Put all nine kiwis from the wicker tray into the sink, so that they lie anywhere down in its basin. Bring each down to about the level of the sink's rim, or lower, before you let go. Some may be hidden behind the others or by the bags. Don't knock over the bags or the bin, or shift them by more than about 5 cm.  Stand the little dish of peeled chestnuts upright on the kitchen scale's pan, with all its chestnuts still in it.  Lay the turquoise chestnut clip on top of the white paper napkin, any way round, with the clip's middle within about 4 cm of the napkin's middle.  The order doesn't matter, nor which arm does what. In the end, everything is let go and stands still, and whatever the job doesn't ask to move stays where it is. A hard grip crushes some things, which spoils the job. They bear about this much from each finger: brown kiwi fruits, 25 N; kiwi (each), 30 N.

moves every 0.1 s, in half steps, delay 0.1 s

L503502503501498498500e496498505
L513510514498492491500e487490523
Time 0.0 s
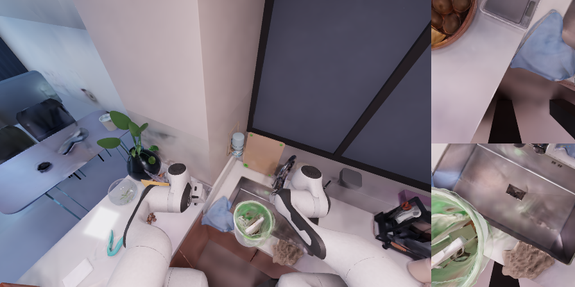C546 R584706340499600502600501498078e581622223 L460707342499600498600501494077e455621228

L527524529497482482500e475480551
L545544548493468473500e464470590
L556568568487452467500e460460634
L559592583478438467500e467458676
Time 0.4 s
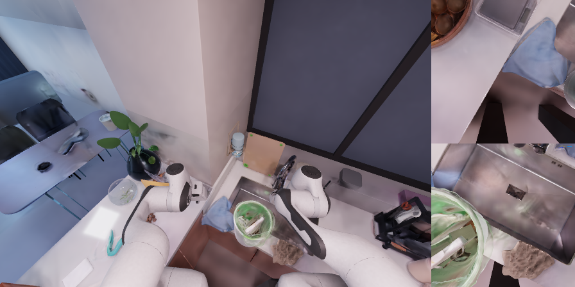C546 R584706340499600502600501498078e581622223 L463709345507600500600493503077e453620233

L554616596472426473500e484462708
L539636605470416483500e511474730
L517654609468408495500e545490737
L490664609471400508500e579510733
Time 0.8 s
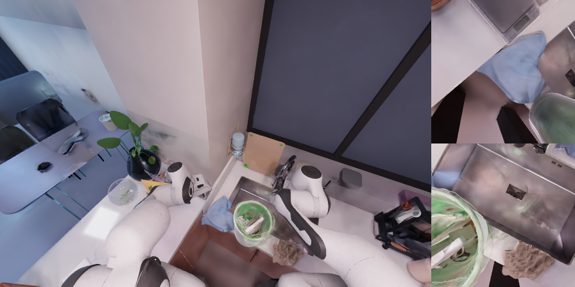C546 R584706340499600502600501498078e581622223 L470723356524597496589479540077e449615255

L460662609479398523500e611530715
L436648609488398536500e632548692
L419624608500402544500e649562661
L406588612512408551500e667572629
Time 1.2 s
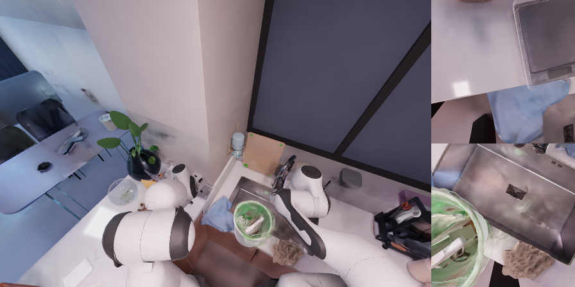C546 R584706340499600502600501498078e581622223 L465745370519598498559491581077e460618283

L403550614522420554500e671578594
L411516608529432552500e662578567
L426492598532446547500e643574545
L444480580531458538500e617564527
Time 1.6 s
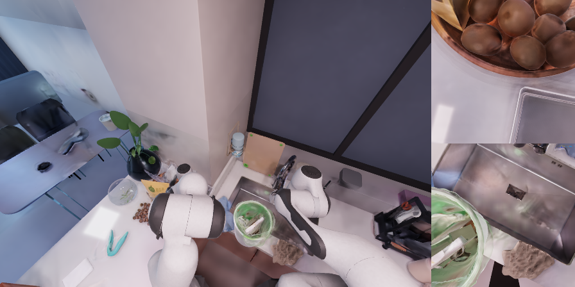C546 R584706340499600502600501498078e581622223 L452752385494599511523491597077e480626296

L463482558523472527500e587550516
L476490533513482518500e557536512
L485498516505488510500
L490502507503492505500
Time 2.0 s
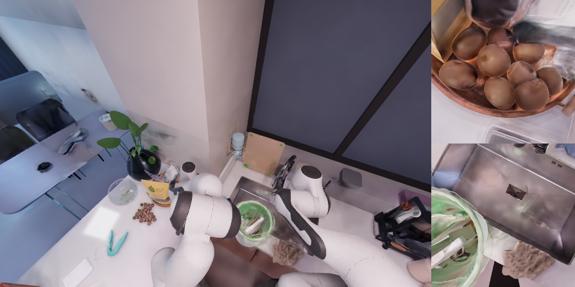C546 R584706340499600502600501498078e581622223 L447749393479596520513483598077e491632299

L492502506503494505500
L493502504503494503500
L495502505503494503500
L495504503
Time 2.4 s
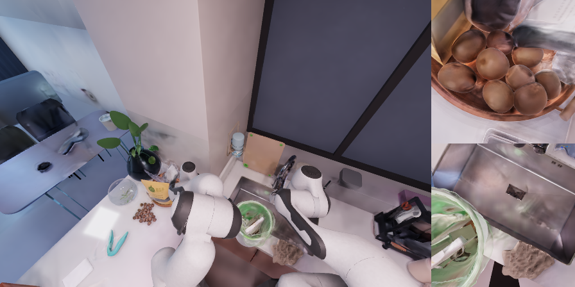C546 R584706340499600502600501498078e581622223 L446749393479596520511482598077e491632299

L497504503
L498504501
L499502502
hold
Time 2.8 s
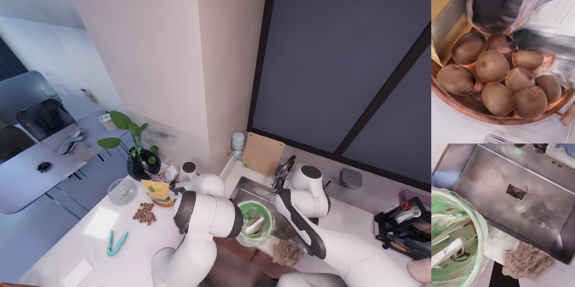C546 R584706340499600502600501498078e581622223 L446749394477595521510481598077e493633300

hold
hold
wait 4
L495504488495514505478
L490510478491528510478
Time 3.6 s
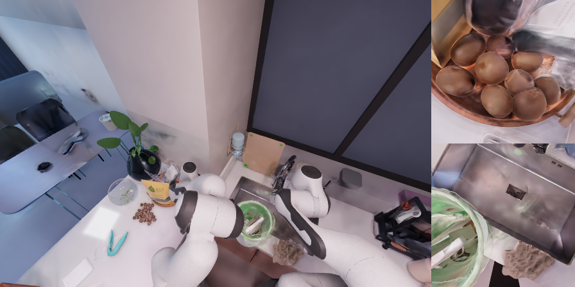C546 R584706340499600502600501498078e581622223 L445749394476595521510481598070e493634300

L482516468487540517493
L477522458484548520510
L474528453483550522500
L474532451484552520500
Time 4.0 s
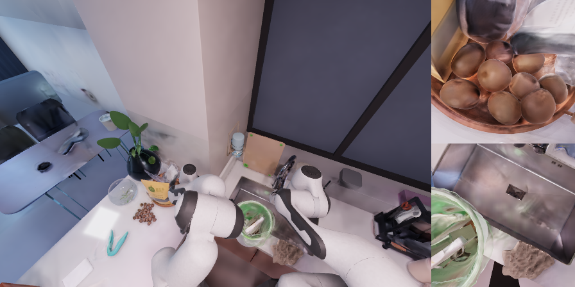C546 R584706340499600502600501498078e581622223 L443751391473594520526487596056e493634300

L474540453484552520500
L473546457482554520500
L467558463482554520500
L461566470482552518500
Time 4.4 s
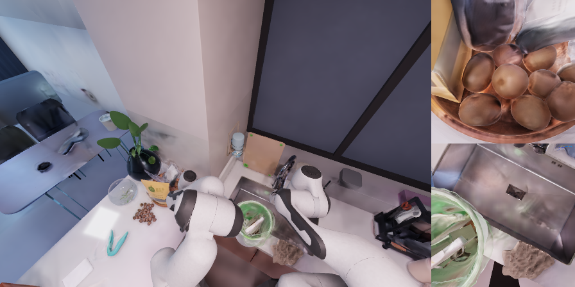C546 R584706340499600502600501498078e581622223 L439756385467592521549497587056e492635302

L458574486485542515500
L461574497488534511500
L469568508491526510500
L479552515494520507500
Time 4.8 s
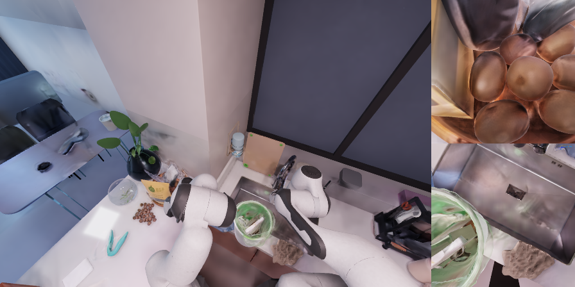C546 R584706340499600502600501498078e581622223 L433766382465591522563506577056e488638310

L488542521495516505500
L493536523497514503500
L496532522498512501500
L495528519498510499500
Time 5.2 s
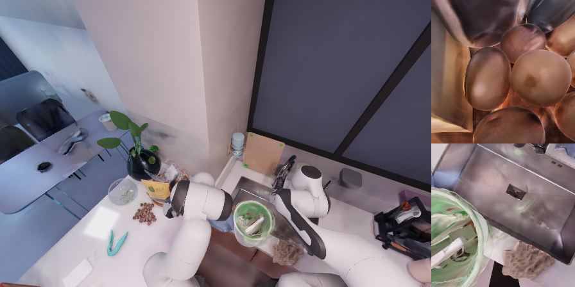C546 R584706340499600502600501498078e581622223 L430772383463591521566509575056e486642316

L493526517498510499500
L495518517498510499500
L500500500500500500500
L500500500
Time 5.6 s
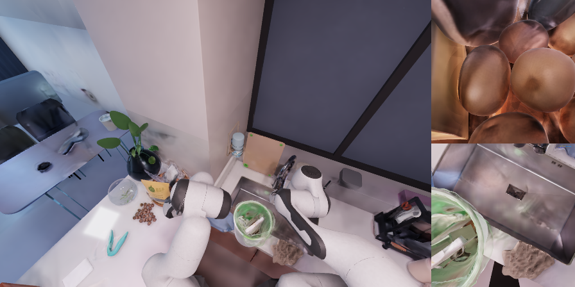C546 R584706340499600502600501498078e581622223 L430774383463591521566509575056e485644318

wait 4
L503498503498506499500
L504496507498514499500
L502500507498514499500
L502504509498512499500
L500510508498510499500
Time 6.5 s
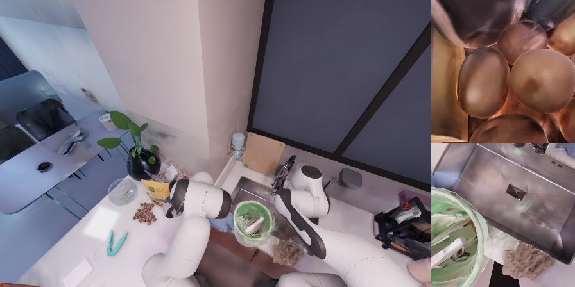C546 R584706340499600502600501498078e581622223 L429774383463590522567510574056e485644318

L497514510499508498500
L497512512498508499500
L497512512498508499500
L497510510498508499500
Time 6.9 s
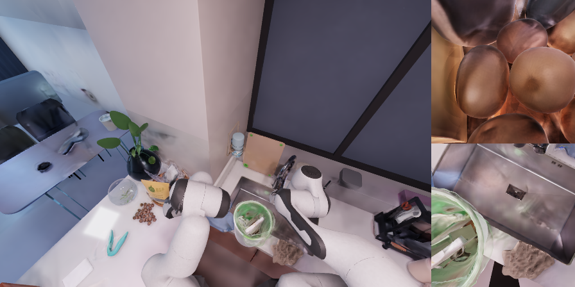C546 R584706340499600502600501498078e581622223 L429774384464591522567509574056e484644318

L500508508498508499500
L499508510498508499500
L500506508498508499500
L500506508498508499500
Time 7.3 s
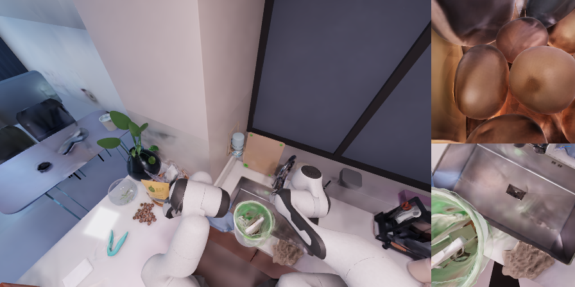C546 R584706340499600502600501498078e581622223 L429775384464591522568510573056e484644319

L498502508
L498500506
hold
hold
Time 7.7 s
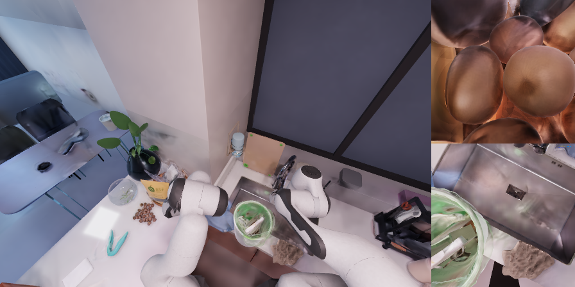C546 R584706340499600502600501498078e581622223 L429776385465591522570510571056e482645320

L499502502
L499506502
L497510503
L497512503
L495510503
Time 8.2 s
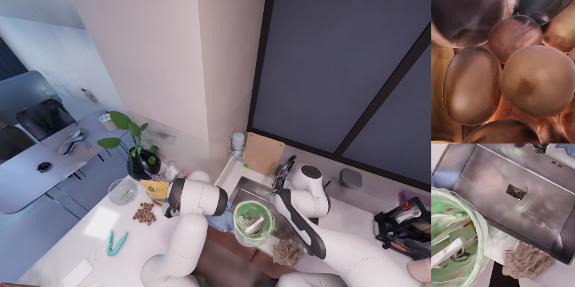C546 R584706340499600502600501498078e581622223 L429776385465591522570510571056e482645320

L496506501
L498504501
L498504501
hold
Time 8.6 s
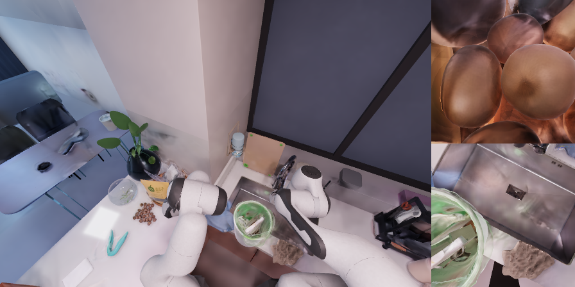C546 R584706340499600502600501498078e581622223 L429777385465591522570510571056e481645321

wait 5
L500500500500500500491
L500500500500500500491
hold
hold
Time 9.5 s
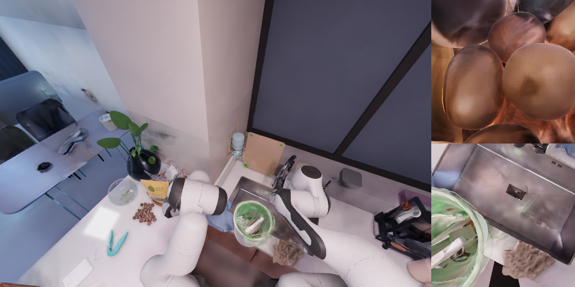C546 R584706340499600502600501498078e581622223 L428777385464591522570510571049e482645320

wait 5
L505484495
L509470490
L526436482499500498500
L541404474497498497500
L566396471491498489500
L593406466485496481500
L607426462480494474500
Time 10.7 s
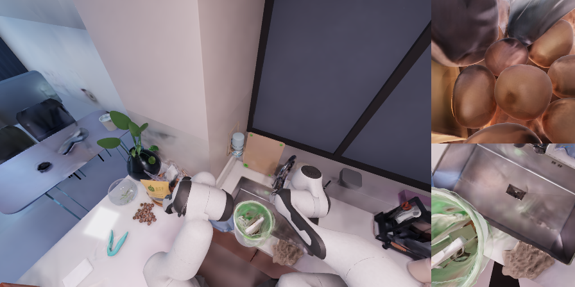C546 R584706340499600502600501498078e581622223 L432768387463591520571513569049e488641314

L605454461482492474500
L596472461486494477500
L592486462488494478500
L591490464487494480500
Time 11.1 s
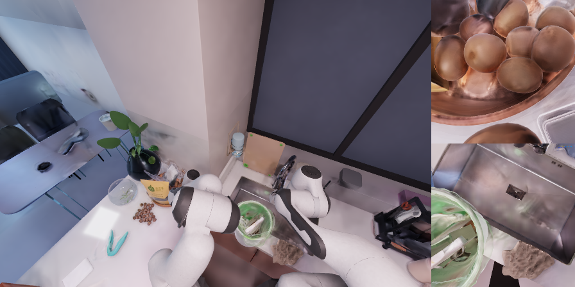C546 R584706340499600502600501498078e581622223 L447761385472595513572512568049e491635303

L598494470491494481500
L607494476495494482500
L614496480497496480500
L591496480497496482500
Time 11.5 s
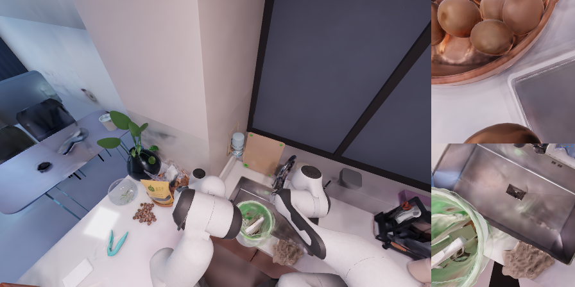C546 R584706340499600502600501498078e581622223 L459762383477597510573511568049e492633300

L590500484496494484500
L591504487496490484500
L603510490498490485500
L586508489498490485500
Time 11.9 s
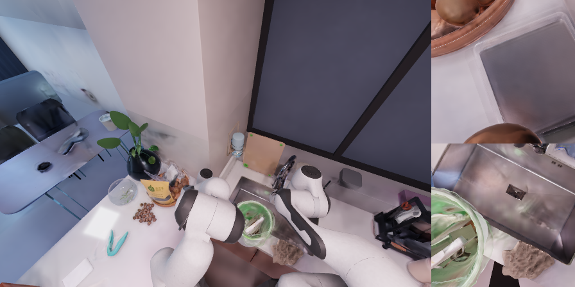C546 R584706340499600502600501498078e581622223 L471763384481598509574508567049e494633299

L586518491495488488500
L583528494493486490500
L589538502491486493500
L572536504493488496500
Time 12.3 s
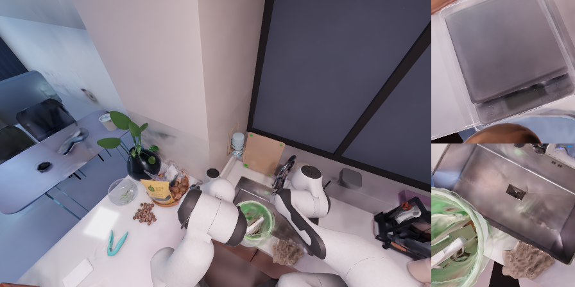C546 R584706340499600502600501498078e581622223 L483765384486599507573506568049e496635299

L571544508491486495500
L572550510488484497500
L579554514487482496500
L567544513489484495500
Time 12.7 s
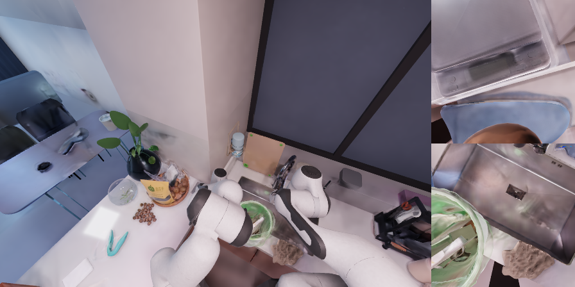C546 R584706340499600502600501498078e581622223 L494771385486599503571508570049e501640301

L566548517487484494500
L568552517485484494500
L576556519483482493500
L564546516487484494500
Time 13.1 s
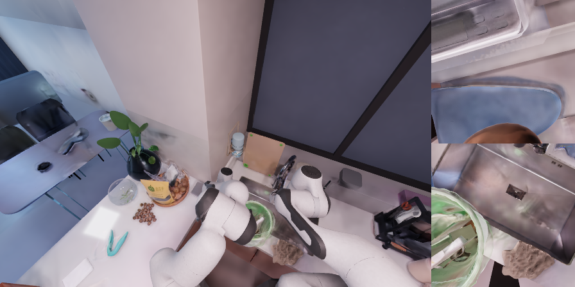C546 R584706340499600502600501498078e581622223 L503778387486599496568513573049e506647305

L567550519487484494500
L570554518486484492500
L577560520482484491500
L565548519486486492500
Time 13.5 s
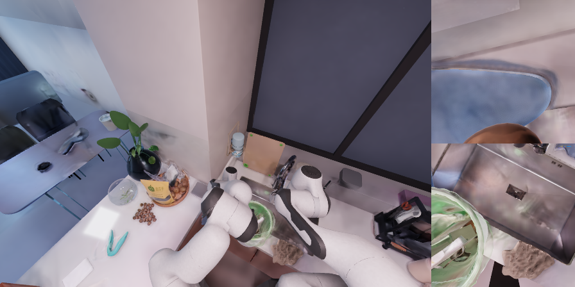C546 R584706340499600502600501498078e581622223 L511786390487598488564517574049e509656310

L567552521486486492500
L569556522486486492500
L577562522484486489500
L565548519488488490500
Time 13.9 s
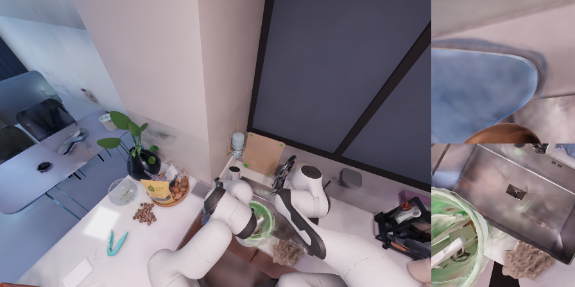C546 R584706340499600502600501498078e581622223 L518795392489598481562522575049e511666315

L565554521488488490500
L567558521488488490500
L573564521488488490500
L565550519490490491500
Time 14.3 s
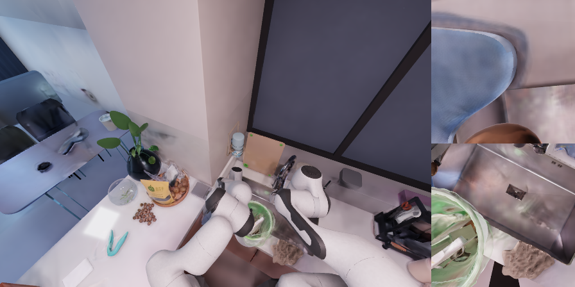C546 R584706340499600502600501498078e581622223 L525805395492596475560525576049e511677320

L565556521492490491500
L563554520492492491500
L561552519494492492500
L560546517494492492500
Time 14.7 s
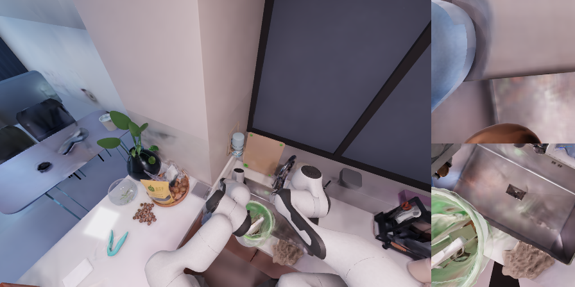C546 R584706340499600502600501498078e581622223 L530815397493596471559527576049e510689323

L550532514496492493500
L547522511496492493500
L545514511496494493500
L543508508496494493500
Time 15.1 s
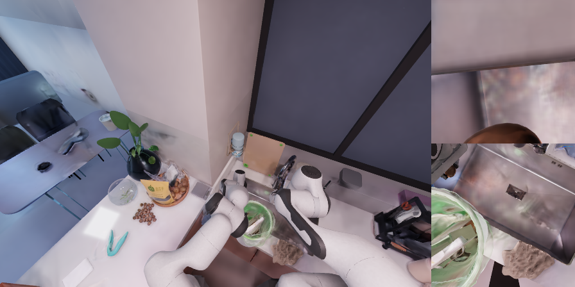C546 R584706340499600502600501498078e581622223 L533822398494595470559528576049e508698325

L541504508496494493500
L540504505498494493500
L538504505498494493500
L538504505497494495500
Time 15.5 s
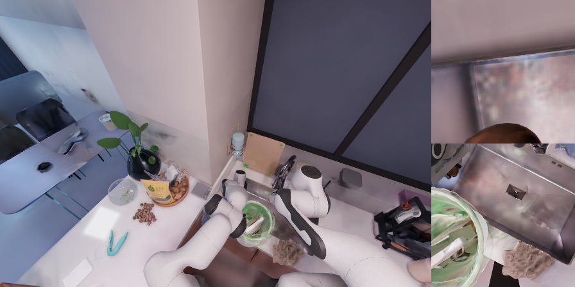C546 R584706340499600502600501498078e581622223 L535825400495595470559527576049e507703326

L537502502497494495500
L534496504497494495500
L530490502497494495500
L529486500497494495500
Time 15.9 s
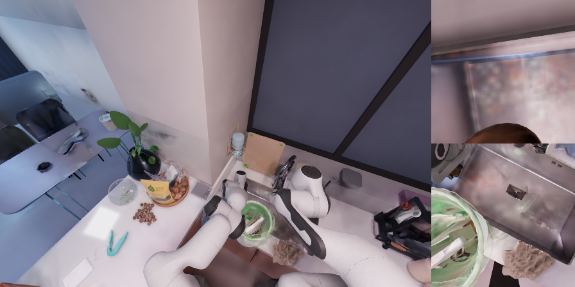C546 R584706340499600502600501498078e581622223 L537828400495595469559527576049e506707326

L527484499497494495500
L528482498497494495500
L523484498497496495500
L515490498
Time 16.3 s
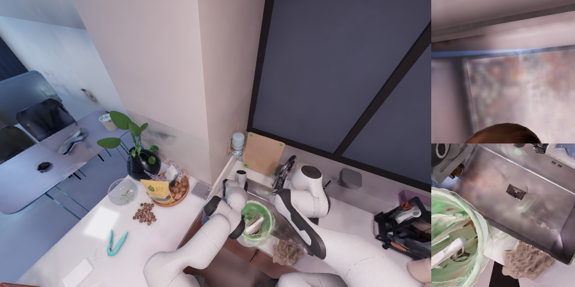C546 R584706340499600502600501498078e581622223 L539827400497595469558527577049e506708326

L509494498
L503498497
hold
hold
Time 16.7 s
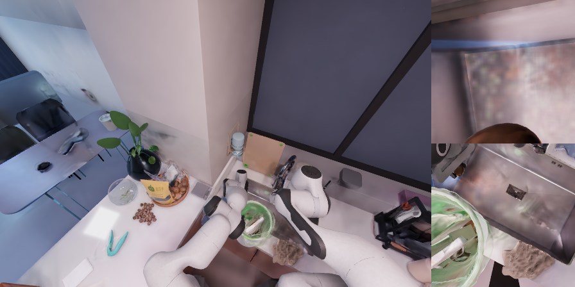C546 R584706340499600502600501498078e581622223 L540826400499595468557527577049e506708326

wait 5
L496500499
L496500499
L496498499500500500509
L498498499500500500509
L498498501502500501506
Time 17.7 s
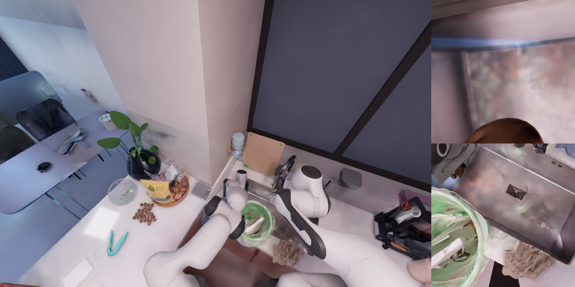C546 R584706340499600502600501498078e581622223 L540826400498595468557527577055e506708326

hold
hold
hold
L480458490502498501511
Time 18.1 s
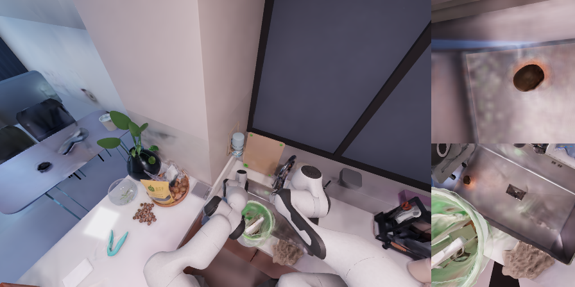C546 R584706340499600502600501498078e581622223 L540826400498595468557527577058e506706325

L457418482504494501512
L433384466506492502507
L415360449506492502500
L401358430506490502500
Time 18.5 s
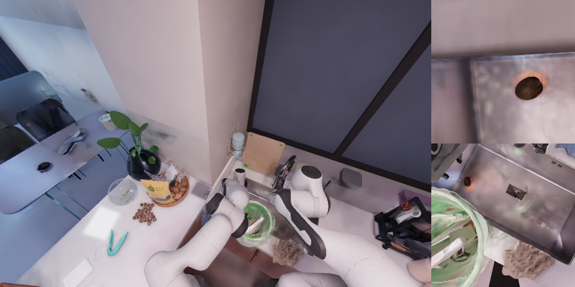C546 R584706340499600502600501498078e581622223 L535818400498596472553525581070e509695324

L425398435504494499500
L423408428504494499500
L416416428510492501500
L402412426515490504500
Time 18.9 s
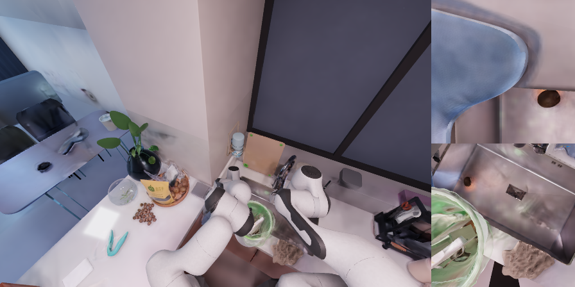C546 R584706340499600502600501498078e581622223 L522801393498597475547523585070e510672318

L391406421523490507500
L389402416526490510500
L395406416534490514500
L401410416539492517500
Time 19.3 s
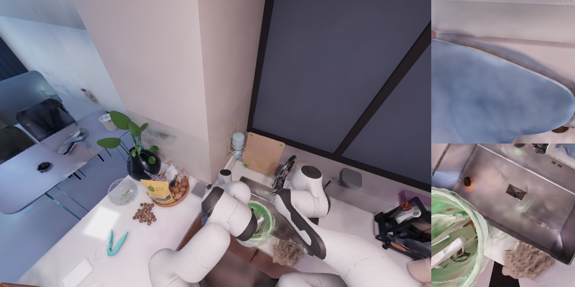C546 R584706340499600502600501498078e581622223 L504789384493599488538514591070e509655309

L415420426541494522500
L427430435542492527500
L434434454542490529500
L436438469541488530500
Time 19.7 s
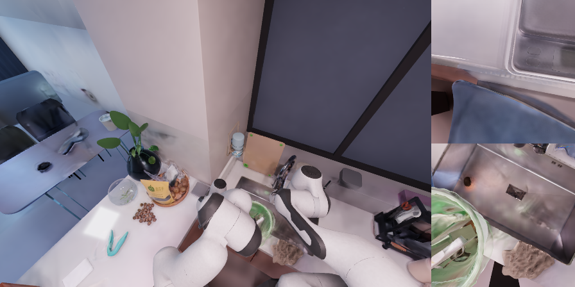C546 R584706340499600502600501498078e581622223 L488777373481598508532498595070e509643295

L427432492539484530500
L419426508537482531500
L405418533531476530500
L395414553527472529500
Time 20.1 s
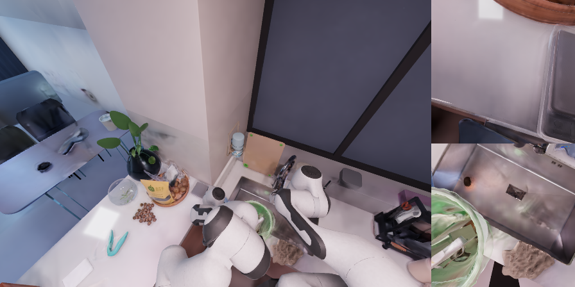C546 R584706340499600502600501498078e581622223 L474766368466591523522484596070e513641283

L394410574518468524500
L395410584509466519500
L401412592502466515500
L409412601499466512500
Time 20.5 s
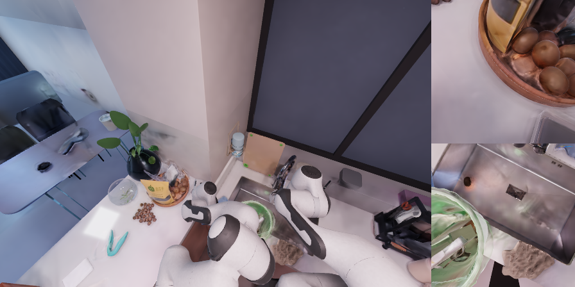C546 R584706340499600502600501498078e581622223 L456752373456587523503476597070e516642279

L442440585497478512500
L471466566497490512500
L495488546497500512500
L507496533496504513500
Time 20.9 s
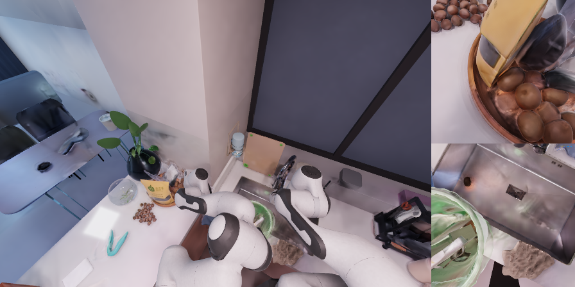C546 R584706340499600502600501498078e581622223 L445744381454587517490476597070e516644283

L510498530496504513500
L510498530496504513500
L507498527499504512500
L502500521499502510500
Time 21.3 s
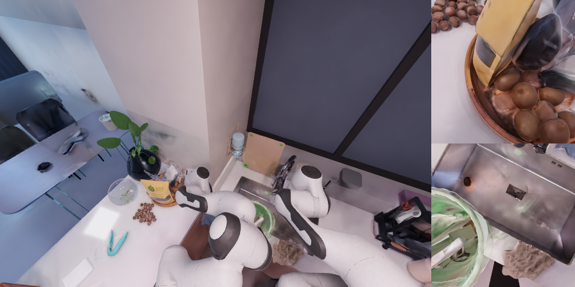C546 R584706340499600502600501498078e581622223 L447743383452586516492477597070e517645284

L495500511498500506500
L493500504
L496498501
L500498500
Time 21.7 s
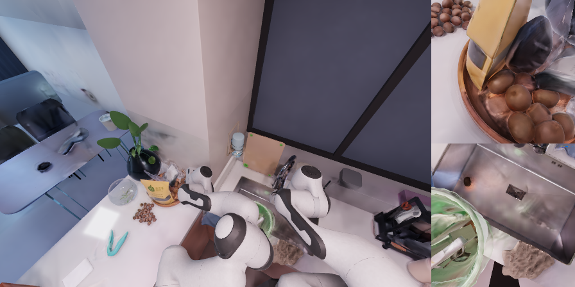C546 R584706340499600502600501498078e581622223 L446743385448584516493477597070e520649285

hold
L505500497
L505500497
L505500497
L505500497
L505500497
L505500497
L505500497
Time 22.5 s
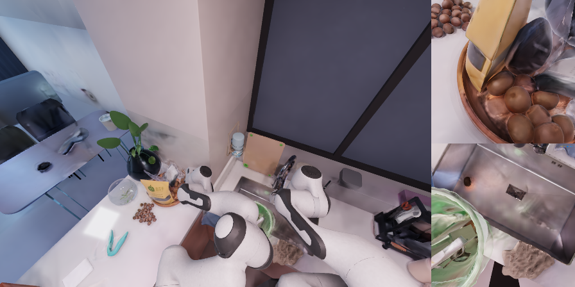C546 R584706340499600502600501498078e581622223 L446743385448584516493477597070e520649285

hold
hold
hold
L497498497
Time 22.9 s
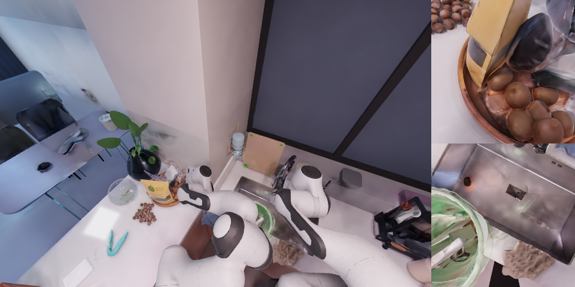C546 R584706340499600502600501498078e581622223 L447743385450585516492477597070e519648285

L495498496
L495498496
L496498499
hold
hold
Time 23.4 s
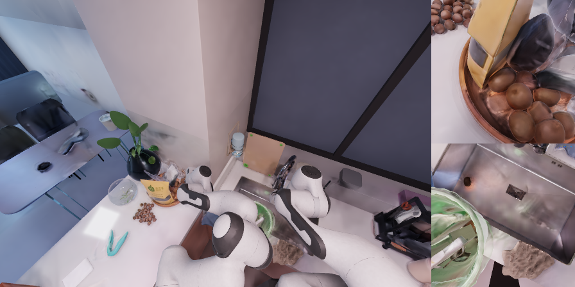C546 R584706340499600502600501498078e581622223 L447743385450585515492478597070e518648286

hold
L484520514502502501482
L465542527502502499482
L454558537
L448574543501502496507
L450578550502500492500
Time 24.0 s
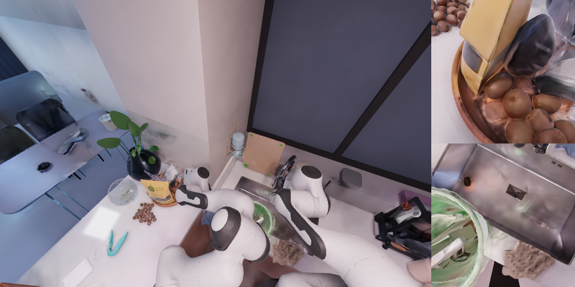C546 R584706340499600502600501498078e581622223 L442748386448584516493477597053e517649291

L454576551505500491500
L457578548505500491500
L456580544504500493500
L463572535502500494500
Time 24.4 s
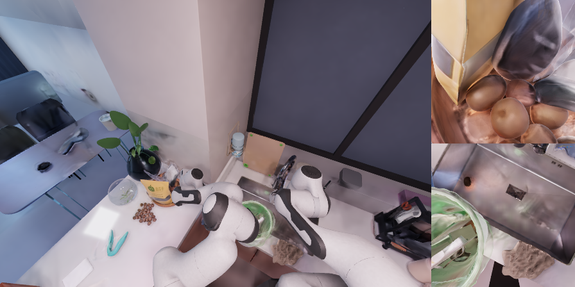C546 R584706340499600502600501498078e581622223 L434758392450585518493476597053e510651305

L466570530
L470564527
L473562523
L473558515
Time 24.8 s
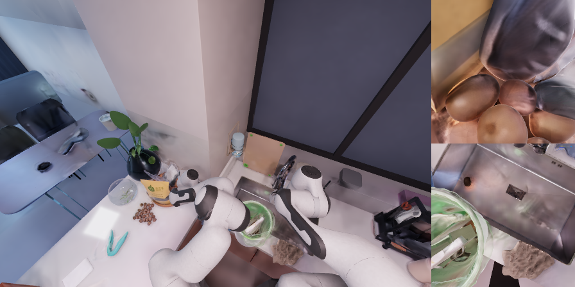C546 R584706340499600502600501498078e581622223 L429765395453586518493476597053e504653313

L475556507
L478550504
L480548505
L481546507
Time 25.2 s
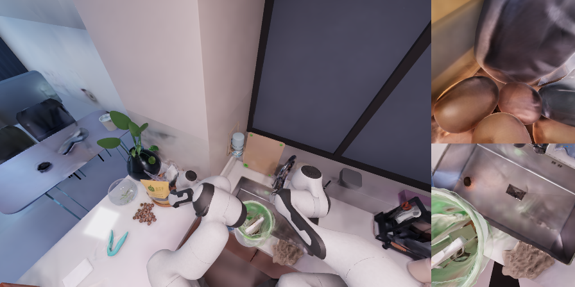C546 R584706340499600502600501498078e581622223 L427769396453586518493476597053e501655317

L483542508
L483542508
L483544508
L483542508
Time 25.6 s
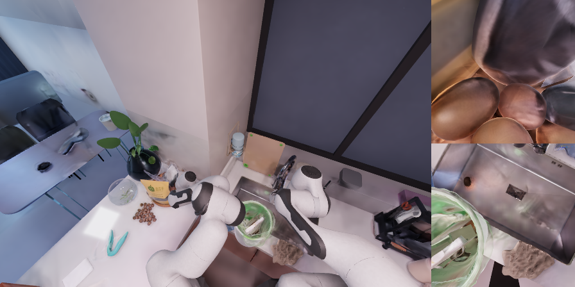C546 R584706340499600502600501498078e581622223 L426771396453586518493475597053e500657319

L486540506
L488536505
L490532505
L491530504
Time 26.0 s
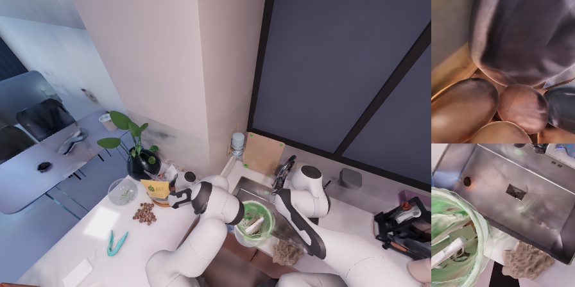C546 R584706340499600502600501498078e581622223 L425772397453586518493476597053e500658320

L491530504
L491528502
L491522502
L493512502
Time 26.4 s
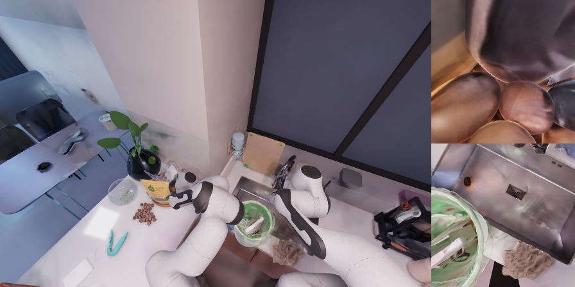C546 R584706340499600502600501498078e581622223 L424775397453586518493476597053e500660321

L496502501
L499496502
L502492501
L502492499
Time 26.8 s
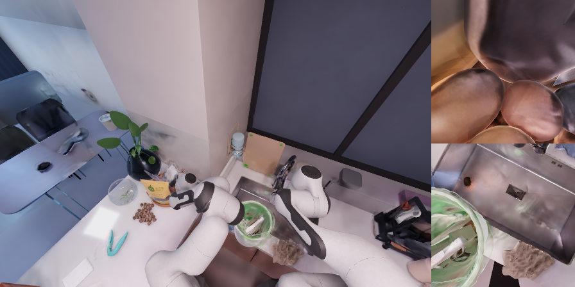C546 R584706340499600502600501498078e581622223 L423777397451585518493476597053e501663322

L502492499
L502492499
L502492499
L502492499
L502494499
L503494497
L503496497
L502498494
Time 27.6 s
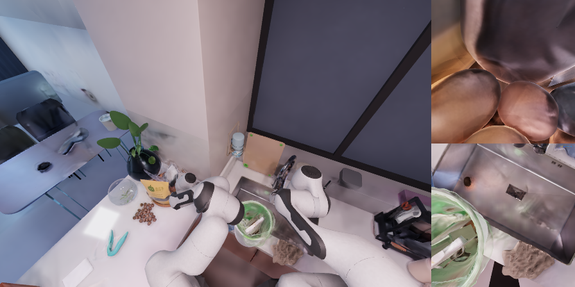C546 R584706340499600502600501498078e581622223 L424776398452585518493475597053e500663322

L502500494
L500502492
L500502492500500500491
L500502494500500500491
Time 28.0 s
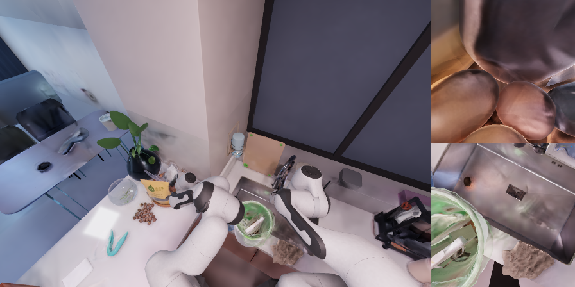C546 R584706340499600502600501498078e581622223 L424776398452586519493475597049e500662322

L501502496
hold
hold
hold
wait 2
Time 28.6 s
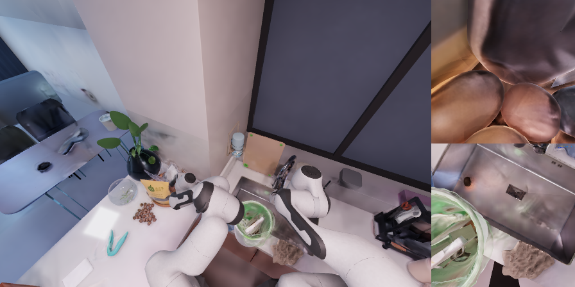C546 R584706340499600502600501498078e581622223 L423776397452586518492475597045e500662322

hold
L508488494
L512476487
L529444477497502497500
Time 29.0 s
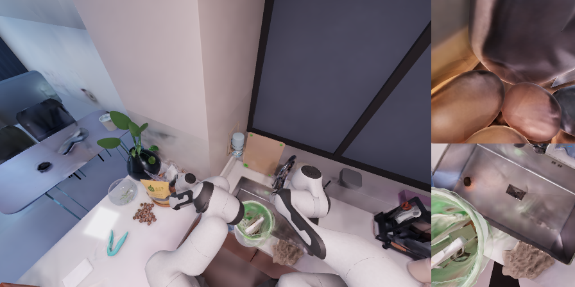C546 R584706340499600502600501498078e581622223 L424776397452586519493475597045e501661321

L544414471497504497500
L563412462490510493500
L578424454485514487500
L584440447482518484500
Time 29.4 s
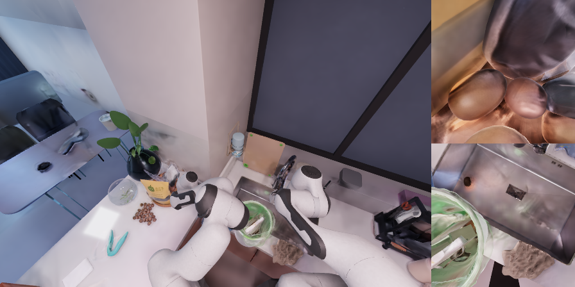C546 R584706340499600502600501498078e581622223 L430767394454587519495476597045e504654314

L555460460484514489500
L554470463482516489500
L560476465480518488500
L572476466481522486500
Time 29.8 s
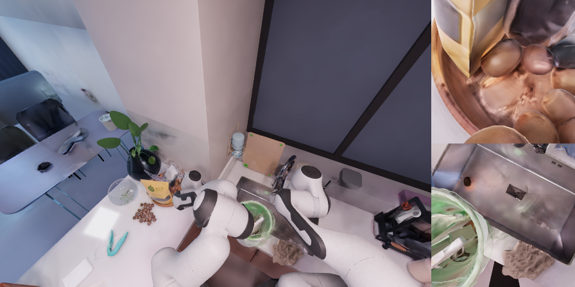C546 R584706340499600502600501498078e581622223 L441762387463591516502484599045e504645304

L583478463483522487500
L586480460487520486500
L587484458489518488500
L559486469492514491500
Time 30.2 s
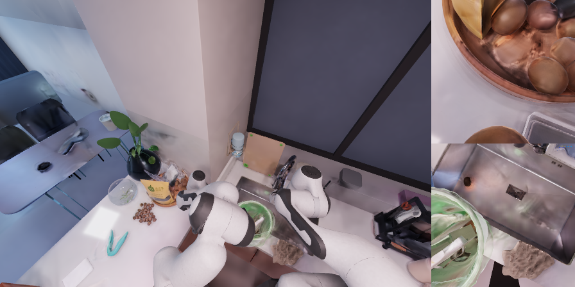C546 R584706340499600502600501498078e581622223 L455761382472595512511490599045e503639297

L557492475493510494500
L560496480495510495500
L574500482497508495500
L560500486499506498500
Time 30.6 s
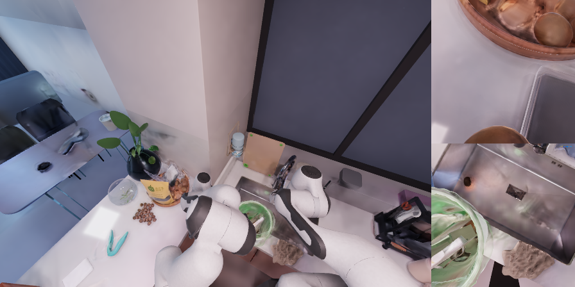C546 R584706340499600502600501498078e581622223 L465761378477597512517492598045e502635292

L565510491497504497500
L570518497497502497500
L579526500495502495500
L564520508
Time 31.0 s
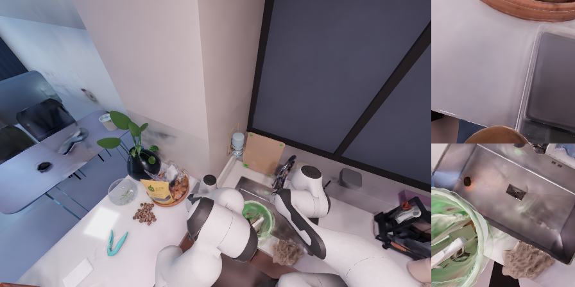C546 R584706340499600502600501498078e581622223 L476763375480597511524494597045e503634290

L565526519491502493500
L563534526485502494500
L570544532481506493500
L550538535484504498500
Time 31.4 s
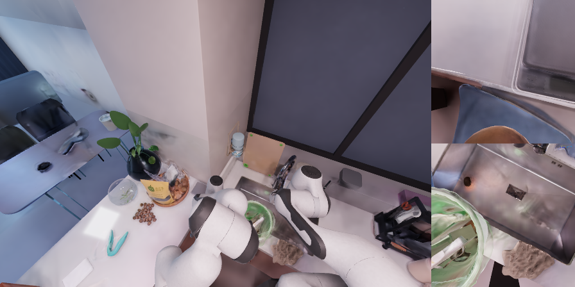C546 R584706340499600502600501498078e581622223 L488767374486599507528497596045e504636291

L547548540484506499500
L546560542479510500500
L553572546475514499500
L540564543480510503500
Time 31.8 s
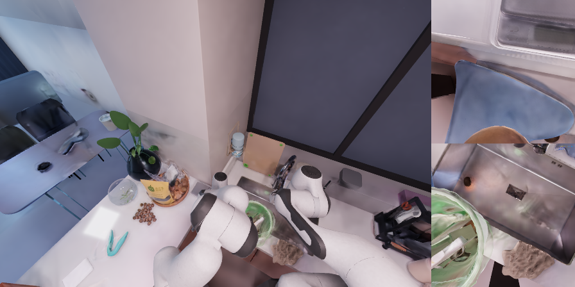C546 R584706340499600502600501498078e581622223 L498771376492600498533505594045e504639295

L541570547482510503500
L543576546481510501500
L553582548478512498500
L540570543483508501500
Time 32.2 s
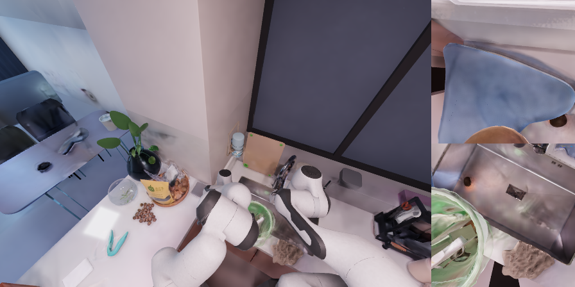C546 R584706340499600502600501498078e581622223 L506778379494599489540512591045e507645301

L539574546483508501500
L541580547485508500500
L551586548484510499500
L536576541485506500500
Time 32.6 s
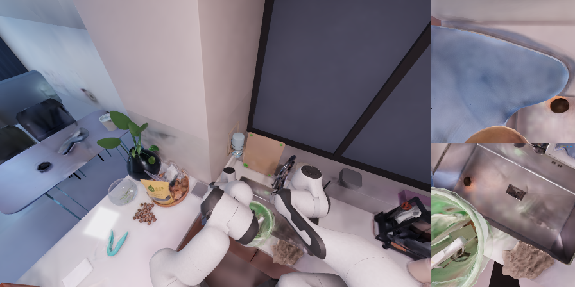C546 R584706340499600502600501498078e581622223 L514785384496598482545518587045e509653307

L536582541487506501500
L538586542487506501500
L546592544485506500500
L535580537489504501500
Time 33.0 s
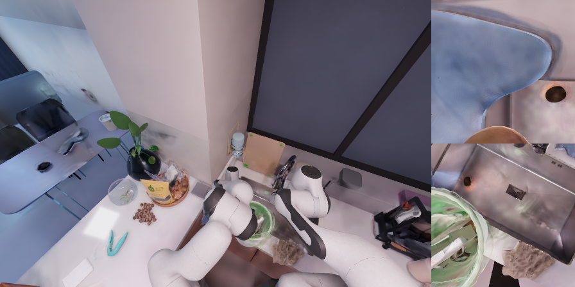C546 R584706340499600502600501498078e581622223 L521793388498597477549521584045e511663313

L535588537489504501500
L536594535489504501500
L541602537489504501500
L531588532491502502500
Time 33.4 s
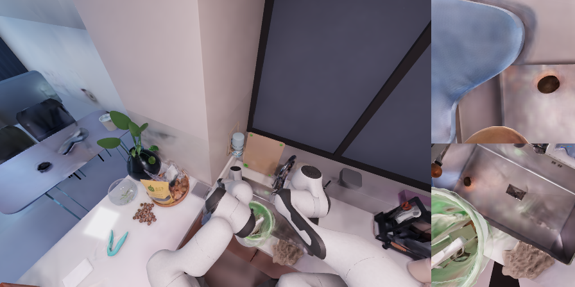C546 R584706340499600502600501498078e581622223 L529801392500596473553523582045e511673318

L529594531493502504500
L526594526493500504500
L526592524493498504500
L523588521492498506500
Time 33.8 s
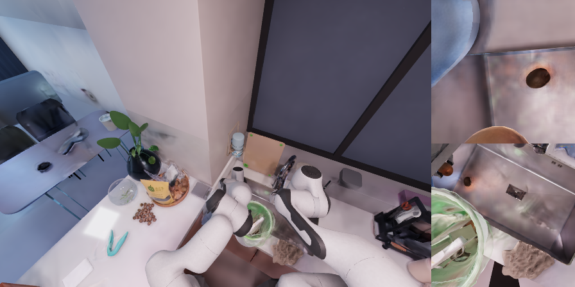C546 R584706340499600502600501498078e581622223 L534810396502596471557523579045e511684322

L515576515492496506500
L509568511494496507500
L506562508493496509500
L505556505495496509500
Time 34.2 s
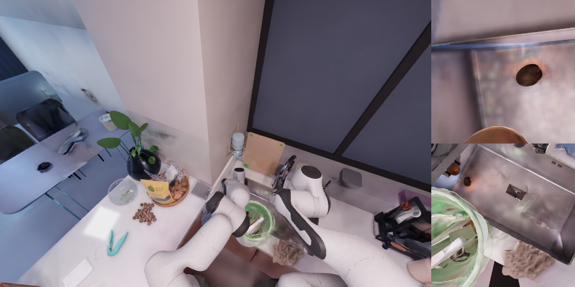C546 R584706340499600502600501498078e581622223 L538816399503595470558523578045e509694324

L503552503495496509500
L499552502495496509500
L498552499493496509500
L498552499493496509500
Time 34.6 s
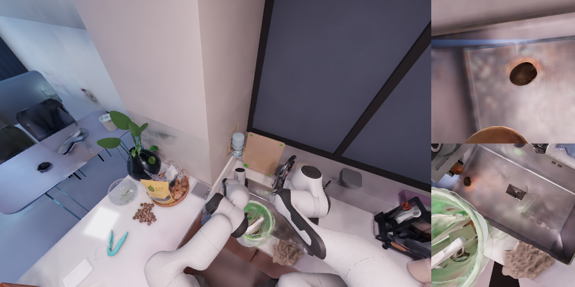C546 R584706340499600502600501498078e581622223 L540819400503595470558523578045e508699325

L496550499495496509500
L493544496495496509500
L491540493495496511500
L490534491495496511500
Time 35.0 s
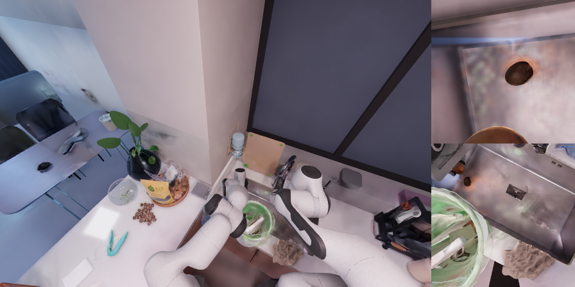C546 R584706340499600502600501498078e581622223 L541822401504595469558523578045e507702326

L488532490495496511500
L488532490497496512500
L486532490497496512500
L488530492497498510500
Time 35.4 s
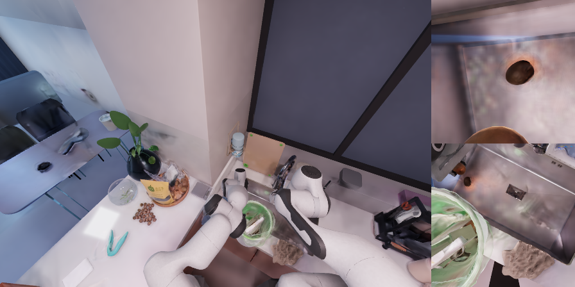C546 R584706340499600502600501498078e581622223 L541823401504595468557524579045e507704326

L490522497500500508500
L493510502500502506500
L496498505
L498492506
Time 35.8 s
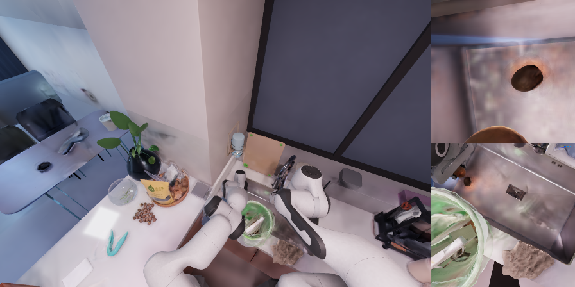C546 R584706340499600502600501498078e581622223 L540827399501594467556527579045e506707326

L499490504
L500494500
L499498496
L499498496
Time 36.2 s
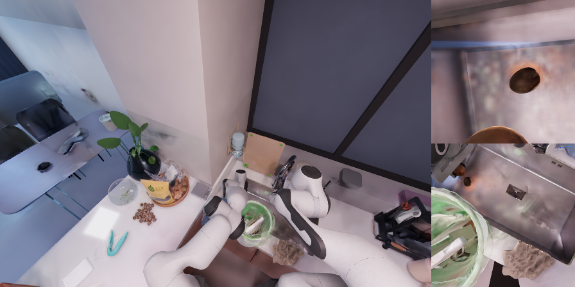C546 R584706340499600502600501498078e581622223 L540826401500595467556527578045e506708326

L499498496
L499498496
L499498496
L499498496
L499498496500500500509
L499498496500500500509
L501498496500500500506
L501498496
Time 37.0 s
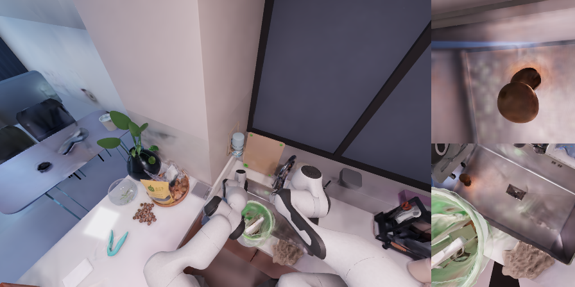C546 R584706340499600502600501498078e581622223 L540826400500594467556527578054e506708326

L501496498
L501496498
L480458490502494499506
L460420480504488499506
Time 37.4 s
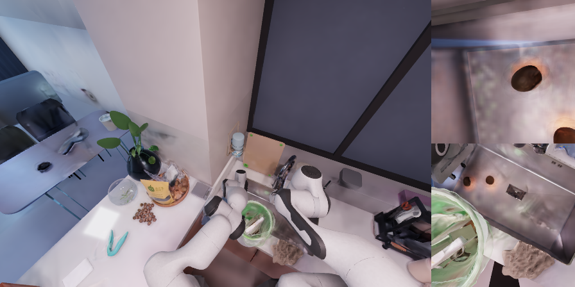C546 R584706340499600502600501498078e581622223 L539826400500594467555528579055e507705325

L436390461505478497500
L419368442504472495500
L405366423506466493500
L397372410507464491500
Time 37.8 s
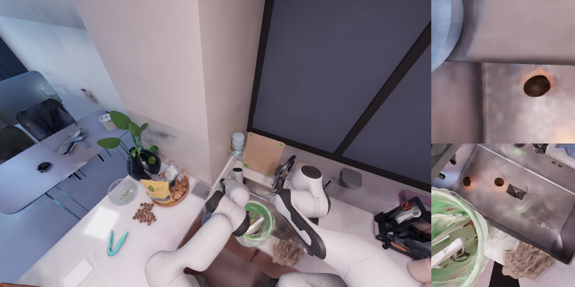C546 R584706340499600502600501498078e581622223 L532813397502595470547526585059e509688323

L393384403512460495500
L391394402516458496500
L391400407520456504500
L392404411524456509500
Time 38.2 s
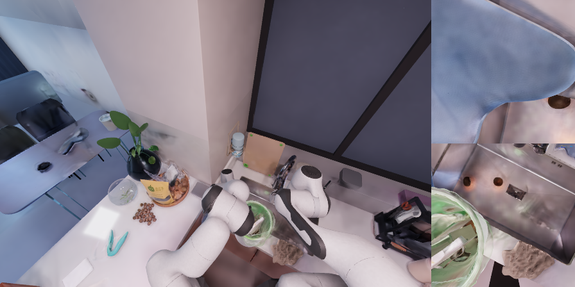C546 R584706340499600502600501498078e581622223 L516797384507597476529521593059e508662315

L401410426529458516500
L410414437531456521500
L422420453532460526500
L429426465531462530500
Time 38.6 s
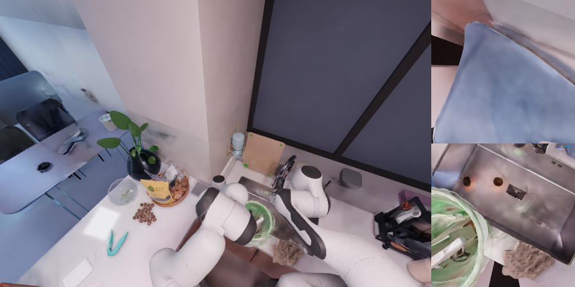C546 R584706340499600502600501498078e581622223 L499784371500599489509511599059e506646303

L430430482531464532500
L428432496531464536500
L423428515531464536500
L417426528529462535500
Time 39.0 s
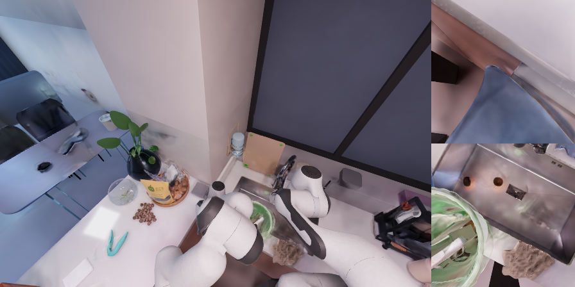C546 R584706340499600502600501498078e581622223 L487775365483599501490497599059e509639290

L405420550528460533500
L392416567529456531500
L396424579524460526500
L408432582519464520500
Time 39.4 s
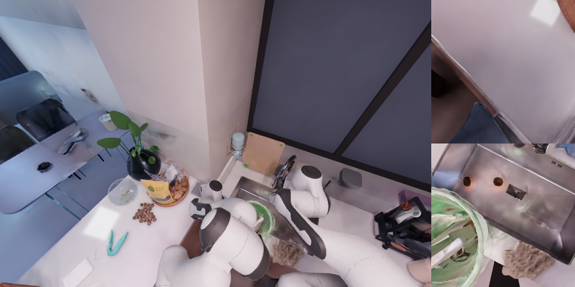C546 R584706340499600502600501498078e581622223 L473764366470595506471485594059e511638282

L420438583516470515500
L445450576513478512500
L448450581512478508500
L444448586511476505500
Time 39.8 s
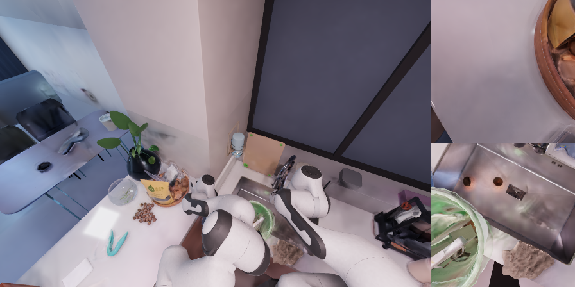C546 R584706340499600502600501498078e581622223 L461757371465593506458479588059e512640283

L436444594512474503500
L444448586511478505500
L441448589510478503500
L441446589508478500500
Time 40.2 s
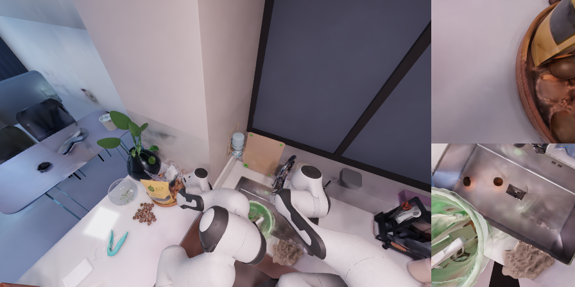C546 R584706340499600502600501498078e581622223 L452752377466594504447477582059e510640288

L438444593509476498500
L446448587508480500500
L451452584508482500500
L460456576508486502500
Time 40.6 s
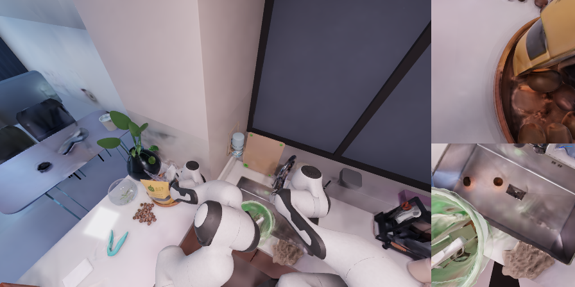C546 R584706340499600502600501498078e581622223 L443747383470595503438478575059e507639293

L465460571506488502500
L471462566506488502500
L474464561506490502500
L479466559505492504500
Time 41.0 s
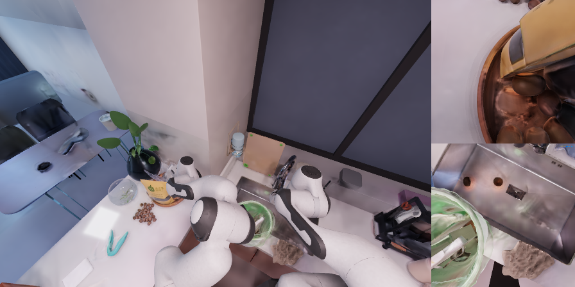C546 R584706340499600502600501498078e581622223 L438745388473596502433479571059e504639297

L482468555505494504500
L483470553505494504500
L483470553505494504500
L481470553505494504500
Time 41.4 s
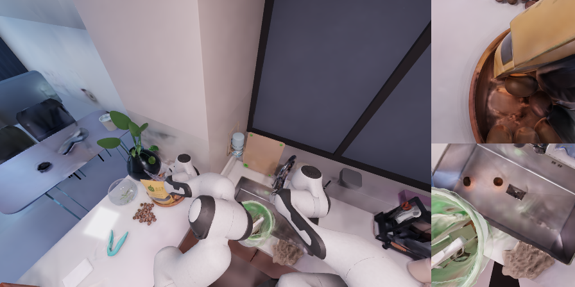C546 R584706340499600502600501498078e581622223 L436743390474597501430480569059e502639299

L486472550505494504500
L491474547505496505500
L494478544505498505500
L496478543505498505500
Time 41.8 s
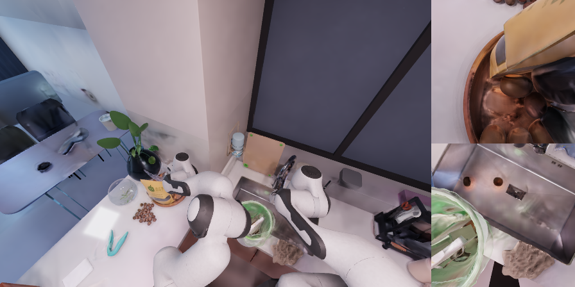C546 R584706340499600502600501498078e581622223 L434742391475597501429480567059e501639300

L496478543505498505500
L496478543505498505500
L495482538503500505500
L496488528502500507500
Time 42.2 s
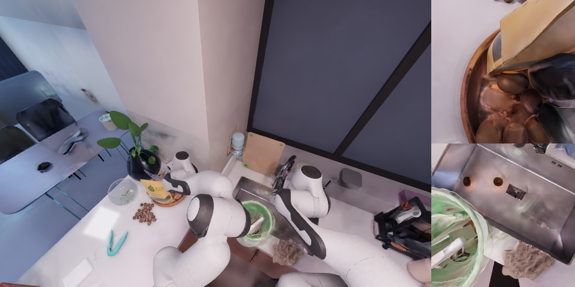C546 R584706340499600502600501498078e581622223 L434741393475597502428480567059e501640301

L497494518
L498498508
hold
hold
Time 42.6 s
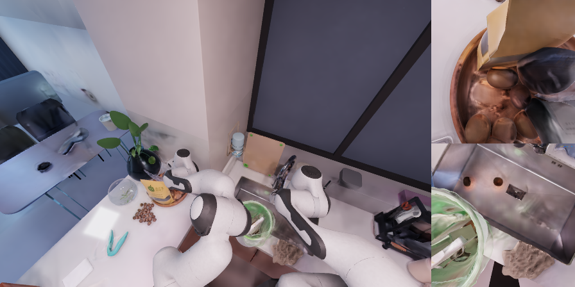C546 R584706340499600502600501498078e581622223 L434739396472596503429477566059e503642302

L503500497
L505498497
L505498497
L505498497
L505498497
L505498497
L505498497
L505498497
L503498497
L503500497
hold
L501500496
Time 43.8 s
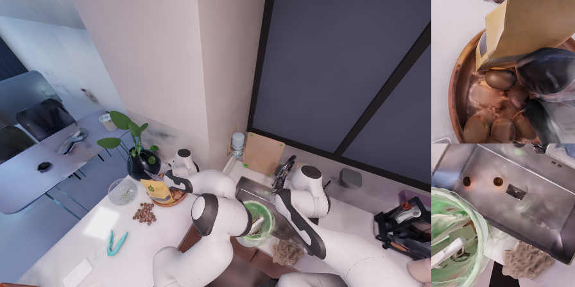C546 R584706340499600502600501498078e581622223 L434739397471596503429477567059e504643302

hold
hold
hold
hold
hold
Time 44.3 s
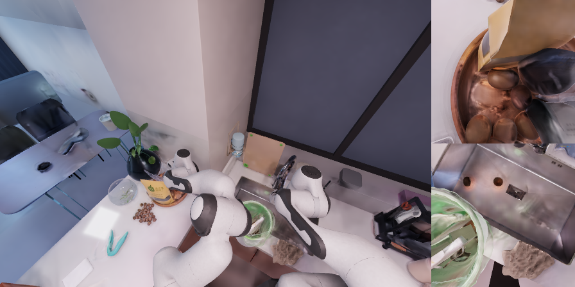C546 R584706340499600502600501498078e581622223 L434739396472596503429477566059e503642302

hold
hold
hold
L484526506500502500489
L468552512502502499489
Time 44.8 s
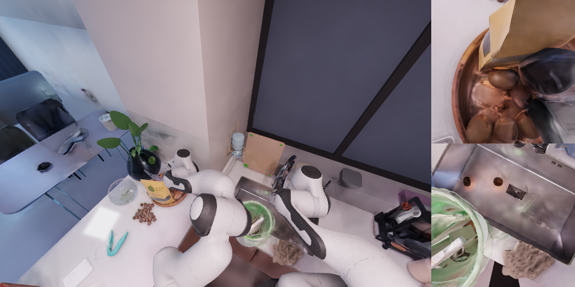C546 R584706340499600502600501498078e581622223 L434739396472596503428478566055e502642302

L460566516
L449582519501504498505
L444588521
L447582526500504500500
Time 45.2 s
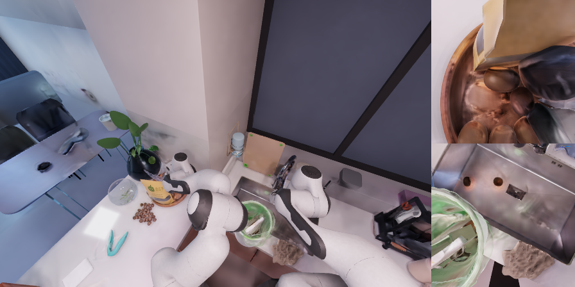C546 R584706340499600502600501498078e581622223 L430747396474597504428478565048e499643307

L448588529
L452588530501506504500
L459580526499506504500
L464576523498506506500
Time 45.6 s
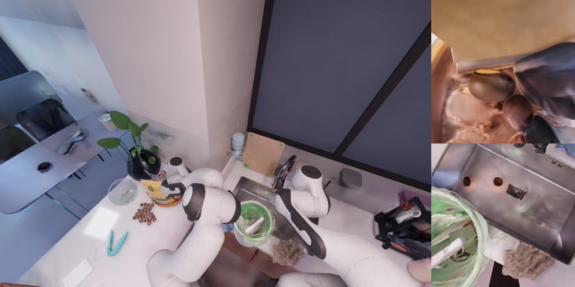C546 R584706340499600502600501498078e581622223 L424757398477597506427478565048e495647315

L469570522496504505500
L473564521498504506500
L476560518499504504500
L477554514497504503500
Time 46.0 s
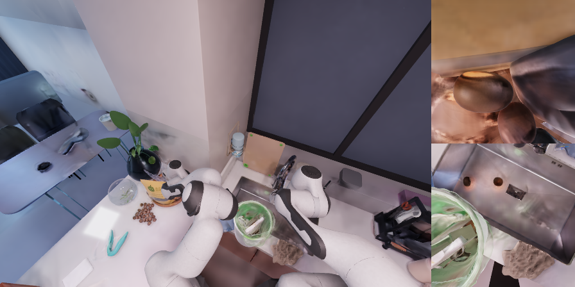C546 R584706340499600502600501498078e581622223 L421764398476597506428478565048e493651319

L480548513497504503500
L480544513497504503500
L481542515499506504500
L481544515499506504500
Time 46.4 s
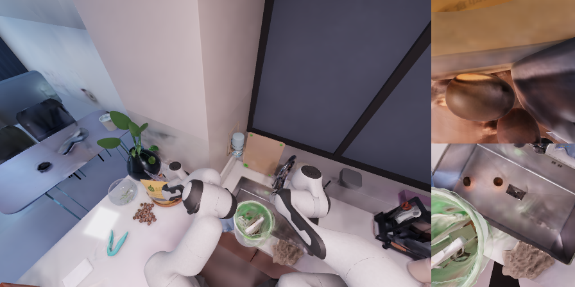C546 R584706340499600502600501498078e581622223 L420768398476597506428478565048e492653321

L481546515
L484542514
L484536514
L486530513
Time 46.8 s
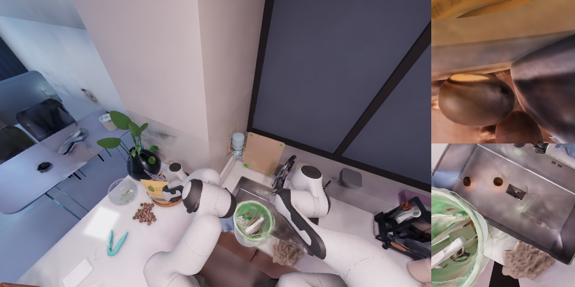C546 R584706340499600502600501498078e581622223 L420770399476597507428477566048e492655323

L486528513
L486528513
L487526511
L490520507
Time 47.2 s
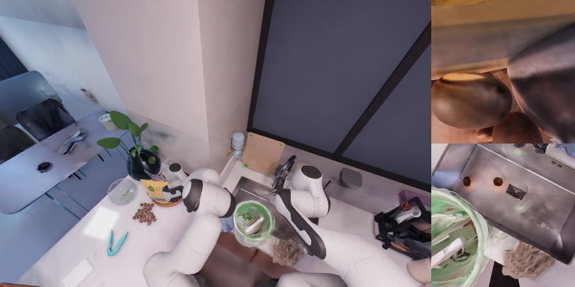C546 R584706340499600502600501498078e581622223 L419772399475597507429477567048e491656324

L495510505
hold
hold
L503496497
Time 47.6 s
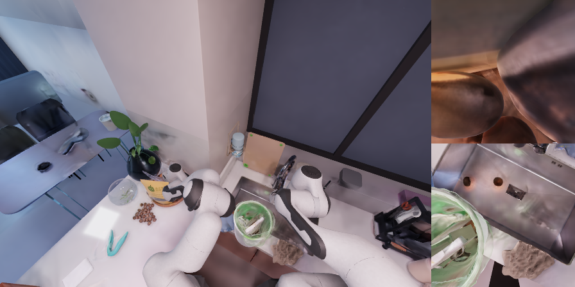C546 R584706340499600502600501498078e581622223 L417774400474596506430476567048e491659326

L503496497
L503496497
L503496497
L503496497
L503496497
L503496497
L503496497
L502502499
L501508498
L501508498
L498514499
L496518499
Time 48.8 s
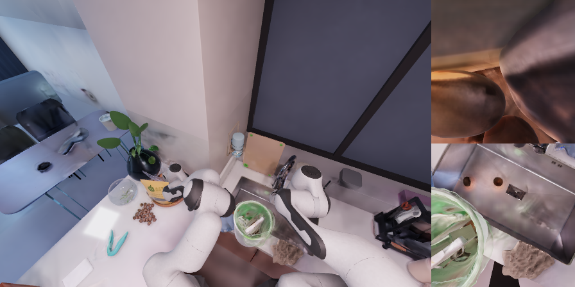C546 R584706340499600502600501498078e581622223 L418775400474596506430477567048e491659326

L494520500
L496518501
L496516501
L498514501
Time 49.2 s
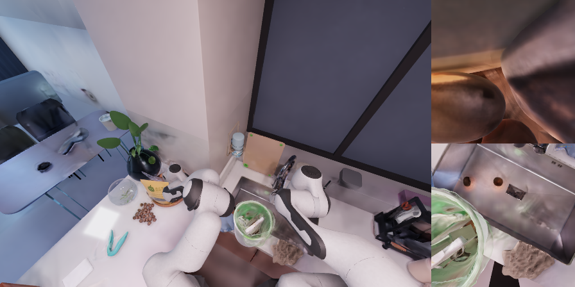C546 R584706340499600502600501498078e581622223 L417775400475597506430477567048e491660326

L497514503
L497512503
L497512503
L495508503
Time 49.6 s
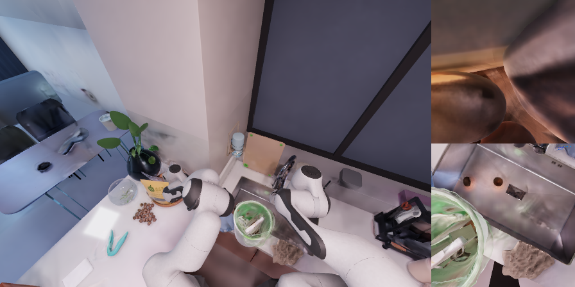C546 R584706340499600502600501498078e581622223 L418776400475597506429478567048e490660326

L495504505
L495500505
L495498505
L497498503
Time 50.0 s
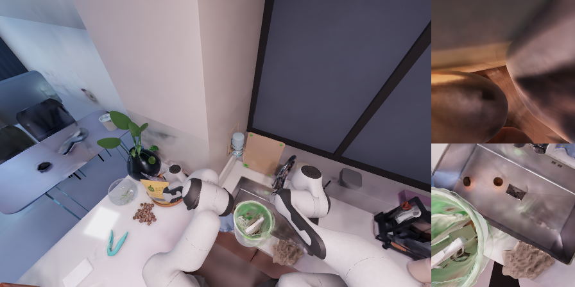C546 R584706340499600502600501498078e581622223 L417777400475597506430478567048e490660327

L498496501
L498496501
L499496502
L500496500
hold
L501498498498498499486
L501498498498498499486
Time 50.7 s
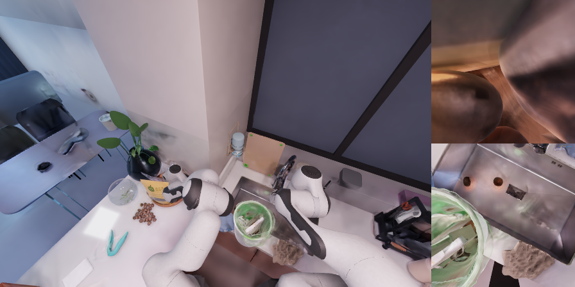C546 R584706340499600502600501498078e581622223 L417777401474596507430477567042e490661327

hold
hold
hold
hold
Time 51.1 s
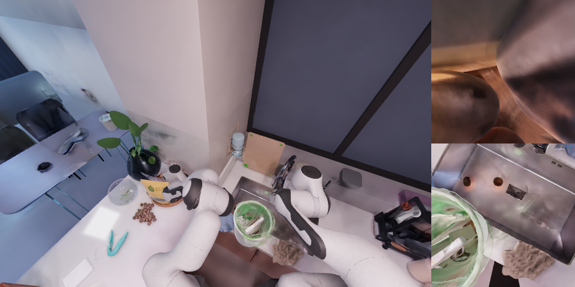C546 R584706340499600502600501498078e581622223 L417777401475597506430477567036e490661327

hold
hold
hold
hold
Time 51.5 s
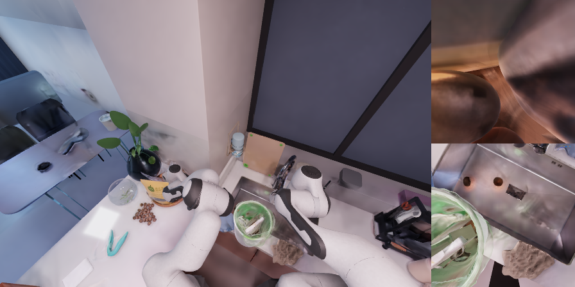C546 R584706340499600502600501498078e581622223 L417777400475597506429478567036e490661327

L503484497
L505468495
L520434487
L534406476
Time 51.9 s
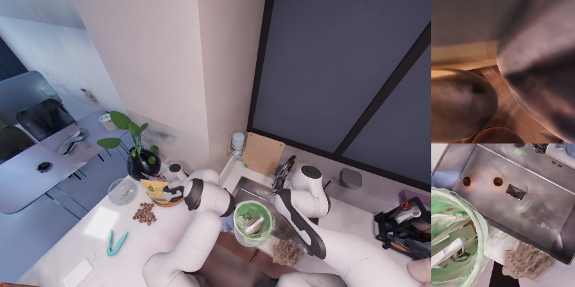C546 R584706340499600502600501498078e581622223 L417775401474596506429477567036e492660326

L574394461498506501500
L607392447498508499500
L621420441497512497500
L619448438495516495500
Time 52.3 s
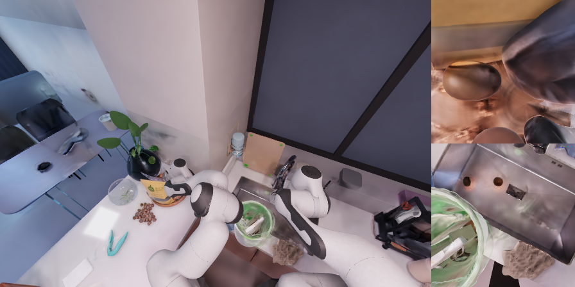C546 R584706340499600502600501498078e581622223 L426761401470595507432474568036e500655317

L605470438495516495500
L566486450495512495500
L559494448493514496500
L559498446493520496500
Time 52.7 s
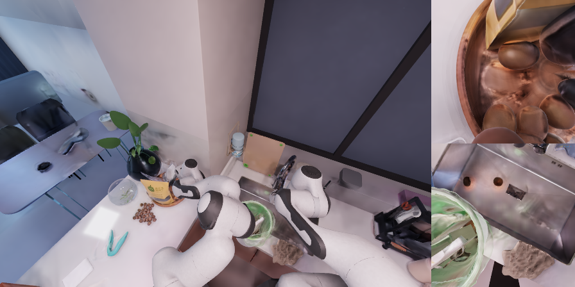C546 R584706340499600502600501498078e581622223 L442755395470595508437474573036e508648304

L573500440493524496500
L563500447495520495500
L568504444494524492500
L569510441494528492500
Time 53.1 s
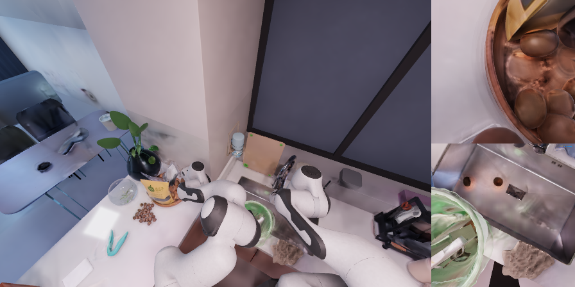C546 R584706340499600502600501498078e581622223 L452756390470595508444475579036e510646298

L576514438492532491500
L562512445492530491500
L567518446490532491500
L571524448490536491500
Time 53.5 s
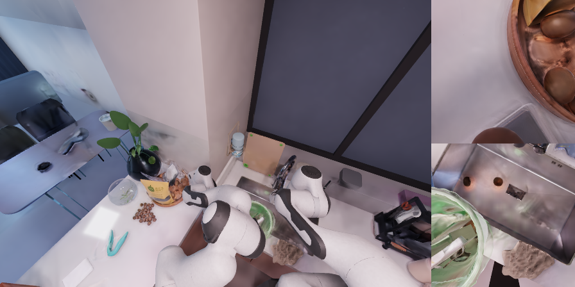C546 R584706340499600502600501498078e581622223 L462757385471595509452478585036e512644292

L581528448489540488500
L565522456491534489500
L567524461489534488500
L573526465489538488500
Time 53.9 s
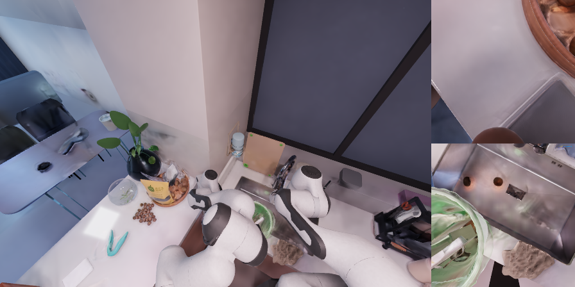C546 R584706340499600502600501498078e581622223 L472761380474596508464482592036e512642288

L580530467487540486500
L590536478485542485500
L592538491484542483500
L590536505484540483500
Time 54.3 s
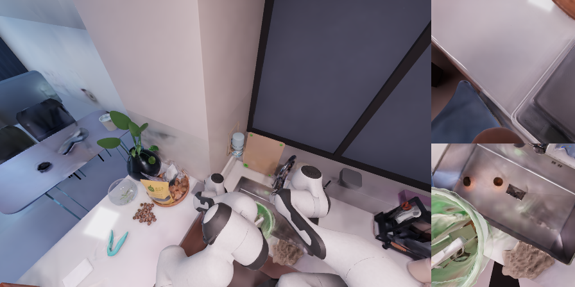C546 R584706340499600502600501498078e581622223 L483767376478597506479489597036e512642288

L586536520483538480500
L584538528481538480500
L581542536478538481500
L556532530485528485500
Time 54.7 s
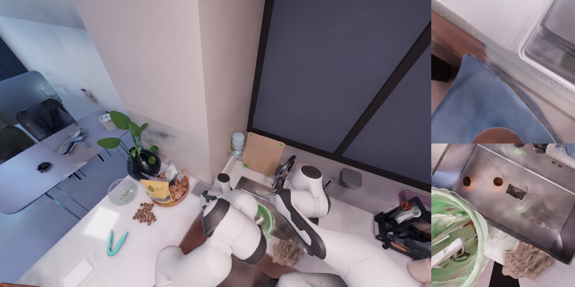C546 R584706340499600502600501498078e581622223 L497773377486599501495498600036e512644292

L552540536485528487500
L554548536484530489500
L567556542483534487500
L554546538487528488500
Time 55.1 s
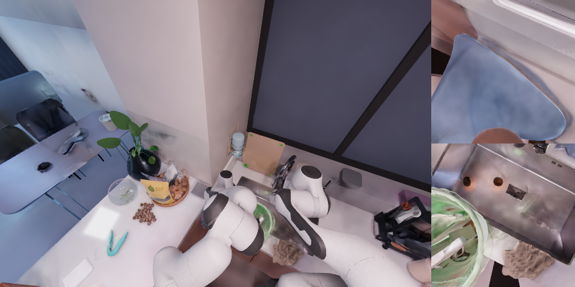C546 R584706340499600502600501498078e581622223 L505778381491599494507507600036e512648299

L555550541487528488500
L556554543485528487500
L564560545482532484500
L552548542487526486500
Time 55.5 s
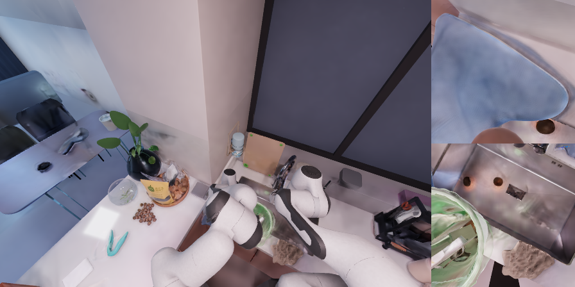C546 R584706340499600502600501498078e581622223 L513786385494599487519514597036e513656305

L552552544487526486500
L554556544487526486500
L562562547486530484500
L550548543489526487500
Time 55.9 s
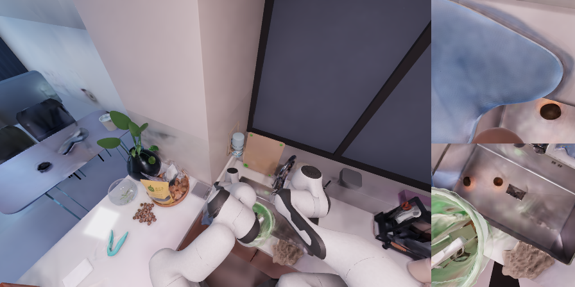C546 R584706340499600502600501498078e581622223 L520795389497598480529520594036e514665312

L548554543491524487500
L550556543491524487500
L556562545489524487500
L546548542493520488500
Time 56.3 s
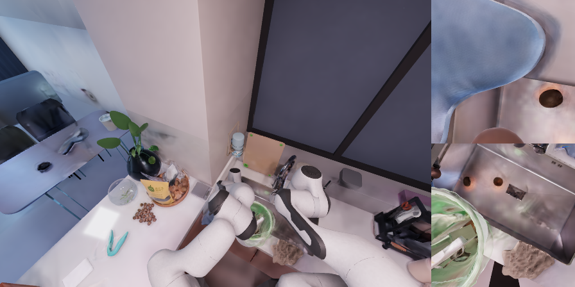C546 R584706340499600502600501498078e581622223 L527805392499596474538525589036e513676317

L546552544495520488500
L544552544495518488500
L544548542495518488500
L542542541497516489500
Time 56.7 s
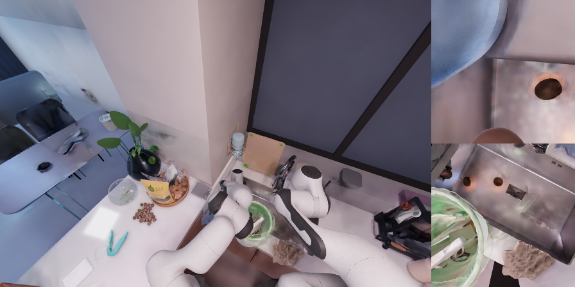C546 R584706340499600502600501498078e581622223 L532815394499595469544528585036e512688321

L532528540499512489500
L529518537501510490500
L525510536501508490500
L524504534502508492500
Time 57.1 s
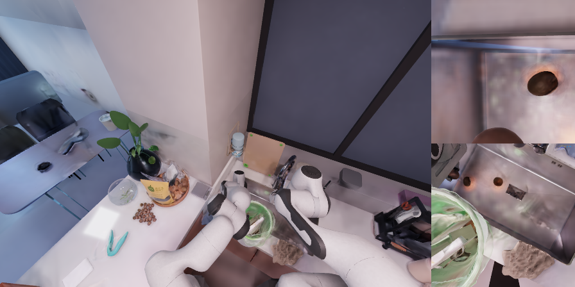C546 R584706340499600502600501498078e581622223 L536823396499594467548529583036e510699323

L522500533502506492500
L520498533502504492500
L518496530502504492500
L518496530502502492500
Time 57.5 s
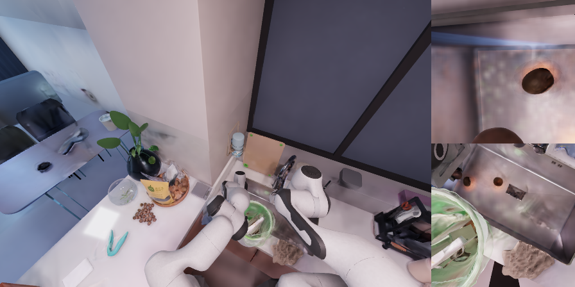C546 R584706340499600502600501498078e581622223 L538826397499594467551529581036e509704324

L518494530502502494500
L515490529502502494500
L513484529502500494500
L510482530504500493500
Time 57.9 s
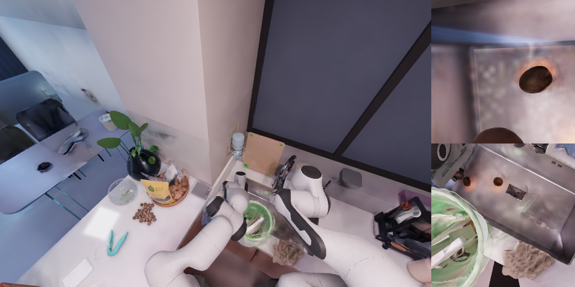C546 R584706340499600502600501498078e581622223 L539828397499594466552529580036e508707324

L511478528504500495500
L509476527504500495500
L509476527504500495500
L508480523502498494500
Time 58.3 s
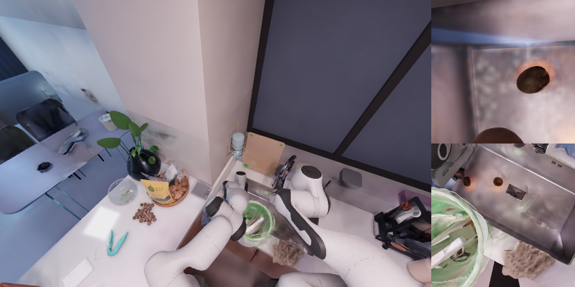C546 R584706340499600502600501498078e581622223 L539828398499594467552529580036e507708325

L504484516
L502490507
L502492499
L504494493
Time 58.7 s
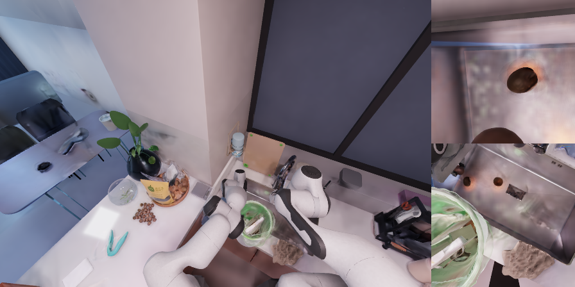C546 R584706340499600502600501498078e581622223 L540826401502595468552526581036e505708326

L502496492
L500496494
L497498495
L497498495
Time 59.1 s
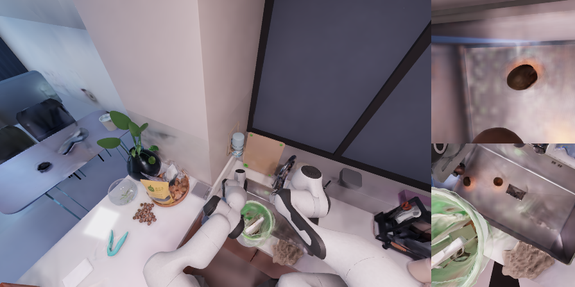C546 R584706340499600502600501498078e581622223 L540826401502595467552527581036e505708326

L497498495
L497500497
L497498497
hold
hold
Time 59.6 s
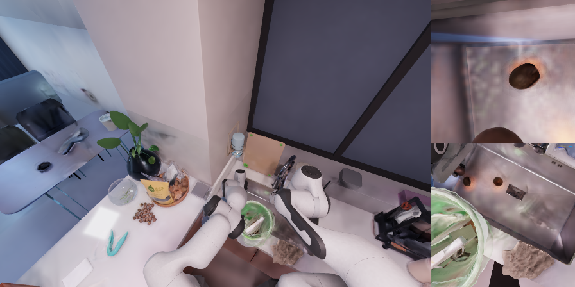C546 R584706340499600502600501498078e581622223 L540826400502594467552527581036e505707326

hold
L497502503
L499502504
hold
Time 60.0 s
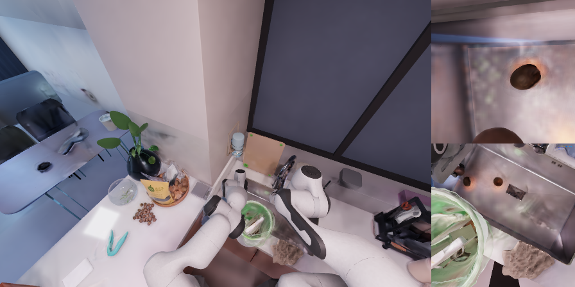C546 R584706340499600502600501498078e581622223 L540825400502594467552527581036e506706326

hold
hold
L502504501502502499509
L499504502502502499509
L500504500501500498506
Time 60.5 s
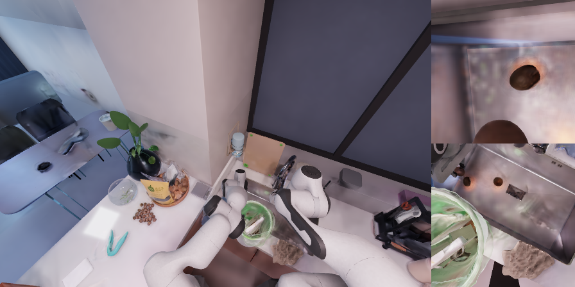C546 R584706340499600502600501498078e581622223 L540825400502595467552527581042e506706326

hold
hold
hold
L479464492500498500533
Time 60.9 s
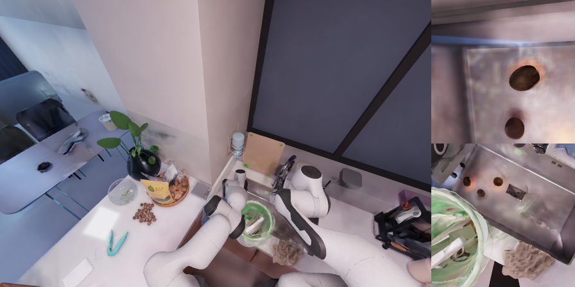C546 R584706340499600502600501498078e581622223 L540826400501595468552527581045e506706326

L457428482502494501533
L436394463502488501519
L423368443500484500500
L417362420499478498500
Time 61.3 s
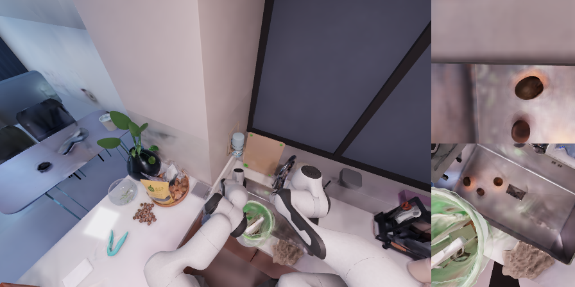C546 R584706340499600502600501498078e581622223 L534819400500595470549526583078e508696325

L440396427499482496500
L439406416499482496500
L434414410505478497500
L424412403509474498500
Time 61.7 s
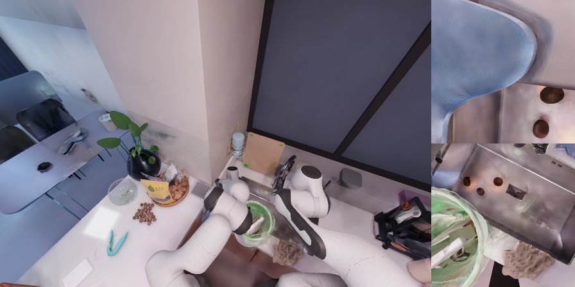C546 R584706340499600502600501498078e581622223 L523803392502596471541526588076e509674320

L413406398514470502500
L410402393518468503500
L418410402523468507500
L427422413526470512500
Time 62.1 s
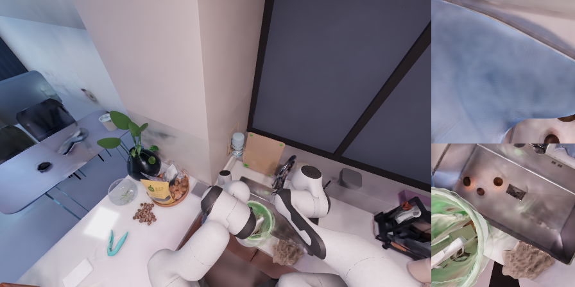C546 R584706340499600502600501498078e581622223 L509792380502598479527520594076e508656311

L450440434522474510500
L456450450525474515500
L457454463530472519500
L446452476533470524500
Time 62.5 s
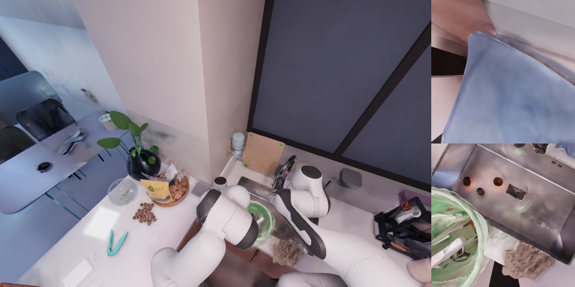C546 R584706340499600502600501498078e581622223 L498783370495600492515509598076e507645300

L441450481534468526500
L431444495532466528500
L424440505530464527500
L409430522523462527500
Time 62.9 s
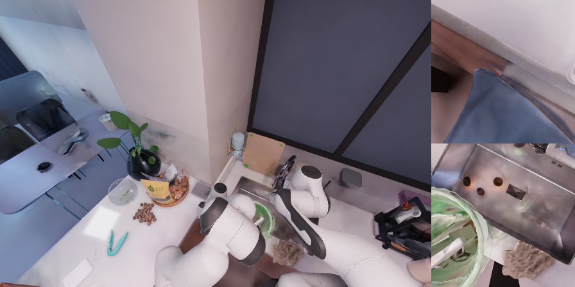C546 R584706340499600502600501498078e581622223 L488776367480598506499493600076e511642291

L396424537519460528500
L386422551514460525500
L384420558508460523500
L384420565503460520500
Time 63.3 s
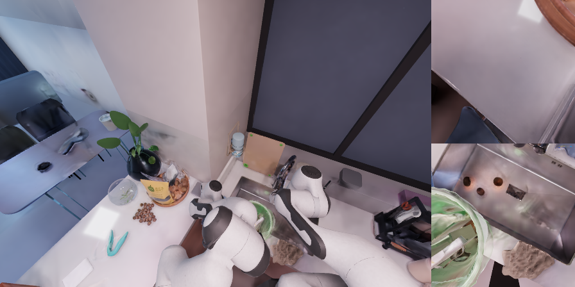C546 R584706340499600502600501498078e581622223 L471765370468594510481484597076e513640284

L388418570498462516500
L393416576494462513500
L393416582493462510500
L393416582490464507500
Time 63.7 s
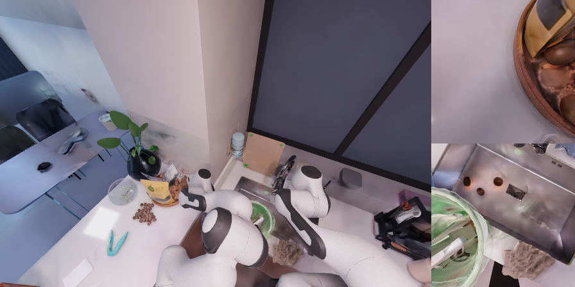C546 R584706340499600502600501498078e581622223 L453752376463593501464484592076e512641287

L393416582488464505500
L427440565492474506500
L462464547494484507500
L491486531497492510500
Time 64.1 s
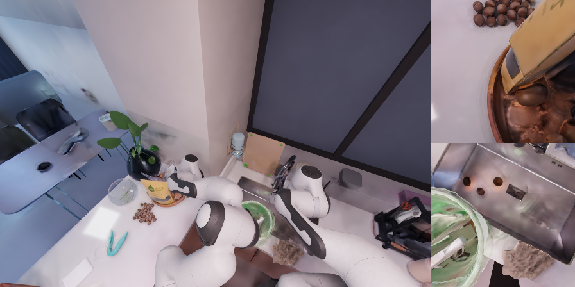C546 R584706340499600502600501498078e581622223 L438742384465593491449489586076e508641295

L507496521497496510500
L510498517497498510500
L508498517497498510500
L506496516497500510500
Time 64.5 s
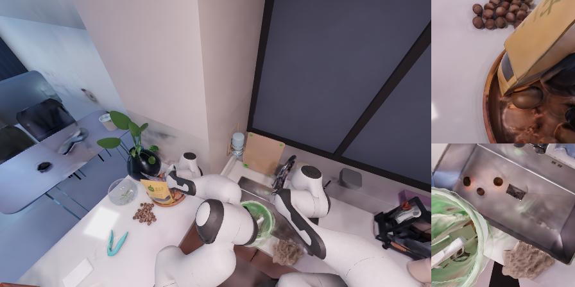C546 R584706340499600502600501498078e581622223 L438741385465593490448489585076e508642296

L501498513498500508500
L498498508
L497500503
hold
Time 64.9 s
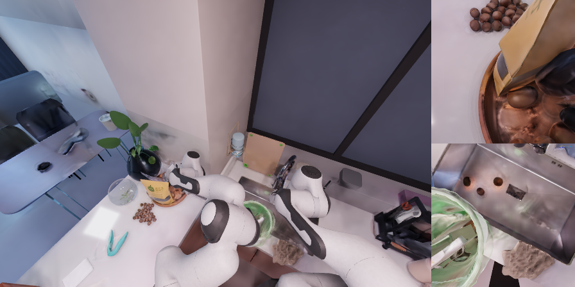C546 R584706340499600502600501498078e581622223 L438741387461591489448488585076e510645297

hold
hold
hold
hold
hold
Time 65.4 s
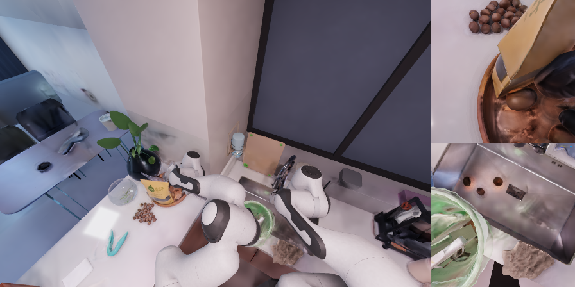C546 R584706340499600502600501498078e581622223 L438741387460591489448488585076e511646298

hold
L504498499
L504498499
L488524505
L472548511499498498500
L460566516
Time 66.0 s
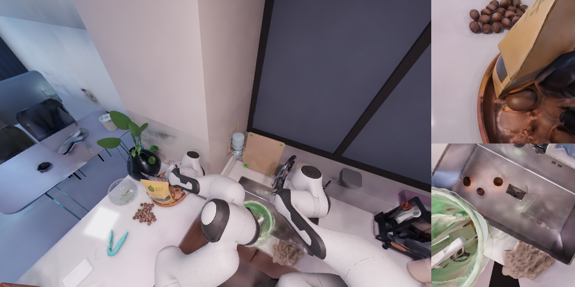C546 R584706340499600502600501498078e581622223 L437742387461591488448488585076e510646299

L450578521500496500496
L446582522
L445584524501496502500
L446588516
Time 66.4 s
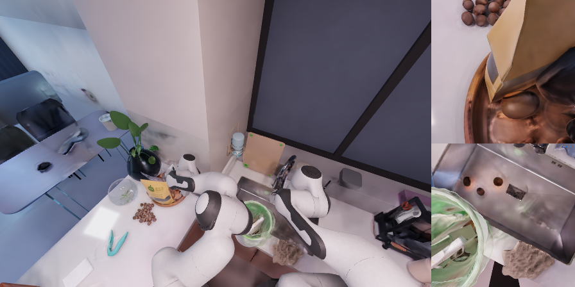C546 R584706340499600502600501498078e581622223 L431752389463592486445491583070e505648307

L443592509500500506500
L451584503498502508500
L455578498498502508500
L461570499500502506500
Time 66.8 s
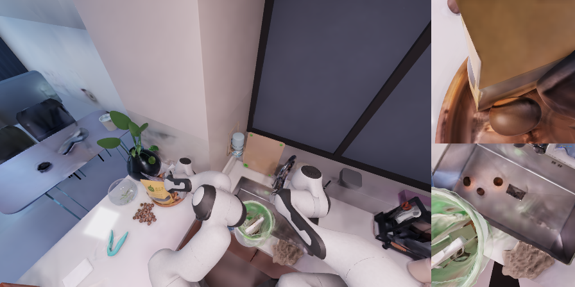C546 R584706340499600502600501498078e581622223 L425763390464592485444491582071e501653315

L465560498500504506500
L468554497500504506500
L471548498501504504500
L475538499503504505500
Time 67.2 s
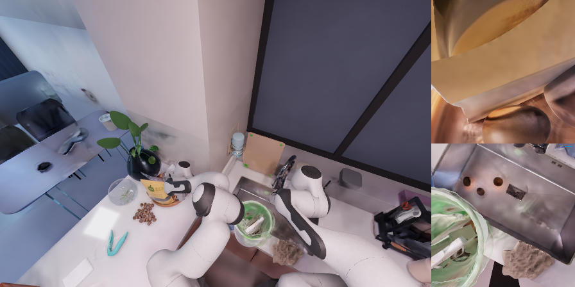C546 R584706340499600502600501498078e581622223 L422770389463591484443491582071e500658319

L477534500503504505500
L478532498
L478532498
L476532497
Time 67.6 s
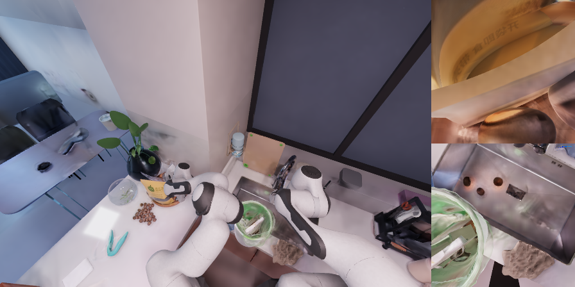C546 R584706340499600502600501498078e581622223 L421772389463592485444491582071e500659320

L476534497
L474534497
L476530497
L478526498
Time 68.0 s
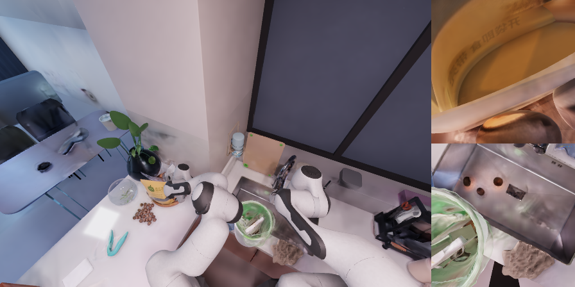C546 R584706340499600502600501498078e581622223 L420774388463592485444491582071e499660321

L482522499
L482520497
L484518498
L488514497
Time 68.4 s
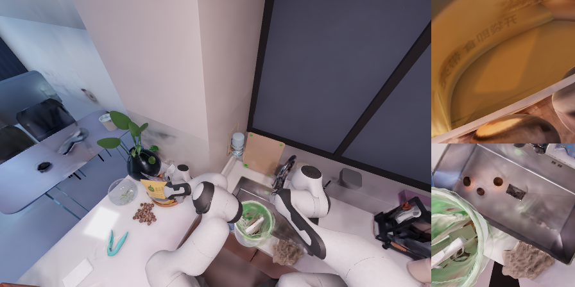C546 R584706340499600502600501498078e581622223 L419776389462592486445490583071e500662322

L494508498
hold
L503496503
L504494501
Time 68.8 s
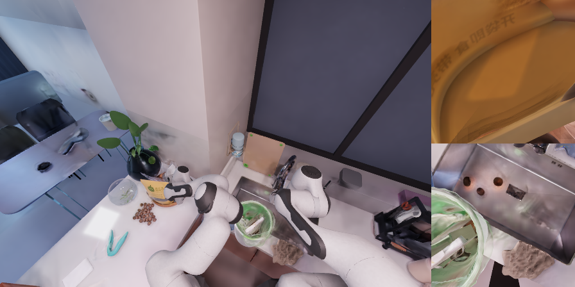C546 R584706340499600502600501498078e581622223 L417778388460591485445489583071e501666323

L504492501
L504494499
L502494499
L502494499
L502494499
L501494498
L501494496
L501496496501498498482
L501496496499498498482
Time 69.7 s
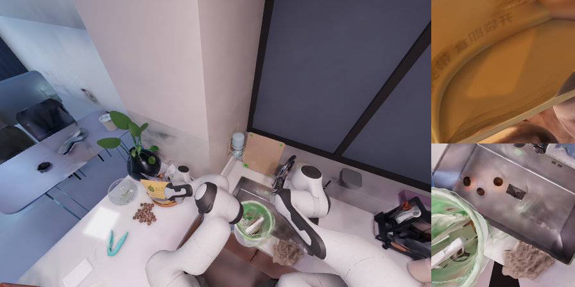C546 R584706340499600502600501498078e581622223 L418778389460591486446489583066e501666323

L501496496499498498493
L500498494
L502498494
L502500494
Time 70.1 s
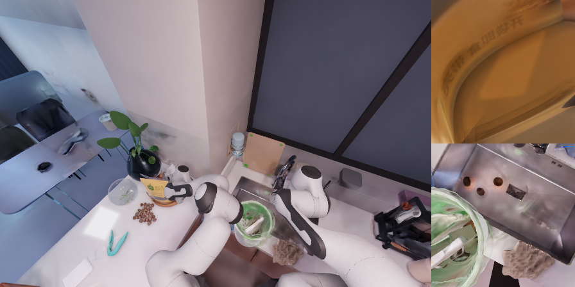C546 R584706340499600502600501498078e581622223 L418777389460591486445489583054e501665323

L501500496
hold
hold
hold
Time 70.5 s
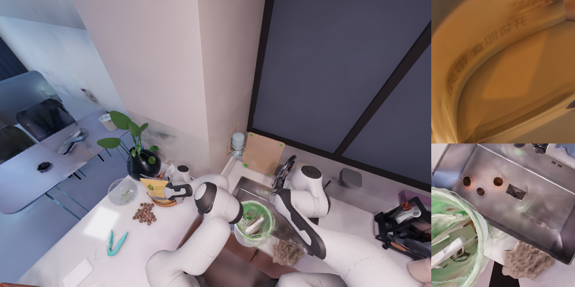C546 R584706340499600502600501498078e581622223 L418777388461591486445490583054e501665323

L498502499499500502506
L498502499499500502506
hold
hold
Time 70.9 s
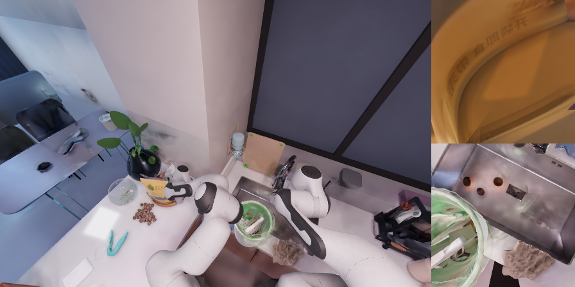C546 R584706340499600502600501498078e581622223 L418777388461591485444490583059e501665323

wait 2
L500500500499502502492
L499500502499502502492
hold
L499502502
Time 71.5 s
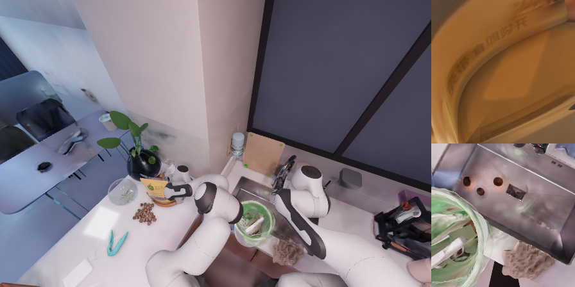C546 R584706340499600502600501498078e581622223 L418777388461591485445490583054e501665323

hold
hold
hold
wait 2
L506486502
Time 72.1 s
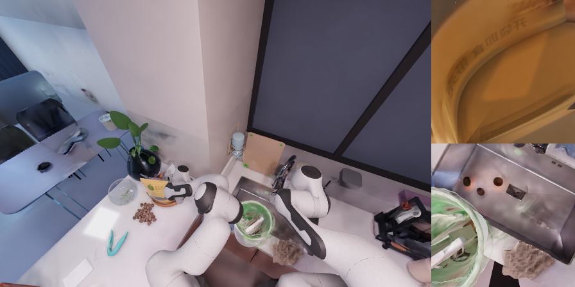C546 R584706340499600502600501498078e581622223 L418777388461591485445490583054e501665323

L513470504
L532436503502500499500
L551404502503502497500
L575404492505508489500
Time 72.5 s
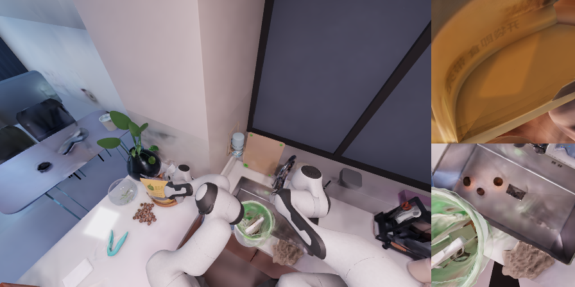C546 R584706340499600502600501498078e581622223 L419774390459590487447489584054e502663321

L592418483505514483500
L599438472506518479500
L577460472503516482500
L573472471505520483500
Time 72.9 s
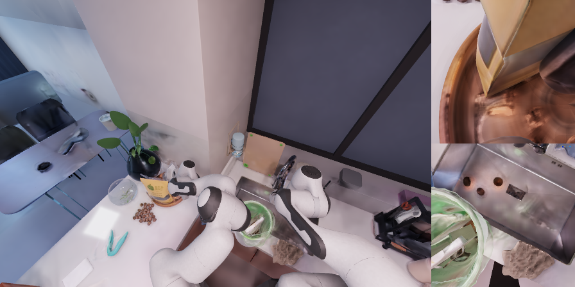C546 R584706340499600502600501498078e581622223 L432763390463593492452488587054e506654312

L574480473505524481500
L584484474506528479500
L569488478505522481500
L575492471506522479500
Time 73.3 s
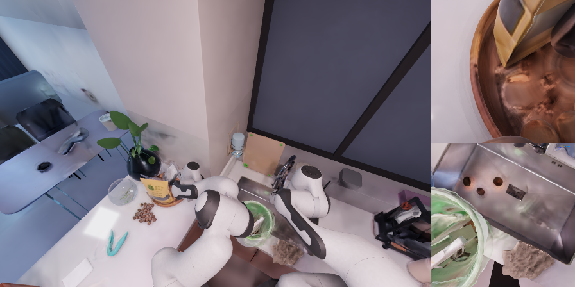C546 R584706340499600502600501498078e581622223 L443761388468595498462489592054e505646305

L579496464506522479500
L589498459509524477500
L575498463506520479500
L577500462506520479500
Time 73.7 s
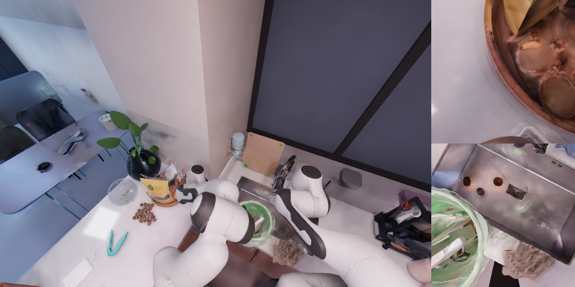C546 R584706340499600502600501498078e581622223 L454760384474596504472488595054e503640299

L580502460504520478500
L588506461504522478500
L572504466503518482500
L575508469502518484500
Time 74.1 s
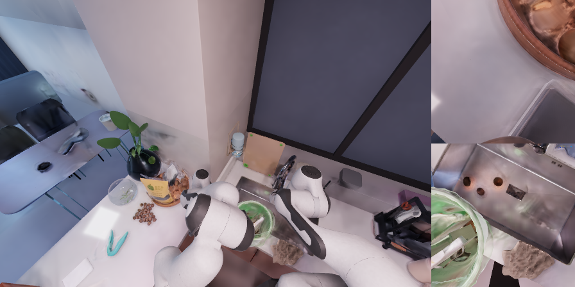C546 R584706340499600502600501498078e581622223 L465762380481598508482489598054e501636295

L578512474500520485500
L588516477498524485500
L570512480499518487500
L571518491497518489500
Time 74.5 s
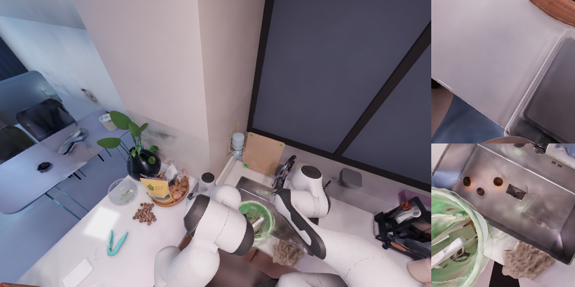C546 R584706340499600502600501498078e581622223 L477764376486599509493490599054e500634293

L572522502495520490500
L582528511492524491500
L566526515494520492500
L561536526489518495500
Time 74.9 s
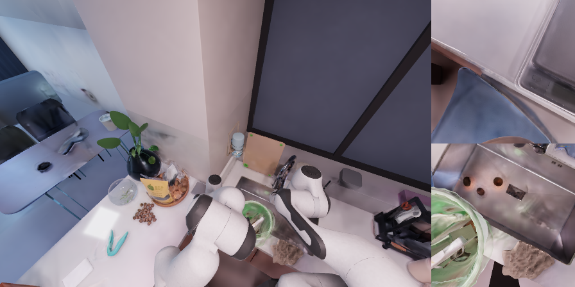C546 R584706340499600502600501498078e581622223 L489767375490599508504492600054e502635292

L559548533486520498500
L563560543484522499500
L551556540487518501500
L550564543485518502500
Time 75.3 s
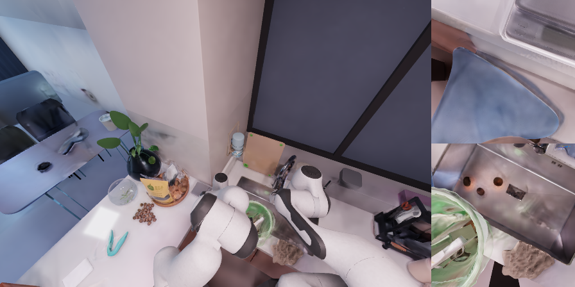C546 R584706340499600502600501498078e581622223 L500771377493600503514498599054e505638295

L552568544484520499500
L557572549480522498500
L546562544484518498500
L545566548482518497500
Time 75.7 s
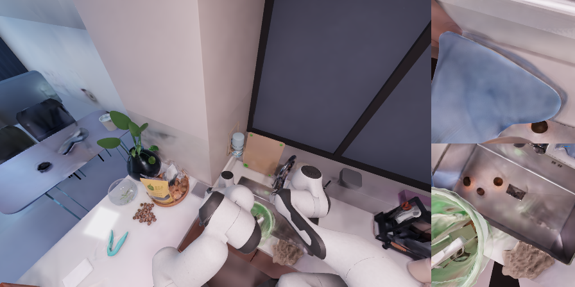C546 R584706340499600502600501498078e581622223 L508778381494600497524504597054e509646300

L547570547480518496500
L555576549476520495500
L544566544481518495500
L543572546481518495500
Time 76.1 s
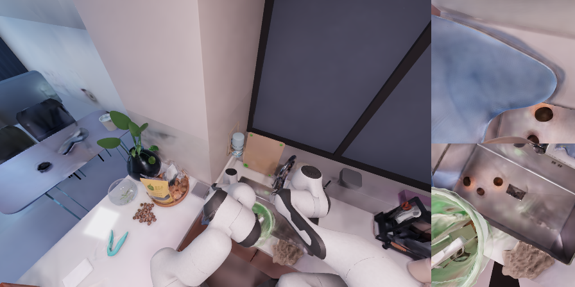C546 R584706340499600502600501498078e581622223 L516785386495599489531512594054e512655306

L544578544481518495500
L552584544479518492500
L543572537483516493500
L543578537483514493500
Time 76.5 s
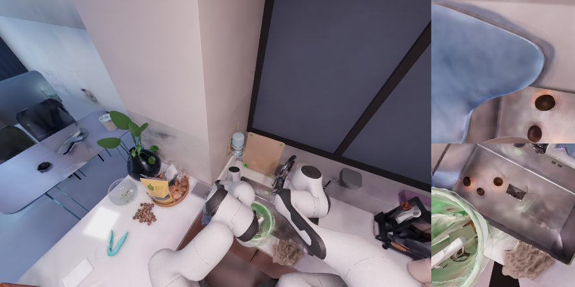C546 R584706340499600502600501498078e581622223 L523794391497598481538518590054e512665313

L544582535483516493500
L550590535482516491500
L541578530486514492500
L540584528486514492500
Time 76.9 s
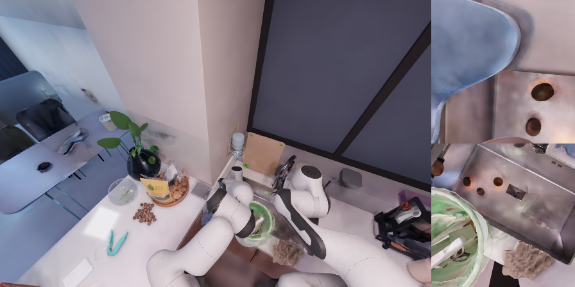C546 R584706340499600502600501498078e581622223 L529803395499597475544523587054e512677319

L537582525487512494500
L537578523487512494500
L536574521490510493500
L529560516491508495500
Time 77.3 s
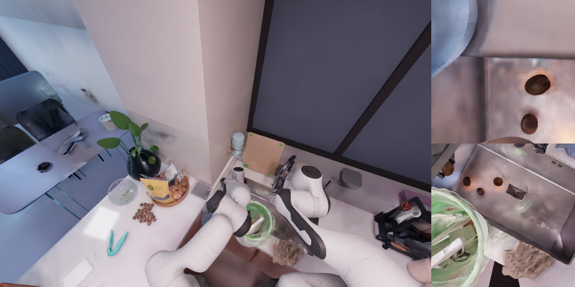C546 R584706340499600502600501498078e581622223 L534813398500596471549526584054e510689323

L524552511493506496500
L521542508495504496500
L519538505495504496500
L518534503494502498500
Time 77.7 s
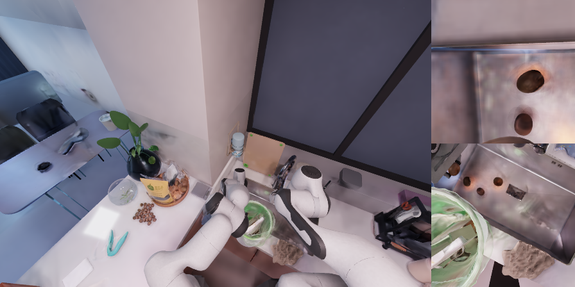C546 R584706340499600502600501498078e581622223 L537819399500595470551526582054e509697325

L516532502494502498500
L514530502494502498500
L512532501494500498500
L513530499494500498500
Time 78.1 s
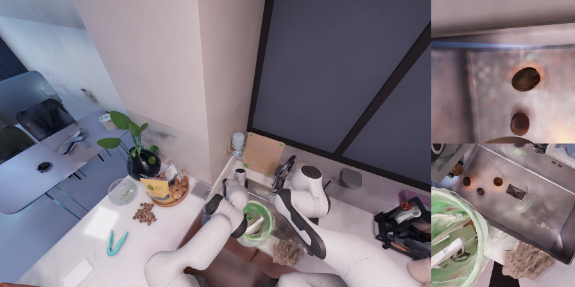C546 R584706340499600502600501498078e581622223 L539822400501595469553526581054e508702325

L509526498494500498500
L507520498494500500500
L505516497494500500500
L505512497494500500500
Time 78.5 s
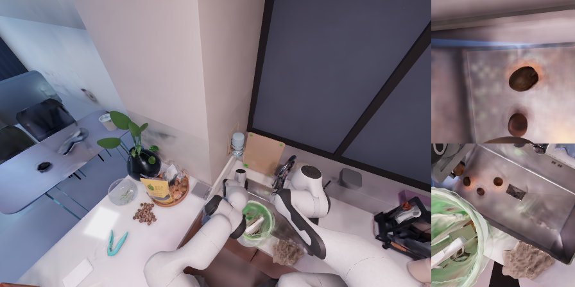C546 R584706340499600502600501498078e581622223 L540824401501595469553526581054e507705325

L505512495
L504512495
L503512497
L502510499
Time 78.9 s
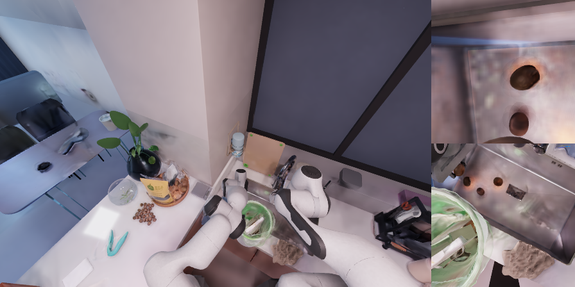C546 R584706340499600502600501498078e581622223 L540825400500594467553528580054e506706326

L502506499
hold
hold
L500496500
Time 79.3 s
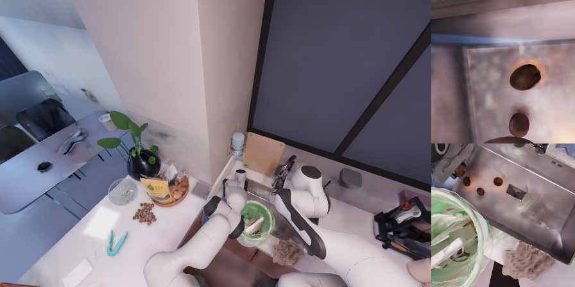C546 R584706340499600502600501498078e581622223 L540826400501594466553528580054e505708326

L498496499
L499496498
L499496498
L499496498
L499496498
L499496498
L499496498500498500509
L499496498500498500509
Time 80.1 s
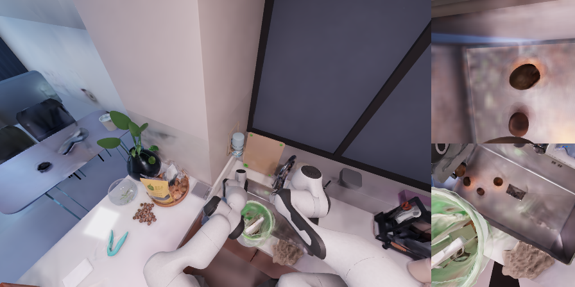C546 R584706340499600502600501498078e581622223 L541826400501594466553528580055e505708326

L499496498500500500506
L499496498
L499496498
hold
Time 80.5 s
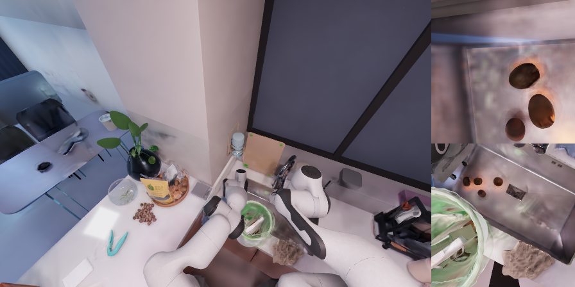C546 R584706340499600502600501498078e581622223 L541826400501594466553528580062e505708326

L480460484502500501508
L462422473504502499508
L437390457509504498505
L418368443509508496500
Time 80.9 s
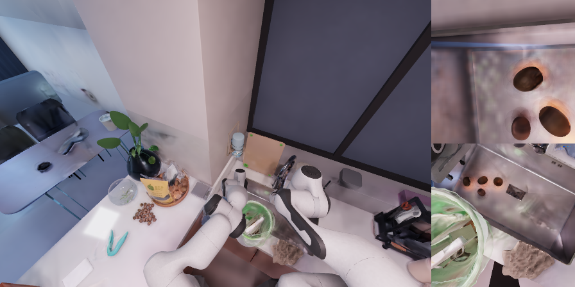C546 R584706340499600502600501498078e581622223 L538822400500595468552527581069e507700325

L399364432512510495500
L419400442507506496500
L413410440510506495500
L404418442516510494500
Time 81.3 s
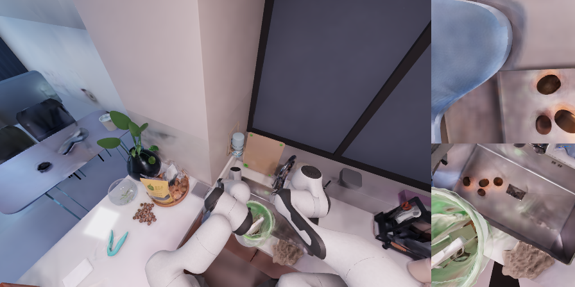C546 R584706340499600502600501498078e581622223 L526804392499596471556524579069e509675320

L390414442522512496500
L380408439527514499500
L377400436532516503500
L381398437539516509500
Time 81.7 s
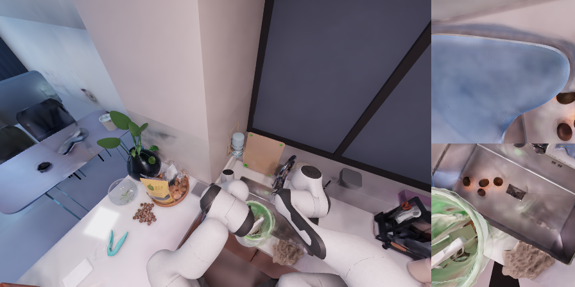C546 R584706340499600502600501498078e581622223 L510793384497598481562517577069e507658313

L385400438544516515500
L393404446546516519500
L400408457547514524500
L401410476546510528500
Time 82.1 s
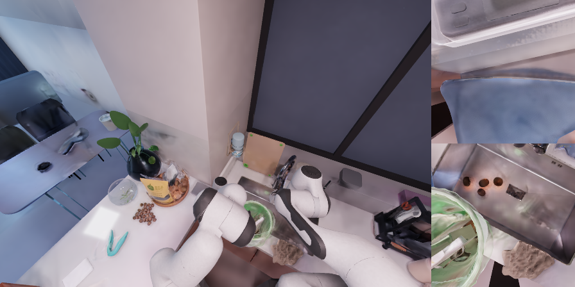C546 R584706340499600502600501498078e581622223 L493780374487599502567507574069e505643301

L398410494545506532500
L390406521545496532500
L384402542545486532500
L396412560537480525500
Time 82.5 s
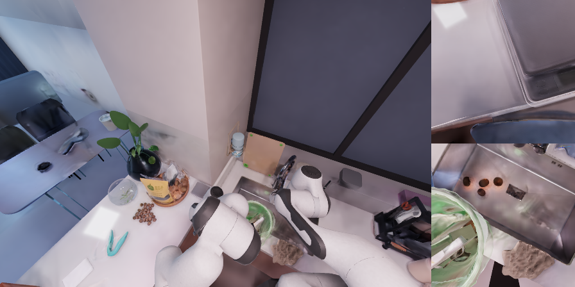C546 R584706340499600502600501498078e581622223 L477768369473594523568502573069e506637290

L406424573529478521500
L416434582526478518500
L439448576522482517500
L443450584518480516500
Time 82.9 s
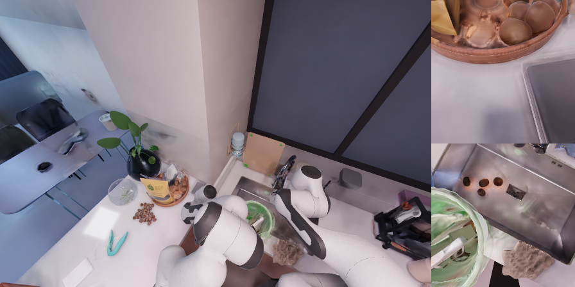C546 R584706340499600502600501498078e581622223 L462759373464589529560498580069e507636287

L445450592515478513500
L441446598513476512500
L446450595513480512500
L449454591512482510500
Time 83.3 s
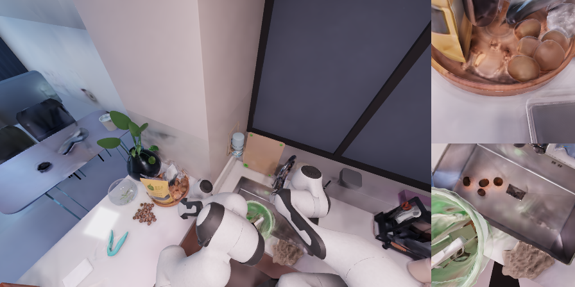C546 R584706340499600502600501498078e581622223 L454754379460587528552496586069e509639288

L455460585510482509500
L461462578510484509500
L468464576508486509500
L474466570508488509500
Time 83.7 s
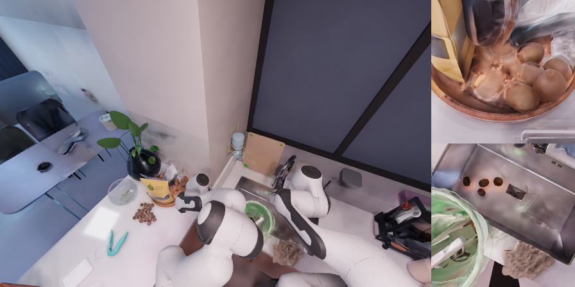C546 R584706340499600502600501498078e581622223 L448751384458587526544495589069e509640291

L477468566508490509500
L478468562508492509500
L479468560508492509500
L479468560508492509500
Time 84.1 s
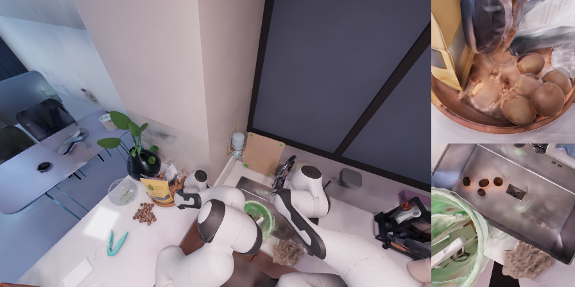C546 R584706340499600502600501498078e581622223 L446750387457587524541495591069e509642293

L479468560508492509500
L484470556507494510500
L487472552507496510500
L490474549507498510500
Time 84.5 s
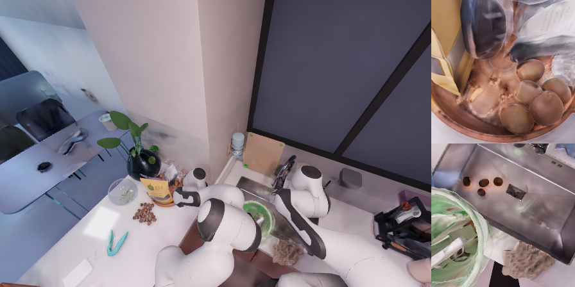C546 R584706340499600502600501498078e581622223 L444749389457587523538495592069e509642294

L493476548507498510500
L493476546507498510500
L493476546507498510500
L492478541505498510500
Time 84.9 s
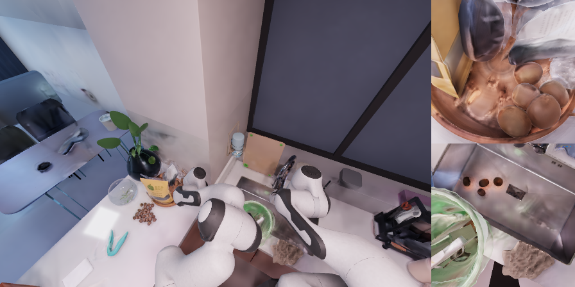C546 R584706340499600502600501498078e581622223 L444748391456587523537494593069e509643295

L494486529504500507500
L495494517503500505500
L496500505
hold
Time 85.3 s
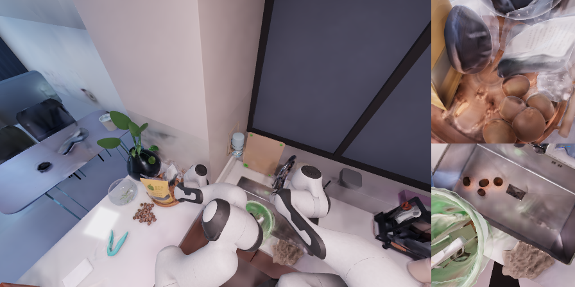C546 R584706340499600502600501498078e581622223 L443746395452584525537493593069e512646296

L501502496
L503500497
L503500497
L503500497
L503500497
L503500497
L503500497
L503500497
L487518515504496495488
L472536534509492492488
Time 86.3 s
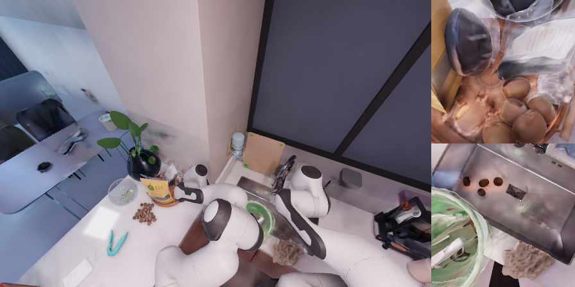C546 R584706340499600502600501498078e581622223 L442746395452584525537494593064e512647297

L461546549511488491500
L452556559513488489500
L449560562513486491500
L452560557512488493500
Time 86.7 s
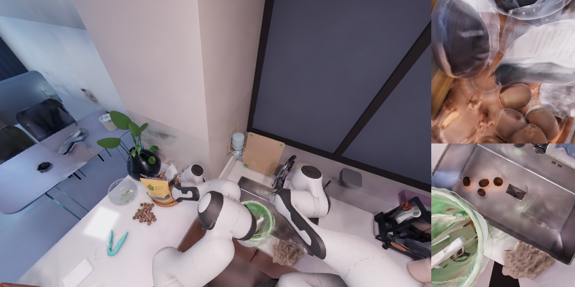C546 R584706340499600502600501498078e581622223 L437753400454585526531489594058e507649306

L454568553512490495500
L452574551509492498500
L459570540506496502500
L459570534505498505500
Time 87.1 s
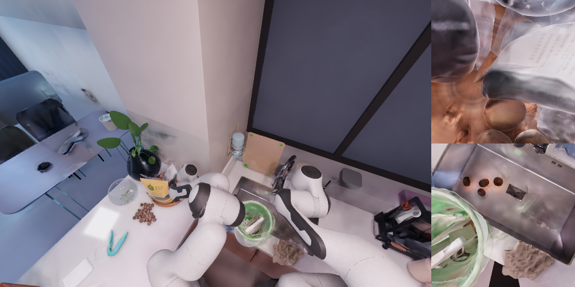C546 R584706340499600502600501498078e581622223 L430760407457586527524482595058e498652316

L465566529502500507500
L472558525502502507500
L476552520500504506500
L477546516500504506500
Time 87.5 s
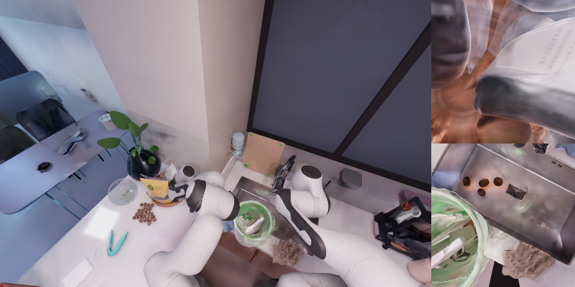C546 R584706340499600502600501498078e581622223 L425768410457586528522480596058e495657323

L482536513500504506500
L484532512500504506500
L486530513499504504500
L487532511499506504500
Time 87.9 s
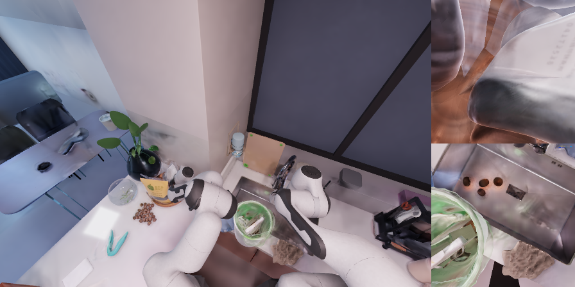C546 R584706340499600502600501498078e581622223 L423771411456586528521480596058e493660325

L485534510499506504500
L484534512498504506500
L484536512500504506500
L487532511500504506500
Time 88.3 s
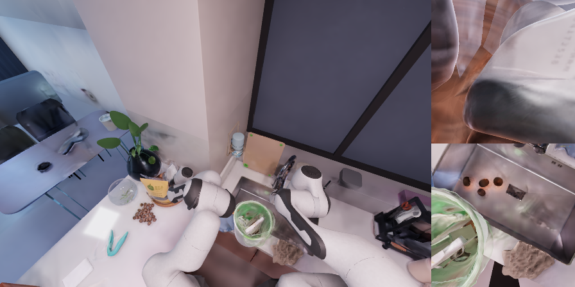C546 R584706340499600502600501498078e581622223 L422773412457586528521480596058e491661327

L491528508500504506500
L492524506498504506500
L493520504498504506500
L495520505499504504500
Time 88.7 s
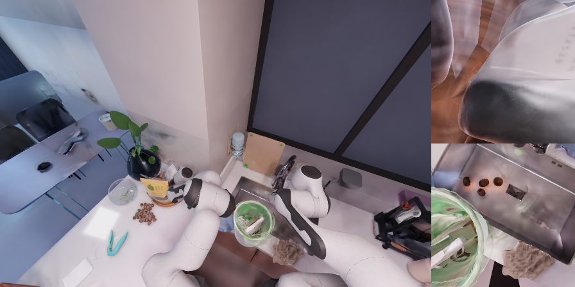C546 R584706340499600502600501498078e581622223 L421774412456585528522480596058e491663328

L493518504499504504500
L495518505499504504500
L495514505
L497508503
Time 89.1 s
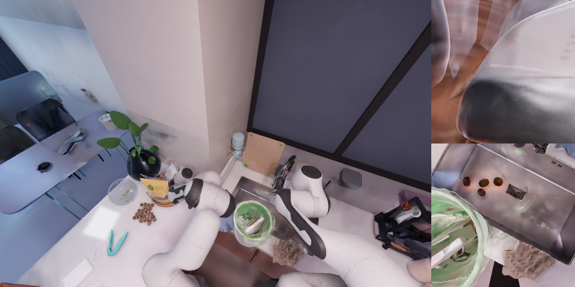C546 R584706340499600502600501498078e581622223 L421776412456585528523481595058e491664328

hold
hold
L504496501
L504496501
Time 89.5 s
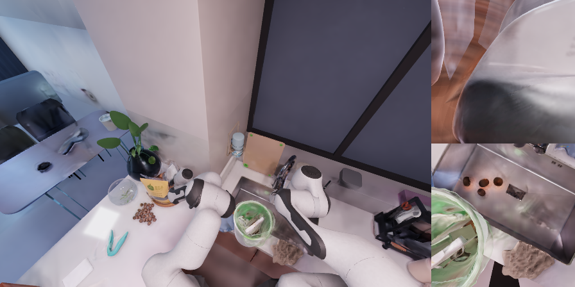C546 R584706340499600502600501498078e581622223 L420777413455585528524481595058e492666329

L504496501
L504496501
L504496499
L504496499
L504496499
L504496499
L504496499501500498489
L504496499501500498489
L501496496
L497496495
L495498495
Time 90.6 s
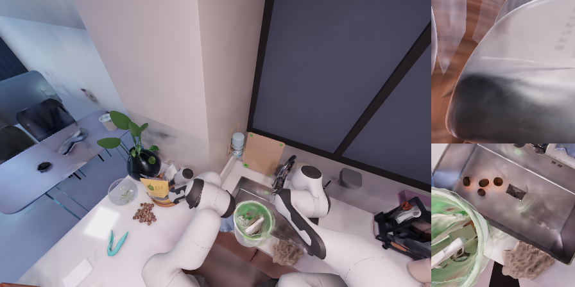C546 R584706340499600502600501498078e581622223 L421777414455585529524480595048e492666329

L496498493
L498500493
L498500493
L500500494
L500500494
L501500496
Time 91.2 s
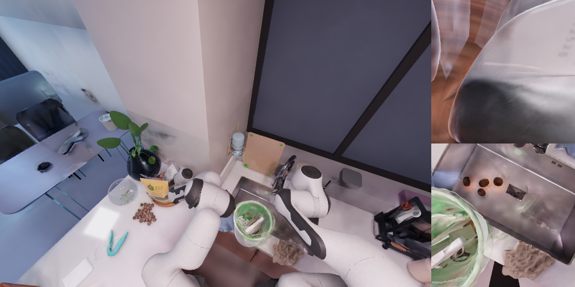C546 R584706340499600502600501498078e581622223 L421776413455585529524480595048e491665329

hold
hold
L504484495
L505470489
L508446457499500496500
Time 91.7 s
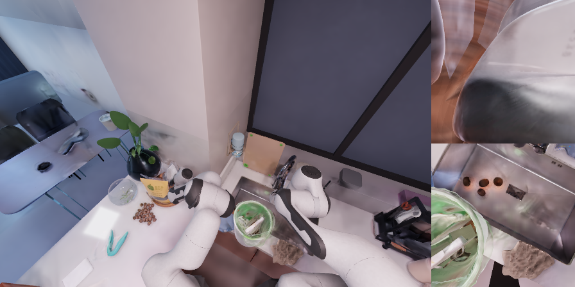C546 R584706340499600502600501498078e581622223 L421776413456585528524481595048e491664328

L511428426496498491500
L528428410492498483500
L544434404490496476500
L558446406489496472500
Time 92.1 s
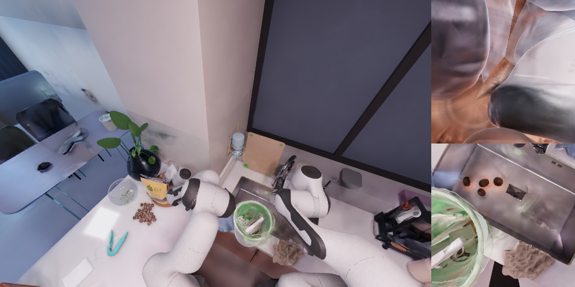C546 R584706340499600502600501498078e581622223 L422768405459587527522481596048e490654323

L547462430490496476500
L555470439490496478500
L560476444490498478500
L570476445488498478500
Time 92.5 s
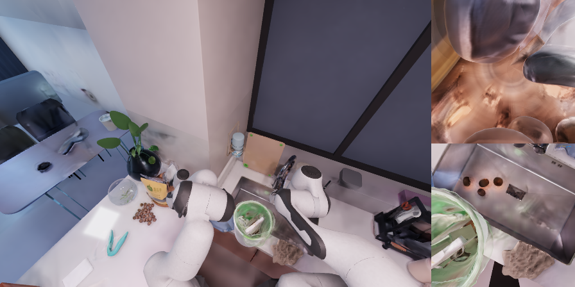C546 R584706340499600502600501498078e581622223 L431763394471593523519482597048e488641314

L558478456490498483500
L563480455488498482500
L565482454486496484500
L573484450484496483500
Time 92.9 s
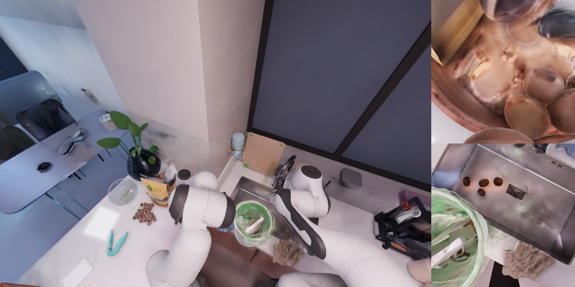C546 R584706340499600502600501498078e581622223 L441761387482597518519486597048e487635306

L557486460489496488500
L560490465488500492500
L564496466485502494500
L573500465483502495500
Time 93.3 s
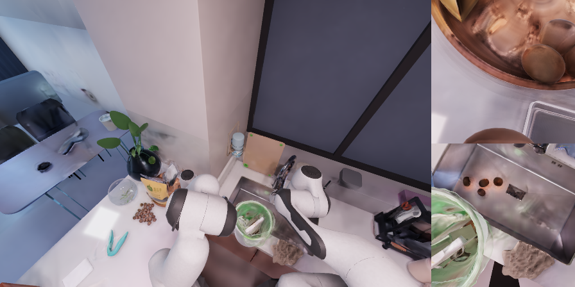C546 R584706340499600502600501498078e581622223 L453760381490599512520491597048e488631300

L555498474486500498500
L558504479486504498500
L561508482486508498500
L571514485484510498500
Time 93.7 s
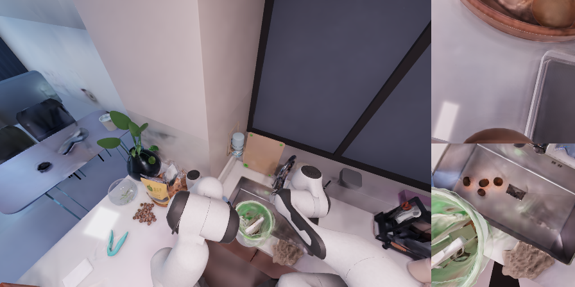C546 R584706340499600502600501498078e581622223 L464762376495600505525497597048e489630297

L559510492487508501500
L564514502490510499500
L568518509490512499500
L577524514490514497500
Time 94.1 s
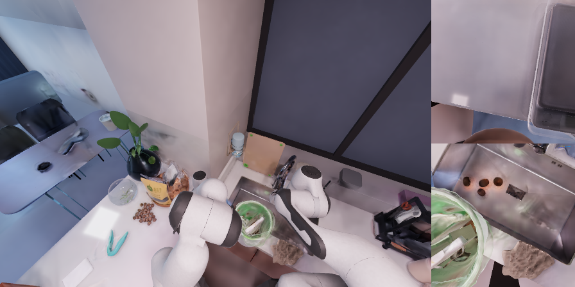C546 R584706340499600502600501498078e581622223 L475764373498600499532501595048e491630296

L560522517492512498500
L557530525493514496500
L557538533493516494500
L564546537495518490500
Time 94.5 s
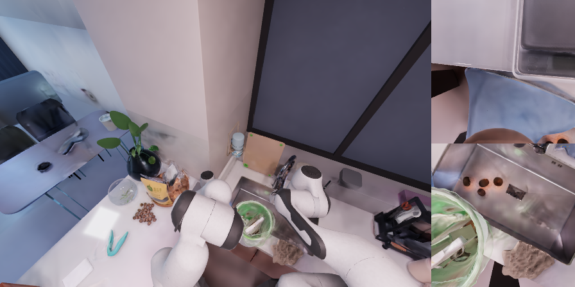C546 R584706340499600502600501498078e581622223 L488766372503600496541502591048e492631296

L548546537495514495500
L551554541495512495500
L553560546495512495500
L562566551494514492500
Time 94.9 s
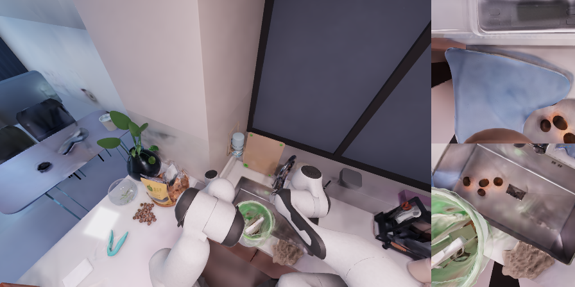C546 R584706340499600502600501498078e581622223 L498769375510599495550500587048e494633299

L549560545495512495500
L548566549493508496500
L549572554492506498500
L556578560490506497500
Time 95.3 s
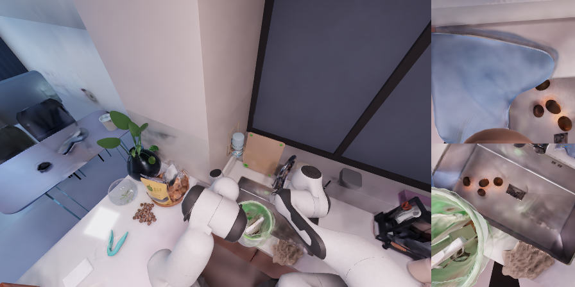C546 R584706340499600502600501498078e581622223 L507774379515599492556498583048e497639304

L545572554492504500500
L542578556489502503500
L544584558486500504500
L549588562486496506500
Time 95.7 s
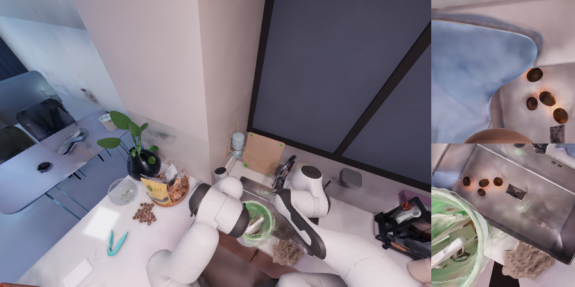C546 R584706340499600502600501498078e581622223 L516780385517598488560499580048e501647309

L538580555488494507500
L537588554487492511500
L537594552484490514500
L540600555481490515500
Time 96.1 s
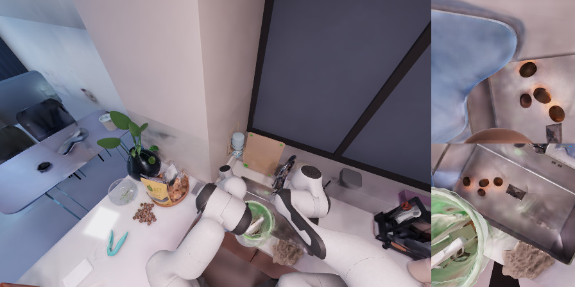C546 R584706340499600502600501498078e581622223 L523787391518597484560502580048e505657315

L530588548485492516500
L527596545484492518500
L526602541484492518500
L530610542482492520500
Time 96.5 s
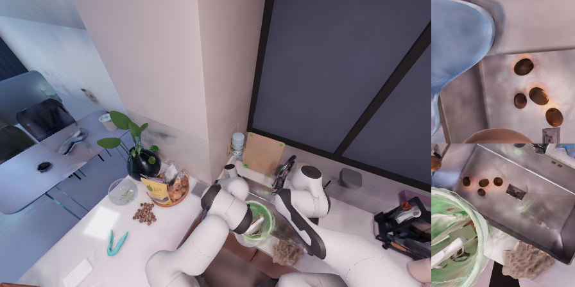C546 R584706340499600502600501498078e581622223 L530796396516596478557509581048e508669319

L523598536486494519500
L522604531487494517500
L521604523489494518500
L518602518489496516500
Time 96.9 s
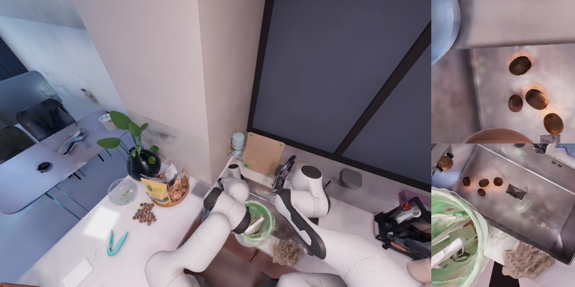C546 R584706340499600502600501498078e581622223 L536806400514595473555515582048e508682323

L515596515489496516500
L507580510491496516500
L504572507492496514500
L501564504494498513500
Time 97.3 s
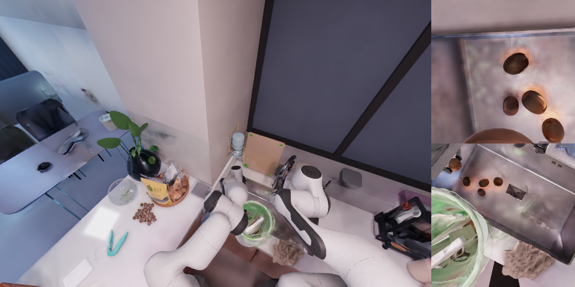C546 R584706340499600502600501498078e581622223 L540814402513594470554519582048e507694326

L498558499494498513500
L497556497494498513500
L495554496494498513500
L493554494496498513500
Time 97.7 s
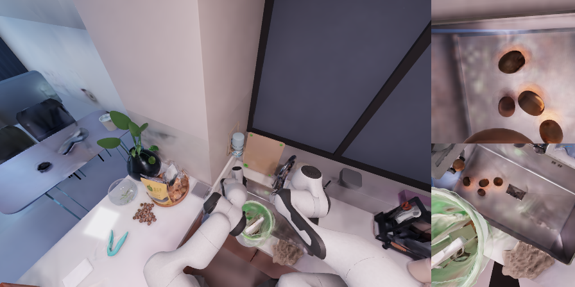C546 R584706340499600502600501498078e581622223 L542818403514594469554519582048e506699326

L493554494496498515500
L492552491496498515500
L490546493494498513500
L488542492496498513500
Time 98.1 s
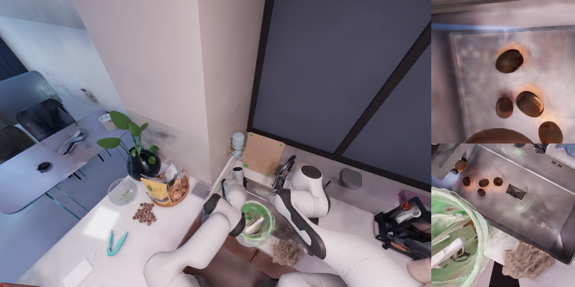C546 R584706340499600502600501498078e581622223 L544821403513594469554520582048e506703327

L485538494496498513500
L484534491496498513500
L484534491496498513500
L484534489496498513500
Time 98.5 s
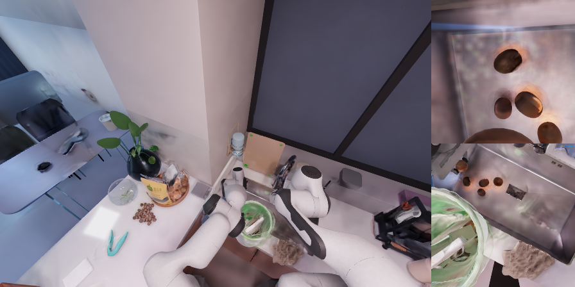C546 R584706340499600502600501498078e581622223 L544822403513594468554520582048e505705327

L490530493497498512500
L497522497498498508500
L501510502
L503500505
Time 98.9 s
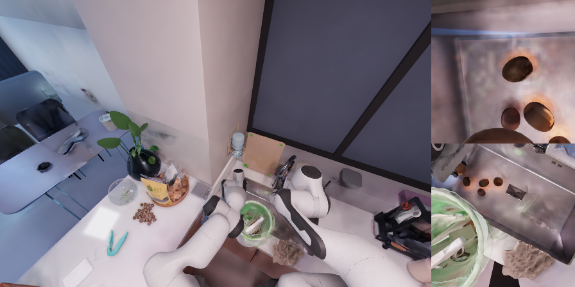C546 R584706340499600502600501498078e581622223 L542826401508594467552524582048e504708327

L501494504
L499492502
L498494499
L497496497
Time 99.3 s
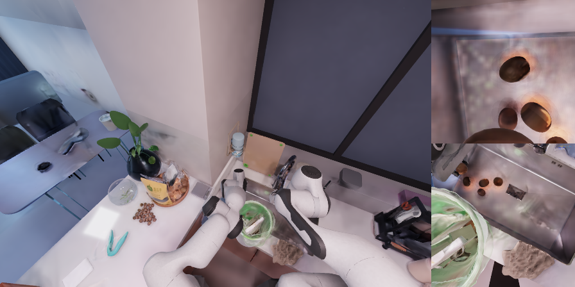C546 R584706340499600502600501498078e581622223 L542826402508594467552524582048e504710327

L497496497
L497496497
L497496497
L497496497
L497496497
L499496498
L499496496
L499496496
L499496496
L501498498
hold
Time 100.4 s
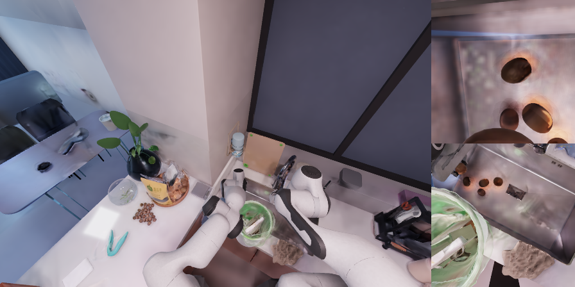C546 R584706340499600502600501498078e581622223 L542826402508594467552525582048e504709327

hold
hold
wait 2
L499500502501500498509
L500502500501500498509
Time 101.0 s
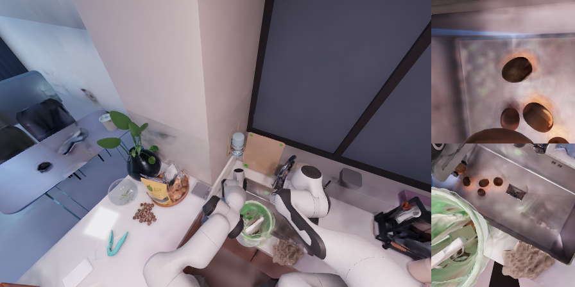C546 R584706340499600502600501498078e581622223 L542826402508594466552525582050e504709327

L502502501501500498506
hold
hold
hold
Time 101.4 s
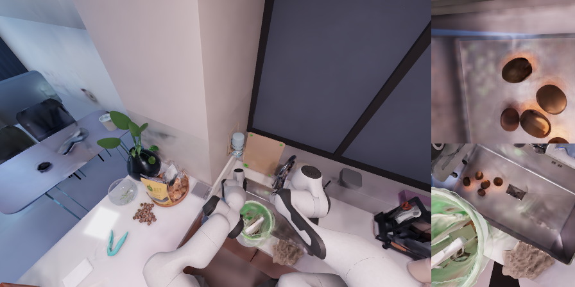C546 R584706340499600502600501498078e581622223 L542826402508594466552525582057e504708327

L477468487502498501508
L454434472504498501508
L430400453503494503505
L417376435501492502500
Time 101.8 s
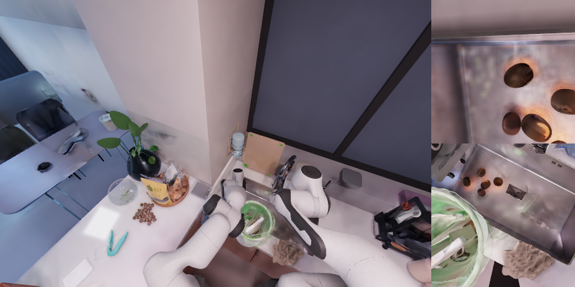C546 R584706340499600502600501498078e581622223 L538823402507595469552524582065e506702326

L408366420501488502500
L405370410503486503500
L403380404507484504500
L401390401510484507500
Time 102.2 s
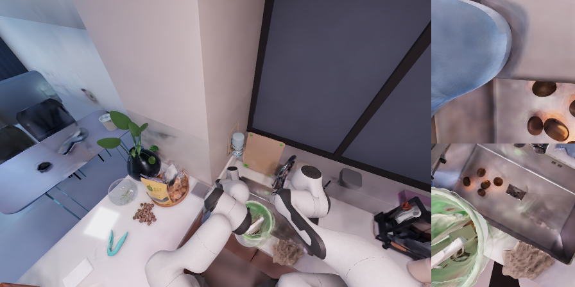C546 R584706340499600502600501498078e581622223 L525805394505596471548524585065e509677321

L399400401516486511500
L399406403521486512500
L410420414523486513500
L421430426525488513500
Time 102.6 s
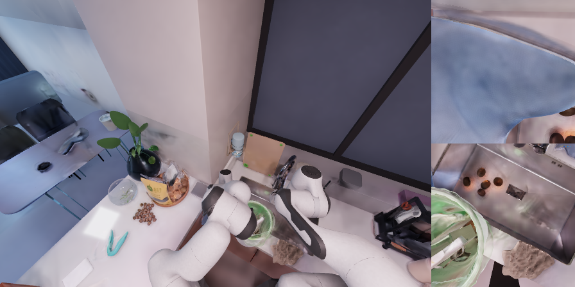C546 R584706340499600502600501498078e581622223 L509792381499598479541520589065e509657311

L430440438527490514500
L459458463520492510500
L459460470522490510500
L453460476527488514500
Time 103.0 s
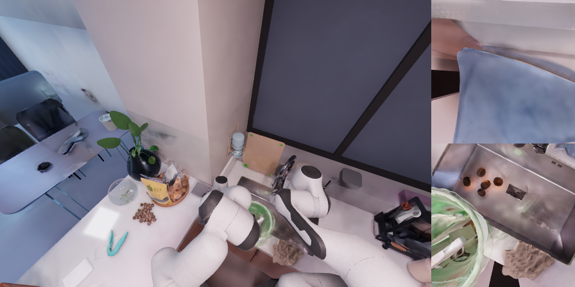C546 R584706340499600502600501498078e581622223 L497784371491599490538513592065e509646300

L453462482529486515500
L444456484530484517500
L441450489532482518500
L445450495529484516500
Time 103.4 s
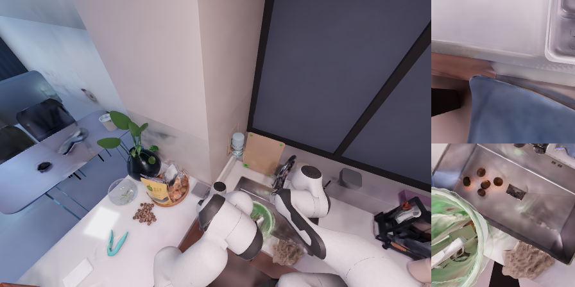C546 R584706340499600502600501498078e581622223 L487779367481598503534504594065e509642294

L430436511530480517500
L418424526532476518500
L407412548530472517500
L402408566527470514500
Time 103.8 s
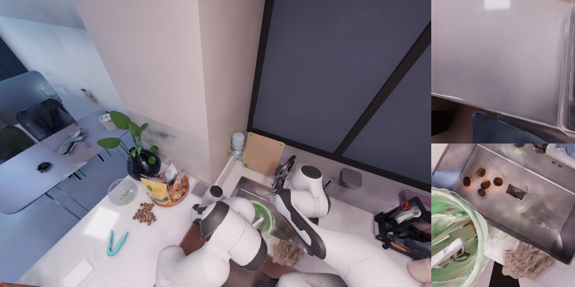C546 R584706340499600502600501498078e581622223 L474770366471595514526493596065e511640287

L406406583522470510500
L410408597516470509500
L415410607511468505500
L422408619509468505500
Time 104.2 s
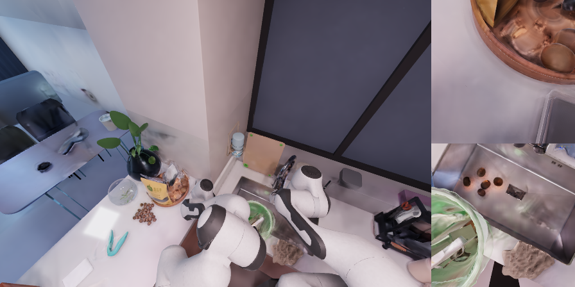C546 R584706340499600502600501498078e581622223 L458757374465592518512485598065e509638286

L426410627505468504500
L426412629503470505500
L450436602502478507500
L473460573502486509500
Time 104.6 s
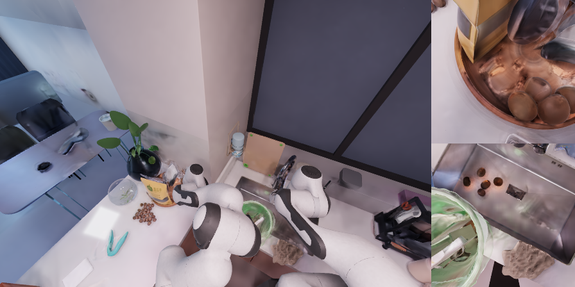C546 R584706340499600502600501498078e581622223 L446745387466593514497484599065e506638290

L493482548502492509500
L503490532501494511500
L504492530501496511500
L506492531501496511500
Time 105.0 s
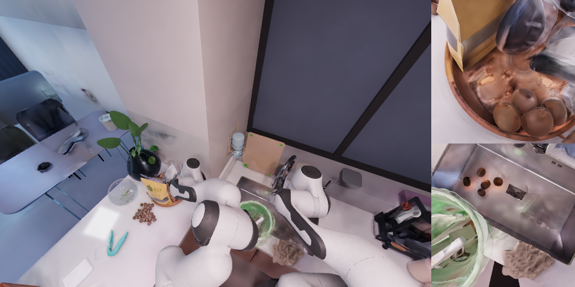C546 R584706340499600502600501498078e581622223 L444742391466593513494484599065e506639293

L504492528502496509500
L500496521502498509500
L497500512
L495502503
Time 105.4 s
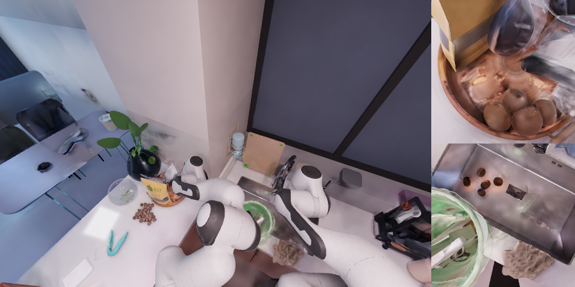C546 R584706340499600502600501498078e581622223 L445741394462592514494483598065e509641294

L494500498
hold
hold
hold
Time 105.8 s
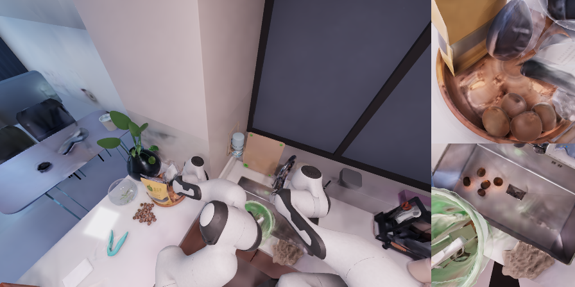C546 R584706340499600502600501498078e581622223 L444741394460591513494483598065e510643294

L504498499
L506498500
L506498500
L504498499
L504498499
L504500499
L502500499
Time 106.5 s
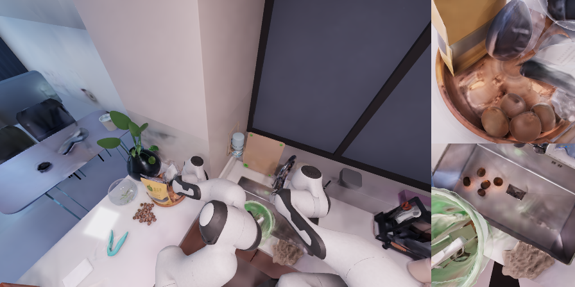C546 R584706340499600502600501498078e581622223 L444741395461591513493483598065e510643294

hold
hold
L499502498
L497502497
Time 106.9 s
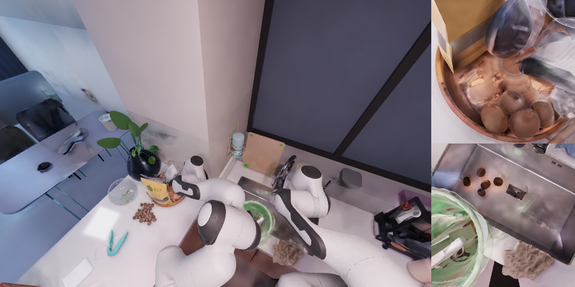C546 R584706340499600502600501498078e581622223 L445741395462591514493483598065e509642294

L497502497
L485526510497502497487
L473550523495502495487
L465560534494504492500
L459568542496504491505
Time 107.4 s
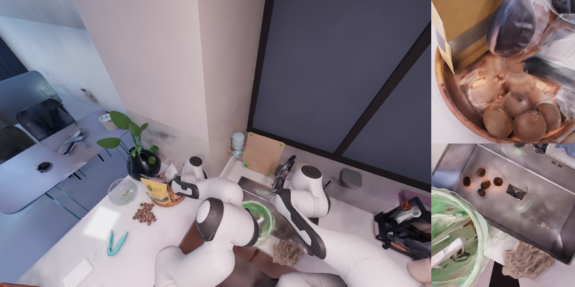C546 R584706340499600502600501498078e581622223 L442745395463592511494485599050e507643298

L458570544497502489500
L466566540499502489500
L467574536498502491500
L465582534500502494500
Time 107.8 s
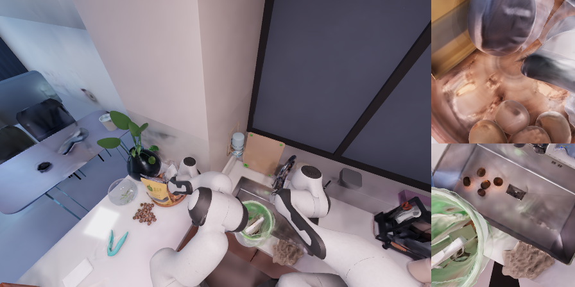C546 R584706340499600502600501498078e581622223 L436755399468594509495489599052e500645309

L473570528
L473572521
L474574518
L479564515499498504500
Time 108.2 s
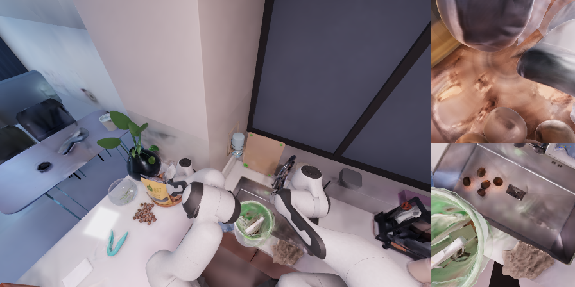C546 R584706340499600502600501498078e581622223 L432762402472596509496489599052e494648316

L481560509
L480556503
L482552503
L484550504
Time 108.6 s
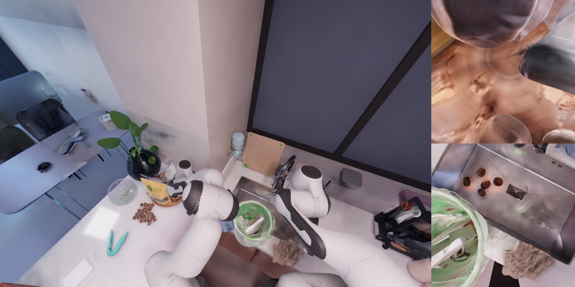C546 R584706340499600502600501498078e581622223 L431767403472596508496490599052e493651319

L484548504
L486546506
L484548506
L484548506
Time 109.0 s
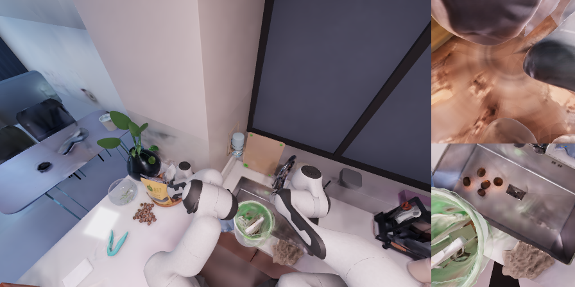C546 R584706340499600502600501498078e581622223 L430770402472596508496490599052e493653321

L486544506
L486544506
L486544506
L486542504
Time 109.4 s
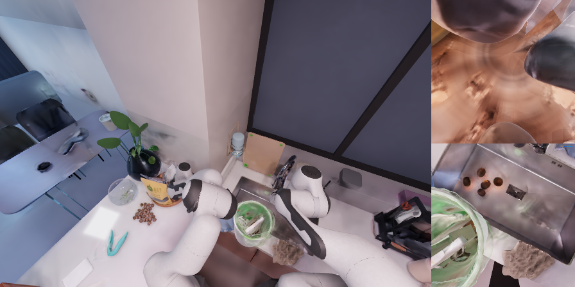C546 R584706340499600502600501498078e581622223 L430773403472596508496490599052e492654322

L489538503
L489534503
L489532503
L491530504
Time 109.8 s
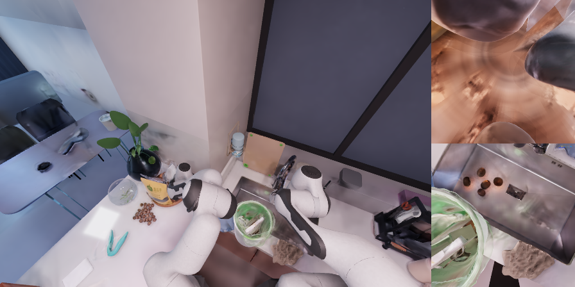C546 R584706340499600502600501498078e581622223 L429774403472596508496490599052e492655323

L491530502
L491530502
L492526500
L494516498
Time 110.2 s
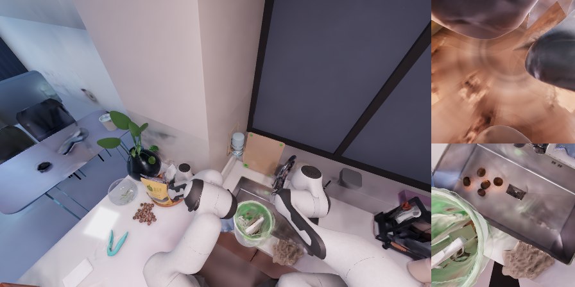C546 R584706340499600502600501498078e581622223 L429776403471595509495490599052e493658324

L496506499
hold
L500490500
L501490498
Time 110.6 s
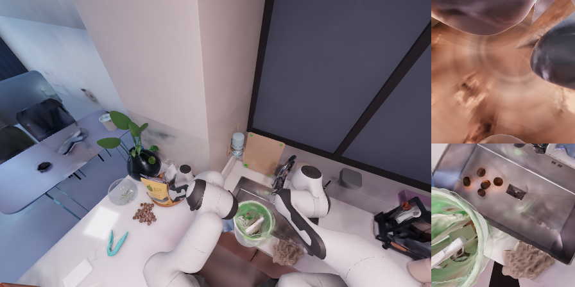C546 R584706340499600502600501498078e581622223 L428779403470595508496490599052e494661325

L501490498
L501490496
L501492496
L503492497
L504494495
L504496495
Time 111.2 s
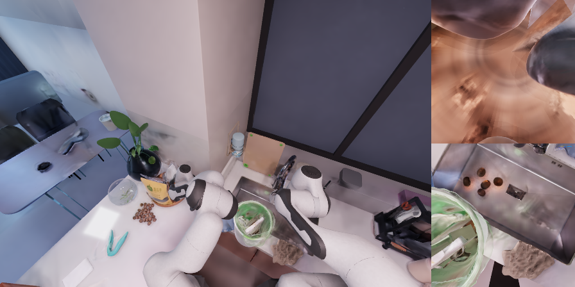C546 R584706340499600502600501498078e581622223 L428778404470595509495489599052e494660325

L504498495
L502498492
L502500492
L502500492
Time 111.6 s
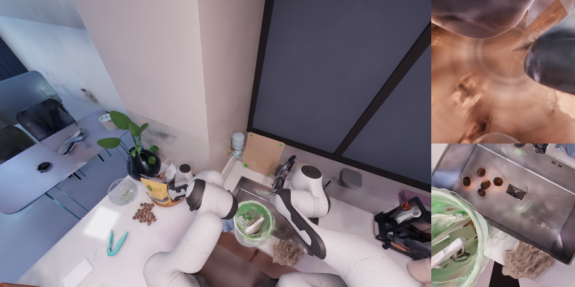C546 R584706340499600502600501498078e581622223 L428778404470595509495489599052e494660325

L502500494
hold
hold
L502500501499502502490
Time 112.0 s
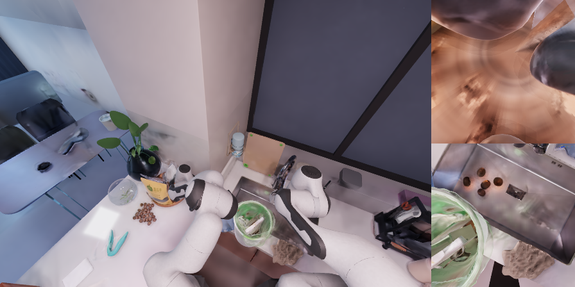C546 R584706340499600502600501498078e581622223 L428778403470595508495490599052e494659325

L502500501499502502490
hold
hold
hold
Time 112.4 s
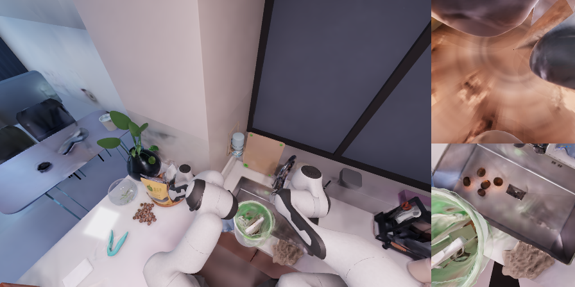C546 R584706340499600502600501498078e581622223 L428778403470595508496490599043e494659324

hold
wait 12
L500488500
L503472497
L509438484499500496500
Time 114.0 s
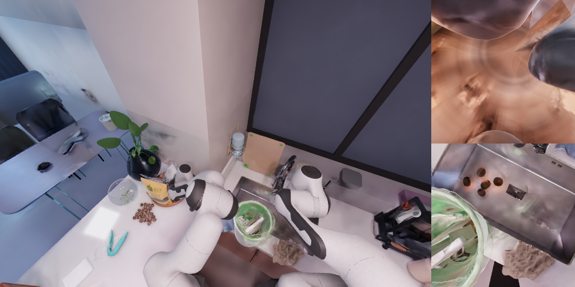C546 R584706340499600502600501498078e581622223 L428777403470595509497490599043e494659324

L516410471499500489500
L529406456493506473500
L541410445491512458500
L557434431490518449500
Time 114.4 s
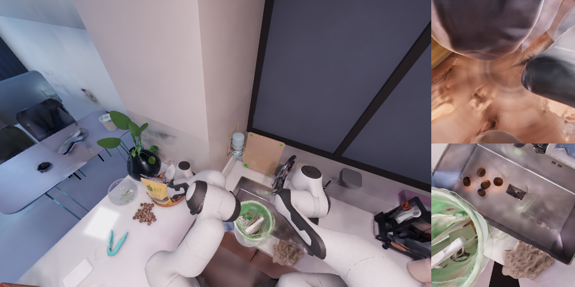C546 R584706340499600502600501498078e581622223 L429767401471595508499491600043e495652319

L568452424490520447500
L565466431492518454500
L573480442495518465500
L578488452499516473500
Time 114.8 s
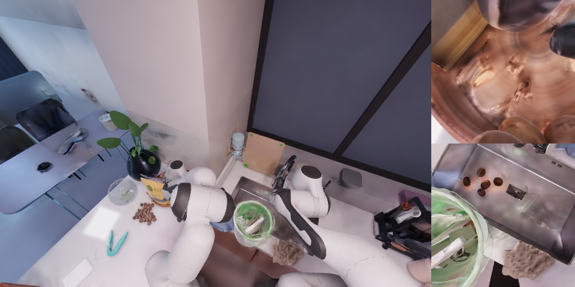C546 R584706340499600502600501498078e581622223 L436760391491600504506497600043e487638311

L585494456500516477500
L589496457502516480500
L595496458502516484500
L598496462506516487500
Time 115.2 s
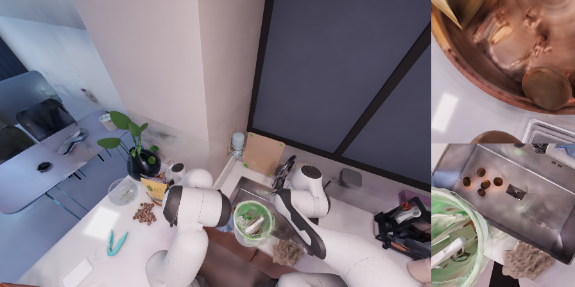C546 R584706340499600502600501498078e581622223 L447761385501600502514498599043e484633306

L602498465505516489500
L578496474507512490500
L577498478505510491500
L581500479505510491500
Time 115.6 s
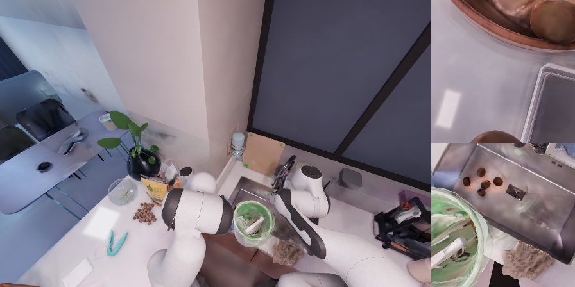C546 R584706340499600502600501498078e581622223 L459762379503600502523497597043e485630301

L591502480505510491500
L577500485507506491500
L580506488504506493500
L584510491502504492500
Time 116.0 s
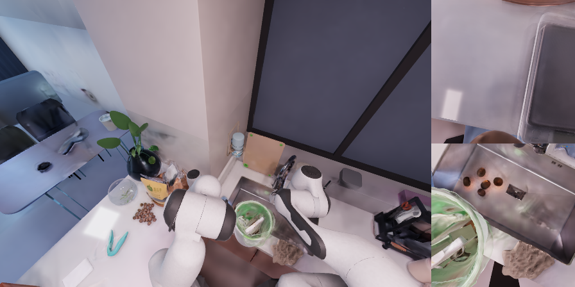C546 R584706340499600502600501498078e581622223 L470763376503600502531497595043e487629298

L595516494500504494500
L577512499502500494500
L578520510499500496500
L579530521495502496500
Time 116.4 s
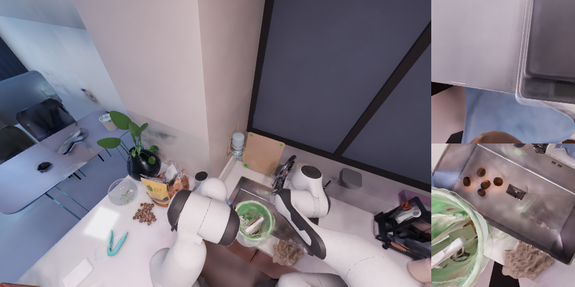C546 R584706340499600502600501498078e581622223 L482765373505600500536498593043e490630297

L586540527492502498500
L571538529492500498500
L571550535490500499500
L572556539487500501500
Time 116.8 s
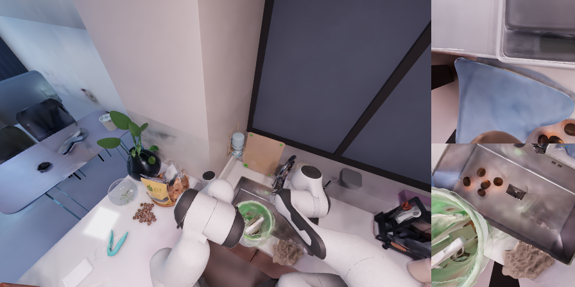C546 R584706340499600502600501498078e581622223 L492768374505600497541501591043e494633298

L581564546484500499500
L565554541488498499500
L566560546486498498500
L565564548484498498500
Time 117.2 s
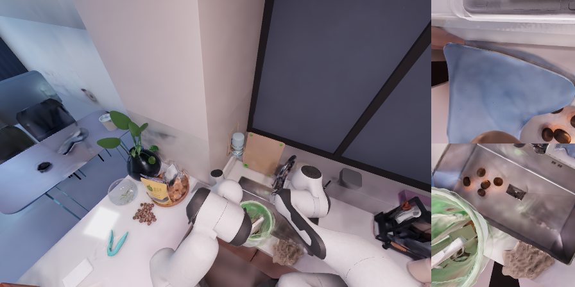C546 R584706340499600502600501498078e581622223 L501775377504599490544507590043e501640302

L573568552482498497500
L559558548487498496500
L559562548486498498500
L561566549486500498500
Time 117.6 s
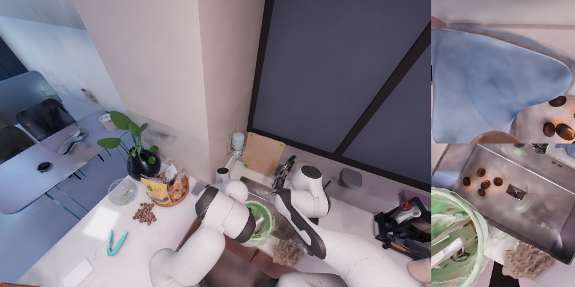C546 R584706340499600502600501498078e581622223 L509782382503599484546513588043e506649307

L571572551484500498500
L558560546486498498500
L558566546488500499500
L558570546486500498500
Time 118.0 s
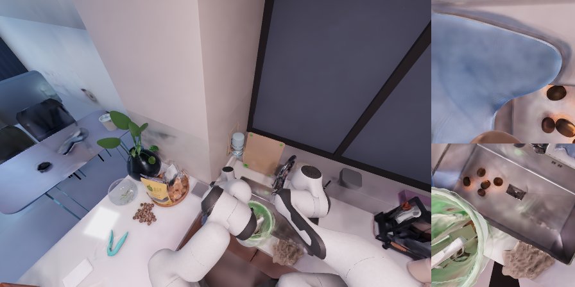C546 R584706340499600502600501498078e581622223 L517790386503597478547518586043e509659312

L565576548486500498500
L555562541488498499500
L554568543488500499500
L555574541488500497500
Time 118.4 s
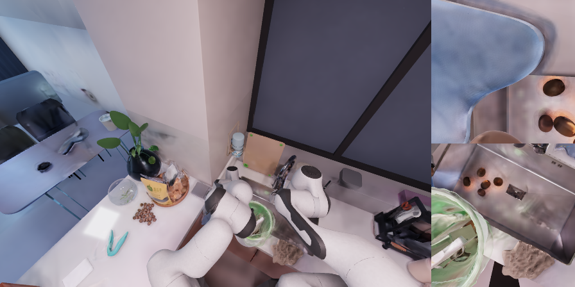C546 R584706340499600502600501498078e581622223 L524798390501596473549523584043e511670316

L560580544488500497500
L550568537491498495500
L548572537491498495500
L546572534491498495500
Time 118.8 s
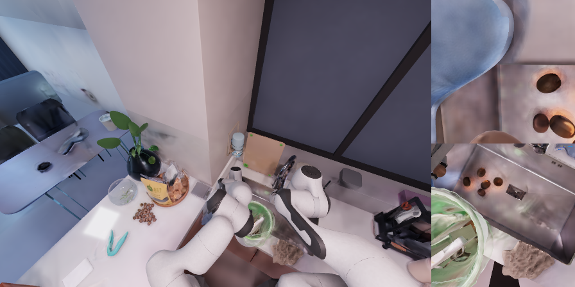C546 R584706340499600502600501498078e581622223 L530808394501595469551526582043e511681321

L545568534491498495500
L543562531493498496500
L536548527493498496500
L531540523495496495500
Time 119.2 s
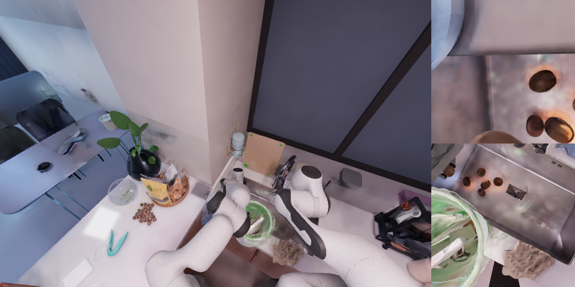C546 R584706340499600502600501498078e581622223 L534817396500594466552529580043e510693323

L527534520495496495500
L526528520495496495500
L522524517495496495500
L523522515495494495500
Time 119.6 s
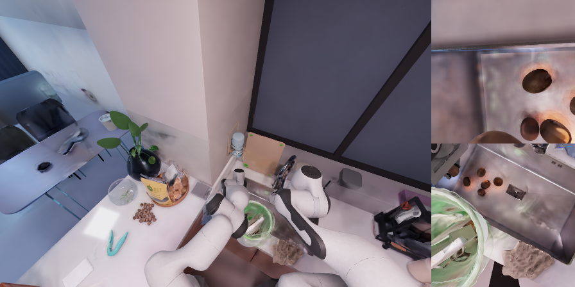C546 R584706340499600502600501498078e581622223 L536821398500594466553529580043e508700325

L521522514495494495500
L521522512495494495500
L520518512495496495500
L518514511495496495500
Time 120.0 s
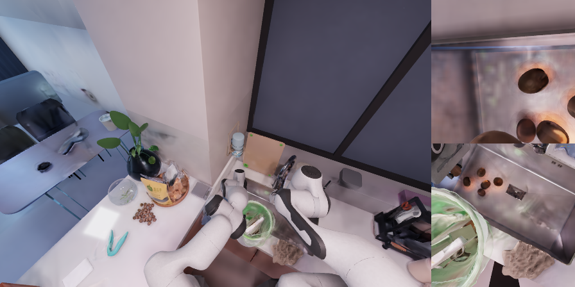C546 R584706340499600502600501498078e581622223 L537824399500594465553529580043e507704325

L516508509495494495500
L514504508495494495500
L512500508497494495500
L512500508497494495500
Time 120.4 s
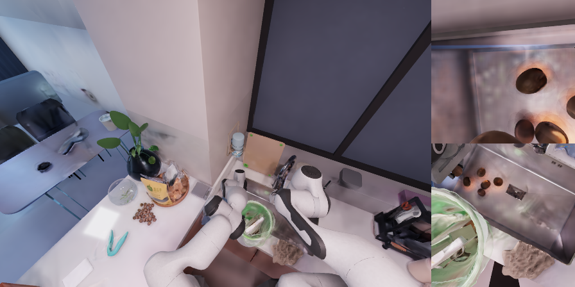C546 R584706340499600502600501498078e581622223 L538826399500594465553530579043e506707326

L510500507497494495500
L507500504
L505502504
hold
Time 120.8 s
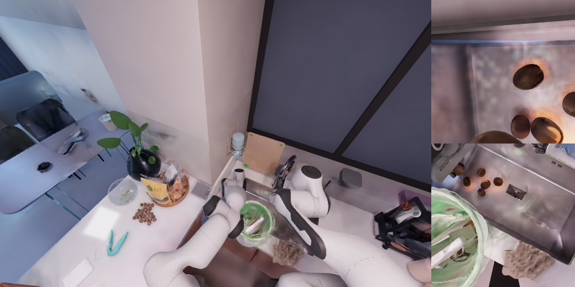C546 R584706340499600502600501498078e581622223 L539825400503593464552529580043e504708327

hold
hold
hold
hold
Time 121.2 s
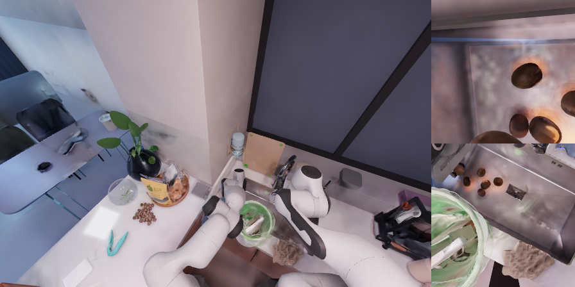C546 R584706340499600502600501498078e581622223 L540826401504593464552529581043e504709327

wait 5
L499498498499502502509
L499498498499502502509
L498498499500500500506
hold
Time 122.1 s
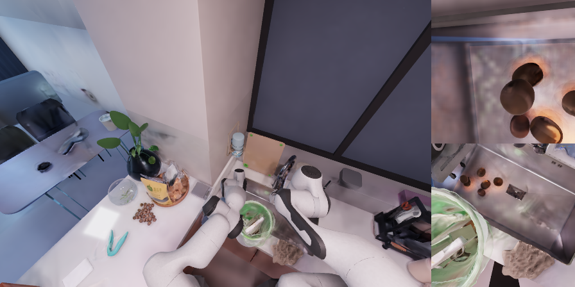C546 R584706340499600502600501498078e581622223 L540826400503593464552530580052e504709327

hold
hold
L482458491504504499513
L466420480506508500513
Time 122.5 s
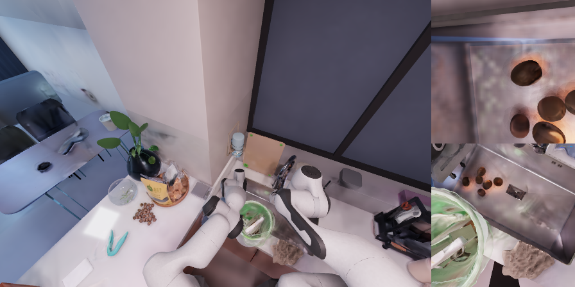C546 R584706340499600502600501498078e581622223 L539826400503593464552530580055e505707326

L447384466511514497507
L433358450515518492500
L417350435518524488500
L434390433512518489500
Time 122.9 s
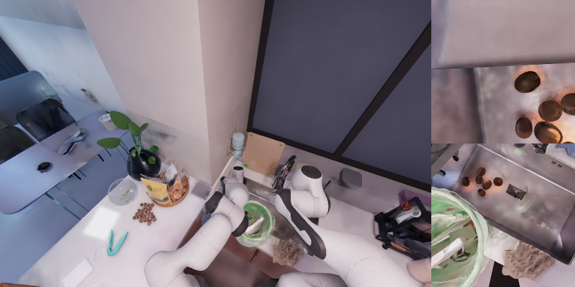C546 R584706340499600502600501498078e581622223 L533813401500596471557524579065e508692324

L428398425514518487500
L419404427520524487500
L404400427529530487500
L395396424532534488500
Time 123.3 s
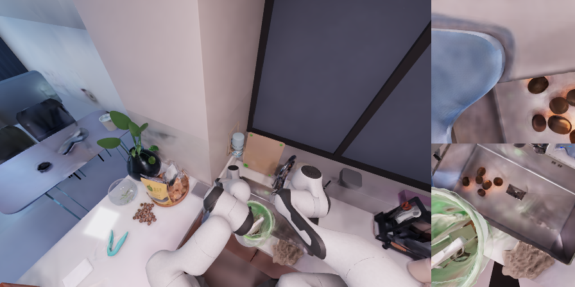C546 R584706340499600502600501498078e581622223 L523798395501598480567514573065e509669318

L394392420534536491500
L398400421534536499500
L403408424534536505500
L407418434534536512500
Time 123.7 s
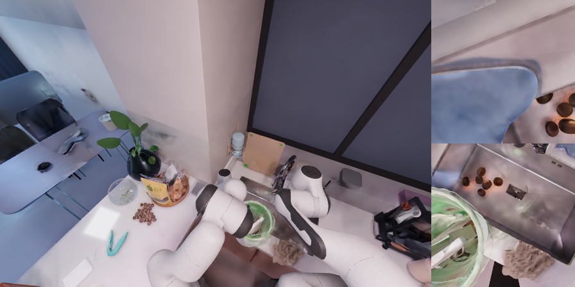C546 R584706340499600502600501498078e581622223 L507784388500600498579502561065e504650310

L409424441532536519500
L400422457528534525500
L391418473527534530500
L383412494518530530500
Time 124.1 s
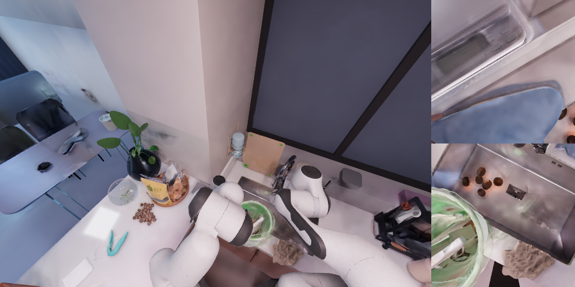C546 R584706340499600502600501498078e581622223 L493773382490598516588502548065e501640301

L379408509513526529500
L379406522506520523500
L383406531501518519500
L388410537494514513500
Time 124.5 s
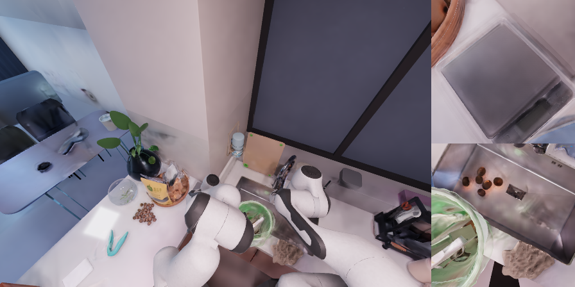C546 R584706340499600502600501498078e581622223 L474760386476594525591513539065e500635295

L392412542491512510500
L399414548488510507500
L406414554488510505500
L441440539491508502500
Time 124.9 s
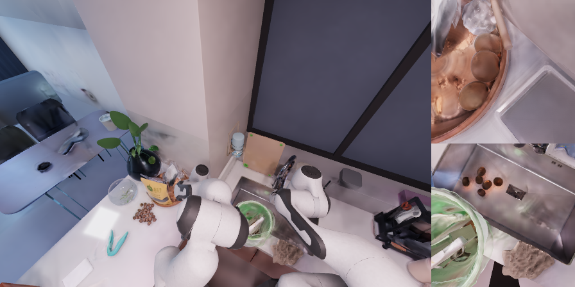C546 R584706340499600502600501498078e581622223 L456747392470593522591521535065e496632294

L470466525494508498500
L493490509496508499500
L504500501496508499500
L504500501496506499500
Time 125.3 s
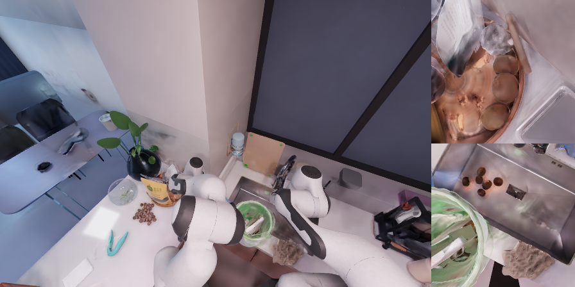C546 R584706340499600502600501498078e581622223 L449741396469593521591523534065e493630295

L504500501497506497500
L504500501
L503498503
hold
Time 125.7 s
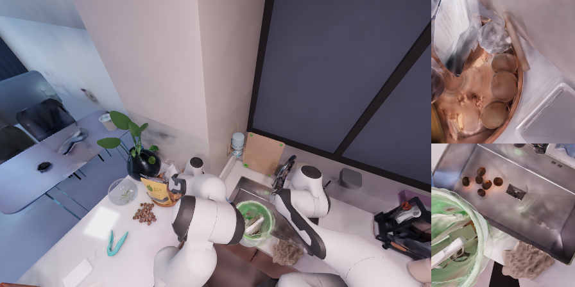C546 R584706340499600502600501498078e581622223 L450741396469593520592523532065e493630295

hold
hold
hold
hold
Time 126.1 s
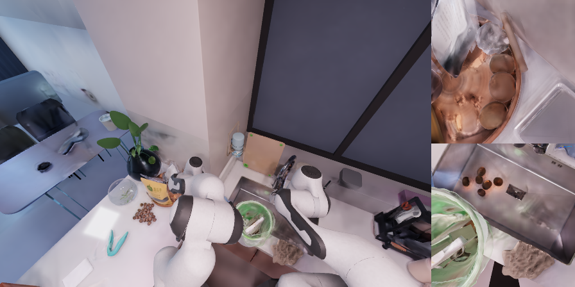C546 R584706340499600502600501498078e581622223 L450741396471594520592522531065e492630295

hold
hold
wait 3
L485524515503500503500
L471546529505500504500
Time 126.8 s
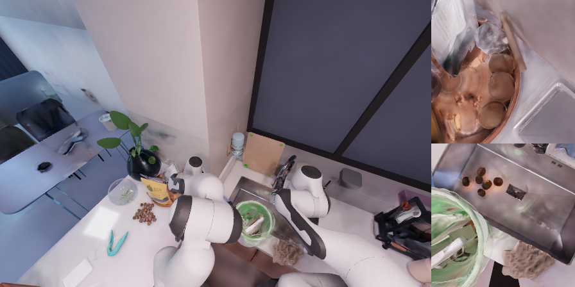C546 R584706340499600502600501498078e581622223 L450741396472594520593521531065e491630295

L462556539509498505500
L451570546509498507500
L449580548508496509500
L456582546508496509500
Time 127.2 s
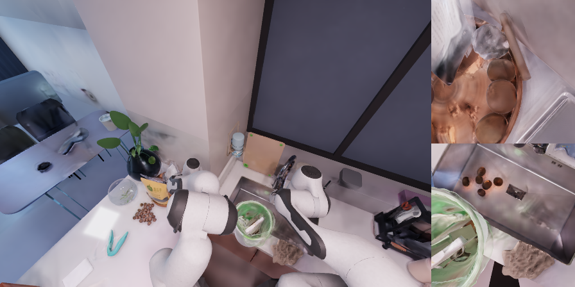C546 R584706340499600502600501498078e581622223 L446747400473594523593520531065e488632302

L461586541505496510500
L465582534506498508500
L471574529504498507500
L475560522504498507500
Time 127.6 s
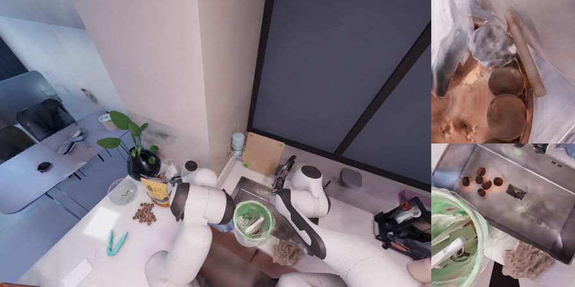C546 R584706340499600502600501498078e581622223 L442757405471593524593520532065e487639311

L478550519503498505500
L480544517503498505500
L484540514503498505500
L482538512505498505500
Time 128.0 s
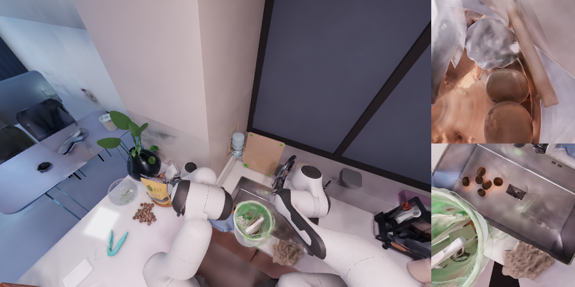C546 R584706340499600502600501498078e581622223 L440762407471592524592521532065e486643316

L482538512505498505500
L483540508
L482540505
L482536505
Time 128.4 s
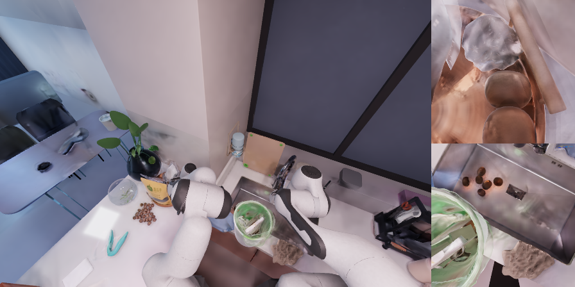C546 R584706340499600502600501498078e581622223 L439765408470592525592521532065e485645318

L484530504
L486526504
L490522505
L491522504
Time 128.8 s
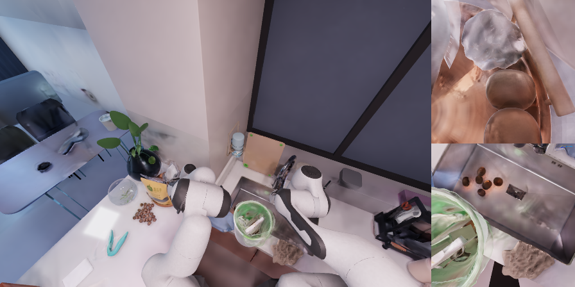C546 R584706340499600502600501498078e581622223 L438766408470592525592521532065e485646319

L491522504
L491520502
L493516502
L497508503
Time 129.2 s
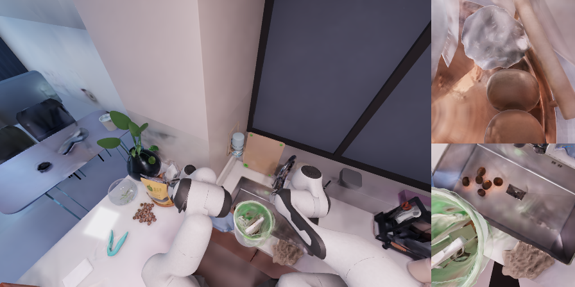C546 R584706340499600502600501498078e581622223 L437769408469592526592522533065e486648320

hold
L502494501
L502492499
L503492497
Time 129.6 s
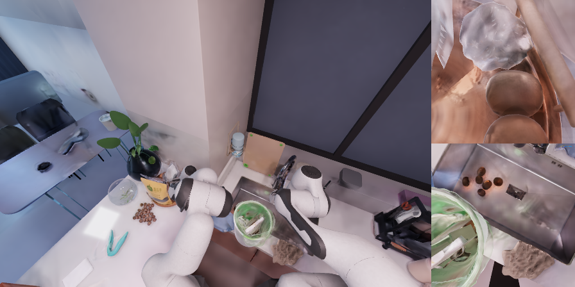C546 R584706340499600502600501498078e581622223 L436770409468591526592523533065e487650322

L501494496
L501494496
L501494496
L501494496
L501494496
L492494491
L483494487
L474496482
L467498478
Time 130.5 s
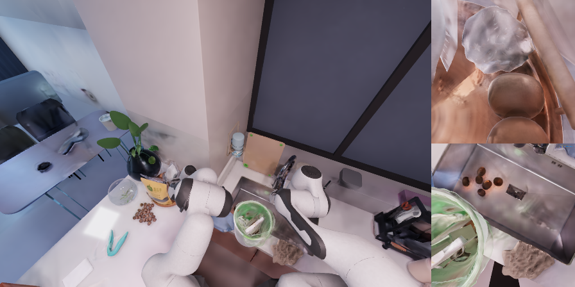C546 R584706340499600502600501498078e581622223 L436769409468591526592523533065e486649322

L463502477
L463508477
L467512478
L473516480
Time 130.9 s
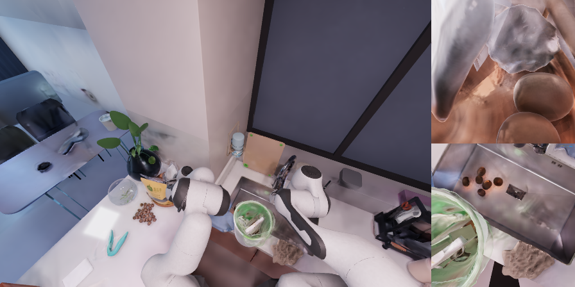C546 R584706340499600502600501498078e581622223 L430769407467591526591524533065e484648322

L490506476500496494500
L503496474500494494500
L524484467505482491500
L541472464512472489500
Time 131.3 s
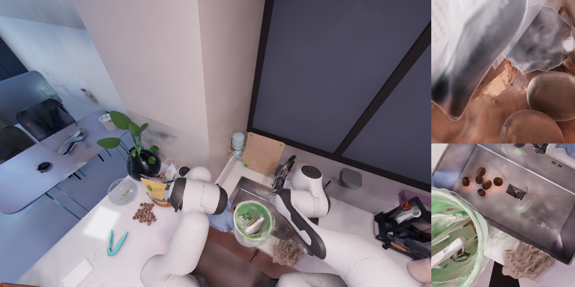C546 R584706340499600502600501498078e581622223 L428768406468591527591522535065e482647321

L552466463516466486500
L552470463516464488500
L543476465514468487500
L527484470511474491500
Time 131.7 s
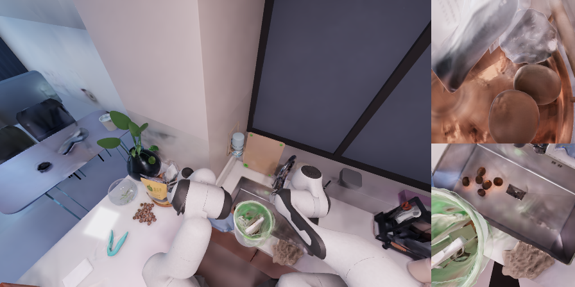C546 R584706340499600502600501498078e581622223 L435764402469591528586514549065e486643317

L517488476510476493500
L512490479510478495500
L512490480510478495500
L516490482508480494500
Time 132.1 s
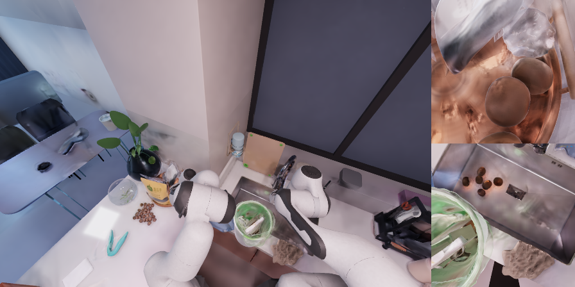C546 R584706340499600502600501498078e581622223 L439762400469590530581509558065e489642313

L518490482508480494500
L515490484508482494500
L510492486507486496500
L506496487505490497500
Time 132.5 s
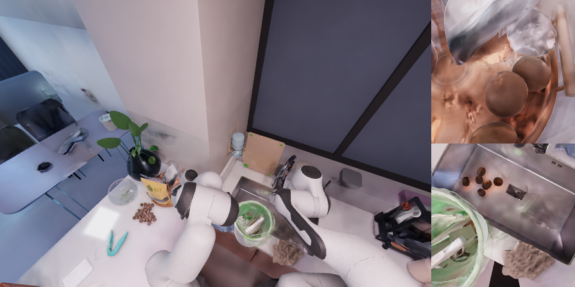C546 R584706340499600502600501498078e581622223 L441761398469590530577505564065e491641312

L503496490503492497500
L500498492503494497500
L500496492502494499500
L502498492502494499500
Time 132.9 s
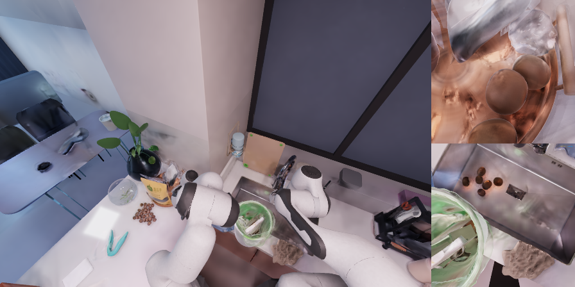C546 R584706340499600502600501498078e581622223 L441761398469590531576504565065e491641311

L502498494
L503498497
hold
hold
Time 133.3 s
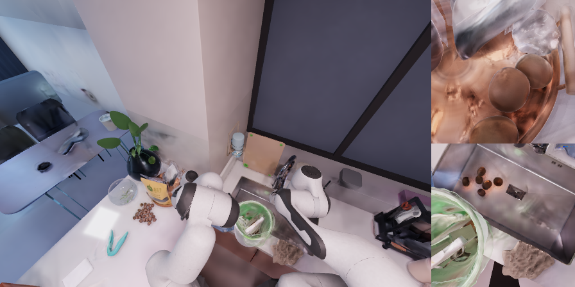C546 R584706340499600502600501498078e581622223 L441761397469590531574503567065e491640310

hold
hold
hold
L491500516493514502487
L485498531489528503487
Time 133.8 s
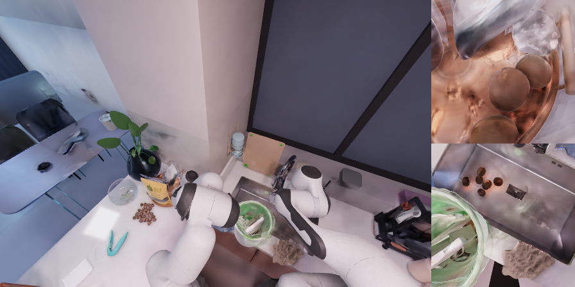C546 R584706340499600502600501498078e581622223 L442760397469590531574503567059e491640310

L476502541484538506500
L469506549482544503500
L468516553480544503500
L468526553481542501500
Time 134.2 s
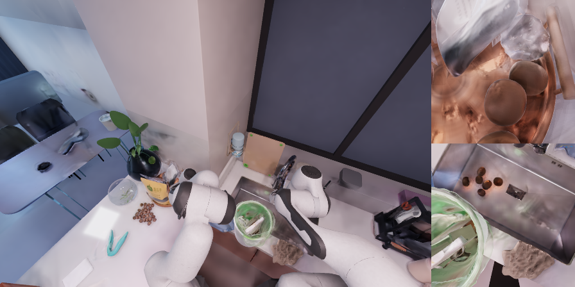C546 R584706340499600502600501498078e581622223 L438760401470590530584510553053e487640313

L471538550483534501500
L475548545487528501500
L484546535491520502500
L485552525493514502500
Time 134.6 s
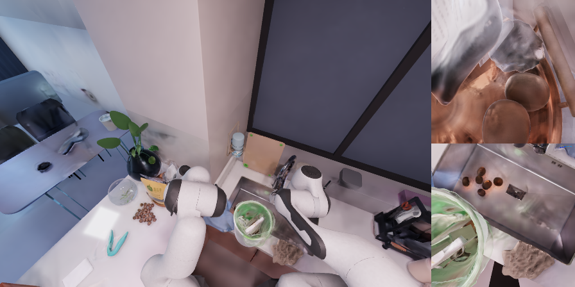C546 R584706340499600502600501498078e581622223 L434763405474592529591513540053e480641317

L487556517495510503500
L487548515495508503500
L487546517497506503500
L488544520497506503500
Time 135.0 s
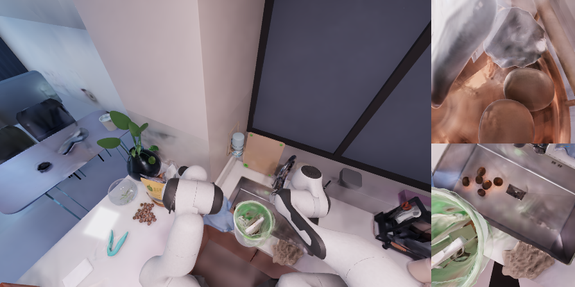C546 R584706340499600502600501498078e581622223 L434767406475593528592514537053e478643320

L488544521499506504500
L487544523499506504500
L488542521499506502500
L488542521
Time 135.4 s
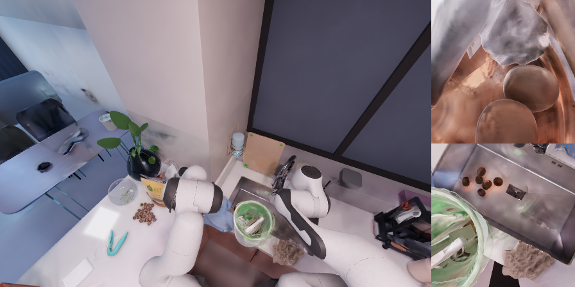C546 R584706340499600502600501498078e581622223 L433769406475593528592514537053e477645322

L488542521
L488538520
L488534520
L489530518
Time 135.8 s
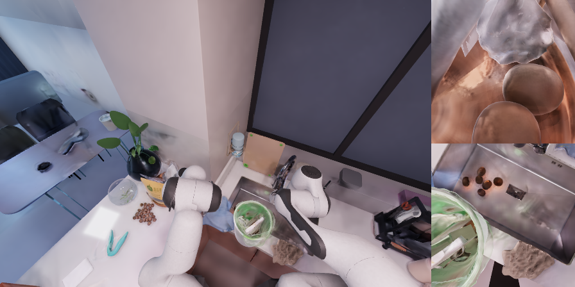C546 R584706340499600502600501498078e581622223 L433771407475593528592514536053e476646323

L491528516
L491526516
L491526516
L492524514
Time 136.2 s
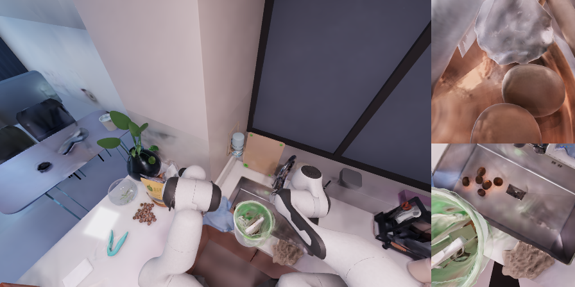C546 R584706340499600502600501498078e581622223 L433772407475593528592514535053e476647324

L493520510
L496510507
L501504502
L506498500
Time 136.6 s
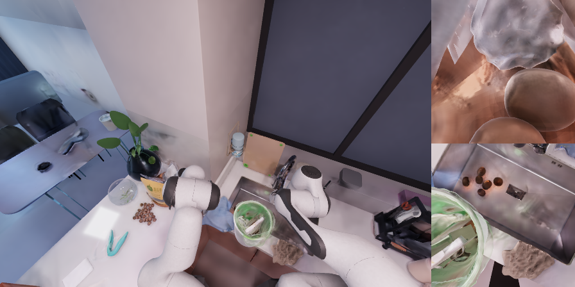C546 R584706340499600502600501498078e581622223 L431776409474592528593515534052e475650326

L507496498
L507496498
L507496498
L507496498
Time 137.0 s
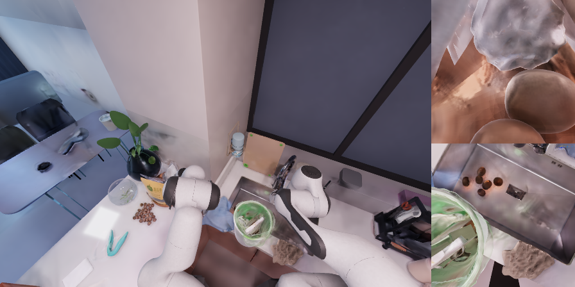C546 R584706340499600502600501498078e581622223 L431776409474592528593515534052e475650327

L507496498
L507496498
L507496498
L507496498
L507496498498500499490
L507496498498500499490
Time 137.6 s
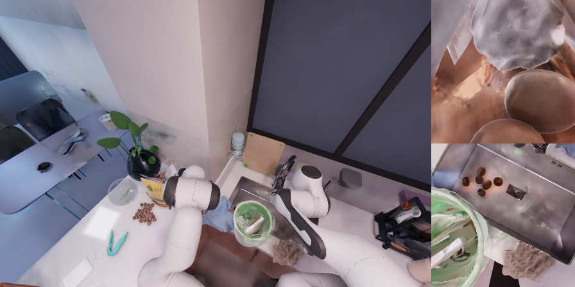C546 R584706340499600502600501498078e581622223 L431776409475592528593515534047e475650327

L501496496
L491496495
L491498495
L491498495
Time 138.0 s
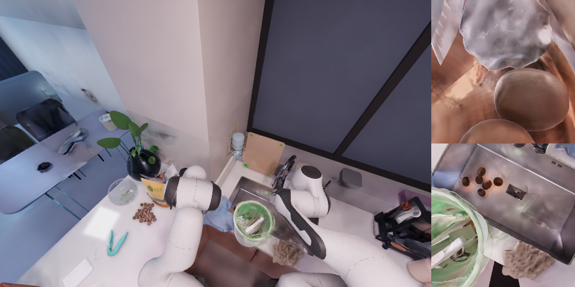C546 R584706340499600502600501498078e581622223 L433776409475593528593515534041e476650326

L490496497
L492496498
L494496498
L496498499
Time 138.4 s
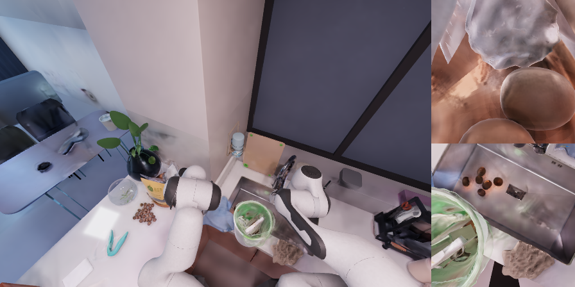C546 R584706340499600502600501498078e581622223 L432775409475593527593515534041e476650326

hold
hold
L501500498500500500507
L501500498500500500507
hold
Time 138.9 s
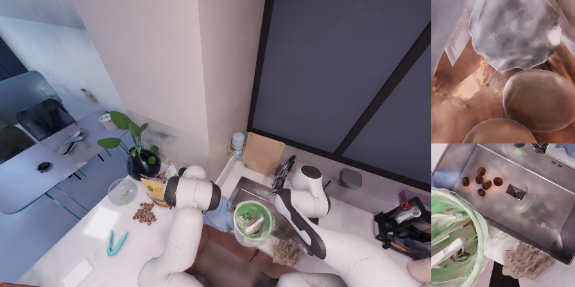C546 R584706340499600502600501498078e581622223 L432775409475593527593515534046e476650326

hold
hold
hold
L501500498500500500492
L500500500500500500492
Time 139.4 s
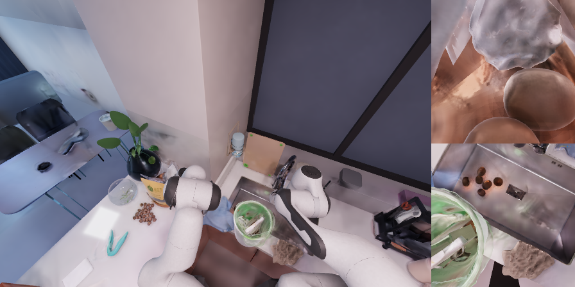C546 R584706340499600502600501498078e581622223 L431775409475593527593515534044e476650326

hold
hold
hold
hold
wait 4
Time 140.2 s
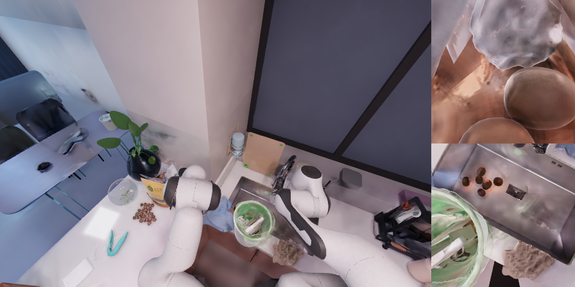C546 R584706340499600502600501498078e581622223 L432775409475593527593515534040e476650326

L500500500502500501506
L500500500502500501506
hold
hold
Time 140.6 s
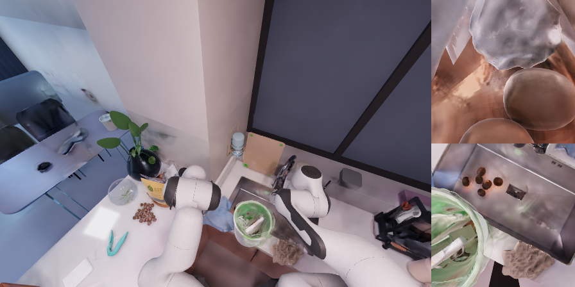C546 R584706340499600502600501498078e581622223 L432775409475593527593515534045e476650326

hold
hold
L502502501500500500493
L502502501500500500493
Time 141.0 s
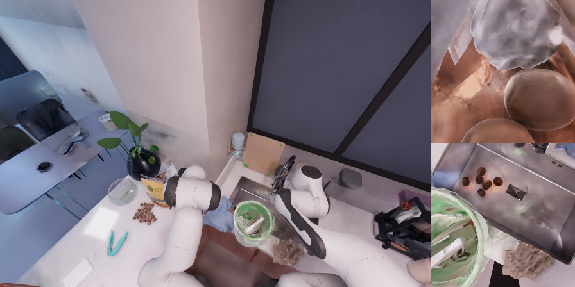C546 R584706340499600502600501498078e581622223 L431775409474593528593515534042e476650326

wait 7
L504486495
L507472490
L515440475499502498500
L522410460495504495500
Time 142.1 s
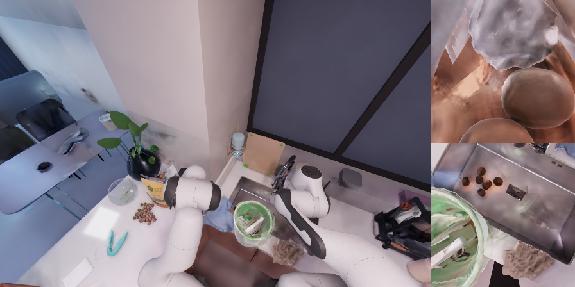C546 R584706340499600502600501498078e581622223 L432774409475593528593515534040e476648325

L540400447488514482500
L559402438484522470500
L576422438481526463500
L583442443480530461500
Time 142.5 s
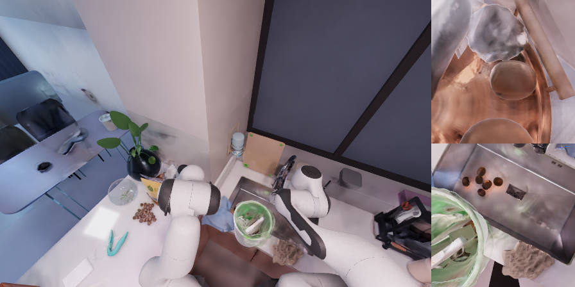C546 R584706340499600502600501498078e581622223 L439763404483595525595509529040e474638316

L565462454484526468500
L567480461487522473500
L571494464488516476500
L584502462487514473500
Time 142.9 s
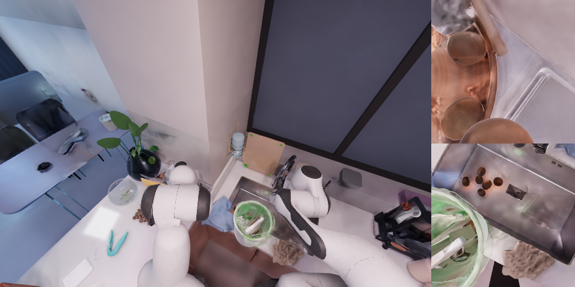C546 R584706340499600502600501498078e581622223 L450757397501598518598496518040e468629308

L573502469490512478500
L574504473493504481500
L576508476494498486500
L585512472493492488500
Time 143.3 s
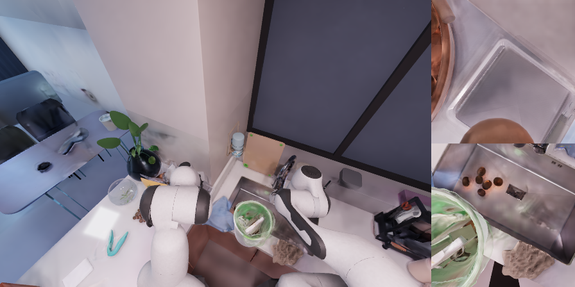C546 R584706340499600502600501498078e581622223 L462758393509599513598489514040e468628306

L569508478495492490500
L572516481495484496500
L573522483494478500500
L581532486494472507500
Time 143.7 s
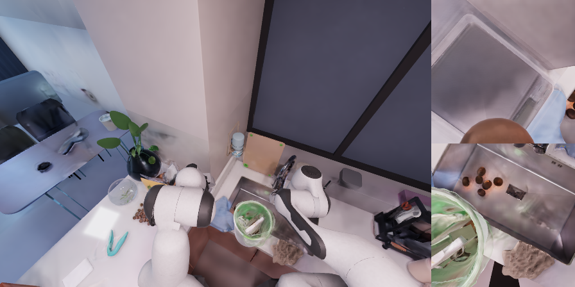C546 R584706340499600502600501498078e581622223 L473760390512599510597487519040e471628305

L560530492496478507500
L556542499494480513500
L554550507491480516500
L560556515488478520500
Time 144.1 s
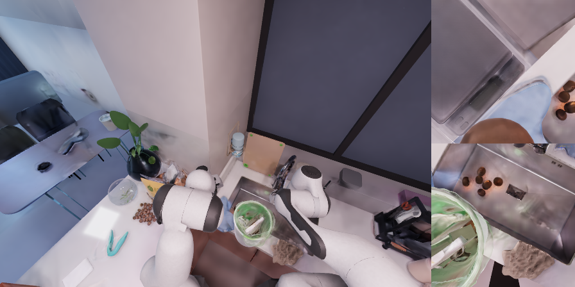C546 R584706340499600502600501498078e581622223 L485763386509599508595489531040e478630304

L548548522489484516500
L552552527487484515500
L555558532483484516500
L561562534480482517500
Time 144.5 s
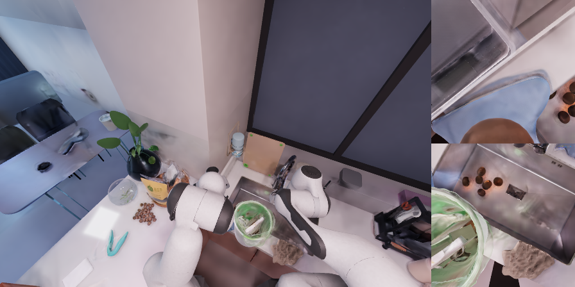C546 R584706340499600502600501498078e581622223 L494769386502600503592497540040e487635306

L548552535485488515500
L552558536485488515500
L553564534484486514500
L560568536481482515500
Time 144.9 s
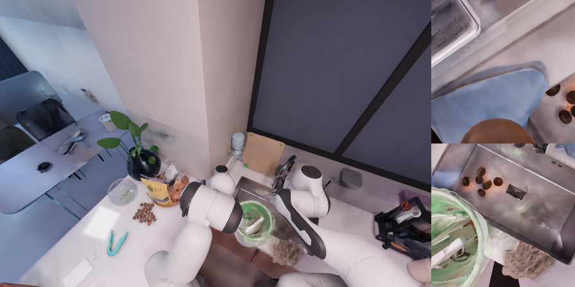C546 R584706340499600502600501498078e581622223 L503775387497600494588506547040e495642309

L546556534486488513500
L550564535487486511500
L553570532487484511500
L562576530485478510500
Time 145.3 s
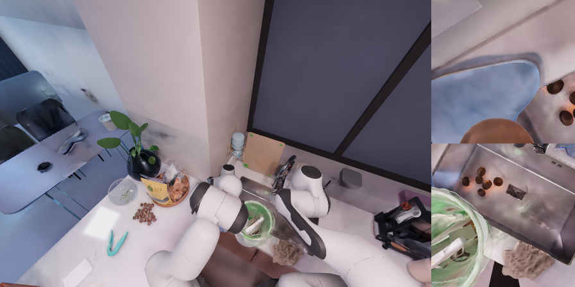C546 R584706340499600502600501498078e581622223 L511783389493599485583514554040e501651313

L554564528488484507500
L559572527488484505500
L561578526489482503500
L570586526487478501500
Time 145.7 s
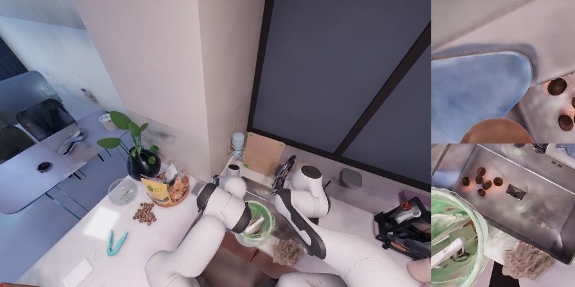C546 R584706340499600502600501498078e581622223 L518791391490597479577521561040e505660317

L558572523490482499500
L557578525490482497500
L557582525491482495500
L563590526489480495500
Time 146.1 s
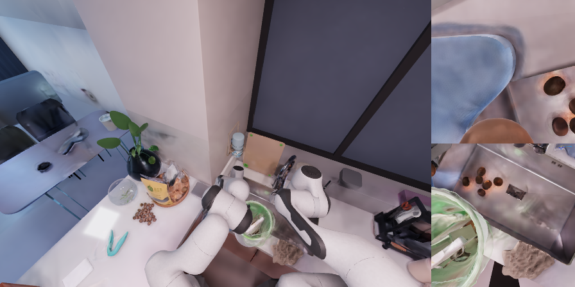C546 R584706340499600502600501498078e581622223 L525800393489596474570526566040e508671320

L554574524491486493500
L554580524491488493500
L554578522493490494500
L555574520493490494500
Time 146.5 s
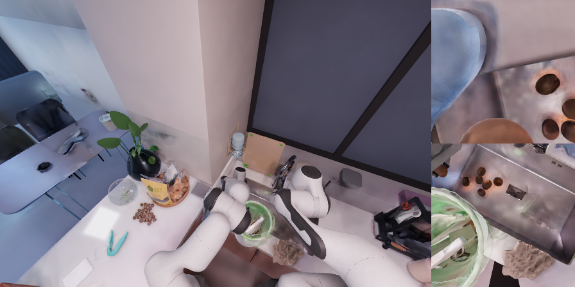C546 R584706340499600502600501498078e581622223 L530809395490595471565528570040e509683323

L551570517493492494500
L544558515494494492500
L538550513494494492500
L534542512494496492500
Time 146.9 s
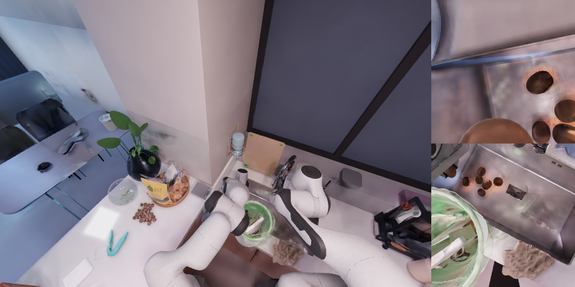C546 R584706340499600502600501498078e581622223 L535817397491595470563529572040e508693325

L531538509494496492500
L529534506494496492500
L530534504494496492500
L529532502494498492500
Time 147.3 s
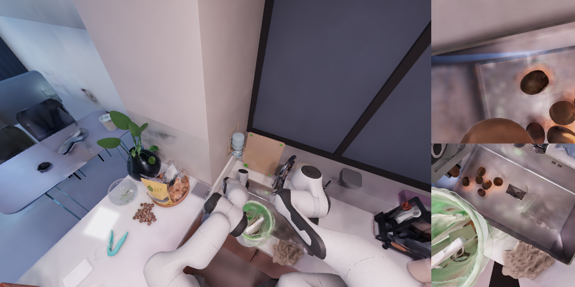C546 R584706340499600502600501498078e581622223 L537821398491595469561530573040e507699326

L529532502494498492500
L527530501496498493500
L525526501496498493500
L521520498496498493500
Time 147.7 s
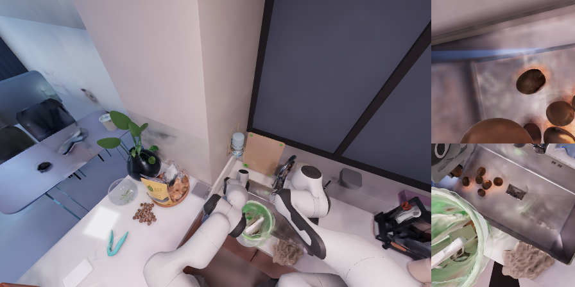C546 R584706340499600502600501498078e581622223 L538823399492595469561530573040e506703326

L520516497494500492500
L518512495494500492500
L518512495494500492500
L518512495496500493500
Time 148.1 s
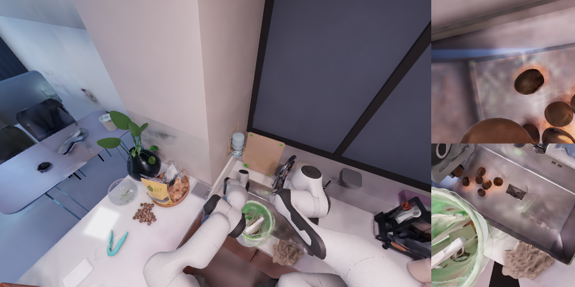C546 R584706340499600502600501498078e581622223 L539824399492595468561530574040e506704326

L516512496496500493500
L511510499497502495500
L506506502
hold
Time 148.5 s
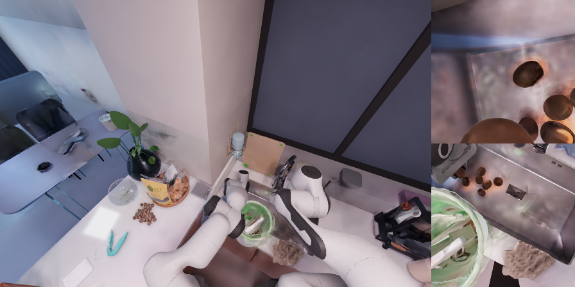C546 R584706340499600502600501498078e581622223 L541826398494594467561530574040e506707326

L499498504
L498496501
L498496499
L499496498
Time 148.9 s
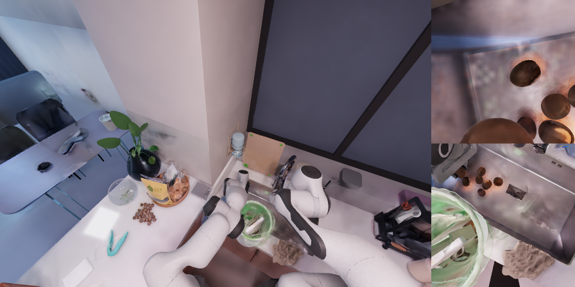C546 R584706340499600502600501498078e581622223 L541826399495594467562529573040e505708326

L499496498
L499496498
L499496498
L499496498
L499496498
L499496498500500500509
L499496498500500500509
L499496498500500500506
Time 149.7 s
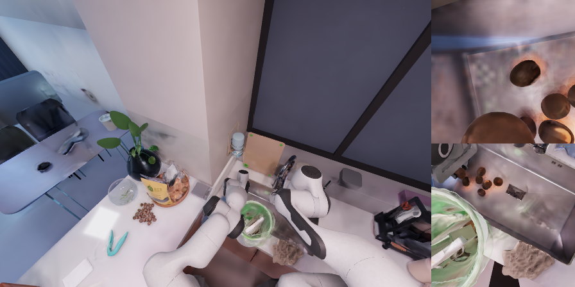C546 R584706340499600502600501498078e581622223 L541826399495594467562529573045e505708326

L499496498
L497498497
L497498497
L478462490502498501521
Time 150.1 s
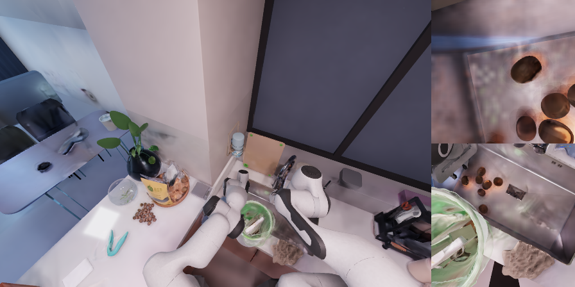C546 R584706340499600502600501498078e581622223 L541826399495594466562529573049e505706326

L461426485504496499521
L440392470507494498511
L425370456507492498500
L415366434507490496500
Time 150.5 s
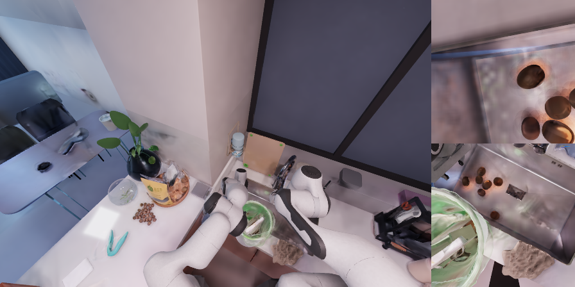C546 R584706340499600502600501498078e581622223 L536818399497595469561527575070e507695325

L410372420507490496500
L406384407510490495500
L407394403512490495500
L406402398512490495500
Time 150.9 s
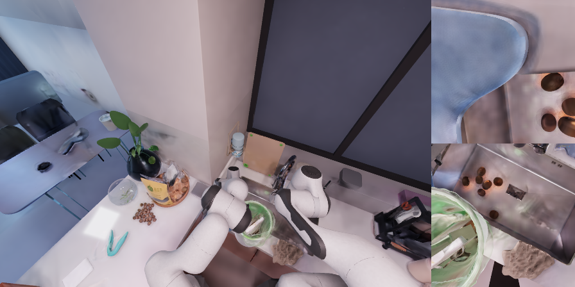C546 R584706340499600502600501498078e581622223 L522799390500596472557522579070e507668320

L408408399512492495500
L419422410511494497500
L432432424511496497500
L441442435511496499500
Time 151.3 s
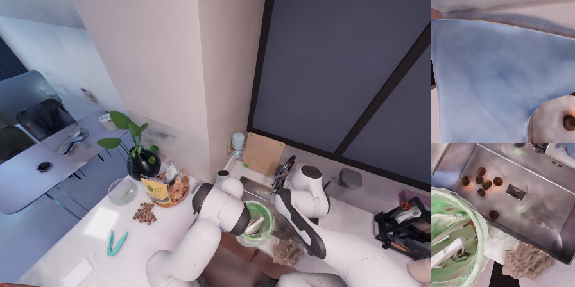C546 R584706340499600502600501498078e581622223 L508787375503597476554518582070e501649311

L465460461509498498500
L463462471510498501500
L457462477510500501500
L444456476512500503500
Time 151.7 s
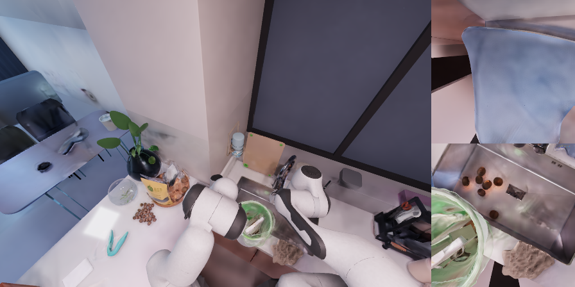C546 R584706340499600502600501498078e581622223 L499781365504598479552516584070e496639305

L460464487510500503500
L441448502512498503500
L422432517513496504500
L401416540517494505500
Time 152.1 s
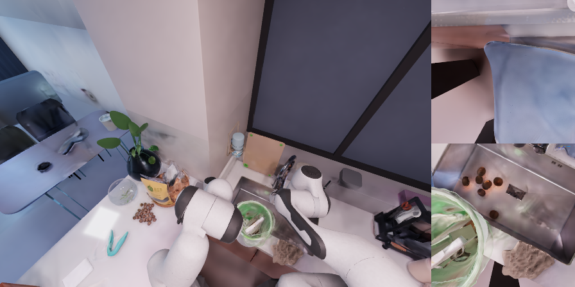C546 R584706340499600502600501498078e581622223 L489776361503598482549514586070e491633301

L392404557518492503500
L397400570518490501500
L402398580518488501500
L406400588518486501500
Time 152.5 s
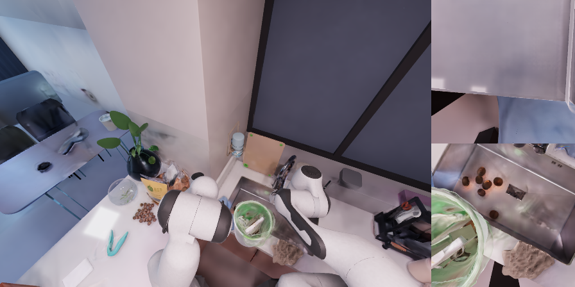C546 R584706340499600502600501498078e581622223 L472764366503599489544509590070e482626296

L409402593516484502500
L409402601516482502500
L407398609516482502500
L406398612516482502500
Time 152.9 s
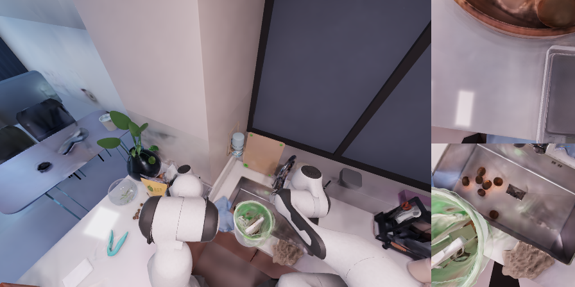C546 R584706340499600502600501498078e581622223 L457752375505600497537501593070e473622293

L406398612513482504500
L434424587509488505500
L459448563506494508500
L482468543504498509500
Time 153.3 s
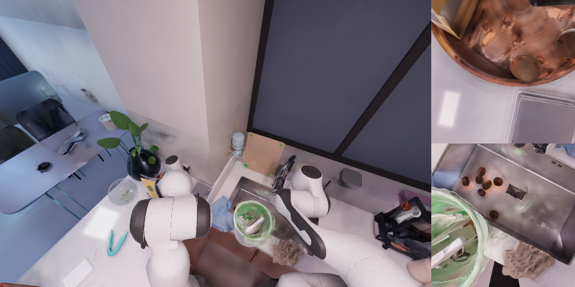C546 R584706340499600502600501498078e581622223 L446741386508600504528494596070e468621293

L493478533502500509500
L493480531502500509500
L493480533502500509500
L494482529502500509500
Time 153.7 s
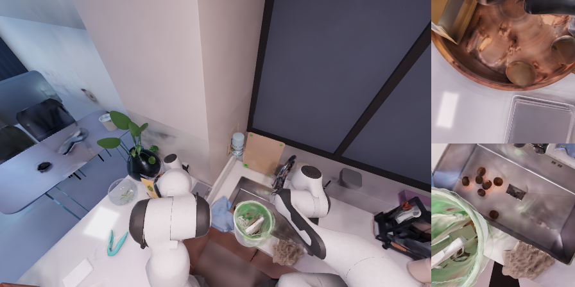C546 R584706340499600502600501498078e581622223 L445740387507600504528494596070e468621293

L494488521500500506500
L494498513
L495504505
L494508500
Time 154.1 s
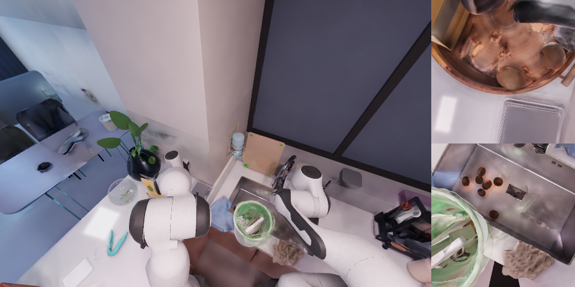C546 R584706340499600502600501498078e581622223 L445737391505600505528493596070e468621293

L496508501
L498506501
L499504502
hold
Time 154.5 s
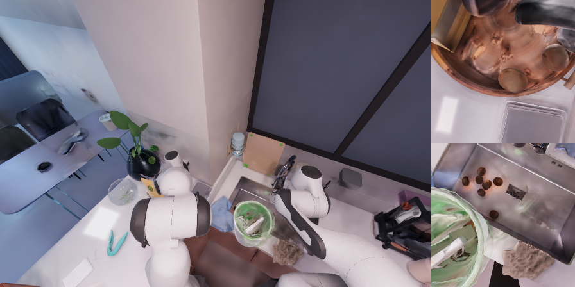C546 R584706340499600502600501498078e581622223 L444738390504600504528495596070e468622294

hold
hold
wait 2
L492526506502496501488
L484554514504494501488
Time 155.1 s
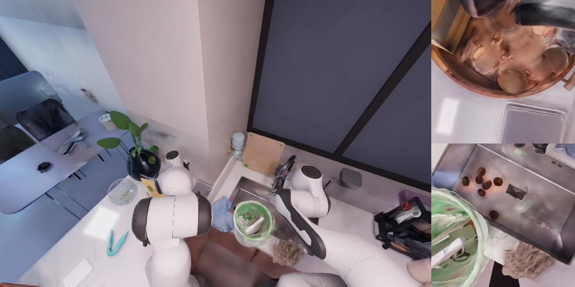C546 R584706340499600502600501498078e581622223 L444738391503600504528495596064e469622295

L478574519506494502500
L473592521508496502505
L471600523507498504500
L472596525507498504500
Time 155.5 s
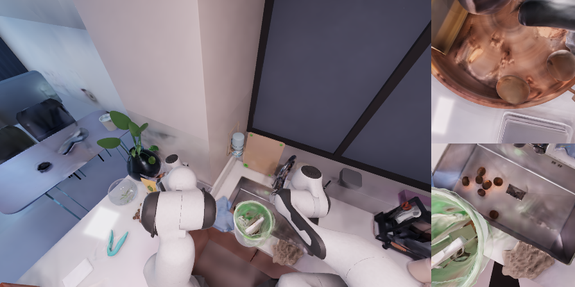C546 R584706340499600502600501498078e581622223 L442747392504600506524493597058e472627301

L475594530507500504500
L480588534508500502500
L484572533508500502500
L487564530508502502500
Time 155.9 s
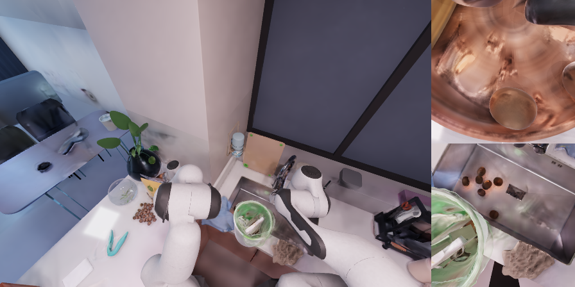C546 R584706340499600502600501498078e581622223 L439762394502600507522493597058e476635312

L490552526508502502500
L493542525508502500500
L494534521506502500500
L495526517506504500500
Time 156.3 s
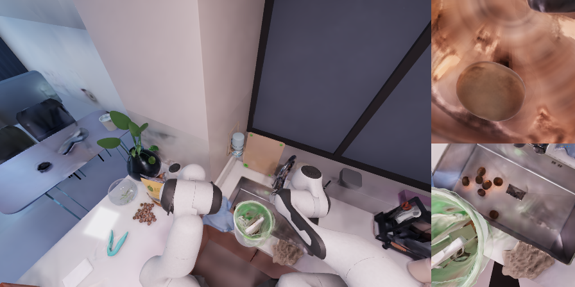C546 R584706340499600502600501498078e581622223 L438771396501600507521493597058e477641319

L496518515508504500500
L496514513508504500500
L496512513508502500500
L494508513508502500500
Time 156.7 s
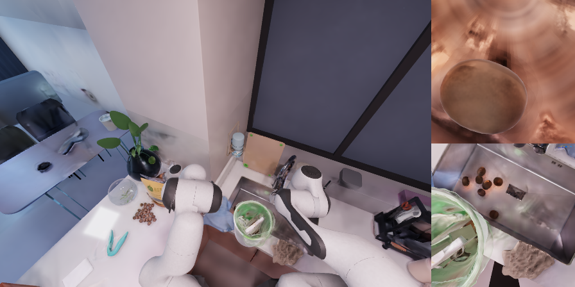C546 R584706340499600502600501498078e581622223 L438775397501600507521493597058e477644321

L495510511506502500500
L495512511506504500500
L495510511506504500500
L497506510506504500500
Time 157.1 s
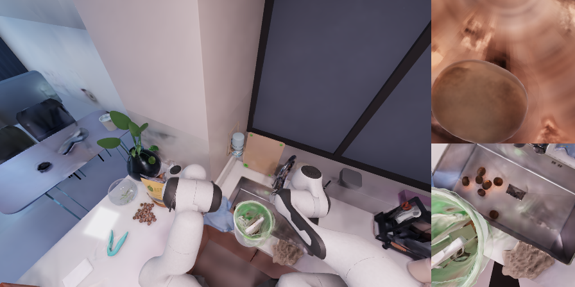C546 R584706340499600502600501498078e581622223 L438777398501600507521492597058e476646323

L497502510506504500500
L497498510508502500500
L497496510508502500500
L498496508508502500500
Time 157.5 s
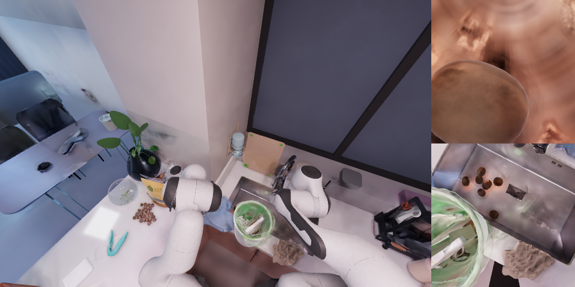C546 R584706340499600502600501498078e581622223 L438778398502600508521492597058e476647323

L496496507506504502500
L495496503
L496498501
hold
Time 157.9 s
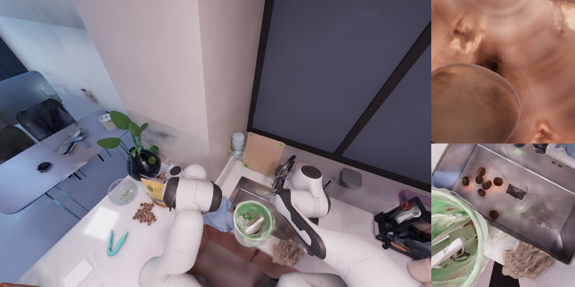C546 R584706340499600502600501498078e581622223 L438778399501599510523490597058e476647323

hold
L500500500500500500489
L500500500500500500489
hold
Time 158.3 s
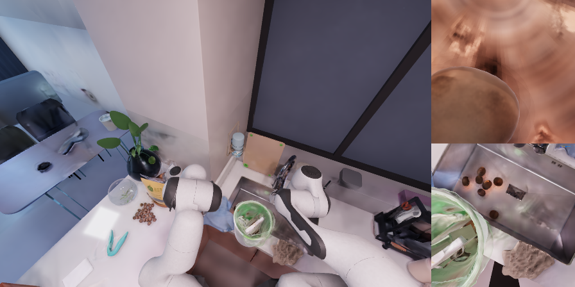C546 R584706340499600502600501498078e581622223 L438778399501599511523489597045e476647323

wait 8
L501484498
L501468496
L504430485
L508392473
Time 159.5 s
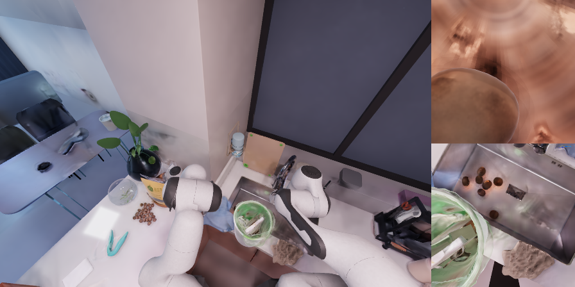C546 R584706340499600502600501498078e581622223 L437777399501599511523489597047e477646323

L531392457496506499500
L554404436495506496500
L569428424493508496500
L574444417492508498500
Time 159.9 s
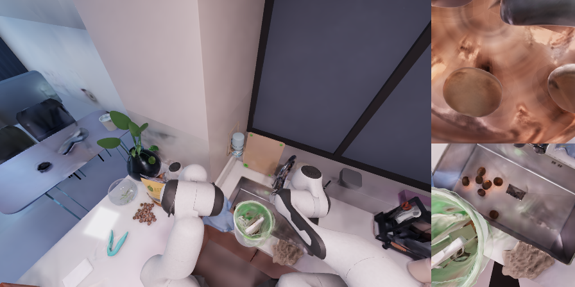C546 R584706340499600502600501498078e581622223 L440765398500599513527488596047e478639315

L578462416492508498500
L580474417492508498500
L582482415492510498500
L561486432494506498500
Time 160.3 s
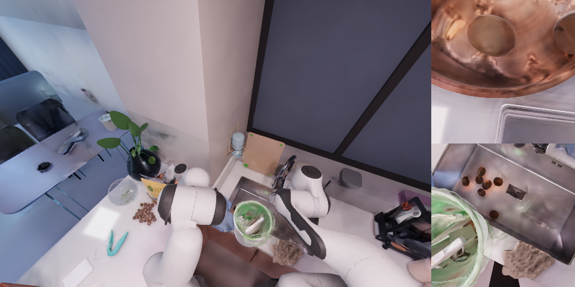C546 R584706340499600502600501498078e581622223 L451761390502599511533489594047e480632307

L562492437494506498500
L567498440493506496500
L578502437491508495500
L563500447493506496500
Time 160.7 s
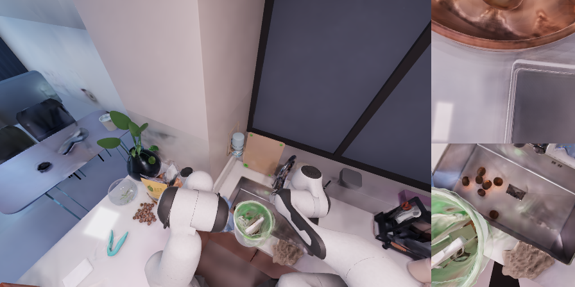C546 R584706340499600502600501498078e581622223 L461762383503600508537491592047e481630302

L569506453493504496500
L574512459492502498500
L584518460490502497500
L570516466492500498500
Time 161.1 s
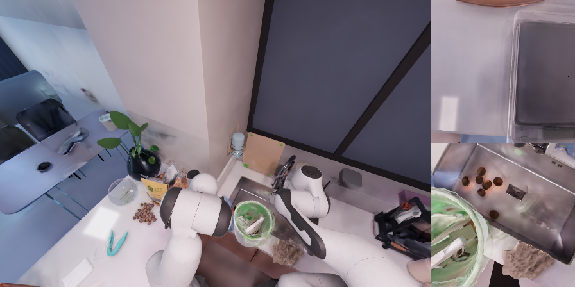C546 R584706340499600502600501498078e581622223 L471764379505600505541493591047e484629301

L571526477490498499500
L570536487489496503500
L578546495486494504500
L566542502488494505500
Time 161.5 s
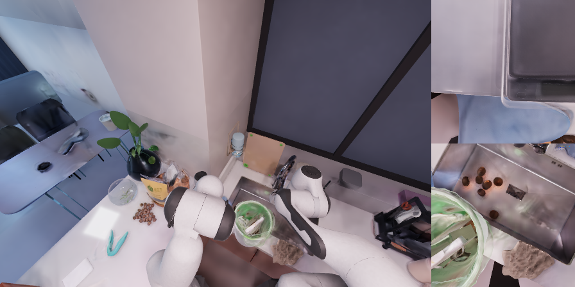C546 R584706340499600502600501498078e581622223 L482767376506600502543496590047e487631300

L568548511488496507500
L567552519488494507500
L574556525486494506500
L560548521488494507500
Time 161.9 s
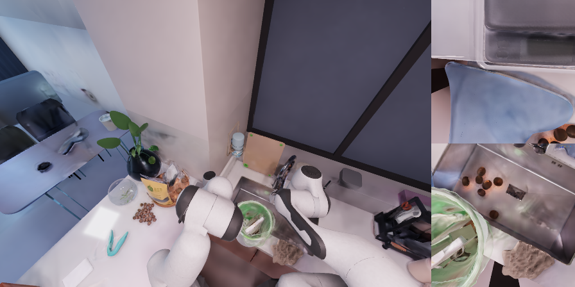C546 R584706340499600502600501498078e581622223 L492773378505600497543501590047e494636303

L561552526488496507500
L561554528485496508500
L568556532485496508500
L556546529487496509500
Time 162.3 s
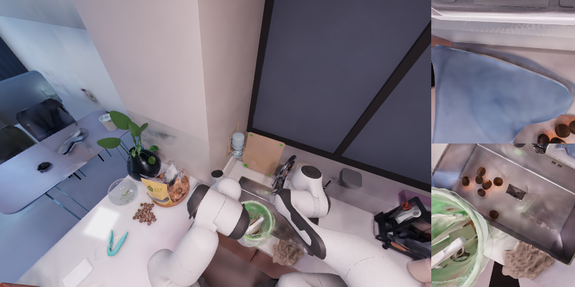C546 R584706340499600502600501498078e581622223 L502780381503600492543506590047e500644307

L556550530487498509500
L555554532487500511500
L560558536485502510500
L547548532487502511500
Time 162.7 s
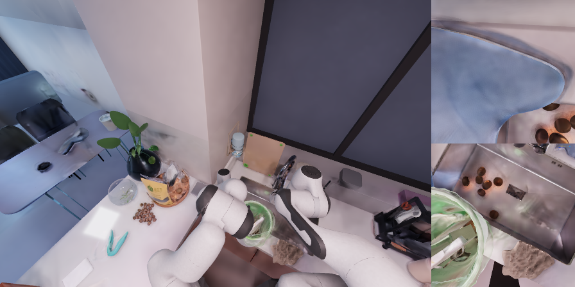C546 R584706340499600502600501498078e581622223 L511787385503599486543511589047e506653311

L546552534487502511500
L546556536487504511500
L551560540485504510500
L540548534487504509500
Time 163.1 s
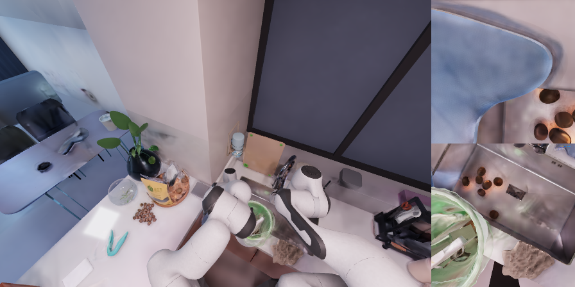C546 R584706340499600502600501498078e581622223 L520795389501598480546517587047e510663314

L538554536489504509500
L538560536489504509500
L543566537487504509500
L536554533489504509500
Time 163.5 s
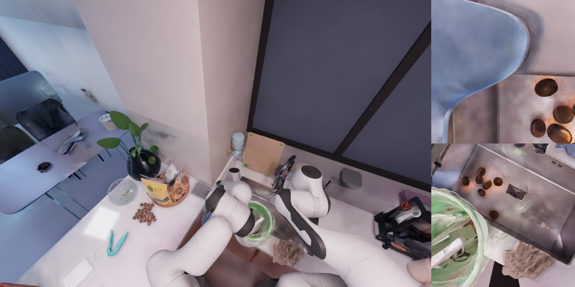C546 R584706340499600502600501498078e581622223 L527804392501597475548521585047e511674319

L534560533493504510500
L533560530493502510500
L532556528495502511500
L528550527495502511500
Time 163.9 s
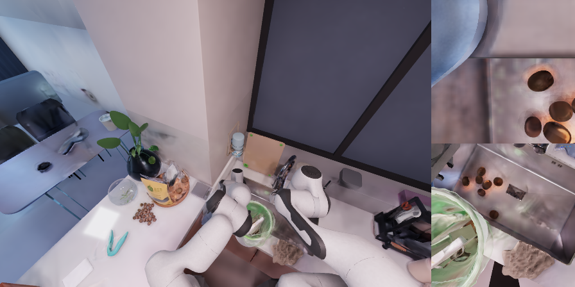C546 R584706340499600502600501498078e581622223 L533814395500596471550525583047e510687322

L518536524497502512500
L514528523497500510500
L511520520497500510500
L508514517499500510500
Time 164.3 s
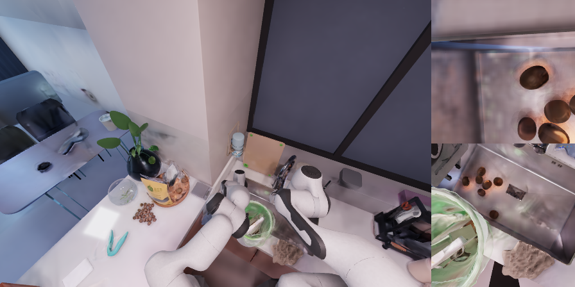C546 R584706340499600502600501498078e581622223 L537821397500595469552526582047e509697324

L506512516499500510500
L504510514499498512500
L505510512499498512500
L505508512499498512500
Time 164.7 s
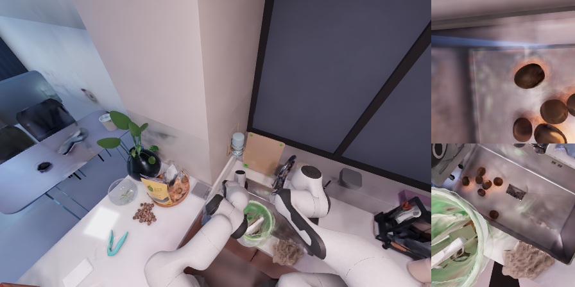C546 R584706340499600502600501498078e581622223 L539824398500595469552527581047e508702325

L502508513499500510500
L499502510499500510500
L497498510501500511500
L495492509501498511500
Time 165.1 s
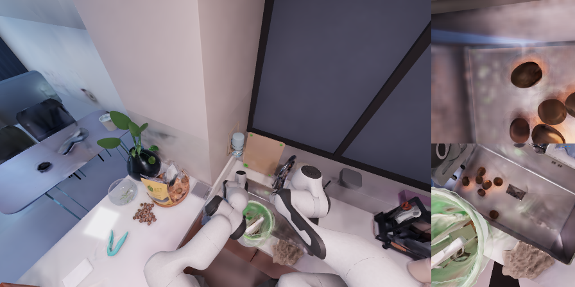C546 R584706340499600502600501498078e581622223 L540827399500595468552527581047e507706325

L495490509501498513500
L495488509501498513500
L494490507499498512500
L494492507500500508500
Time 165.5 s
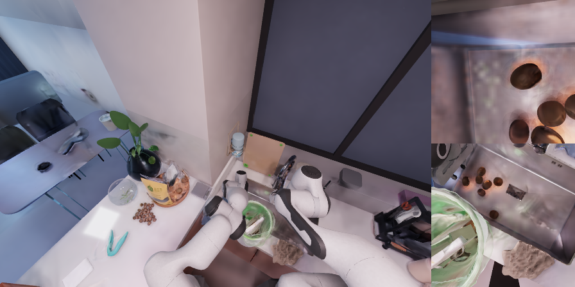C546 R584706340499600502600501498078e581622223 L540827399498595469551528581047e507706325

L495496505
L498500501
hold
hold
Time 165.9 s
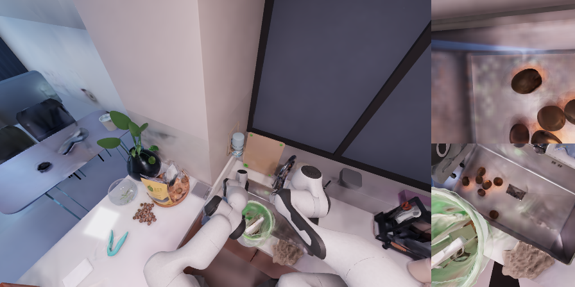C546 R584706340499600502600501498078e581622223 L539826400496595469550529581047e506707325

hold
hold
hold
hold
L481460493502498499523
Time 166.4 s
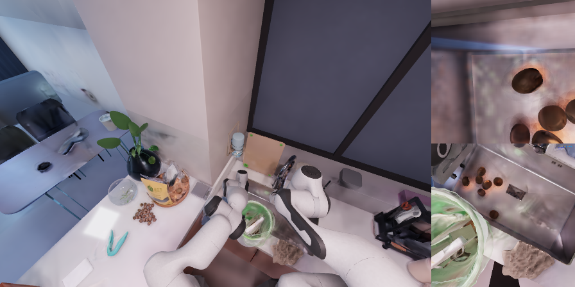C546 R584706340499600502600501498078e581622223 L539826400496595468550529581047e506706325

L465422484502496499523
L441388467505496495511
L426360448507496491500
L437384443504498493500
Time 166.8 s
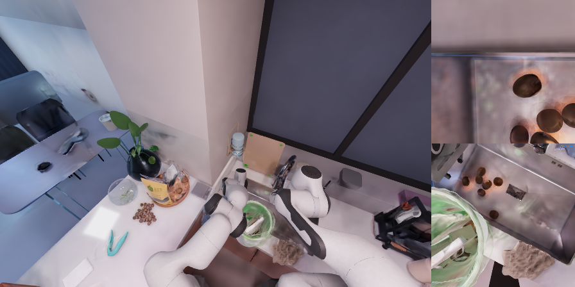C546 R584706340499600502600501498078e581622223 L536820401497596471549527583069e507698325

L431384422505496489500
L421390411508494488500
L406390400511494484500
L423414413508494488500
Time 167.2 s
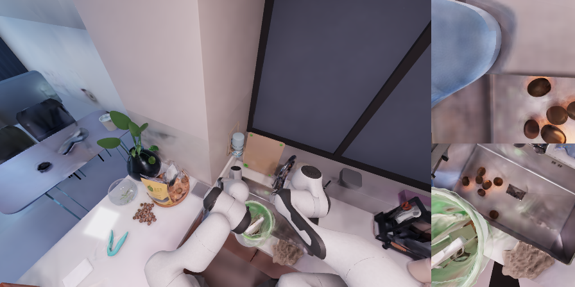C546 R584706340499600502600501498078e581622223 L528805396501597474549522585068e508677322

L418408408508494488500
L413406404510494486500
L403402395513494485500
L422422409510496488500
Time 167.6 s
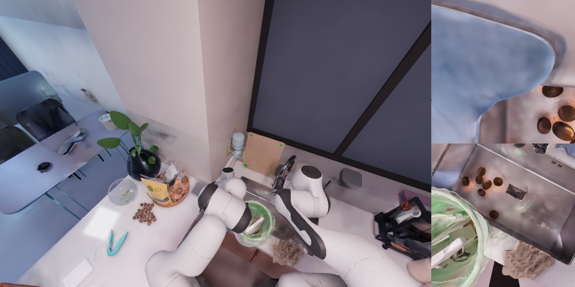C546 R584706340499600502600501498078e581622223 L517794387506597478547517586068e505660317

L428428411509496490500
L435434415509496492500
L433438414510496493500
L446450428508498494500
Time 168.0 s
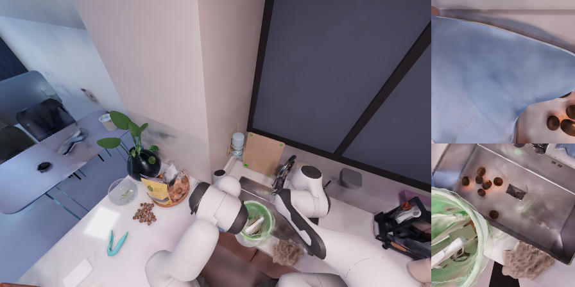C546 R584706340499600502600501498078e581622223 L507785378510598481546512588068e499647311

L440450427509498496500
L434450425511500499500
L426446418512500501500
L440456427508500500500
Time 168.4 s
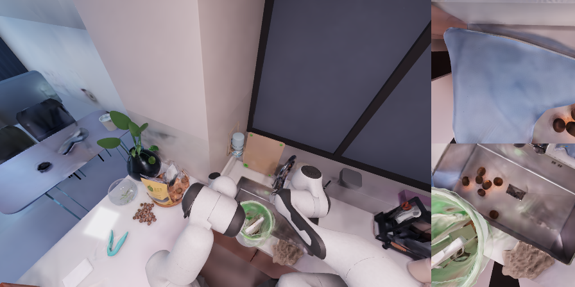C546 R584706340499600502600501498078e581622223 L500780372509598485546509588068e495640307

L421442442510498503500
L399428461510496507500
L379414488512494508500
L372406505513488506500
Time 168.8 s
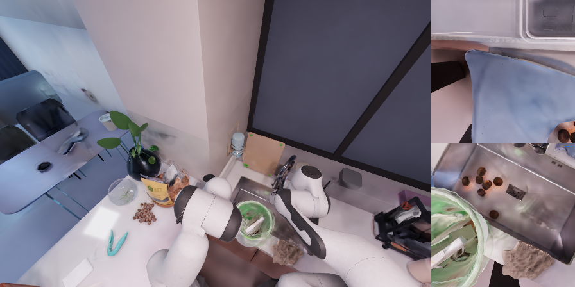C546 R584706340499600502600501498078e581622223 L489773369505599490545507589068e490633301

L381404518512484503500
L389408524508482500500
L399412525507480496500
L406416531506480493500
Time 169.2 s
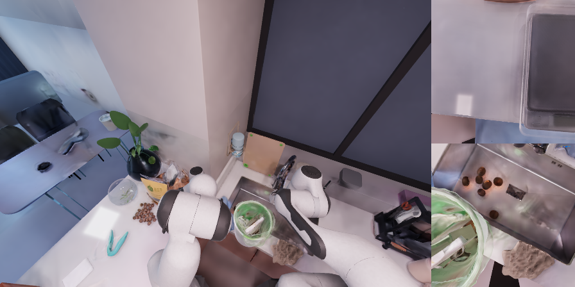C546 R584706340499600502600501498078e581622223 L469759377501600497540502592068e482627297

L410418539506480493500
L410418545506480493500
L410422547507480491500
L412424546505480491500
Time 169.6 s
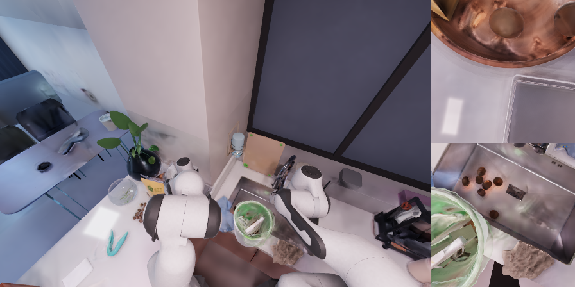C546 R584706340499600502600501498078e581622223 L454746387501600503531497595068e475624295

L441450523502486492500
L470474502500492494500
L494494484498496493500
L507506477498498493500
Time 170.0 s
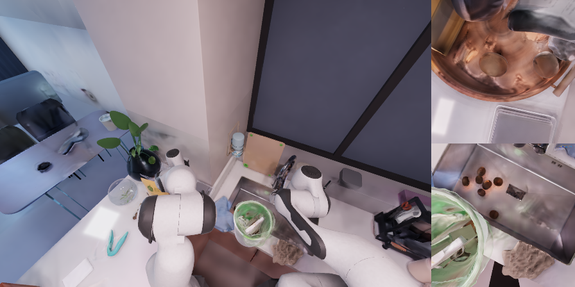C546 R584706340499600502600501498078e581622223 L444737394502600506525494597068e472623296

L507506475498498493500
L507506477497498495500
L505504481
L506500487
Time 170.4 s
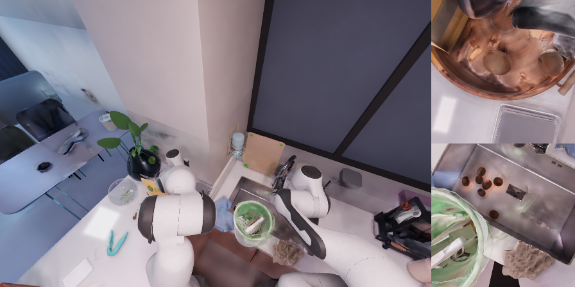C546 R584706340499600502600501498078e581622223 L444738393503600504524495597068e471623296

L504496493
L501496498
hold
hold
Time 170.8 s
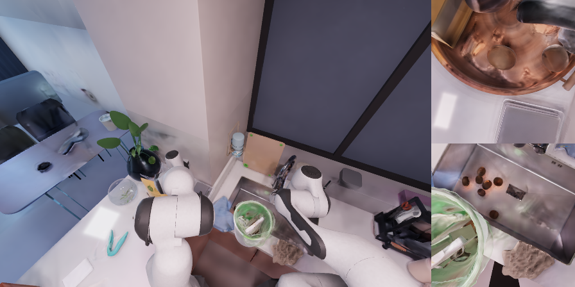C546 R584706340499600502600501498078e581622223 L445738391505600504524495597068e470622295

hold
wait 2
L481528507502500507493
L466552511504498516493
L456568515505498520500
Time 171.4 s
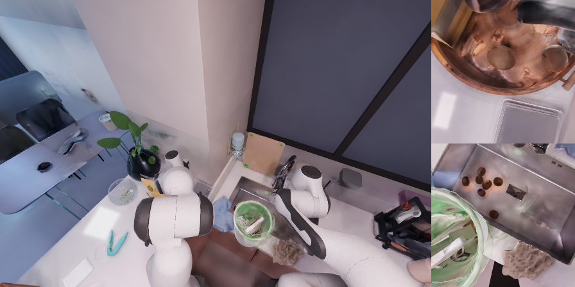C546 R584706340499600502600501498078e581622223 L444738391505600505523494597060e471623295

L448588516504500524505
L444602515503502526500
L444602515501502525500
L445606518502502523500
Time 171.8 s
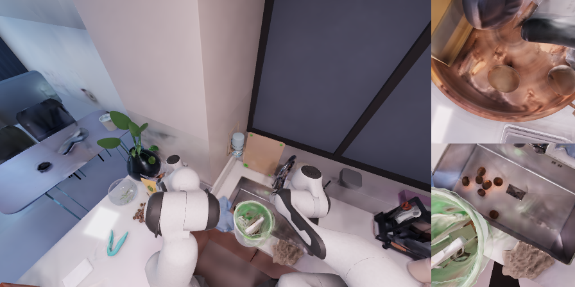C546 R584706340499600502600501498078e581622223 L439747392496600508522493597061e475627301

L448608521501502519500
L453600526502504515500
L460596530501504511500
L468588532500504508500
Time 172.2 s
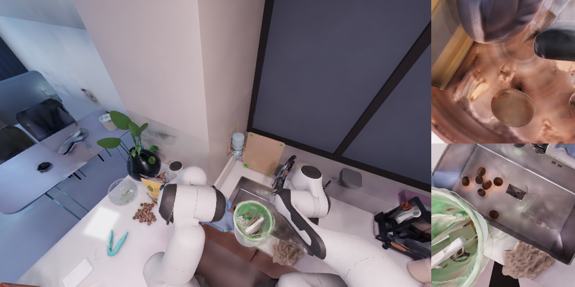C546 R584706340499600502600501498078e581622223 L433759392487599509521494598061e479635310

L476580533
L482566528
L487560525
L488554521
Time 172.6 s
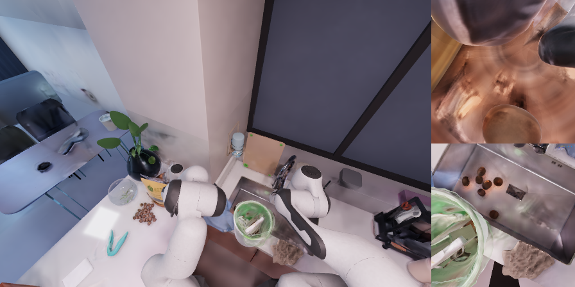C546 R584706340499600502600501498078e581622223 L430768394485598508521495598061e480641317

L489550518
L489548516
L489548516
L490548514
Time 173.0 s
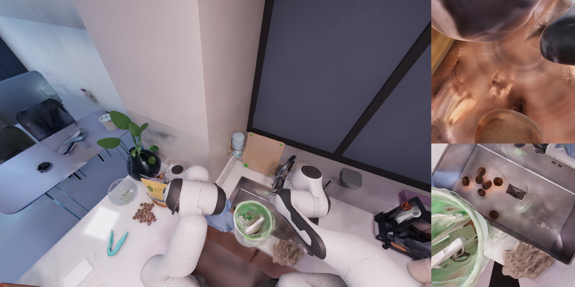C546 R584706340499600502600501498078e581622223 L430771395484598508522495598061e480644320

L490548514
L490544512
L490538512
L490532512
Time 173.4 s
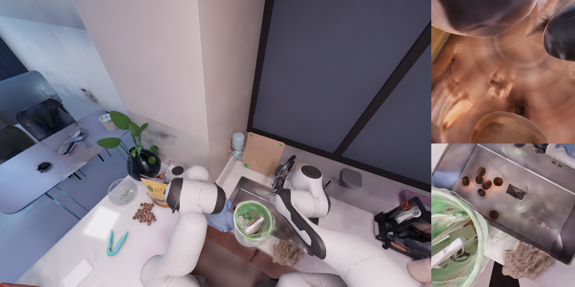C546 R584706340499600502600501498078e581622223 L430774395484598508522495598061e480645321

L492528512
L492528512
L491526510
L492520506
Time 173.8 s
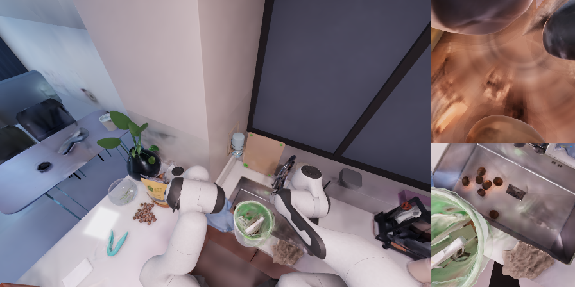C546 R584706340499600502600501498078e581622223 L430776396485598509522495597061e480647323

L496510505
hold
L504494501
L504492499
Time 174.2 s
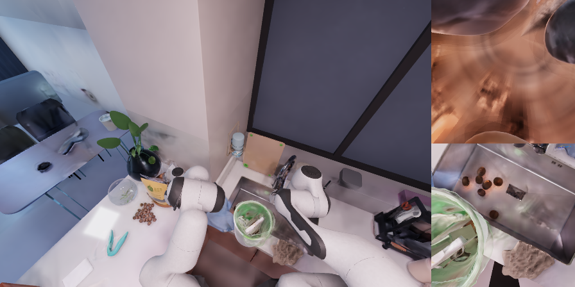C546 R584706340499600502600501498078e581622223 L428779397484598508523495597061e479650325

L503494497
L504494495
L504494495
L504494495
L504494495
L504494495
L504494495
L502494494501500498485
L502494494501500498485
L500496494
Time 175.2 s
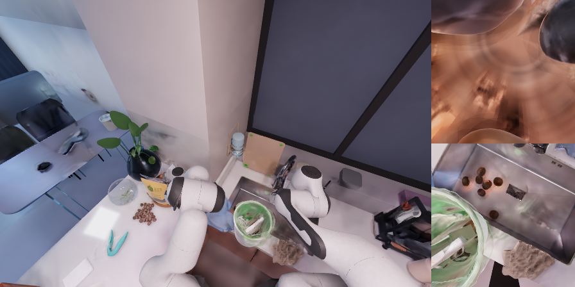C546 R584706340499600502600501498078e581622223 L429778397484598509523495597048e479649324

L501498496
hold
hold
hold
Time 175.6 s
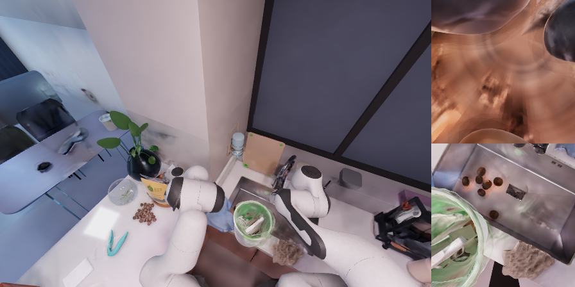C546 R584706340499600502600501498078e581622223 L429778397485598509523495597047e479648324

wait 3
L502486499
L503472497
L512438487
L522410475498502499500
L549400454495510495500
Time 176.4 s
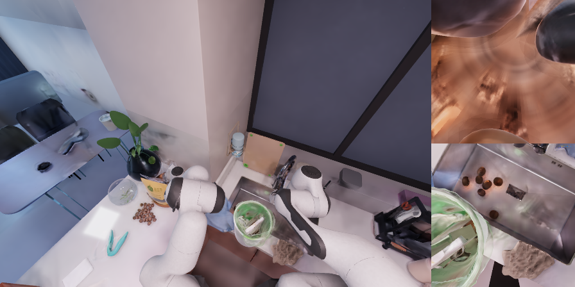C546 R584706340499600502600501498078e581622223 L430774397485598510524493597047e480646321

L574402436493518490500
L591430430491520487500
L594454431492520485500
L589474436491520487500
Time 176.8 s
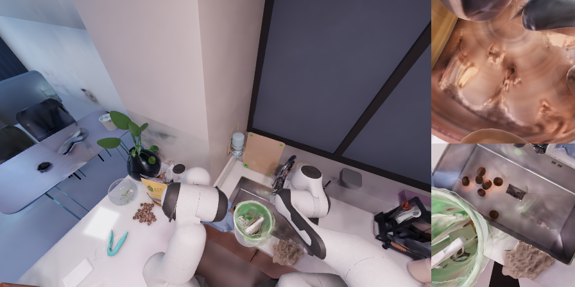C546 R584706340499600502600501498078e581622223 L440762391491599511532493594047e481635310

L557486454492516491500
L557494462491518493500
L562498466491518493500
L574502465490520491500
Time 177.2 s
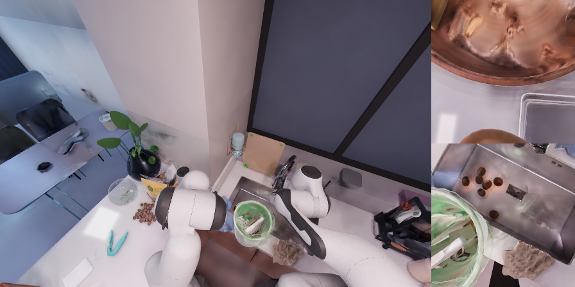C546 R584706340499600502600501498078e581622223 L452760384498600509539492592047e479629302

L565500471491518493500
L568504474491518493500
L572510475489516495500
L580514473489516495500
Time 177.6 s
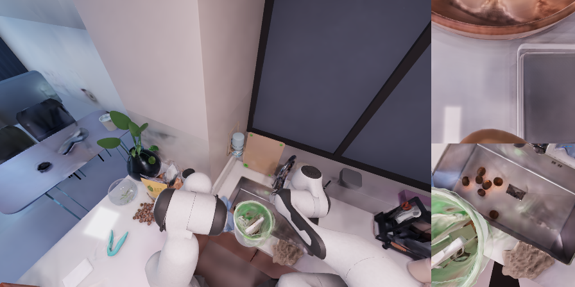C546 R584706340499600502600501498078e581622223 L463761379502600506547493588047e480628300

L559512482491512495500
L562518487488510499500
L565526491485506500500
L576532497482504503500
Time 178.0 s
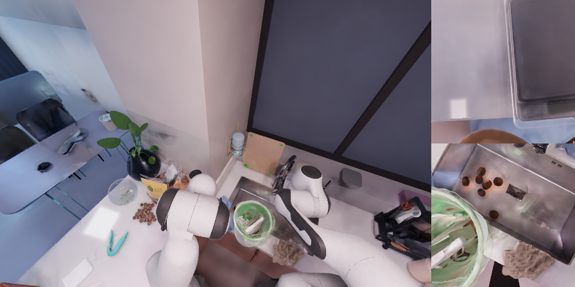C546 R584706340499600502600501498078e581622223 L474763376505600502554496584047e482628299

L559530506486500504500
L558542516487498511500
L557554525484496514500
L565566529480496517500
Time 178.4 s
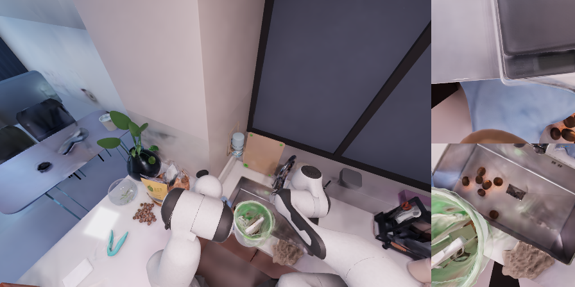C546 R584706340499600502600501498078e581622223 L485765374507600496556499583047e485629299

L550558529483496516500
L551564533484496518500
L550568537484494520500
L557572539482494520500
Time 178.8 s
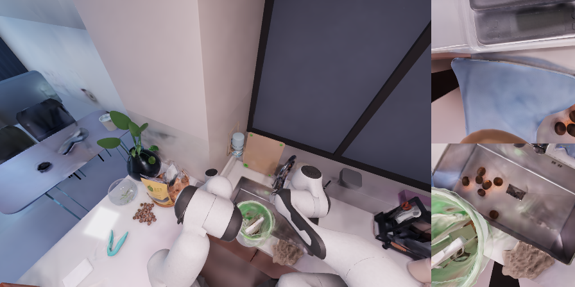C546 R584706340499600502600501498078e581622223 L495772375505599488556507582047e493635302

L541560537486494519500
L543564539486496519500
L544568542486496519500
L553572546484496518500
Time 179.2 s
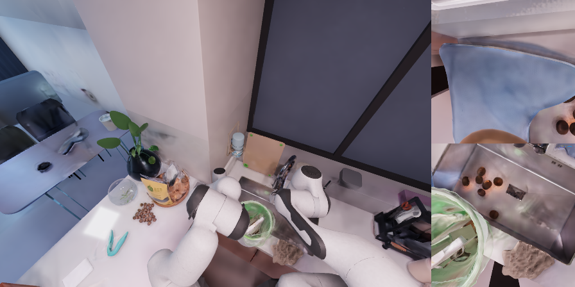C546 R584706340499600502600501498078e581622223 L504778378502598482555514583047e500643306

L538562540489496518500
L539568544489496518500
L539572544489496516500
L546578549489496516500
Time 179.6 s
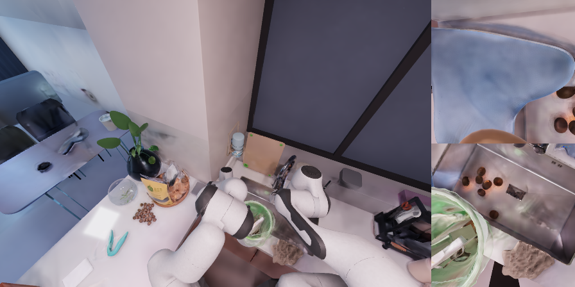C546 R584706340499600502600501498078e581622223 L512785382500597478554519582047e505652310

L534566543492498514500
L533572545492498512500
L535576545492498512500
L540582549490496512500
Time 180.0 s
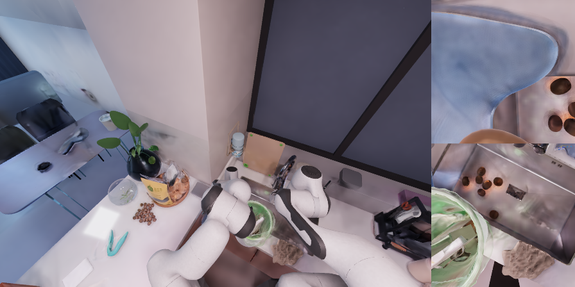C546 R584706340499600502600501498078e581622223 L520792386498597475553522582047e509661314

L530570542493496510500
L530578542493498510500
L530584542493498510500
L537592544493498510500
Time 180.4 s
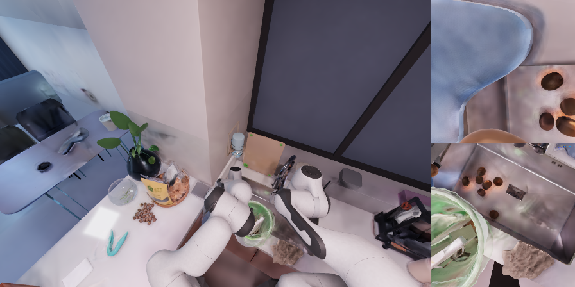C546 R584706340499600502600501498078e581622223 L527800391499596473553524581047e510671318

L527578537495498511500
L526582534495498511500
L522582531495498511500
L520580531495498511500
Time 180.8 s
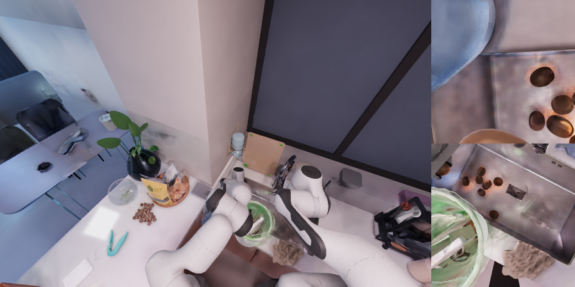C546 R584706340499600502600501498078e581622223 L533809394499596471554525581047e511682321

L517576528497498512500
L508564523497498512500
L505558520497498512500
L502550515497500512500
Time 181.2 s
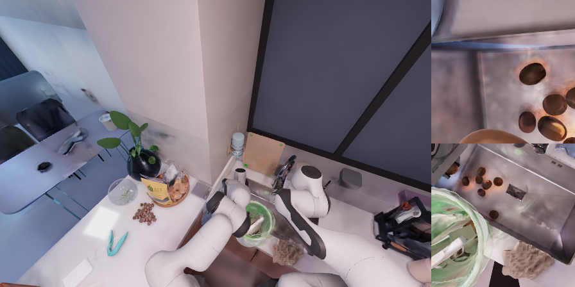C546 R584706340499600502600501498078e581622223 L538816397500595470554525580047e510692323

L498546514497500512500
L497544512497498512500
L495542509497498512500
L493542509497498512500
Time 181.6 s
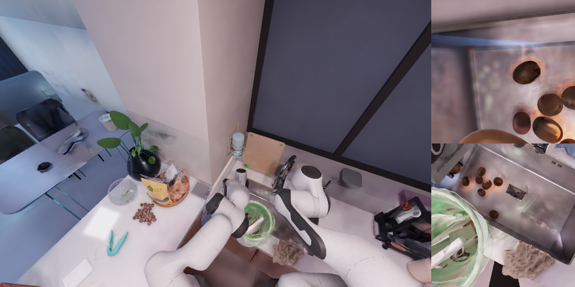C546 R584706340499600502600501498078e581622223 L540820399500595470554525580047e509698324

L494542507497500512500
L492538506498500514500
L491532504498498514500
L487528502498498514500
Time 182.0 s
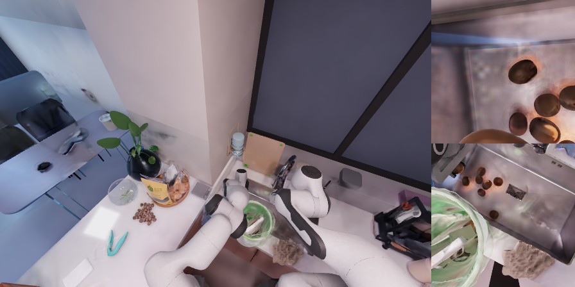C546 R584706340499600502600501498078e581622223 L541822400500595469554526580047e508702325

L485524500499498512500
L484522499499498512500
L484522499499498512500
L487520501497500510500
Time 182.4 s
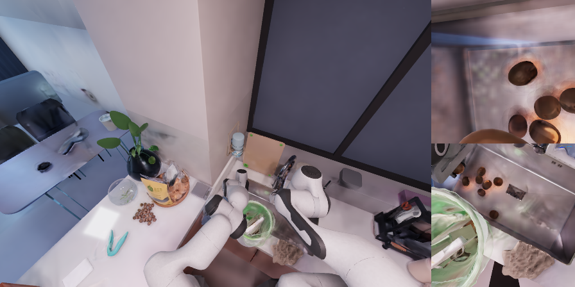C546 R584706340499600502600501498078e581622223 L540824400499595469553527580047e507704325

L495514503498500506500
L501506504
L503500503
L504496501
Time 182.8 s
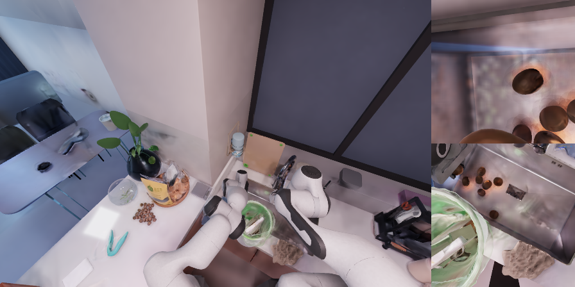C546 R584706340499600502600501498078e581622223 L539826400495595468552529580047e506707326

L502494499
L501496498
L499496498
L499498498
L499498498
L499498498
L499498498
L499498498
L499498498500500500509
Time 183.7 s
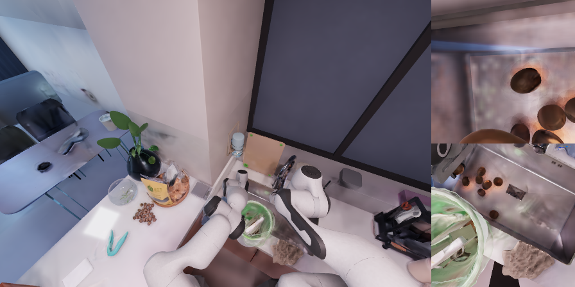C546 R584706340499600502600501498078e581622223 L539826400496595468552529580047e506707326

L499498498500500500509
L499496498500500500506
L499498498
L499498498
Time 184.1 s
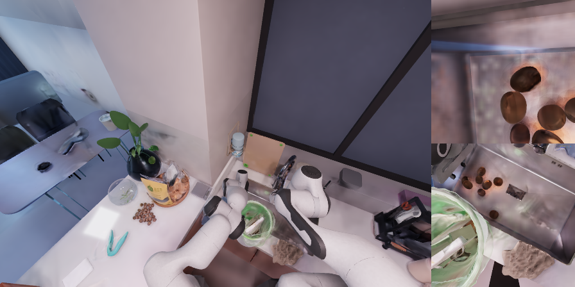C546 R584706340499600502600501498078e581622223 L539826400496595468552529580056e506707326

L499496498
L480458488502496501516
L462418479504492499516
L440386462505488497508
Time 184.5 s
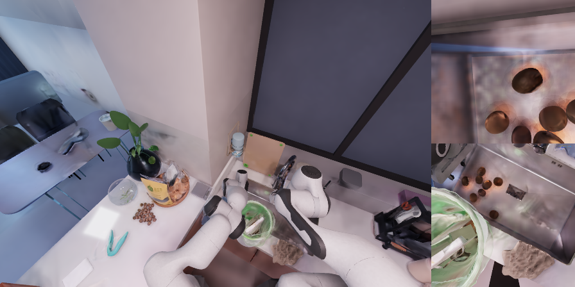C546 R584706340499600502600501498078e581622223 L538825400495595469551529581069e506704325

L426364446505486495500
L410360429507482491500
L400366420507480490500
L392380411513476491500
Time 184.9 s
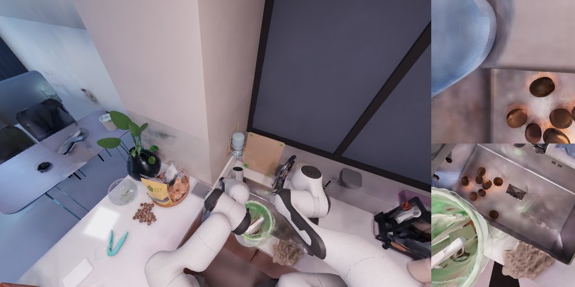C546 R584706340499600502600501498078e581622223 L529808395498596471546527585071e509681322

L388390410517474492500
L399408417521476498500
L410422429522476502500
L421434440524478505500
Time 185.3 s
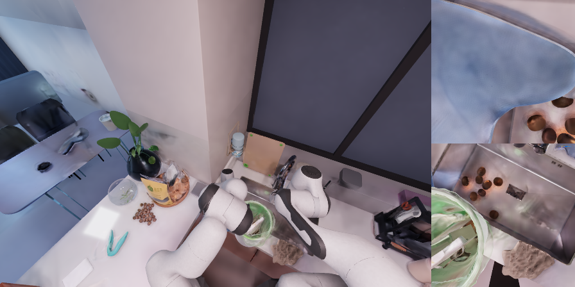C546 R584706340499600502600501498078e581622223 L514793383502597477535520591071e506658314

L444452461520482502500
L444456470525480507500
L439456472530478513500
L445462480528478512500
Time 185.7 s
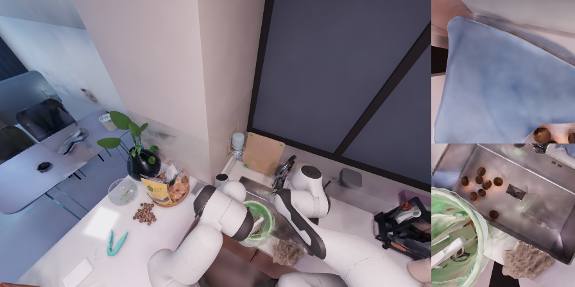C546 R584706340499600502600501498078e581622223 L504786374500599487528513595071e504647307

L441458479530474517500
L439454481536470521500
L430450490541466524500
L427446494540466526500
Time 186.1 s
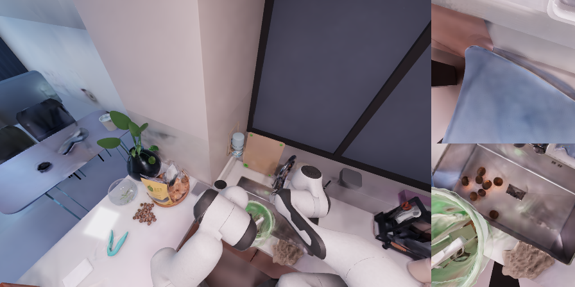C546 R584706340499600502600501498078e581622223 L495782368490599500517502598071e505642299

L420438510540462526500
L416430526541460524500
L406418554538458519500
L397410577537458517500
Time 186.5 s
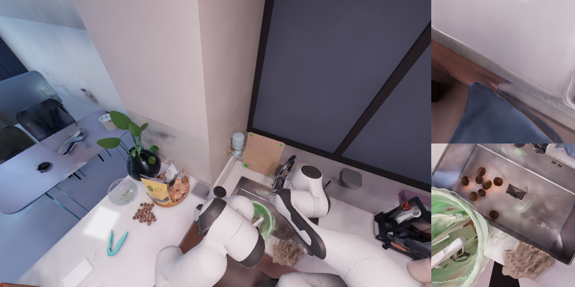C546 R584706340499600502600501498078e581622223 L483774366476596513500487599071e509640290

L392404600532458511500
L395402613527460506500
L403402622521464500500
L411400631516466494500
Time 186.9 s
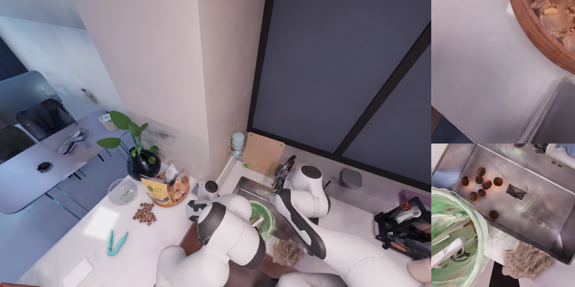C546 R584706340499600502600501498078e581622223 L467762374470594519481474595071e509638287

L442424608512476495500
L443422613510478493500
L440418616510476488500
L432406628509476484500
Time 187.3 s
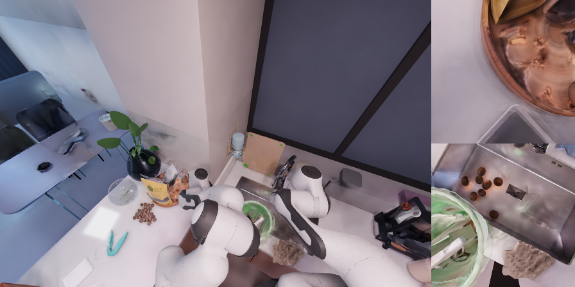C546 R584706340499600502600501498078e581622223 L457752386473594518468473591071e505637292

L446422607508482488500
L444416609506482485500
L469438581505488491500
L484450562505492495500
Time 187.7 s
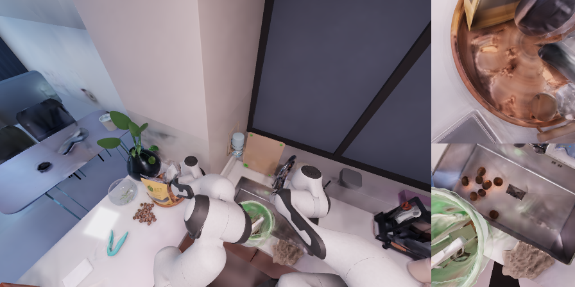C546 R584706340499600502600501498078e581622223 L448743398478596516457476587071e500636297

L496462545507496498500
L502470536506498500500
L503472532506498502500
L503472532506498502500
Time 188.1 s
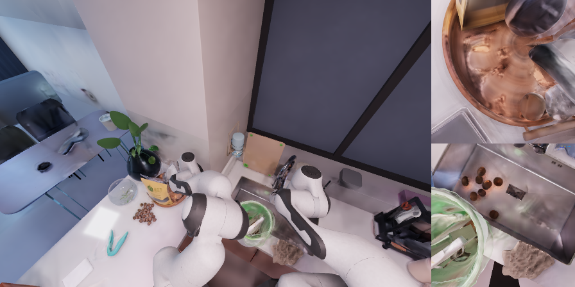C546 R584706340499600502600501498078e581622223 L446741401480597516455476586071e498636299

L501476527
L497482518
L493492509
L495500503
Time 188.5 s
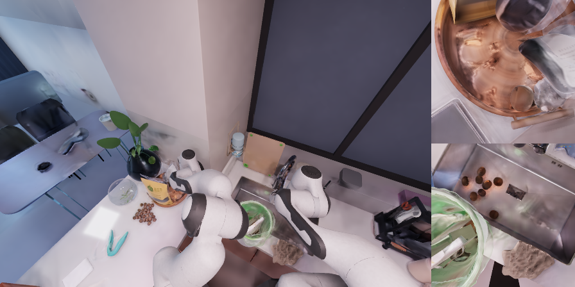C546 R584706340499600502600501498078e581622223 L447738404480596518454474585071e498636299

L496504499
L498504499
L498504499
L498504499
L498504499
hold
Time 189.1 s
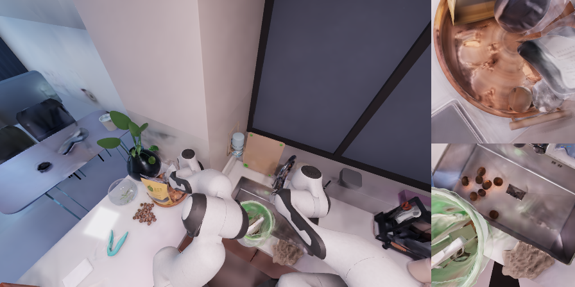C546 R584706340499600502600501498078e581622223 L447738404480596518454474585071e498637299

hold
hold
hold
hold
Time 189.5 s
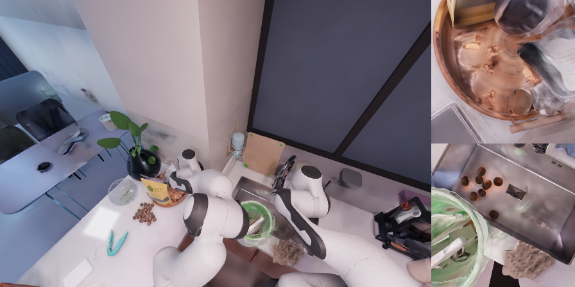C546 R584706340499600502600501498078e581622223 L446738404479596518454474585071e499637300

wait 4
L490526514501500496486
L482550526504502495486
L475566537504502495500
L466582545504502495506
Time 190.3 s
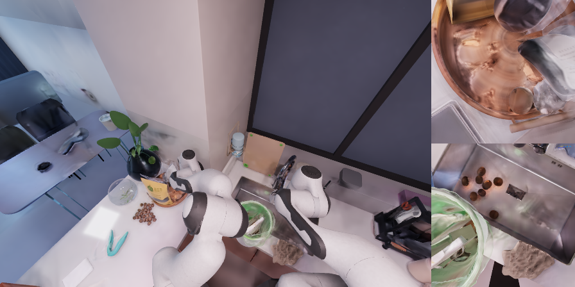C546 R584706340499600502600501498078e581622223 L446741405480596518454474585054e498638302

L463588548504504495500
L466586546505506495500
L467588543505506495500
L470588539505506495500
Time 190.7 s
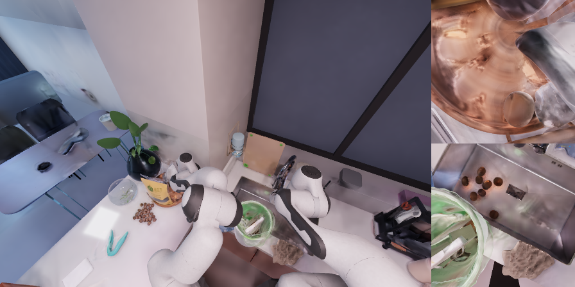C546 R584706340499600502600501498078e581622223 L441753410482597518453475585057e495645312

L476570533505506495500
L481562532507506498500
L484554529507504498500
L490540526507504498500
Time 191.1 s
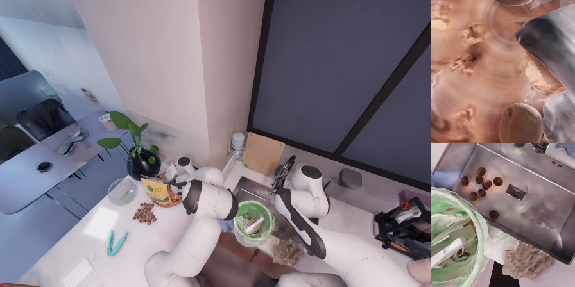C546 R584706340499600502600501498078e581622223 L438765412483597518453476585057e493652320

L491534524507504498500
L493528525507506498500
L494518521507506498500
L494516521507504496500
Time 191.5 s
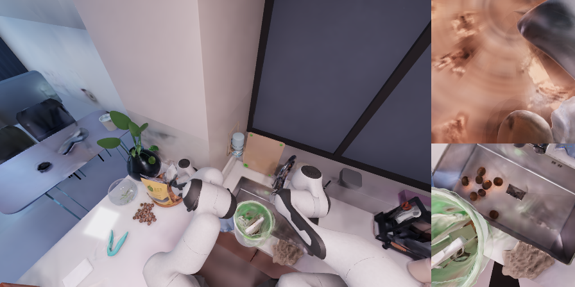C546 R584706340499600502600501498078e581622223 L437771414483597518453476585057e492656324

L495514519507504496500
L495514519507504498500
L495516519507504498500
L498516516505504497500
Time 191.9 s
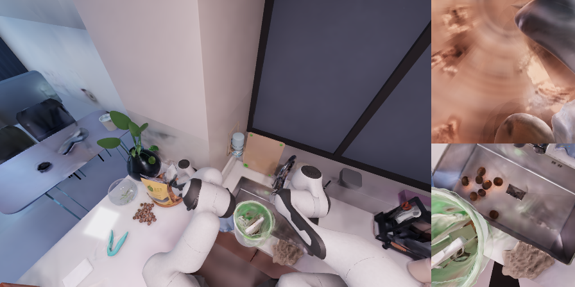C546 R584706340499600502600501498078e581622223 L436773415483597519453475585057e491658325

L498522514505504497500
L499526512505504497500
L499526510503504497500
L502526507503504497500
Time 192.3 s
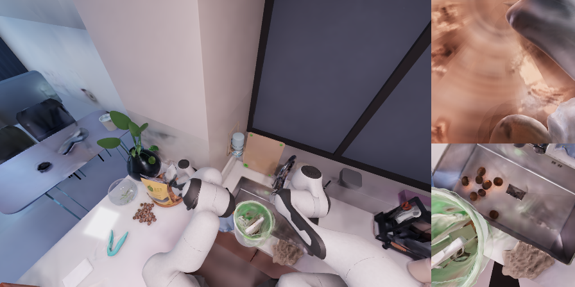C546 R584706340499600502600501498078e581622223 L435774416482596520453474585057e491659326

L505524504502504494500
L506522502502504494500
L506520500502506494500
L503510505503506497500
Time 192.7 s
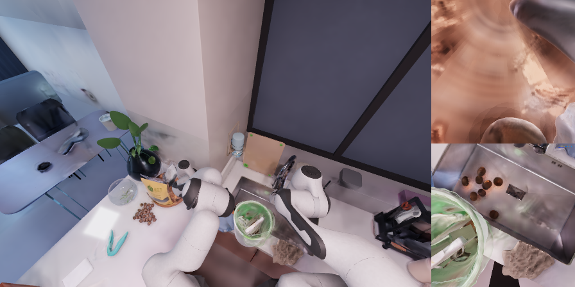C546 R584706340499600502600501498078e581622223 L435776416482597519453475585057e490660327

L500502508503504497500
L502498509
L500496506
L501494504
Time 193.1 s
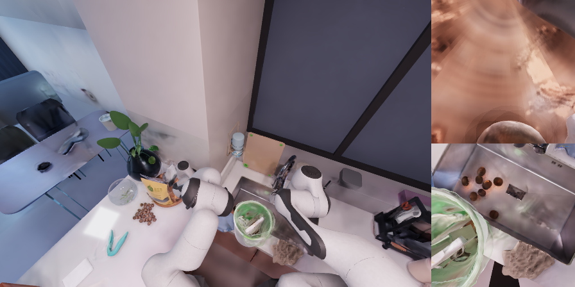C546 R584706340499600502600501498078e581622223 L435777417484597520454475585057e490661327

L501494502
L499496502
L500496500
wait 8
L501498498500500500482
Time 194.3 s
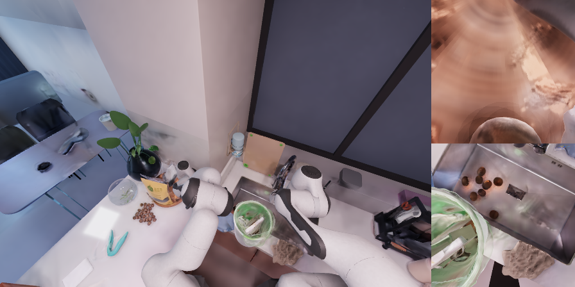C546 R584706340499600502600501498078e581622223 L435777417484597521455474585057e489661328

L501498498500500500482
hold
hold
hold
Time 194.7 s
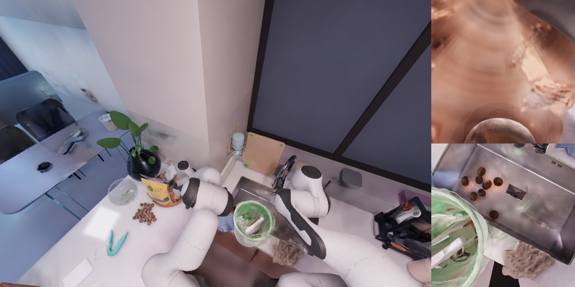C546 R584706340499600502600501498078e581622223 L435777417484597521455474585041e489660327

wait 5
L500484494
L501468490
L498440470499500496500
L497416451497500489500
L511420426491502474500
L524432407484504460500
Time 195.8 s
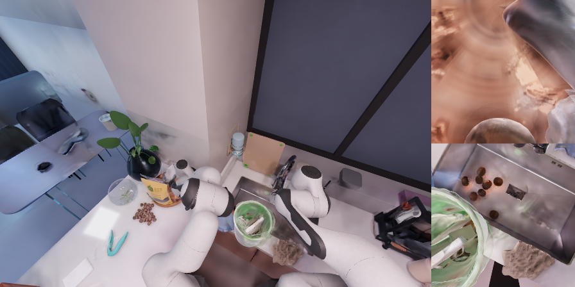C546 R584706340499600502600501498078e581622223 L435770415486597522454474585041e489656324

L524454422487504465500
L535470423488506470500
L545482421489510474500
L555490416486512475500
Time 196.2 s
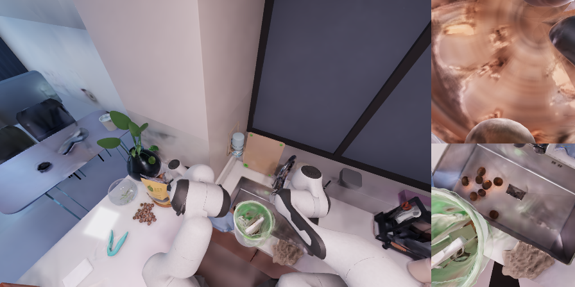C546 R584706340499600502600501498078e581622223 L438764404502599516452487587041e484643317

L546492434488510482500
L552492442493512488500
L557492448493516494500
L563494445493518496500
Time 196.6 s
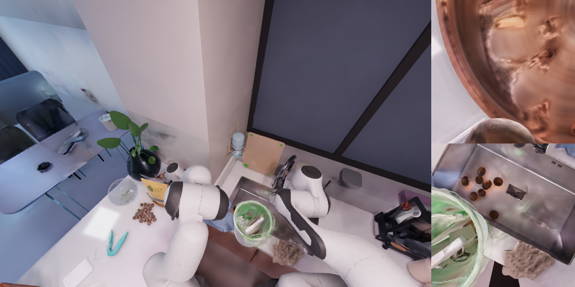C546 R584706340499600502600501498078e581622223 L445763395511599511455495589041e482637312

L568494443494520498500
L571496439495524505500
L573494440495528509500
L578494439496530513500
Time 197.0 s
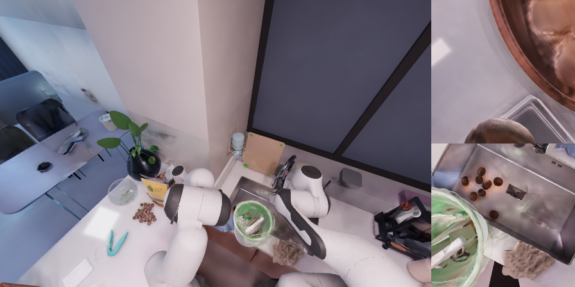C546 R584706340499600502600501498078e581622223 L456764387513599508464498593041e484634307

L556494456497522510500
L558496458499522512500
L559498461498524514500
L568500459497526518500
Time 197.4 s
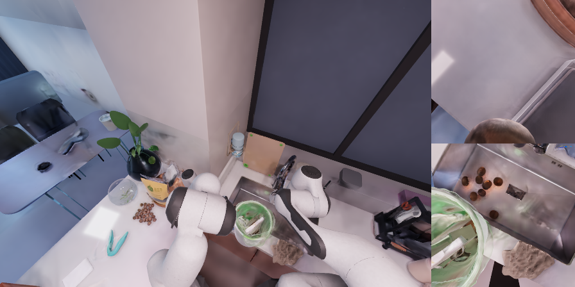C546 R584706340499600502600501498078e581622223 L466765380509599505477497597041e487632301

L554498470498518514500
L560504473496518513500
L562508478496522513500
L571514479496526515500
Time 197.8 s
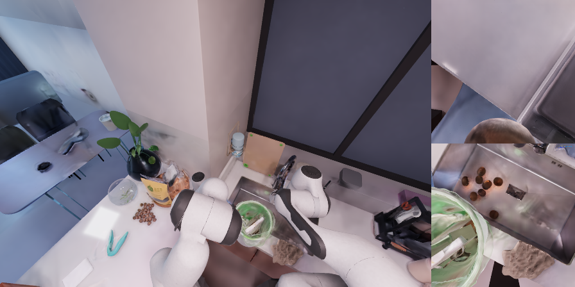C546 R584706340499600502600501498078e581622223 L477766375503600503490497600041e491631297

L552512486496518513500
L555524497495518511500
L557534506493518510500
L565546514488522511500
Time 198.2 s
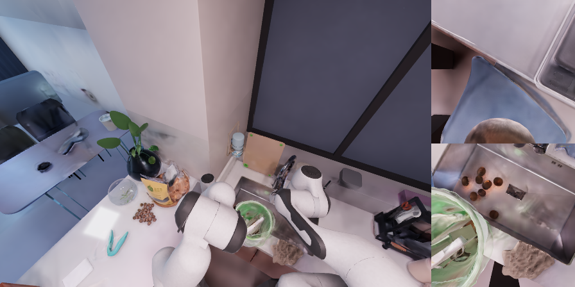C546 R584706340499600502600501498078e581622223 L488767371502600501502499600041e495631294

L550542521490518512500
L550552535487516509500
L550560543486516506500
L556568551482518503500
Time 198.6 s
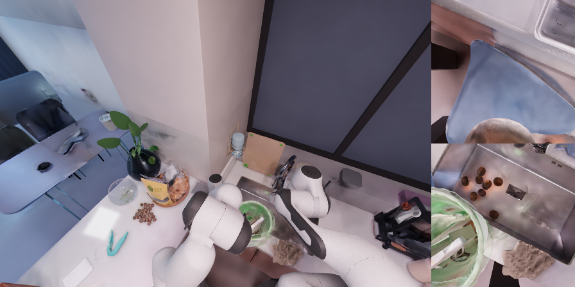C546 R584706340499600502600501498078e581622223 L498771371501600496512504599041e499635296

L541558547486516504500
L539564553484516504500
L540566555485518502500
L549572562484520499500
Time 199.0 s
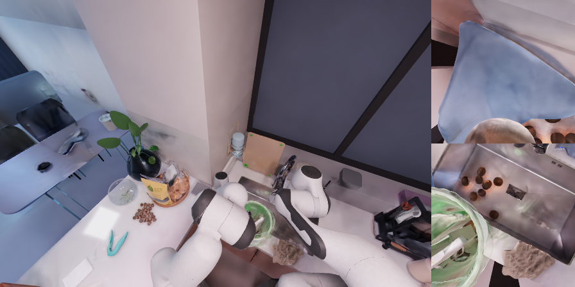C546 R584706340499600502600501498078e581622223 L506778375502599490519510598041e504642301

L535562554485516502500
L537566554485516502500
L538570555485518502500
L548576559485522502500
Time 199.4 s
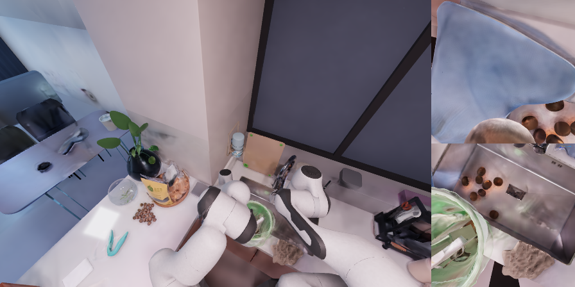C546 R584706340499600502600501498078e581622223 L513785381504599483526515595041e507651307

L535564552489518503500
L535570552488518505500
L538576550486520504500
L545582552487522502500
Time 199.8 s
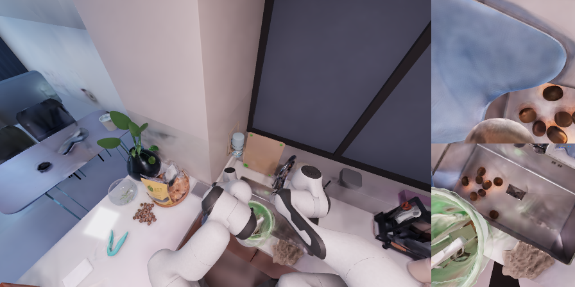C546 R584706340499600502600501498078e581622223 L521792386504597478534520592041e509660313

L532570547489516503500
L531576546491516504500
L531582544490516505500
L539588544489518503500
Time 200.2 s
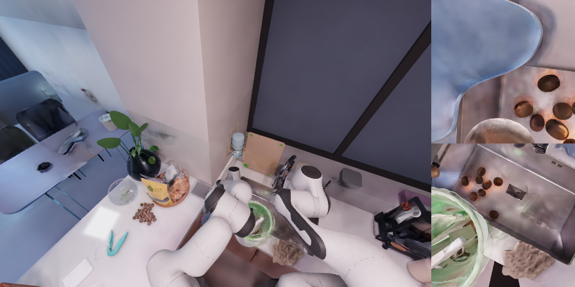C546 R584706340499600502600501498078e581622223 L528800391503596473541523588041e511671318

L529574537491514504500
L527580537493512504500
L524580534492512506500
L525576530492510506500
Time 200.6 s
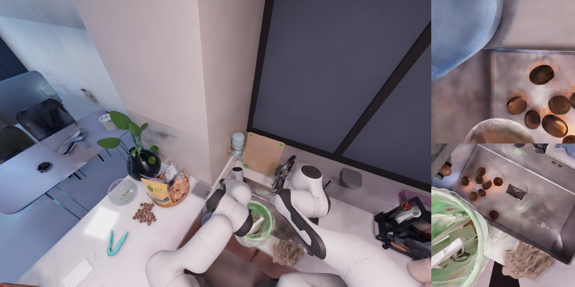C546 R584706340499600502600501498078e581622223 L534809395503595470547525584041e511683322

L521572529494508507500
L514560525496504507500
L509552521496502507500
L506546516498502508500
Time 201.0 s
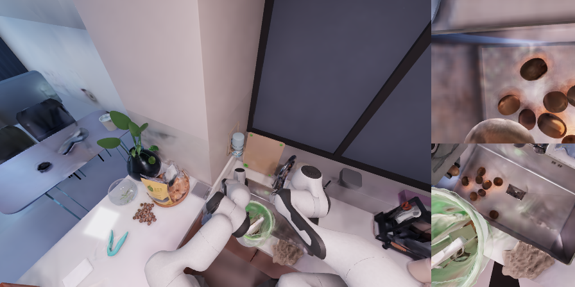C546 R584706340499600502600501498078e581622223 L538817397502595468552527581041e509694324

L502540515498500508500
L501538513498500508500
L499536510495500509500
L499534510495498509500
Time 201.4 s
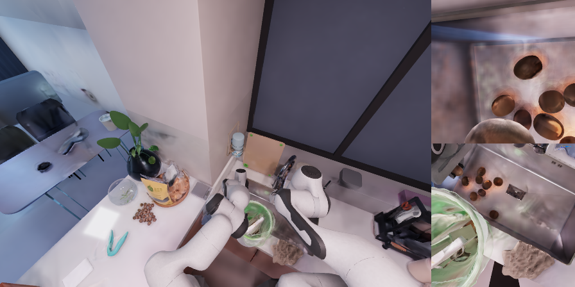C546 R584706340499600502600501498078e581622223 L540821398502595468553527580041e509699325

L499534510498498508500
L497532512498498508500
L491528508498498508500
L490522507498498508500
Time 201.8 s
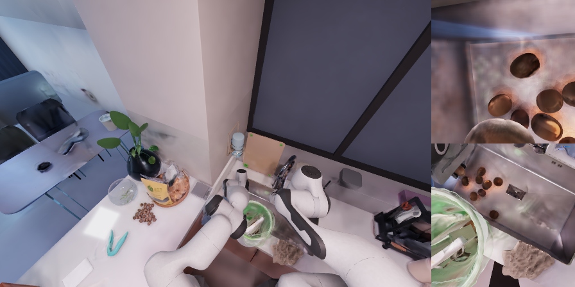C546 R584706340499600502600501498078e581622223 L542823399502594467554527580041e508703325

L488518505498498508500
L488516505497498510500
L489514503497498510500
L489514503497498510500
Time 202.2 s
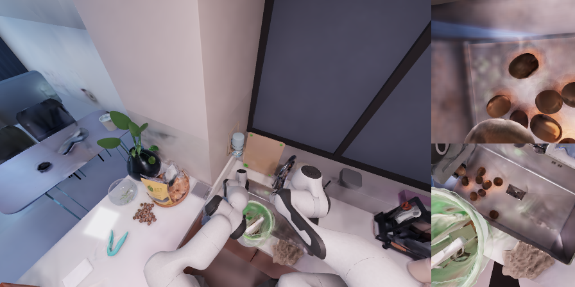C546 R584706340499600502600501498078e581622223 L542824399501594467554528580041e507705325

L491514504498498506500
L495510505
L499506504
hold
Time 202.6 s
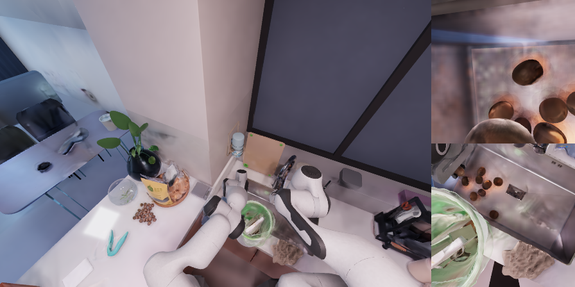C546 R584706340499600502600501498078e581622223 L540826399499594466552530580041e505707326

L504496501
L502496499
L501496498
hold
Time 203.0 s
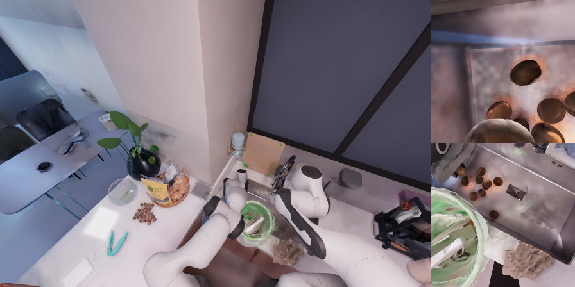C546 R584706340499600502600501498078e581622223 L541826400499594466552530580041e505709326

L499498498
L499498498
L499498498
L499498498
L499498498
L499498498500500500509
L499498498500500500509
L499498498500500500507
L499498498
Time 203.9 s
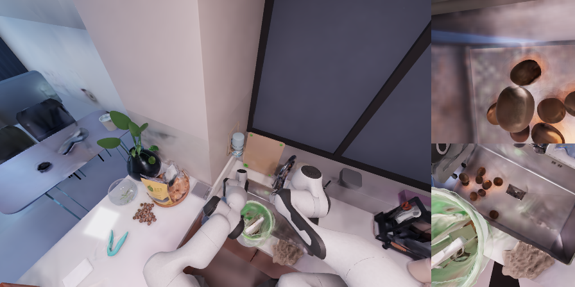C546 R584706340499600502600501498078e581622223 L541826400499594466552530580050e505709326

hold
hold
L484456489500498500505
L468414482500498500505
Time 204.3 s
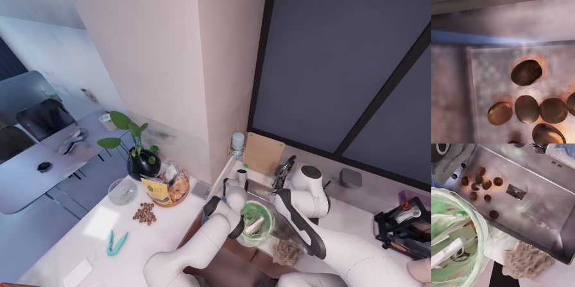C546 R584706340499600502600501498078e581622223 L540826400498594466552530580051e505707326

L448380464501494498500
L434358448501490496500
L421358421500486494500
L414366401501482490500
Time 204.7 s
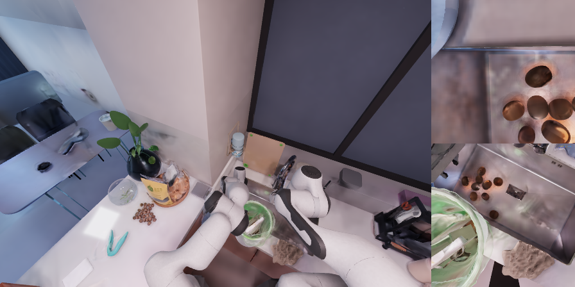C546 R584706340499600502600501498078e581622223 L535812397498594466549531582054e508689324

L410382387501476488500
L409392381503474488500
L409400381506470487500
L412400385508468486500
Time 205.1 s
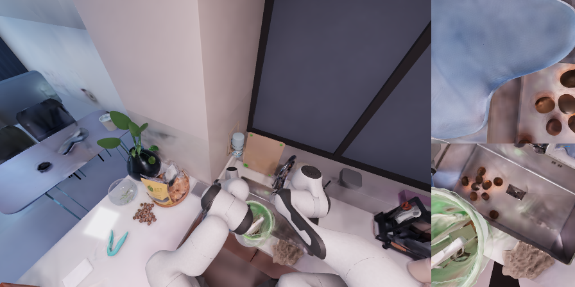C546 R584706340499600502600501498078e581622223 L522795382505594465540530586054e507663317

L412398392513464483500
L415392399516462482500
L410392406517460476500
L406392413518458472500
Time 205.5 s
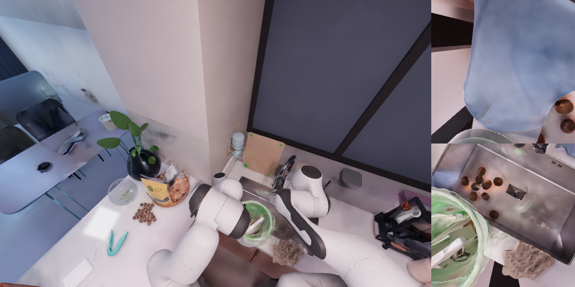C546 R584706340499600502600501498078e581622223 L509782365515594470526525593054e499643307

L408412430516464467500
L412432446514470466500
L415448461512474466500
L437464486510480474500
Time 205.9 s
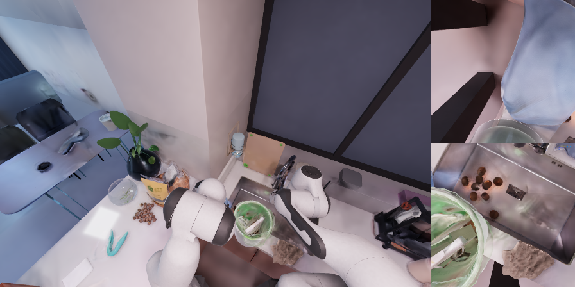C546 R584706340499600502600501498078e581622223 L496771351532592478514518597054e484628297

L435474494507480477500
L434480498505480476500
L423482495505478474500
L433484502506480479500
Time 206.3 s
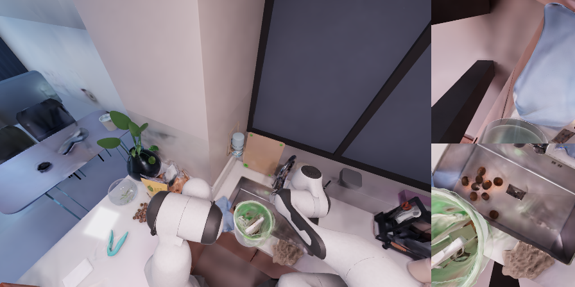C546 R584706340499600502600501498078e581622223 L486769345543588481508518598054e476624295

L429484502505478483500
L426484506502476484500
L418484504502474484500
L429486509504480487500
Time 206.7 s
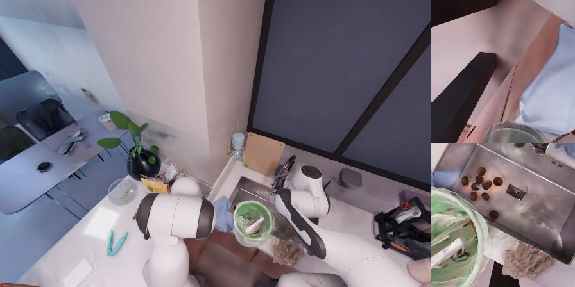C546 R584706340499600502600501498078e581622223 L475769340550585483500520598054e470623296

L421486509503480490500
L415486507500478494500
L405486504499476496500
L417486507499480498500
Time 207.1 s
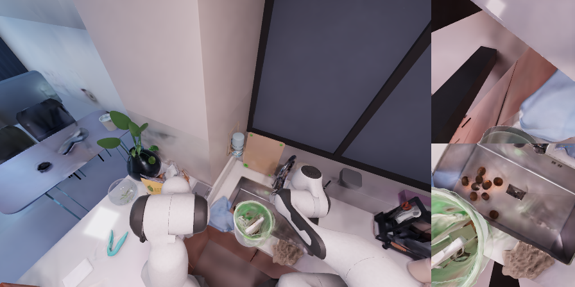C546 R584706340499600502600501498078e581622223 L464768337555582485491523597054e466623296

L412488508498478499500
L409488507496476501500
L398488506493474502500
L412490508495476503500
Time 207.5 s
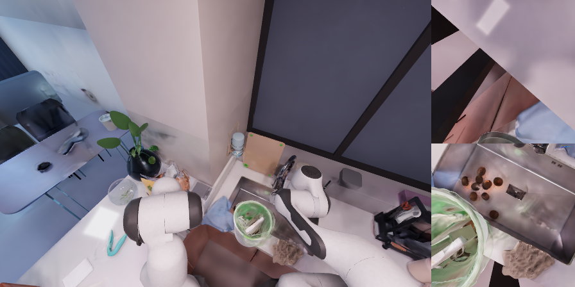C546 R584706340499600502600501498078e581622223 L453768334556582488482526595054e462622297

L406492509495476505500
L400494509491474508500
L390494506489472509500
L403494512491476508500
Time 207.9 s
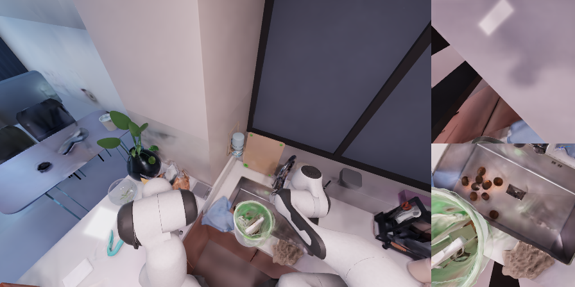C546 R584706340499600502600501498078e581622223 L442767332557582491471530591054e458622296

L395494512491476510500
L388496512488476513500
L377496509485472515500
L391498510488478513500
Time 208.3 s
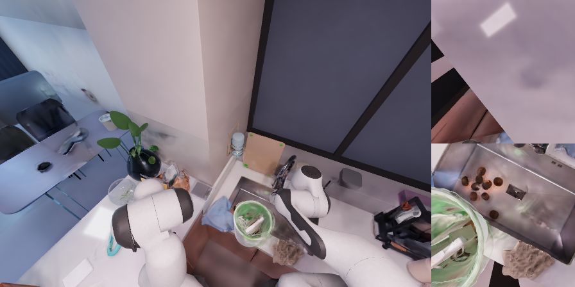C546 R584706340499600502600501498078e581622223 L432766329555583494460532586054e455622296

L387496509487478515500
L381494508487476517500
L372492505486472519500
L388492507489478516500
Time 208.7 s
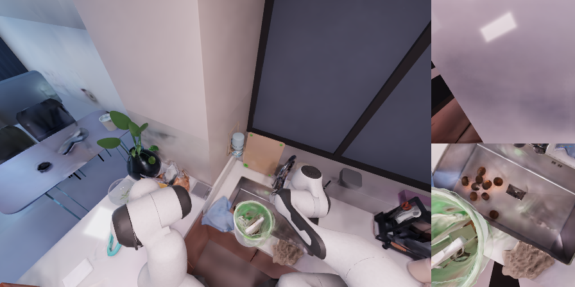C546 R584706340499600502600501498078e581622223 L420765328551586496449534579054e454623298

L384488504489478516500
L380486503487476517500
L369484500486474521500
L385484503488478520500
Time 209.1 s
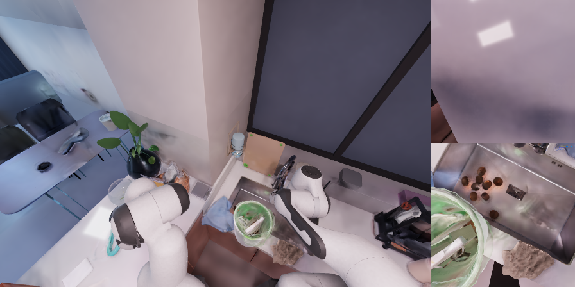C546 R584706340499600502600501498078e581622223 L408764326547588498438534571054e452624300

L383482502488478520500
L381478501488476521500
L370474498488474526500
L385478501489480524500
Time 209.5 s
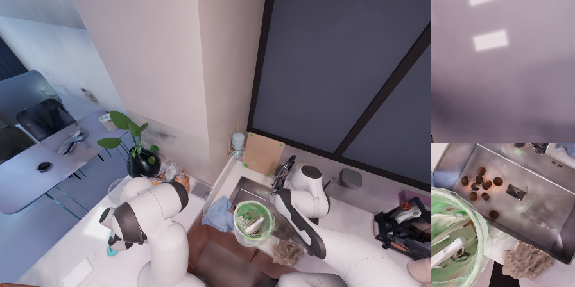C546 R584706340499600502600501498078e581622223 L397762324541591500428532561054e452626302

L384474500490480526500
L380470499490478528500
L370464496489476532500
L390468498490482526500
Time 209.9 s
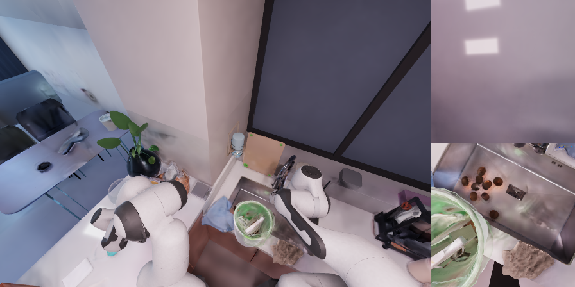C546 R584706340499600502600501498078e581622223 L385759322532595501419527552054e451627304

L390464498492482529500
L390460498491480531500
L388456497491480533500
L402458501492484529500
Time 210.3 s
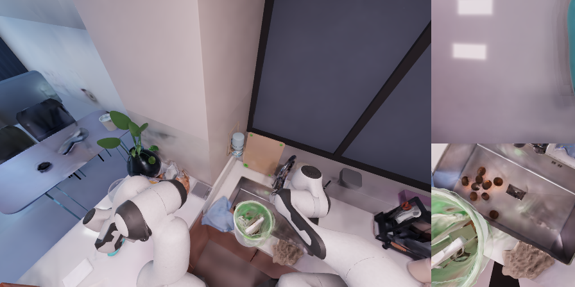C546 R584706340499600502600501498078e581622223 L375756320523597502412520543054e451627305

L394446501492482535500
L382434499492480543500
L399442503493484538500
L425456508494490527500
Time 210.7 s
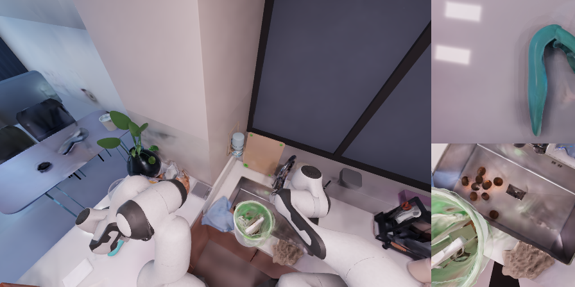C546 R584706340499600502600501498078e581622223 L364750318510599502407508535054e452627305

L449470512495494519500
L459476513494496515500
L461478512494498513500
L459478511494498513500
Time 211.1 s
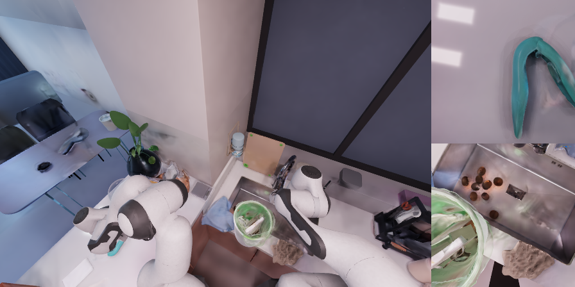C546 R584706340499600502600501498078e581622223 L361748318505600502406504533054e453628306

L464480509495498511500
L476486506496498507500
L489494501
hold
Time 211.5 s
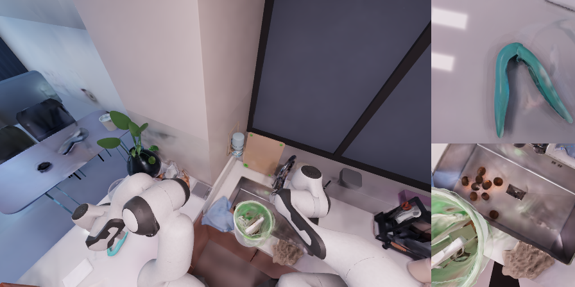C546 R584706340499600502600501498078e581622223 L356745320500600500405500532054e454629308

L504502499
L504502499
L504502501
hold
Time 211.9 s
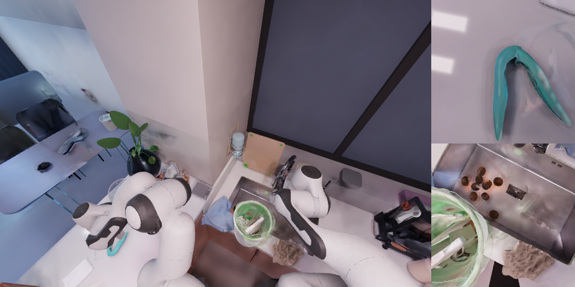C546 R584706340499600502600501498078e581622223 L356746319499600498405500532054e455630310

hold
hold
L499528489502502501489
L496556478502502501489
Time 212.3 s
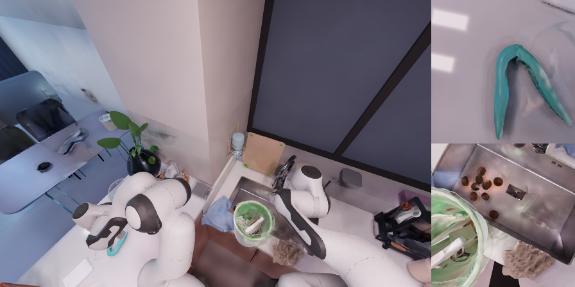C546 R584706340499600502600501498078e581622223 L356746320500600499405500531050e454630310

L493582467
L491570466498506501505
L490576468498506501500
L488580478497506503500
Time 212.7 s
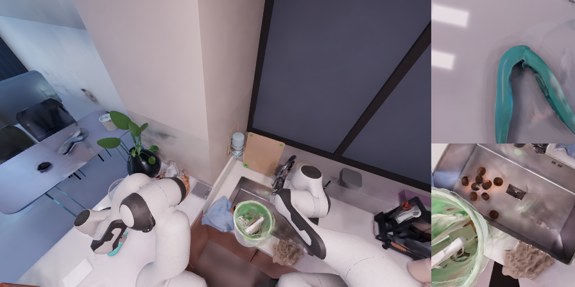C546 R584706340499600502600501498078e581622223 L356755316501600501405501530043e448633312

L486588484497506503500
L485576487495506503500
L483568493495506503500
L482558499496506505500
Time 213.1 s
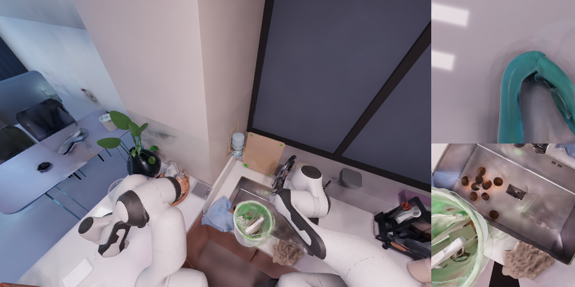C546 R584706340499600502600501498078e581622223 L356766313502600501405502531043e442638316

L482552503498506506500
L484546504498506506500
L485538502499506504500
L485528502499506504500
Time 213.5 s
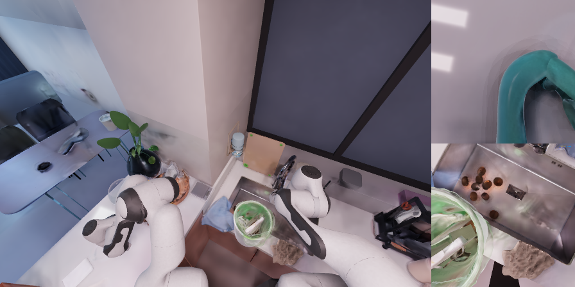C546 R584706340499600502600501498078e581622223 L356773313502600500405501531043e439643320

L486524504499506504500
L488520507499504504500
L490522507499504504500
L490522507499506504500
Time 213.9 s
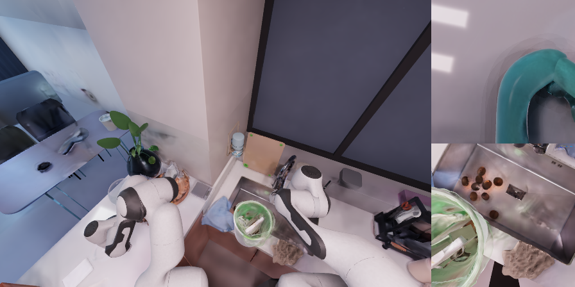C546 R584706340499600502600501498078e581622223 L356776312502600500405502531043e437645322

L490522505499506504500
L488518505498506506500
L488512505500504506500
L488506505501504504500
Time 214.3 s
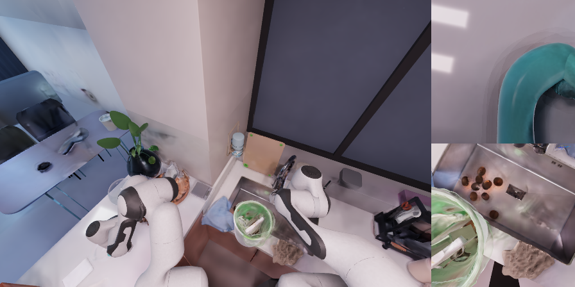C546 R584706340499600502600501498078e581622223 L356779313502600500405502531043e437647323

L488504505501506504500
L488502505501506504500
L488502505501506504500
L490502505
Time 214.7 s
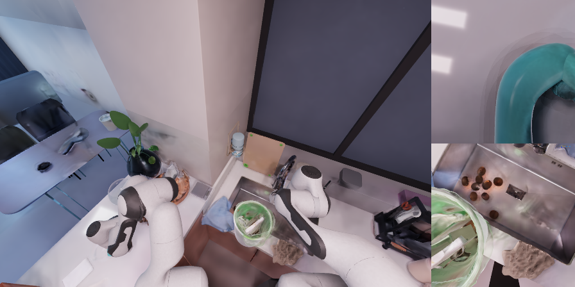C546 R584706340499600502600501498078e581622223 L356779313501600500405501532043e437647323

L493502504
L497502503
hold
hold
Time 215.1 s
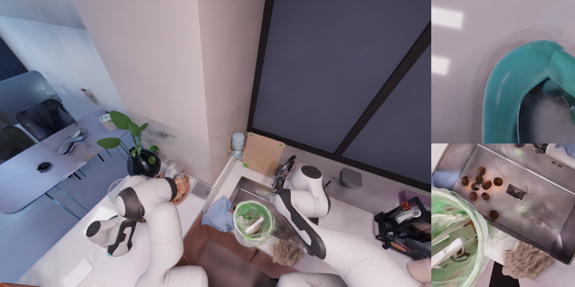C546 R584706340499600502600501498078e581622223 L355780313500600500406500533043e436647323

L500500500500500500494
L500498500500500500494
L500498500500500500489
L500498500500500500489
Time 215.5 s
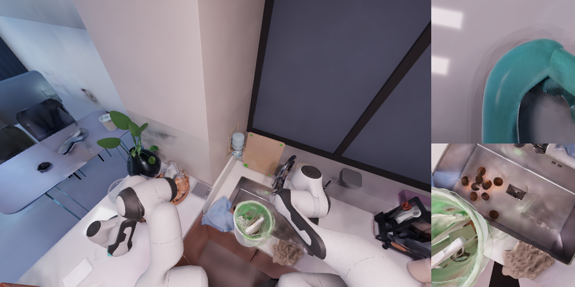C546 R584706340499600502600501498078e581622223 L355780313500600500406500533032e435647323

L500498500500500500489
L500498500500500500489
L500498500500500500494
L500498500500500500489
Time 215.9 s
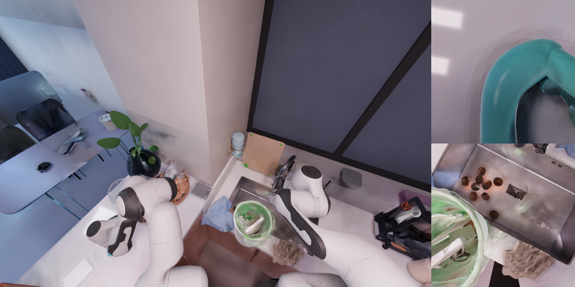C546 R584706340499600502600501498078e581622223 L355780313500600500406500533021e435647323

L500498500500500500494
L500498500500500500494
L500498500500500500494
L500498500500500500504
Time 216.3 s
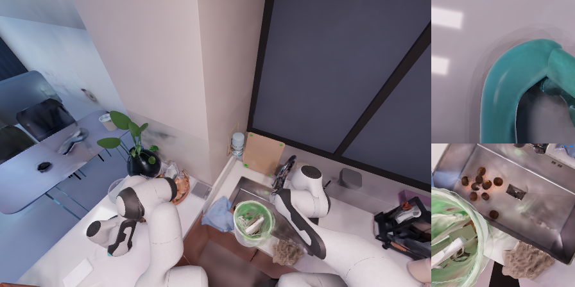C546 R584706340499600502600501498078e581622223 L355780313500600500406500533021e436647323

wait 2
L499482498
L497464497
L482440482
L473422470
L463426454
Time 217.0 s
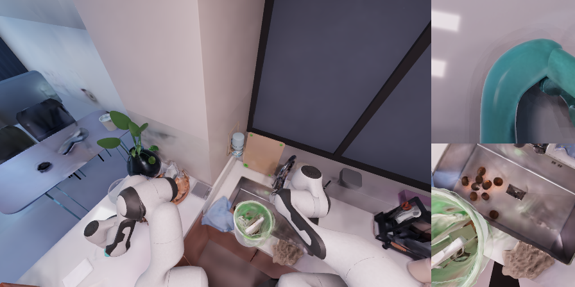C546 R584706340499600502600501498078e581622223 L351776312497600499406498534020e436647323

L458438444502496492500
L452454441502496492500
L468472460502498492500
L462482458502500492500
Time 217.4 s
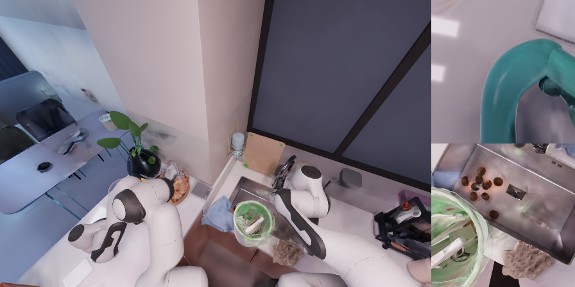C546 R584706340499600502600501498078e581622223 L343767303497600499406498533020e434644320

L455486454502502494500
L443488444502502494500
L455492454500502494500
L450498448500502494500
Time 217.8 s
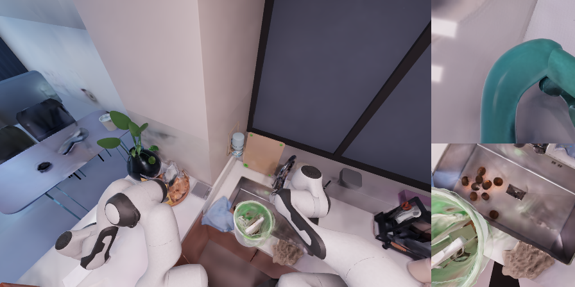C546 R584706340499600502600501498078e581622223 L336765297497600501405497532020e429644317

L447506445498502493500
L438512439495504495500
L454516451493504494500
L452528451493504494500
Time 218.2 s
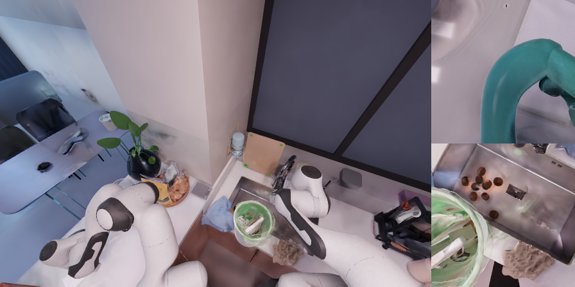C546 R584706340499600502600501498078e581622223 L328764289497600502405496532020e422645315

L451536453494502492500
L449538452496502493500
L457534461496502493500
L467540470497502495500
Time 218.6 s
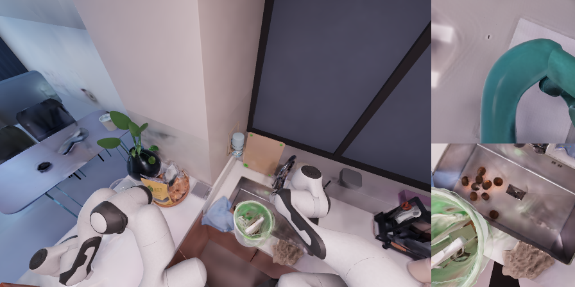C546 R584706340499600502600501498078e581622223 L321767282498600501405497532020e414650314

L478542481497502495500
L486542490
L488540492
L489534495
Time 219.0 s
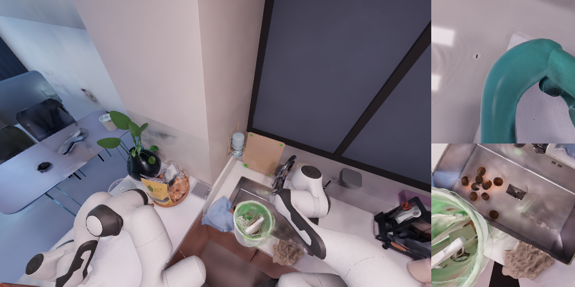C546 R584706340499600502600501498078e581622223 L318772279499600500406499533020e409655313

L489528495
L491524495
L491524495
L492526498
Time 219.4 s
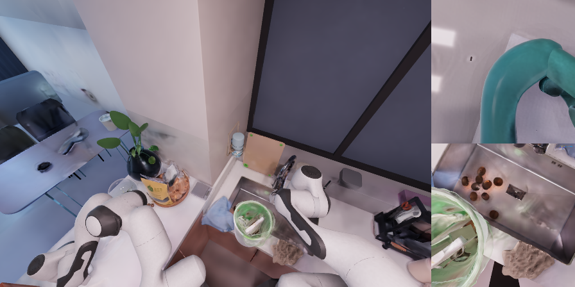C546 R584706340499600502600501498078e581622223 L317775278500600499406500533020e407657313

L492524498
L494520498
L494514498
L494510498
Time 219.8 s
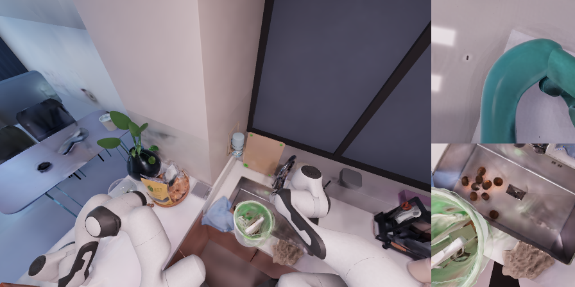C546 R584706340499600502600501498078e581622223 L317777278500600500406501533020e406659313

L492508498
L492506498
L495506496
L497506497
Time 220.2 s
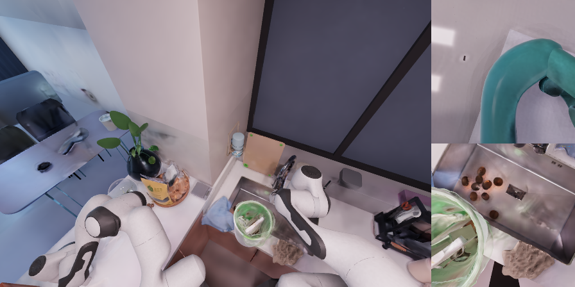C546 R584706340499600502600501498078e581622223 L316778278500600500406500533020e406659313

hold
hold
hold
hold
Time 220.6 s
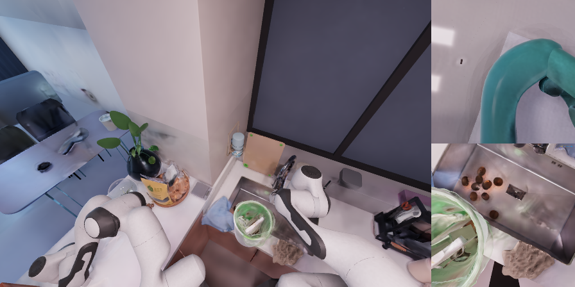C546 R584706340499600502600501498078e581622223 L316779278500600500406500533020e405660313

hold
L502498501500500500524
L502498501500500500524
L502498501500500500516
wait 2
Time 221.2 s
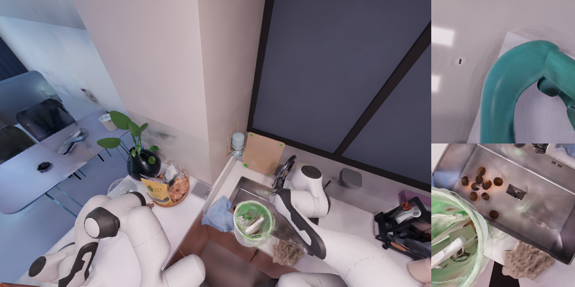C546 R584706340499600502600501498078e581622223 L316779278500600500406500533044e405660313

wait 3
L502476501
L502452501
L519424493501490498500
L541402487501480496500
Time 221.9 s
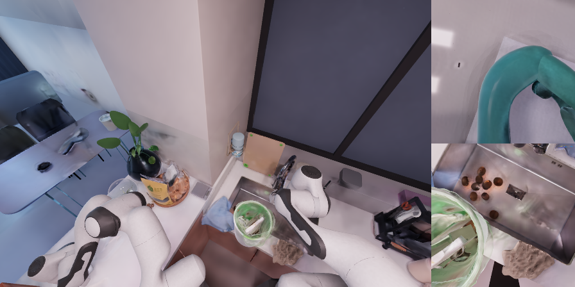C546 R584706340499600502600501498078e581622223 L315777277499600499406499533042e406659313

L573420477502464492500
L598446470503452490500
L614470464504446487500
L619482461502444486500
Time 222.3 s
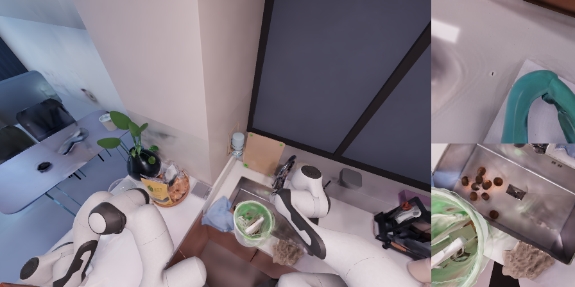C546 R584706340499600502600501498078e581622223 L320767273498600499402498517042e412653314

L616474465503446488500
L611464467503446488500
L588464482505458491500
L592450483507456491500
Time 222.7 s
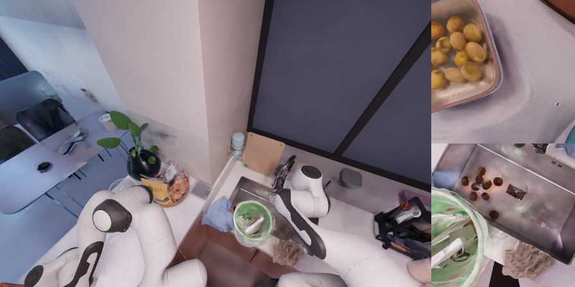C546 R584706340499600502600501498078e581622223 L334764266502600499400502492042e418647314

L599436480507452490500
L611416476506450487500
L618404473506448485500
L595432488508464488500
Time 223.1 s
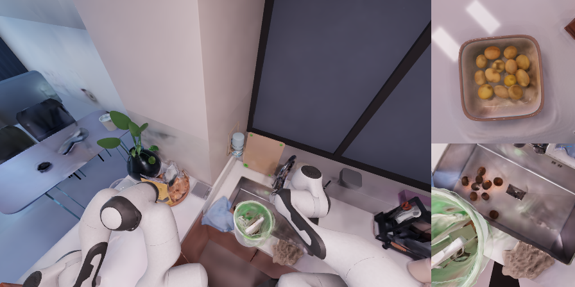C546 R584706340499600502600501498078e581622223 L344754261503600499405503469042e427641313

L569466499507478490500
L545496504505488489500
L532506505503492488500
L524506503501494490500
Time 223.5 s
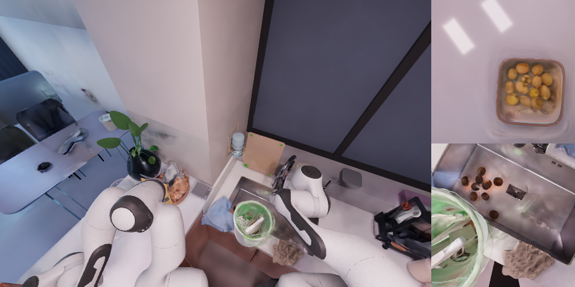C546 R584706340499600502600501498078e581622223 L351747260504600503409505459042e436635311

L522504502501496490500
L518504503502498492500
L513502504
L507500504
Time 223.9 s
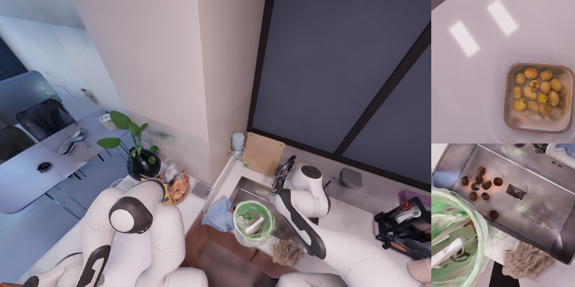C546 R584706340499600502600501498078e581622223 L353748260508600502410508458042e436634310

hold
hold
hold
L499498498
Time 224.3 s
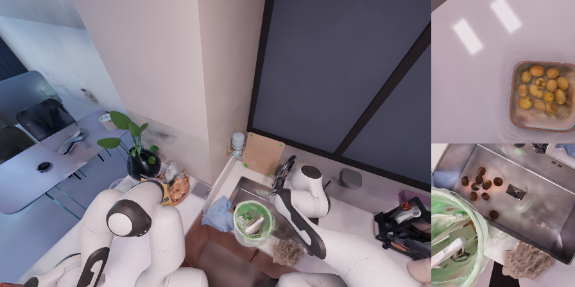C546 R584706340499600502600501498078e581622223 L354748261509600504410510458042e437632308

L499500498
hold
L499500496
L499500496
L499500496
L499500496
L501530488498504501483
L504558478498508501483
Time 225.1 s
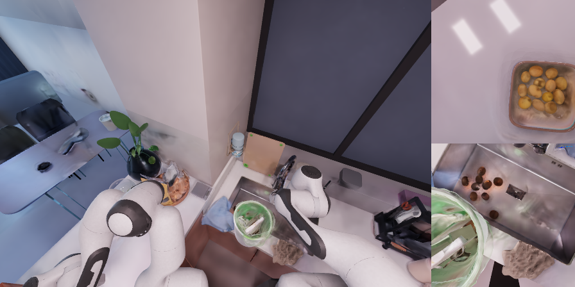C546 R584706340499600502600501498078e581622223 L354748260508600504410509458037e436632308

L506580473500510500495
L502568480504508499508
L499562483506508502500
L493552490507506504500
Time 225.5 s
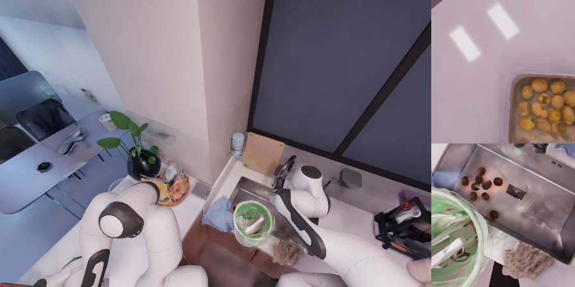C546 R584706340499600502600501498078e581622223 L356756257510600500409509461026e431634307

L489550495507506504500
L490548497505506504500
L488542497503504503500
L487532496503504503500
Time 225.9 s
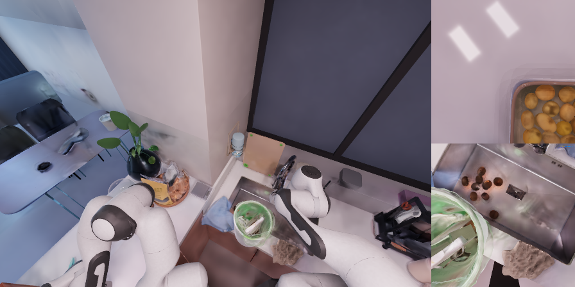C546 R584706340499600502600501498078e581622223 L357762256510600502408510463025e426635306

L485530496
L485530496
L485532494
L487534494
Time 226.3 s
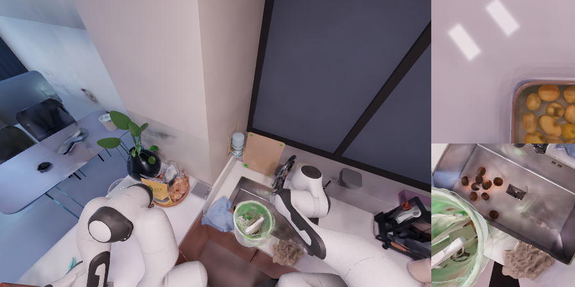C546 R584706340499600502600501498078e581622223 L357765256509600503408510463025e424636306

L487536494
L485530494
L485526494
L485520494
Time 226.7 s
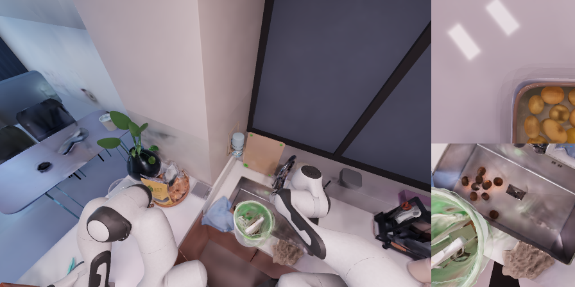C546 R584706340499600502600501498078e581622223 L358767256510599503408510463025e422638306

L485518494
L485516496
L485516496
L489516495
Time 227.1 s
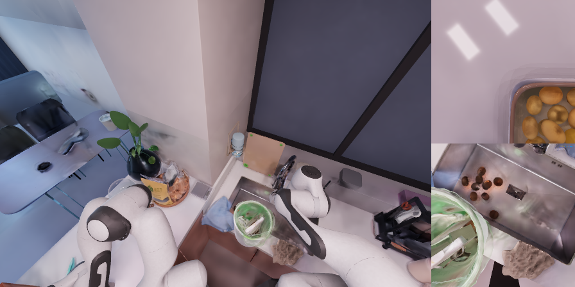C546 R584706340499600502600501498078e581622223 L357768256509600503407509464025e421639307

L493512496
L496508499
hold
L499498504
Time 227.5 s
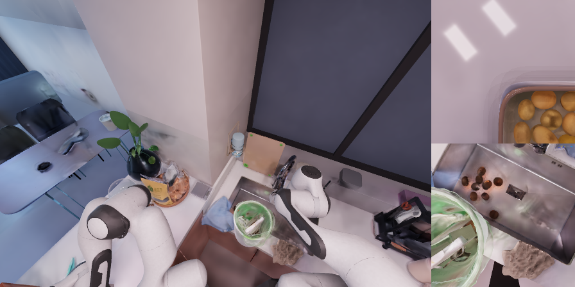C546 R584706340499600502600501498078e581622223 L356770255508600502407509464025e419641308

L501496504
L501496502
L501496502
L501496502
L502496501
L502496501
L502496501
L502496501
L501504502
L503512503
L503518503
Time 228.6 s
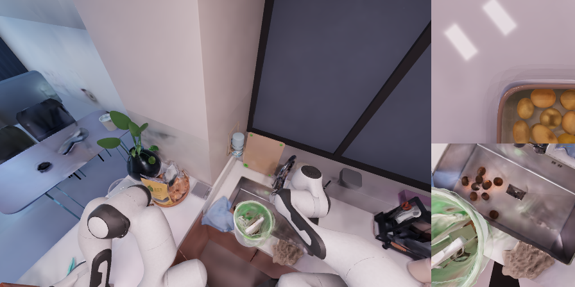C546 R584706340499600502600501498078e581622223 L355770255508600503407509464025e419642309

L506524502
L504524501
L502526499
L501526498
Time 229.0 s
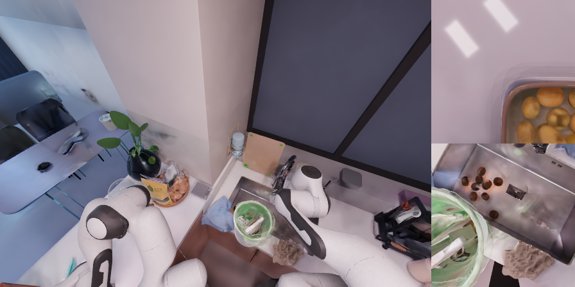C546 R584706340499600502600501498078e581622223 L356772256508600505407510464025e418642308

L499526496
L497522495494502500500
L496518493494502500500
L494516492494502500500
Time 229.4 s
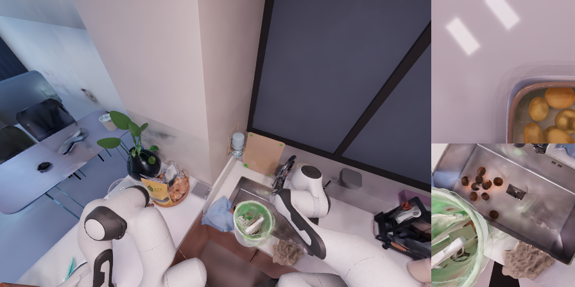C546 R584706340499600502600501498078e581622223 L357774256508599506407510464025e417642308

L494514492492502500500
L494514492492502500500
L496514493492502500500
L496514493494502500500
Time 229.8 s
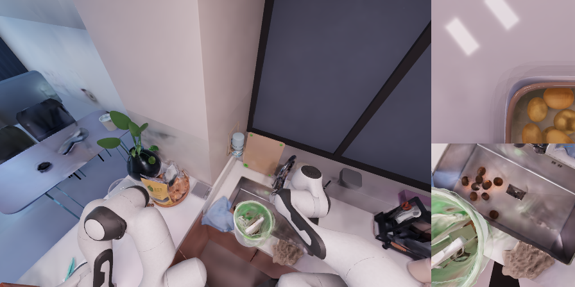C546 R584706340499600502600501498078e581622223 L357774256508600505407510464025e417643308

L497510495
L497504495
L499500498
hold
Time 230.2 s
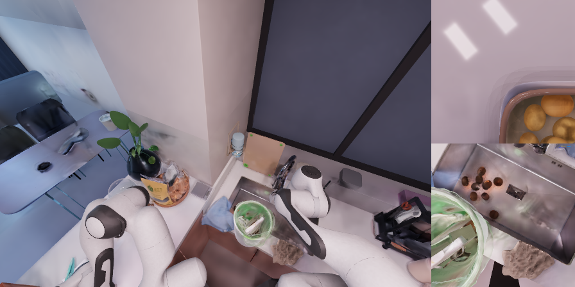C546 R584706340499600502600501498078e581622223 L356776255509600502407509464025e416645310

L499496502
L501496502
L501496502
L501496502
L501496502
L501496502
L501496502
L501496502502500501491
L501496502502500501491
L501496502502500501488
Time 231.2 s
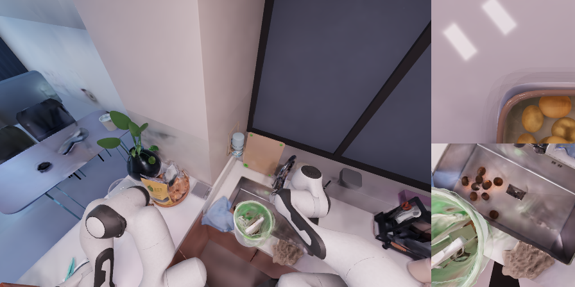C546 R584706340499600502600501498078e581622223 L356776255508600502407509464014e416645310

L501496502502500501490
L501496502502500501495
L501496502
L501496502
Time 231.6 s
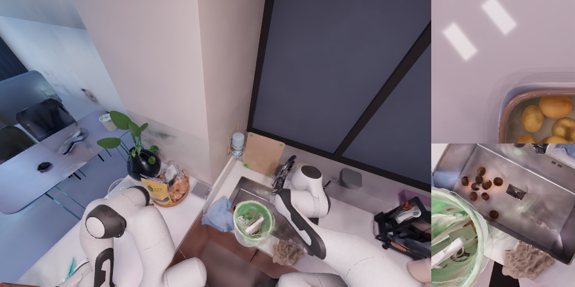C546 R584706340499600502600501498078e581622223 L356776255508600502407509465002e416645310

hold
hold
hold
L503500497
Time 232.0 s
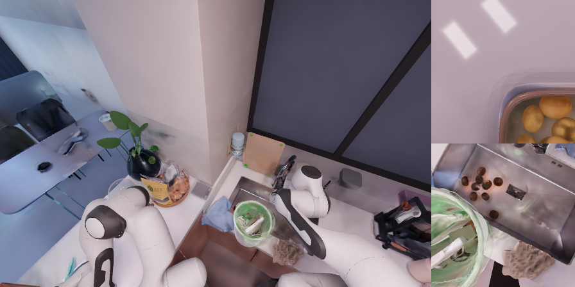C546 R584706340499600502600501498078e581622223 L356776256508600503407509465002e416645309

hold
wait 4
L499486502
L501472504
L506446516
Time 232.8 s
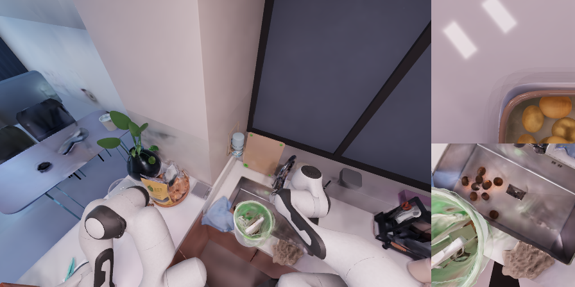C546 R584706340499600502600501498078e581622223 L356775255508600503407508464002e417644309

L515424529
L529402558
L542390580
L554388603
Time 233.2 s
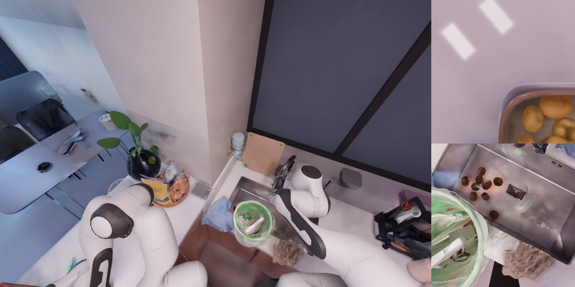C546 R584706340499600502600501498078e581622223 L356764258506600503406507466002e426637308

L563392616
L571402624499500496498
L571408624495502496498
L562426609490502497498
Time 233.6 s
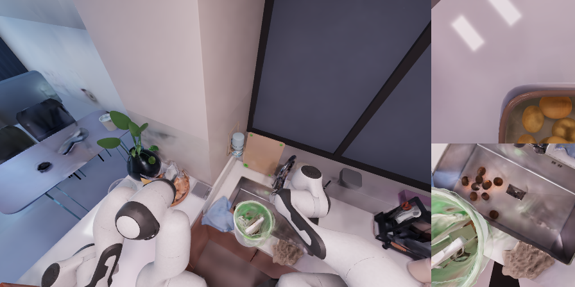C546 R584706340499600502600501498078e581622223 L365748275508599508406510466002e449628306

L553438590485502500498
L544444571482502503498
L531452546482500505498
L532456547483502508498
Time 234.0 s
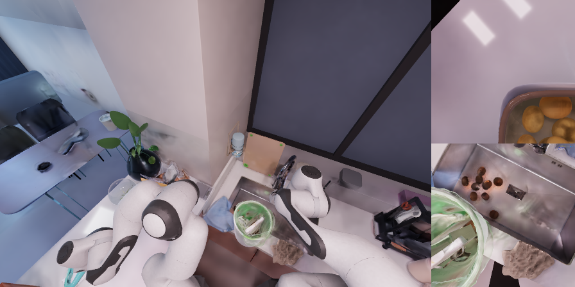C546 R584706340499600502600501498078e581622223 L374742291511599509406514469002e467628305

L538462555485502508498
L545464567488502507498
L537468559489500509498
L541472562489502509498
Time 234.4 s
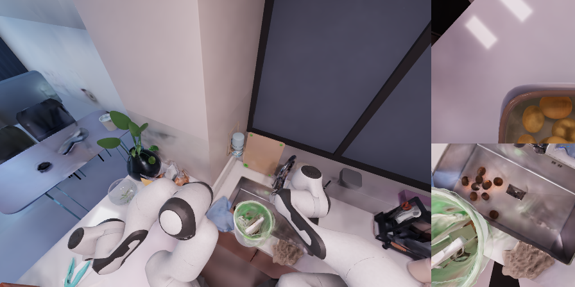C546 R584706340499600502600501498078e581622223 L381739299513599506405514472002e478631306

L546476563491504510498
L553478569493504510498
L544478556493504510498e604560501
L549482555492504512498e605562495
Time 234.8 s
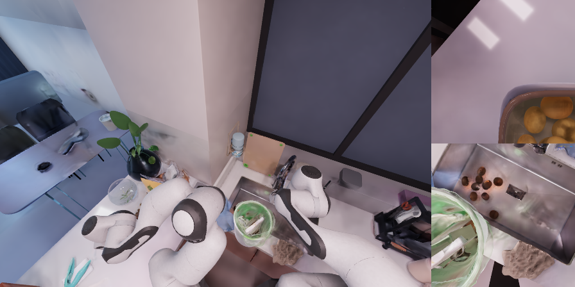C546 R584706340499600502600501498078e581622223 L388739309514599505404514477002e488634304

L552486557492506512498
L559490563492508512498
L551490554492506512498
L556494553492508512498
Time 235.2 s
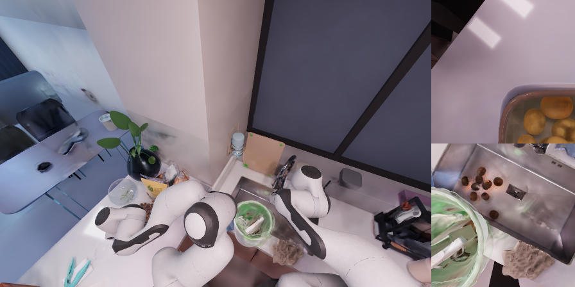C546 R584706340499600502600501498078e581622223 L397740317514599504403514482002e497636301

L560496552492510512498
L567498557495512511498
L555496549494508513498
L559496550494510513498
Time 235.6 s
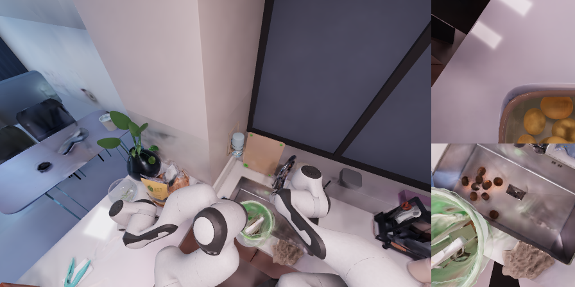C546 R584706340499600502600501498078e581622223 L407741324514599503402514490002e504638296

L560498551494512513498
L570500555494514513498
L558498546494512513498
L561498549496512513498
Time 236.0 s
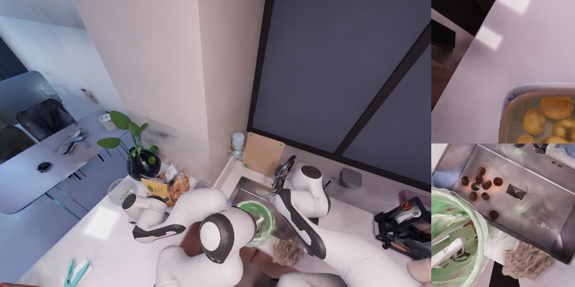C546 R584706340499600502600501498078e581622223 L417743331514599501401514498002e509640290

L562498553496514513498
L568498559499518512498e567558461
L557496554499514512498
L560496559498516514498
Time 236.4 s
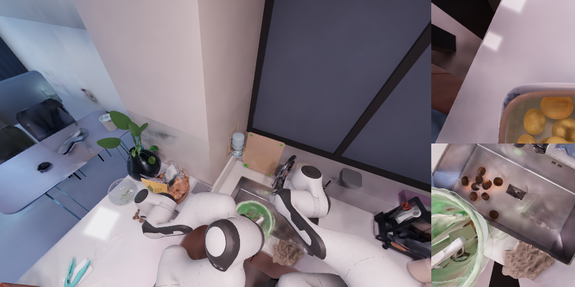C546 R584706340499600502600501498078e581622223 L427745337514599500401514508002e514642285

L561498563498516514498
L570500570499520512498
L560498561499516512498
L561500563499516512498
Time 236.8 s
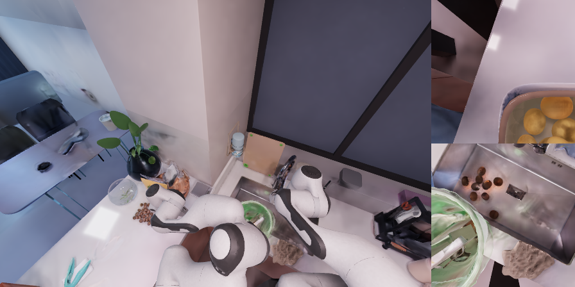C546 R584706340499600502600501498078e581622223 L436747344514599499403514519002e517643281

L562502568499518512498
L568504574499522512498
L558502566501518513498
L559504569501520511498
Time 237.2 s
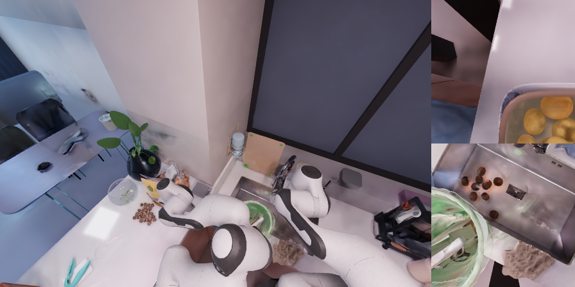C546 R584706340499600502600501498078e581622223 L446748351513599497406513530002e518645280

L558506573501520511498
L563510578501524511498
L552508571501520511498
L549512574501522511498
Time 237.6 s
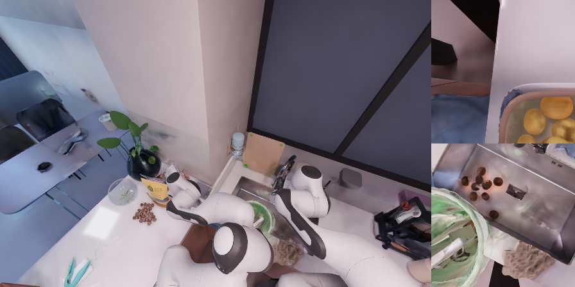C546 R584706340499600502600501498078e581622223 L455749359512599496410513541002e519646280

L546512580501524511498
L550516587501528511498e517538536
L541514576501526511498e515536534
L539516576501526511498
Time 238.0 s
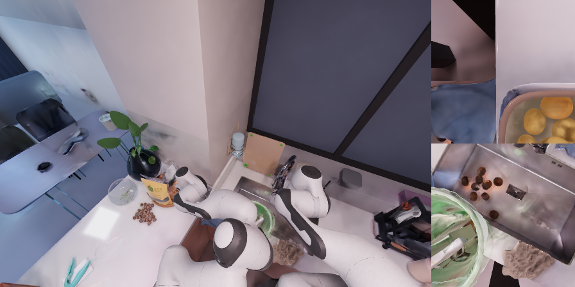C546 R584706340499600502600501498078e581622223 L464750369512599496415512552002e519647283

L534516570499524510498
L531516567499524510498
L526516562497522512498
L518514547496516513498
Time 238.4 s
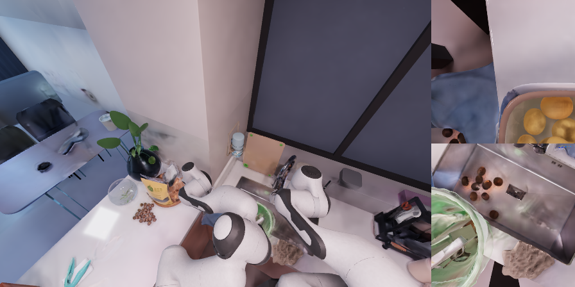C546 R584706340499600502600501498078e581622223 L470752378512599496422512561002e519649287

L512514539496514513498
L509514534496514515498
L506516529494514515498
L506516529494512515498
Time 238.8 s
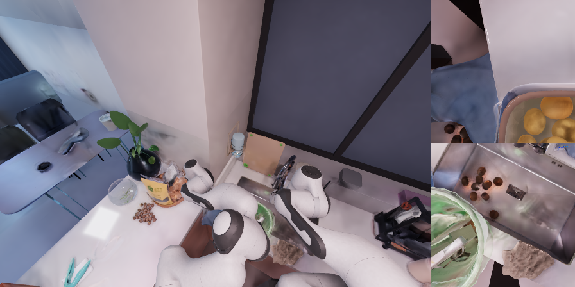C546 R584706340499600502600501498078e581622223 L473752383512599497425511565002e518650289

L505516526494512515498
L505516526494512515498
L506516524494512515498
L505516520494510513498
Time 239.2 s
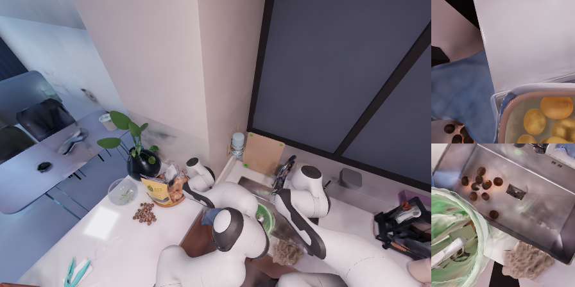C546 R584706340499600502600501498078e581622223 L474752386512599497428511568002e518651291

L502516515492508512498
L499516510492506512498
L498514508492504512498
L498514508492504512498
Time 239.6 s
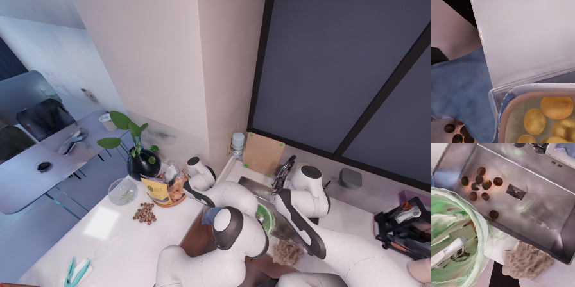C546 R584706340499600502600501498078e581622223 L475752387512599497429510569002e518651292

L498514506492504512498
L498514508494504513498
L496512505495500511498
L495508503498498508498
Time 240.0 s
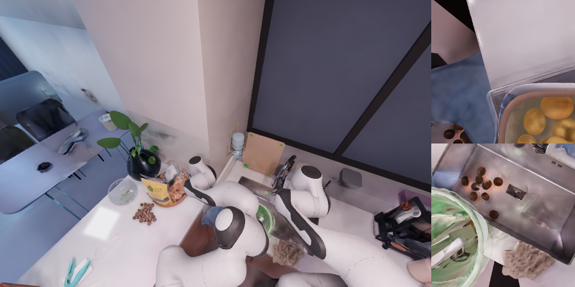C546 R584706340499600502600501498078e581622223 L475754388508599495431510571002e520653292

L498502501
hold
L502494499
L502494499
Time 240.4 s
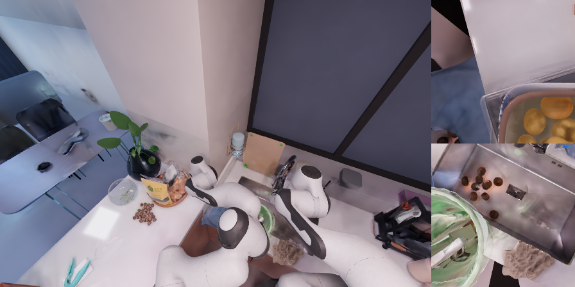C546 R584706340499600502600501498078e581622223 L474755388504600493430508571002e522657293

L503494497
L503494497
L503494497
L503494497
L503494497
L505494497
L505496497
L503498497
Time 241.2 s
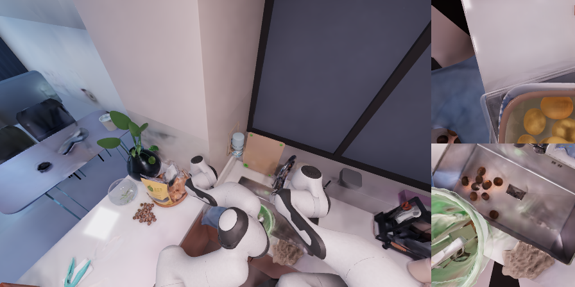C546 R584706340499600502600501498078e581622223 L474754388505600494429508570002e521656293

L501500496
L499500496
L497502495
L497502497
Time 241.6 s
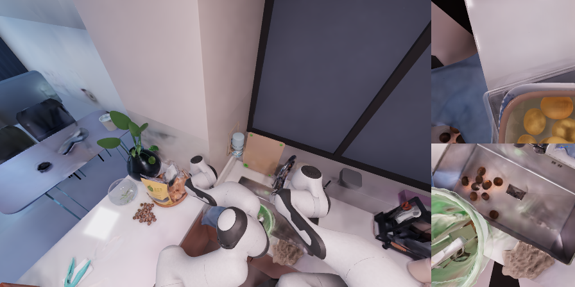C546 R584706340499600502600501498078e581622223 L475754388506600494429509570002e521655293

hold
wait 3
L502518515
L502536530
L502536530
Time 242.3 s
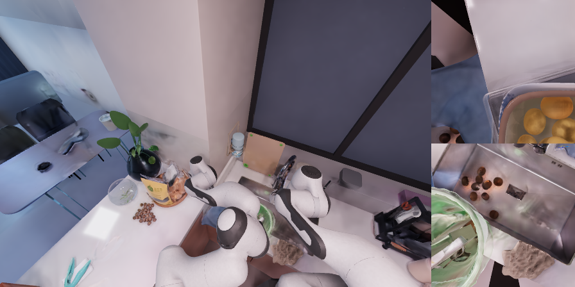C546 R584706340499600502600501498078e581622223 L475755388506600494429509570002e521655293

L499548533
L495554534
L493556531
L494550529
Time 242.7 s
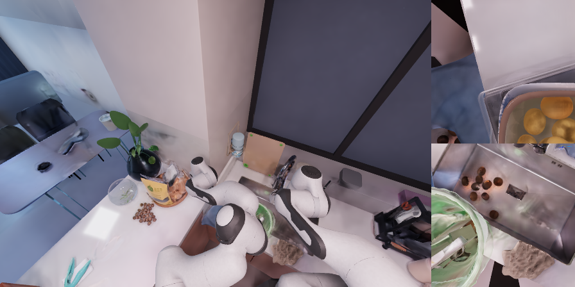C546 R584706340499600502600501498078e581622223 L475759389506600493430509571002e520656296

L492548527
L491546523
L491546523
L490546520
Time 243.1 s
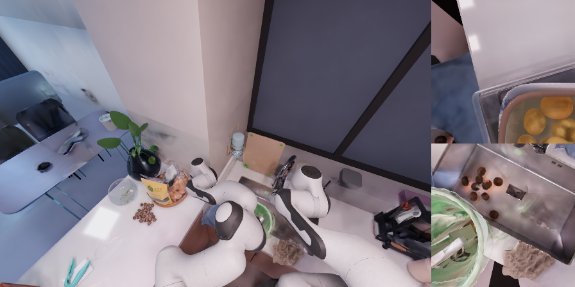C546 R584706340499600502600501498078e581622223 L475763390507599492429510570002e519658298

L490542520
L490542520
L491542518
L491538518
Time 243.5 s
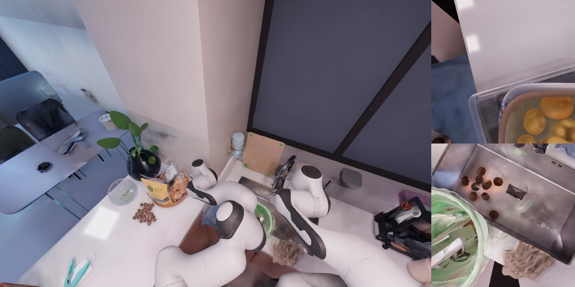C546 R584706340499600502600501498078e581622223 L475765390506600492429510570002e520659299

L491534518
L490530520
L490526520
L491524518
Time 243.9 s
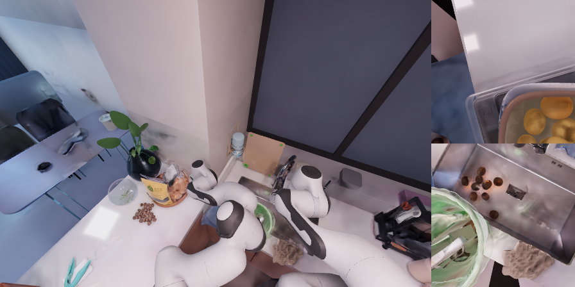C546 R584706340499600502600501498078e581622223 L475767390507600493429510570002e520661300

L490518512
L495512505
hold
L505498497
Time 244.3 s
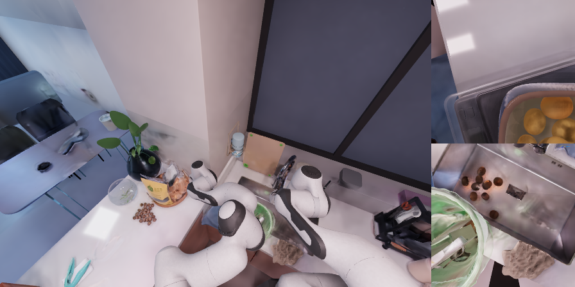C546 R584706340499600502600501498078e581622223 L473771392505600494429508570002e521665302

L505494497
L505492495
L503492497
L503492497
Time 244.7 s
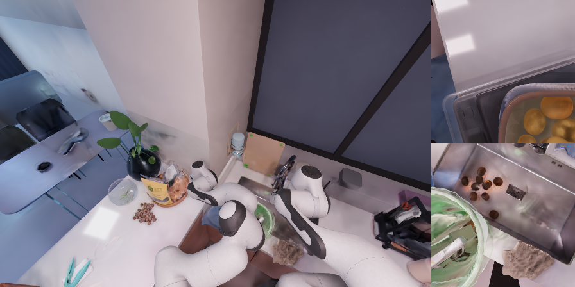C546 R584706340499600502600501498078e581622223 L473771393505600494430508571002e521666302

L503492497
L503492497
L503494497
L503494497
L504496495
L504496495
L502498494
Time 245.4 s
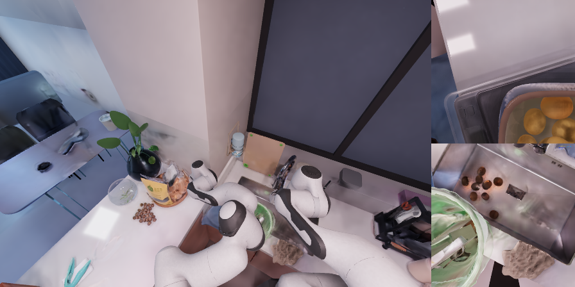C546 R584706340499600502600501498078e581622223 L474770393506600494430508571002e521665302

L499498496
L497500495
L497500495
hold
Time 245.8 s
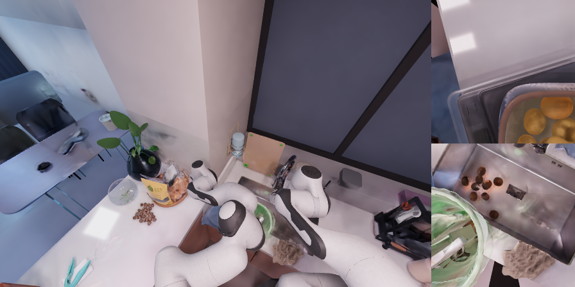C546 R584706340499600502600501498078e581622223 L474770392506600494430509570002e521665302

hold
hold
hold
hold
L499500502499500502520
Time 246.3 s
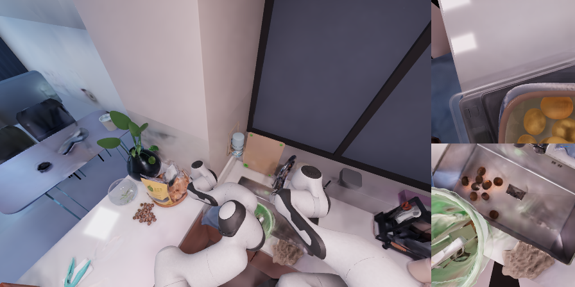C546 R584706340499600502600501498078e581622223 L474770392506600494429509570002e521665301

L498500501499500502520
L498500501499500502516
hold
hold
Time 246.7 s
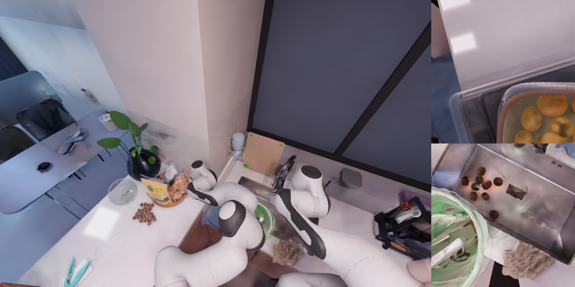C546 R584706340499600502600501498078e581622223 L474770392506600494429509570021e521665301

hold
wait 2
L500490500
L498480499
L500446500
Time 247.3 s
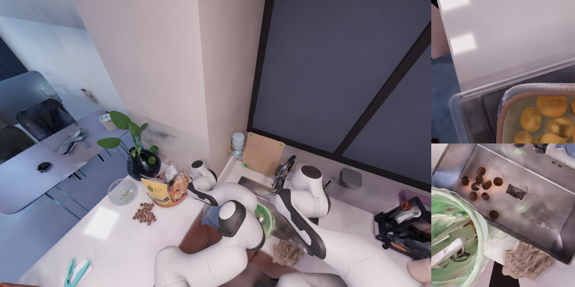C546 R584706340499600502600501498078e581622223 L474769392506600494430508571020e521664301

L502416501
L510384495
L518366487497498495500
L526364480498498493500
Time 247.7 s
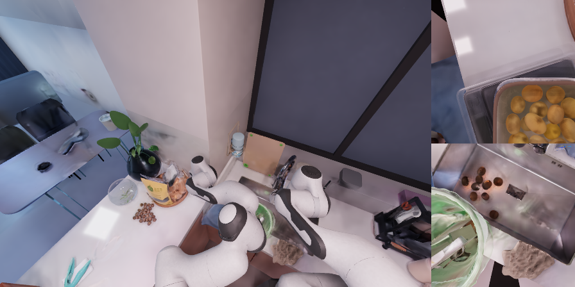C546 R584706340499600502600501498078e581622223 L473758393503600494430506572020e521660298

L531368478498496493500
L527414479498496493500e480440455
L518456482497496495500e484460475
L510488486
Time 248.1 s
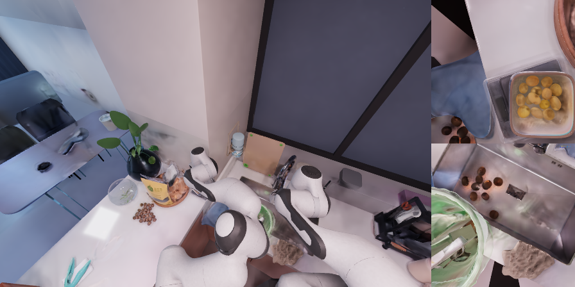C546 R584706340499600502600501498078e581622223 L476739392504600495430507571020e519651290

L503502490
L502502494
L503502497
L504500499
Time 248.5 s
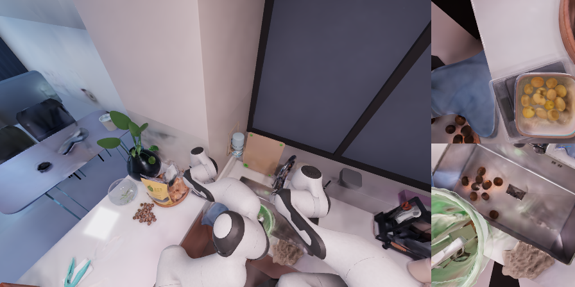C546 R584706340499600502600501498078e581622223 L477739391505600494430508571020e518649289

L504500499
L504500499
L504498501
L504498501
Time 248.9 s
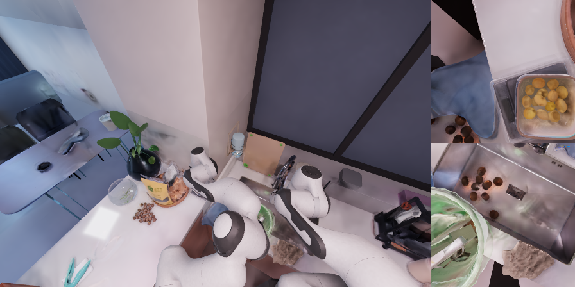C546 R584706340499600502600501498078e581622223 L477739390505600494429508570020e518649289

L504498501
hold
hold
hold
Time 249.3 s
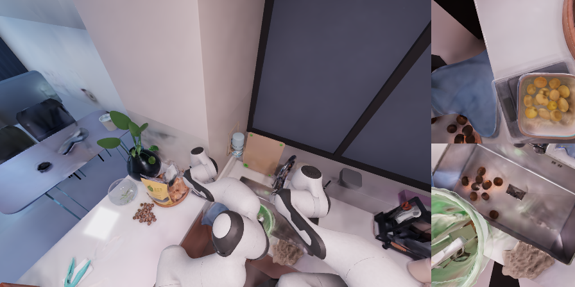C546 R584706340499600502600501498078e581622223 L477739390506600493429509570020e518649289

hold
hold
hold
hold
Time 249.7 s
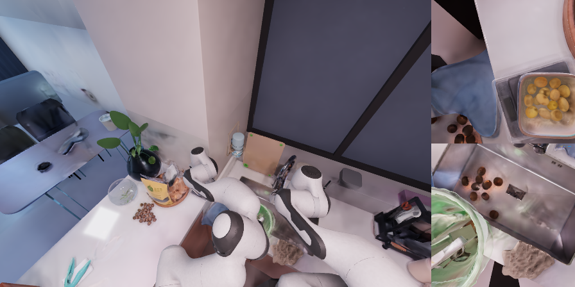C546 R584706340499600502600501498078e581622223 L477739390506600493429509570020e518649289

hold
hold
hold
hold
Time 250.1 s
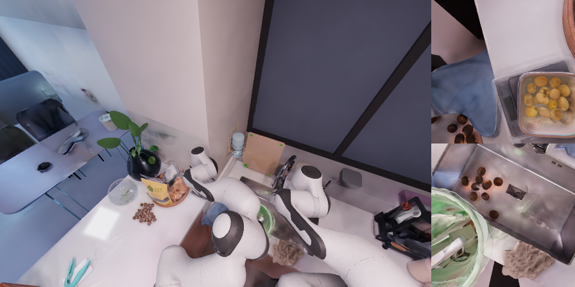C546 R584706340499600502600501498078e581622223 L478739391506600493429509570020e518649289

hold
hold
hold
hold
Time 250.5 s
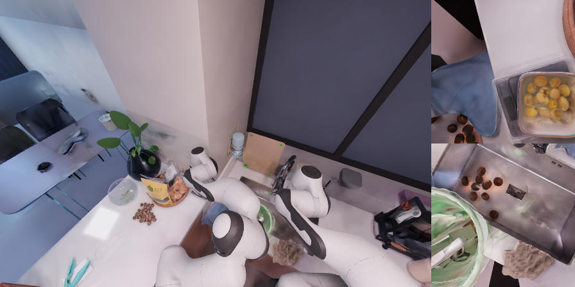C546 R584706340499600502600501498078e581622223 L478739391506600493429509570020e518649289

done
